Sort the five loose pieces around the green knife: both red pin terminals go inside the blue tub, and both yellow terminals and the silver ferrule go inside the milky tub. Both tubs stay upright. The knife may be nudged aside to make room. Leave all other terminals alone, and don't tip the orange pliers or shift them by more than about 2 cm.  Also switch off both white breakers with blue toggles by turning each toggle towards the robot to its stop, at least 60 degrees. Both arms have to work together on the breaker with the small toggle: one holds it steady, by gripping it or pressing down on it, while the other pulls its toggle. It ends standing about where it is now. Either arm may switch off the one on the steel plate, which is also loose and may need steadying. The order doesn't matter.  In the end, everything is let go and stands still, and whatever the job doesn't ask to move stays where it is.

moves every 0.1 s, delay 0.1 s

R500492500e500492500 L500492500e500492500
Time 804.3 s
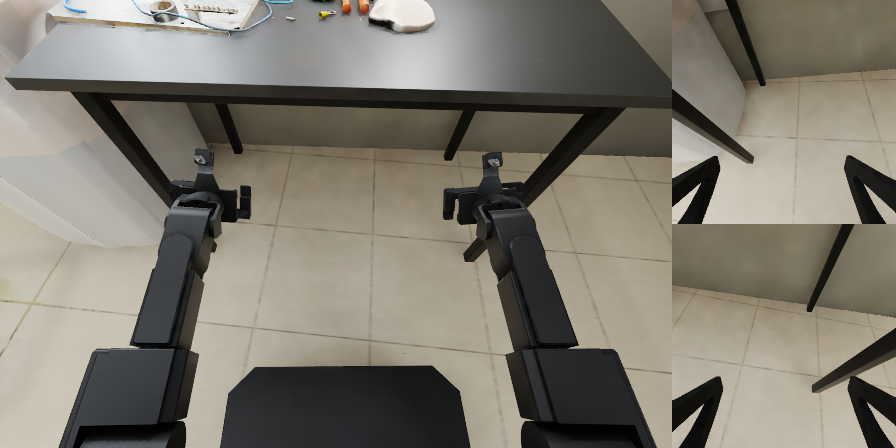C559 R574631348509554584599485499099e579607231 L439629351493553584599514499099e431607233

R499486500e498486500 L502489499e500486500
R499479500e498479500 L502483499e500479500
R500474500e499474500 L502477499e500474500
R500470500e500470500 L501471499e500470500
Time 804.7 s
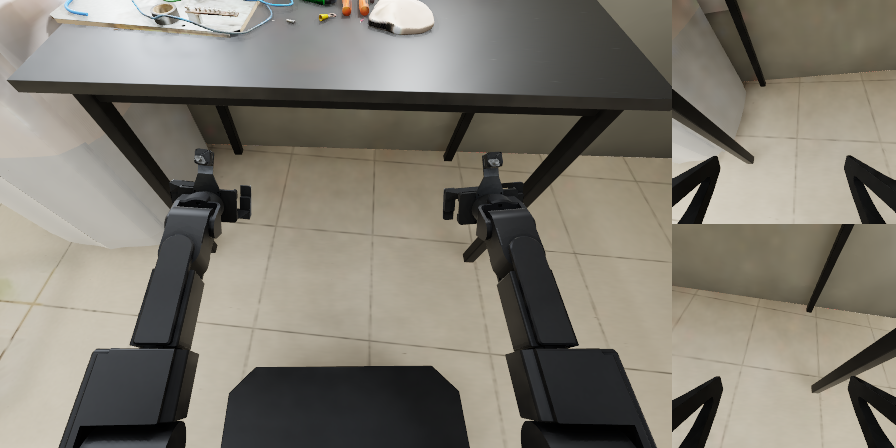C559 R574630348509554584599485499099e579607231 L439629351493553584599514499099e431606233

R500465500e500466500 L501467499e500466500
R500462500e499462499 L501464500e500462500
R499458501e499458499 L501460501e501458500
R499457501e498454499 L502460501e502454500
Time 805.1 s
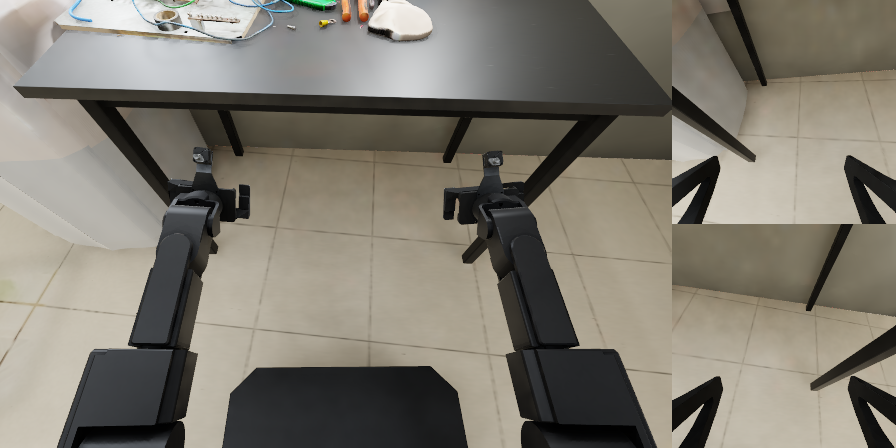C559 R573629350508555583599485500099e579607232 L437628350491554584599514501099e431606233

R499458501e498450499 L503459501e503451499
R500458501e498446499 L503458501e504447499
R500458501e498442498 L503458502e505443499
R501457500e497439498 L503458502e506439499
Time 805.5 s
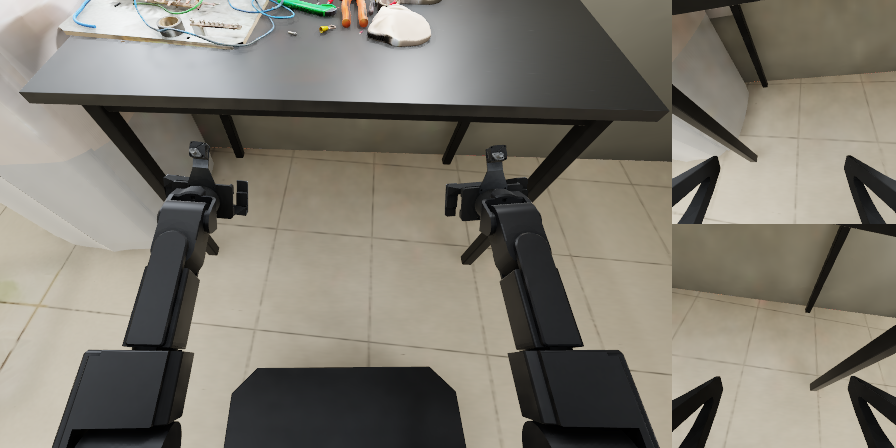C559 R577624348509555583599486499099e583605232 L441622349492555583599514500099e433604233

R500457501e496435497 L502458502e507436499
R500464501e494439497 L503463503e508439499
R499471502e493442497 L503470504e509443499
R500469501e492438497 L503469503e510439499
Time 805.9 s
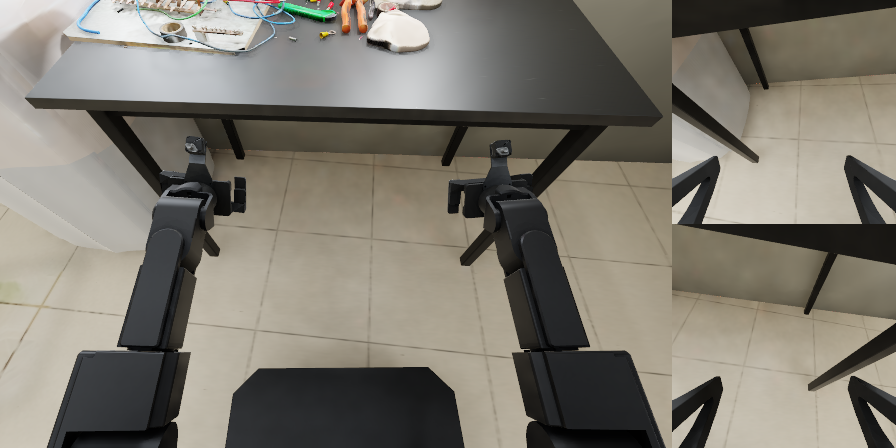C559 R574623351508554583599485500099e582606234 L438621351491554584599514501099e430605234

R500472500e492441497 L503472503e510442499
R500468501e492437497 L503467503e510438499
R500471501e492440497 L503471503e510441499
R500467501e492436497 L503467503e510437499
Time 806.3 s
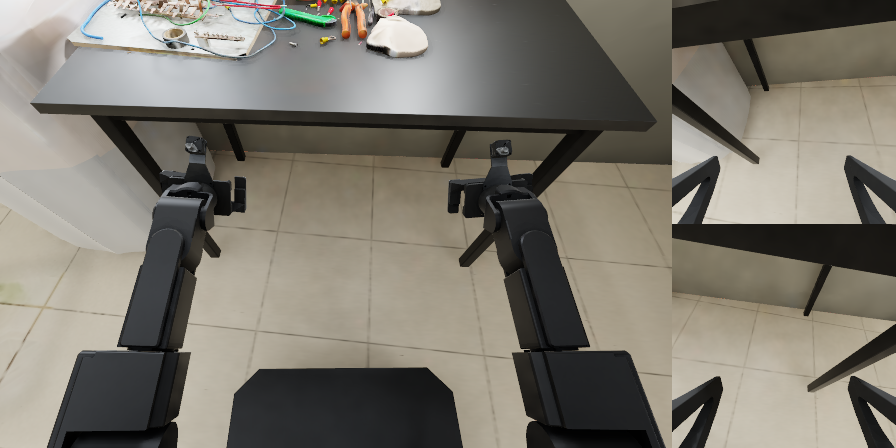C559 R574624350509555583599485499099e581607234 L438622351492554584599514500099e429607235

R500470501e492439497 L503470503e510440499
R499473501e492442497 L503473503e510443499
R500469501e492438497 L503469503e510439499
R500473500e492441497 L503472502e510442499
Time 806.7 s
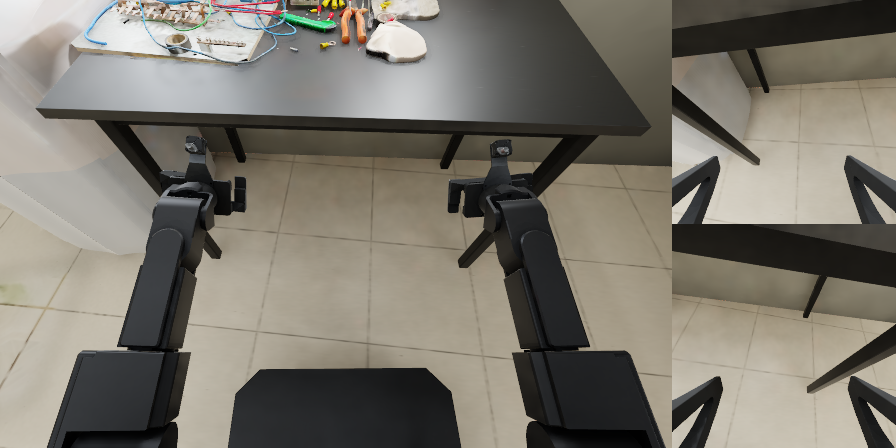C559 R573619346507555584599485501099e582602230 L438617345491554584599514502099e430602229

R500469501e492437497 L503467503e510438499
R500472501e492440497 L502471503e510441499
R500467501e492436497 L503467503e510437499
R500470501e492439497 L502470503e510440499
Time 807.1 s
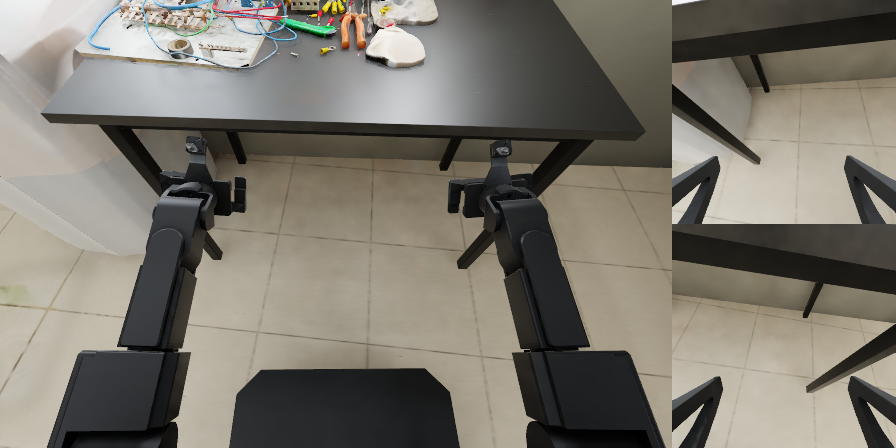C559 R571623348508555583599485500099e579606231 L436621348491554583599514501099e427605232

R500473501e492442497 L503473503e510443499
R500469501e492438497 L502469503e510439499
R500473500e492441497 L502472502e510442499
R500469501e492437497 L502467503e510438499
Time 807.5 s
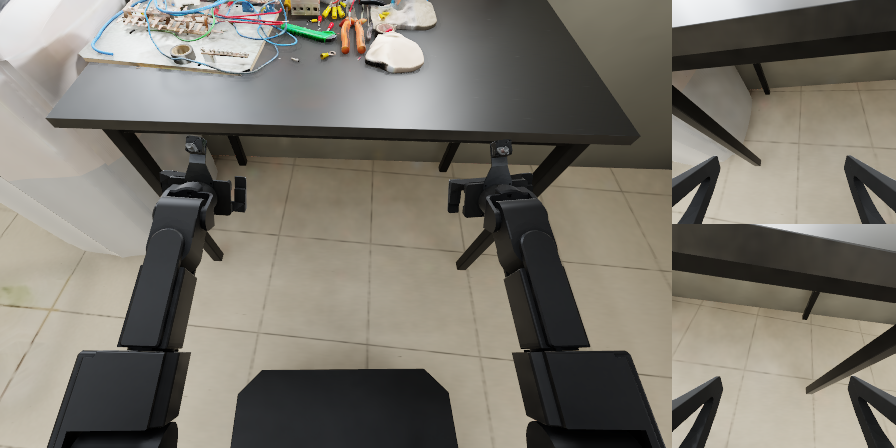C559 R574621349508555583599485500099e582604232 L439619349491554584599514501099e430604233

R500472501e492440497 L502471503e510441499
R500467501e492436497 L502467503e510437499
R500471501e492439497 L502470503e510440499
R500473501e492442497 L502473503e510443499
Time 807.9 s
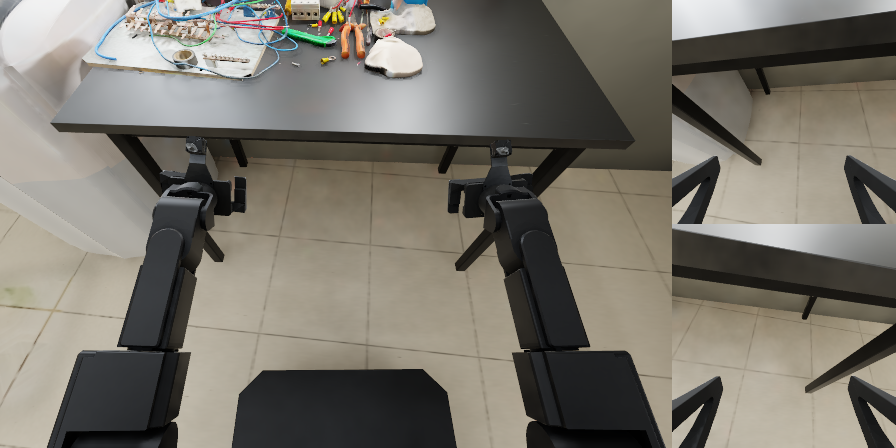C558 R571622353507555583599485501099e581605236 L436621352490554583599514502099e429605235

R500469501e492438497 L502469503e510439499
R500473500e492441497 L502472502e510442499
R500475501e492443497 L502473503e510443499
R500478501e492446497 L502477502e510446499
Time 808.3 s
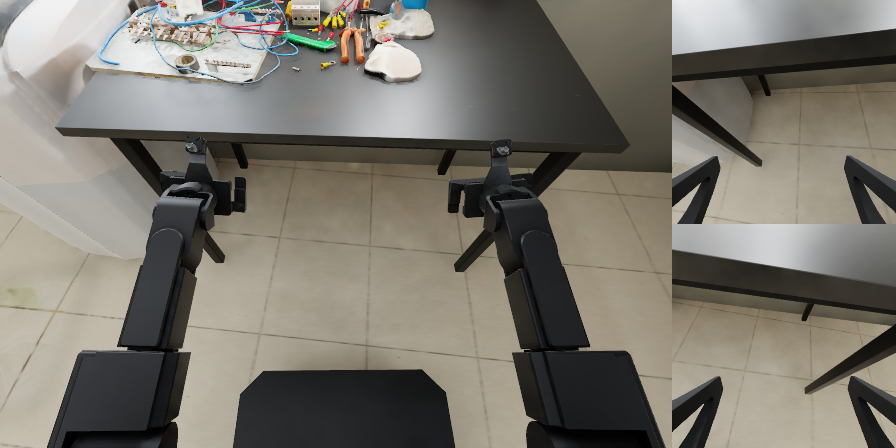C559 R572622349507554584599485501099e581605232 L437620348491554584599514502099e429605231

R500480500e492449497 L502479502e510449499
R500483500e492452497 L502482502e509452499
R500485499e493455498 L502485501e509455499
R501485499e494458498 L503485501e509458499
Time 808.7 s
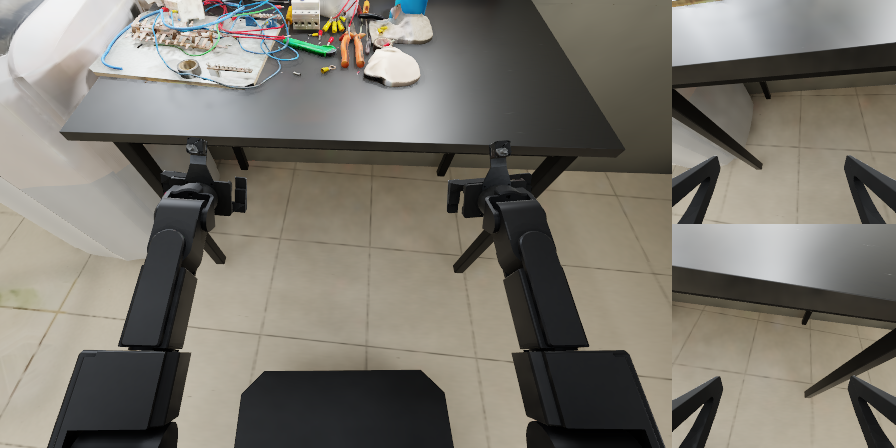C559 R574626348507553584599485501099e584608231 L439624347491553584599514502099e432608230

R501485499e494460498 L503484501e509461499
R500484500e494463498 L502483501e507464499
R499484500e494466499 L500482500e505466499
R499483500e494469499 L499482500e504469499
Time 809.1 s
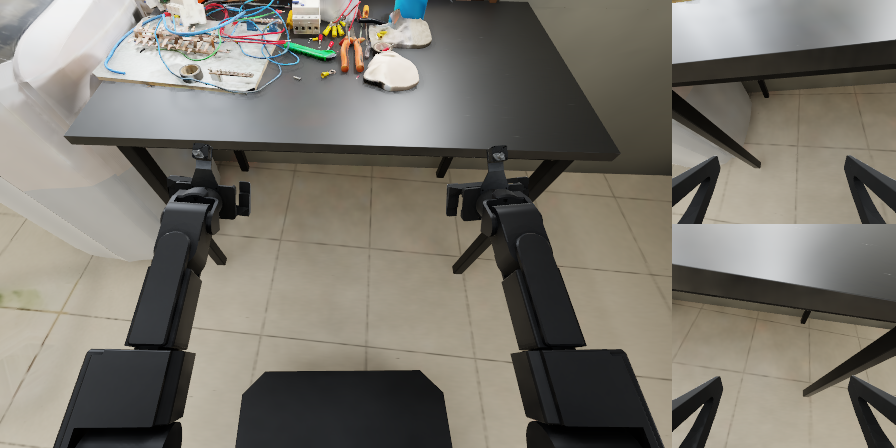C559 R577626351508554584599484501099e584606234 L442625351492554584599514500099e434606233

R499484499e495472499 L499483500e504472499
R500483500e496475499 L500484500e503475499
R501483500e498477500 L500484499e502477499
R500483500e498480500 L500484500e501480499
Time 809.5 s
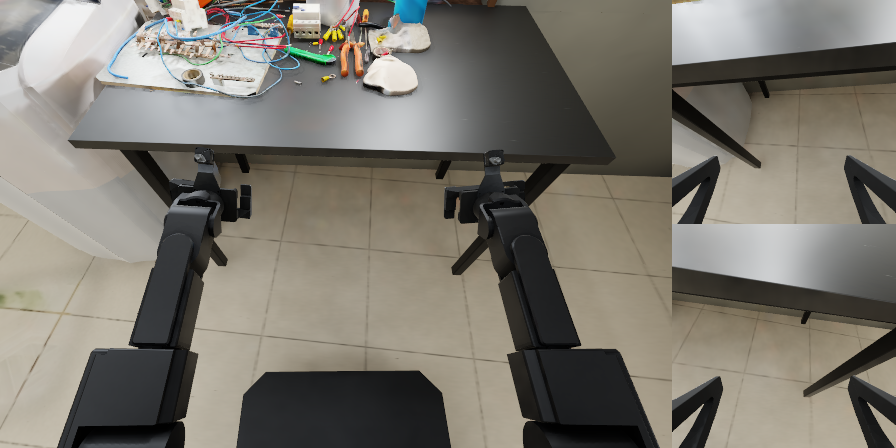C559 R573628350509554584599485500099e579605233 L438627352493554584599514499099e430605234

R499485500e499483500 L500485500e501483499
R499487501e499486500 L500488500e501486499
R499490501e499489500 L500491500e500489499
R499494500 L500494500
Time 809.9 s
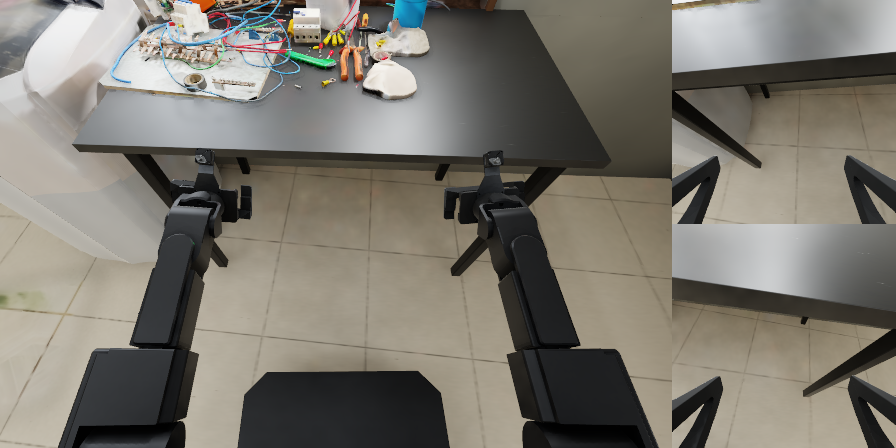C559 R573629352508554584599485500099e579607234 L438629352492554584599514500099e431606235

R499496500 L500496500
R499497501 L500497500
R499497501 L500498500
R499498501
R499498501
R499498501
hold
R491487489497494500492 L500486494497507502493
R482476479494488499492 L500473488493514504493
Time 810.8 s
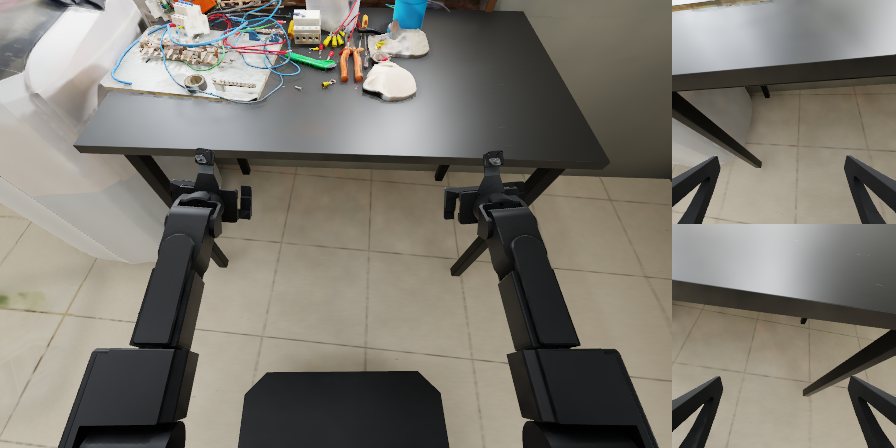C559 R572630351507556583599485502097e580607234 L439629352494556583599513498098e429606235

R480463474496485498488 L494458488495517507489
R484463472496485497493 L496457488496517507494
R483464472496485497489 L501460487495517507490
R480464471495485497493 L502460488495518507493
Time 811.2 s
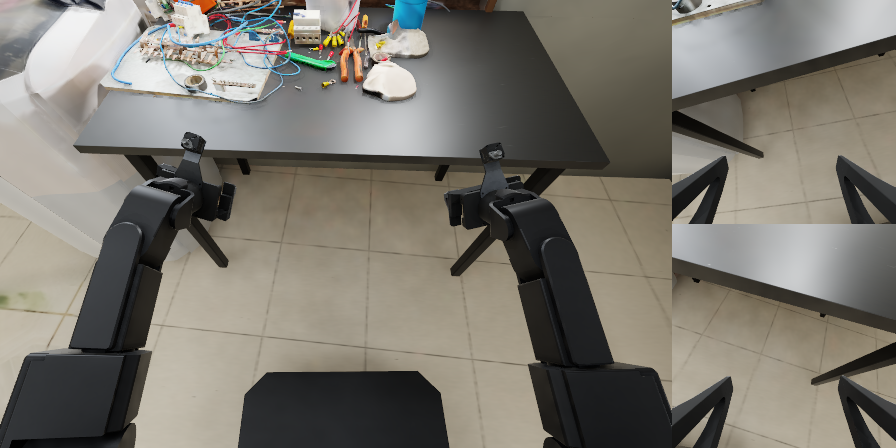C559 R564620342492564576597487521082e585605230 L438618345508566575595518474085e416601235

R480465471495485497488 L500456491495518506489
R479465472495484497493 L498456491495517507494
R480466471495484497489 L499458491496517507490
R480464473496484497493 L500460489495517506493
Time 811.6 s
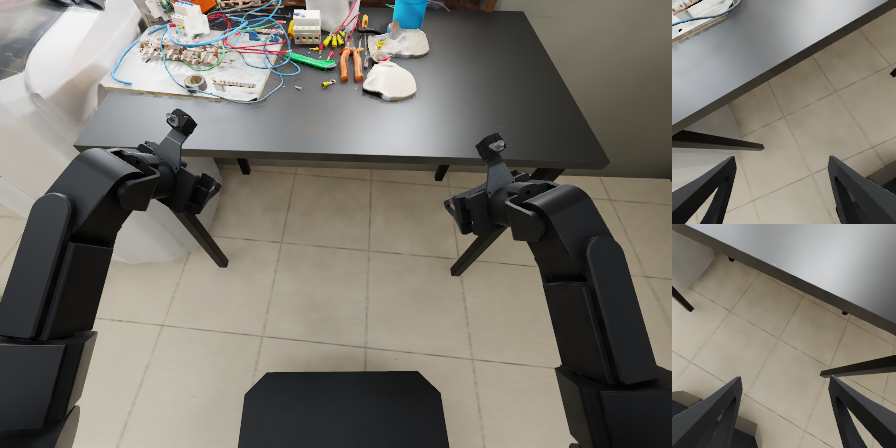C559 R555609330478573565590489541067e591603230 L439604339521575563584519449072e403593239

R480463474496484497488 L498461489495517507489
R479461477497484497493 L498461490495517507493e460455522
R480459478498485497488e534478529 L499462490494517507490e459448523
R480462476497485497493e548466535 L495464488494517510494
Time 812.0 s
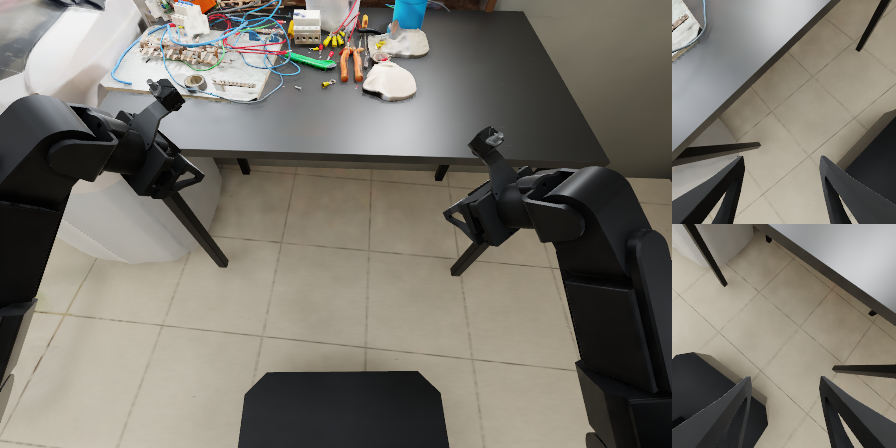C559 R545596317465579550579497561050e600597237 L439589333531583546565517426057e389578248

R483465473496483494488 L498463489494517507490
R481464474496483496493 L502465488494517506493e476450521
R480465472497482496488e547435553 L497465489494516507489e472435520
R482467472497483495493 L491465487493517509493
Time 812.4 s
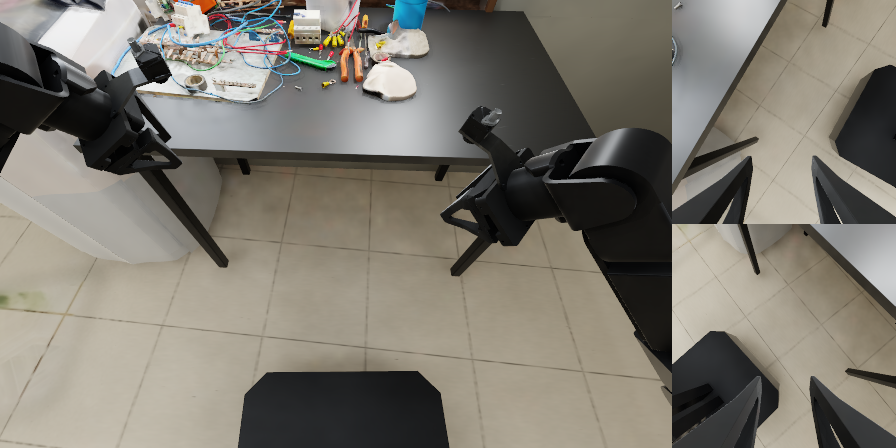C559 R538585308458584536567502574036e614584250 L441577328535589531546513412045e380562255

R491480481499489495500 L494479495497509506500
R497491493501495498500e507482512 L497495502500501503500e496482505
R501500496e506491501 L499505500e499495501
R504502496 L497504500
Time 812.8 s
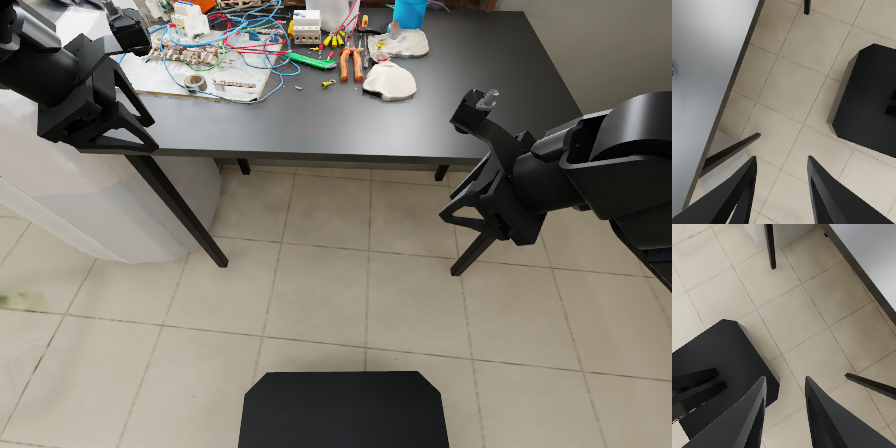C559 R534578303457585529558501582030e621571262 L441569325533591524534512407040e375546258

R503500498 L496501501
R503499498 L497500501
R502499498 L497500501
L498500501
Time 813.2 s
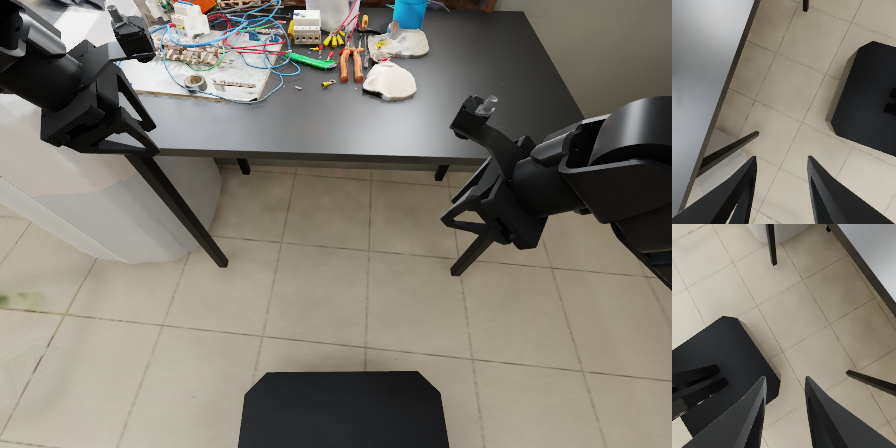C559 R535579303458586529558501582030e622570262 L440570325533592523534512407040e374546258

hold
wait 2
B505502500
B510503500
B514505500
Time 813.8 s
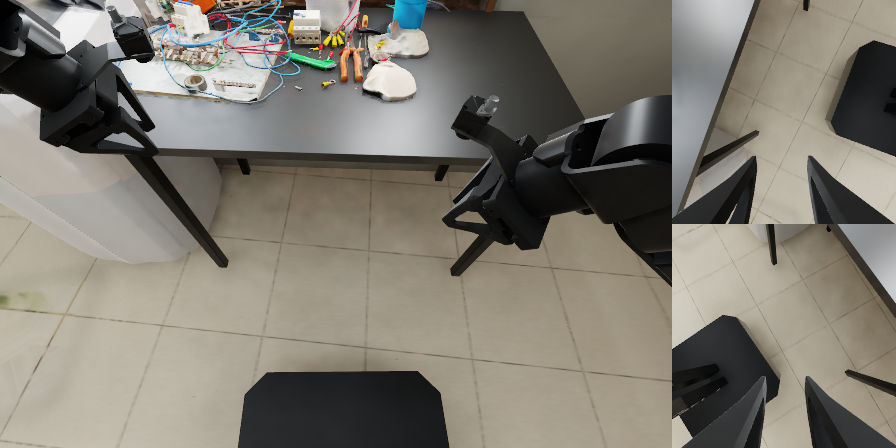C559 R535578303458586529557501582030e622569262 L440570325532592523534511407040e374546259

B518506500
B519507500
B520507500
B520507500
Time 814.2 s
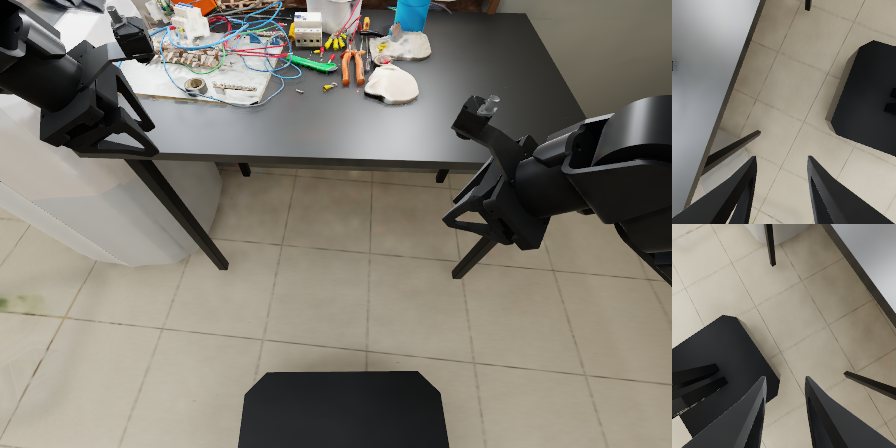C559 R534578300458586529557501582030e621569259 L439570322532592523535511407040e373546255

B520507500
B520507500
B520507500
B520507500
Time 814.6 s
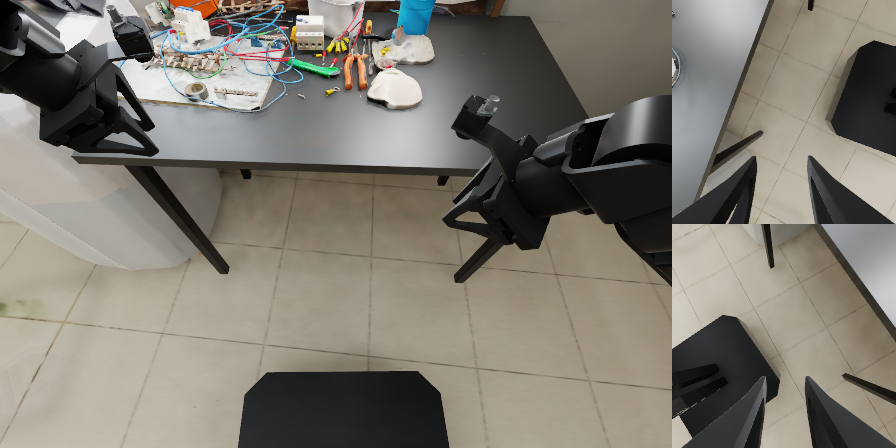C559 R537579302458586529557501582030e625570261 L442571324532592523534512407040e377547257

B520507500
B519507500
B519507500
B519507500
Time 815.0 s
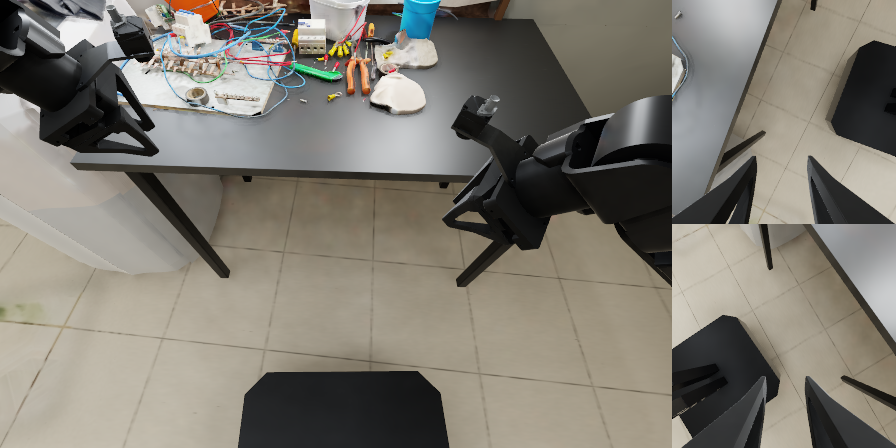C559 R537578300458586529557501582030e625569260 L442569323532592523535512407040e377546256

B520507500
B520507500
B520507500
B520507500
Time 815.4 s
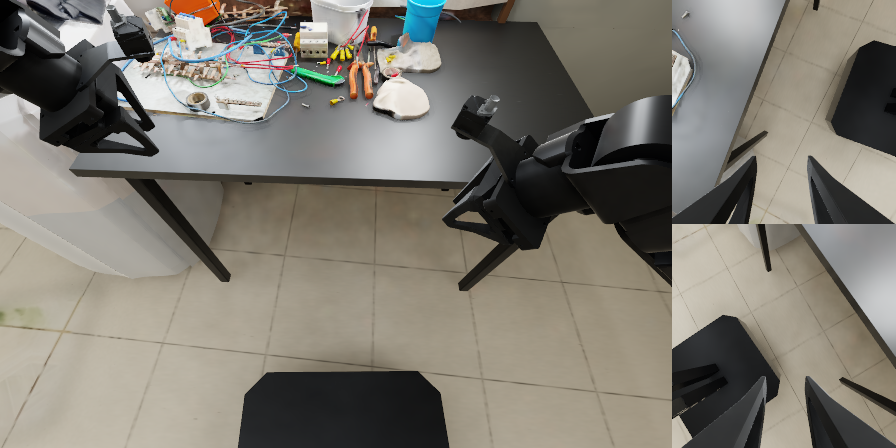C559 R535580301458586528557501582030e623571260 L440572323532592523535512407040e375548256

B520507500
B520507500
B520507500
B519506500
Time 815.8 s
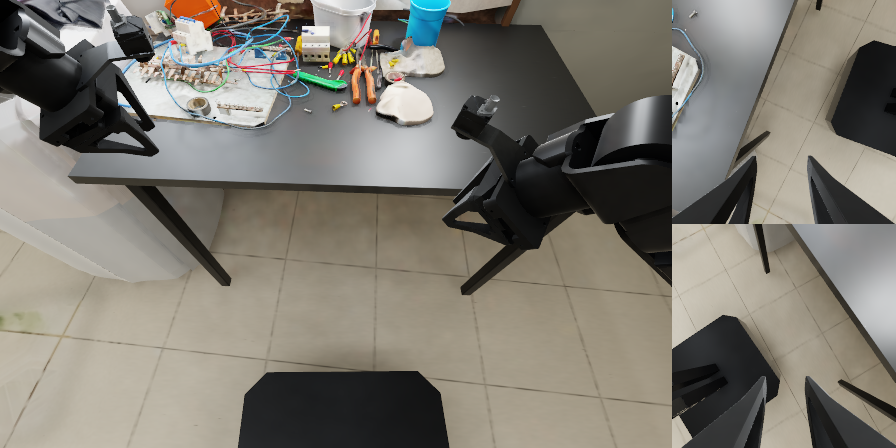C559 R534580303458586528557501582030e622571262 L439571326532592523535512407040e374547259

B519506500
B519506500
B519507500
B520507500
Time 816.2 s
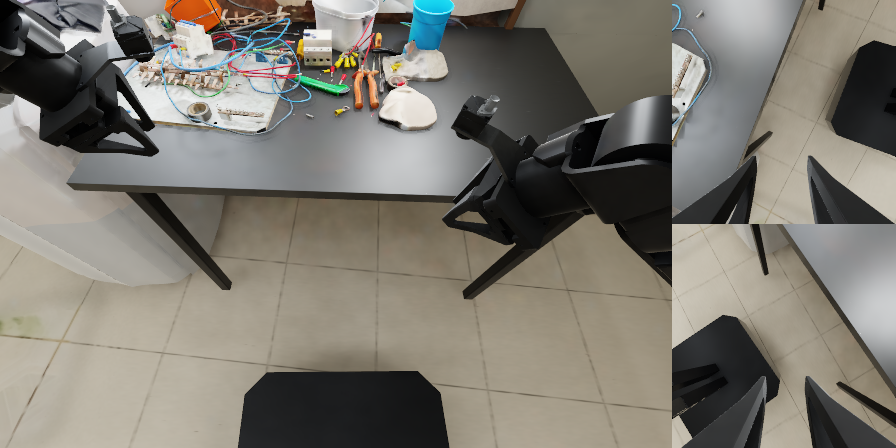C559 R531580302457586528556501583030e619571263 L436571323532592524536512407040e371547255

B520507500
B520507500
B520507500
B520507500
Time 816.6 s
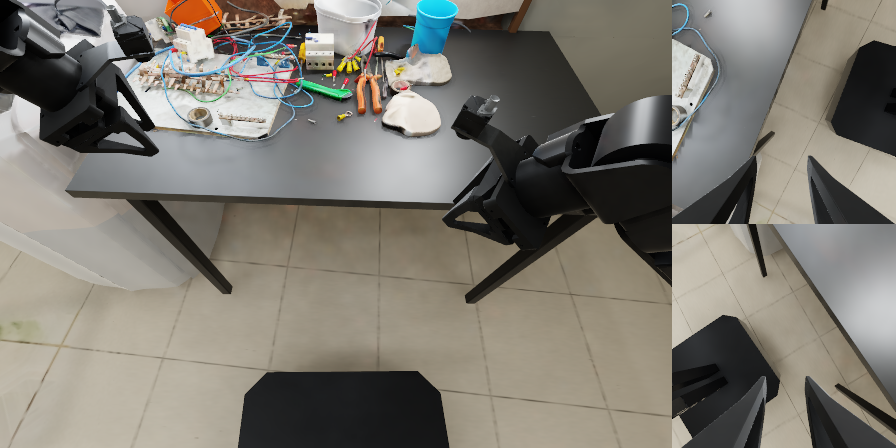C560 R535580297458586528557501582030e622571256 L439571319532592523535512407040e374547252

B520507500
B520507500
B520507500
B519507500
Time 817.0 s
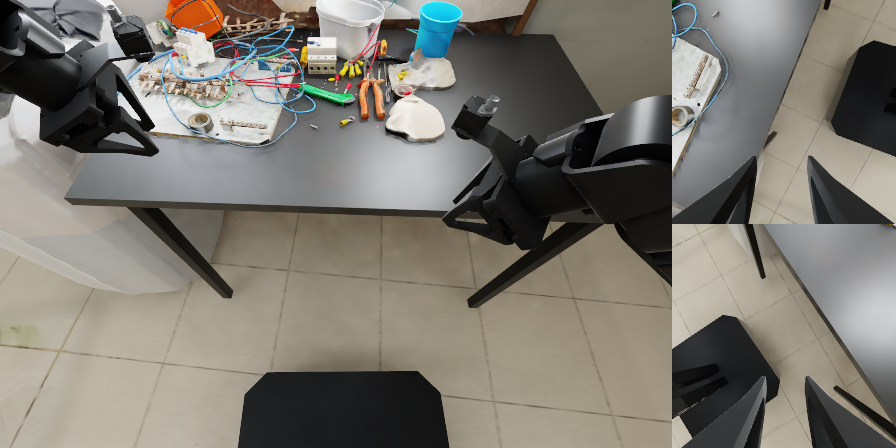C560 R536578301458586529558501581030e623569259 L441569325533592523533512406040e375546259

B519507500
B519507500
B520507500
B520507500
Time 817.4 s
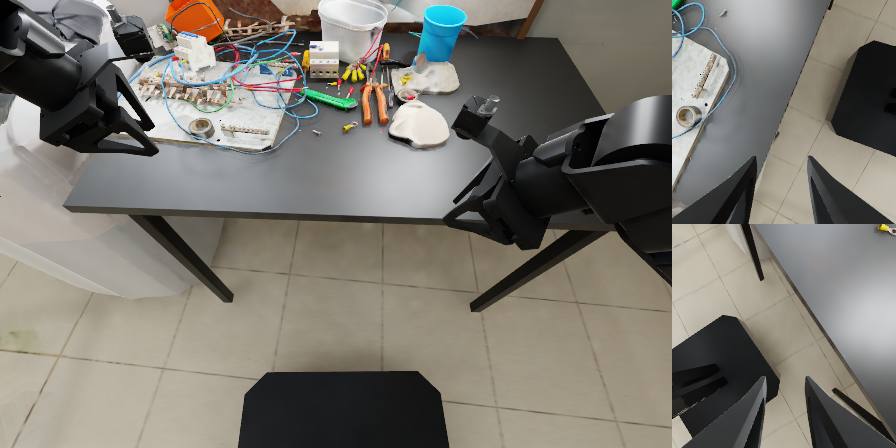C559 R538579301458586528557501582030e625570261 L443570323532592523535512407040e377546256

B520507500
B520507500
B520507500
B520507500
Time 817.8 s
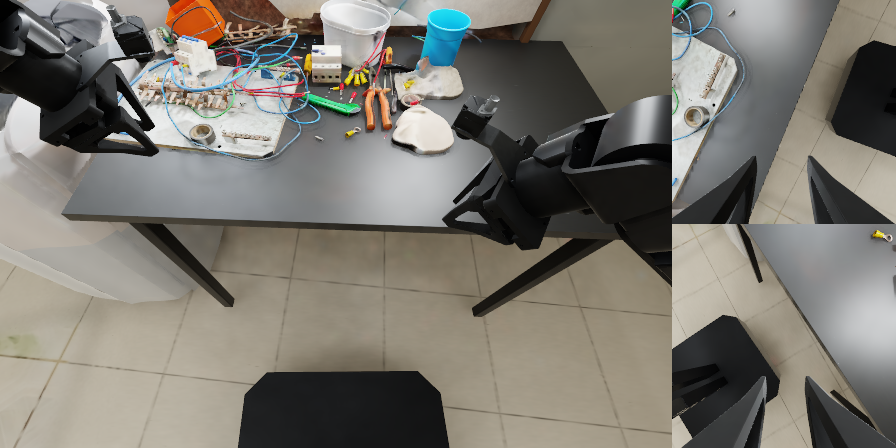C559 R534583304458586528557501582030e622574263 L439574326532592523535512407040e374550258

B520507500
B519507500
B519507500
B519507500
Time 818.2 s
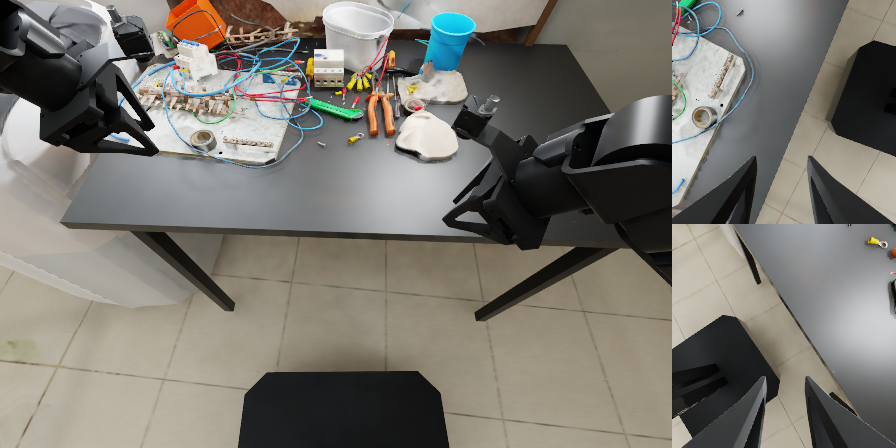C559 R536577301458586529558501582030e623568259 L441569324532592523534512407040e375545257

B520507500
B520507500
B520507500
B520507500
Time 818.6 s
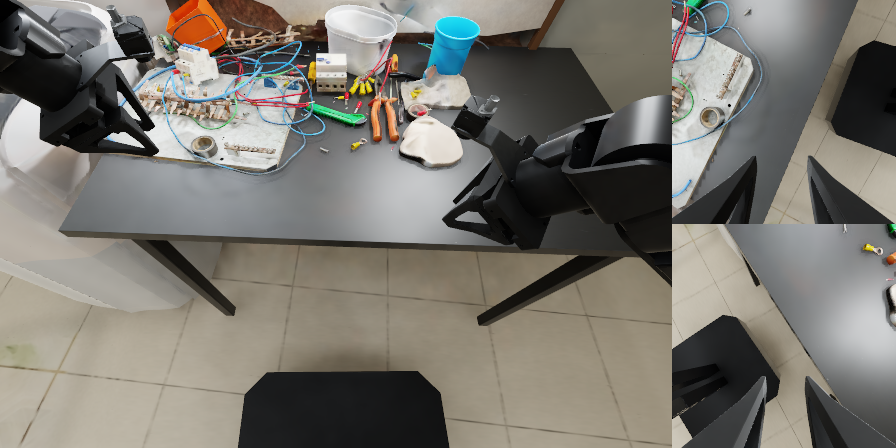C558 R538577300458586529557501582030e625568259 L443569323532592523534512407040e377545256

B520507500
B520507500
B520506500
B519506500
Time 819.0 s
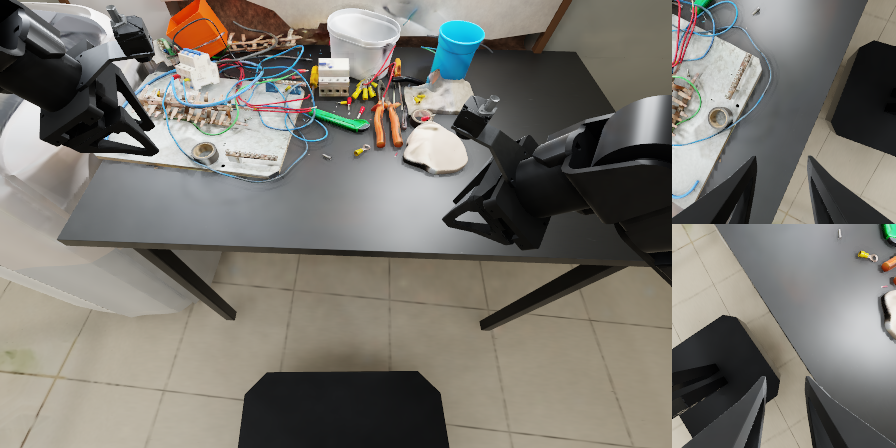C560 R532580299458586529557501582030e619571258 L437571322532592523534512407040e371548256

B519507500
B519507500
B519507500
B520507500
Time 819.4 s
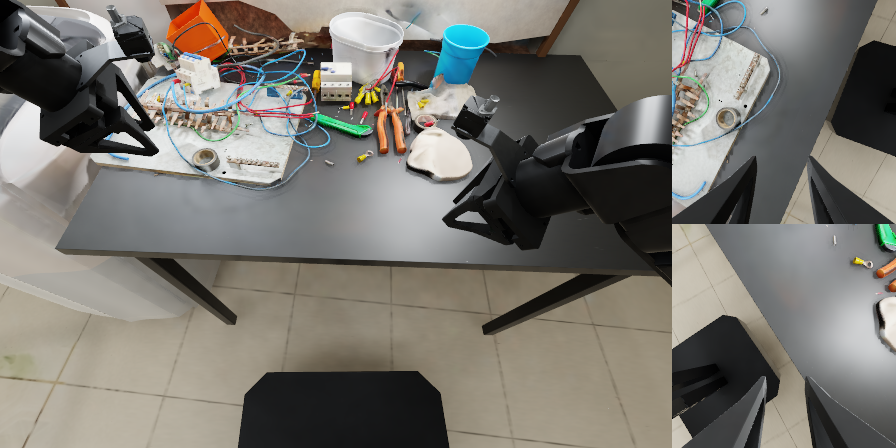C559 R534580301458586528557501582030e622571261 L439571323532592523535512407040e374547256

B520507500
B520507500
B520507500
B520507500
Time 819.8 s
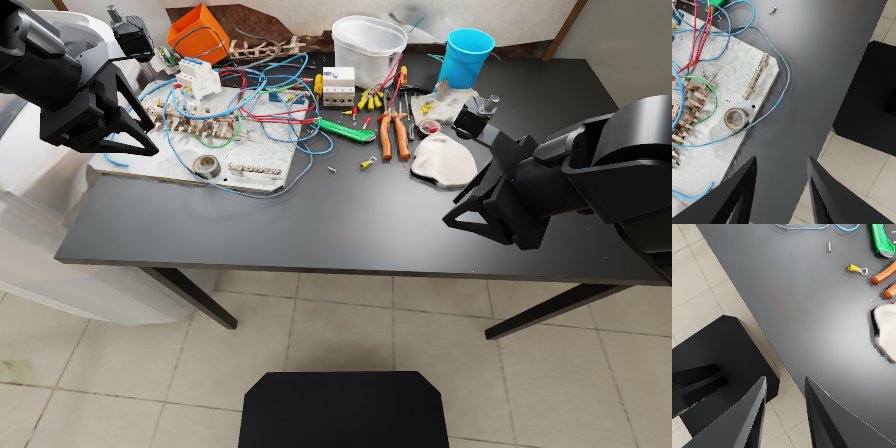C559 R534578301457586528556501583030e622569261 L439570322532592524535512407040e374546255

B520507500
B520507500
B520507500
B519507500
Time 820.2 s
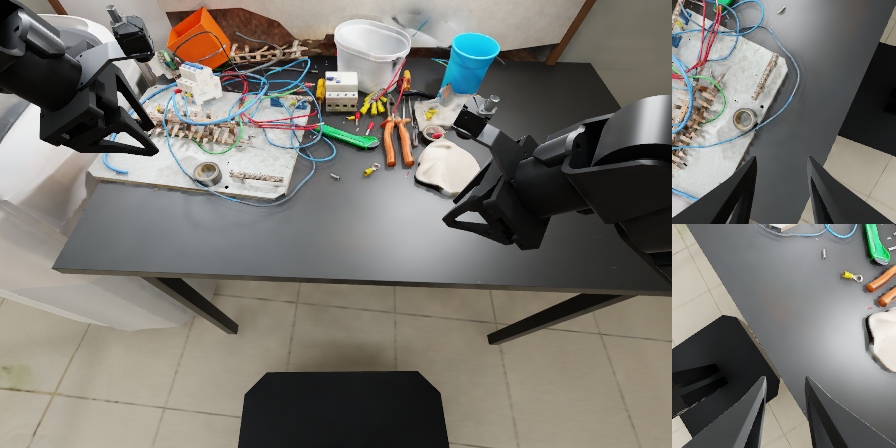C559 R538578301458586528557501582030e626569260 L443570323532592523535512407040e378546256

B519507500
B519507500
B520507500
B520507500
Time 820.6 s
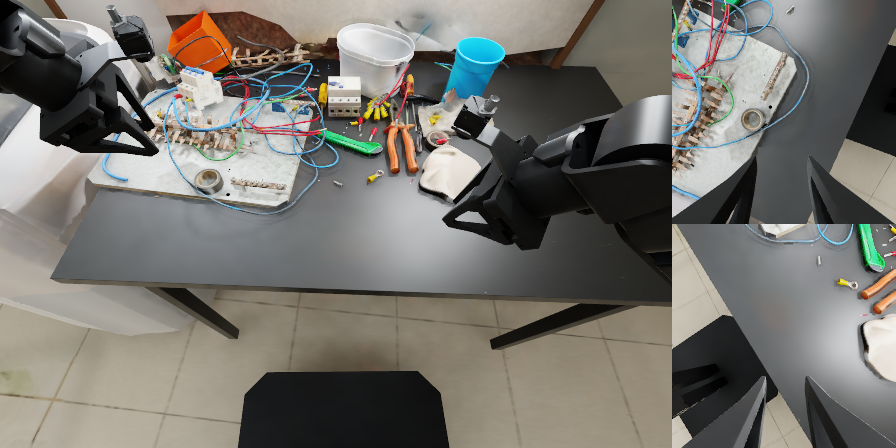C560 R535580301458586528557501582030e623571260 L440571323532592523535512407040e375547255

B520507500
B520507500
B520507500
B520506500
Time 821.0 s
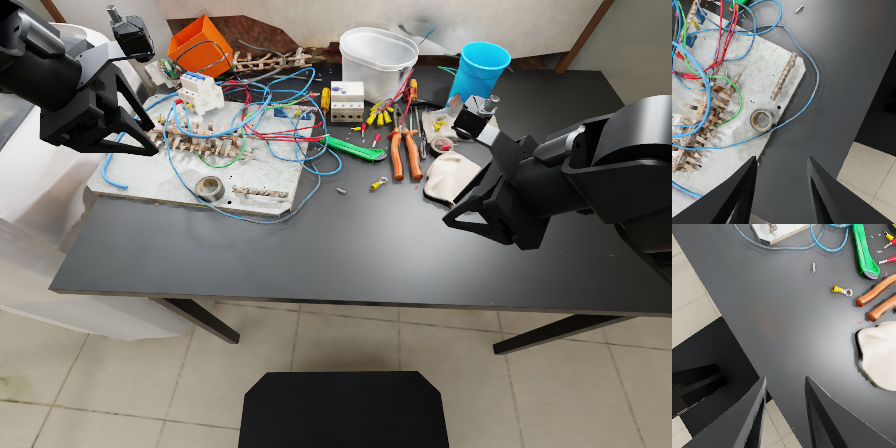C560 R534578301457586528556501583030e622569261 L439570323532592524535512407040e374546255

B520506500
B519507500
B519507500
B519507500
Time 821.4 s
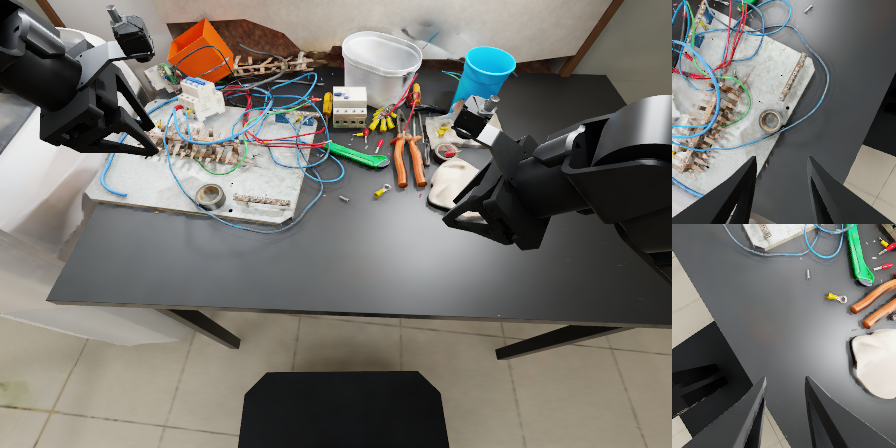C559 R538580303457586528556501583030e626571263 L443572324532592524535512407040e378548257

B520507500
B520507500
B520507500
B520507500
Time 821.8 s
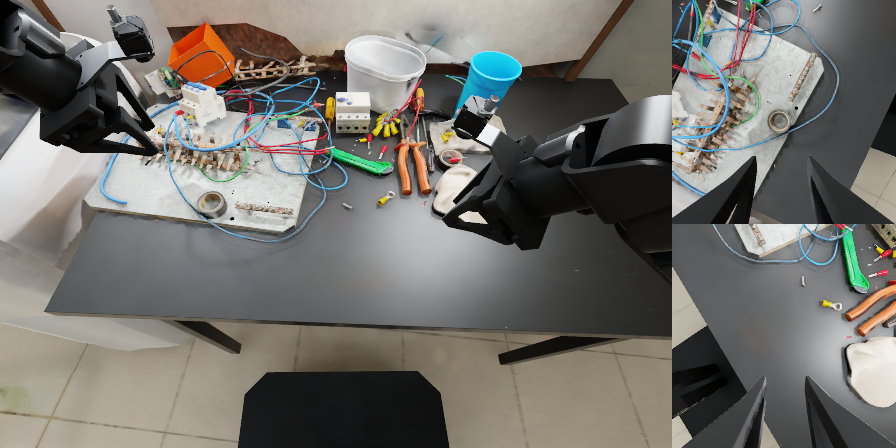C559 R536579300457586528556501583030e624570260 L441571322532592524535512407040e376547254

B520507500
B520507500
B520507500
B519507500
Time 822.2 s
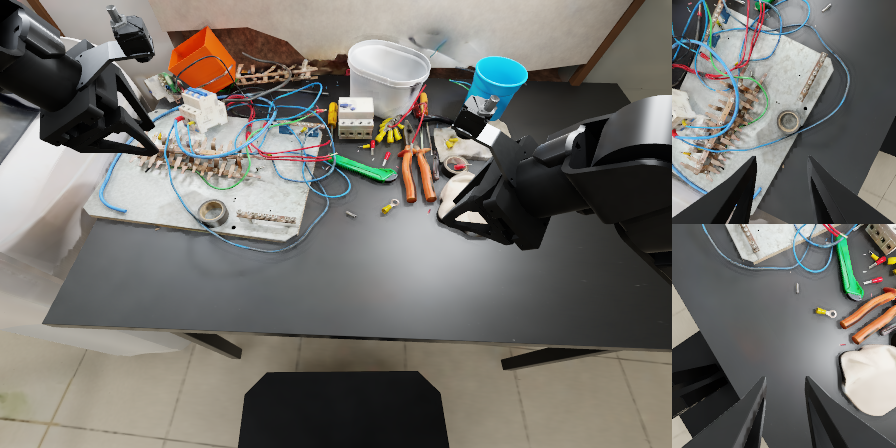C559 R538575304457586528556501583030e626566264 L443566326532592524536512407040e378542258

B519507500
B519507500
B520507500
B520507500
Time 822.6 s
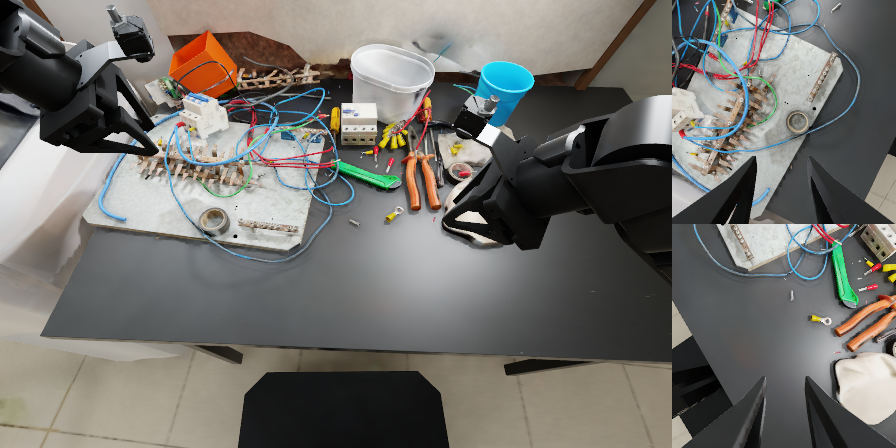C559 R536577301458586529557501582030e624568260 L441568324532592523534512407040e376544257

B520507500
B520507500
B520507500
B520506500
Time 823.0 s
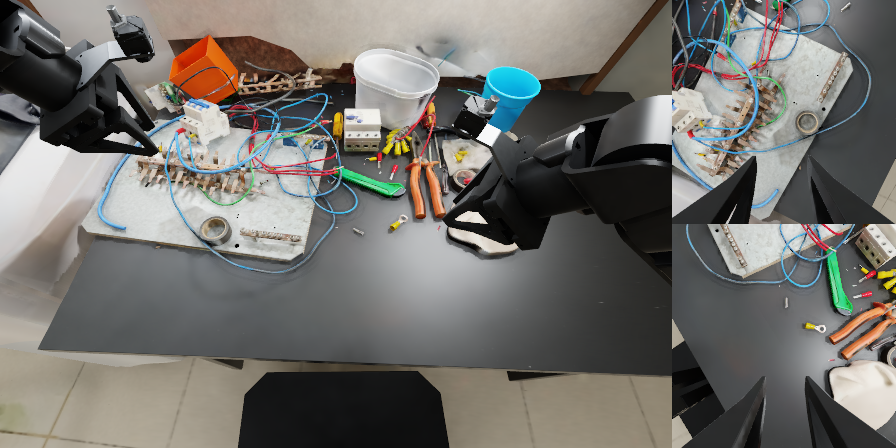C559 R533580301458586528557501582030e621571260 L438571323532592523535512407040e373548256

B519506500
B519507500
B519507500
B519507500
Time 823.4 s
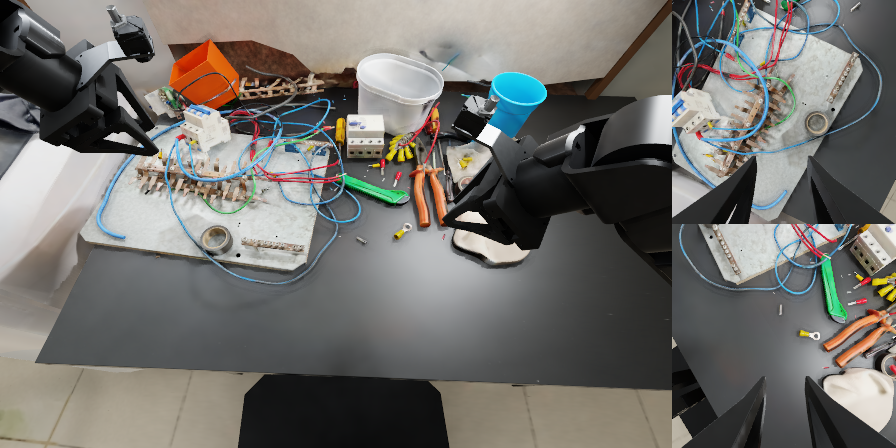C559 R538575304457586528557501582030e626566264 L443566326532592524535512407040e378542259

B520507500
B520507500
B520507500
B520507500
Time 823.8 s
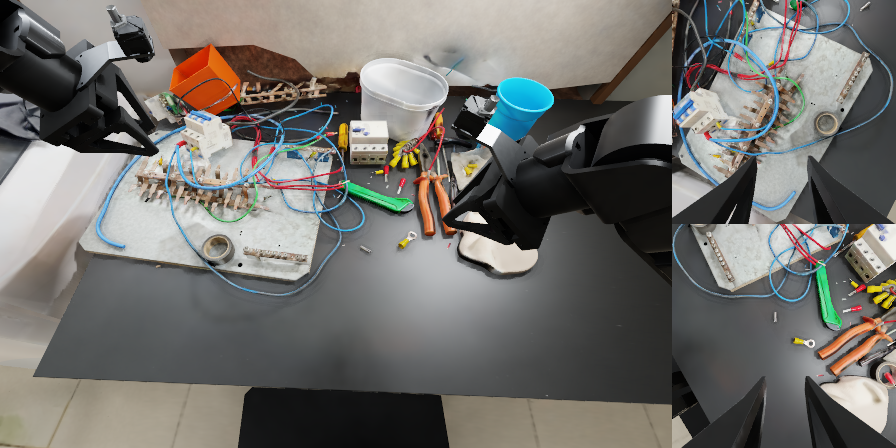C559 R535578301458586529557501582030e622569260 L440570324532592523534512407040e374546257

B520507500
B520507500
B520507500
B520507500
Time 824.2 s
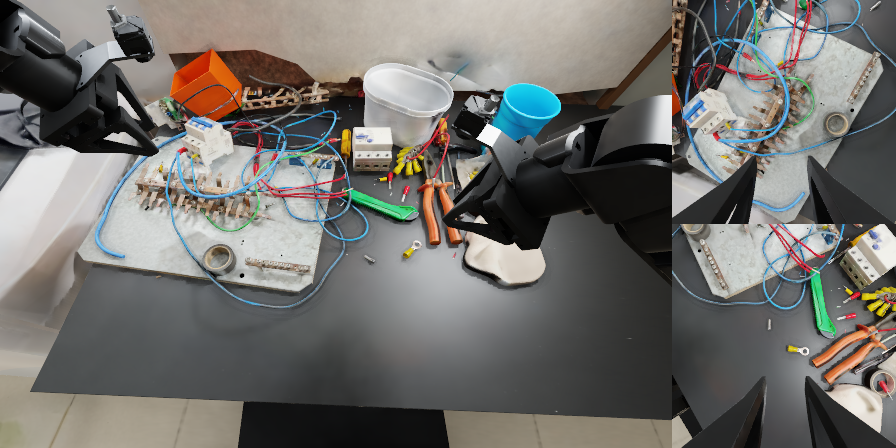C559 R536579302458586529557501582030e623570261 L441571324532592523534512407040e375547258

B520507500
B519507500
B519507500
B519507500
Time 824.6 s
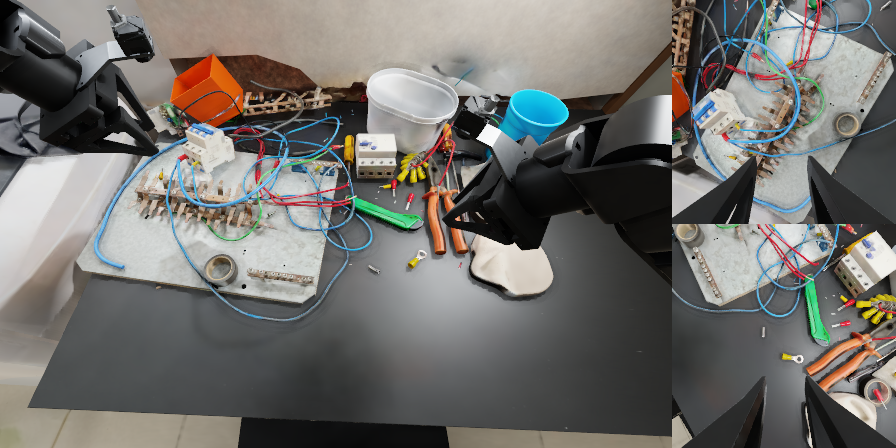C559 R535578300458586529558501582030e622569259 L440569323532592523534512407040e374545257

B520507500
B515505500
B510504500
B506502500
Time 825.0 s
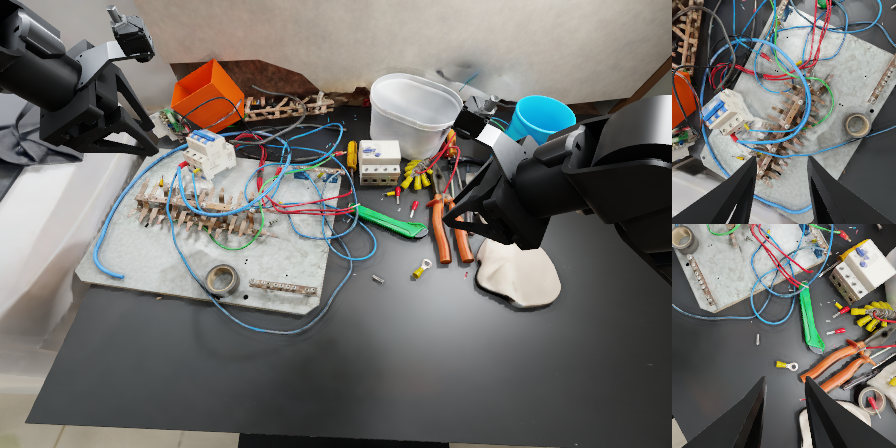C559 R538579303458586529557501582030e625570262 L443570325532592523534512407040e377546258

hold
hold
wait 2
L499502507499508503500
L498505515497515505500
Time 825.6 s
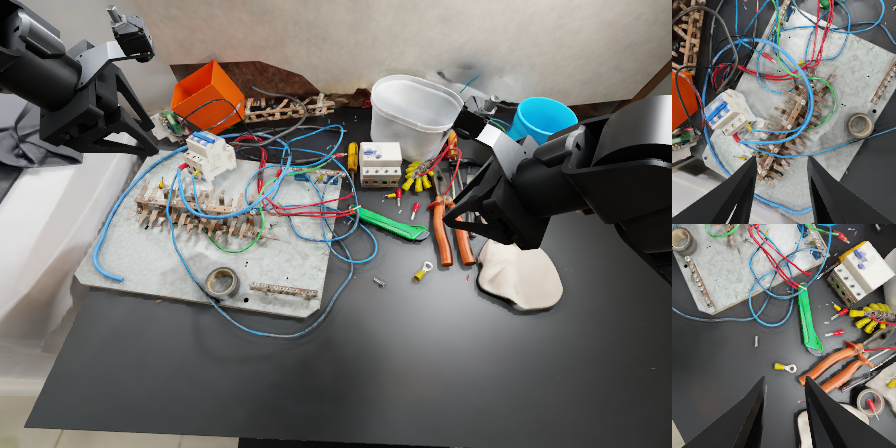C559 R538579303458586529557501582030e625570262 L442570325531592523532512406040e377545259

L499506523496515504500e509477532
L498509523496514505500
L497509521495514506500
L500509523495515505500e516477534
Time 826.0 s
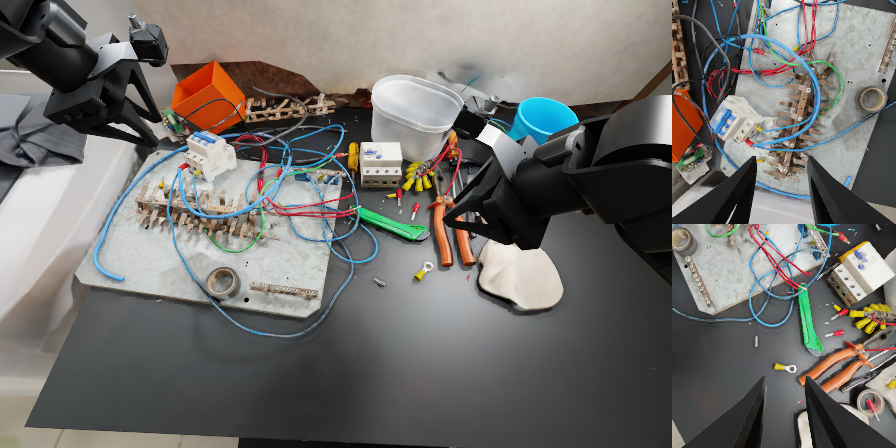C559 R538579303458586529557501582030e625570262 L441573331528595512508510401040e380538269

L498508523496515505500
L496507523496514505500
L497509522496514506500e523478533
L498508523496514506500
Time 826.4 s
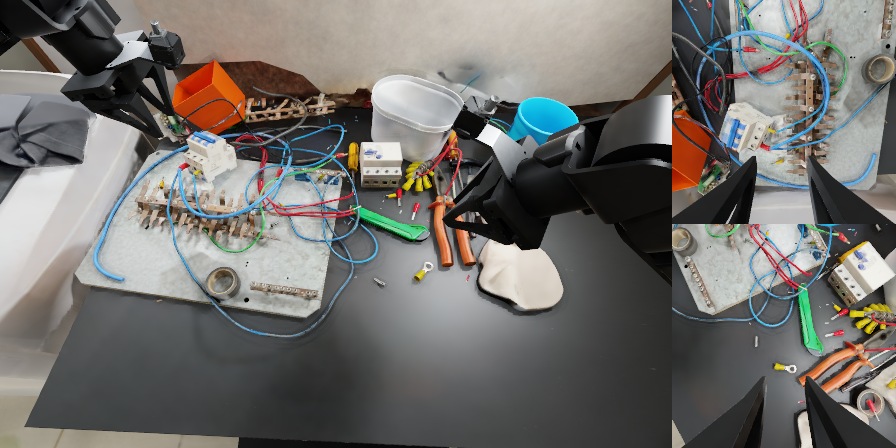C559 R538579303458586529557501582030e625570262 L441576339522597501482506402040e387531282

L497507523496514506500
L498508521497512507500
L498505515498508504500
R501503503505499499500 L498509516498513502500e529435519
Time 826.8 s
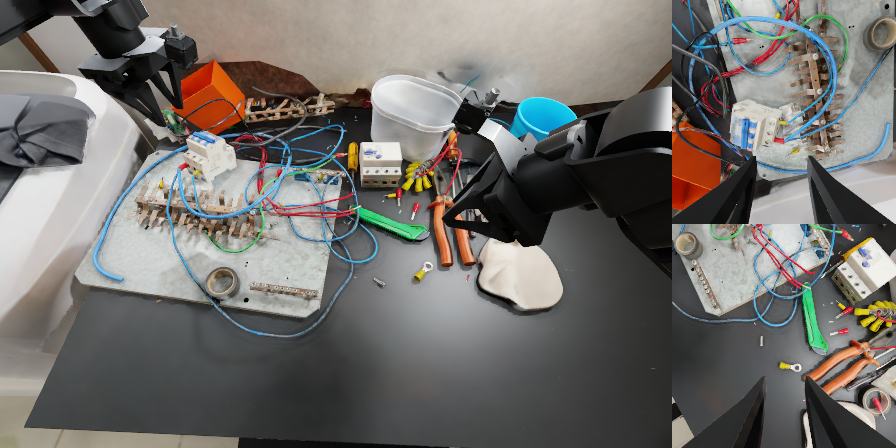C559 R537576303457586527558503581030e625568264 L440575346513599494465499406040e397521293

R502520497e503506488 L496527515495519503500e538449523
R504521492496500498500 L496531519492522504500e550455530
R504507498 L496521528495522505500e556459532
R504504500e500500496 L496510522496519505500e548468526
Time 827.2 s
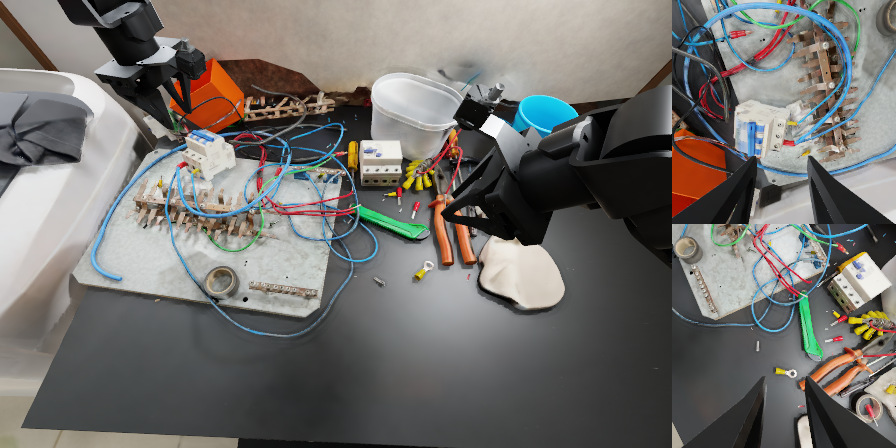C559 R536576303456585530556500583030e627566264 L439583351511599492457497410040e404508298

R503502500e499502497 L498512511495512504500e535485518
R502502501 L497515507499504504500
R502502501 L498516505
R501501502 L496516503
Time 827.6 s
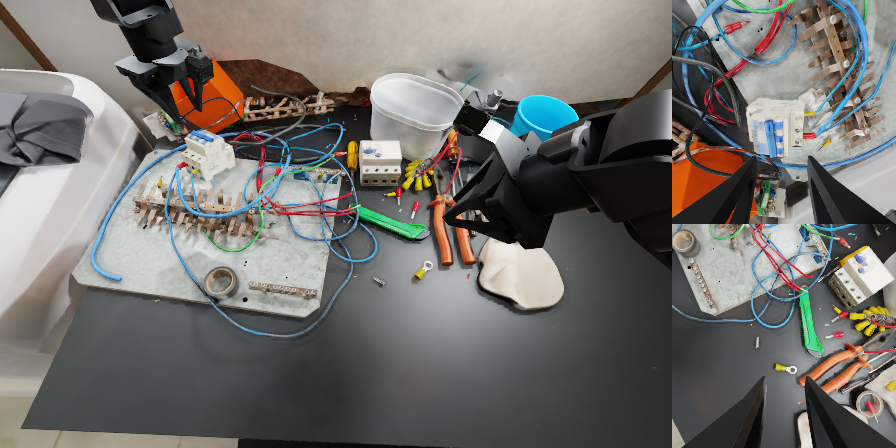C559 R537577302457585529556500583030e627566264 L440586357506599489444494417040e416502305

L498518500
L501518499
L501515500
L501514500
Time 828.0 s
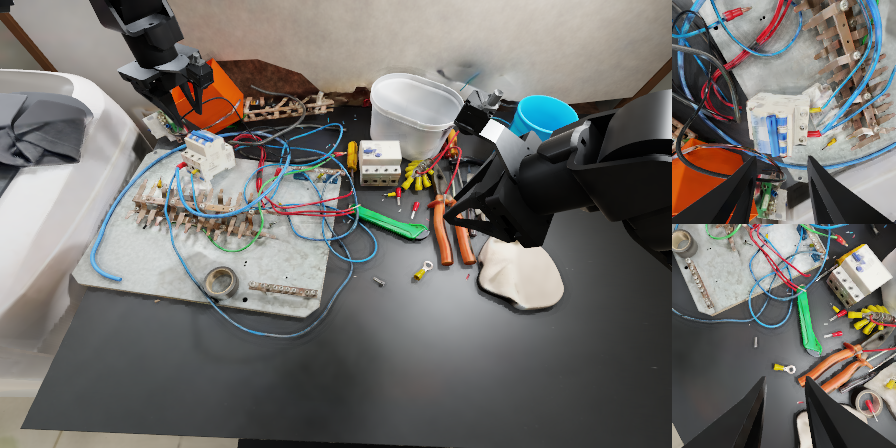C559 R538577303457586529557500582030e627566264 L438590358506599490445495417040e417504306

L501515499
L501515498
L501512498
L501509497
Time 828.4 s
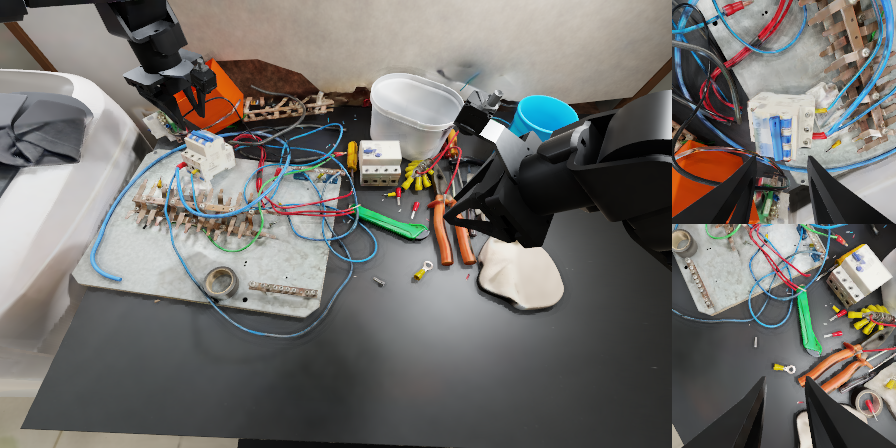C559 R538577303457586529557500582030e627566264 L438592359506599490445495417040e418505306

L501507497
L502507497
L502507497
L501507497
L501506497
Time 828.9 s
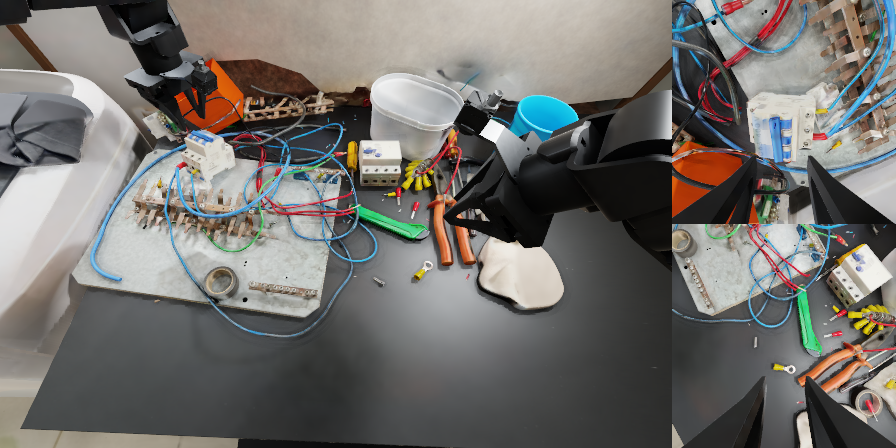C559 R538577303457586529557500582030e627566264 L438593359506599489445494417040e418506307

L500503498
hold
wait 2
L500507500499499502500
L501514500498498504500
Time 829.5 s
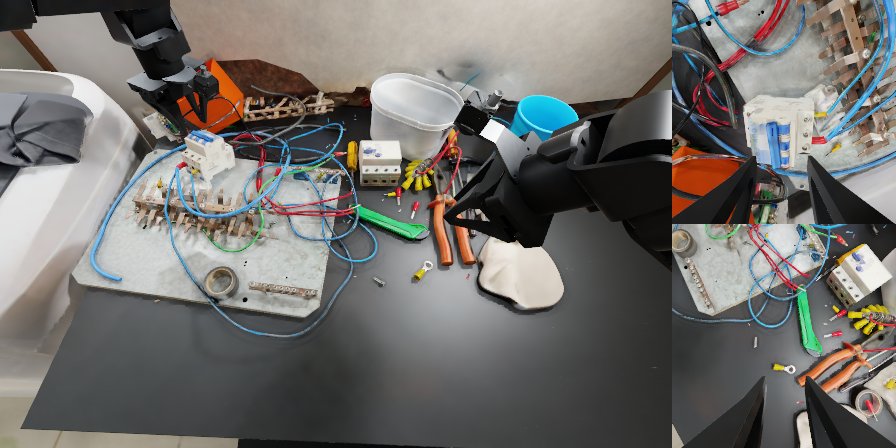C559 R538577303457586529557500582030e627566264 L438594358505599488445493417040e419507307

L502517499499499503500
L502514498
L500509498
L501506498
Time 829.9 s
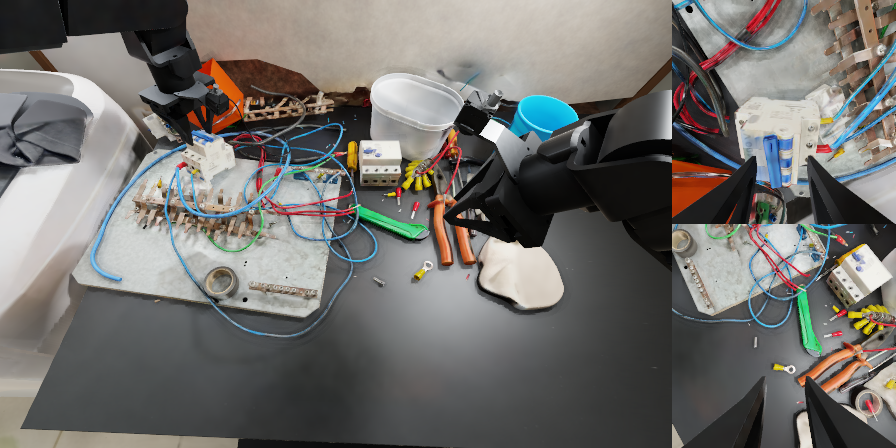C559 R538577303457586529557500582030e627566264 L438601358500599487445489417040e422511309

L501504499
L501503499
L500503499
L500503498
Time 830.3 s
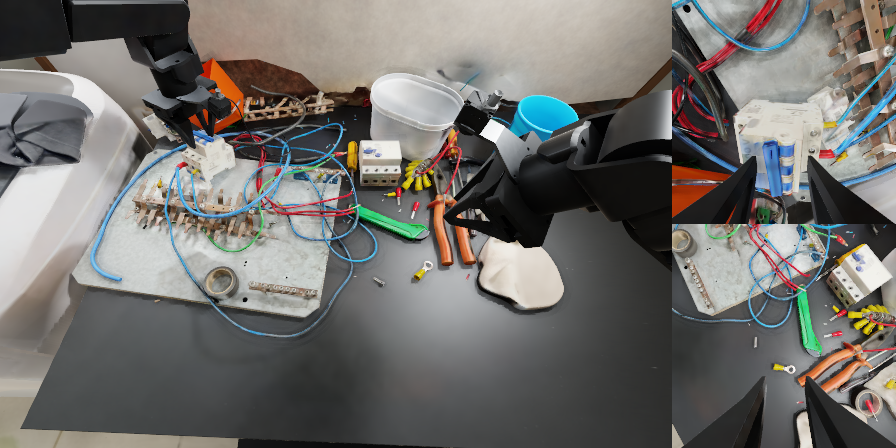C559 R538577303457586529557500582030e627566264 L439602358501599487445490417040e422512309

L500503498
L500503498
L500503497499499498494
L499502497499499498494
L499502497499499499488
L499502497499499500488
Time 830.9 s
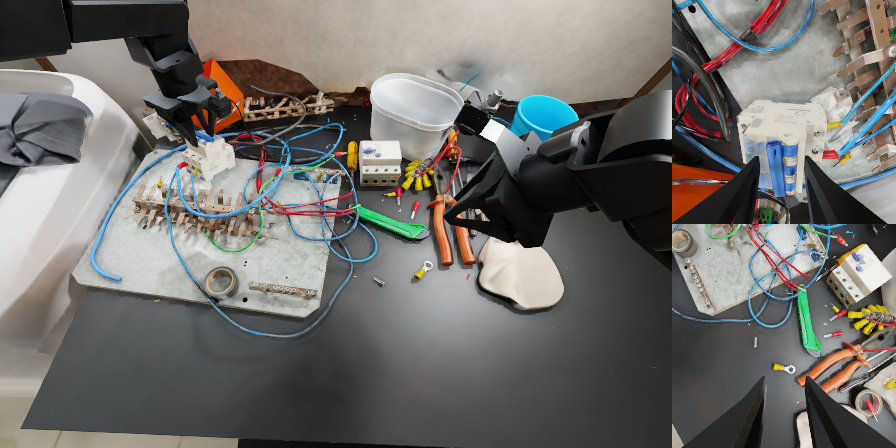C559 R538577303457586529557500582030e627566264 L439602359502599488446491417034e421512309

L500502497499500500488
L500503497499500500491
L499503497499500500492
L500503497499500500494
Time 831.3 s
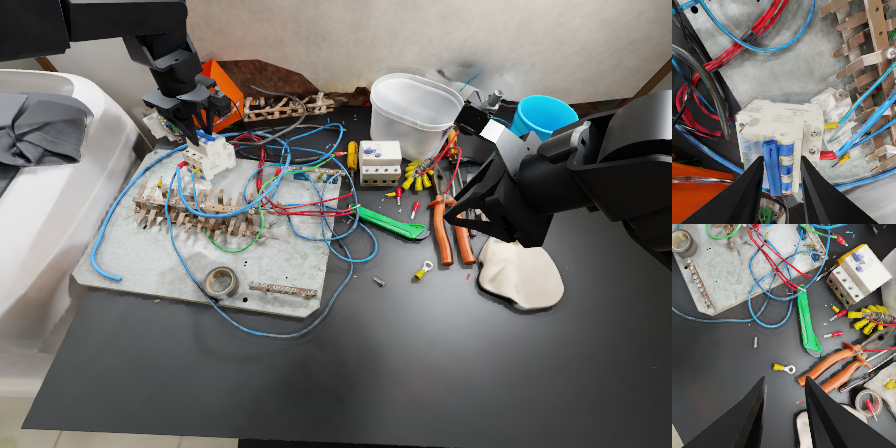C559 R538577303457586529557500582030e627566263 L439602359502599488446491416029e421512309

L499503497499500500504
L499502497504500497500
L499501497509499494500
L498501494511500491504
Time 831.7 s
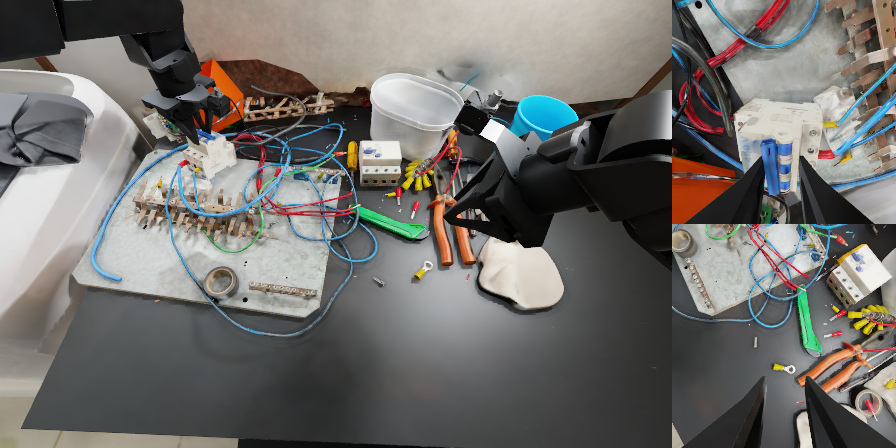C559 R538577303457586529557500582030e627566263 L438602359504600493448496415026e418513307

L501499493511500491500
L503498492510501492500
L503497493510501493500e473501481
L503495495508501494500
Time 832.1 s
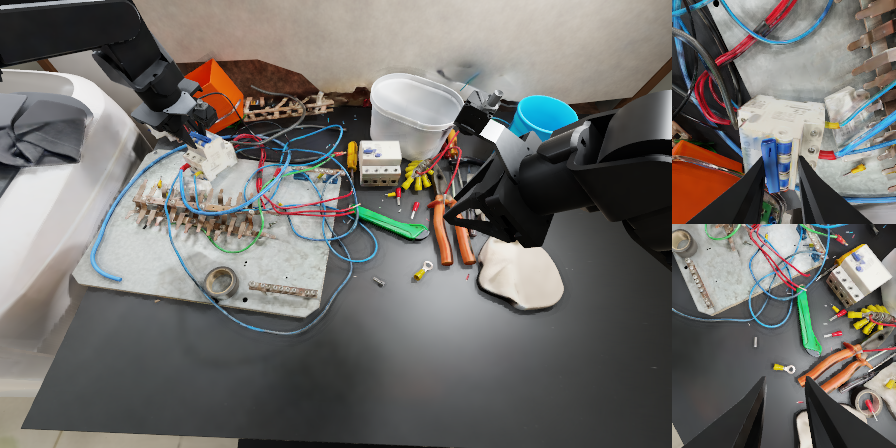C559 R538577303457586529557500582030e627566264 L437603358515598509450516415025e404516299

L503494496507502495500
L503495498504501498504
L503496497
L504495499500501500514
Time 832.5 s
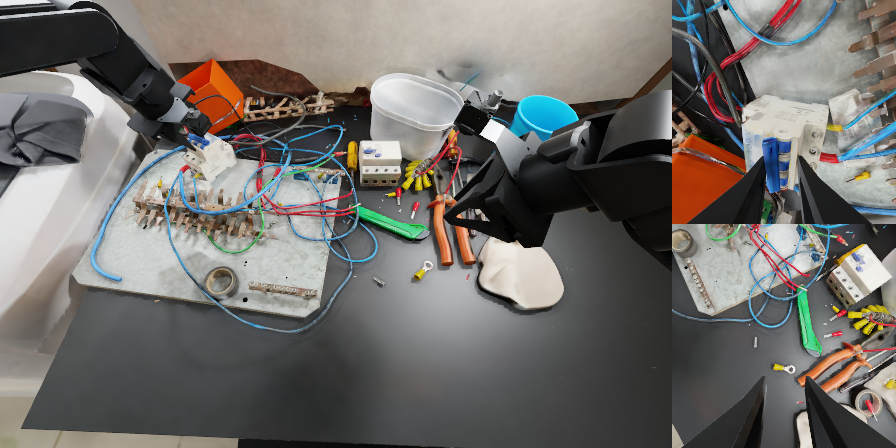C559 R538577303457586529557500582030e627566264 L437603357520597517451525416025e398517294

L504495499
L504495500
L505495501501502499492
L504495502501501499491
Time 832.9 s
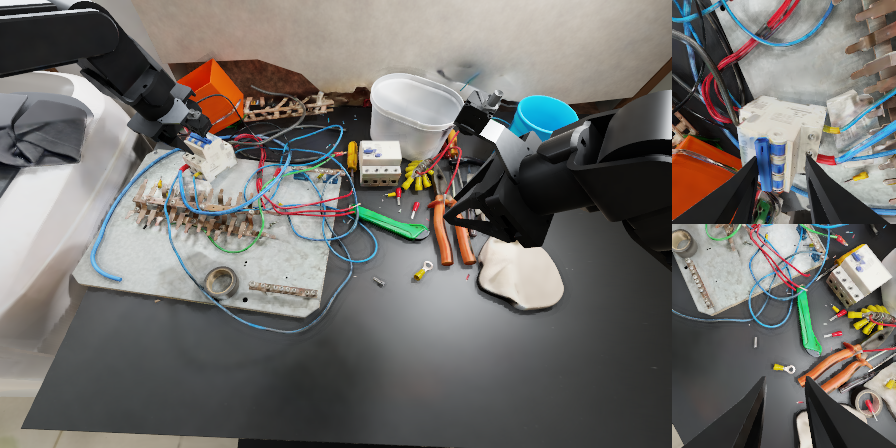C559 R538577303457586529557500582030e627566264 L437603357520597516451524416036e398517294

L502495502501501500493
L501495502
L501496501
L501498501
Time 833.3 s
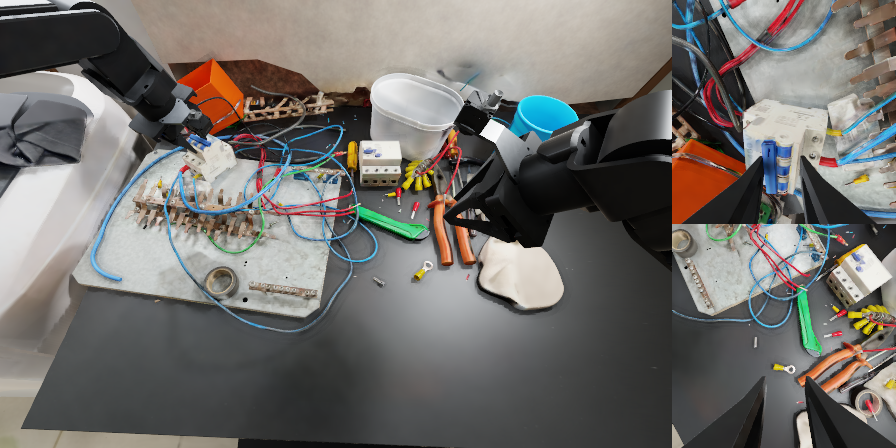C559 R538577303457586529557500582030e627566264 L438603356520597516450524417028e398516294

L498488501499500501500
L497477501497500502500
L501470509492501506506
L506469517488502509506
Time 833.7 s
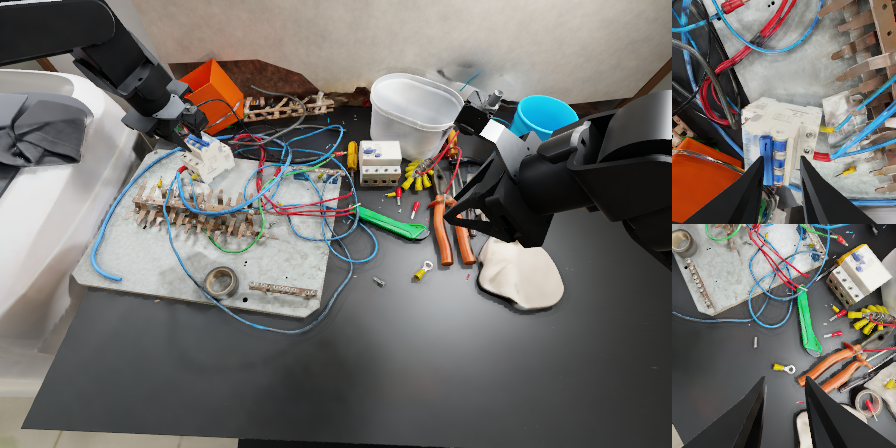C559 R538577303457586529557500582030e627566263 L437599354518598509449517416029e400514295

L506482521494501507500
L499491514500498503500
L488498504501497501500
L488499503501497501500
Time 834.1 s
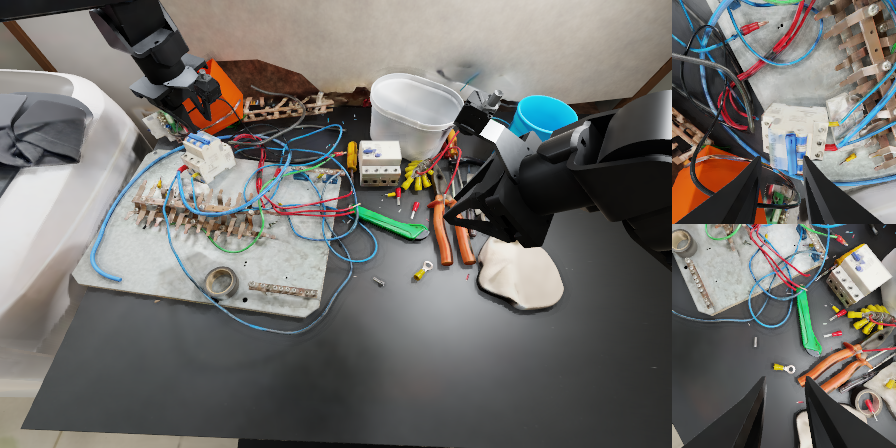C559 R538577303457586529557500582030e627566264 L442593358513599500445507417032e409508302

L491499503
L494499503
L495499502
L496499502
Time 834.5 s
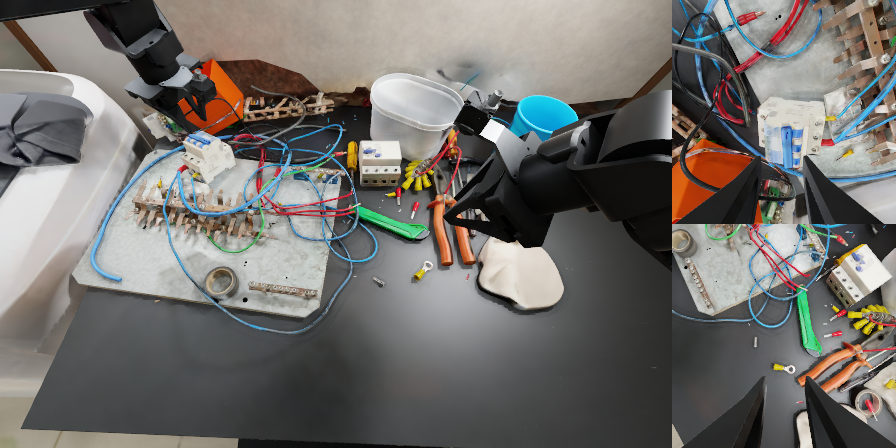C559 R538577303457586529557500582030e627566264 L440593358512599501446507416032e409509302

L498499501
L499498501
L500498501
L500498501
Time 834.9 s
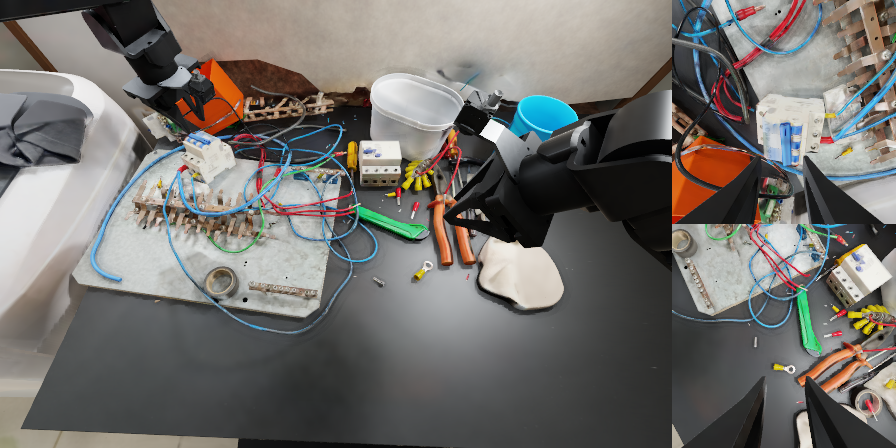C559 R538577303457586529557500582030e627566264 L439593359512599501447507416033e409509301

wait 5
L498509497498501501505
L496516495496501502505
L495521494495501503500
L500517495496502502500
L505518495497502501500
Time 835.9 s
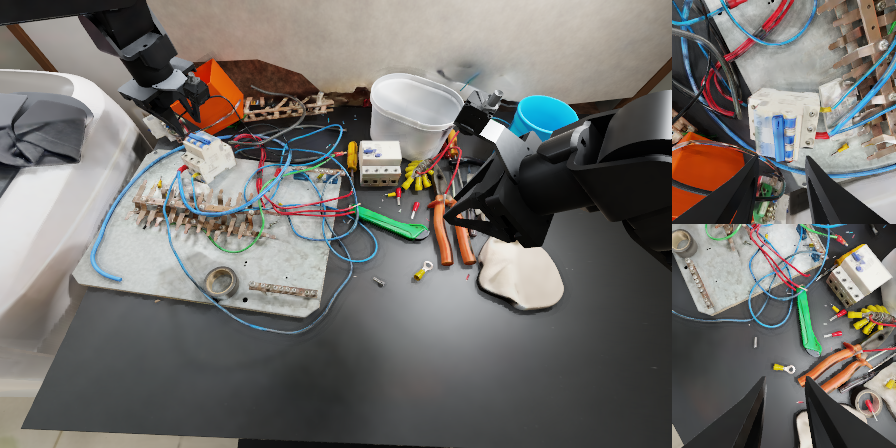C559 R538577303457586529557500582030e627566264 L436595359510599499447505415036e410509302

L505519494498502501500
L505519494
L505517495
L505516495e508505505
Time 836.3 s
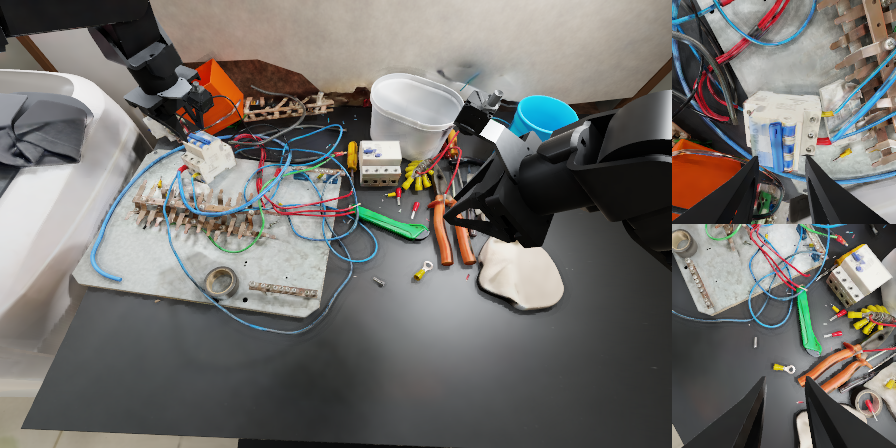C559 R538577303457586529557500582030e627566264 L436598358510599498446504416036e411510303

L505514495e508504505
L504511494497501501500
L505508498
L505508498
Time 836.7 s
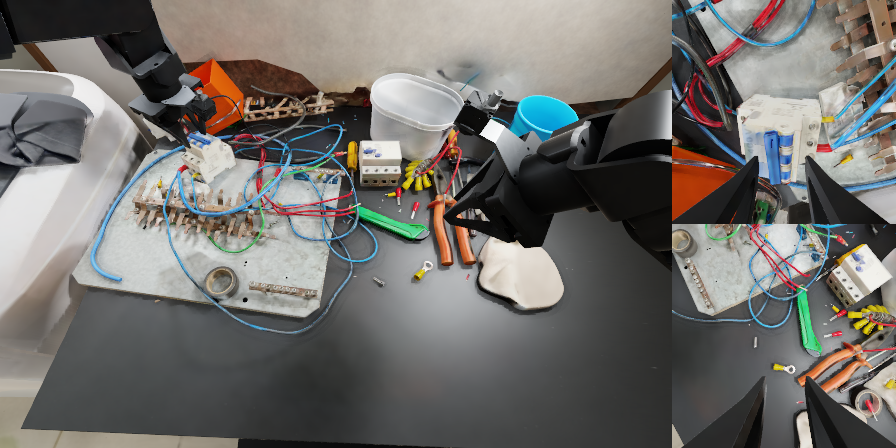C559 R538577303457586529557500582030e627566264 L436601358510599497447503416036e412511304

L505509497
L505510496
L505510496
L505510495
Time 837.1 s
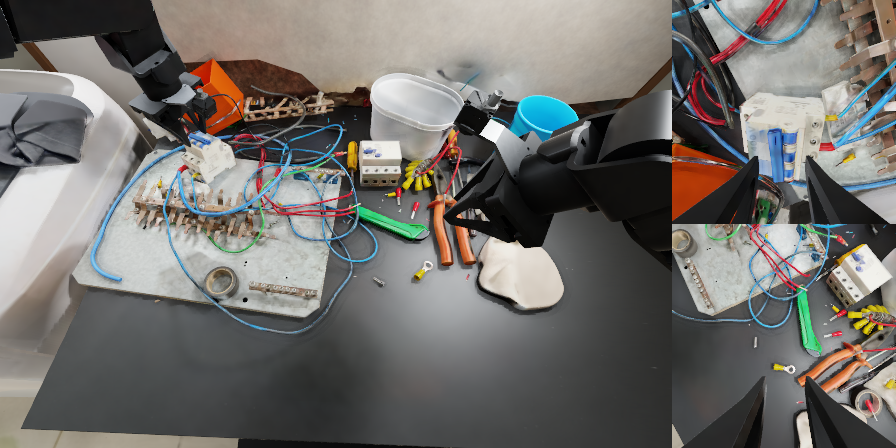C559 R538577303457586529557500582030e627566263 L437601359510599498447504415036e412511304

L505510495
L505510494
L505510495
L504508496
L502503498
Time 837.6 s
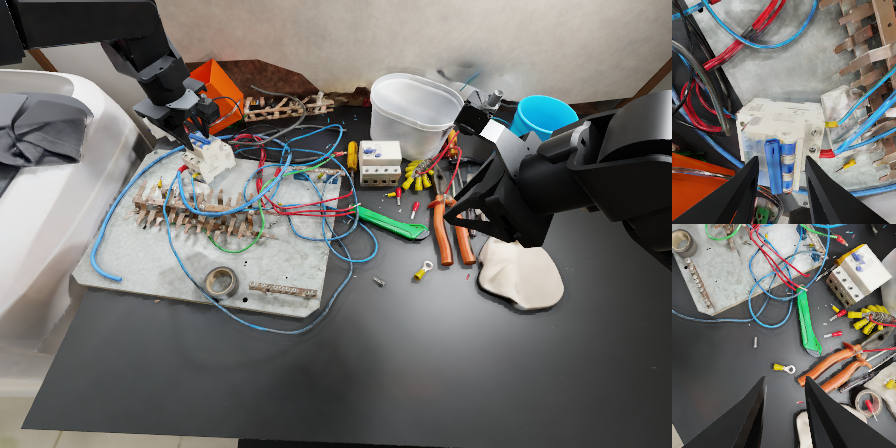C559 R538577303457586529557500582030e627566263 L438603358510599497446502416036e413512304

hold
hold
L500501499
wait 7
L499499499
L498496498
L498496499500500500496
L499496500
L498496501
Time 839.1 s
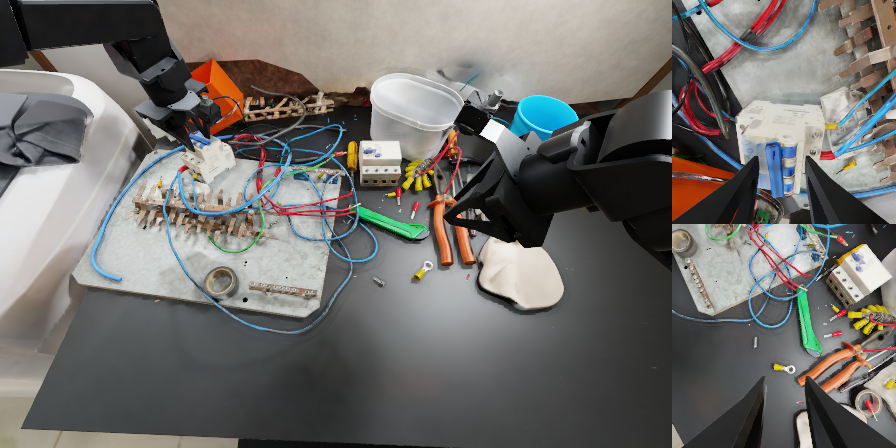C559 R538577303457586529557500582030e627566263 L438603357510599496446502416035e413512304

L499496501
L499496501
L499496501
L499496501501500500494
L499496501501500500494
L499496501501500500494
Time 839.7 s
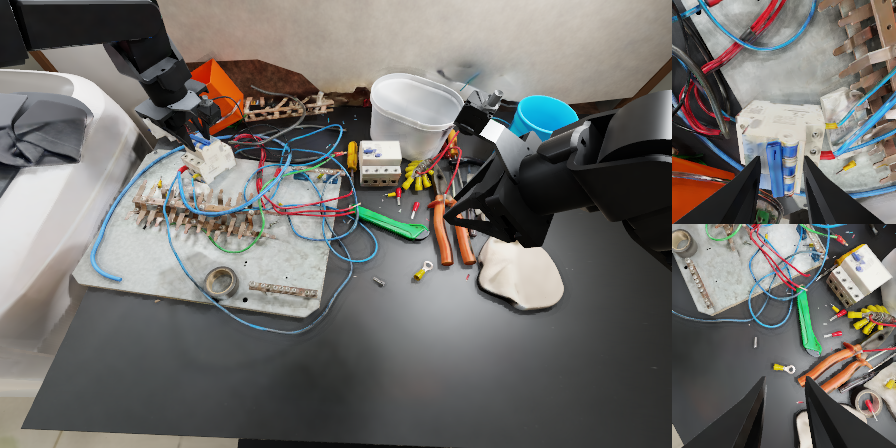C559 R538577303457586529557500582030e627566263 L438603357510599496446502416032e413512304

L499497501500500500490
L499498500500500500494
L499499500500500500493
L499499501500500500495
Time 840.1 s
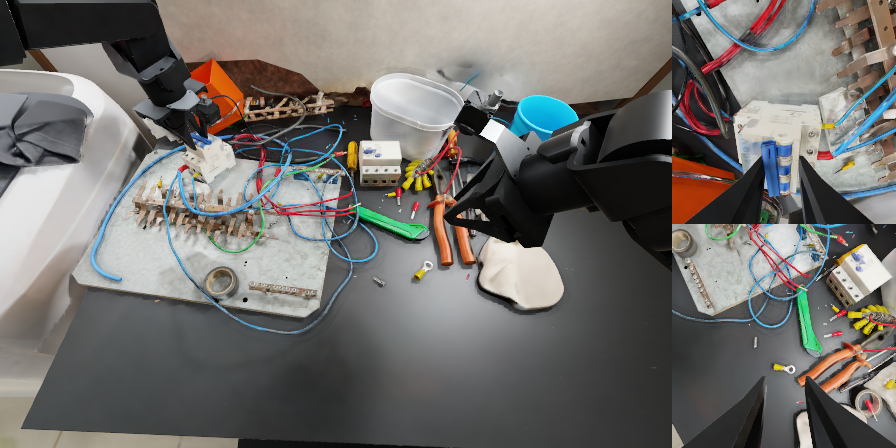C559 R538577303457586529557500582030e627566263 L438603357510599496446502416026e413512304

L499499500500500500495
L499500500500500501495
L499499500505499497504
L499499500510498494500
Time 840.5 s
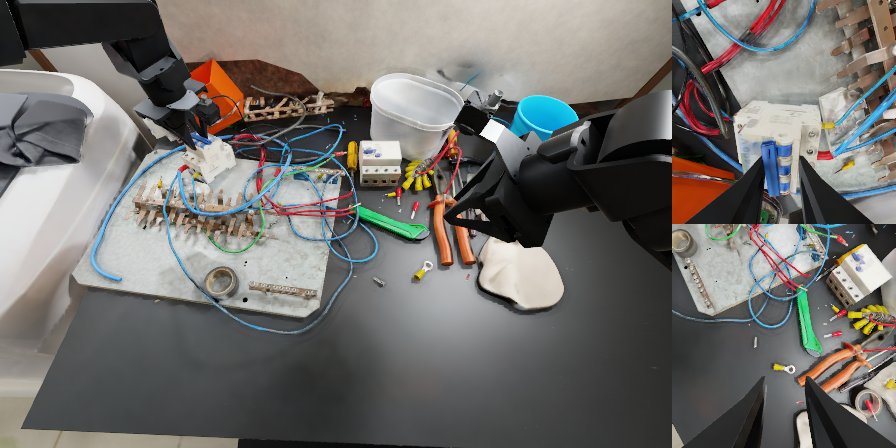C559 R538577303457586529557500582030e627566263 L437603357509600497446503416026e411512303

L499496498512498490500
L502497496512499490500
L505498494510499491504
L505498494509500491500
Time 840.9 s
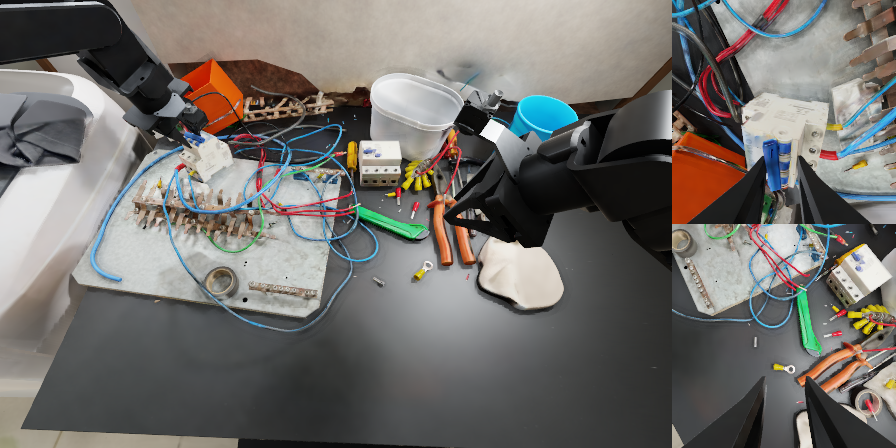C559 R538577303457586529557500582030e627566264 L435602358518597515449522417024e400513296

L505499495508500492504
L505501494506500494504
L507501496502501496500
L507500498
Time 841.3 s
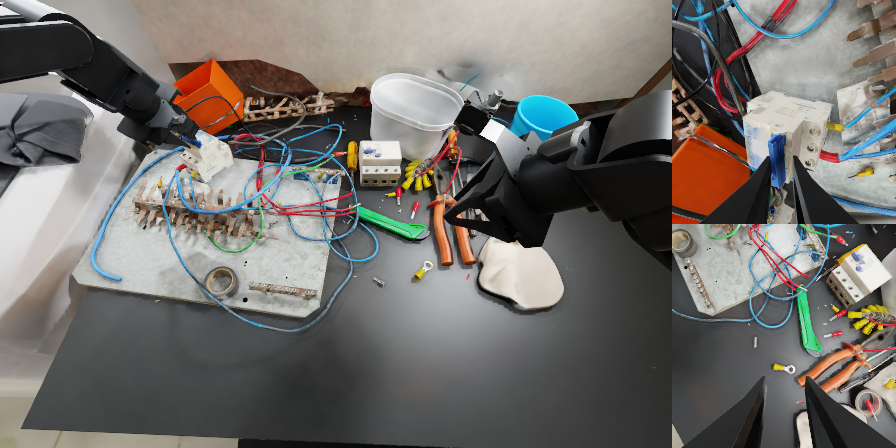C559 R538577303457586529557500582030e627566264 L434602357525593525452535419016e393515289

L507499500
L506499500
L506499500
L506500500
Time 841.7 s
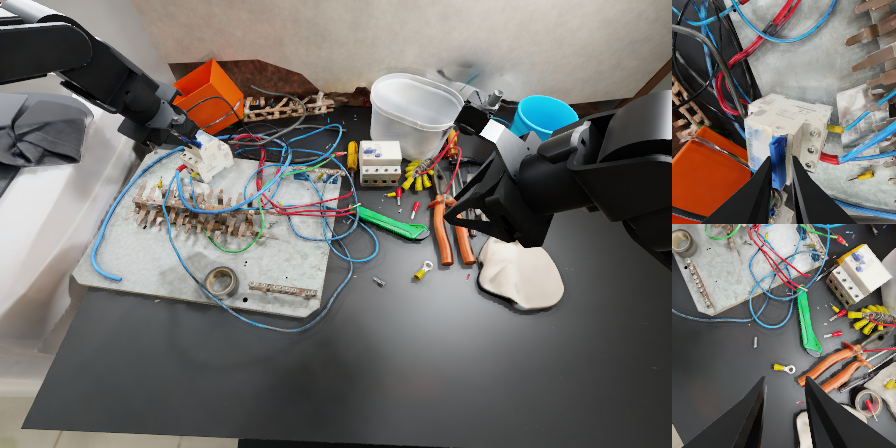C559 R538577303457586529557500582030e627566264 L435601356526593525452535420015e393516289

L503500500
L502500500
L502500500
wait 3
L501500500500500500514
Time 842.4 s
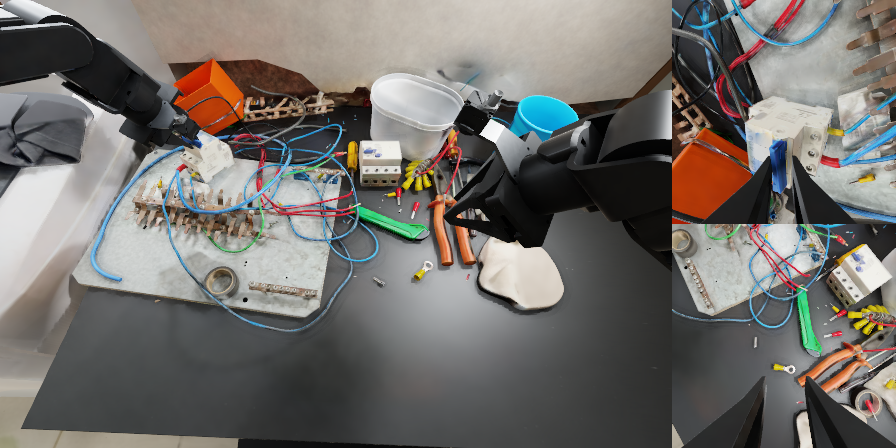C559 R538577303457586529557500582030e627566264 L436602356527593525452536420015e393516289

L501500500500500500513
L501500500500500500508
hold
hold
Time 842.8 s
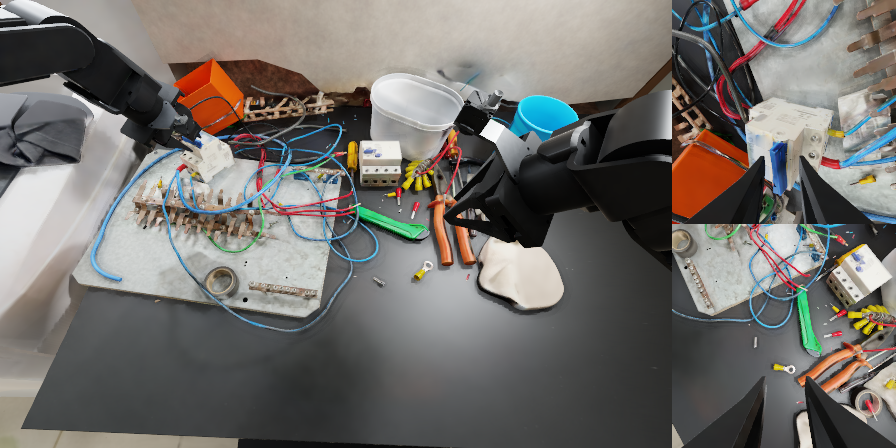C559 R538577303457586529557500582030e627566264 L436602356527593525452536420027e393516289

hold
L498488499499500501500
L497478497497500503500
L503469504492501506507
L507463514489502508507
L508474520495501506500
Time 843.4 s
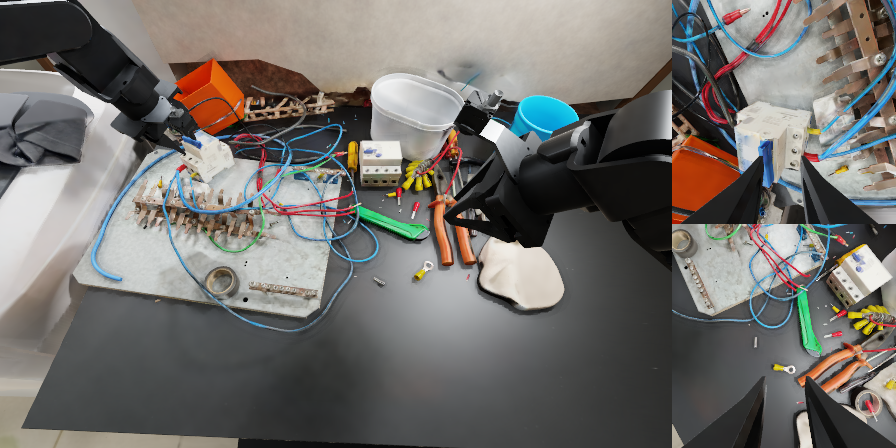C559 R537577303457586529557500582030e627566263 L437597352522597512449522417031e395513291

L497487515501498503500
L486496505501497502500
L485497503501497501500
L487497504501497501500
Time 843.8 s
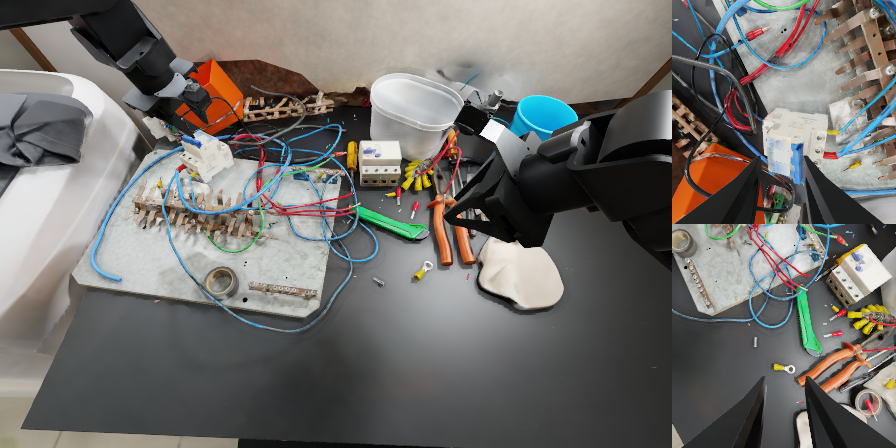C559 R538577303457586529557500582030e627566264 L441593356520598509446518418033e401509296

L487496504501497501500
L491496504
L496495503
L498496502
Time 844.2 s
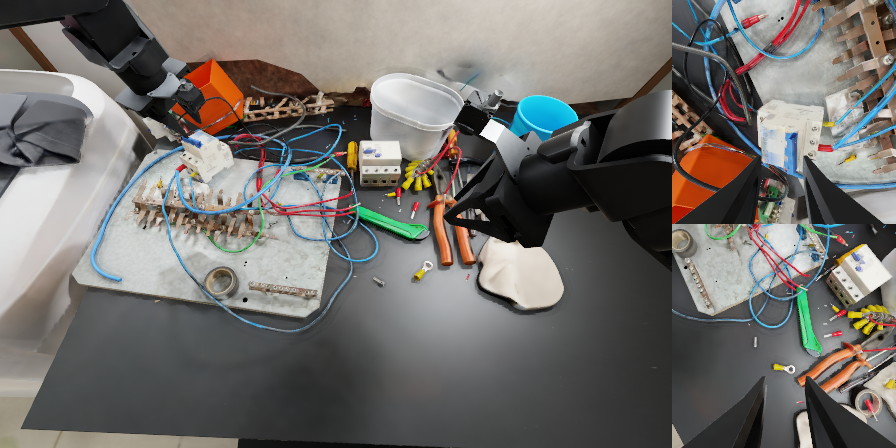C559 R538577303457586529557500582030e627566264 L438593356519598510448518417033e401509296

L499498501
hold
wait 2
R500504499500494497500 L501485497
R500508499501488495500 L503471493
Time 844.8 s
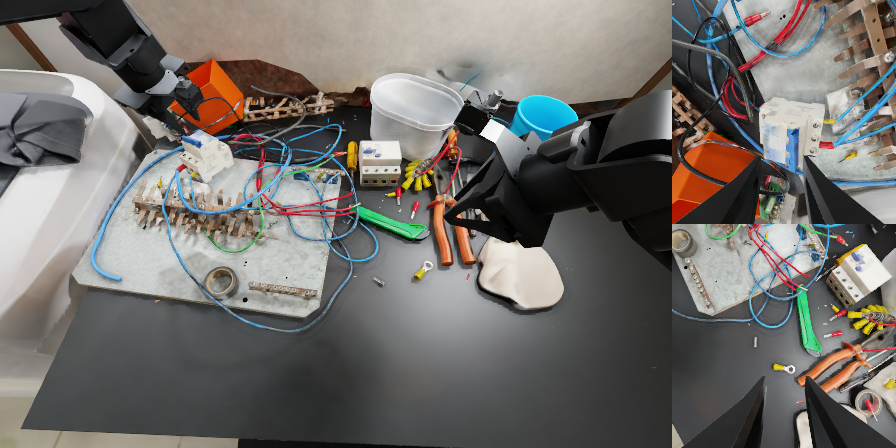C559 R537577302457586529555499583030e627565264 L438592356518598510448518416033e400508295

R501509501500489496500e511474508 L506466494
R504511502499488494500e514467511 L513475491499497497493
R510511503501484490500 L517484486495492495493
R505513504501483492500 L515487485495490494486
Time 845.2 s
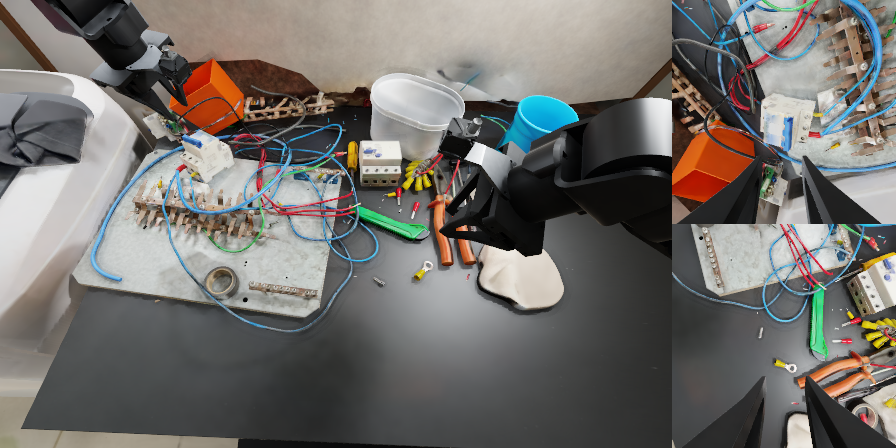C559 R537582300457588521537496593030e630559266 L438582353519598509454517413029e398503292

R504514504500484493500e503476514 L513488484494488493491
R505513504500484493500e503472518 L511489483494487495487e496487493
R509513505501483491500 L511488484495488496492e499482494
R506514504500484492500 L511490480494490497486
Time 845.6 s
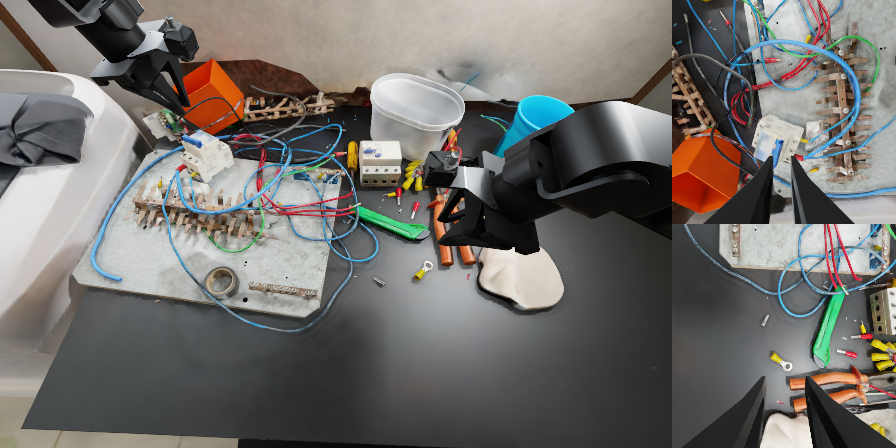C559 R537587300461591511509492599030e630552271 L444576348528596506474513404011e396501290

R503514504500484492500 L514492477493489495492
R501512504501483493500e492481523 L508497484495495498500
R497511504501482494500e489479526 L504500490
R501511505502482492500 L504501496
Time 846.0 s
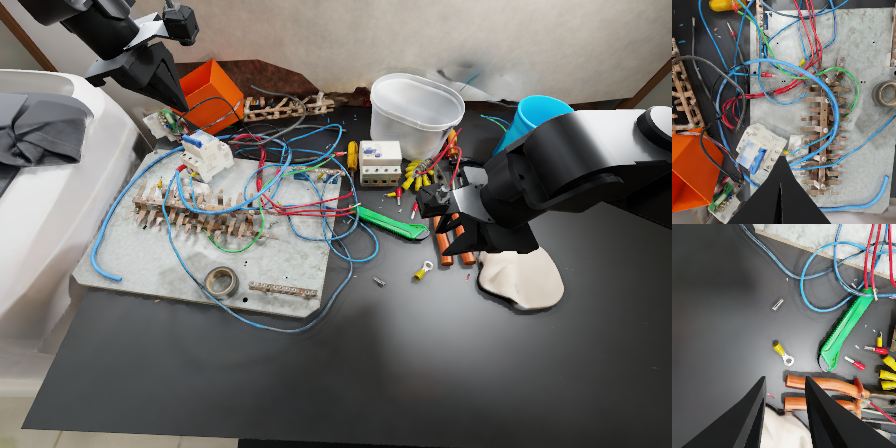C559 R539593299469595502484492598030e628548276 L447573343532595503488507401000e395496287

R499513505501482493500 L504501496
R497513503501482493500 L504501497e498505500
R498512505502482493500e483485525 L505501497e498505500
R499511505502482493500e482482526 L507500498
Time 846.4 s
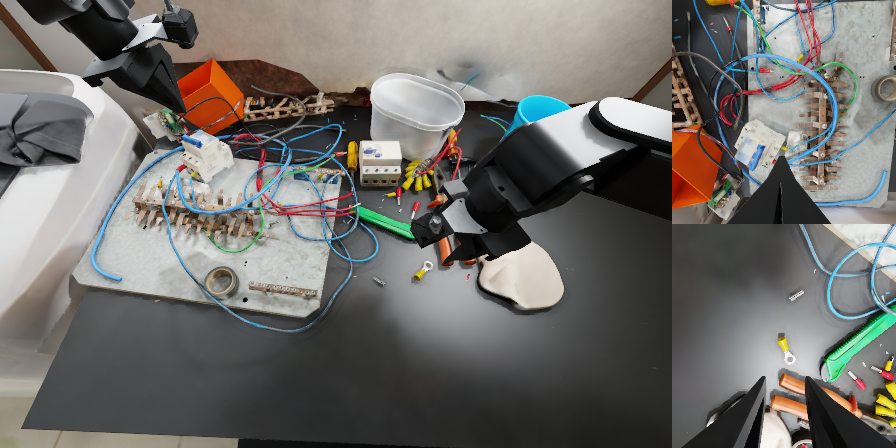C559 R539598298477597495457494590030e624545284 L447572343530595503487508401000e395496287

R501510506502481492500 L503505495
R499512504502482493500 L502504496
R497512503502482493500 L501503497
R497512504502488495500e484494516
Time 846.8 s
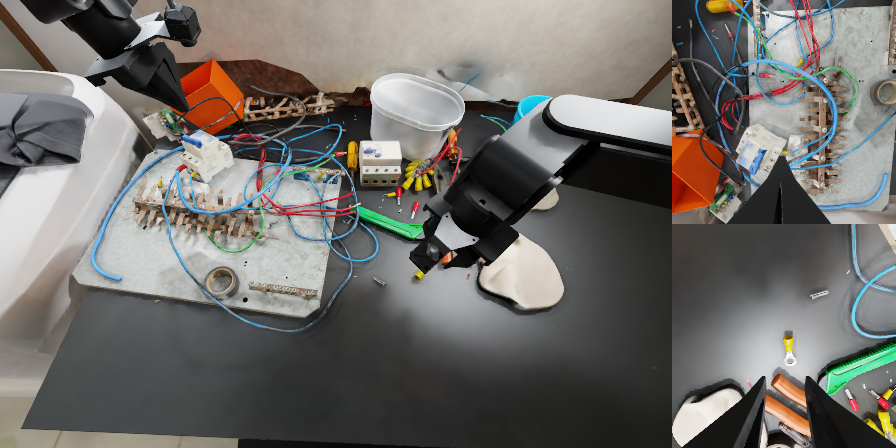C559 R540603298488599492434498575030e618542291 L448573342531595503486507401000e395497287

R497512506502495497500e489496511
R500511504501498498500
R499510502
R497509501500498499500
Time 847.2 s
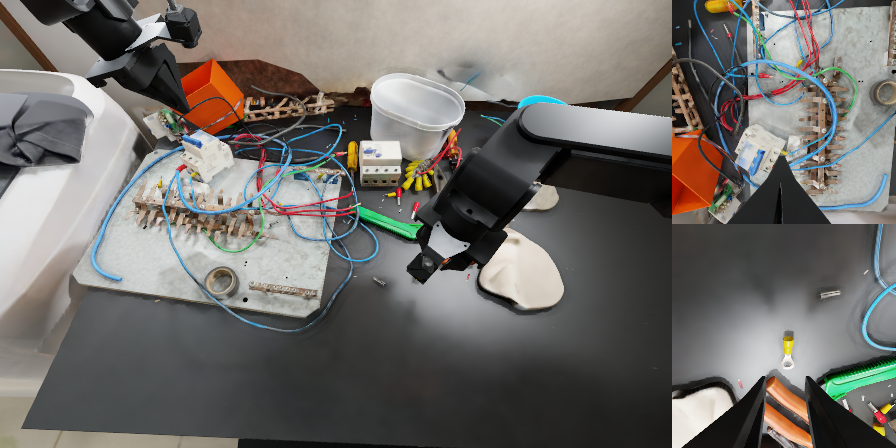C559 R540608300492600494429499570030e614542294 L448573342531595503486507401000e395497287

R496509498
R496509499
R497509499499498500500
R497509498
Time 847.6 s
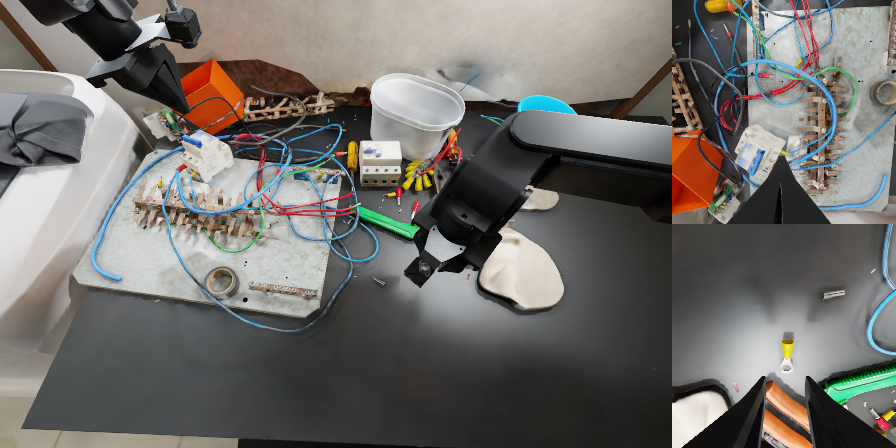C559 R540611299493600494427499569030e614544294 L448573342531595503486507401000e394497287

R496505500
R496502500
R497500502
R497500501
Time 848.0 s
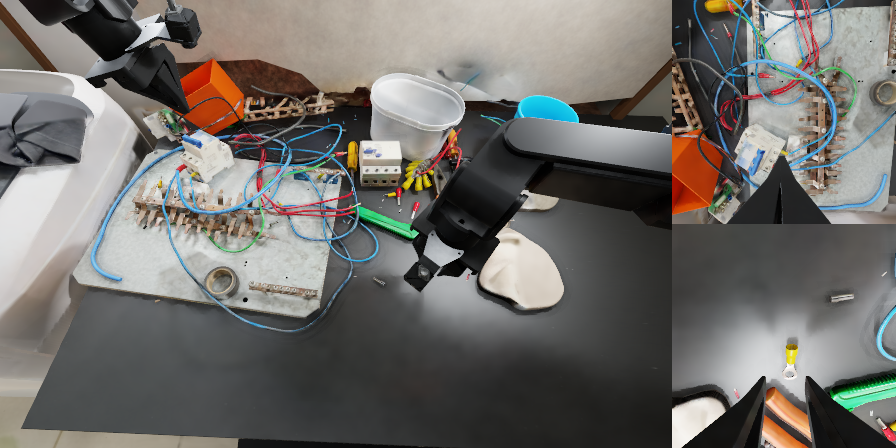C559 R540612299494600493427500568030e613545294 L448573342531595503486507401000e394497287

R497500501
R497500501
R497500501
R498500501
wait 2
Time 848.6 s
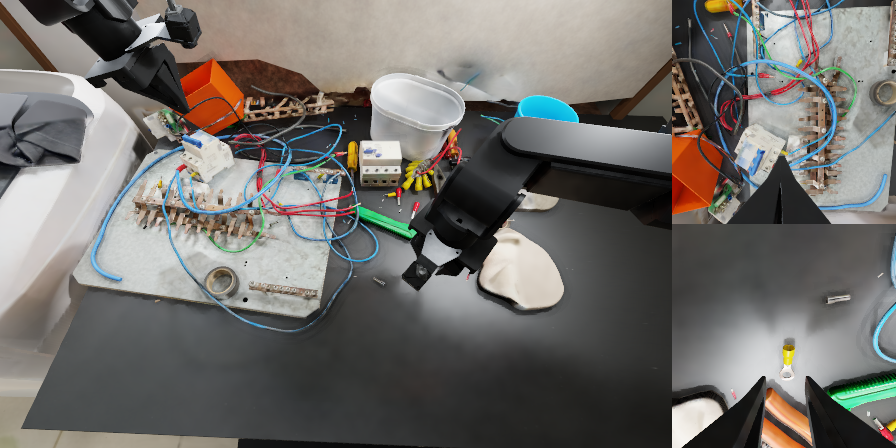C559 R539612299494600493427500568030e612546294 L448573342531595503486507401000e394497287

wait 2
R498507500
R496513501
R496513498
R498510499
R500508501
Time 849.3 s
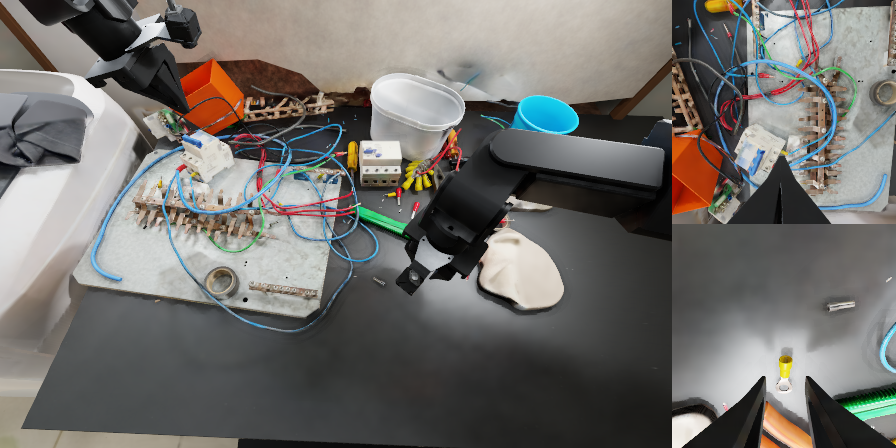C559 R538617299493600493426500568030e611549294 L448573342531595503486507401000e394497287

R500506500
R499506499
R499506500
R499505499
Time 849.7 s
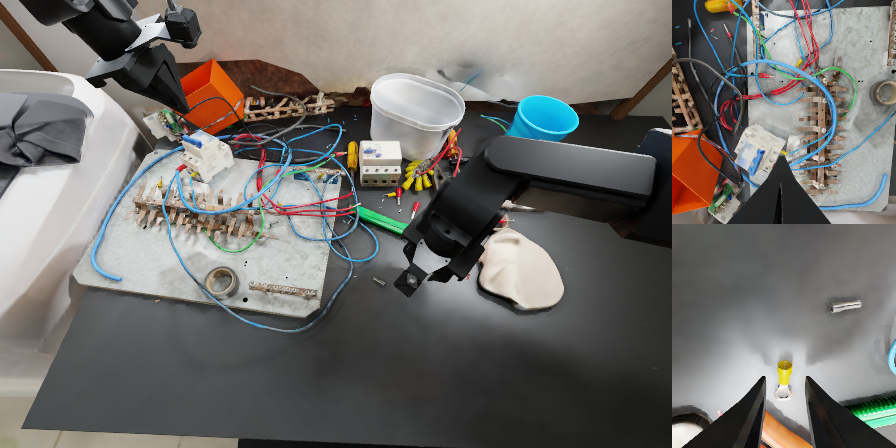C559 R538619299494600494426500568030e611551293 L448573342531595503486507401000e394497287

R500504499
R500504500
R500503500
hold
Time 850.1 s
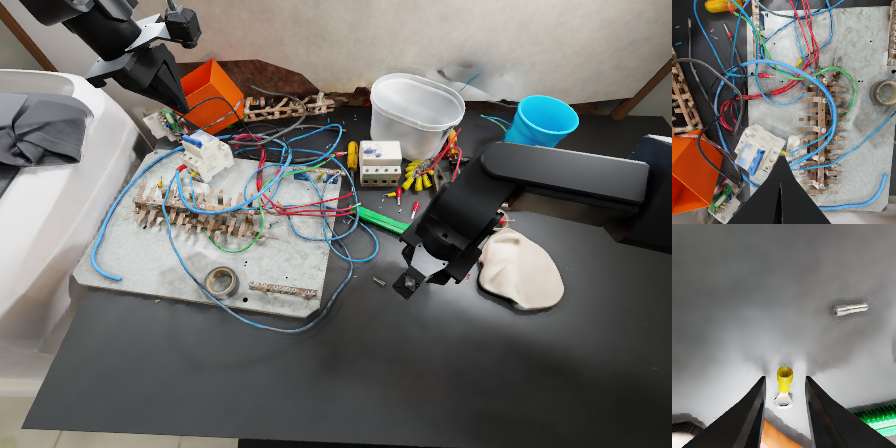C559 R538621299494600493427500568030e610553293 L448573342531595503486507401000e394497287

hold
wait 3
R500503500
R500506500
R499506498
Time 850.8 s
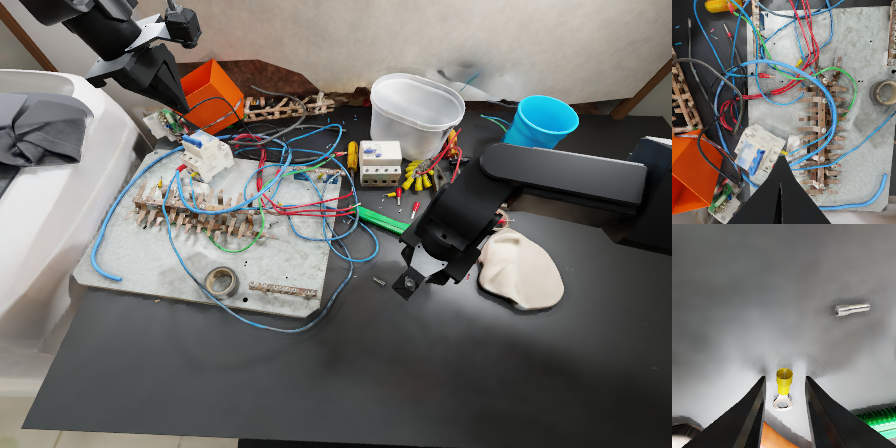C559 R538623299494600494426499568030e610553293 L448573342531595503486507401000e394497287

R499503498500500499495
R500502499500500499495
R499502498499500500492
R499502498499500500492
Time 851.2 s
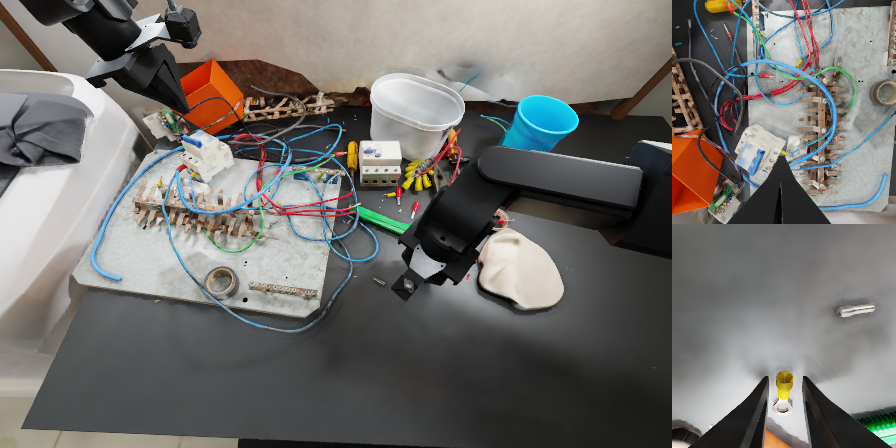C559 R538623299494600494426500567025e610554292 L448573342531595503486507401000e394497287

R500502499500500500492
R499502499500501500492
R499502499500501500492
R500499499500501500494
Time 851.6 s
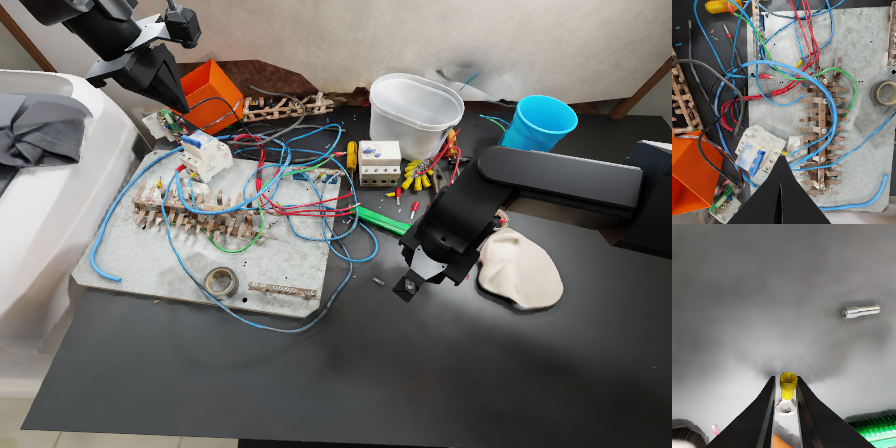C559 R538623299494600493425500567014e610554292 L448573342531595503486507401000e394497287

R500499498500501500495
R500500498500501500495
R501499498499500500495
R501499497499500500495
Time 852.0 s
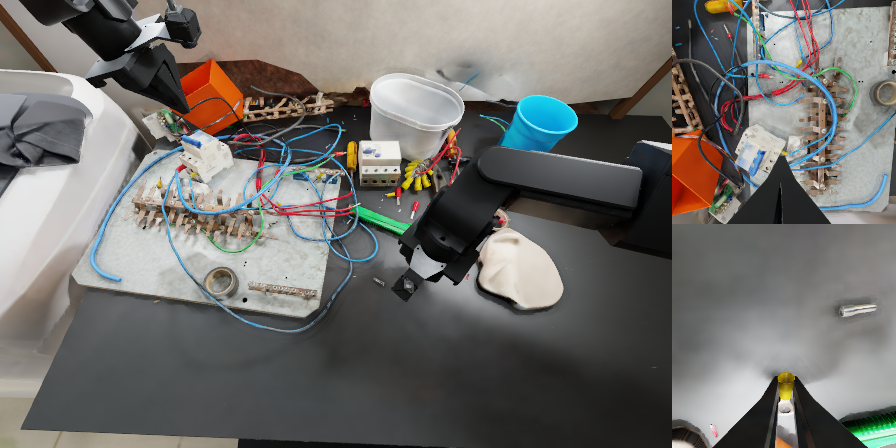C559 R538623299494600494426500567011e610554292 L448573342531595503486507401000e394497287

R501500497499500500506
R501500497
R501499498
R501499498
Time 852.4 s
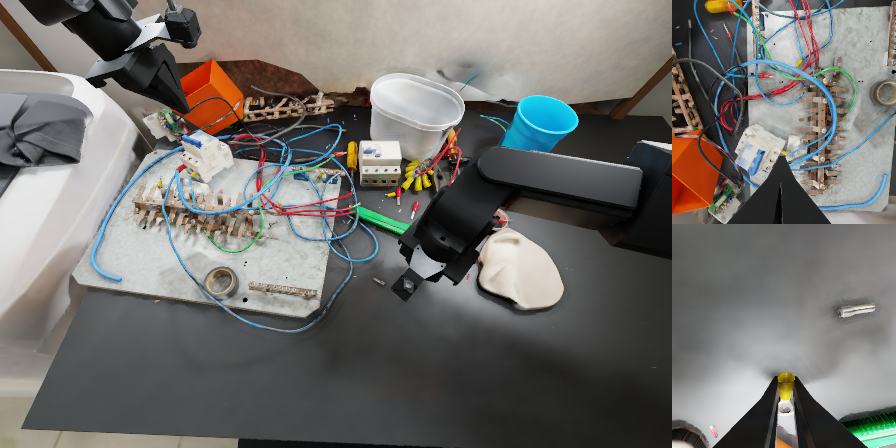C559 R538623299494600494426500568011e610554292 L448573342531595503486507401000e394497287

hold
hold
R502488500
R502477501
R504464515
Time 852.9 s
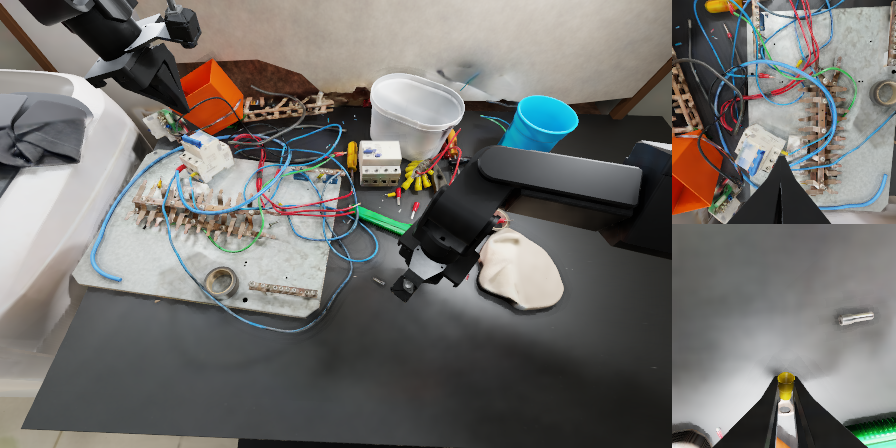C559 R537622297493599490427502568011e610553293 L448573342531595503486507401000e394497287

R508451530504500499500
R511460541506501498500
R511474541505501498500
R509483540502502498500
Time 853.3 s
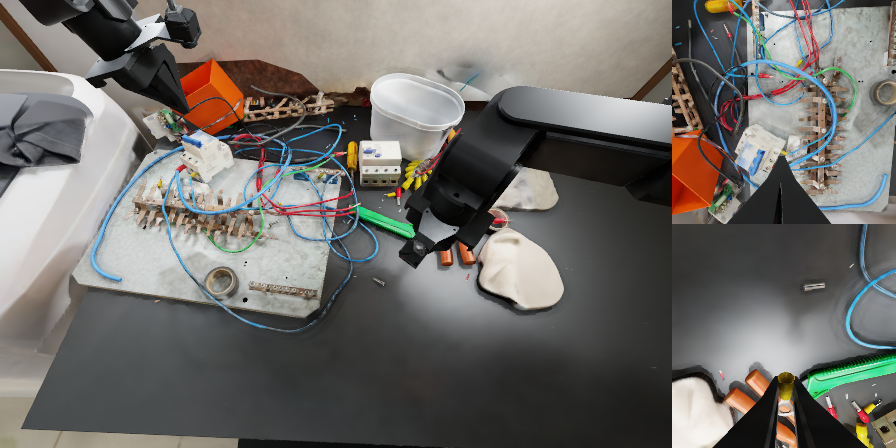C559 R539607307494600493425500566011e610541298 L448573342531595503486507401000e394497287

R505487530502502499500
R502483534504503499500
R499481534e489476512
R499476543503501500500e486472514
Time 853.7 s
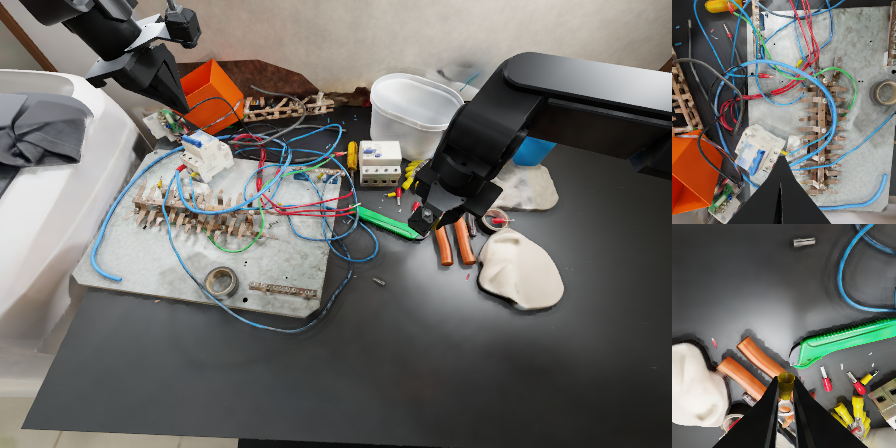C559 R542604315495600492427502568011e610537299 L448573342531595503486507401000e394497287

R503482536505501497500
R503487531503502498500
R503485533
R502478544504502499500
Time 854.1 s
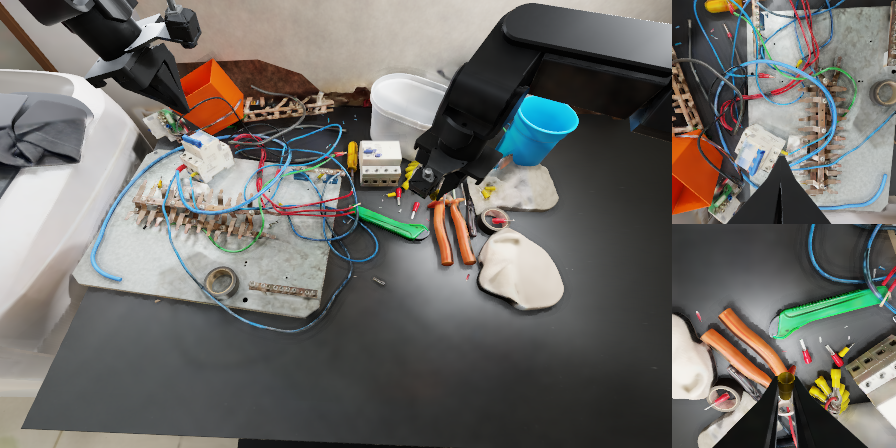C559 R543599325497600492426503568011e606530303 L448573342531595503486507401000e394497287

R499479535505503500500e489479509
R500481533504502500500e489481508
R504480535503500498500
R501479542503502499500
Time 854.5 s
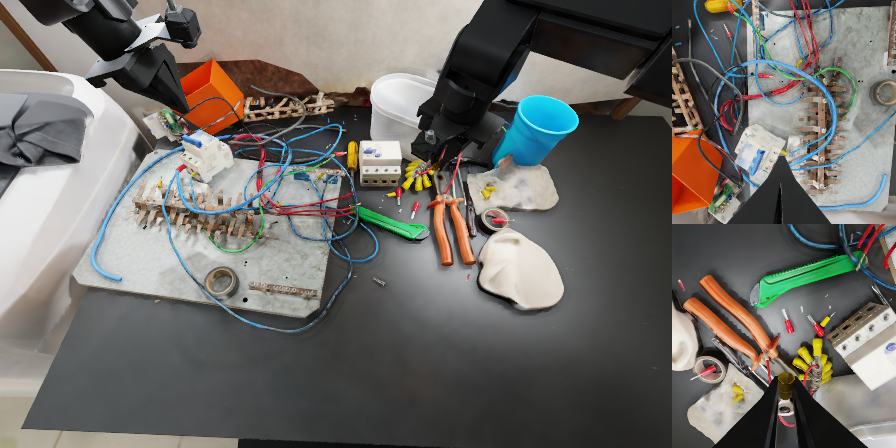C559 R545594338498600493427503568011e602524306 L448573342531595503486507401000e394497287

R498479532504502500500
R501480531504501499500
R503490533e478477509
R502489537501501497500e469466511
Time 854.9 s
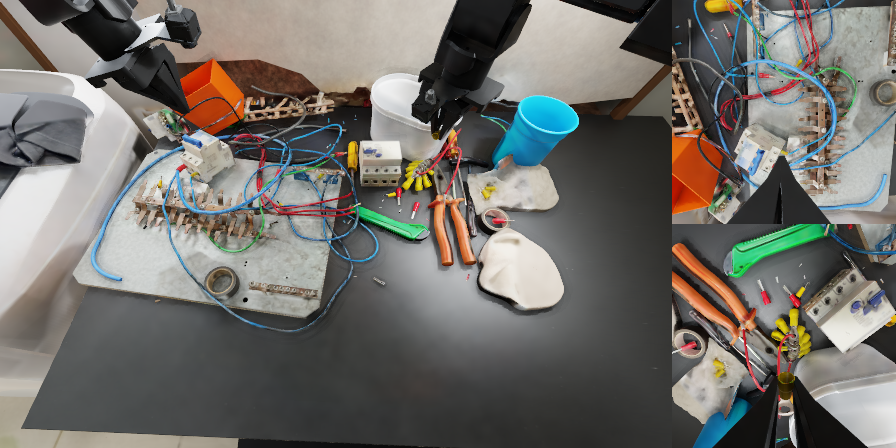C559 R545590348496600496428500569011e596518309 L448573342531595503486507401000e394497287

R500484529504500497500
R505489532504501496500
R508499536502501498500
R510499543503502495500e454476510
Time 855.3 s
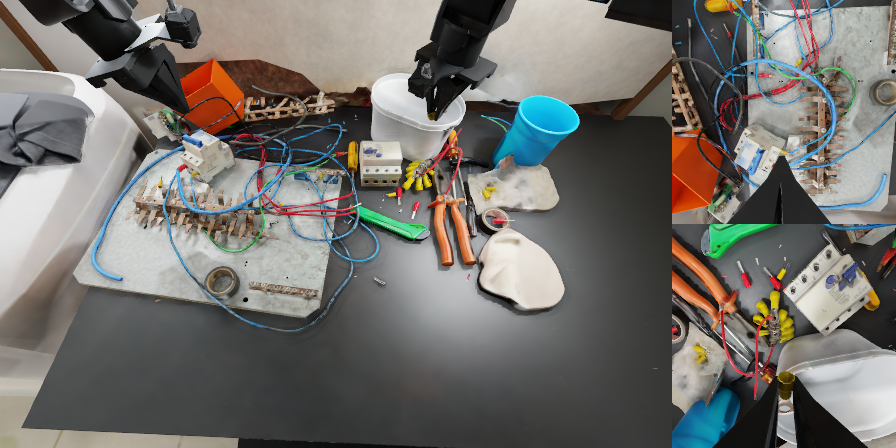C559 R545588359495600495428500569011e587510312 L448573342531595503486507401000e394497287

R506493531504502496500e466480506
R509498531504502495500
R507506534503501498500
R509511536504502496500
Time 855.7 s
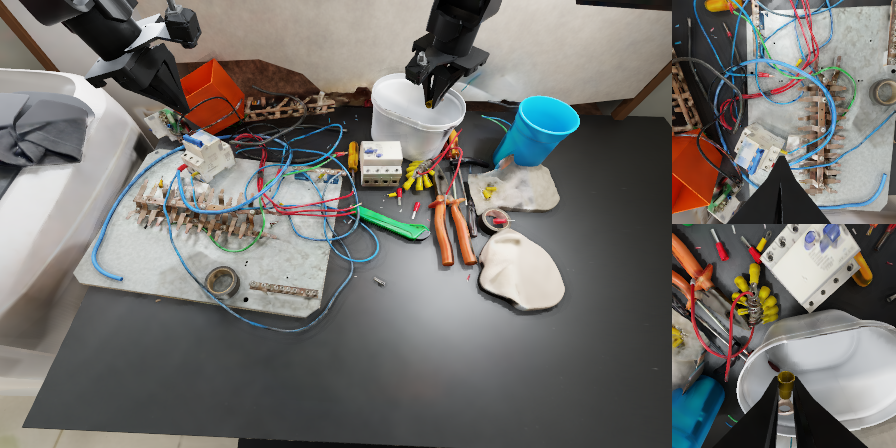C559 R546590370497600497428500569011e574506315 L448573342531595503486507401000e394497287

R505521522503502497500
R507534508501502497500
R506536501
R503519501e498520501
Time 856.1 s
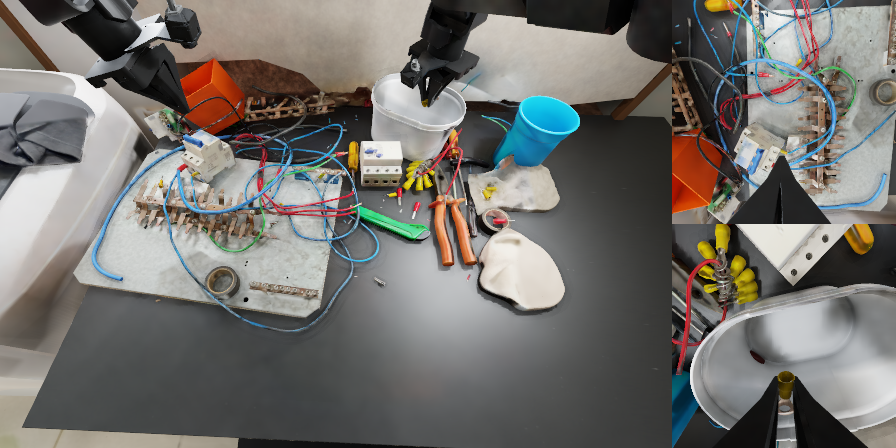C559 R547598377498600499429499571011e565512317 L448573342531595503486507401000e394497287

R501511504e499515501
R494511503
R500515502
R497513500
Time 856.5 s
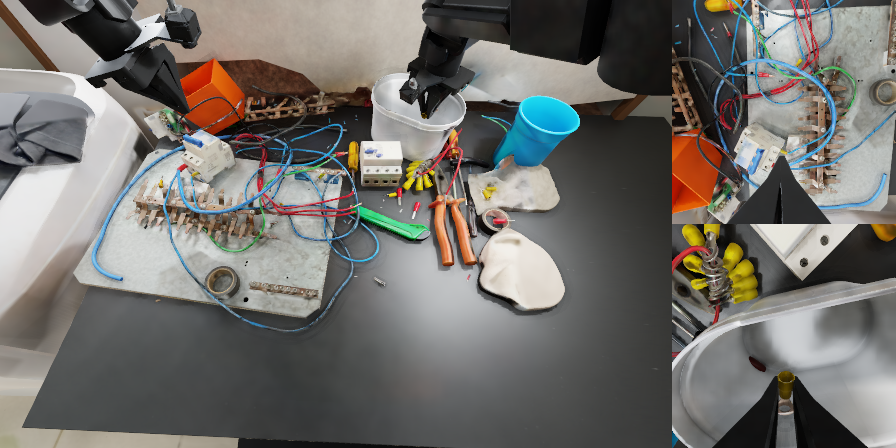C559 R549604378500600500429500571011e565518317 L448573342531595503486507401000e394497287

R495509502
R496506503
R498507502
R498507502
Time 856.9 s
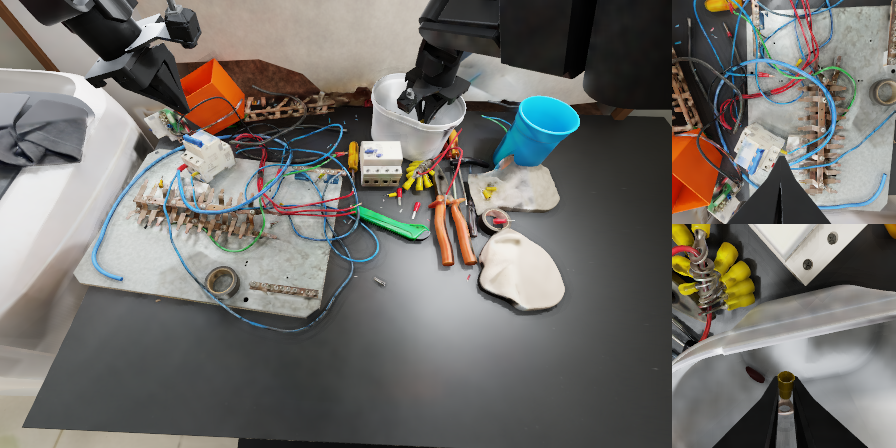C559 R548608378500600500429500571011e563521317 L448573342531595503486507401000e394497287

R498508502
R497505502
R498502501
R499500502
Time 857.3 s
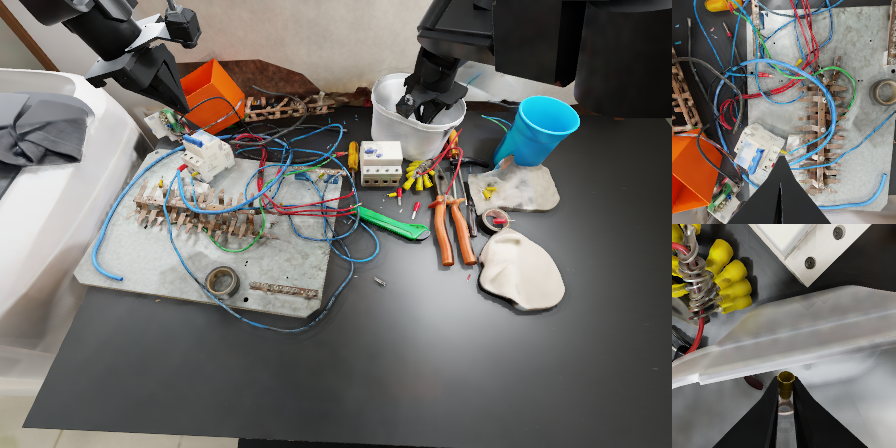C559 R548611378500600500429500571011e562523317 L448573342531595503486507401000e394497287

R499500502
R499500502
R498500501
R497500500
hold
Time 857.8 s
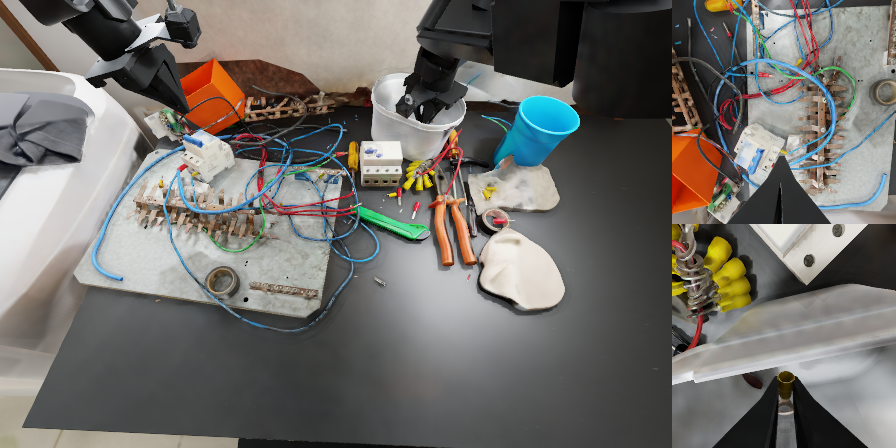C559 R548611378500600500429500571011e562523317 L448573342531595503486507401000e394497287

hold
hold
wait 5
R500500500500500500514
R500500500500500500509
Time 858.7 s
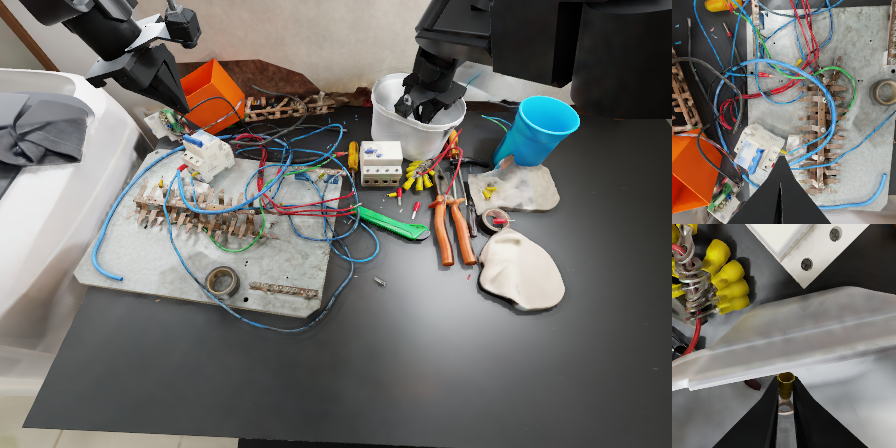C559 R548611378500600500429500570012e562523317 L448573342531595503486507401000e394497287

R500500500500500500505
hold
hold
hold
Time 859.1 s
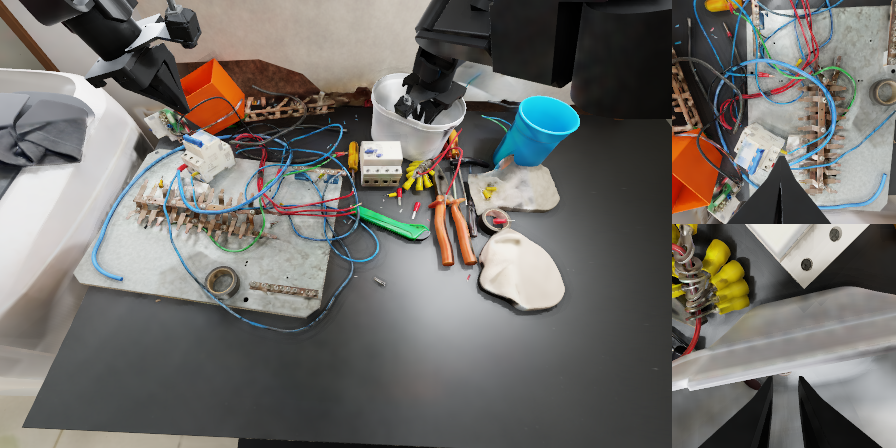C559 R548611378500600500429500570020e562523317 L448573342531595503486507401000e394497287

R500476500
R500452500
R497439497501501501500
R500433496503505502500
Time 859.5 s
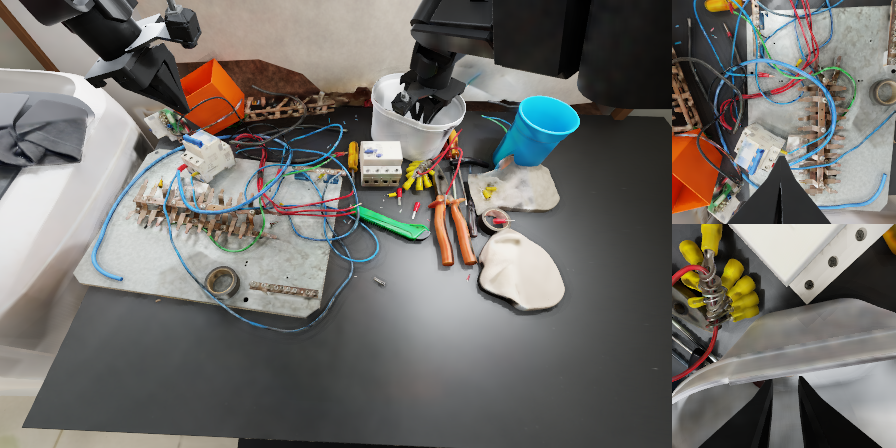C559 R546604376502600498429503571019e564520317 L448573342531595503486507401000e394497287

R499460481501511503500
R492485467500514504500
R489497472499510506500
R488505469497510508500
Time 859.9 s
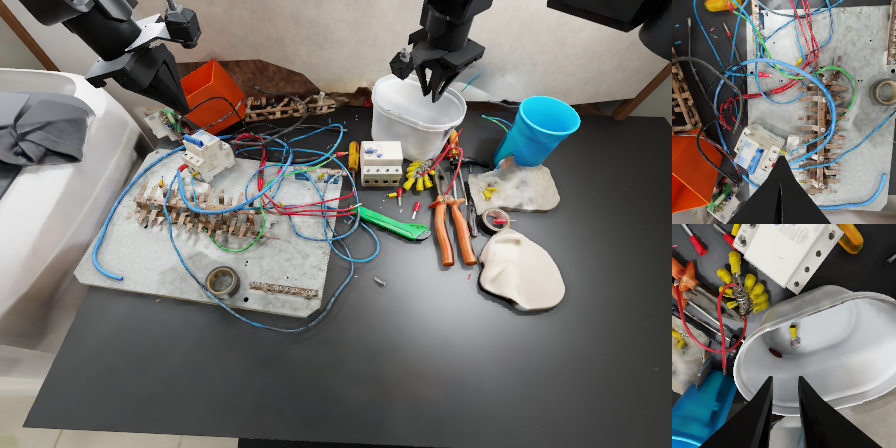C559 R544589368502600502443500582019e579514315 L448573342531595503486507401000e394497287

R492501466499514504500e530493491
R504496476501514501500e525475491
R518500469499514494505e527470490
R509497467501515496505
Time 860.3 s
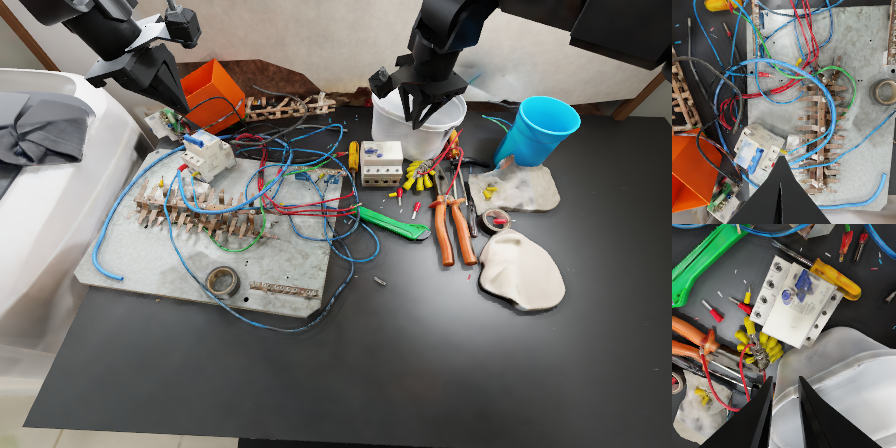C559 R537592358494600499458499591020e587518313 L448573342531595503486507401000e394497287

R502499468500509498500
R498502463498508500500
R497501465500514501500
R501501467499509500500
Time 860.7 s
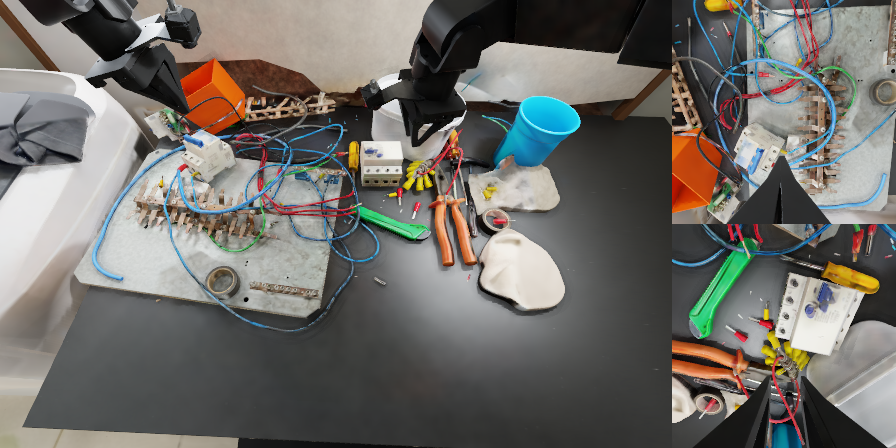C559 R535593348496600502478497598023e594514310 L448573342531595503486507401000e394497287

R499504462498508500500
R496506463499513501500
R497507461497509501500
R498511458496510501500
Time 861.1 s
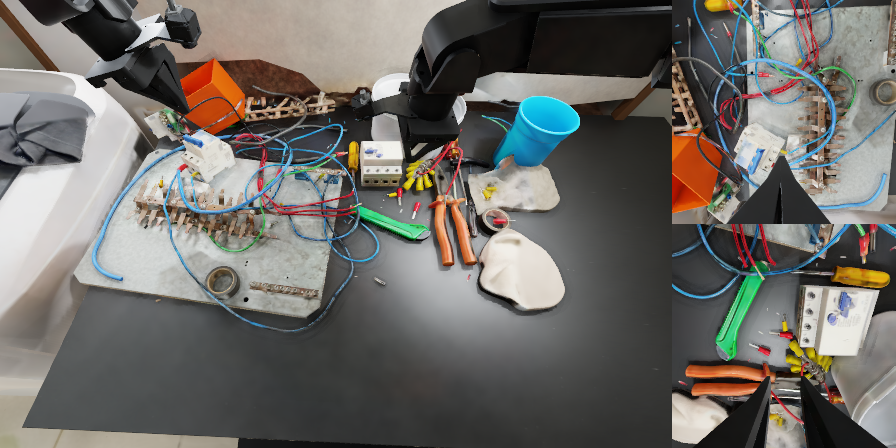C559 R532593338495600505496495600023e600515307 L448573342531595503486507401000e394497287

R495510459497514501500
R497508460497509502500
R496508459497509502500
R496507461498514501500
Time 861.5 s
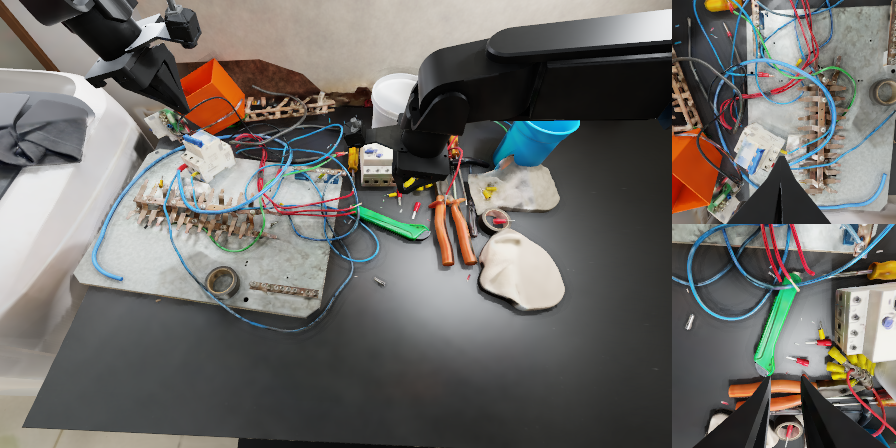C559 R529597326495600505514496599023e602520306 L448573342531595503486507401000e394497287

R496506463497510502500
R494506461497509502500
R494505463499514502500
R493505464499509502500e495509502
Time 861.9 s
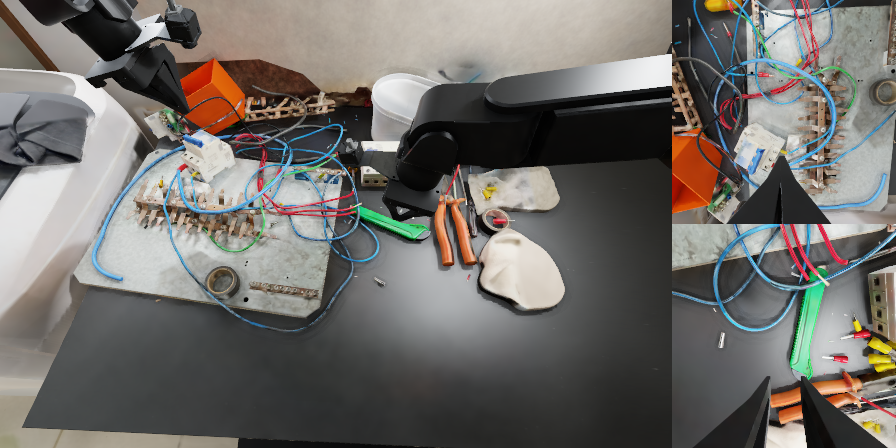C559 R527600315494600505535497594023e603526305 L448573342531595503486507401000e394497287

R491506461498507502500e491510504
R492506463498509500500
R490506461497507501500
R495506470497502501500
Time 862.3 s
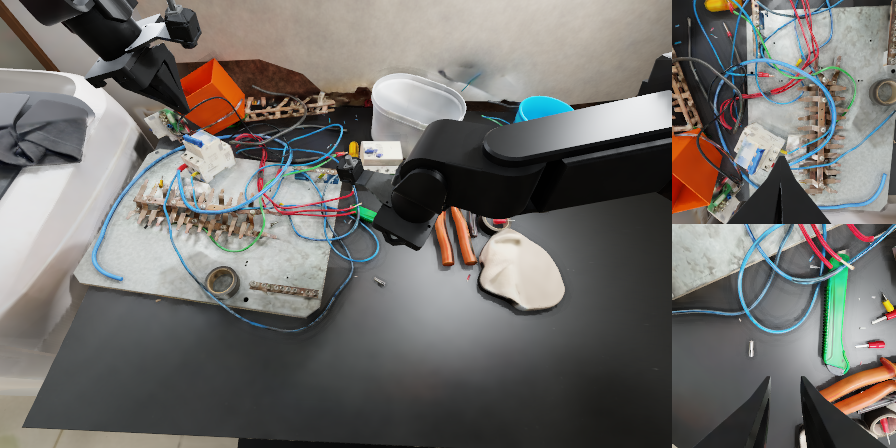C559 R524602305493599507552498585023e600531306 L448573342531595503486507401000e394497287

R498509481498500500500
R500512489e492503503
R499516487498500499500e490505504
R501513488498501499500
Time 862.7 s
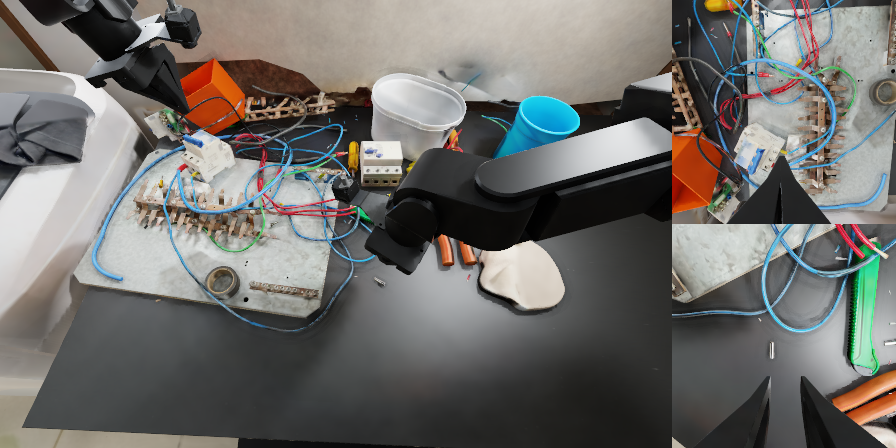C559 R522605300492599507554499584023e597535307 L448573342531595503486507401000e394497287

R502511491
R502511491
R502510492499501498500
R501510493
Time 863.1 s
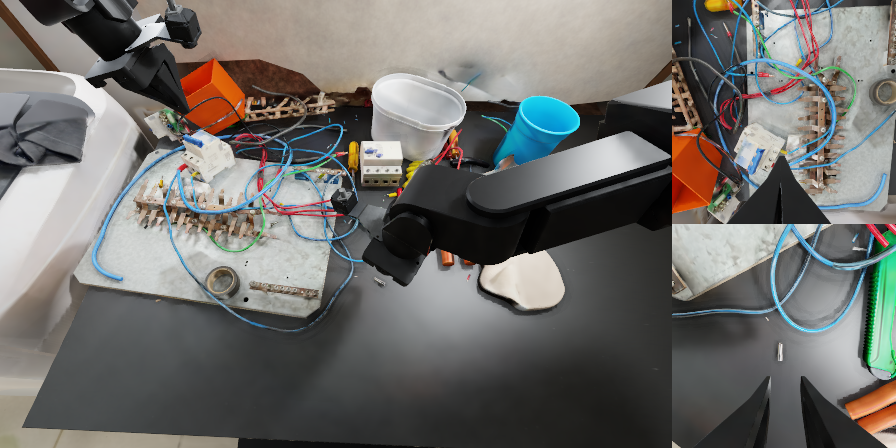C559 R521608298492599506556500583023e595538307 L448573342531595503486507401000e394497287

R501510492499500499500
R502507494
R503504496
R503503497
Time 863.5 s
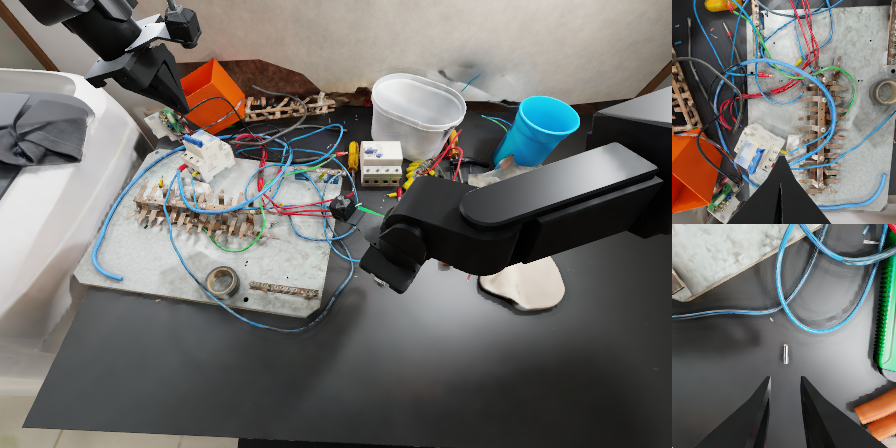C559 R521610296492599506557500582023e594540307 L448573342531595503486507401000e394497287

R503502498
R503502498
R502501498
hold
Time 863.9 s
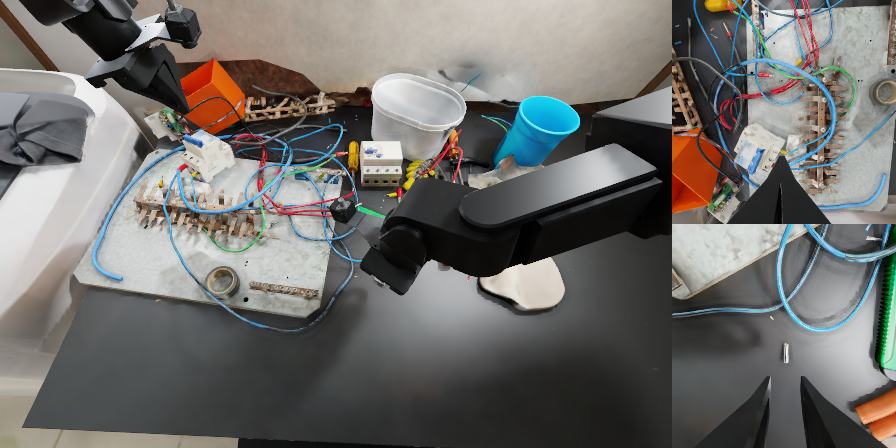C559 R521611296492600506557500582023e594540307 L448573342531595503486507401000e394497287

hold
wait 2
R499509502
R499516503
R500520502
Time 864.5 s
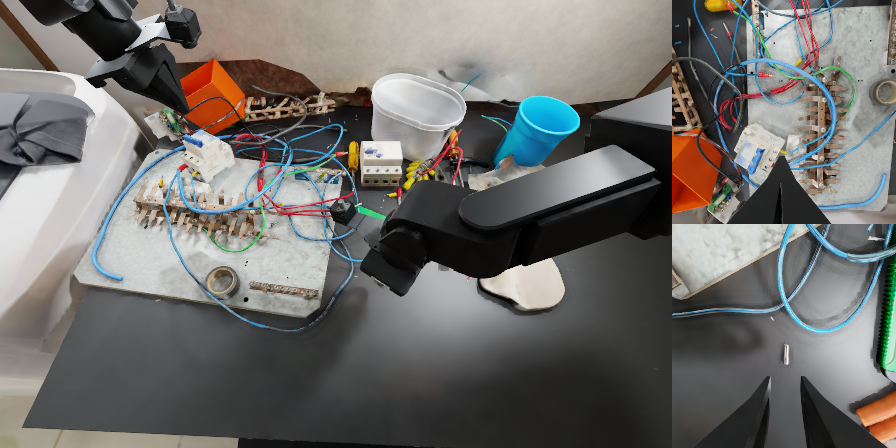C559 R521612296492599506556500583023e594540307 L448573342531595503486507401000e394497287

R500515501
R499511502
R499510502
R500511501
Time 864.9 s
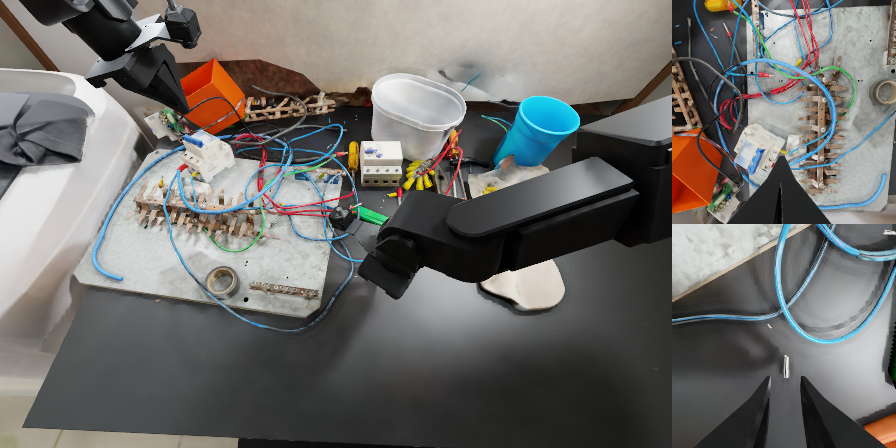C559 R520617296492600506556500583023e593543307 L448573342531595503486507401000e394497287

R500511500
R500510501
R500508501
R501508500
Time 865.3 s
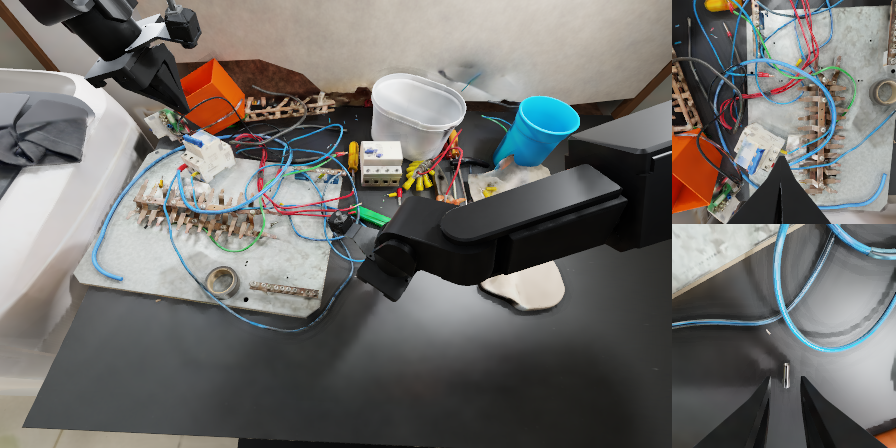C559 R520620296492600506556500583023e592545307 L448573342531595503486507401000e394497287

R500507501
R500506500
R500505500
R500504500
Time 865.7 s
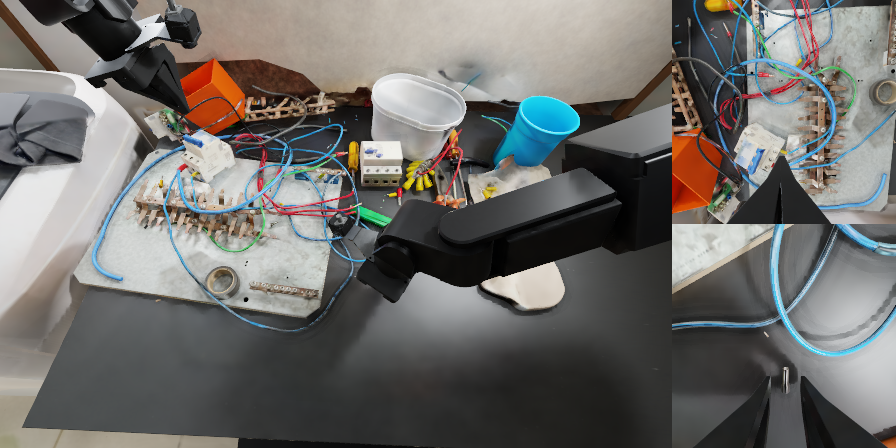C559 R520621296492600506557500582023e592546306 L448573342531595503486507401000e394497287

R500503500
R500503500
R500502501
hold
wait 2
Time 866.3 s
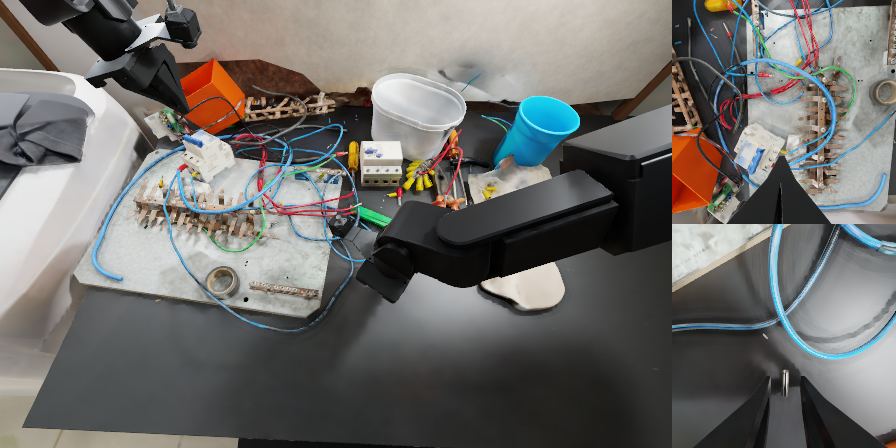C559 R520622297493600506557499582023e592546306 L448573342531595503486507401000e394497287

hold
R499501500
R499503500
R499502500499500500495
R501502500499501500495
R501501501500501500492
R501500502500501500492
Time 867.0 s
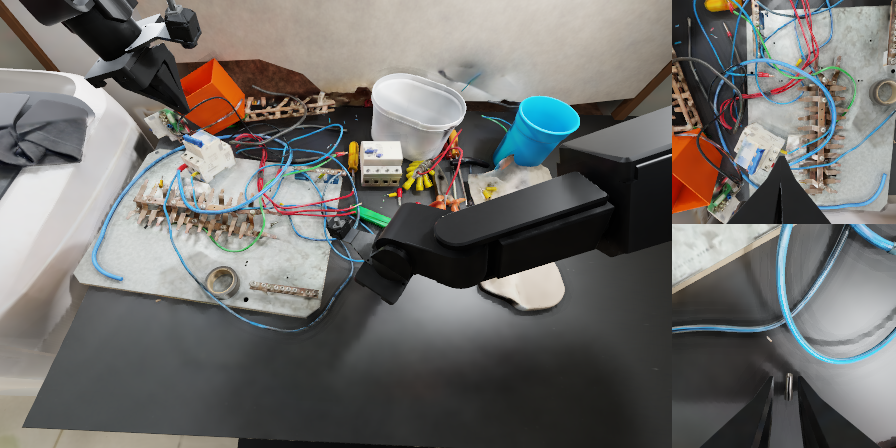C559 R520623296492600505556500583018e592547306 L448573342531595503486507401000e394497287

R502501502500502500493
R503501503500502499495
R503501503500502499495
R504501504500502499495
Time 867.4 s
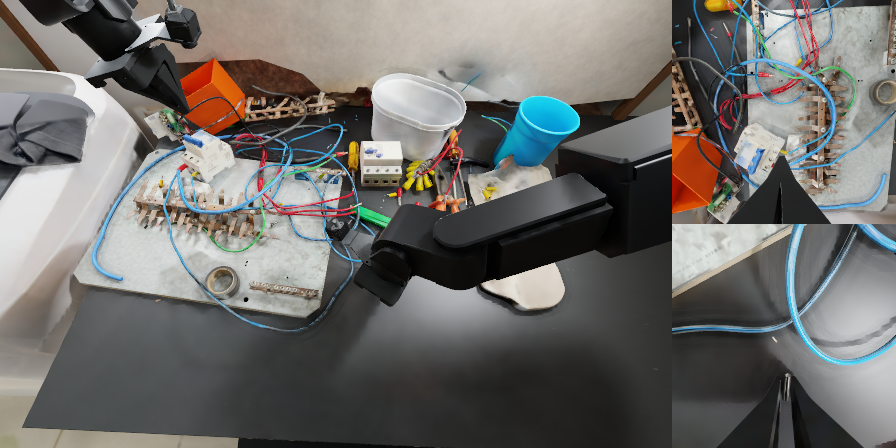C559 R519623295492600505555500583007e591547306 L448573342531595503486507401000e394497287

R504500504
R503500504
R502500504
R502500503501501500506
R502500503
R501500503
R501500503
R501500503
R501500503
R501500502
R501500503
R501500502
R501500502
R501500502
R501500502
R502490502
R503479501
R505462507
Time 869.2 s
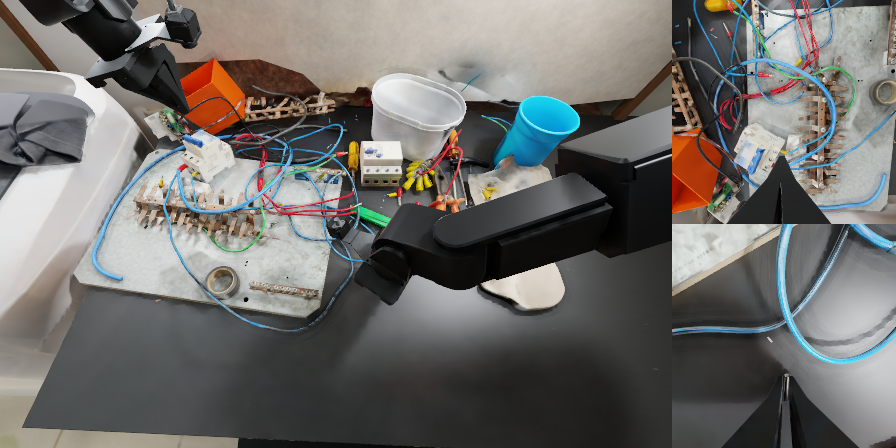C559 R520623296493600505557500582005e592546306 L448573342531595503486507401000e394497287

R506447515500498502500
R507451528502498502500
R508466530
R510477530
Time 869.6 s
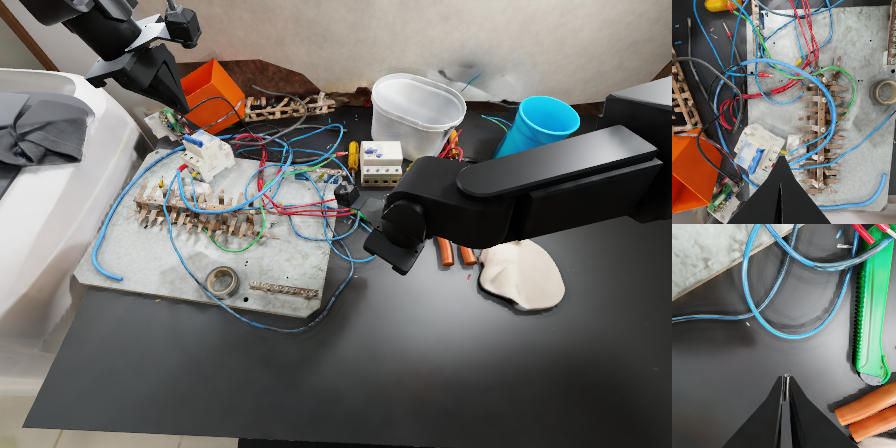C559 R523610302494600503556501583005e596536307 L448573342531595503486507401000e394497287

R512478537501502500500
R512476540
R511476539
R512476538501501500500
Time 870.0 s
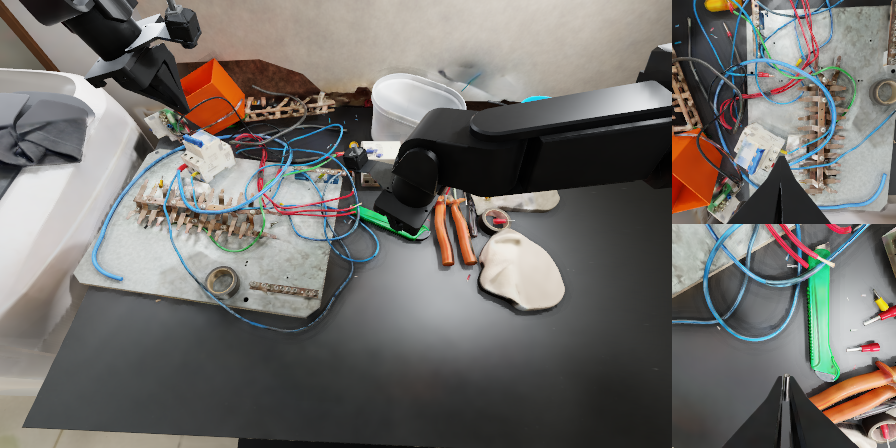C559 R527604314495600502556502583005e601529306 L448573342531595503486507401000e394497287

R512476537
R511475539502501499500
R512475538
R512476538
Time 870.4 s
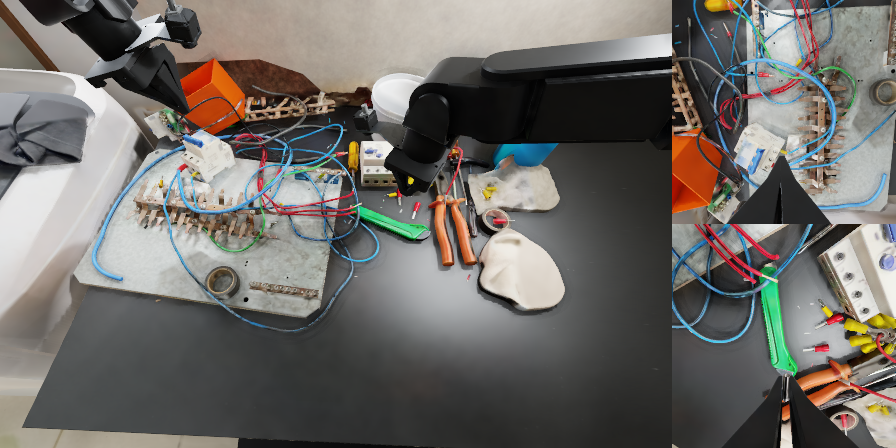C559 R531598327496600501556501583005e602522306 L448573342531595503486507401000e394497287

R511476537e498474501
R512477537501501500500e495474502
R514478539502500497500
R512483536
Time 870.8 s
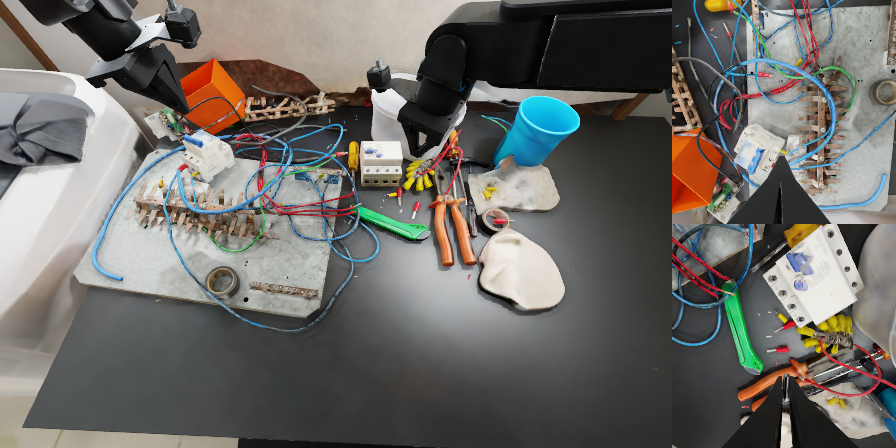C559 R536591342496600501557501582005e602515306 L448573342531595503486507401000e394497287

R506488534
R505488536500499499500
R506488537e479487509
R506491539e476488510
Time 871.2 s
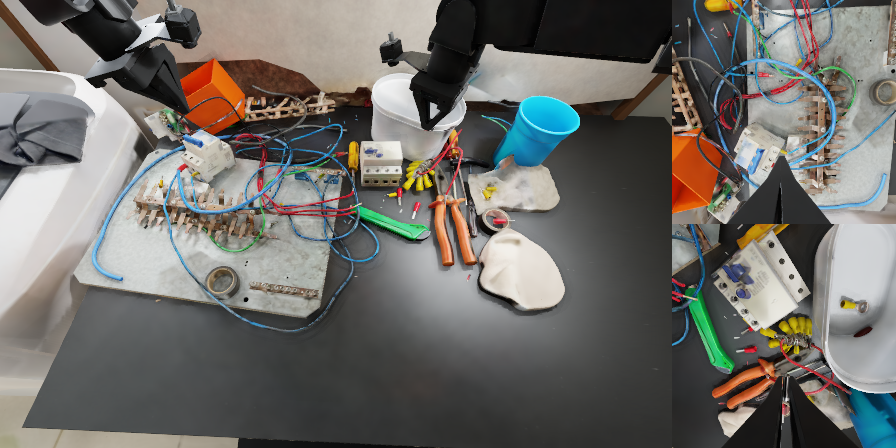C559 R541589355498600499558502582005e598514307 L448573342531595503486507401000e394497287

R508495539502499498500
R508500537
R507509534500500498500
R506516532
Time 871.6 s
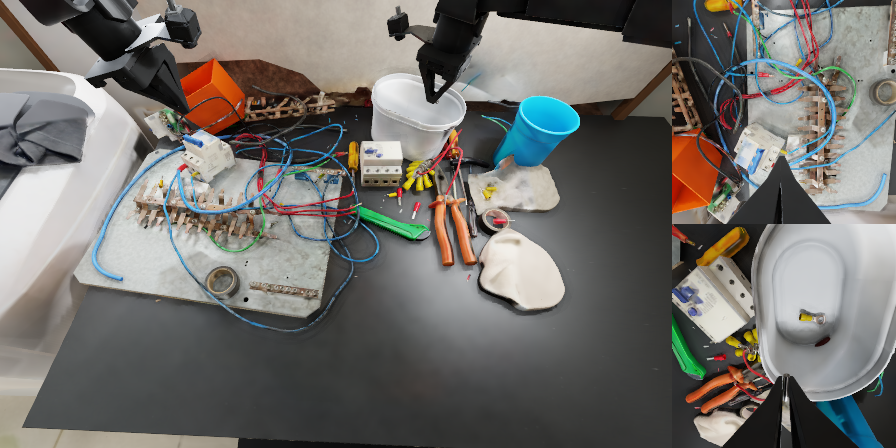C559 R546587370499600501557500582005e590512311 L448573342531595503486507401000e394497287

R504523522
R502532509
R500533501
R497533496498498498500
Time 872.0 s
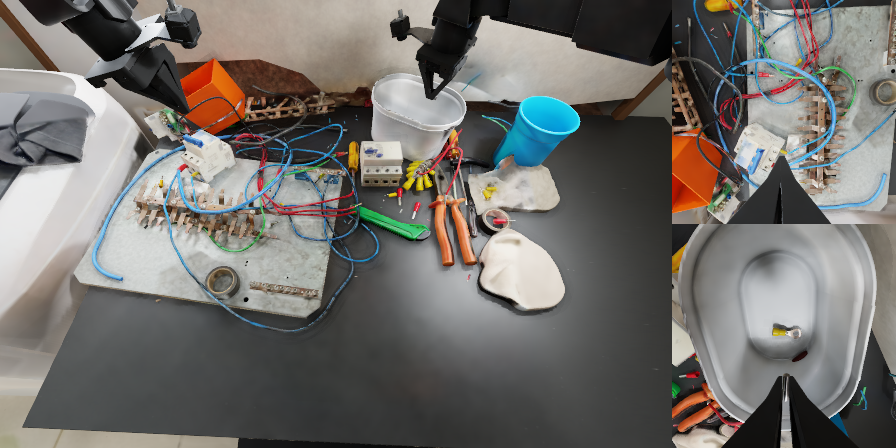C559 R548595379499600502559499581005e581518314 L448573342531595503486507401000e394497287

R493522494498497498500
R491517495499497499500
R492514496499497500500
R494518495499497499500
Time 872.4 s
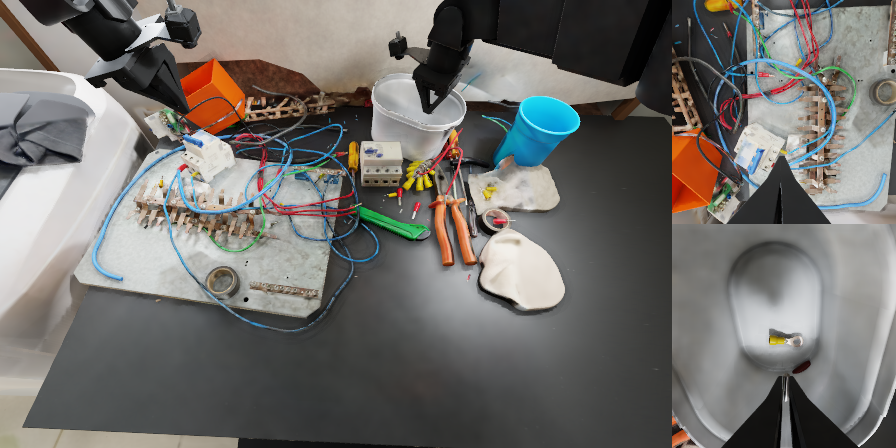C559 R549602379499600501559499580005e578522315 L448573342531595503486507401000e394497287

R492519494499497499500
R491514494498496499500
R492511495499496499500
R492511496499497499500
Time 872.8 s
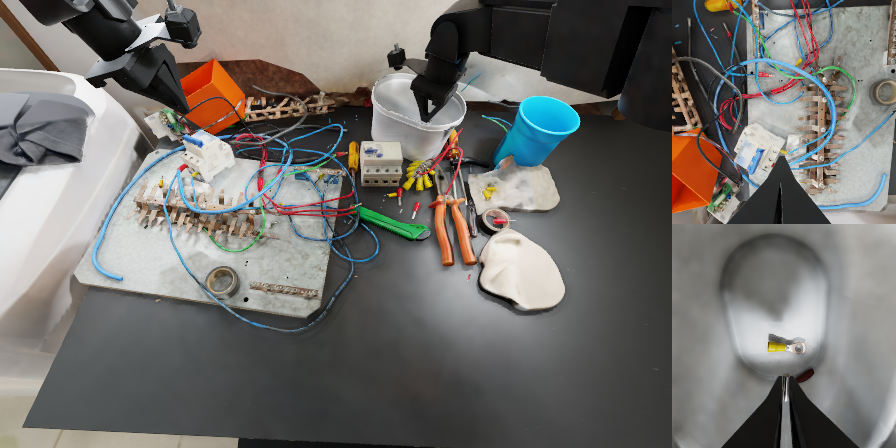C559 R549608379500600501559499581005e576526315 L448573342531595503486507401000e394497287

R493512494499497499500
R492513494499497500500
R492509494498497500500
R492506494498497499500
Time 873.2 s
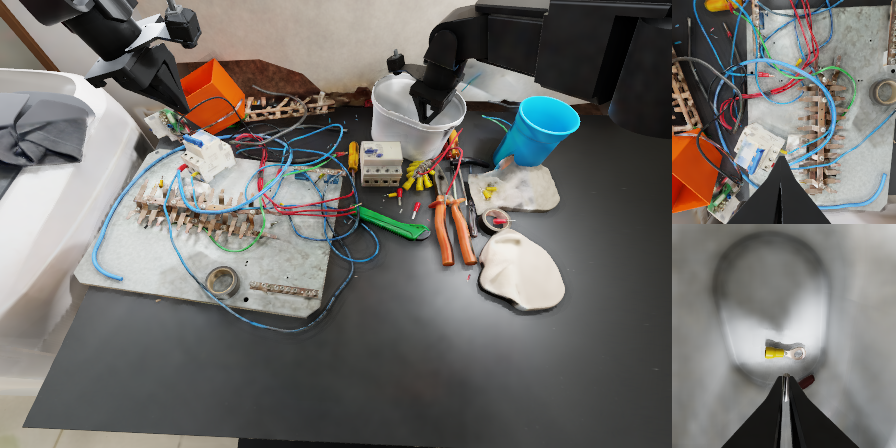C559 R549610379500600501559499580005e575527315 L448573342531595503486507401000e394497287

R491503495499497499500
R490503495499496500500
R489503494499496500500
R490503494499496500500
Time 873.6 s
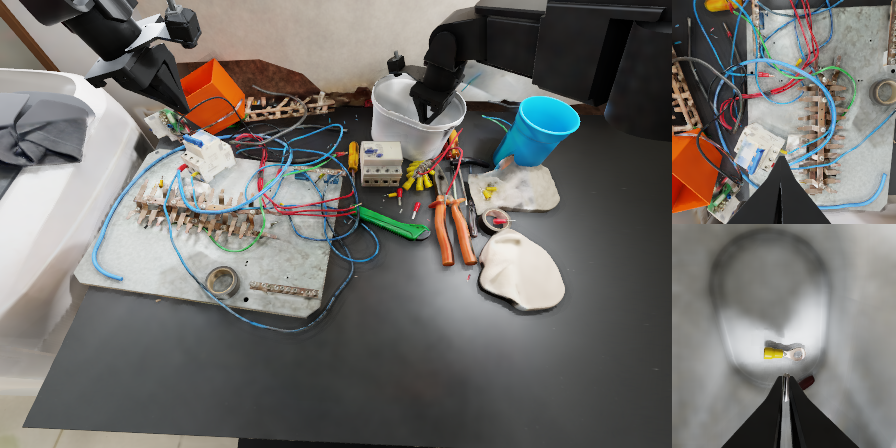C559 R549611379500600501559499580005e575527315 L448573342531595503486507401000e394497287

R492502495499497500500
R494502496
R494502497
R496501497
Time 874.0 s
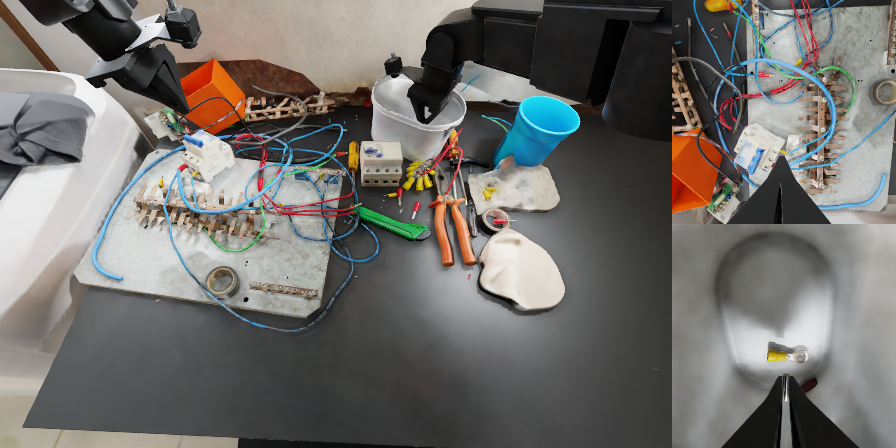C559 R548611379500600501559499581005e574527315 L448573342531595503486507401000e394497287

R499501498
hold
R502500501
R503500501
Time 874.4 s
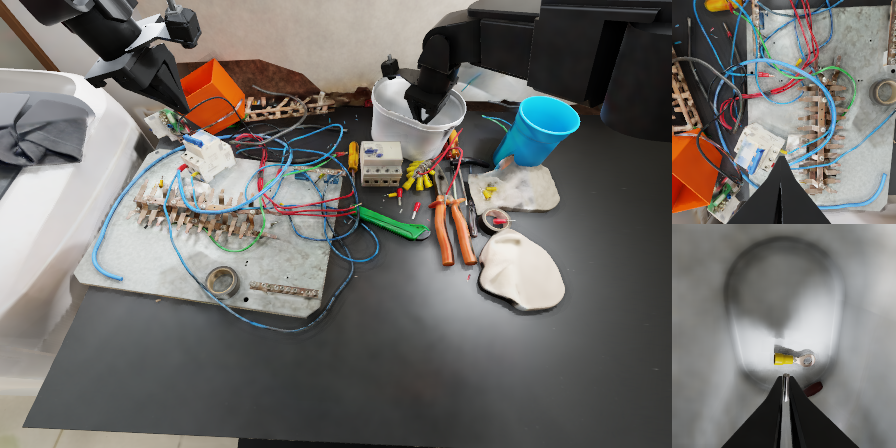C559 R547611378500600500557500582005e574528316 L448573342531595503486507401000e394497287

R503500501
R502499501
R502499501
hold
R501499500500500500514
R501500500500500500509
R501500500500500500505
hold
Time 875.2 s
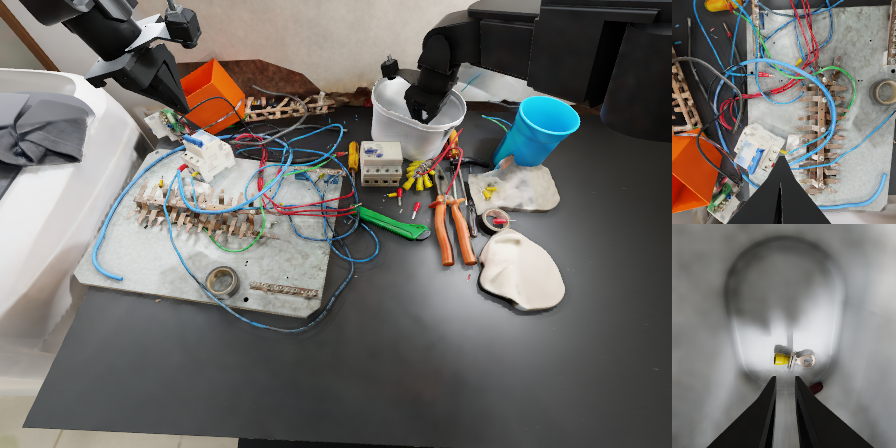C559 R547611378500600500557500582014e574528316 L448573342531595503486507401000e394497287

hold
hold
R501476500
R501451500
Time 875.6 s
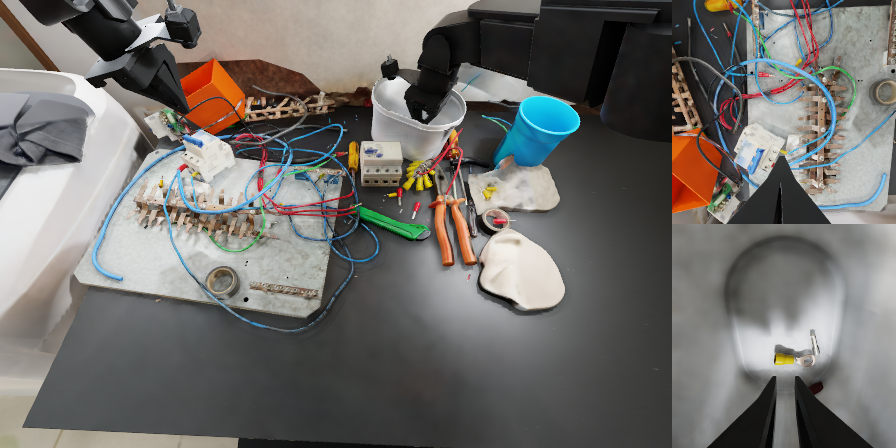C559 R547611377501600499557500582014e575526315 L448573342531595503486507401000e394497287

R495440498501496502500
R496433502504495503500
R493457494501488504500
R492479487499481503500
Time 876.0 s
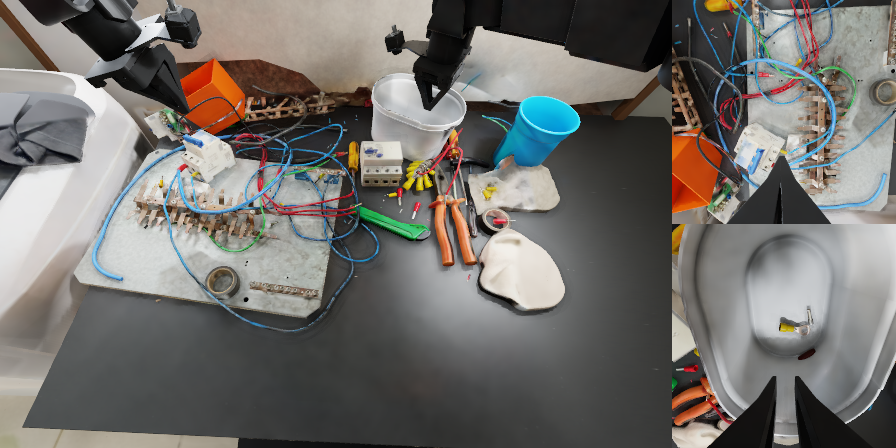C559 R547595375502600498552500585014e581518314 L448573342531595503486507401000e394497287

R494489486499481501500
R497492484499481501500
R499491485500481501500
R500489486500482501500
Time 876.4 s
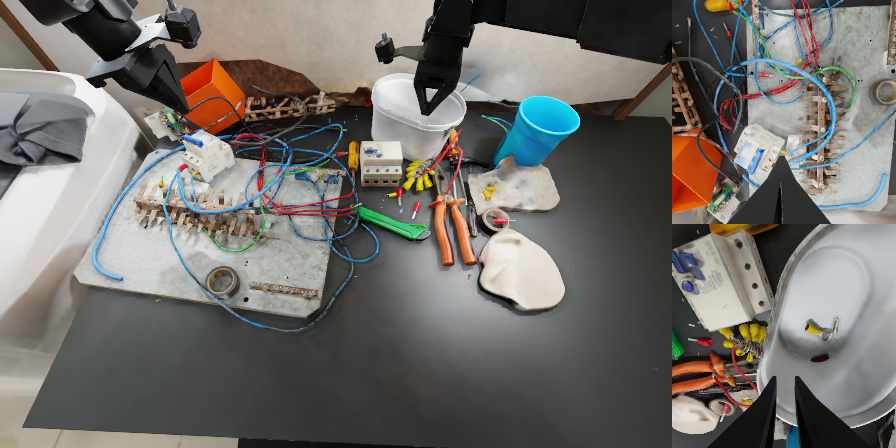C559 R544594368502600495526505597014e583516314 L448573342531595503486507401000e394497287

R498489485500481501500
R498491486500481500500
R498493485499481500500
R498494485500481501500
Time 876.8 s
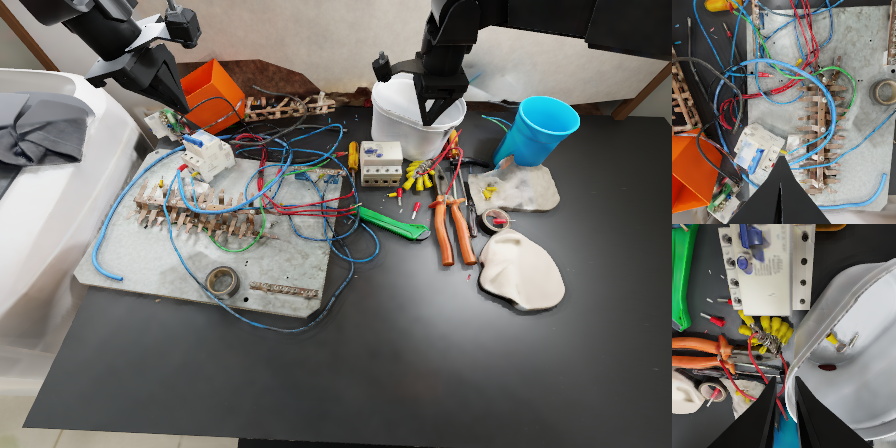C559 R543594361503600492498508600014e584514313 L448573342531595503486507401000e394497287

R497494485500481501513
R496494484499481502513
R493496485499481502508
R492499484499481503500
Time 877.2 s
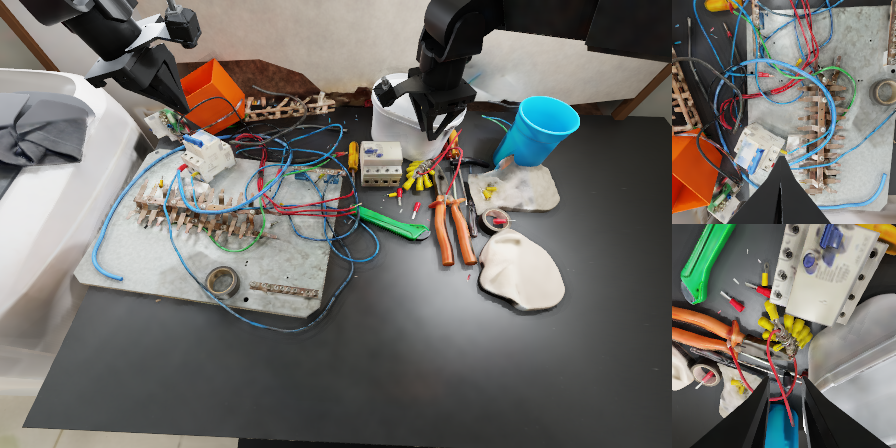C559 R544595354507599492470510595025e585515313 L448573342531595503486507401000e394497287

R492501482498481503500
R492506479497481503500
R493508479498481503500
R491508479497481504500
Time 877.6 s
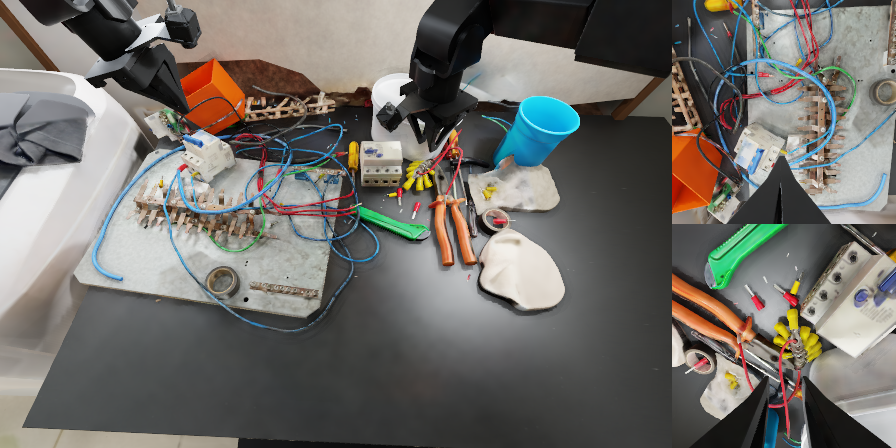C559 R542597348511599492444512582025e587519313 L448573342531595503486507401000e394497287

R491508479497481503500e506518497
R491507481498482503500e501500500
R490504481498480503500
R491504480498478502500
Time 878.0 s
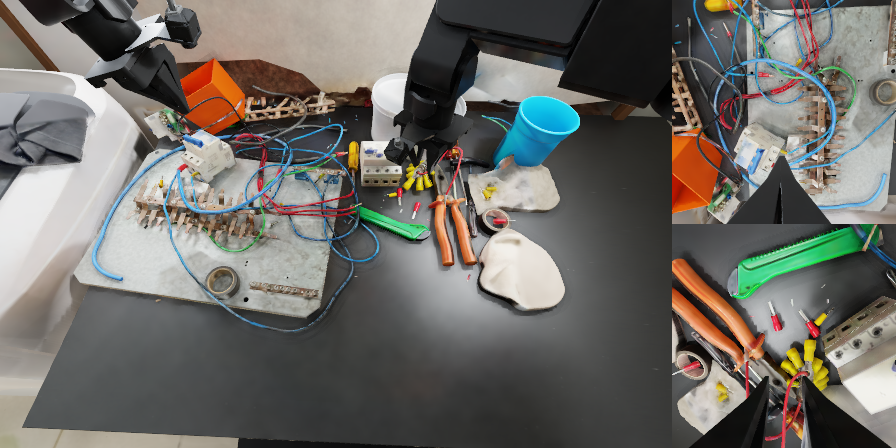C559 R541603340511599490425515565025e588525312 L448573342531595503486507401000e394497287

R491504485499485502500
R493506489500491501500e494487502
R497508494500496501500e493484503
R504503499501497498500
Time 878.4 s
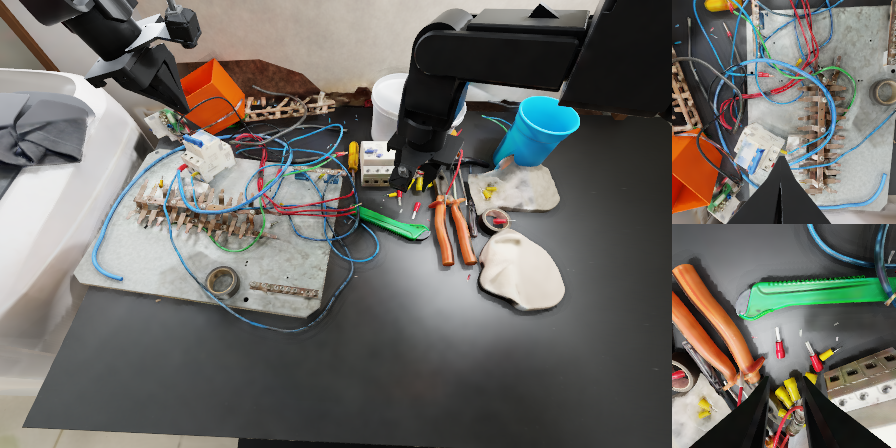C559 R540609335511599490415514551025e587525312 L448573342531595503486507401000e394497287

R498497500
R497499500501498501500
R497501500501497501500e490481503
R499503498e487479504
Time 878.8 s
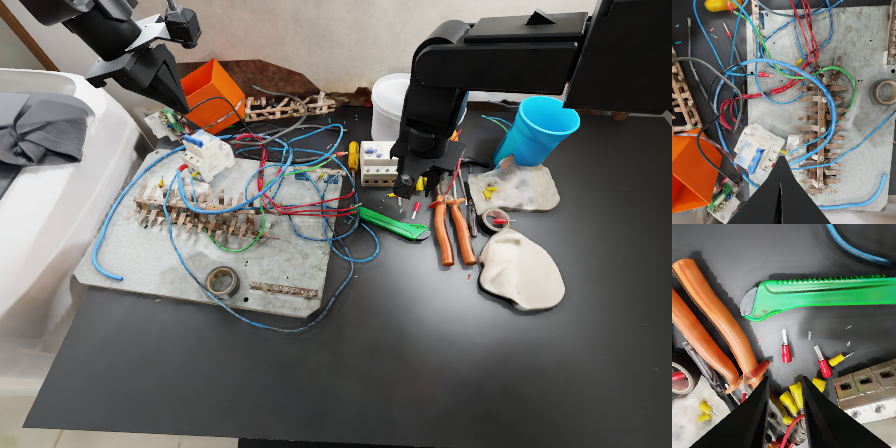C559 R540611334510599490415514550025e586523313 L448573342531595503486507401000e394497287

R501497500501497498500
R493494502
R493495500
R493494501
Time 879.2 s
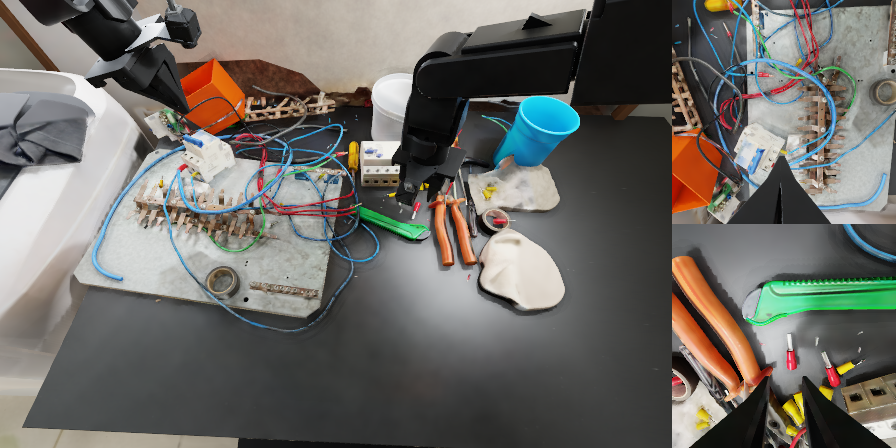C559 R542613334512599490414515549025e584519313 L448573342531595503486507401000e394497287

R493494501
R493494501
R494494501
R495494502
R498495502
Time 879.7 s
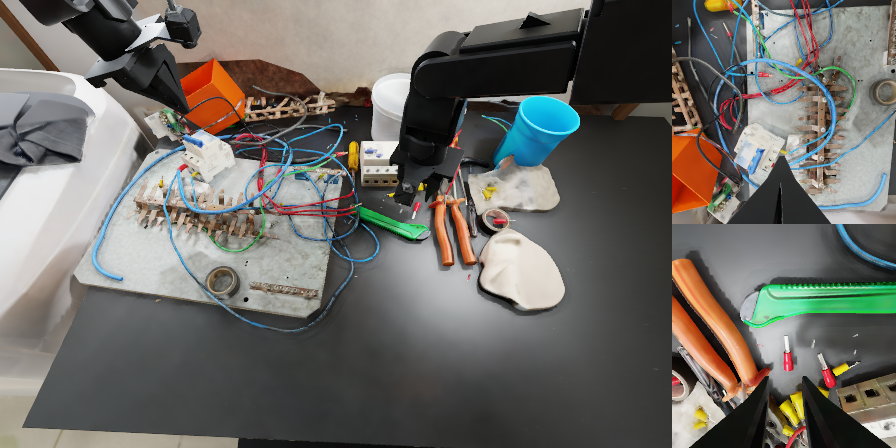C559 R541612333512599490414515548025e584519314 L448573342531595503486507401000e394497287

R499498501
hold
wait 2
R500506501
R501512501
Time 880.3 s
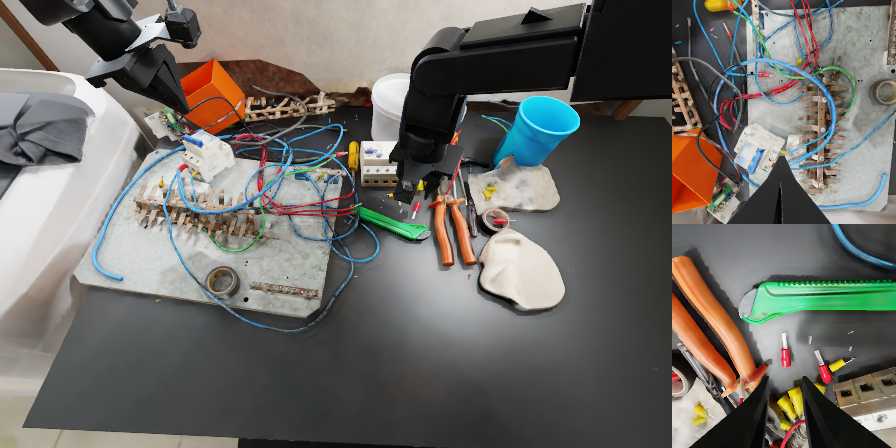C559 R540612334511599491413514548025e583518314 L448573342531595503486507401000e394497287

R503515502499500500500
R504515501e492501502
R505514501e492502502
R506509501499502498500
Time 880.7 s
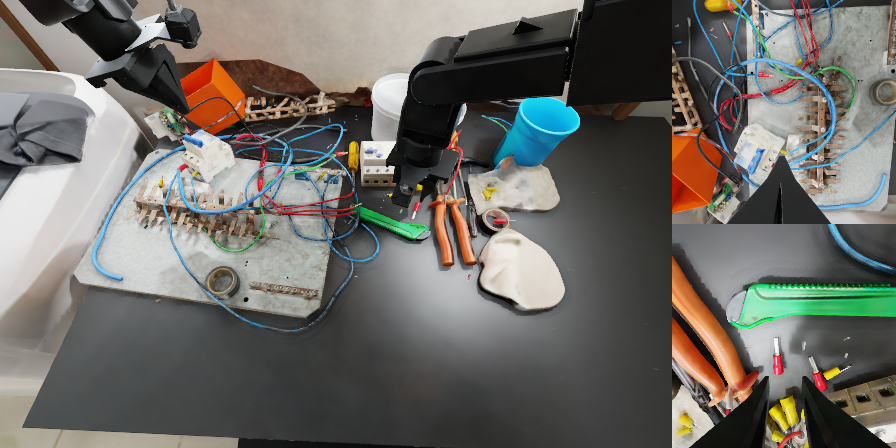C559 R539615334510599491412513546025e582518314 L448573342531595503486507401000e394497287

R504508502
R504510502
R504509502
R504509501
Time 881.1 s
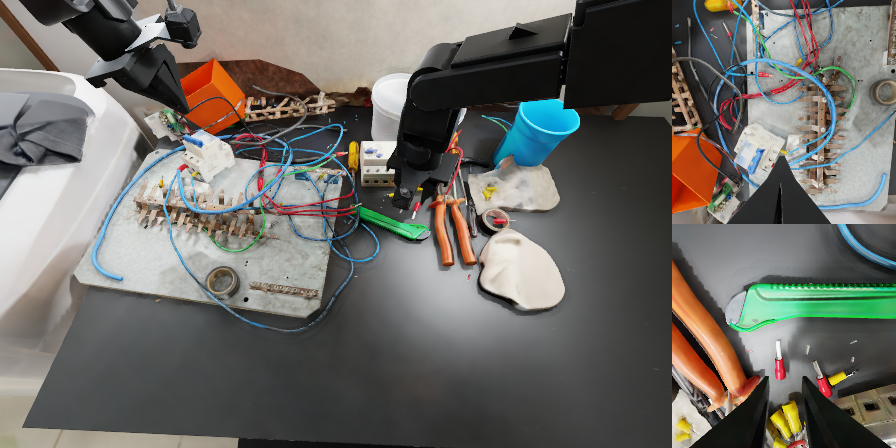C559 R540617334510599491412513546025e581519314 L448573342531595503486507401000e394497287

R504510500
R504510500
R505510499
R504509500
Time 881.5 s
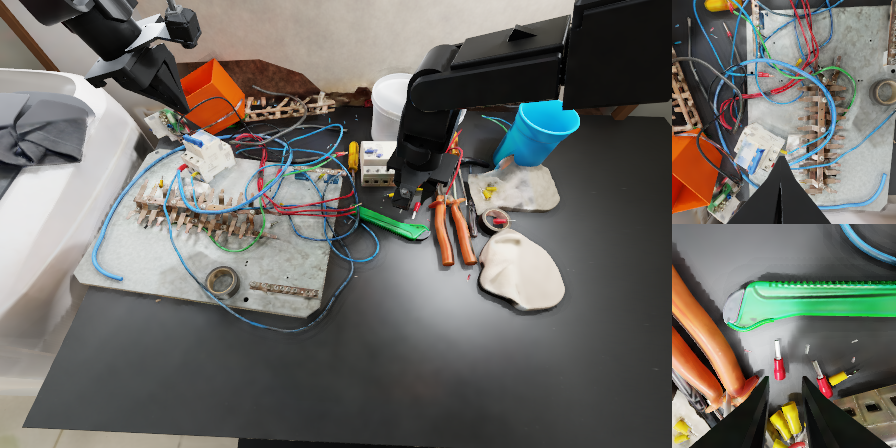C559 R540617335510599491412513547025e581519314 L448573342531595503486507401000e394497287

R504508499
R504508499
R504508499
R503506499
R502502501
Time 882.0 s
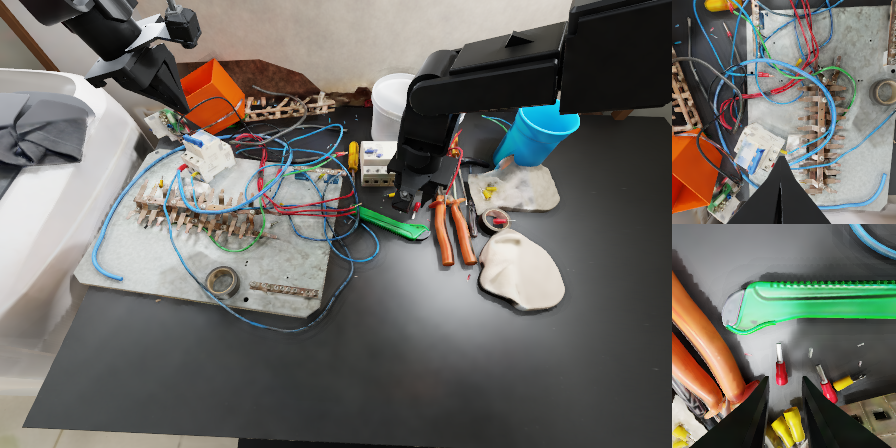C559 R540619334510599490413514547025e581520314 L448573342531595503486507401000e394497287

R501501501
hold
hold
hold
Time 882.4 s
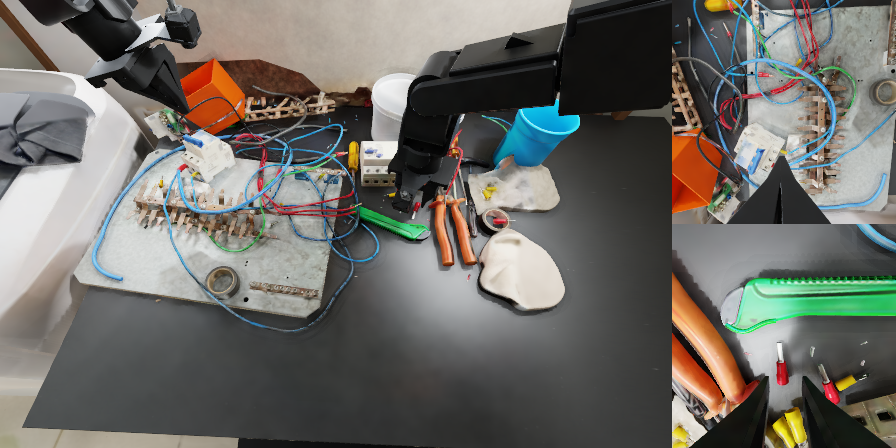C559 R541619335510599490413514548025e581521314 L448573342531595503486507401000e394497287

R500501499
R500502499
R500503499
R500504499
R501503500
R500503500
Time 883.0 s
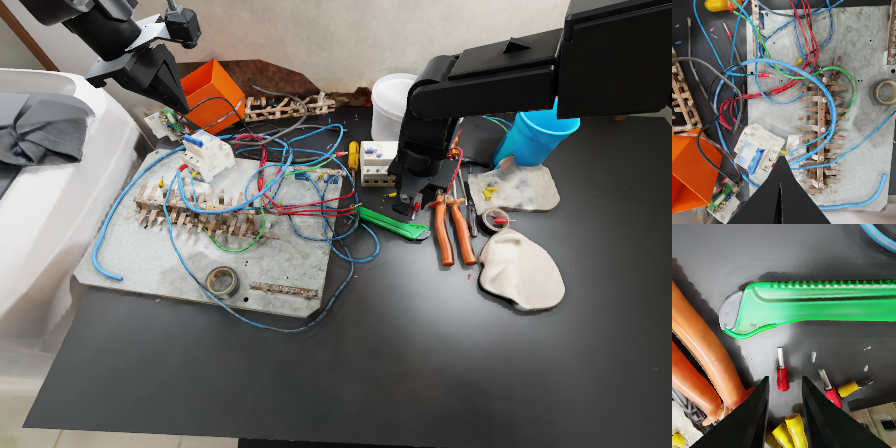C559 R541620334510599490413514548025e581521314 L448573342531595503486507401000e394497287

R500503500
R500503500
R500503500
R500503500
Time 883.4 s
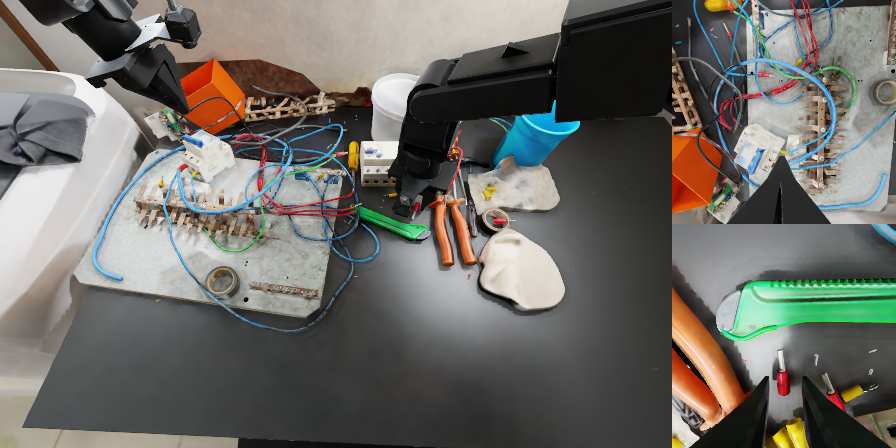C559 R541622334510599490413514548025e580522314 L448573342531595503486507401000e394497287

R499503500
R500502499
R499502500500500500495
R500501500500500500495
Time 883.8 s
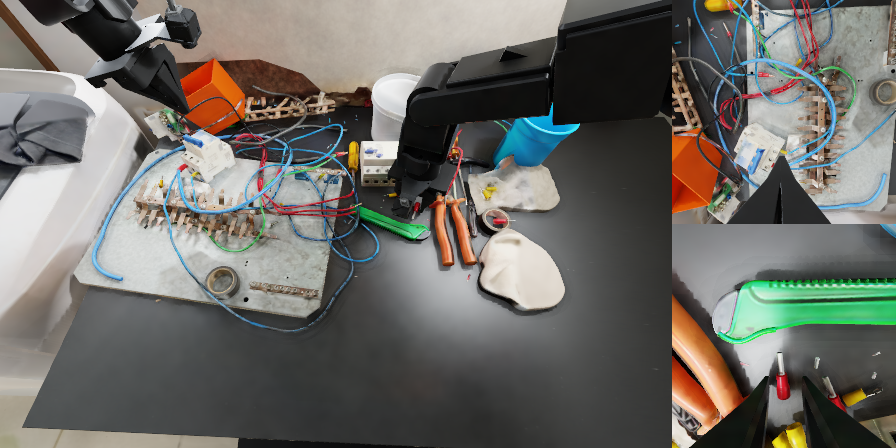C559 R541623334510599490413514548025e580523314 L448573342531595503486507401000e394497287

R500501500500500500492
R500501500499500500492
R500501499499500500492
R501501500500500499494e502504499
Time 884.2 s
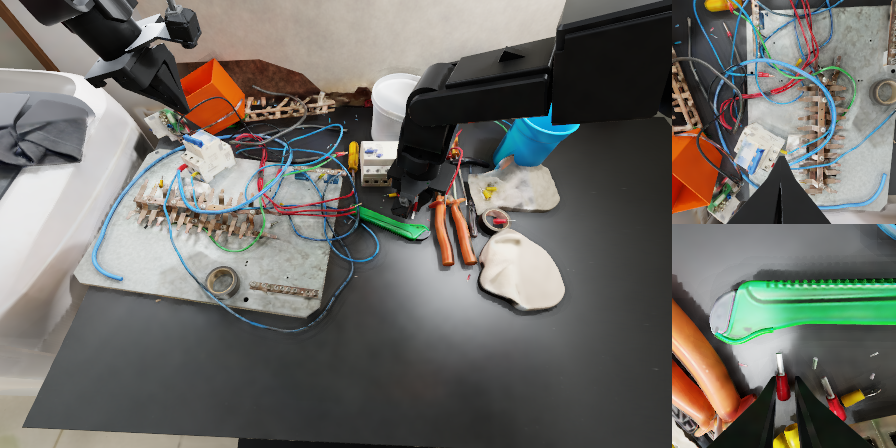C559 R541623334510599490413514548012e580523314 L448573342531595503486507401000e394497287

R501501499500500499495
R499501498500500501495
R499501498499500501495
R499501498499500501495
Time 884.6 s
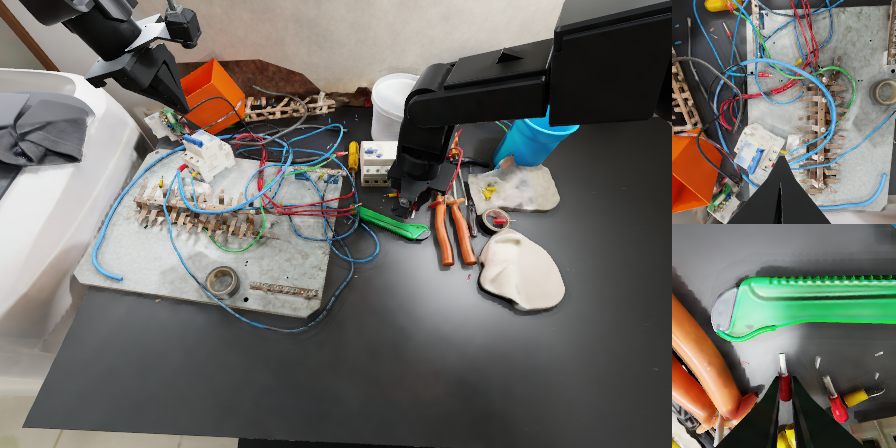C559 R542623334512599490413515547009e580523314 L448573342531595503486507401000e394497287

R499501498500500501506
hold
R499501498
R498501499
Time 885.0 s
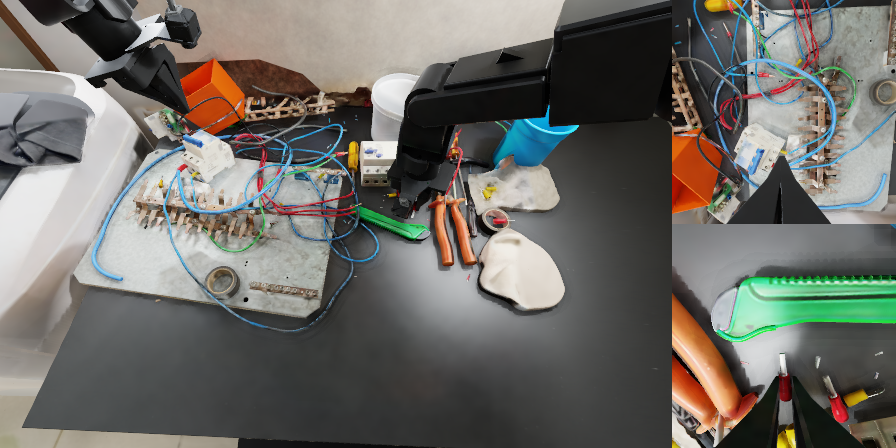C559 R541623334512599490413515547009e580523314 L448573342531595503486507401000e394497287

R498501498
R498501498
R498501498
R497491499
R497482500
R500462505
R503446511
R516437522504500503500
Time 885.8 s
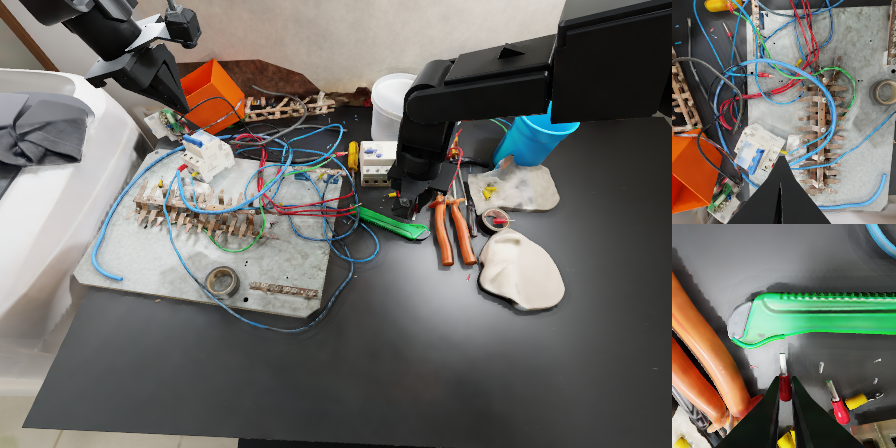C559 R541619332512598487413517546009e581521314 L448573342531595503486507401000e394497287

R529441526506501503500
R539449523505501501500
R540453519504500500500
R539452520505500500500
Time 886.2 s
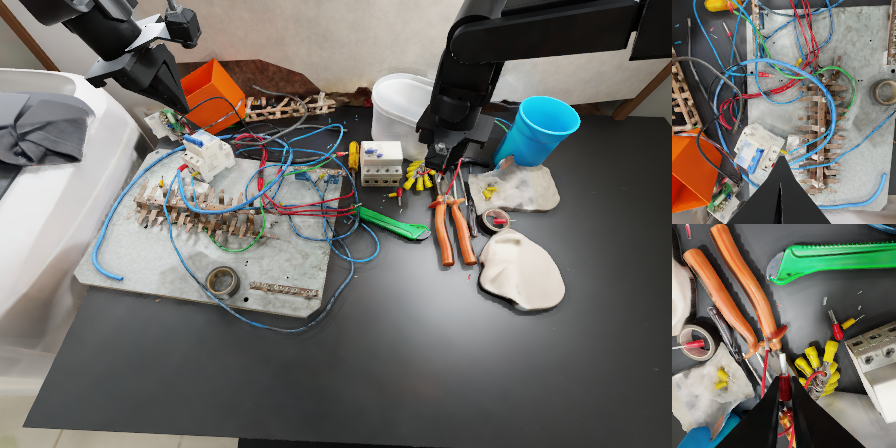C559 R550600340507599489413512548009e589505311 L448573342531595503486507401000e394497287

R539451519504501500500
R539459519504501500500
R537468518504501500500e524484484
R535474516504502500500e525494485
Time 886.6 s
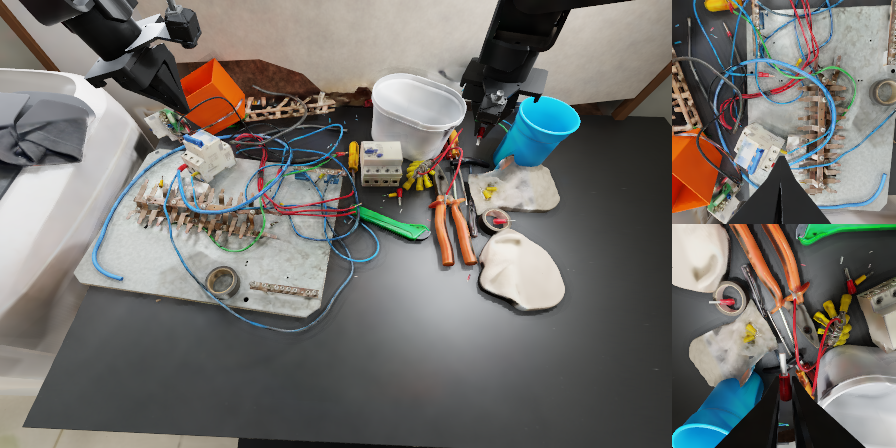C559 R563586347507599492412510547009e595493305 L448573342531595503486507401000e394497287

R532480515504503503500
R534484521505502502500
R538484521504503501500
R543487522505504500500e522506489
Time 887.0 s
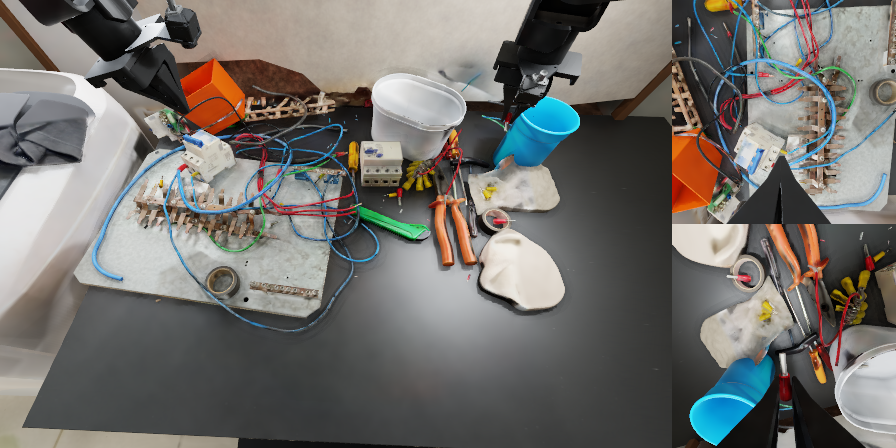C559 R573583351503600492411506546009e601493302 L448573342531595503486507401000e394497287

R543490522505504500500e524512489
R533496518504505504500
R524502511502503501500
R521498510502503500500
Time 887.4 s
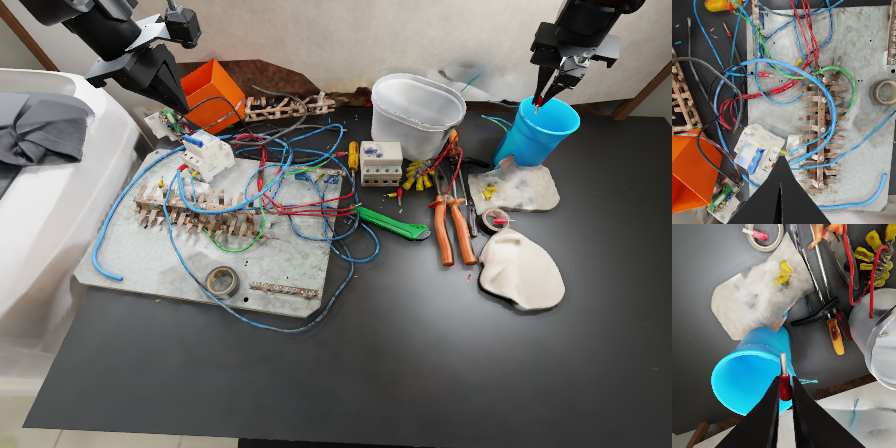C559 R586581358502600497412503547009e607496299 L448573342531595503486507401000e394497287

R523496510503502500500e513511494
R525499508502503500500e514513494
R518501505501504503500
R515496507502503501500
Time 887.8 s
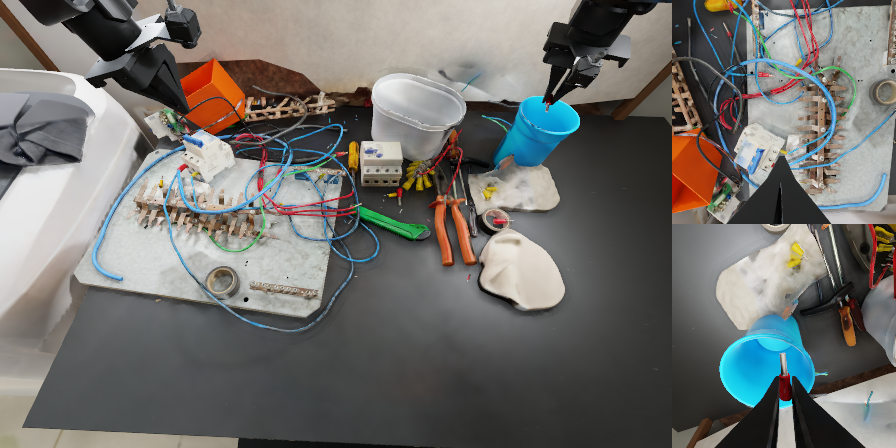C559 R592583361502600497412503547009e610499298 L448573342531595503486507401000e394497287

R513493509503502500500
R513494507502502500500
R513496505502503500500e509508495
R513497505502503500500e510509495
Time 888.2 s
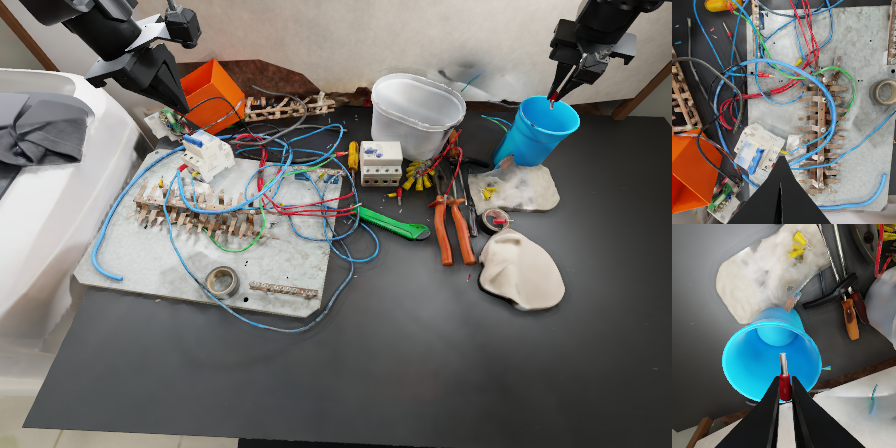C559 R595582363502600498412502547009e610500298 L448573342531595503486507401000e394497287

R509498503501503503500
R511494504
R509492504503502500500
R507493503502502500500
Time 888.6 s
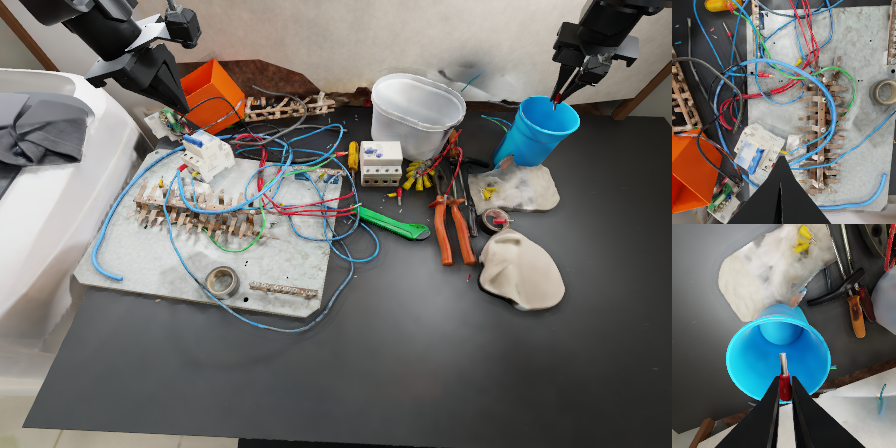C559 R597584364501600498412502548009e611503298 L448573342531595503486507401000e394497287

R505493502
R505493503
R505493503
R505494502
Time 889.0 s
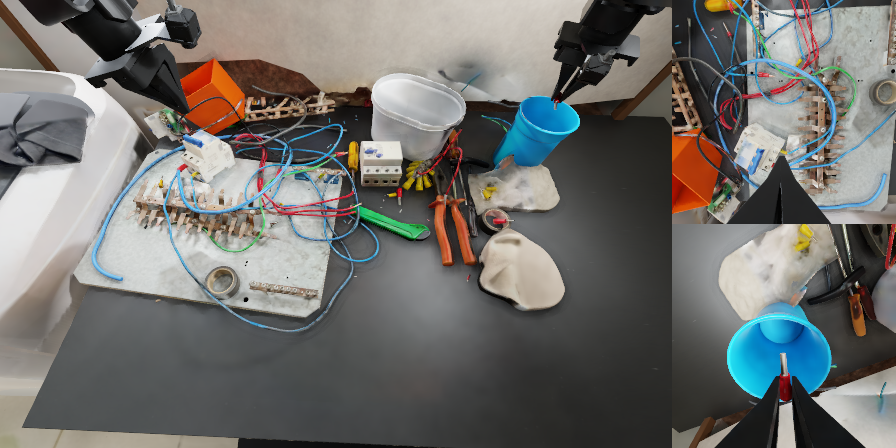C559 R597583364501600498412501548009e611503298 L448573342531595503486507401000e394497287

R504495501
R502496502
R500497502
R500498501
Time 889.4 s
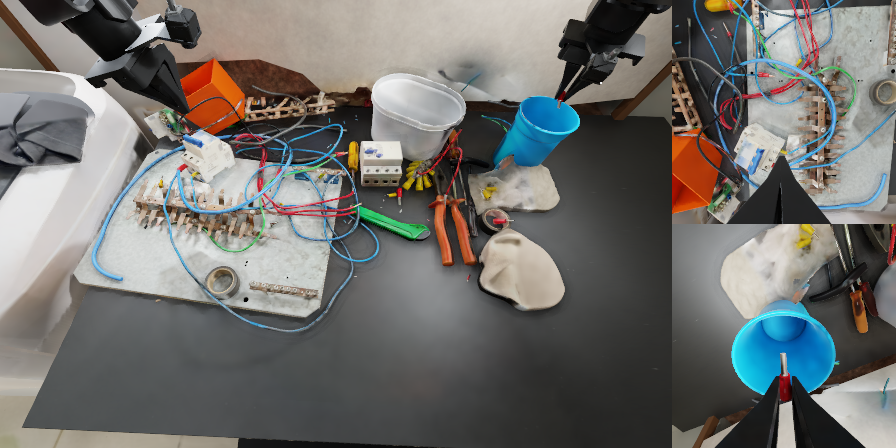C559 R598583364500600499413501550009e612503298 L448573342531595503486507401000e394497287

hold
hold
R500514501
R502529503
R503532502
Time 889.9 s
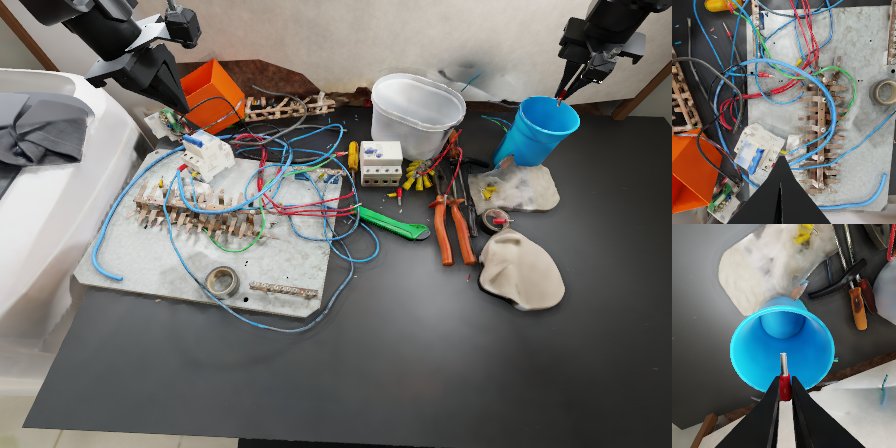C559 R599584365500600501413500549009e612504298 L448573342531595503486507401000e394497287

R501537497
R496531500
R492528500
R490520499
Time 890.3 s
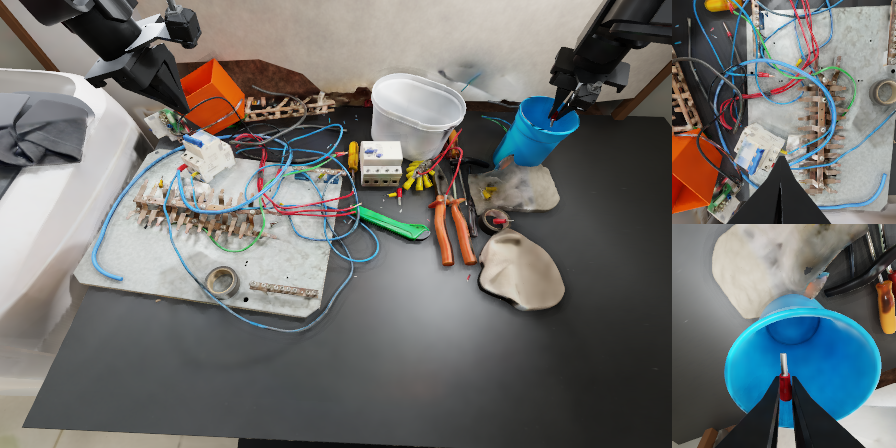C559 R603595365502600500414501551009e612510299 L448573342531595503486507401000e394497287

R490517500
R491515502
R490518500
R490517499
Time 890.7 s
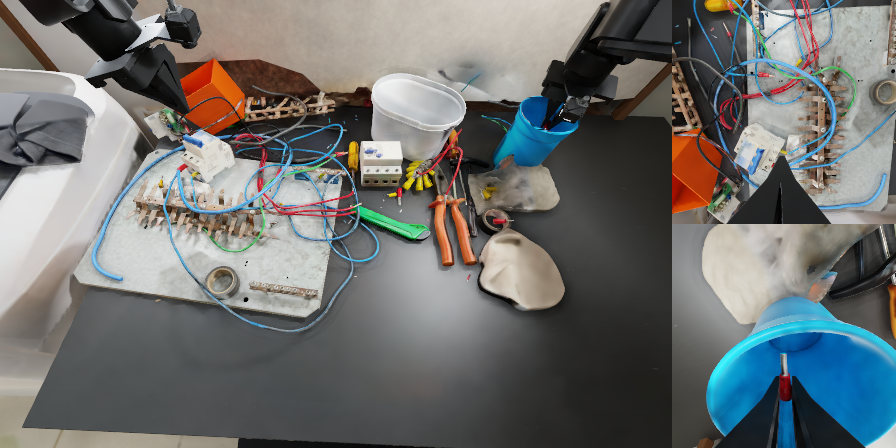C559 R603600365502600500414501551009e611514300 L448573342531595503486507401000e394497287

R490514499
R490512500
R490513500
R490514499
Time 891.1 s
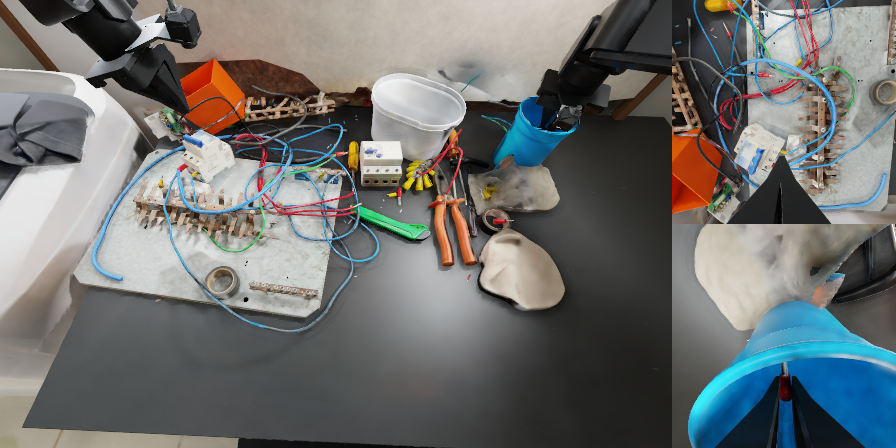C559 R603604365502600500414501551009e611516301 L448573342531595503486507401000e394497287

R490512499
R490509499
R489509498
R489507499
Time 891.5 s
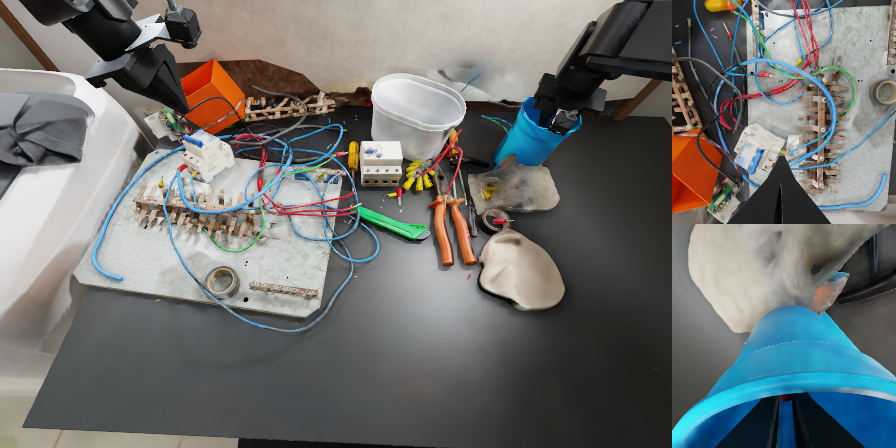C559 R603606365502600500414501551009e610517301 L448573342531595503486507401000e394497287

R490506499
R490506499
R490506499
R492505499
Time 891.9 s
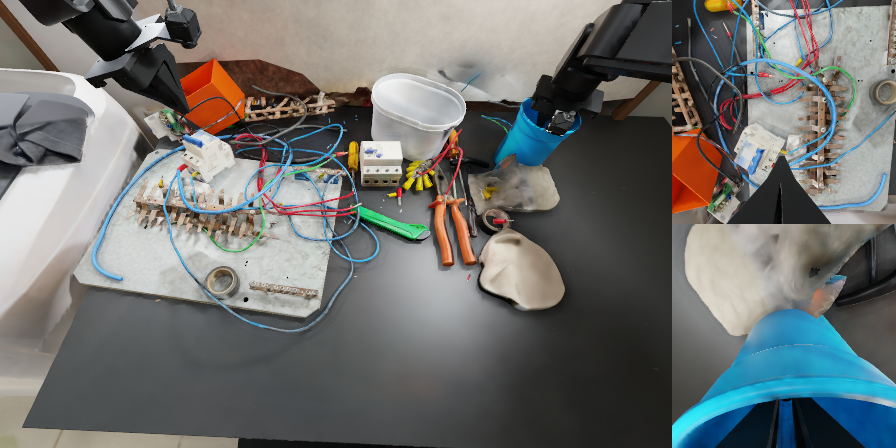C559 R601607365501600499414501550009e609518301 L448573342531595503486507401000e394497287

R496502500
hold
hold
hold
R500500500500500500514
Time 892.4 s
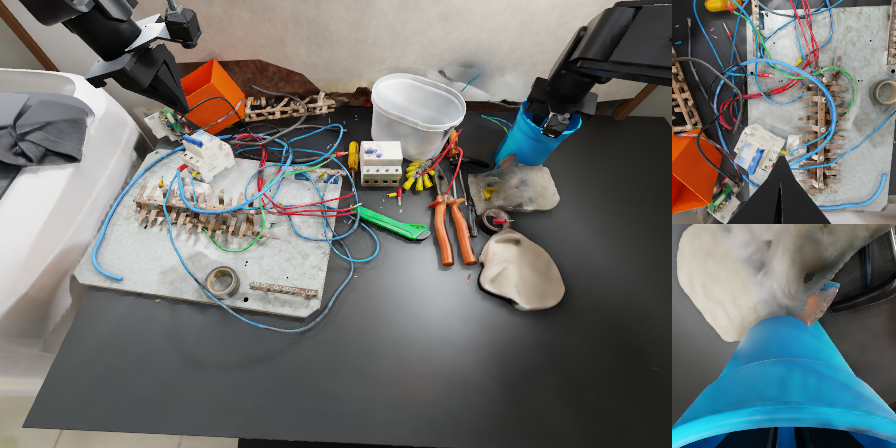C559 R600607365501600499413501550009e609518302 L448573342531595503486507401000e394497287

R500500500500500500509
R500500500500500500505
hold
hold
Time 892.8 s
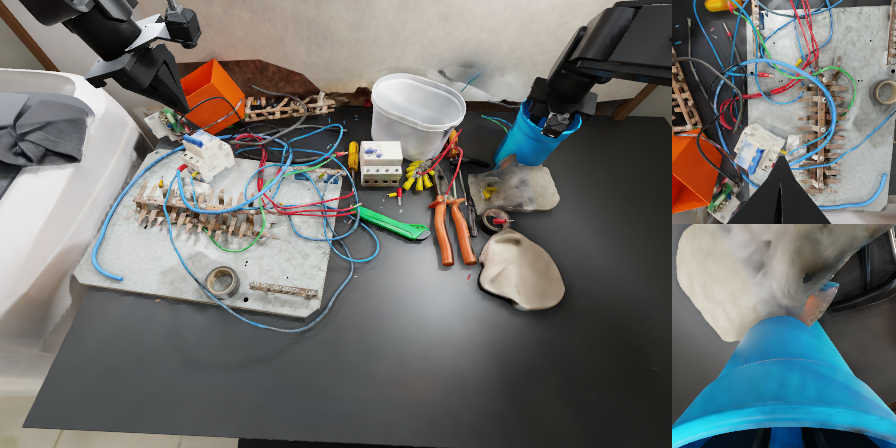C559 R600607365501600499413501550018e609518302 L448573342531595503486507401000e394497287

hold
R500477500
R500454500
R495440500502501500500
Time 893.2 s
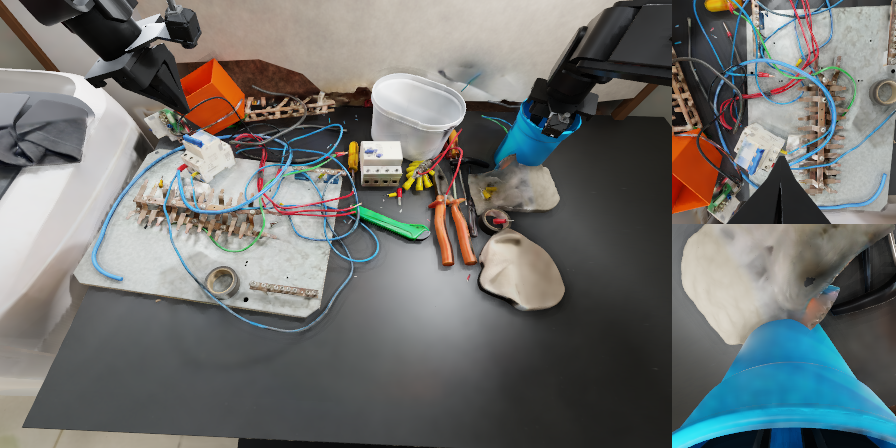C559 R599605364500600497414502551018e609517301 L448573342531595503486507401000e394497287

R493435500504503500500
R484463489503508501500
R473485484503512503500
R470493486503508504500
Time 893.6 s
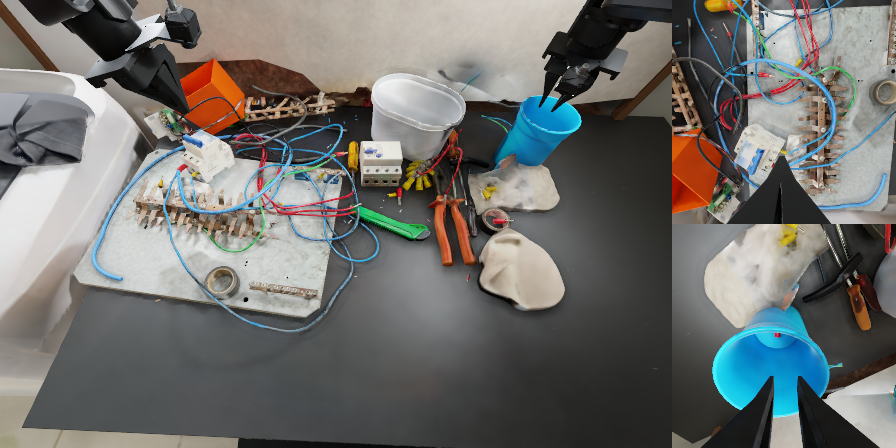C559 R594587364501600501420500560018e611507299 L448573342531595503486507401000e394497287

R471500485502507504500
R471505481501511503500
R469504482501510504500
R466504484502510505504
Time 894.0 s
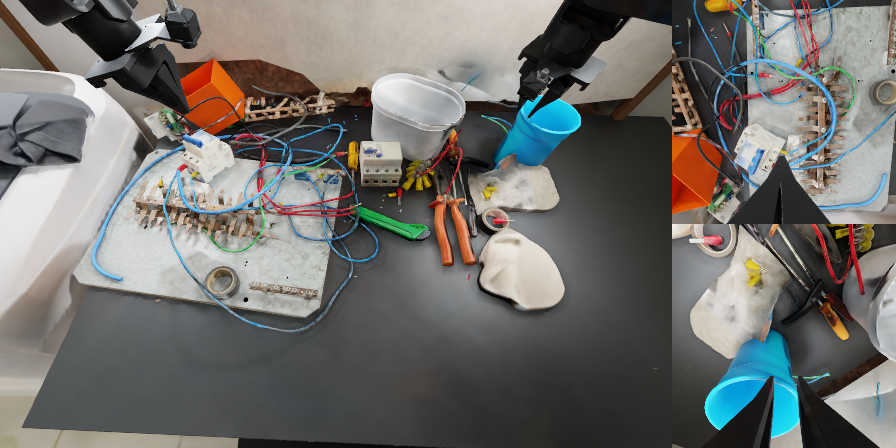C559 R581588358498600505432495574018e613515298 L448573342531595503486507401000e394497287

R465505485503512505500
R465506488503509506500
R471504494504509502500
R473504493503513503500
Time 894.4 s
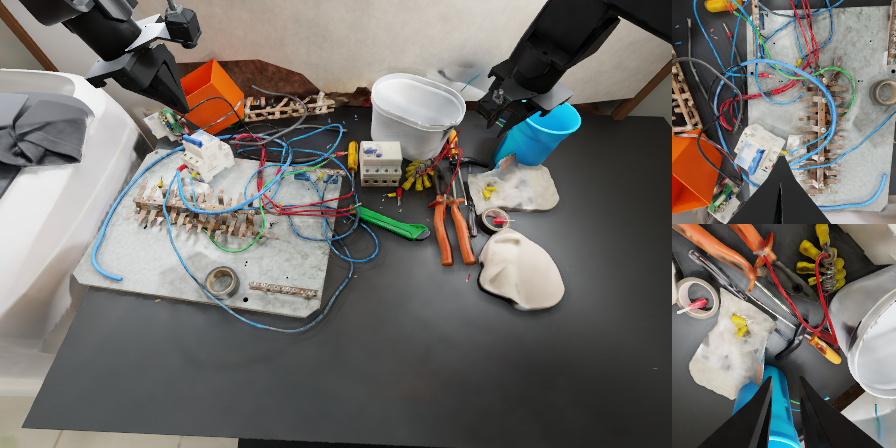C559 R569590352495599509443490582020e615527297 L448573342531595503486507401000e394497287

R478512493502513502500e500493501
R483516486500511498500e499485503
R478509484502510499500
R477501487504508500500
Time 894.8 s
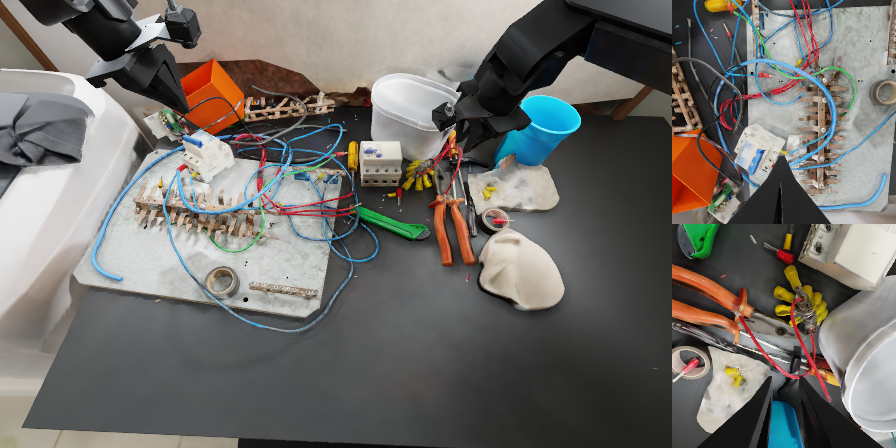C559 R557597349491599511463486592020e613529298 L448573342531595503486507401000e394497287

R475505484503508501500
R472509482503509501500
R472513479501508501500
R468516476500507502500
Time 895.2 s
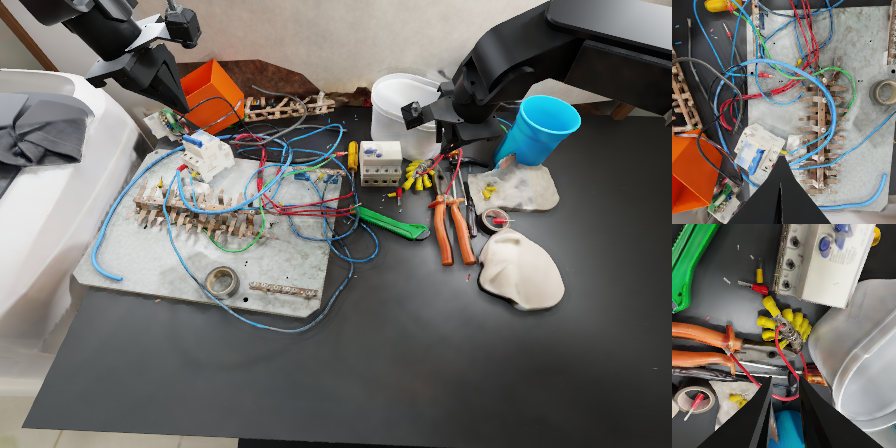C559 R547598346493598520483479596020e612532298 L448573342531595503486507401000e394497287

R465513479501507502500
R467511479501506502500
R476506484500502502500
R485508490500500502500
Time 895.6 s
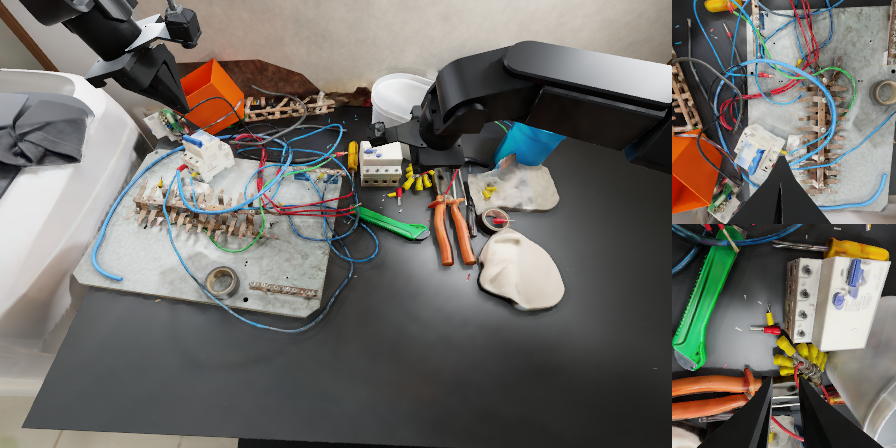C559 R537603341494597522495478597020e609538299 L448573342531595503486507401000e394497287

R491509497
R492512497501500500500
R493510498
R495508499501500500500e495499503
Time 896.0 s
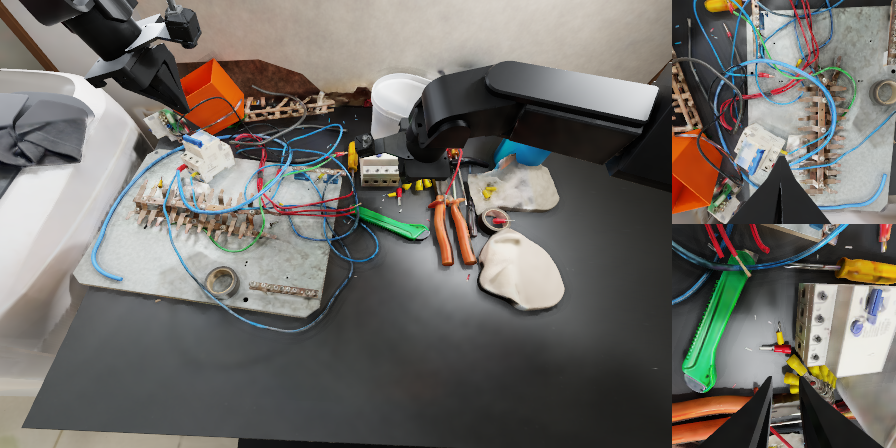C559 R533606339492597522496478597020e607541300 L448573342531595503486507401000e394497287

R498508501e497497503
R500508501501500498500
R499506503
R498505503502501499500
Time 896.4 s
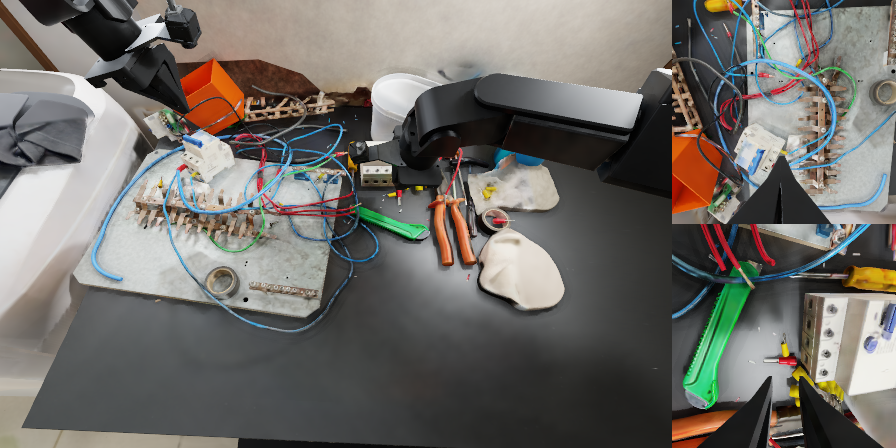C559 R531609339492597522498478597020e605542301 L448573342531595503486507401000e394497287

R500505501
R501505499
R503504499
R503503500
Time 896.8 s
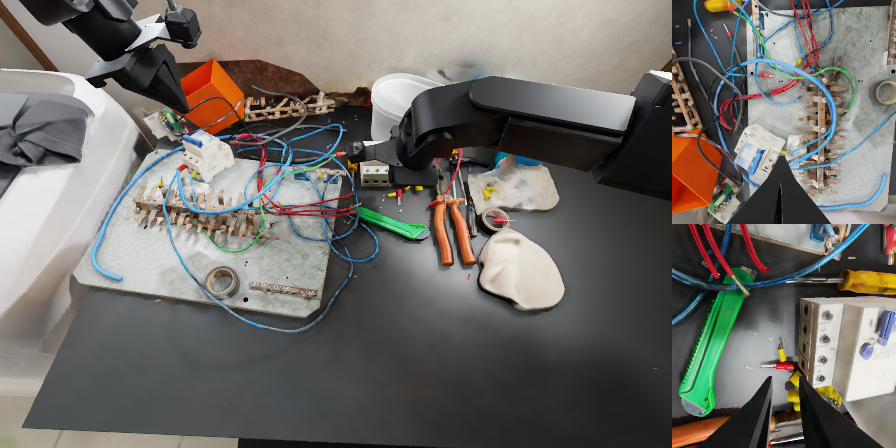C559 R530610340491597523500477597020e604543301 L448573342531595503486507401000e394497287

R503503499
R502503499
R502502499
hold
hold
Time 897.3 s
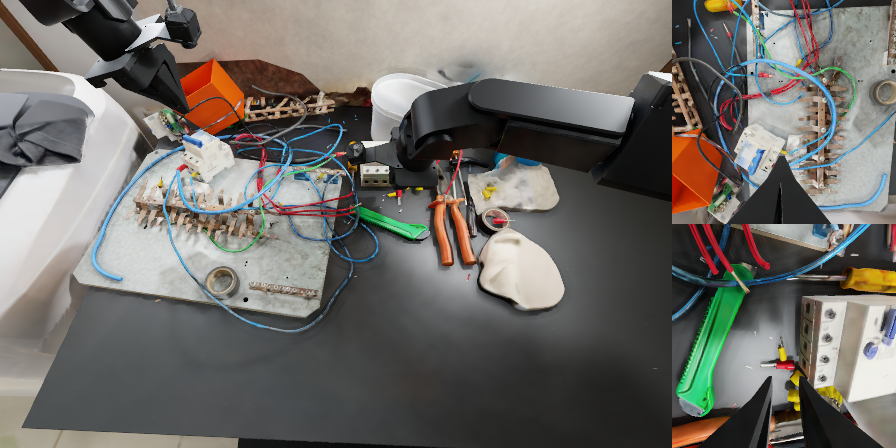C559 R531611340492597523499476597020e604543301 L448573342531595503486507401000e394497287

hold
R500507501
R499513502499500499500
R498516501
R496513501
R497508501499499500500
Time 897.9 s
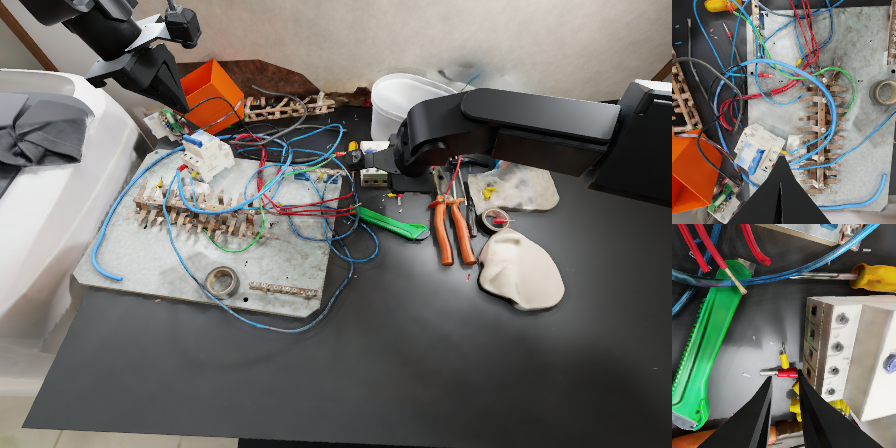C559 R530615340493597523499477597020e603544301 L448573342531595503486507401000e394497287

R499507502
R499506503
R498508502
R498506500
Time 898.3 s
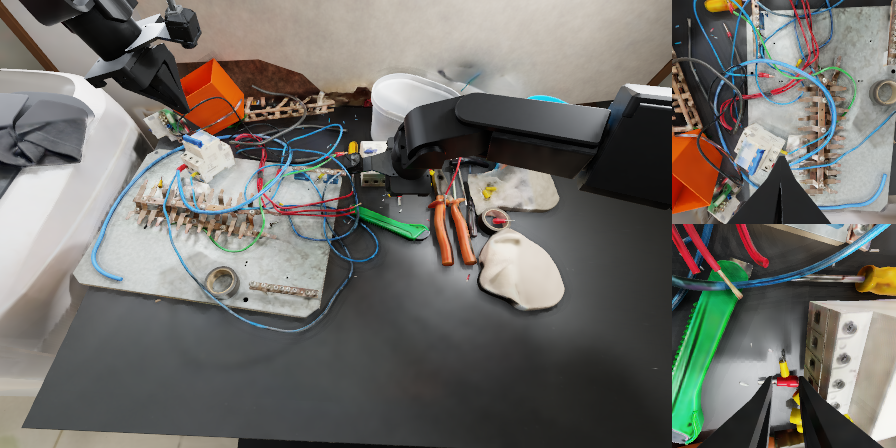C559 R530617341493597522498477597020e602545302 L448573342531595503486507401000e394497287

R498505500
R498504501
R498503501
R499502500
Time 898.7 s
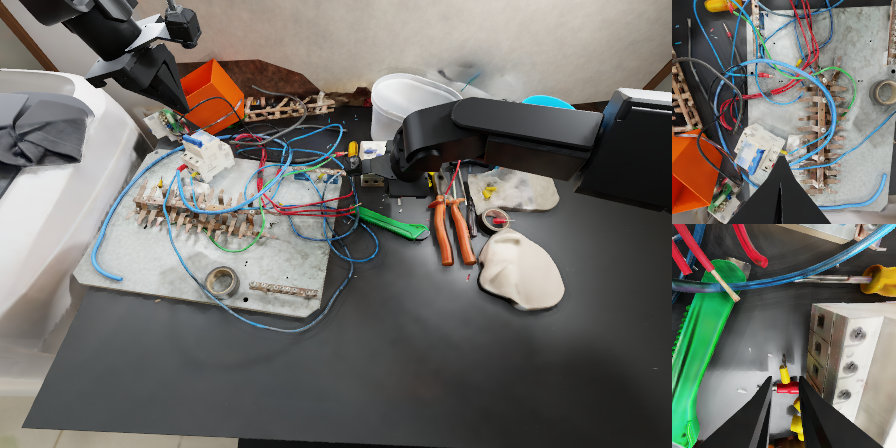C559 R530619341493597522498478597020e601546302 L448573342531595503486507401000e394497287

hold
hold
hold
hold
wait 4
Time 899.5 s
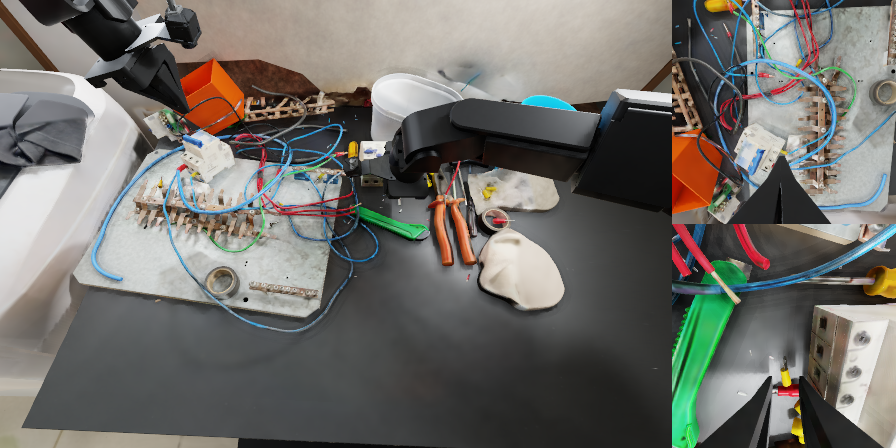C559 R530620341493597522498478598020e601547302 L448573342531595503486507401000e394497287

hold
R499501500
R499502501
R500504501
R501504500
R501505499
R500504500
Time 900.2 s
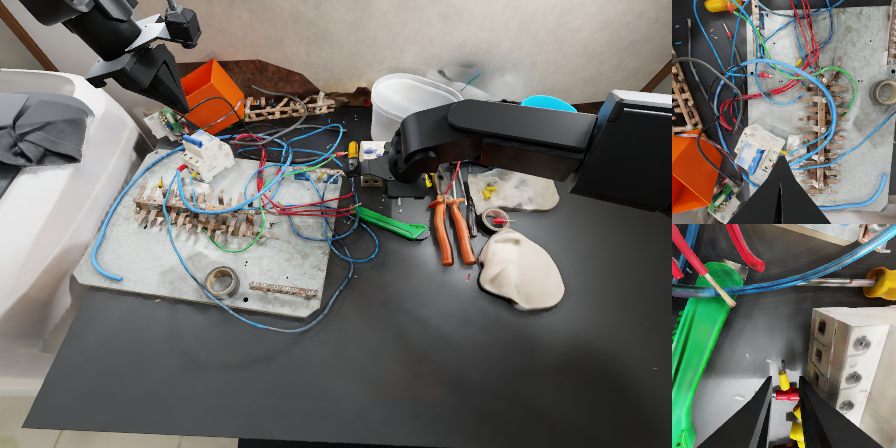C559 R530621342493597522498478597020e600547302 L448573342531595503486507401000e394497287

R500504500
R500504500
R501504499
R501503499
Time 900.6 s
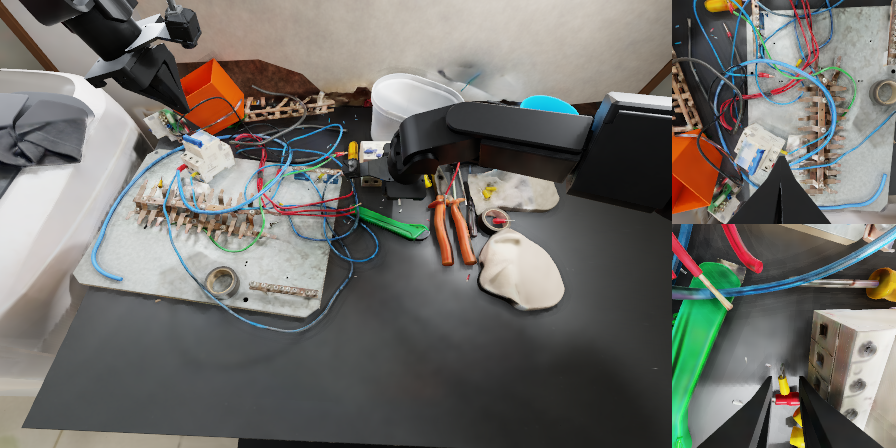C559 R529622342493597522498478597020e600547302 L448573342531595503486507401000e394497287

R500502499500500499495
R500503500500500499495
R500503499500500500492
R501502500500501500494
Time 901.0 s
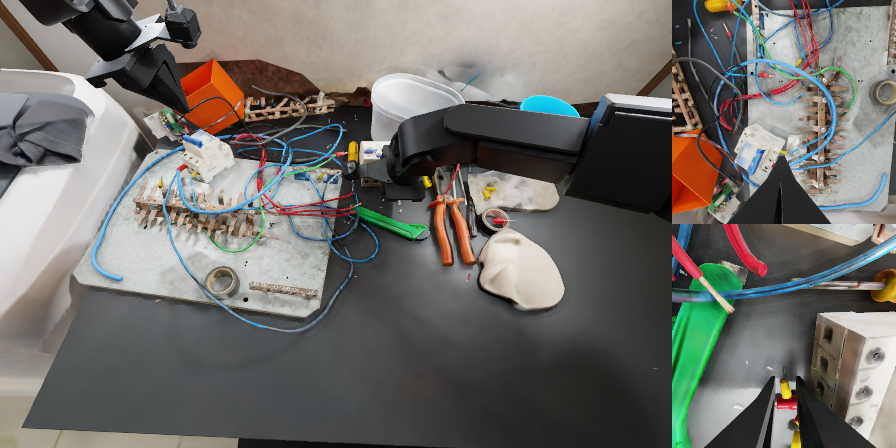C559 R529622342493597522498478597015e599548302 L448573342531595503486507401000e394497287

R502501500500501500495
R502501500500501500495
R502501500500501500495
R502501500500500500495
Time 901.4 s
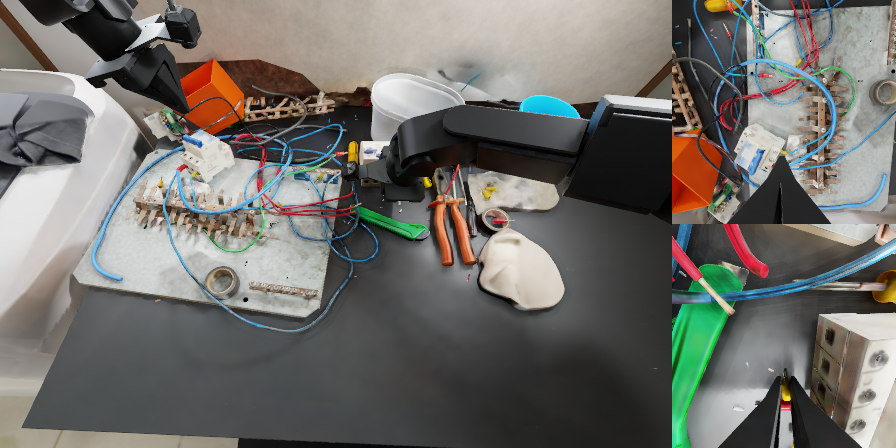C559 R529623342493597522498478597007e599548302 L448573342531595503486507401000e394497287

R502501499499500500495
R502501500499501500495
R502501500499501499506
R502501500
hold
R502490498
R503480495
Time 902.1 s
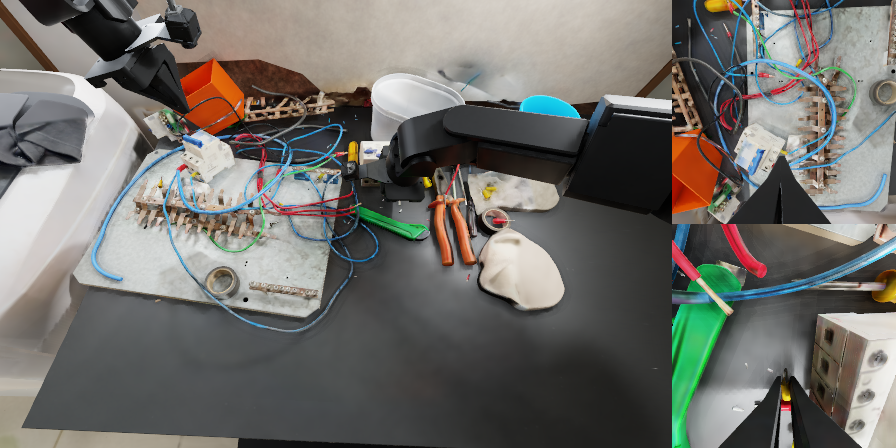C559 R529623342494597522498478598007e599548302 L448573342531595503486507401000e394497287

R502459498501501501500
R502440501501502502500
R505428518501506503500
R505425530501509503500
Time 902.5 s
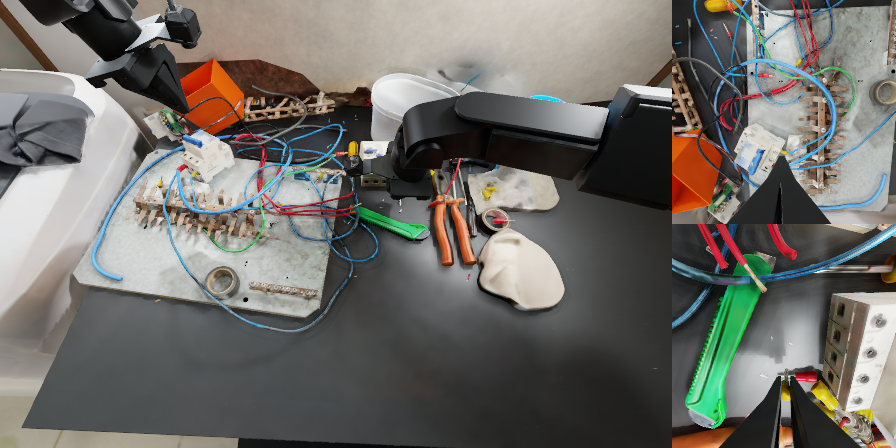C559 R531614338497599514503486599007e602544302 L448573342531595503486507401000e394497287

R510435537500512501500
R514442541498514500500e496453510
R515458545499513500500e490455511
R518469547501510497500
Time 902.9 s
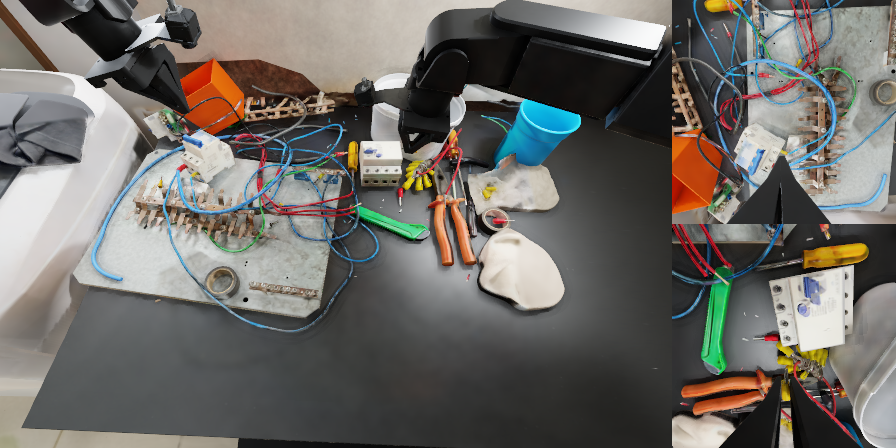C559 R535593349497600508519493598007e602532305 L448573342531595503486507401000e394497287

R511483537497509499500
R510492537497509499500
R512496539498509499500e473479513
R513495540498509499500e469477514
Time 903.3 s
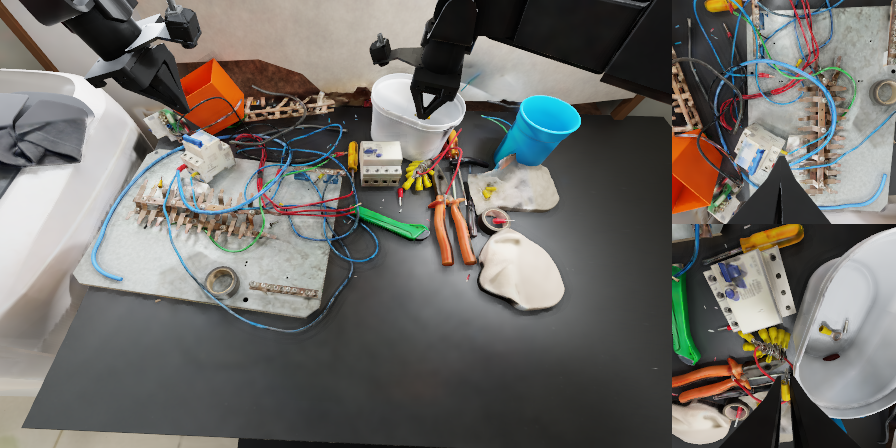C559 R541591362498600502531498595007e596525309 L448573342531595503486507401000e394497287

R516497541500508496500
R512504539500509499500
R510509529499507499500
R505516518500505500500
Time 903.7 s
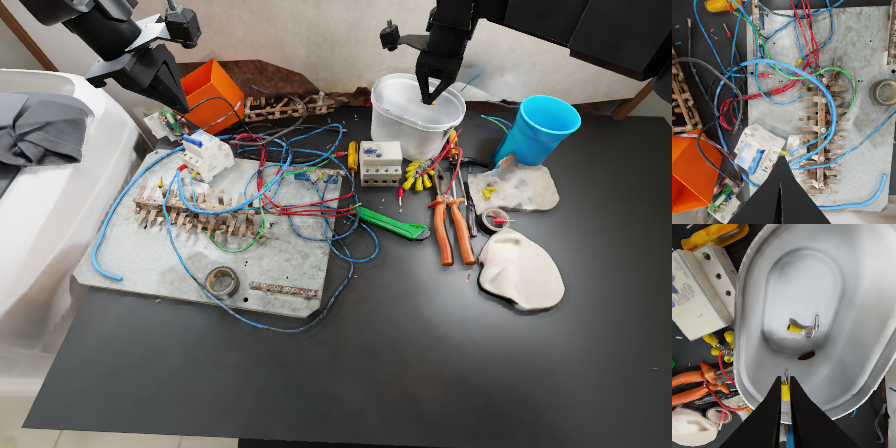C559 R546593375500600500539500592007e585522313 L448573342531595503486507401000e394497287

R501527506
R501531499
R498517499
R496508502
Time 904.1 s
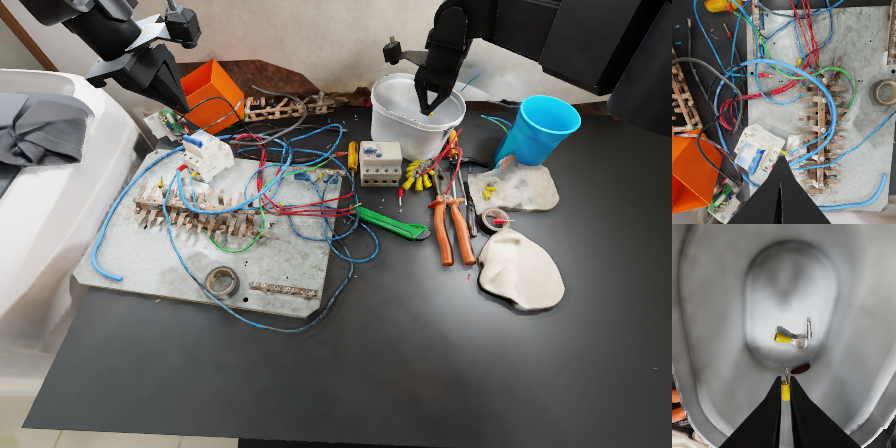C559 R548603378499600499543502590007e578527315 L448573342531595503486507401000e394497287

R495507503
R496511501
R496512499
R496508500
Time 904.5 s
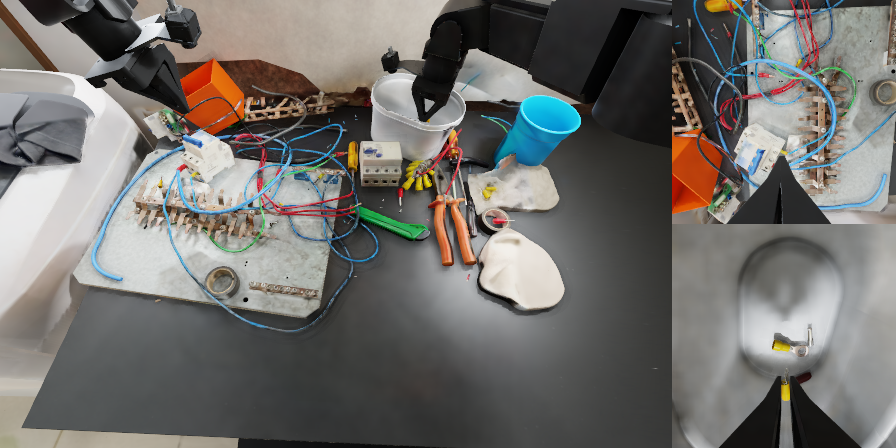C559 R548607378499600499543501590006e576529315 L448573342531595503486507401000e394497287

R496504502
R496504502
R496505501
R496506500
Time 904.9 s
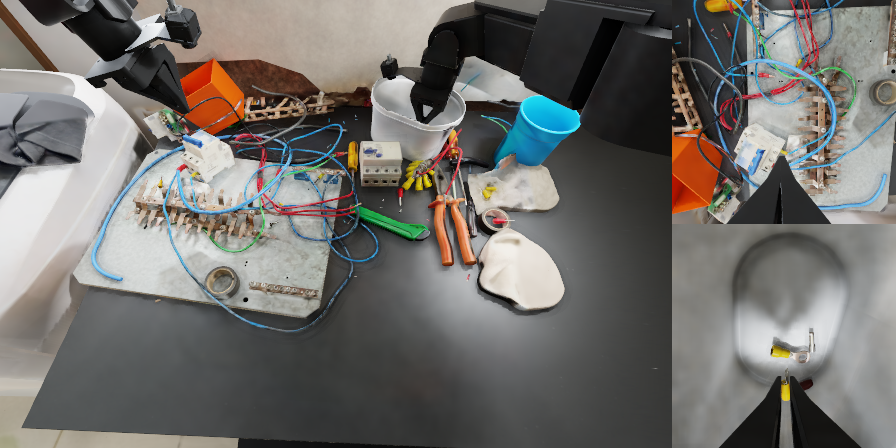C559 R548610378499600499544501590006e574531315 L448573342531595503486507401000e394497287

R495503500
R495499501
R495497501
R495497501
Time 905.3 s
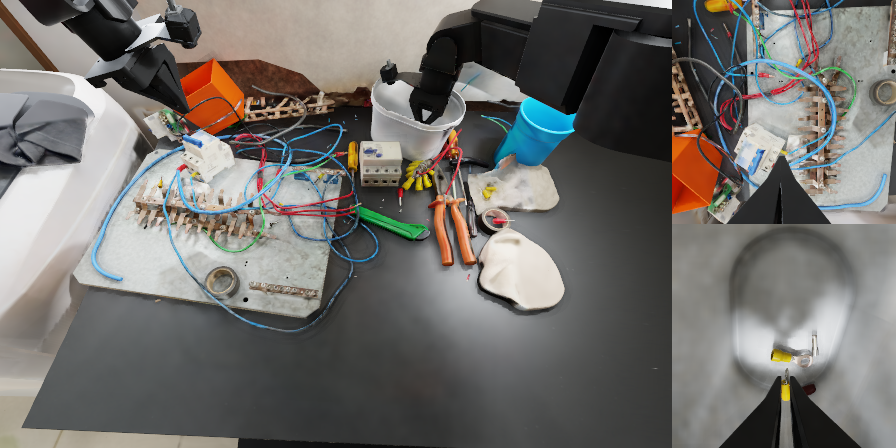C559 R548612378499600499544501590006e573532315 L448573342531595503486507401000e394497287

R495497501
R495497501
R495497501
R496497501
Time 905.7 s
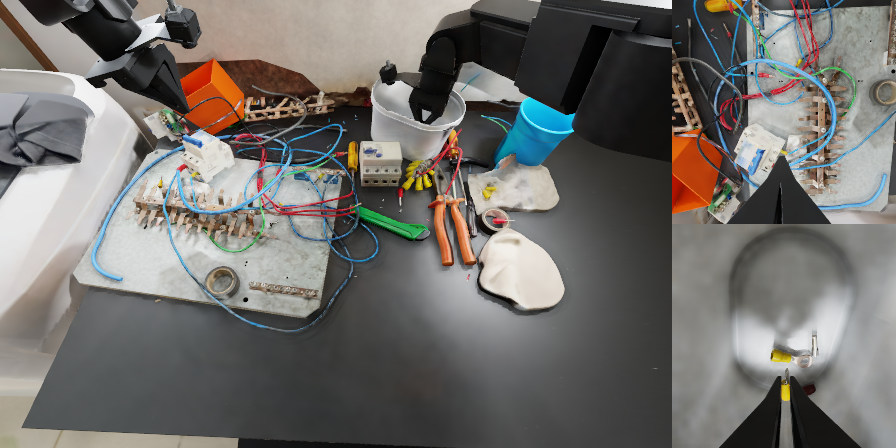C559 R548612378500600499543501590006e573532315 L448573342531595503486507401000e394497287

R498497501
R499497501
R499498501
hold
R500499500500499500514
R499499500500499500509
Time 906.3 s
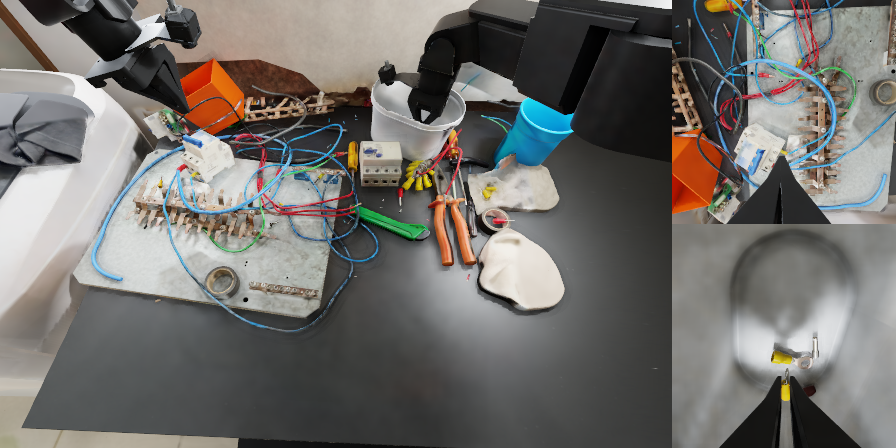C559 R547612378500600499543501590008e572532315 L448573342531595503486507401000e394497287

R500499500500500500505
hold
hold
hold
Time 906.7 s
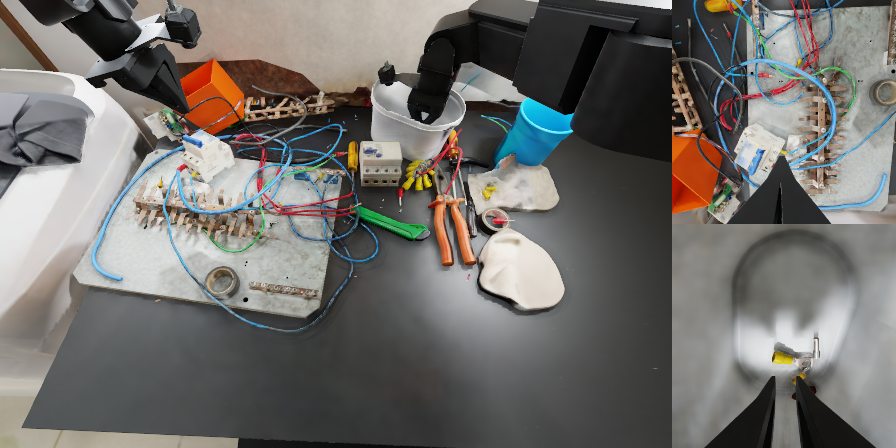C559 R547612378500600499542501591016e572531315 L448573342531595503486507401000e394497287

R500476500
R500452500
R497439500502497502500
R504439501504496502500
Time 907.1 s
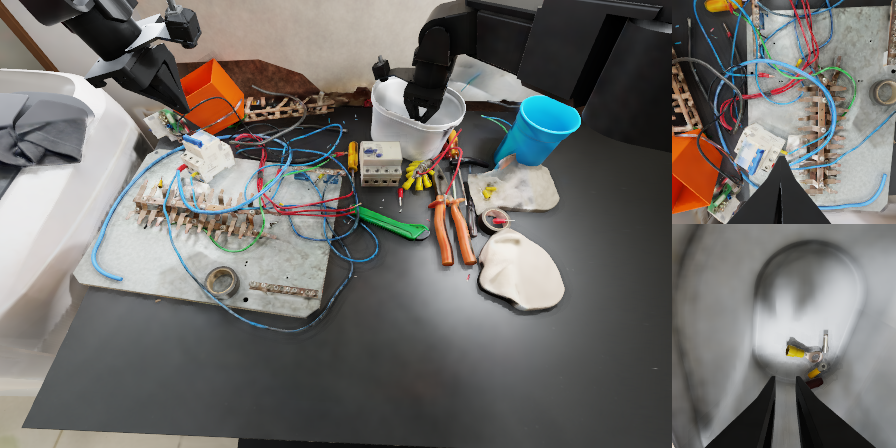C559 R545601377503600498540501592015e576527315 L448573342531595503486507401000e394497287

R500464492502489503500
R497484487501482503500
R498493487500481501500
R502493488501482500500e507487498
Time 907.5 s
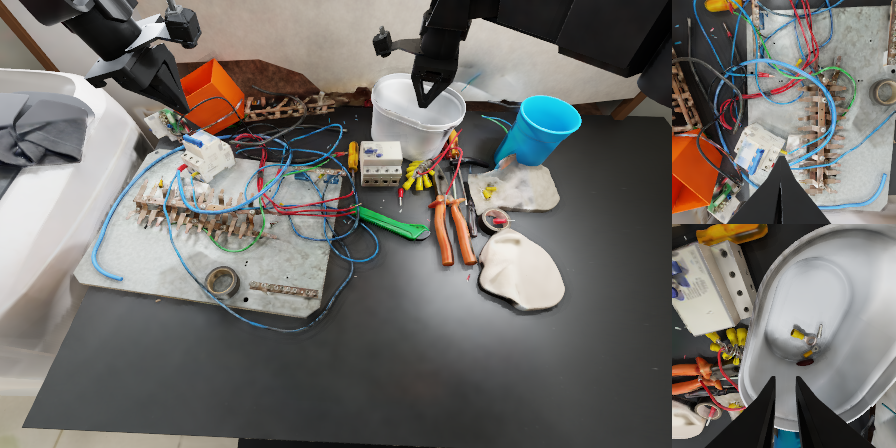C559 R543593372501600498522501598015e582521314 L448573342531595503486507401000e394497287

R503492489502483500500e509486497
R507493487502482498500
R503496485501482500500
R502497485501482500500
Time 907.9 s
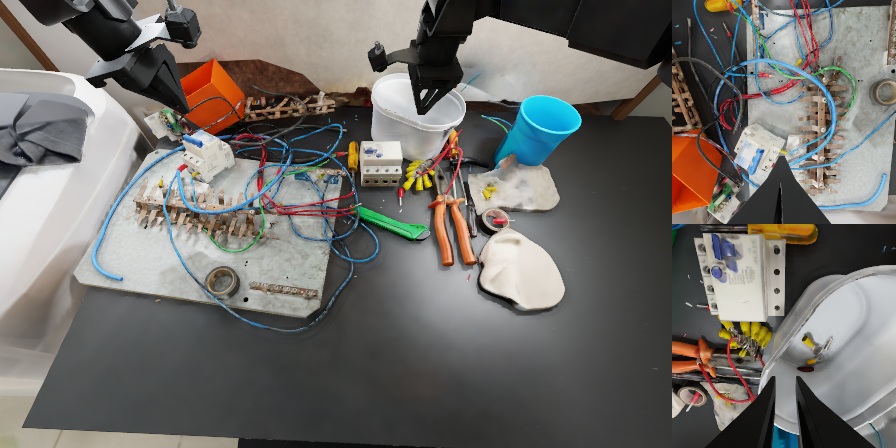C559 R541593367501600500494500600015e583518314 L448573342531595503486507401000e394497287

R500496486501481500500
R499495486501482501500
R497496486501482502500
R498499484500482502500
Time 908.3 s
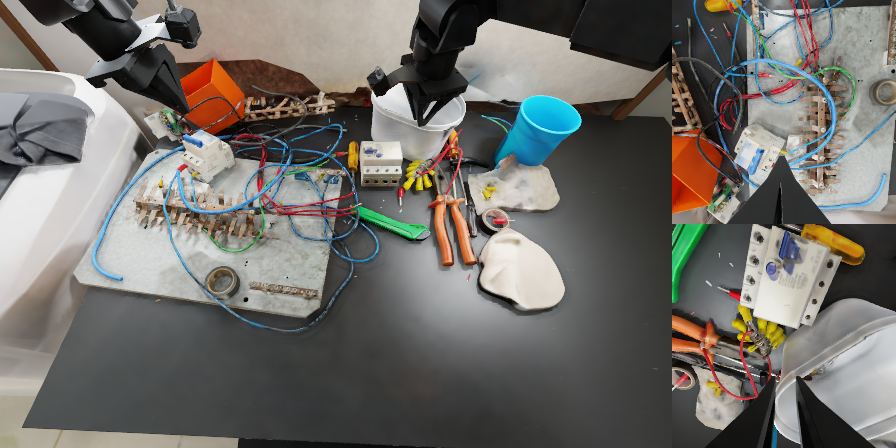C559 R540593361504600501466500594015e585519313 L448573342531595503486507401000e394497287

R497500484500483502508
R497507481499482502508
R496510479498481502506
R495509480498482503500e511516495
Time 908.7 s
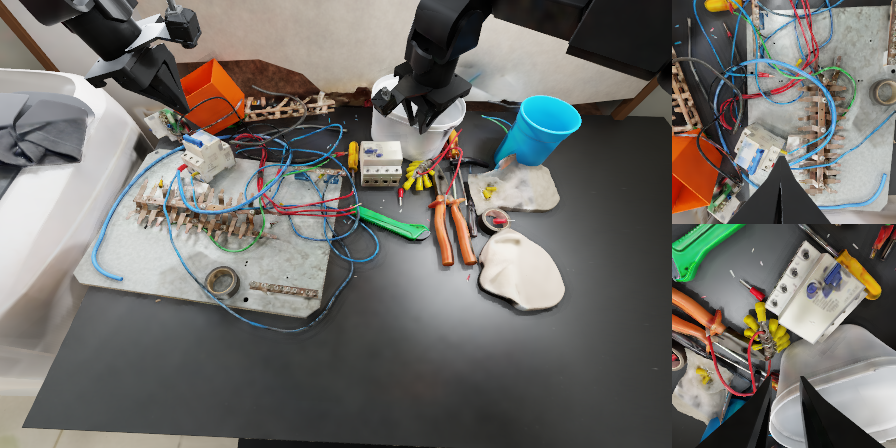C559 R539593355505600503441500580022e588522312 L448573342531595503486507401000e394497287

R494508481499482503500e509509496
R497505481500481501500
R496507480500481502500
R496511477499481502500
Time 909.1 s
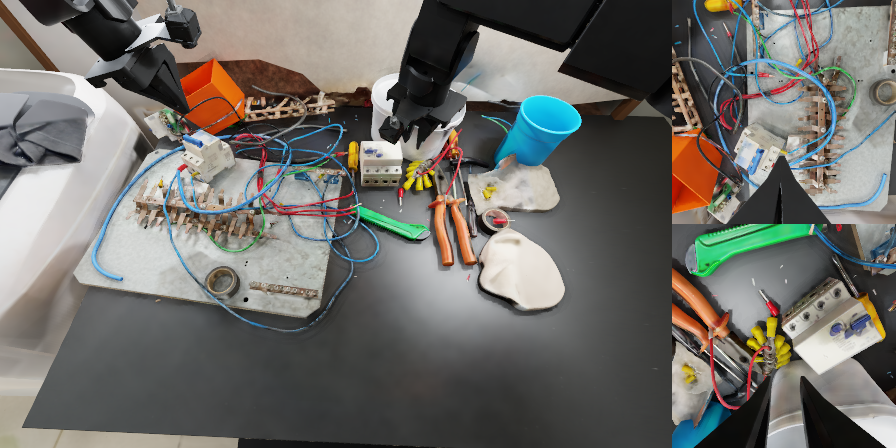C559 R536596350502600504421499562022e589525312 L448573342531595503486507401000e394497287

R498513476499480500500e500470501
R505512479500479497500e496464502
R509501488502480496500
R504504488502481498500
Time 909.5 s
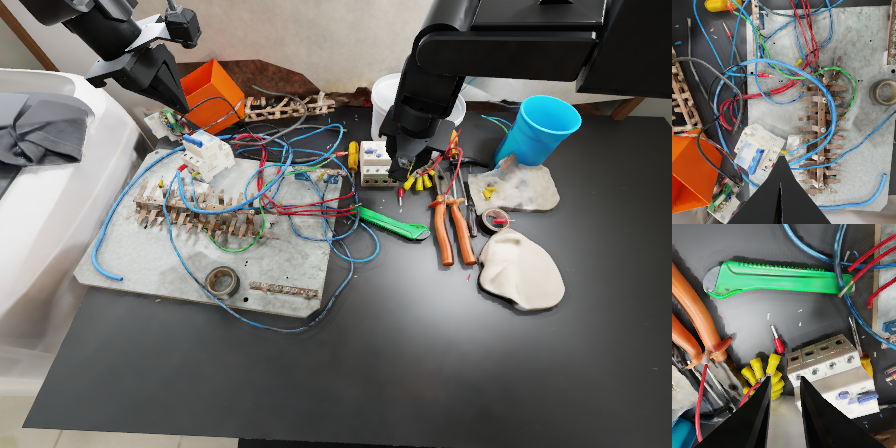C559 R532603341500600502407499536022e587519312 L448573342531595503486507401000e394497287

R505513488500488498500
R505512492500495499500
R503510499501498500500
R503510498e498500501
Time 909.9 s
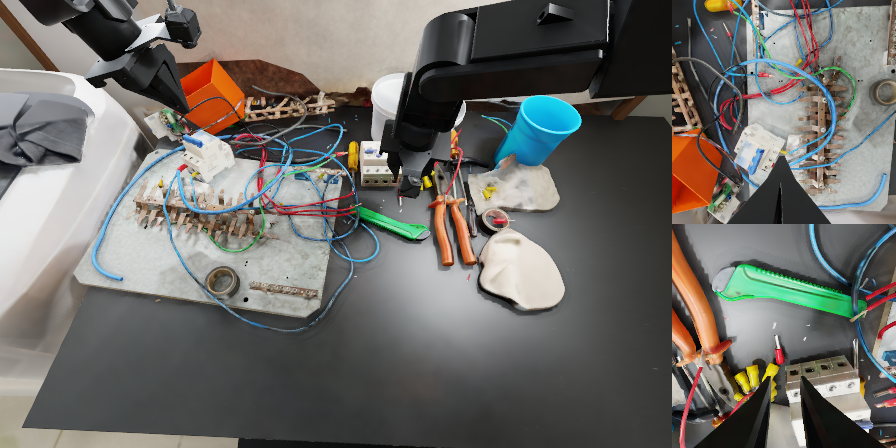C559 R532606338500600504402499522022e586516313 L448573342531595503486507401000e394497287

R503510497499499500500e498500501
R505509497
R502508500500500500500
R502509500500499499500
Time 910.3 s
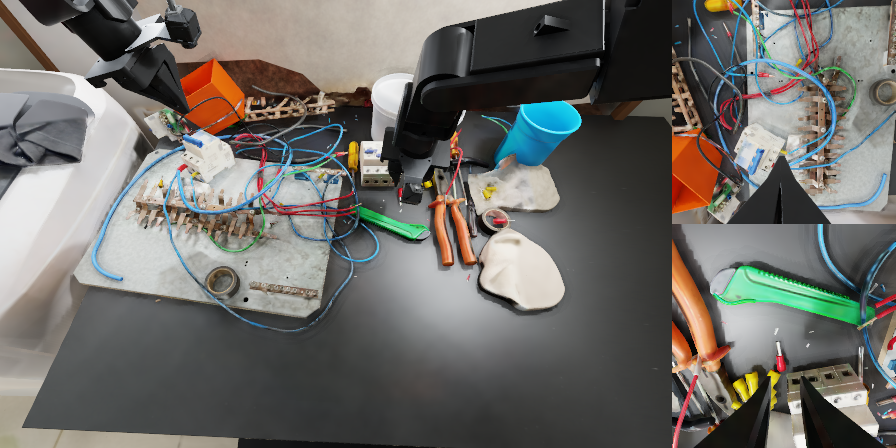C559 R533609337500600504402499520022e586516313 L448573342531595503486507401000e394497287

R502510498
R501508497
R500505498
R501504500
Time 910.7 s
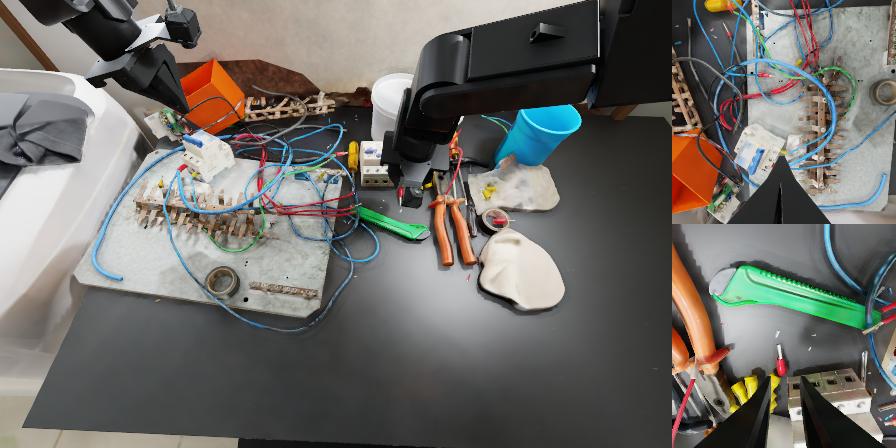C559 R533610337500600504402500518022e585516313 L448573342531595503486507401000e394497287

R501504499
R501503500
R501502500
hold
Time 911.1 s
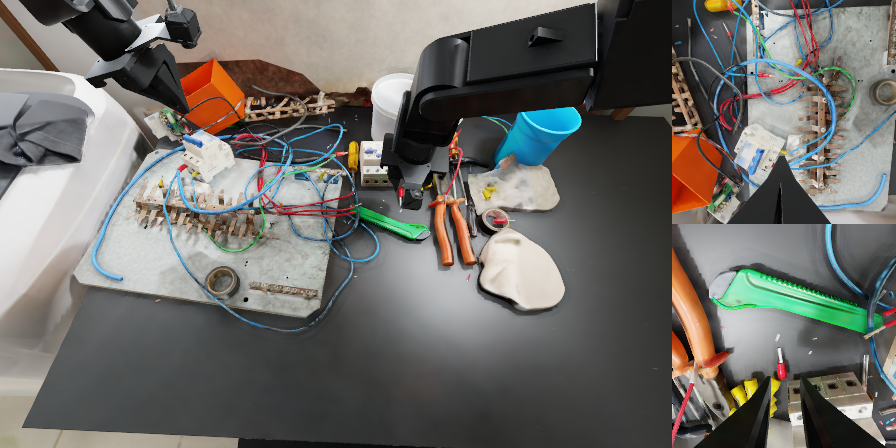C559 R533611337500600504402500518022e585517313 L448573342531595503486507401000e394497287

hold
hold
R502509500501499500500
R503516500
R505520498500499499500
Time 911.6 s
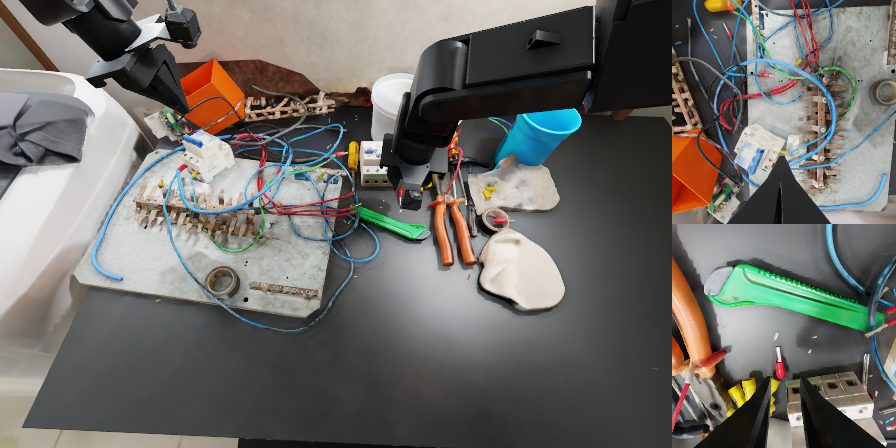C559 R533614337500600505402499517022e585518313 L448573342531595503486507401000e394497287

R504513499
R501508501
R499507502
R500507501
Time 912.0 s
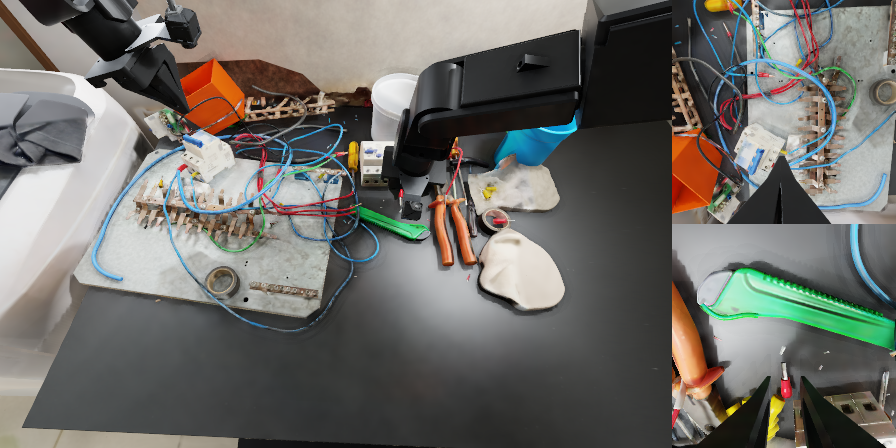C559 R534618337501600505401500517022e585521313 L448573342531595503486507401000e394497287

R501508500
R501507502
R500506501
R500505500
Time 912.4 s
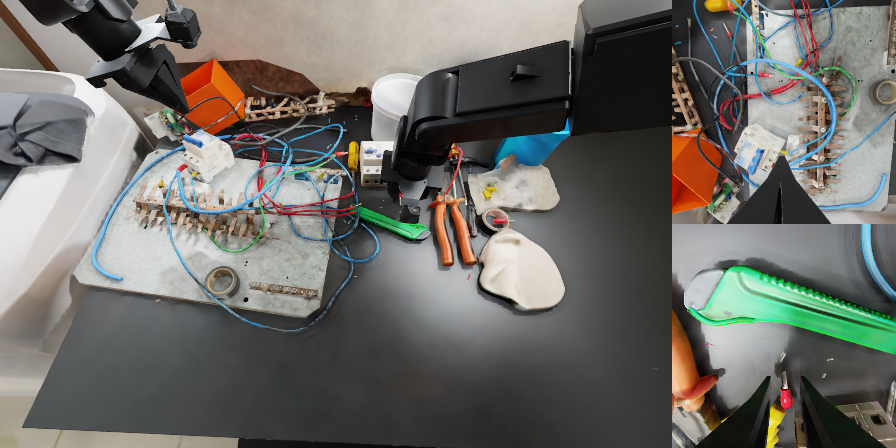C559 R534621337501600505401500517022e584523313 L448573342531595503486507401000e394497287

R500504501
R501503501
R501502501e503506499
Re503505499
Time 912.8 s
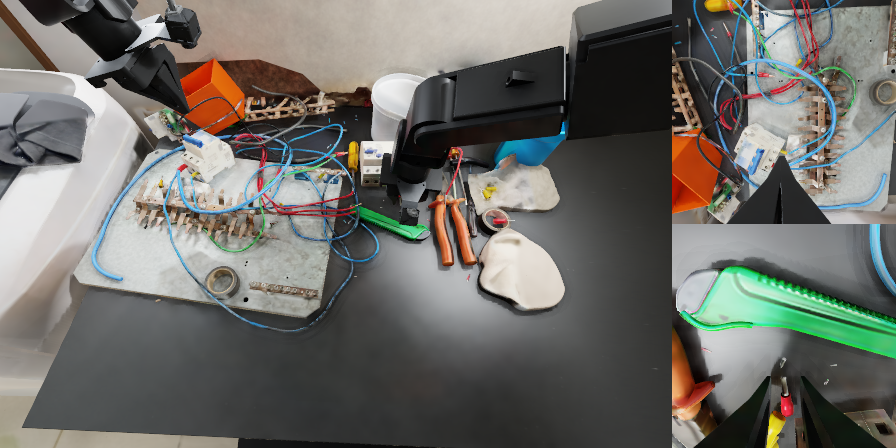C559 R535622337501600505401501517022e583524313 L448573342531595503486507401000e394497287

R498500499
R498498500
R498498500
R499498500
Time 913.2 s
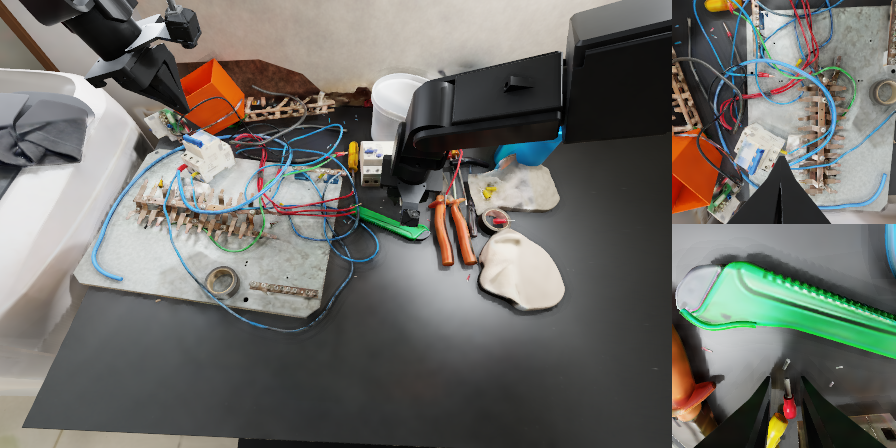C559 R535623337502600505401501516022e584525313 L448573342531595503486507401000e394497287

hold
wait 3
R499501499
R499502499
R500503499500500500495
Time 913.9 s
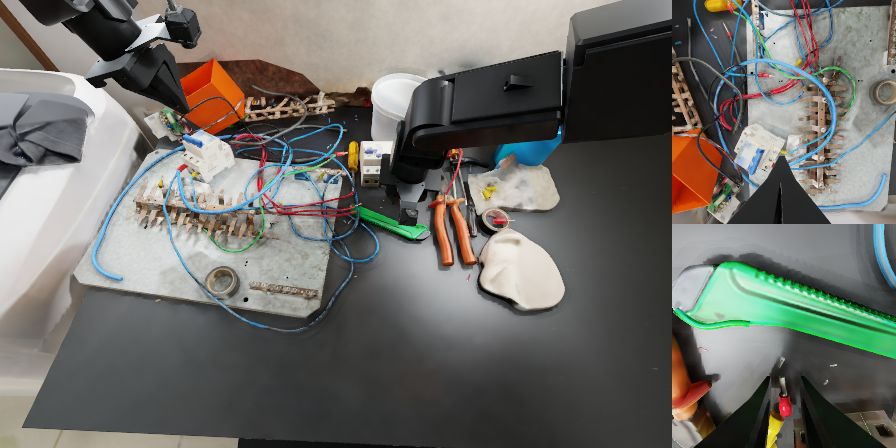C559 R534623337501600505401500516022e584526313 L448573342531595503486507401000e394497287

R501502500500500500495
R500502500500500500492
R500502500500500500493
R501501500500500500494
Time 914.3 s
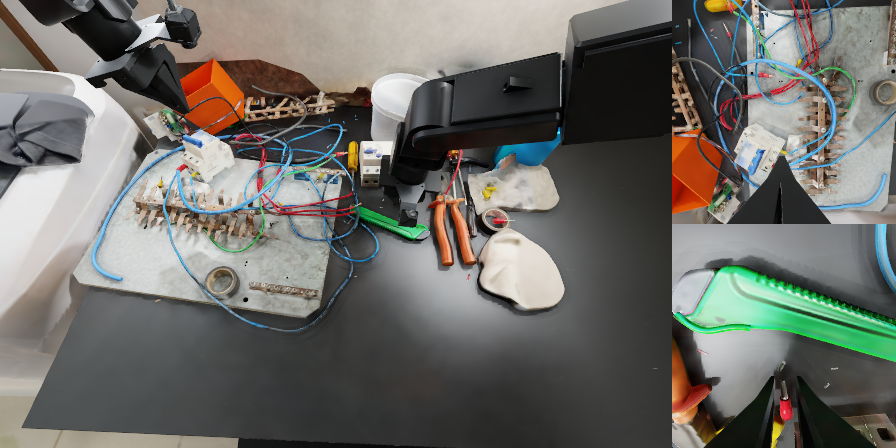C559 R534623337501600505401500516014e584526313 L448573342531595503486507401000e394497287

R501501500500500500495
R500501500500500500495
R500501500500500500495
hold
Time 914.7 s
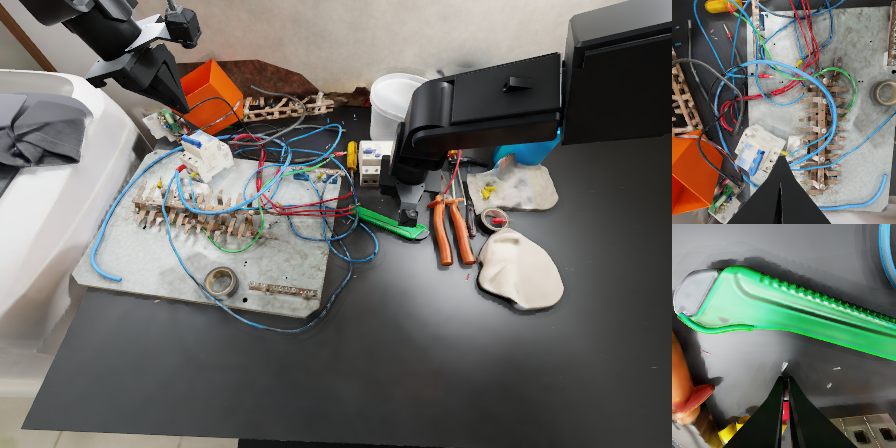C559 R534623337501600505401500517004e584526313 L448573342531595503486507401000e394497287

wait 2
R501501500500500500506
hold
R497499500
R493497500
R499476501
R503454502
R518444511501502501500
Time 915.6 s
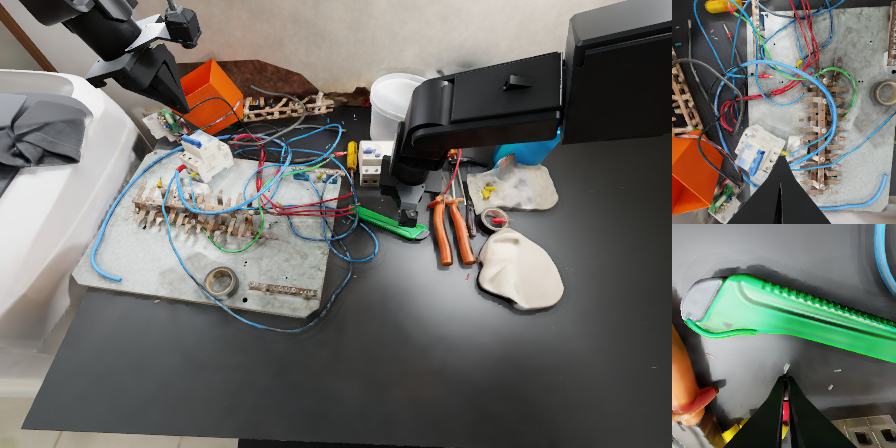C559 R534621335502600502402502518004e585524313 L448573342531595503486507401000e394497287

R533439524504505501500
R547448525503508500500
R545454520501506500500
R546455521501505498500
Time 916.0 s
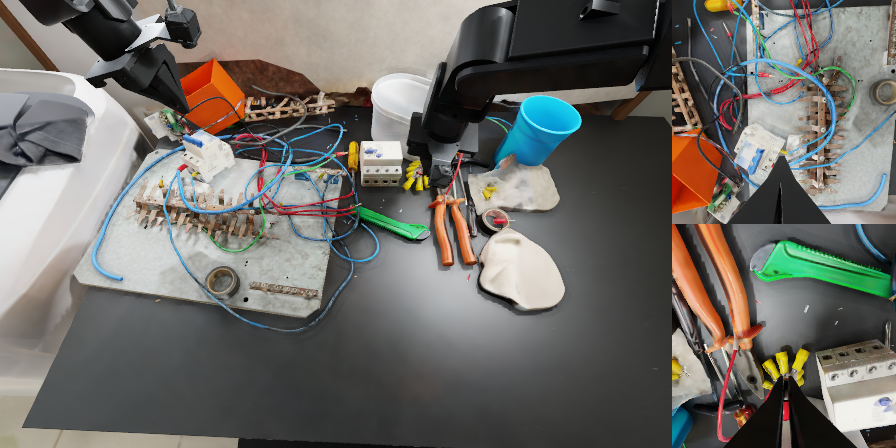C559 R544603341499600501403499524004e594510309 L448573342531595503486507401000e394497287

R549455522502506497500
R546462523503507498500e522475482
R544470522503507498500e521484484
R539476518501507499500
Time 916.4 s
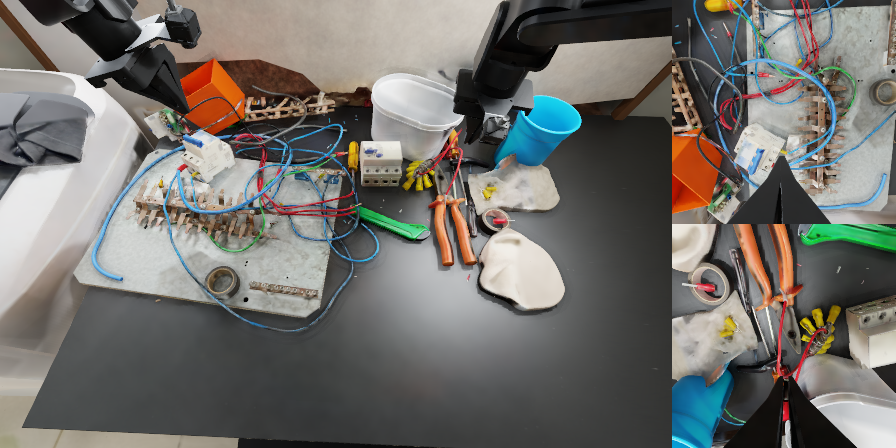C559 R561590347500600499405500530004e601499304 L448573342531595503486507401000e394497287

R525479515503505499500
R530480519504506498500
R536485517502506499500
R547484521502508498500e516499489
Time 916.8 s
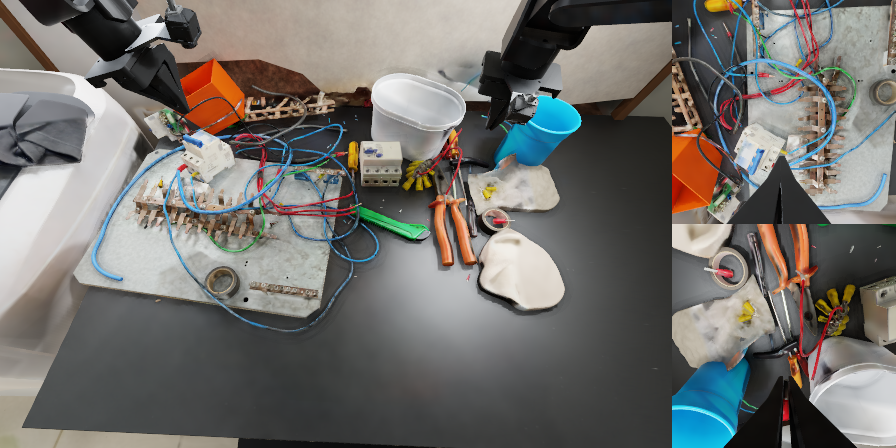C559 R567587351499600499406499533004e605498301 L448573342531595503486507401000e394497287

R536485516502507498500e515502491
R529490515502508501500
R530495515501506500500
R540497517501507499500
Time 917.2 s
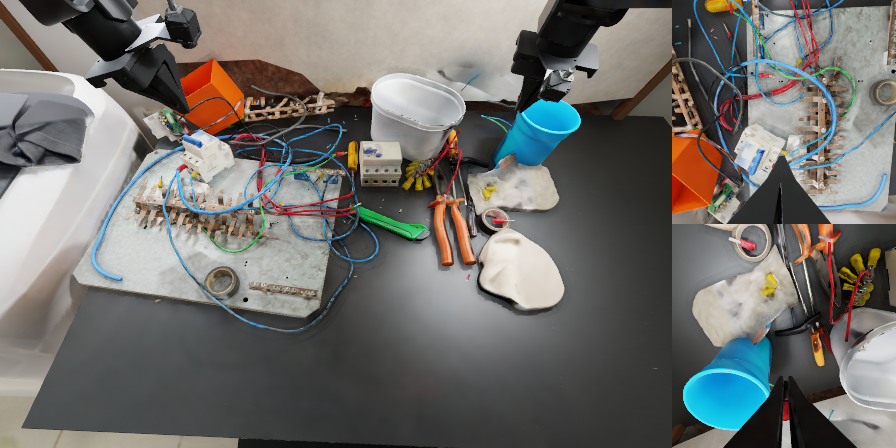C559 R580582358499600501408498539004e609498299 L448573342531595503486507401000e394497287

R536498511500507498500
R532499508500507497500e509508496
R526499507500505498500e508510497
R521499507500505502500
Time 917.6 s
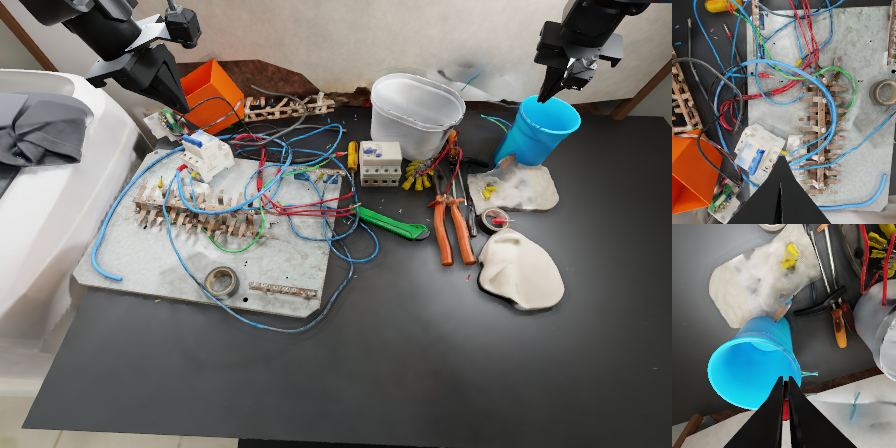C559 R589583361501600500410501543004e610499298 L448573342531595503486507401000e394497287

R521495508501504500500
R519493508501504499500
R516495505501504499500
R515496505501504498500e505504497
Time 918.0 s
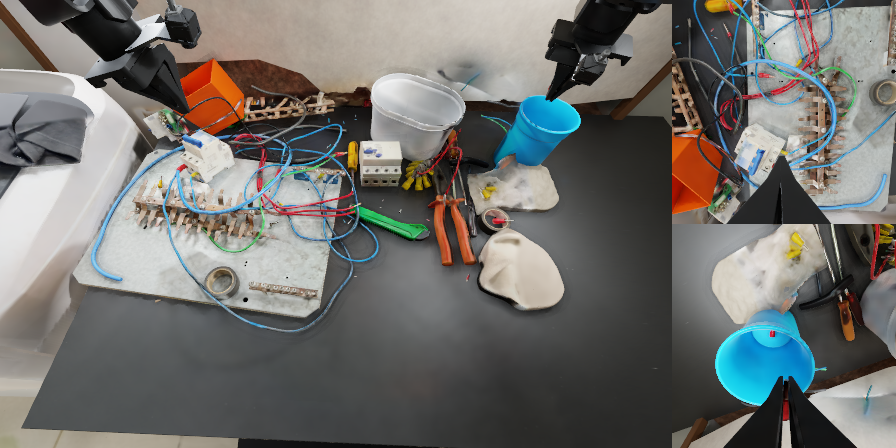C559 R594582364499600499411499546004e611501298 L448573342531595503486507401000e394497287

R514497503500503498500e505505497
R511498503500503501500
R514496504501503500500
R513494504502503500500
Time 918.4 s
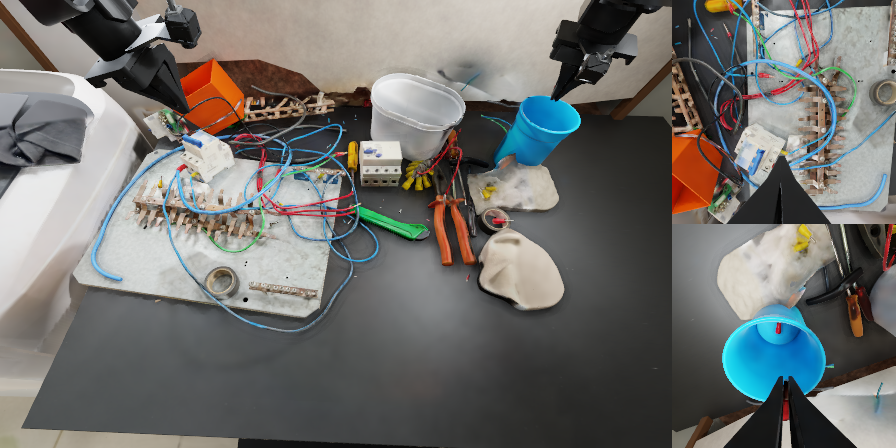C559 R597583365500600498412501547004e611503298 L448573342531595503486507401000e394497287

R510495502501503499500
R507496501
R505496501
R504496501
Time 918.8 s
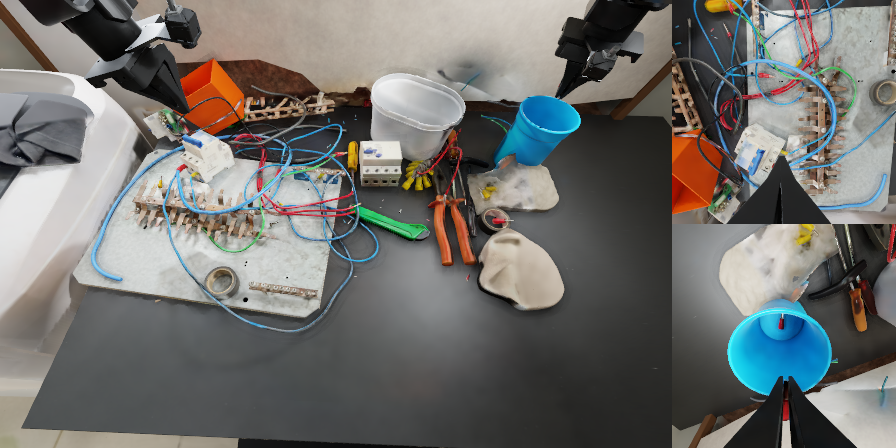C559 R598583365500600499413501548004e611503298 L448573342531595503486507401000e394497287

R504496501
R503497501
R503497501
R502497501
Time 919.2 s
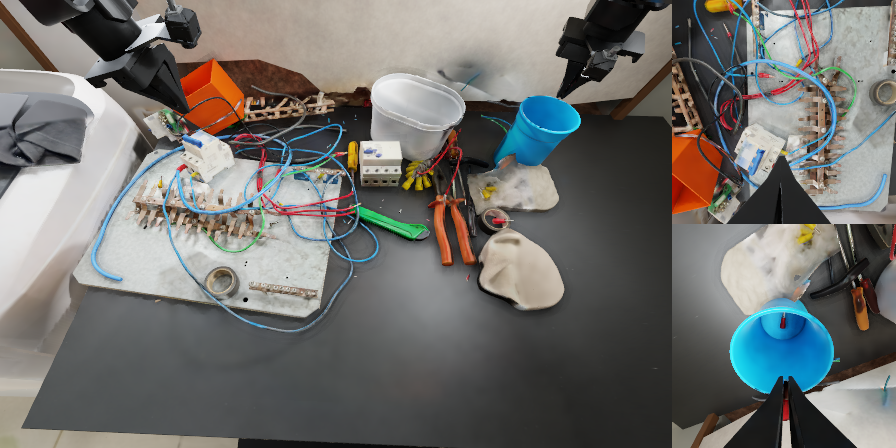C559 R599583365501600499413501549004e611503298 L448573342531595503486507401000e394497287

R502497501
R501497501
R501498500
hold
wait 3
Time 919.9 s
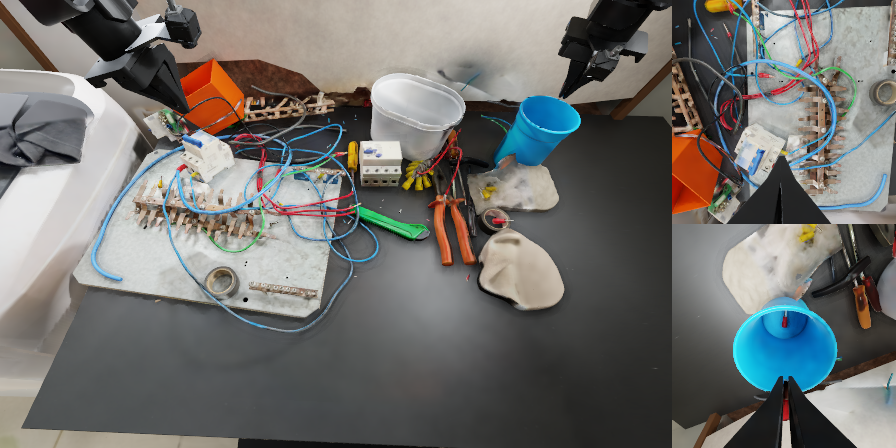C559 R600582365501600499413501550004e612504298 L448573342531595503486507401000e394497287

R500515500
R501530500
R501533498
R500536496
R497530500
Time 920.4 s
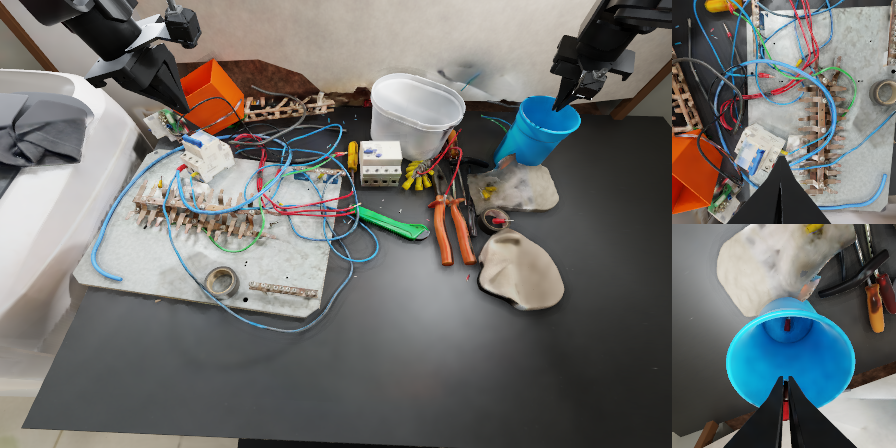C559 R602592365502600500413502550004e612509299 L448573342531595503486507401000e394497287

R496528500
R493521499
R491517500
R489515502
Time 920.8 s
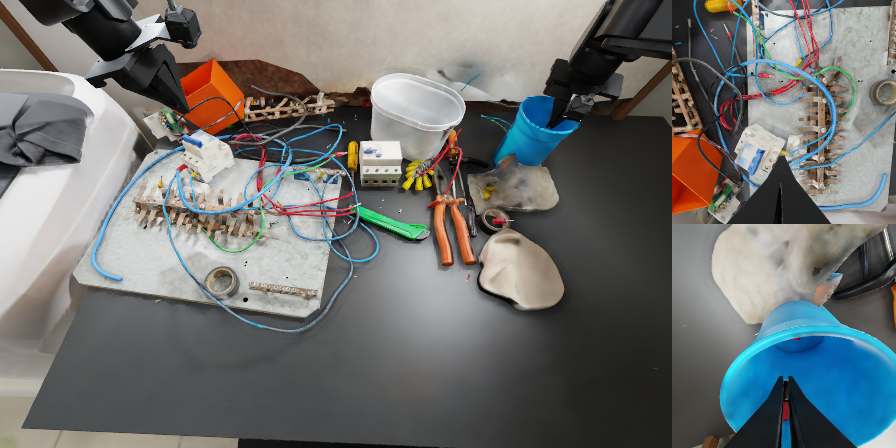C559 R604598365502600500414502551004e612513299 L448573342531595503486507401000e394497287

R489518501
R490517499
R490514500
R490512501
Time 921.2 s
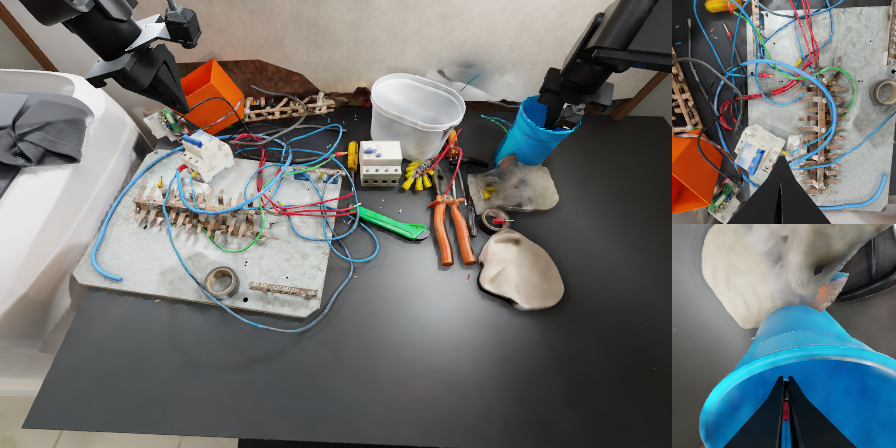C559 R603603365502600500414502551004e611516300 L448573342531595503486507401000e394497287

R490513501
R489513500
R489511500
R489508501
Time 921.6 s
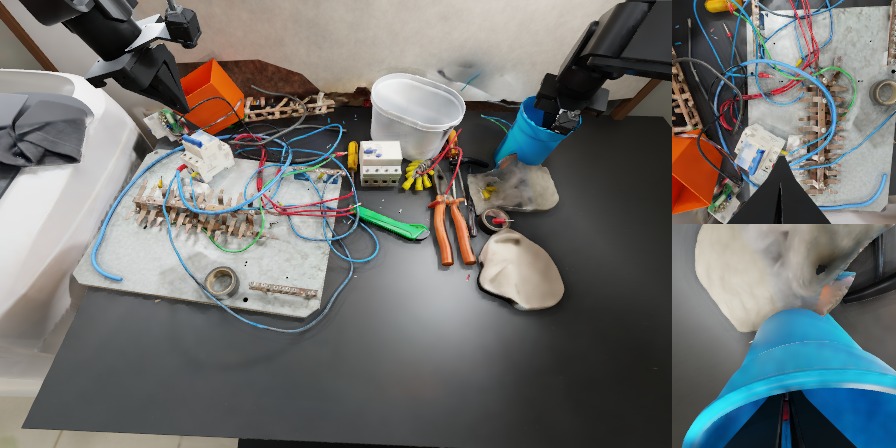C559 R604605365502600500414502551004e611517301 L448573342531595503486507401000e394497287

R490507501
R489506500
R490506500
R489506500
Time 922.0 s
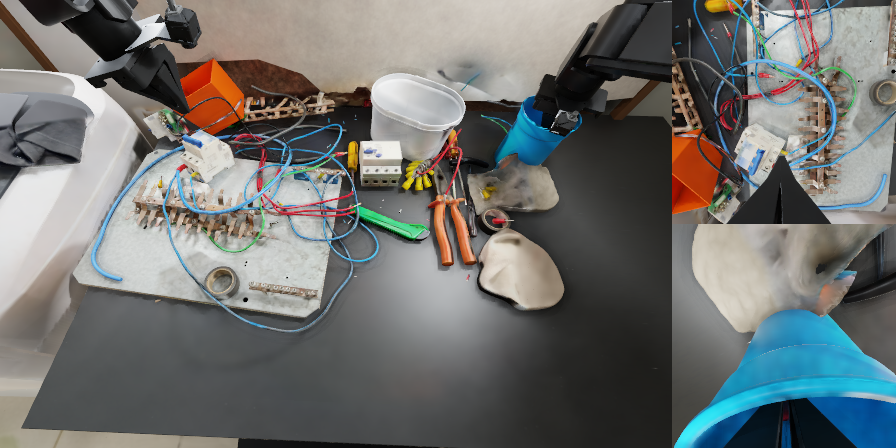C559 R604606365502600500414502551004e610518301 L448573342531595503486507401000e394497287

R489506500
R492504500
R496501500
hold
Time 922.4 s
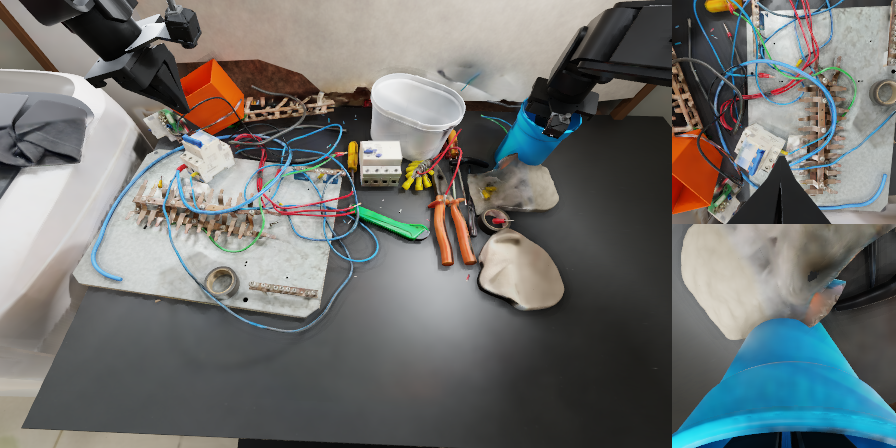C559 R601607365501600499413502550004e609518302 L448573342531595503486507401000e394497287

hold
R500500500500500500514
R500500500500500501509
R500500500500500500505
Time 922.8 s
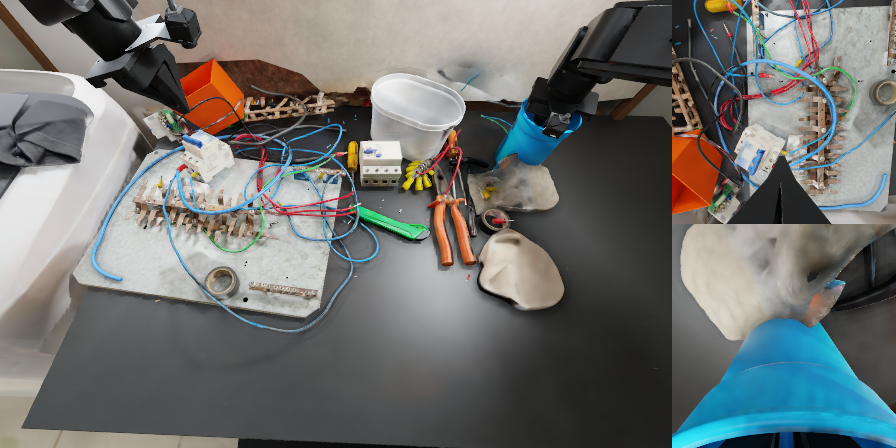C559 R601607365501600499413501550010e609518302 L448573342531595503486507401000e394497287

hold
hold
hold
R500485500 L504500501499497500500
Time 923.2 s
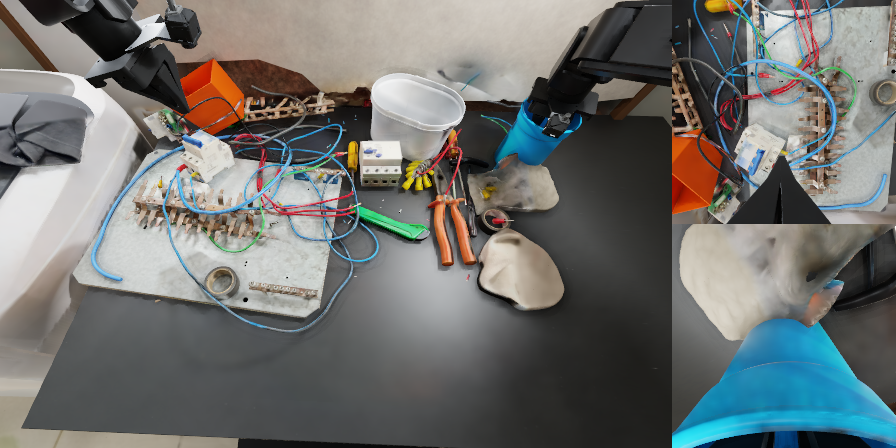C559 R601607365501600499413501550013e609518302 L448573342531595503486507401000e395497287

R500470500 L508501502498494499500
R501459501 L510502501498493500500
R502463504503498500500 L508502500498496500500
R505467500502501499500 L511502498497496500500
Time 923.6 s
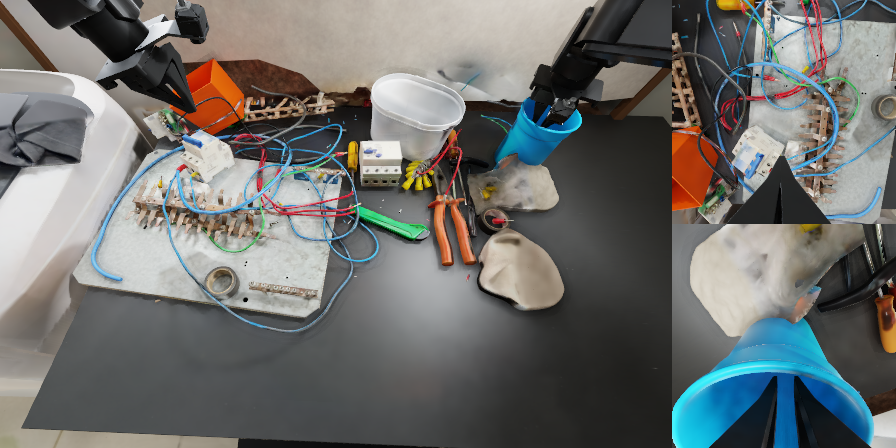C559 R598599366499600498413500550013e609514301 L450574343533594503496505400000e395497288

R503467494499504500500 L514500501497492499500e502504504
R499469496 L512501500498495500500e501505503
R496474500500507503500 L517499500498494497500
R495488495496515505500 L518505498495491498500
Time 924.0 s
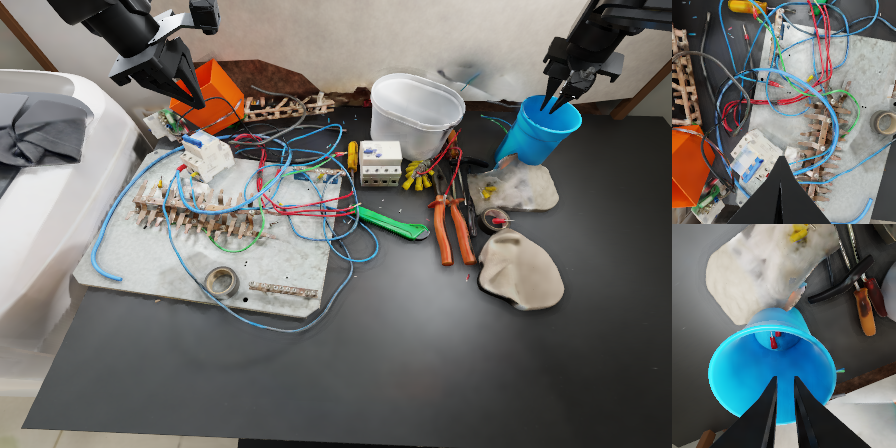C559 R597589365499600497416500554013e610508300 L454572345534594505507503400000e396497289

R491492496495517506500 L520506497495491499500
R488492500496517507500 L520508497495491499500
R482495500496516507500 L519507496494491499500e503510506
R481499498496517507500 L519508497494491499500e503512506
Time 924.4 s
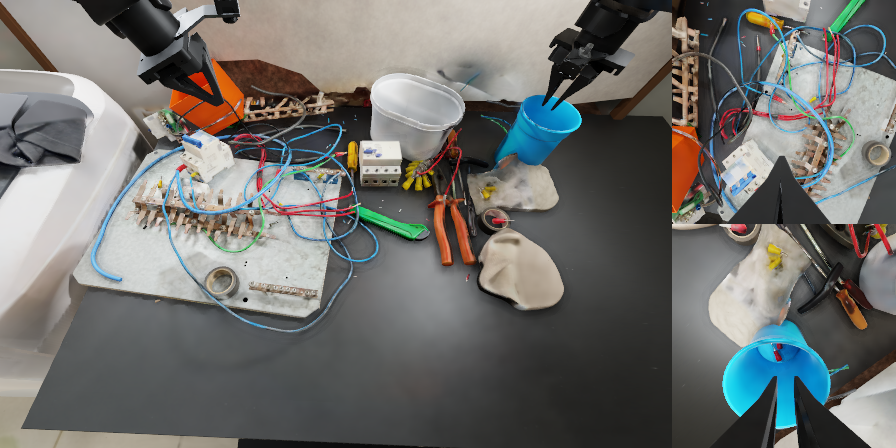C559 R594586362489599492432498573013e610508300 L460573346535593506524497403000e398498291

R482501497495517506500 L523506498495490496500
R482501497495517507500 L522503498496490498500
R480501498496516507500 L522503498496491498500
R479501498496517507500 L522504496495491498500
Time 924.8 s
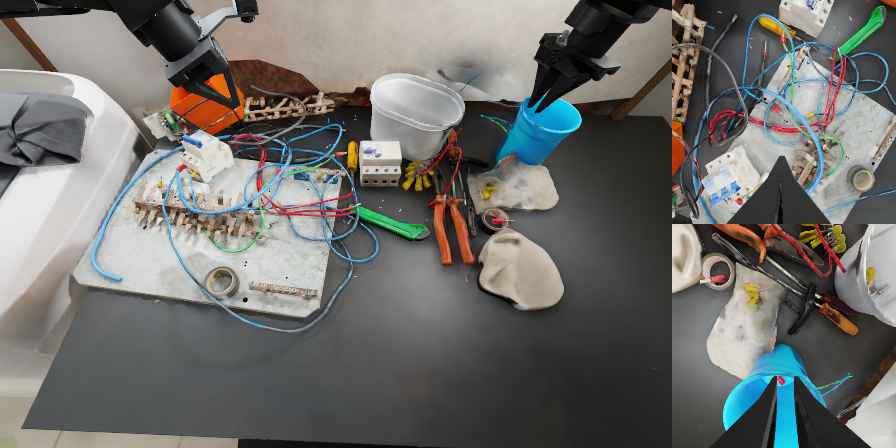C559 R587586361478597489453499588013e608512302 L465575348537593507541491409000e399500293

R480501498495517508500 L522505497495491498500
R479501499495517509500 L522504497495491498500
R482501499495517508500 L522504498495491497500
R495499501496518504500 L522504497495491497500
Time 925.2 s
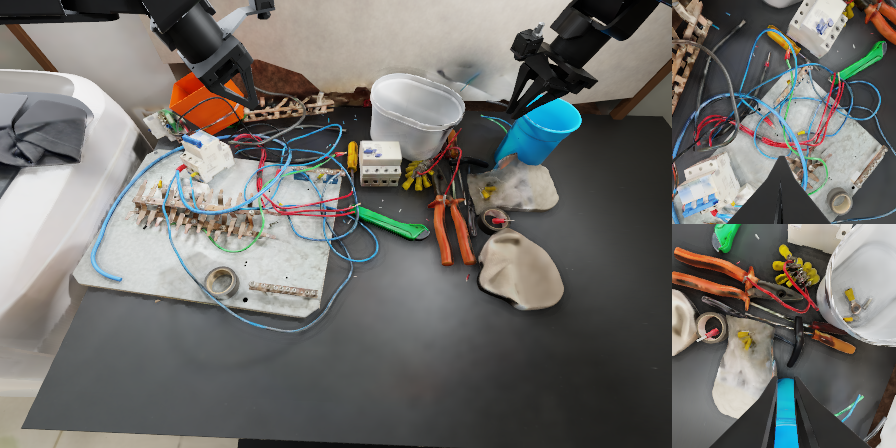C559 R576587358464592488474503597013e609518302 L472576349538592508555484418000e402501295

R499500501496519504500 L522505498495490498500
R504505499495520503500 L523504497495491498500
R510510493493520501500 L524504497495491497500e509510508
R510509491493517499500 L522504498496490497500e508511508
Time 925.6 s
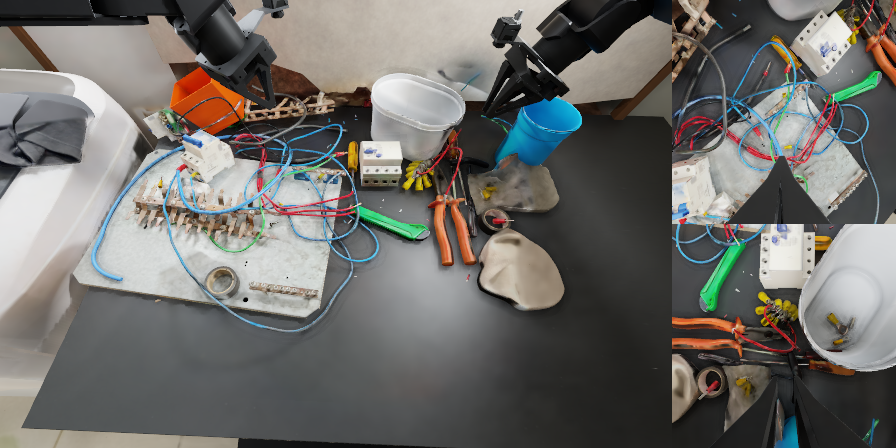C559 R568589359450587492500509600013e609518301 L478577351539592509568478430000e406502298

R497498492495515502500 L522504497495490497500
R490498492495515504500 L523503497495491498500
R490501488494514505500 L524503498496491497500
R492501488494515505500 L523504498496491497500
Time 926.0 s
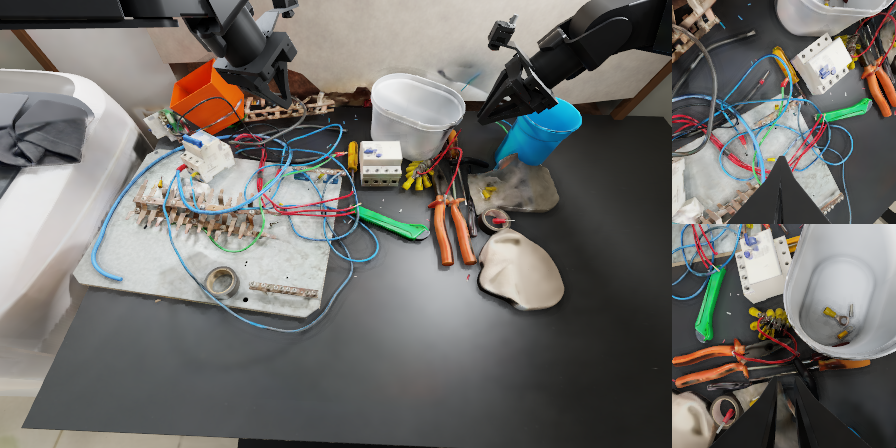C559 R565590358444583499525518595013e612515299 L485577352540591511578472444000e409505301

R490500489495515505500 L521505497495490498500
R488500487495514505500 L522503498495490498500e508520508
R486500486494514506495 L523503498496491497500e508525508
R486501486494515506495 L525504497496490496500
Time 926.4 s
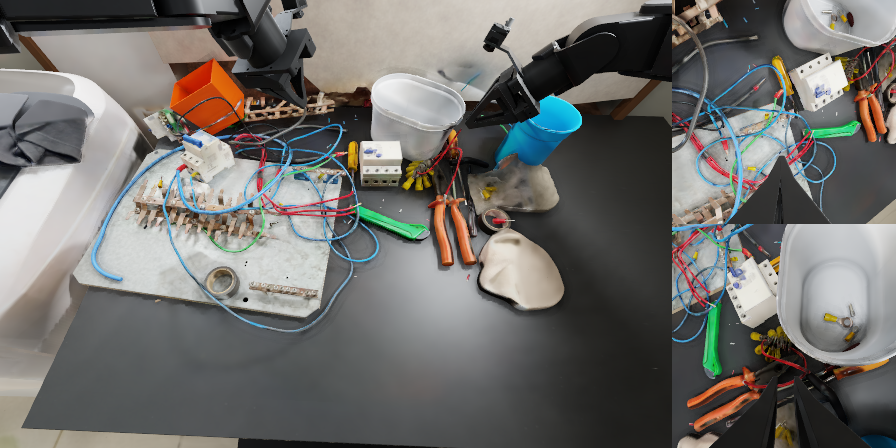C559 R559591357439579509546527584011e617515296 L491578353540591513586468460000e413508304

R487503486494515506500 L522504498495490497500
R486502485494514507500e514507487 L524501499496491497500e512524508
R486504485493515507500e513509488 L521503501496489497500e511530507
R483504485493516508500 L522506499495489496500
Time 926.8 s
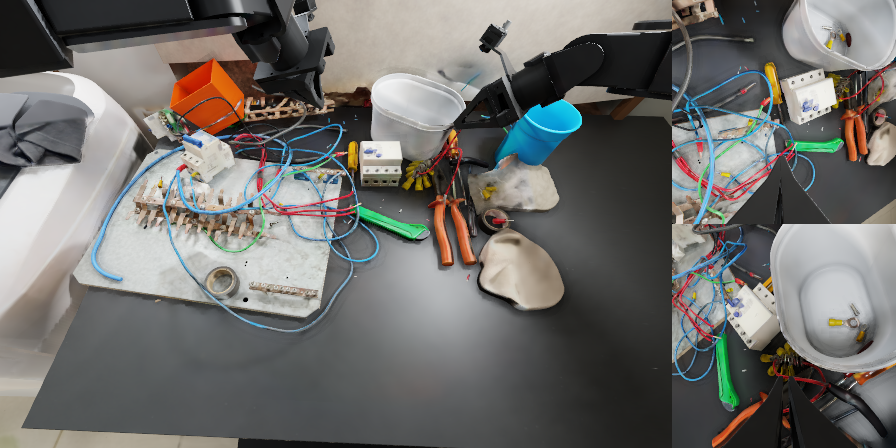C559 R553592356436574520565538566004e621516292 L499579354541590515590463479000e417517307

R483501486495515507500 L520504500495489497500
R481498487495514508500 L519502504496489497500e514528505
R483501486494515508500 L518507504496490497500e515535504
R484503487494515507500 L520513501495490496500
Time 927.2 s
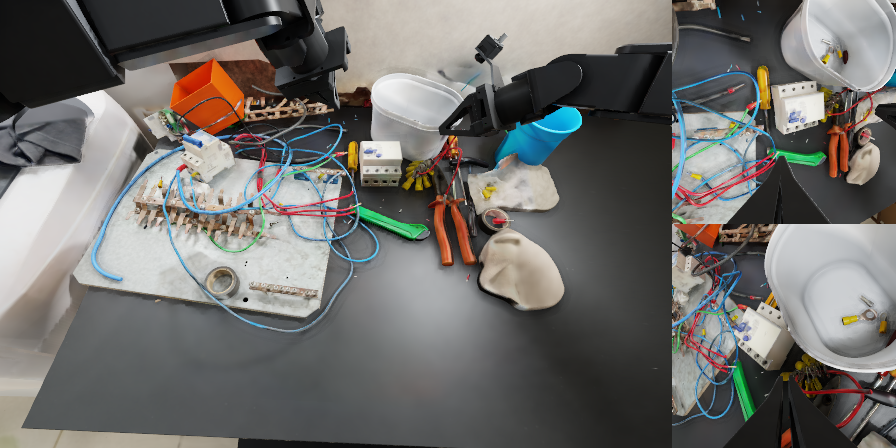C559 R548593355435570530574548548004e622519291 L504580355540590517591460493000e422524309

R484502487494515508496e508517492 L519518502496492498500
R486500490495514507500e508520491 L518517504497495498500
R490499490497508506500 L511516503497497499500e512523500
R492501495499503503500 L507515502e509521499
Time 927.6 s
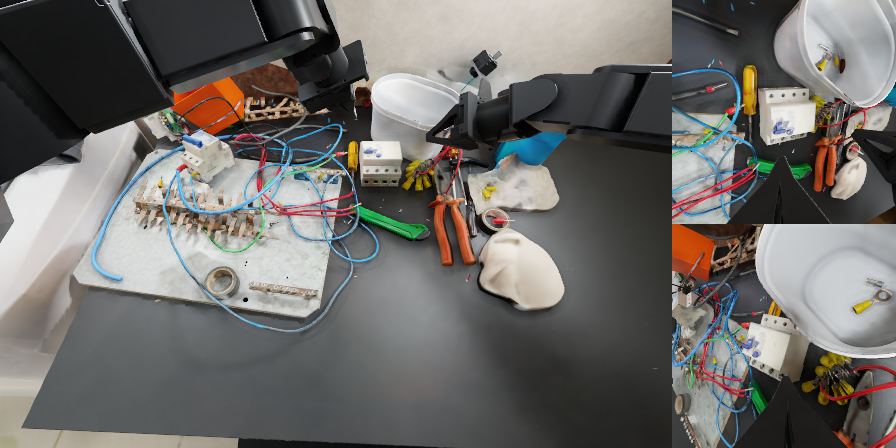C559 R542595352437567539577557528000e623525290 L510586356541590518591458502000e428533310

R493503500500503502500 L507514501498498498500
R491507500e498517500 L507513501
R489507499499501501500e498520500 L506511502
R487503501 L505510501
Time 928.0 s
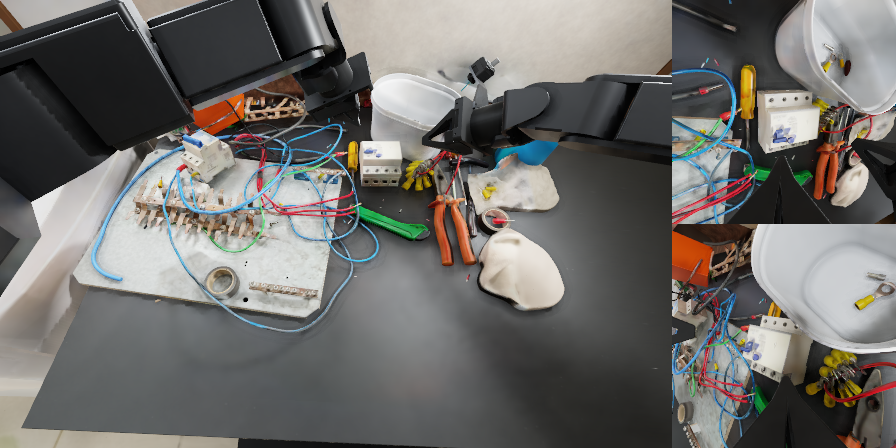C559 R540597352437566541577559524000e623528289 L512590357541589517590458504000e430539310

R490501502 L504510501
R492501503500500500500 L504511501
R495504504500501500500e497515499 L504510501
R495504503e499517497 L503509501
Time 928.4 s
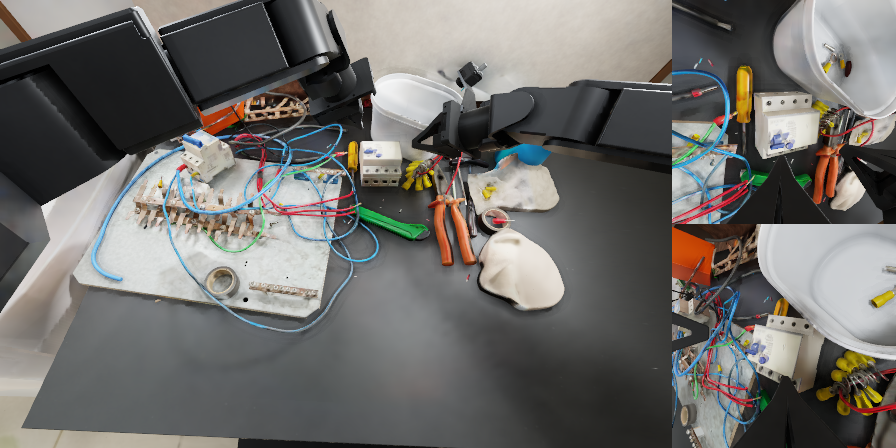C559 R536598353437566540577560523000e622532290 L514592357542589517590457504000e432540310

R497503501 L502506500
R499499502 L501505500
R500496504 L501504499
R500497503 L501504500
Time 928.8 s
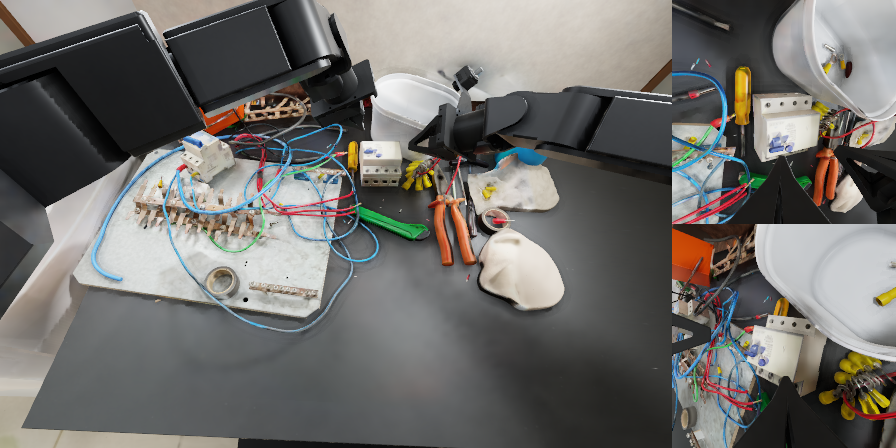C559 R535599353436566540576561522000e621536289 L514593358542589517590457504000e432541310

R500498503 L501504499
R500498502 L501504500
R500498502 L501503499
R500498502
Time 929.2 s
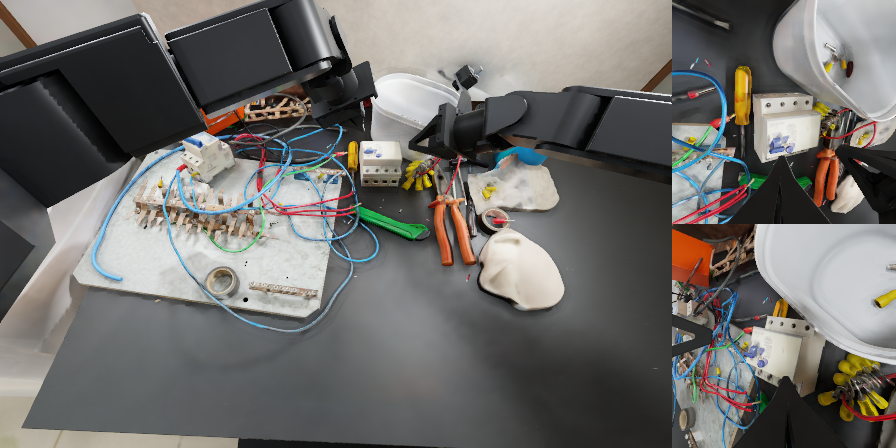C559 R536599353436566541577560523000e621536290 L514594357542589517590457504000e433541310

R500498501
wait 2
R494502504 L504509500
R489504508 L508516501
R485505510 L510522499
R488505510e489514506 L508520500
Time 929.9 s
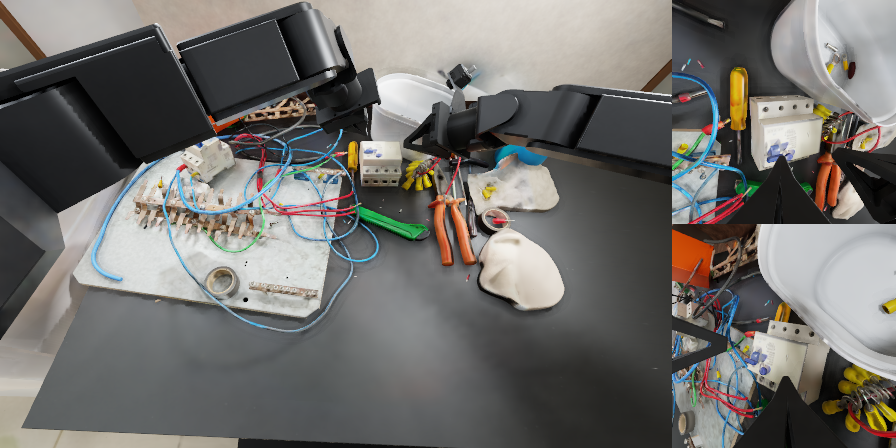C559 R533600355436565541576560523000e619537291 L516598358542589517590457504000e434543310

R494504508e493515502 L504513501
R497510503 L500510502
R499515499 L499508502
R500514499 L499507500
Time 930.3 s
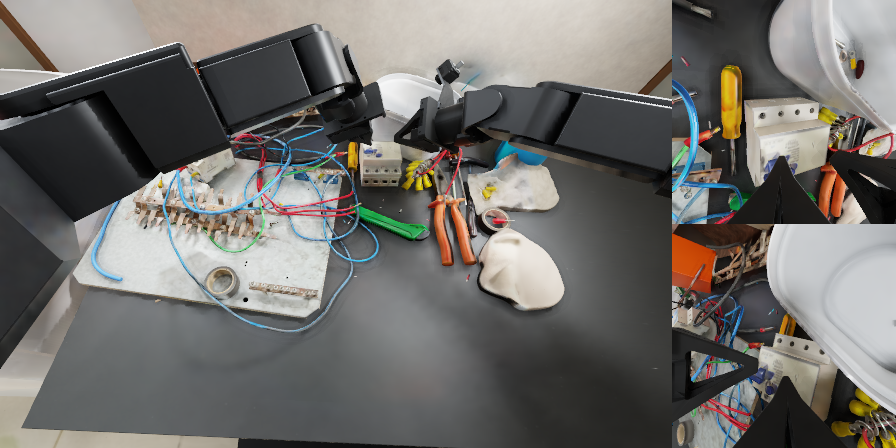C559 R530601358436565542577560524000e616541293 L518603358542589517590457504000e437546310

R500511498 L499506500
R501511497 L500506500
R501511497e500511496 L499506500
R501511497e500512496 L499505499
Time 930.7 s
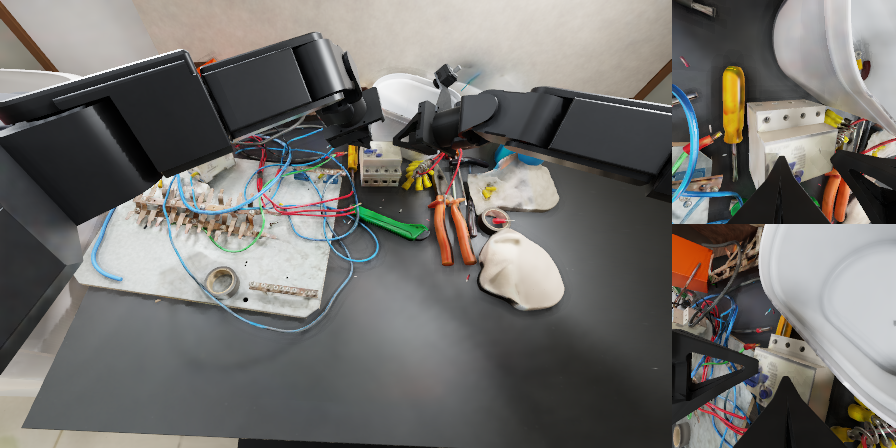C559 R530603359437565542577559525000e615543293 L518605358542589517590457505000e437547310

R499511496 L499505499
R500510497 L499506499
R501507498 L499506499
R501507498 L499506499
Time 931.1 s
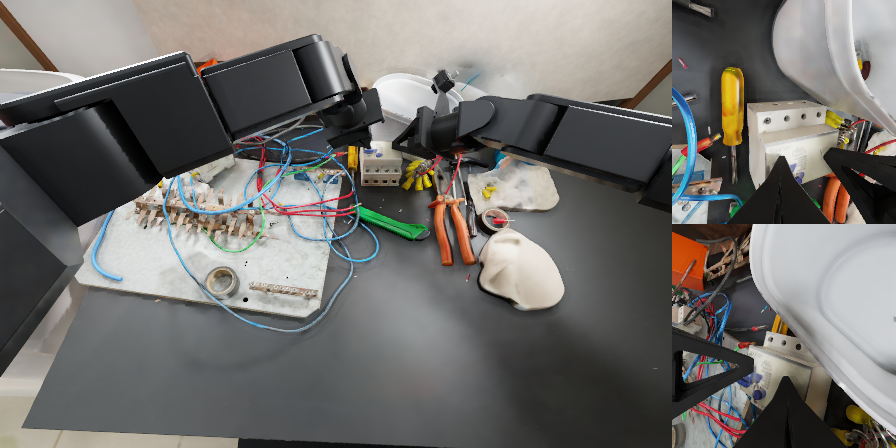C559 R529605358437565541577560524000e615545292 L518605358542589518590457504000e438547310

R500506497 L498506498
R500505497 L498506498
R500505497 L498506498
R500505497 L498506498
R500505497 L498506498
R500505497 L498506498
R500505497 L498506498
R500504497 L498506498
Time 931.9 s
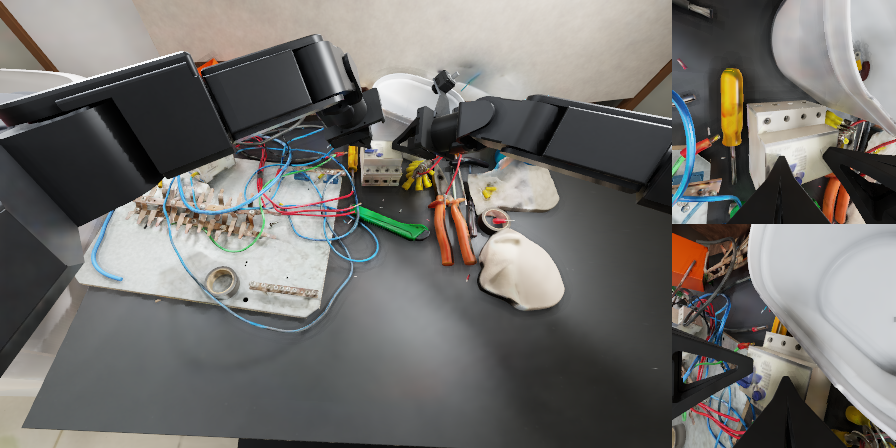C559 R529605358436565542576560523000e615545292 L519605359542589518590456504000e438548310

R500504498 L498506498
R500504498 L498505498
R500504498 L498506498
R500504498 L498506498
R500504498 L498505498
R500504498 L498506498
R500504498 L499505498
R500504498 L498505498
R500504498 L499505498
R500504498 L499502498
R500504498 L499498497
R500504498 L499499495
R500503498 L500498493
R501503498 L500499491
R501503498 L500499490
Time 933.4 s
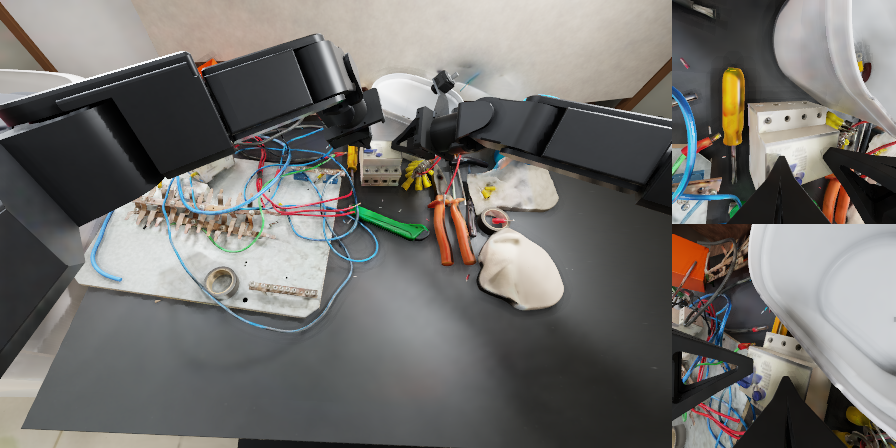C559 R529605358436565542576560524000e615545292 L518605358541589519590458505000e438548310

R501503498 L501499488
R501503498 L501499487
R501503498 L501499487
R502503498 L501499487
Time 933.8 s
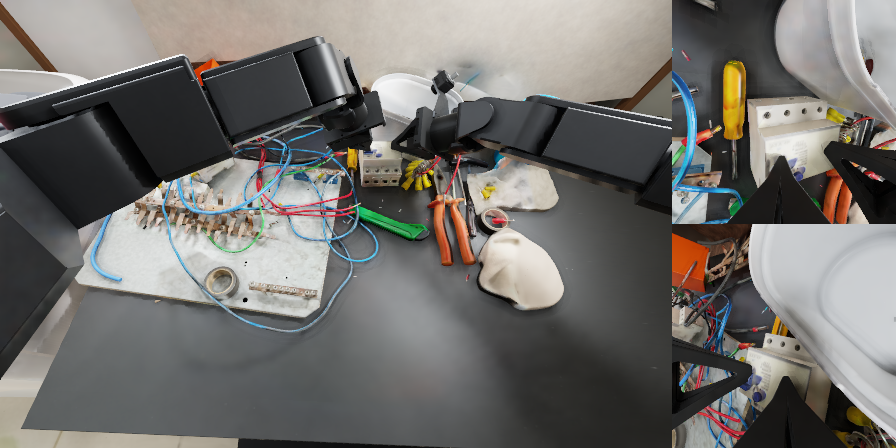C559 R529605358436564542576560524000e615545292 L518605356540589519591458505000e437548310

R501503498 L501499490
R502503499 L501499492
R502503499 L501499493
R502503498 L501499493
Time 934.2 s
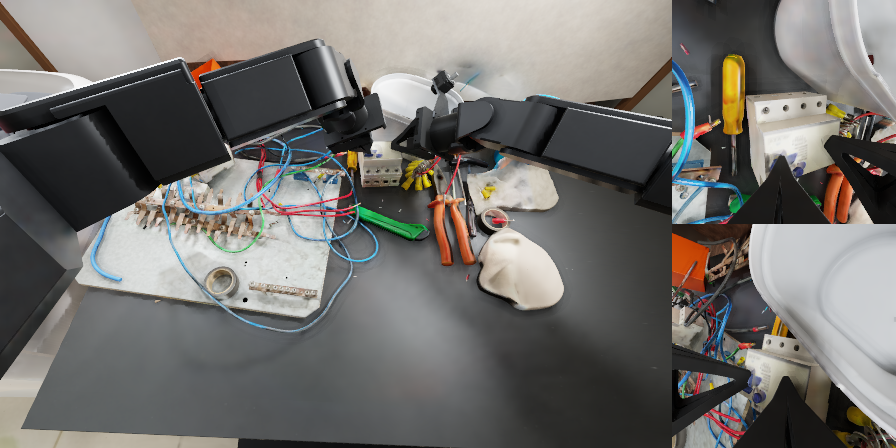C559 R529605358436564542576560524000e615545292 L518605355540589519591458505000e437549309

R502503498 L501499493
R502503499 L500499495
R502503499 L500499497
R502503499
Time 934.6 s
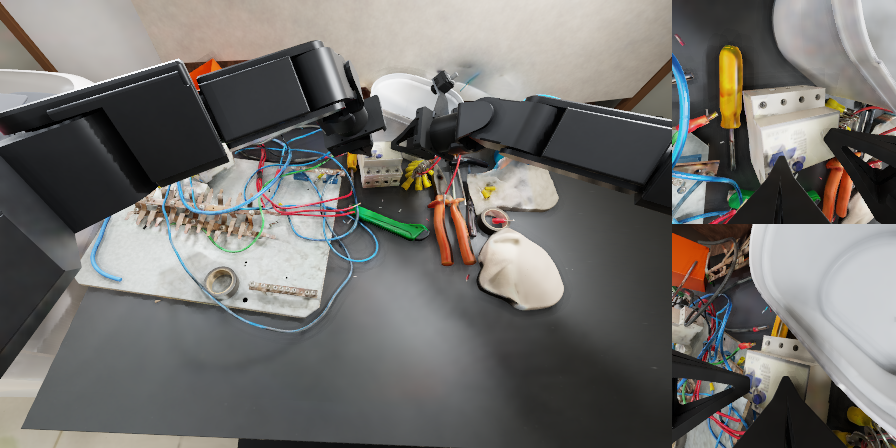C559 R529605358436564542576560524000e615545292 L518605354541589518590457505000e436549309

R502503499
R502503499
R502503499
R502503499
R502503499
R501499500 L500498501
R500496500 L500496501
R502482498499501500514 L498482498500500500514
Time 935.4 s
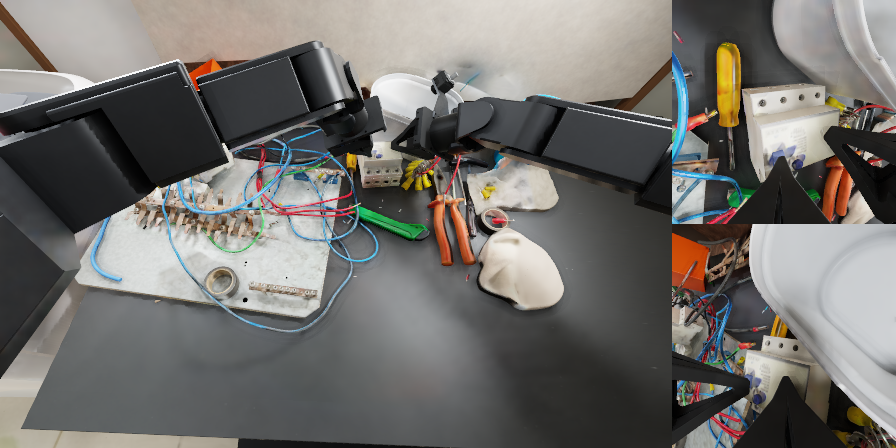C559 R529605358436565542576560524000e615545292 L518605353541589517590457505000e435549309

R504468495500501500506 L496468497501500500506
R513456484501499500521 L486457488503501499520
R526447475503499502515 L477451481504501499515
R532440472506499502530e543478462 L473449475505501498530
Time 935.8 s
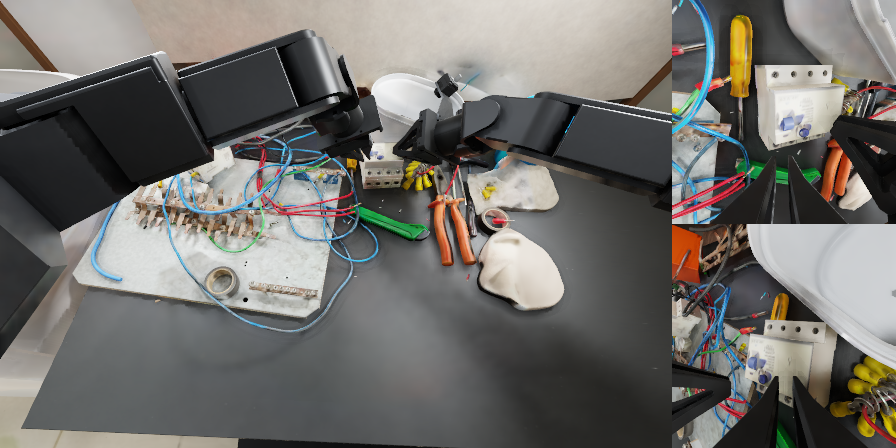C559 R532602352438569538578559519015e619543289 L514600346540591513591459508014e431547308

R529438472506499502521e539480459 L476452472505502498521e467491489
R511450484507499504512 L490465484505503498512
R501475490504498503500 L501480498505502498500
R496485498503498503500 L504491504
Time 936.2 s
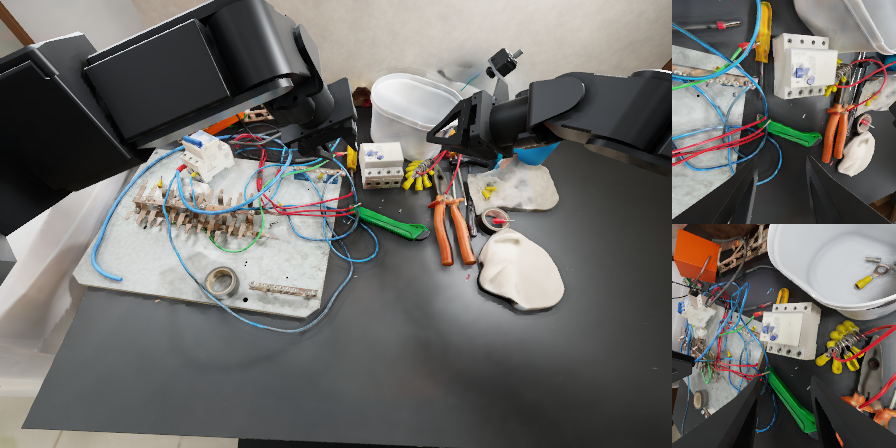C559 R543589344439568541579558520039e631537278 L505587336541590515591458506038e419545304

R496483501503499503500 L503492505
R497483502503499502500 L503493506
R497483502503499502500 L503493506
R497484503503499502500 L503494505
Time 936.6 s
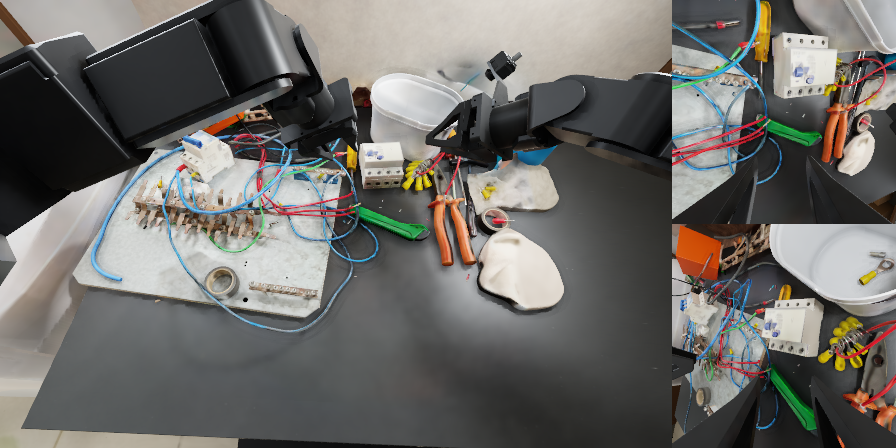C559 R542588343438567540578559520039e631537278 L505587336541590515591458505038e419545304

R498489502 L502494504
R500493502 L500495504
R501495502 L500497502
R502495502 L500499501
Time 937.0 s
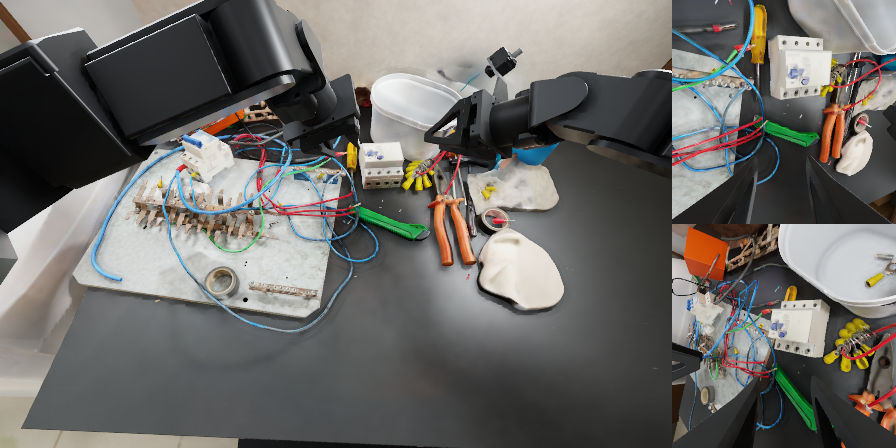C559 R541587342437566540577560522039e631537278 L506586337541590516590458505038e420544305

R502496502
R502497502
R502499501
hold
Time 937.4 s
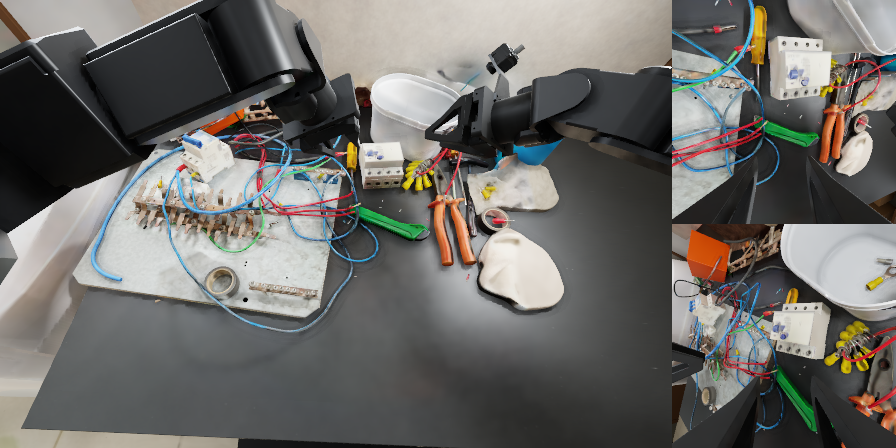C559 R541586343436566540577560522039e631537278 L506586337541590516590458505038e420544305

hold
hold
hold
hold
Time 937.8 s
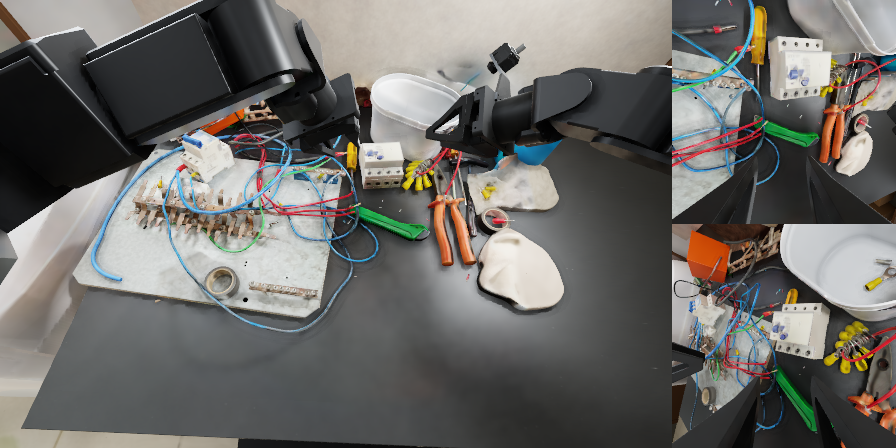C559 R541586343437566541577560522039e631537278 L506586337541590516590458504038e420544305

hold
hold
hold
hold
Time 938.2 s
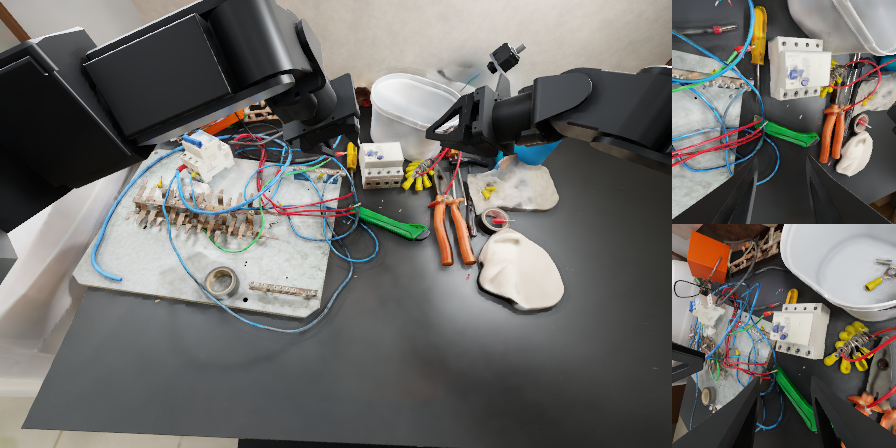C559 R541586343436566541577560522039e631537278 L506586337541590516590458504038e420544305

hold
hold
hold
hold
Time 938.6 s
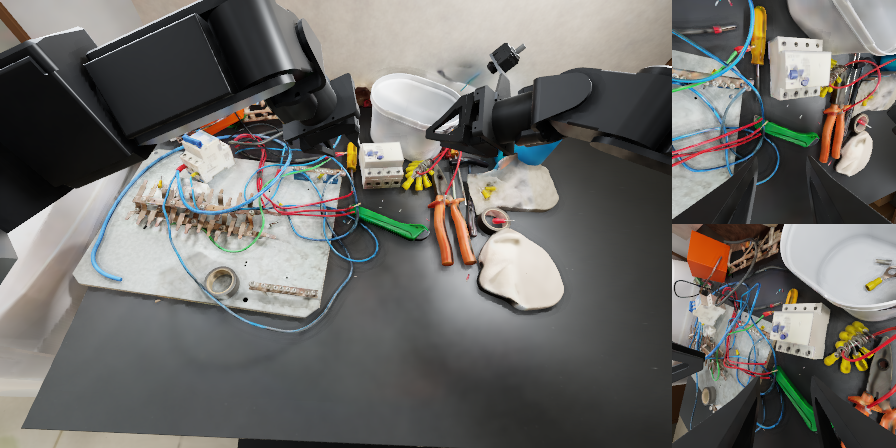C559 R541586343436566541577560522039e631537278 L506586337541590516590458504038e420544305

hold
hold
hold
hold
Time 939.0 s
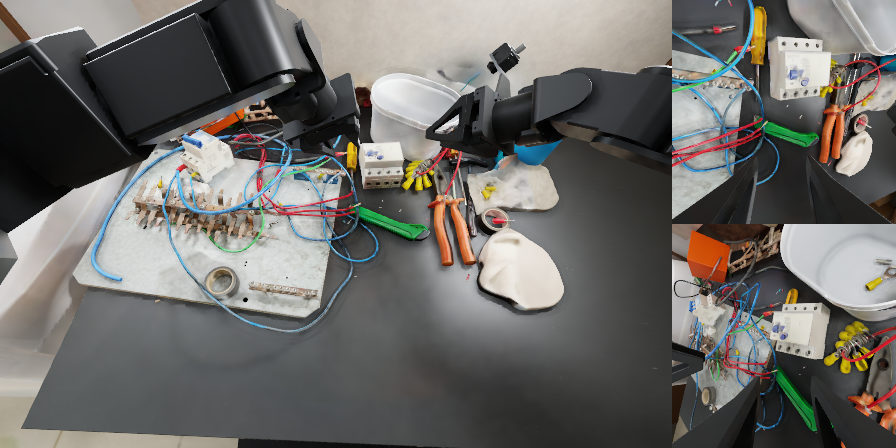C559 R541586343436566541577560522039e631537278 L506586337541590516590458504038e420544305

done
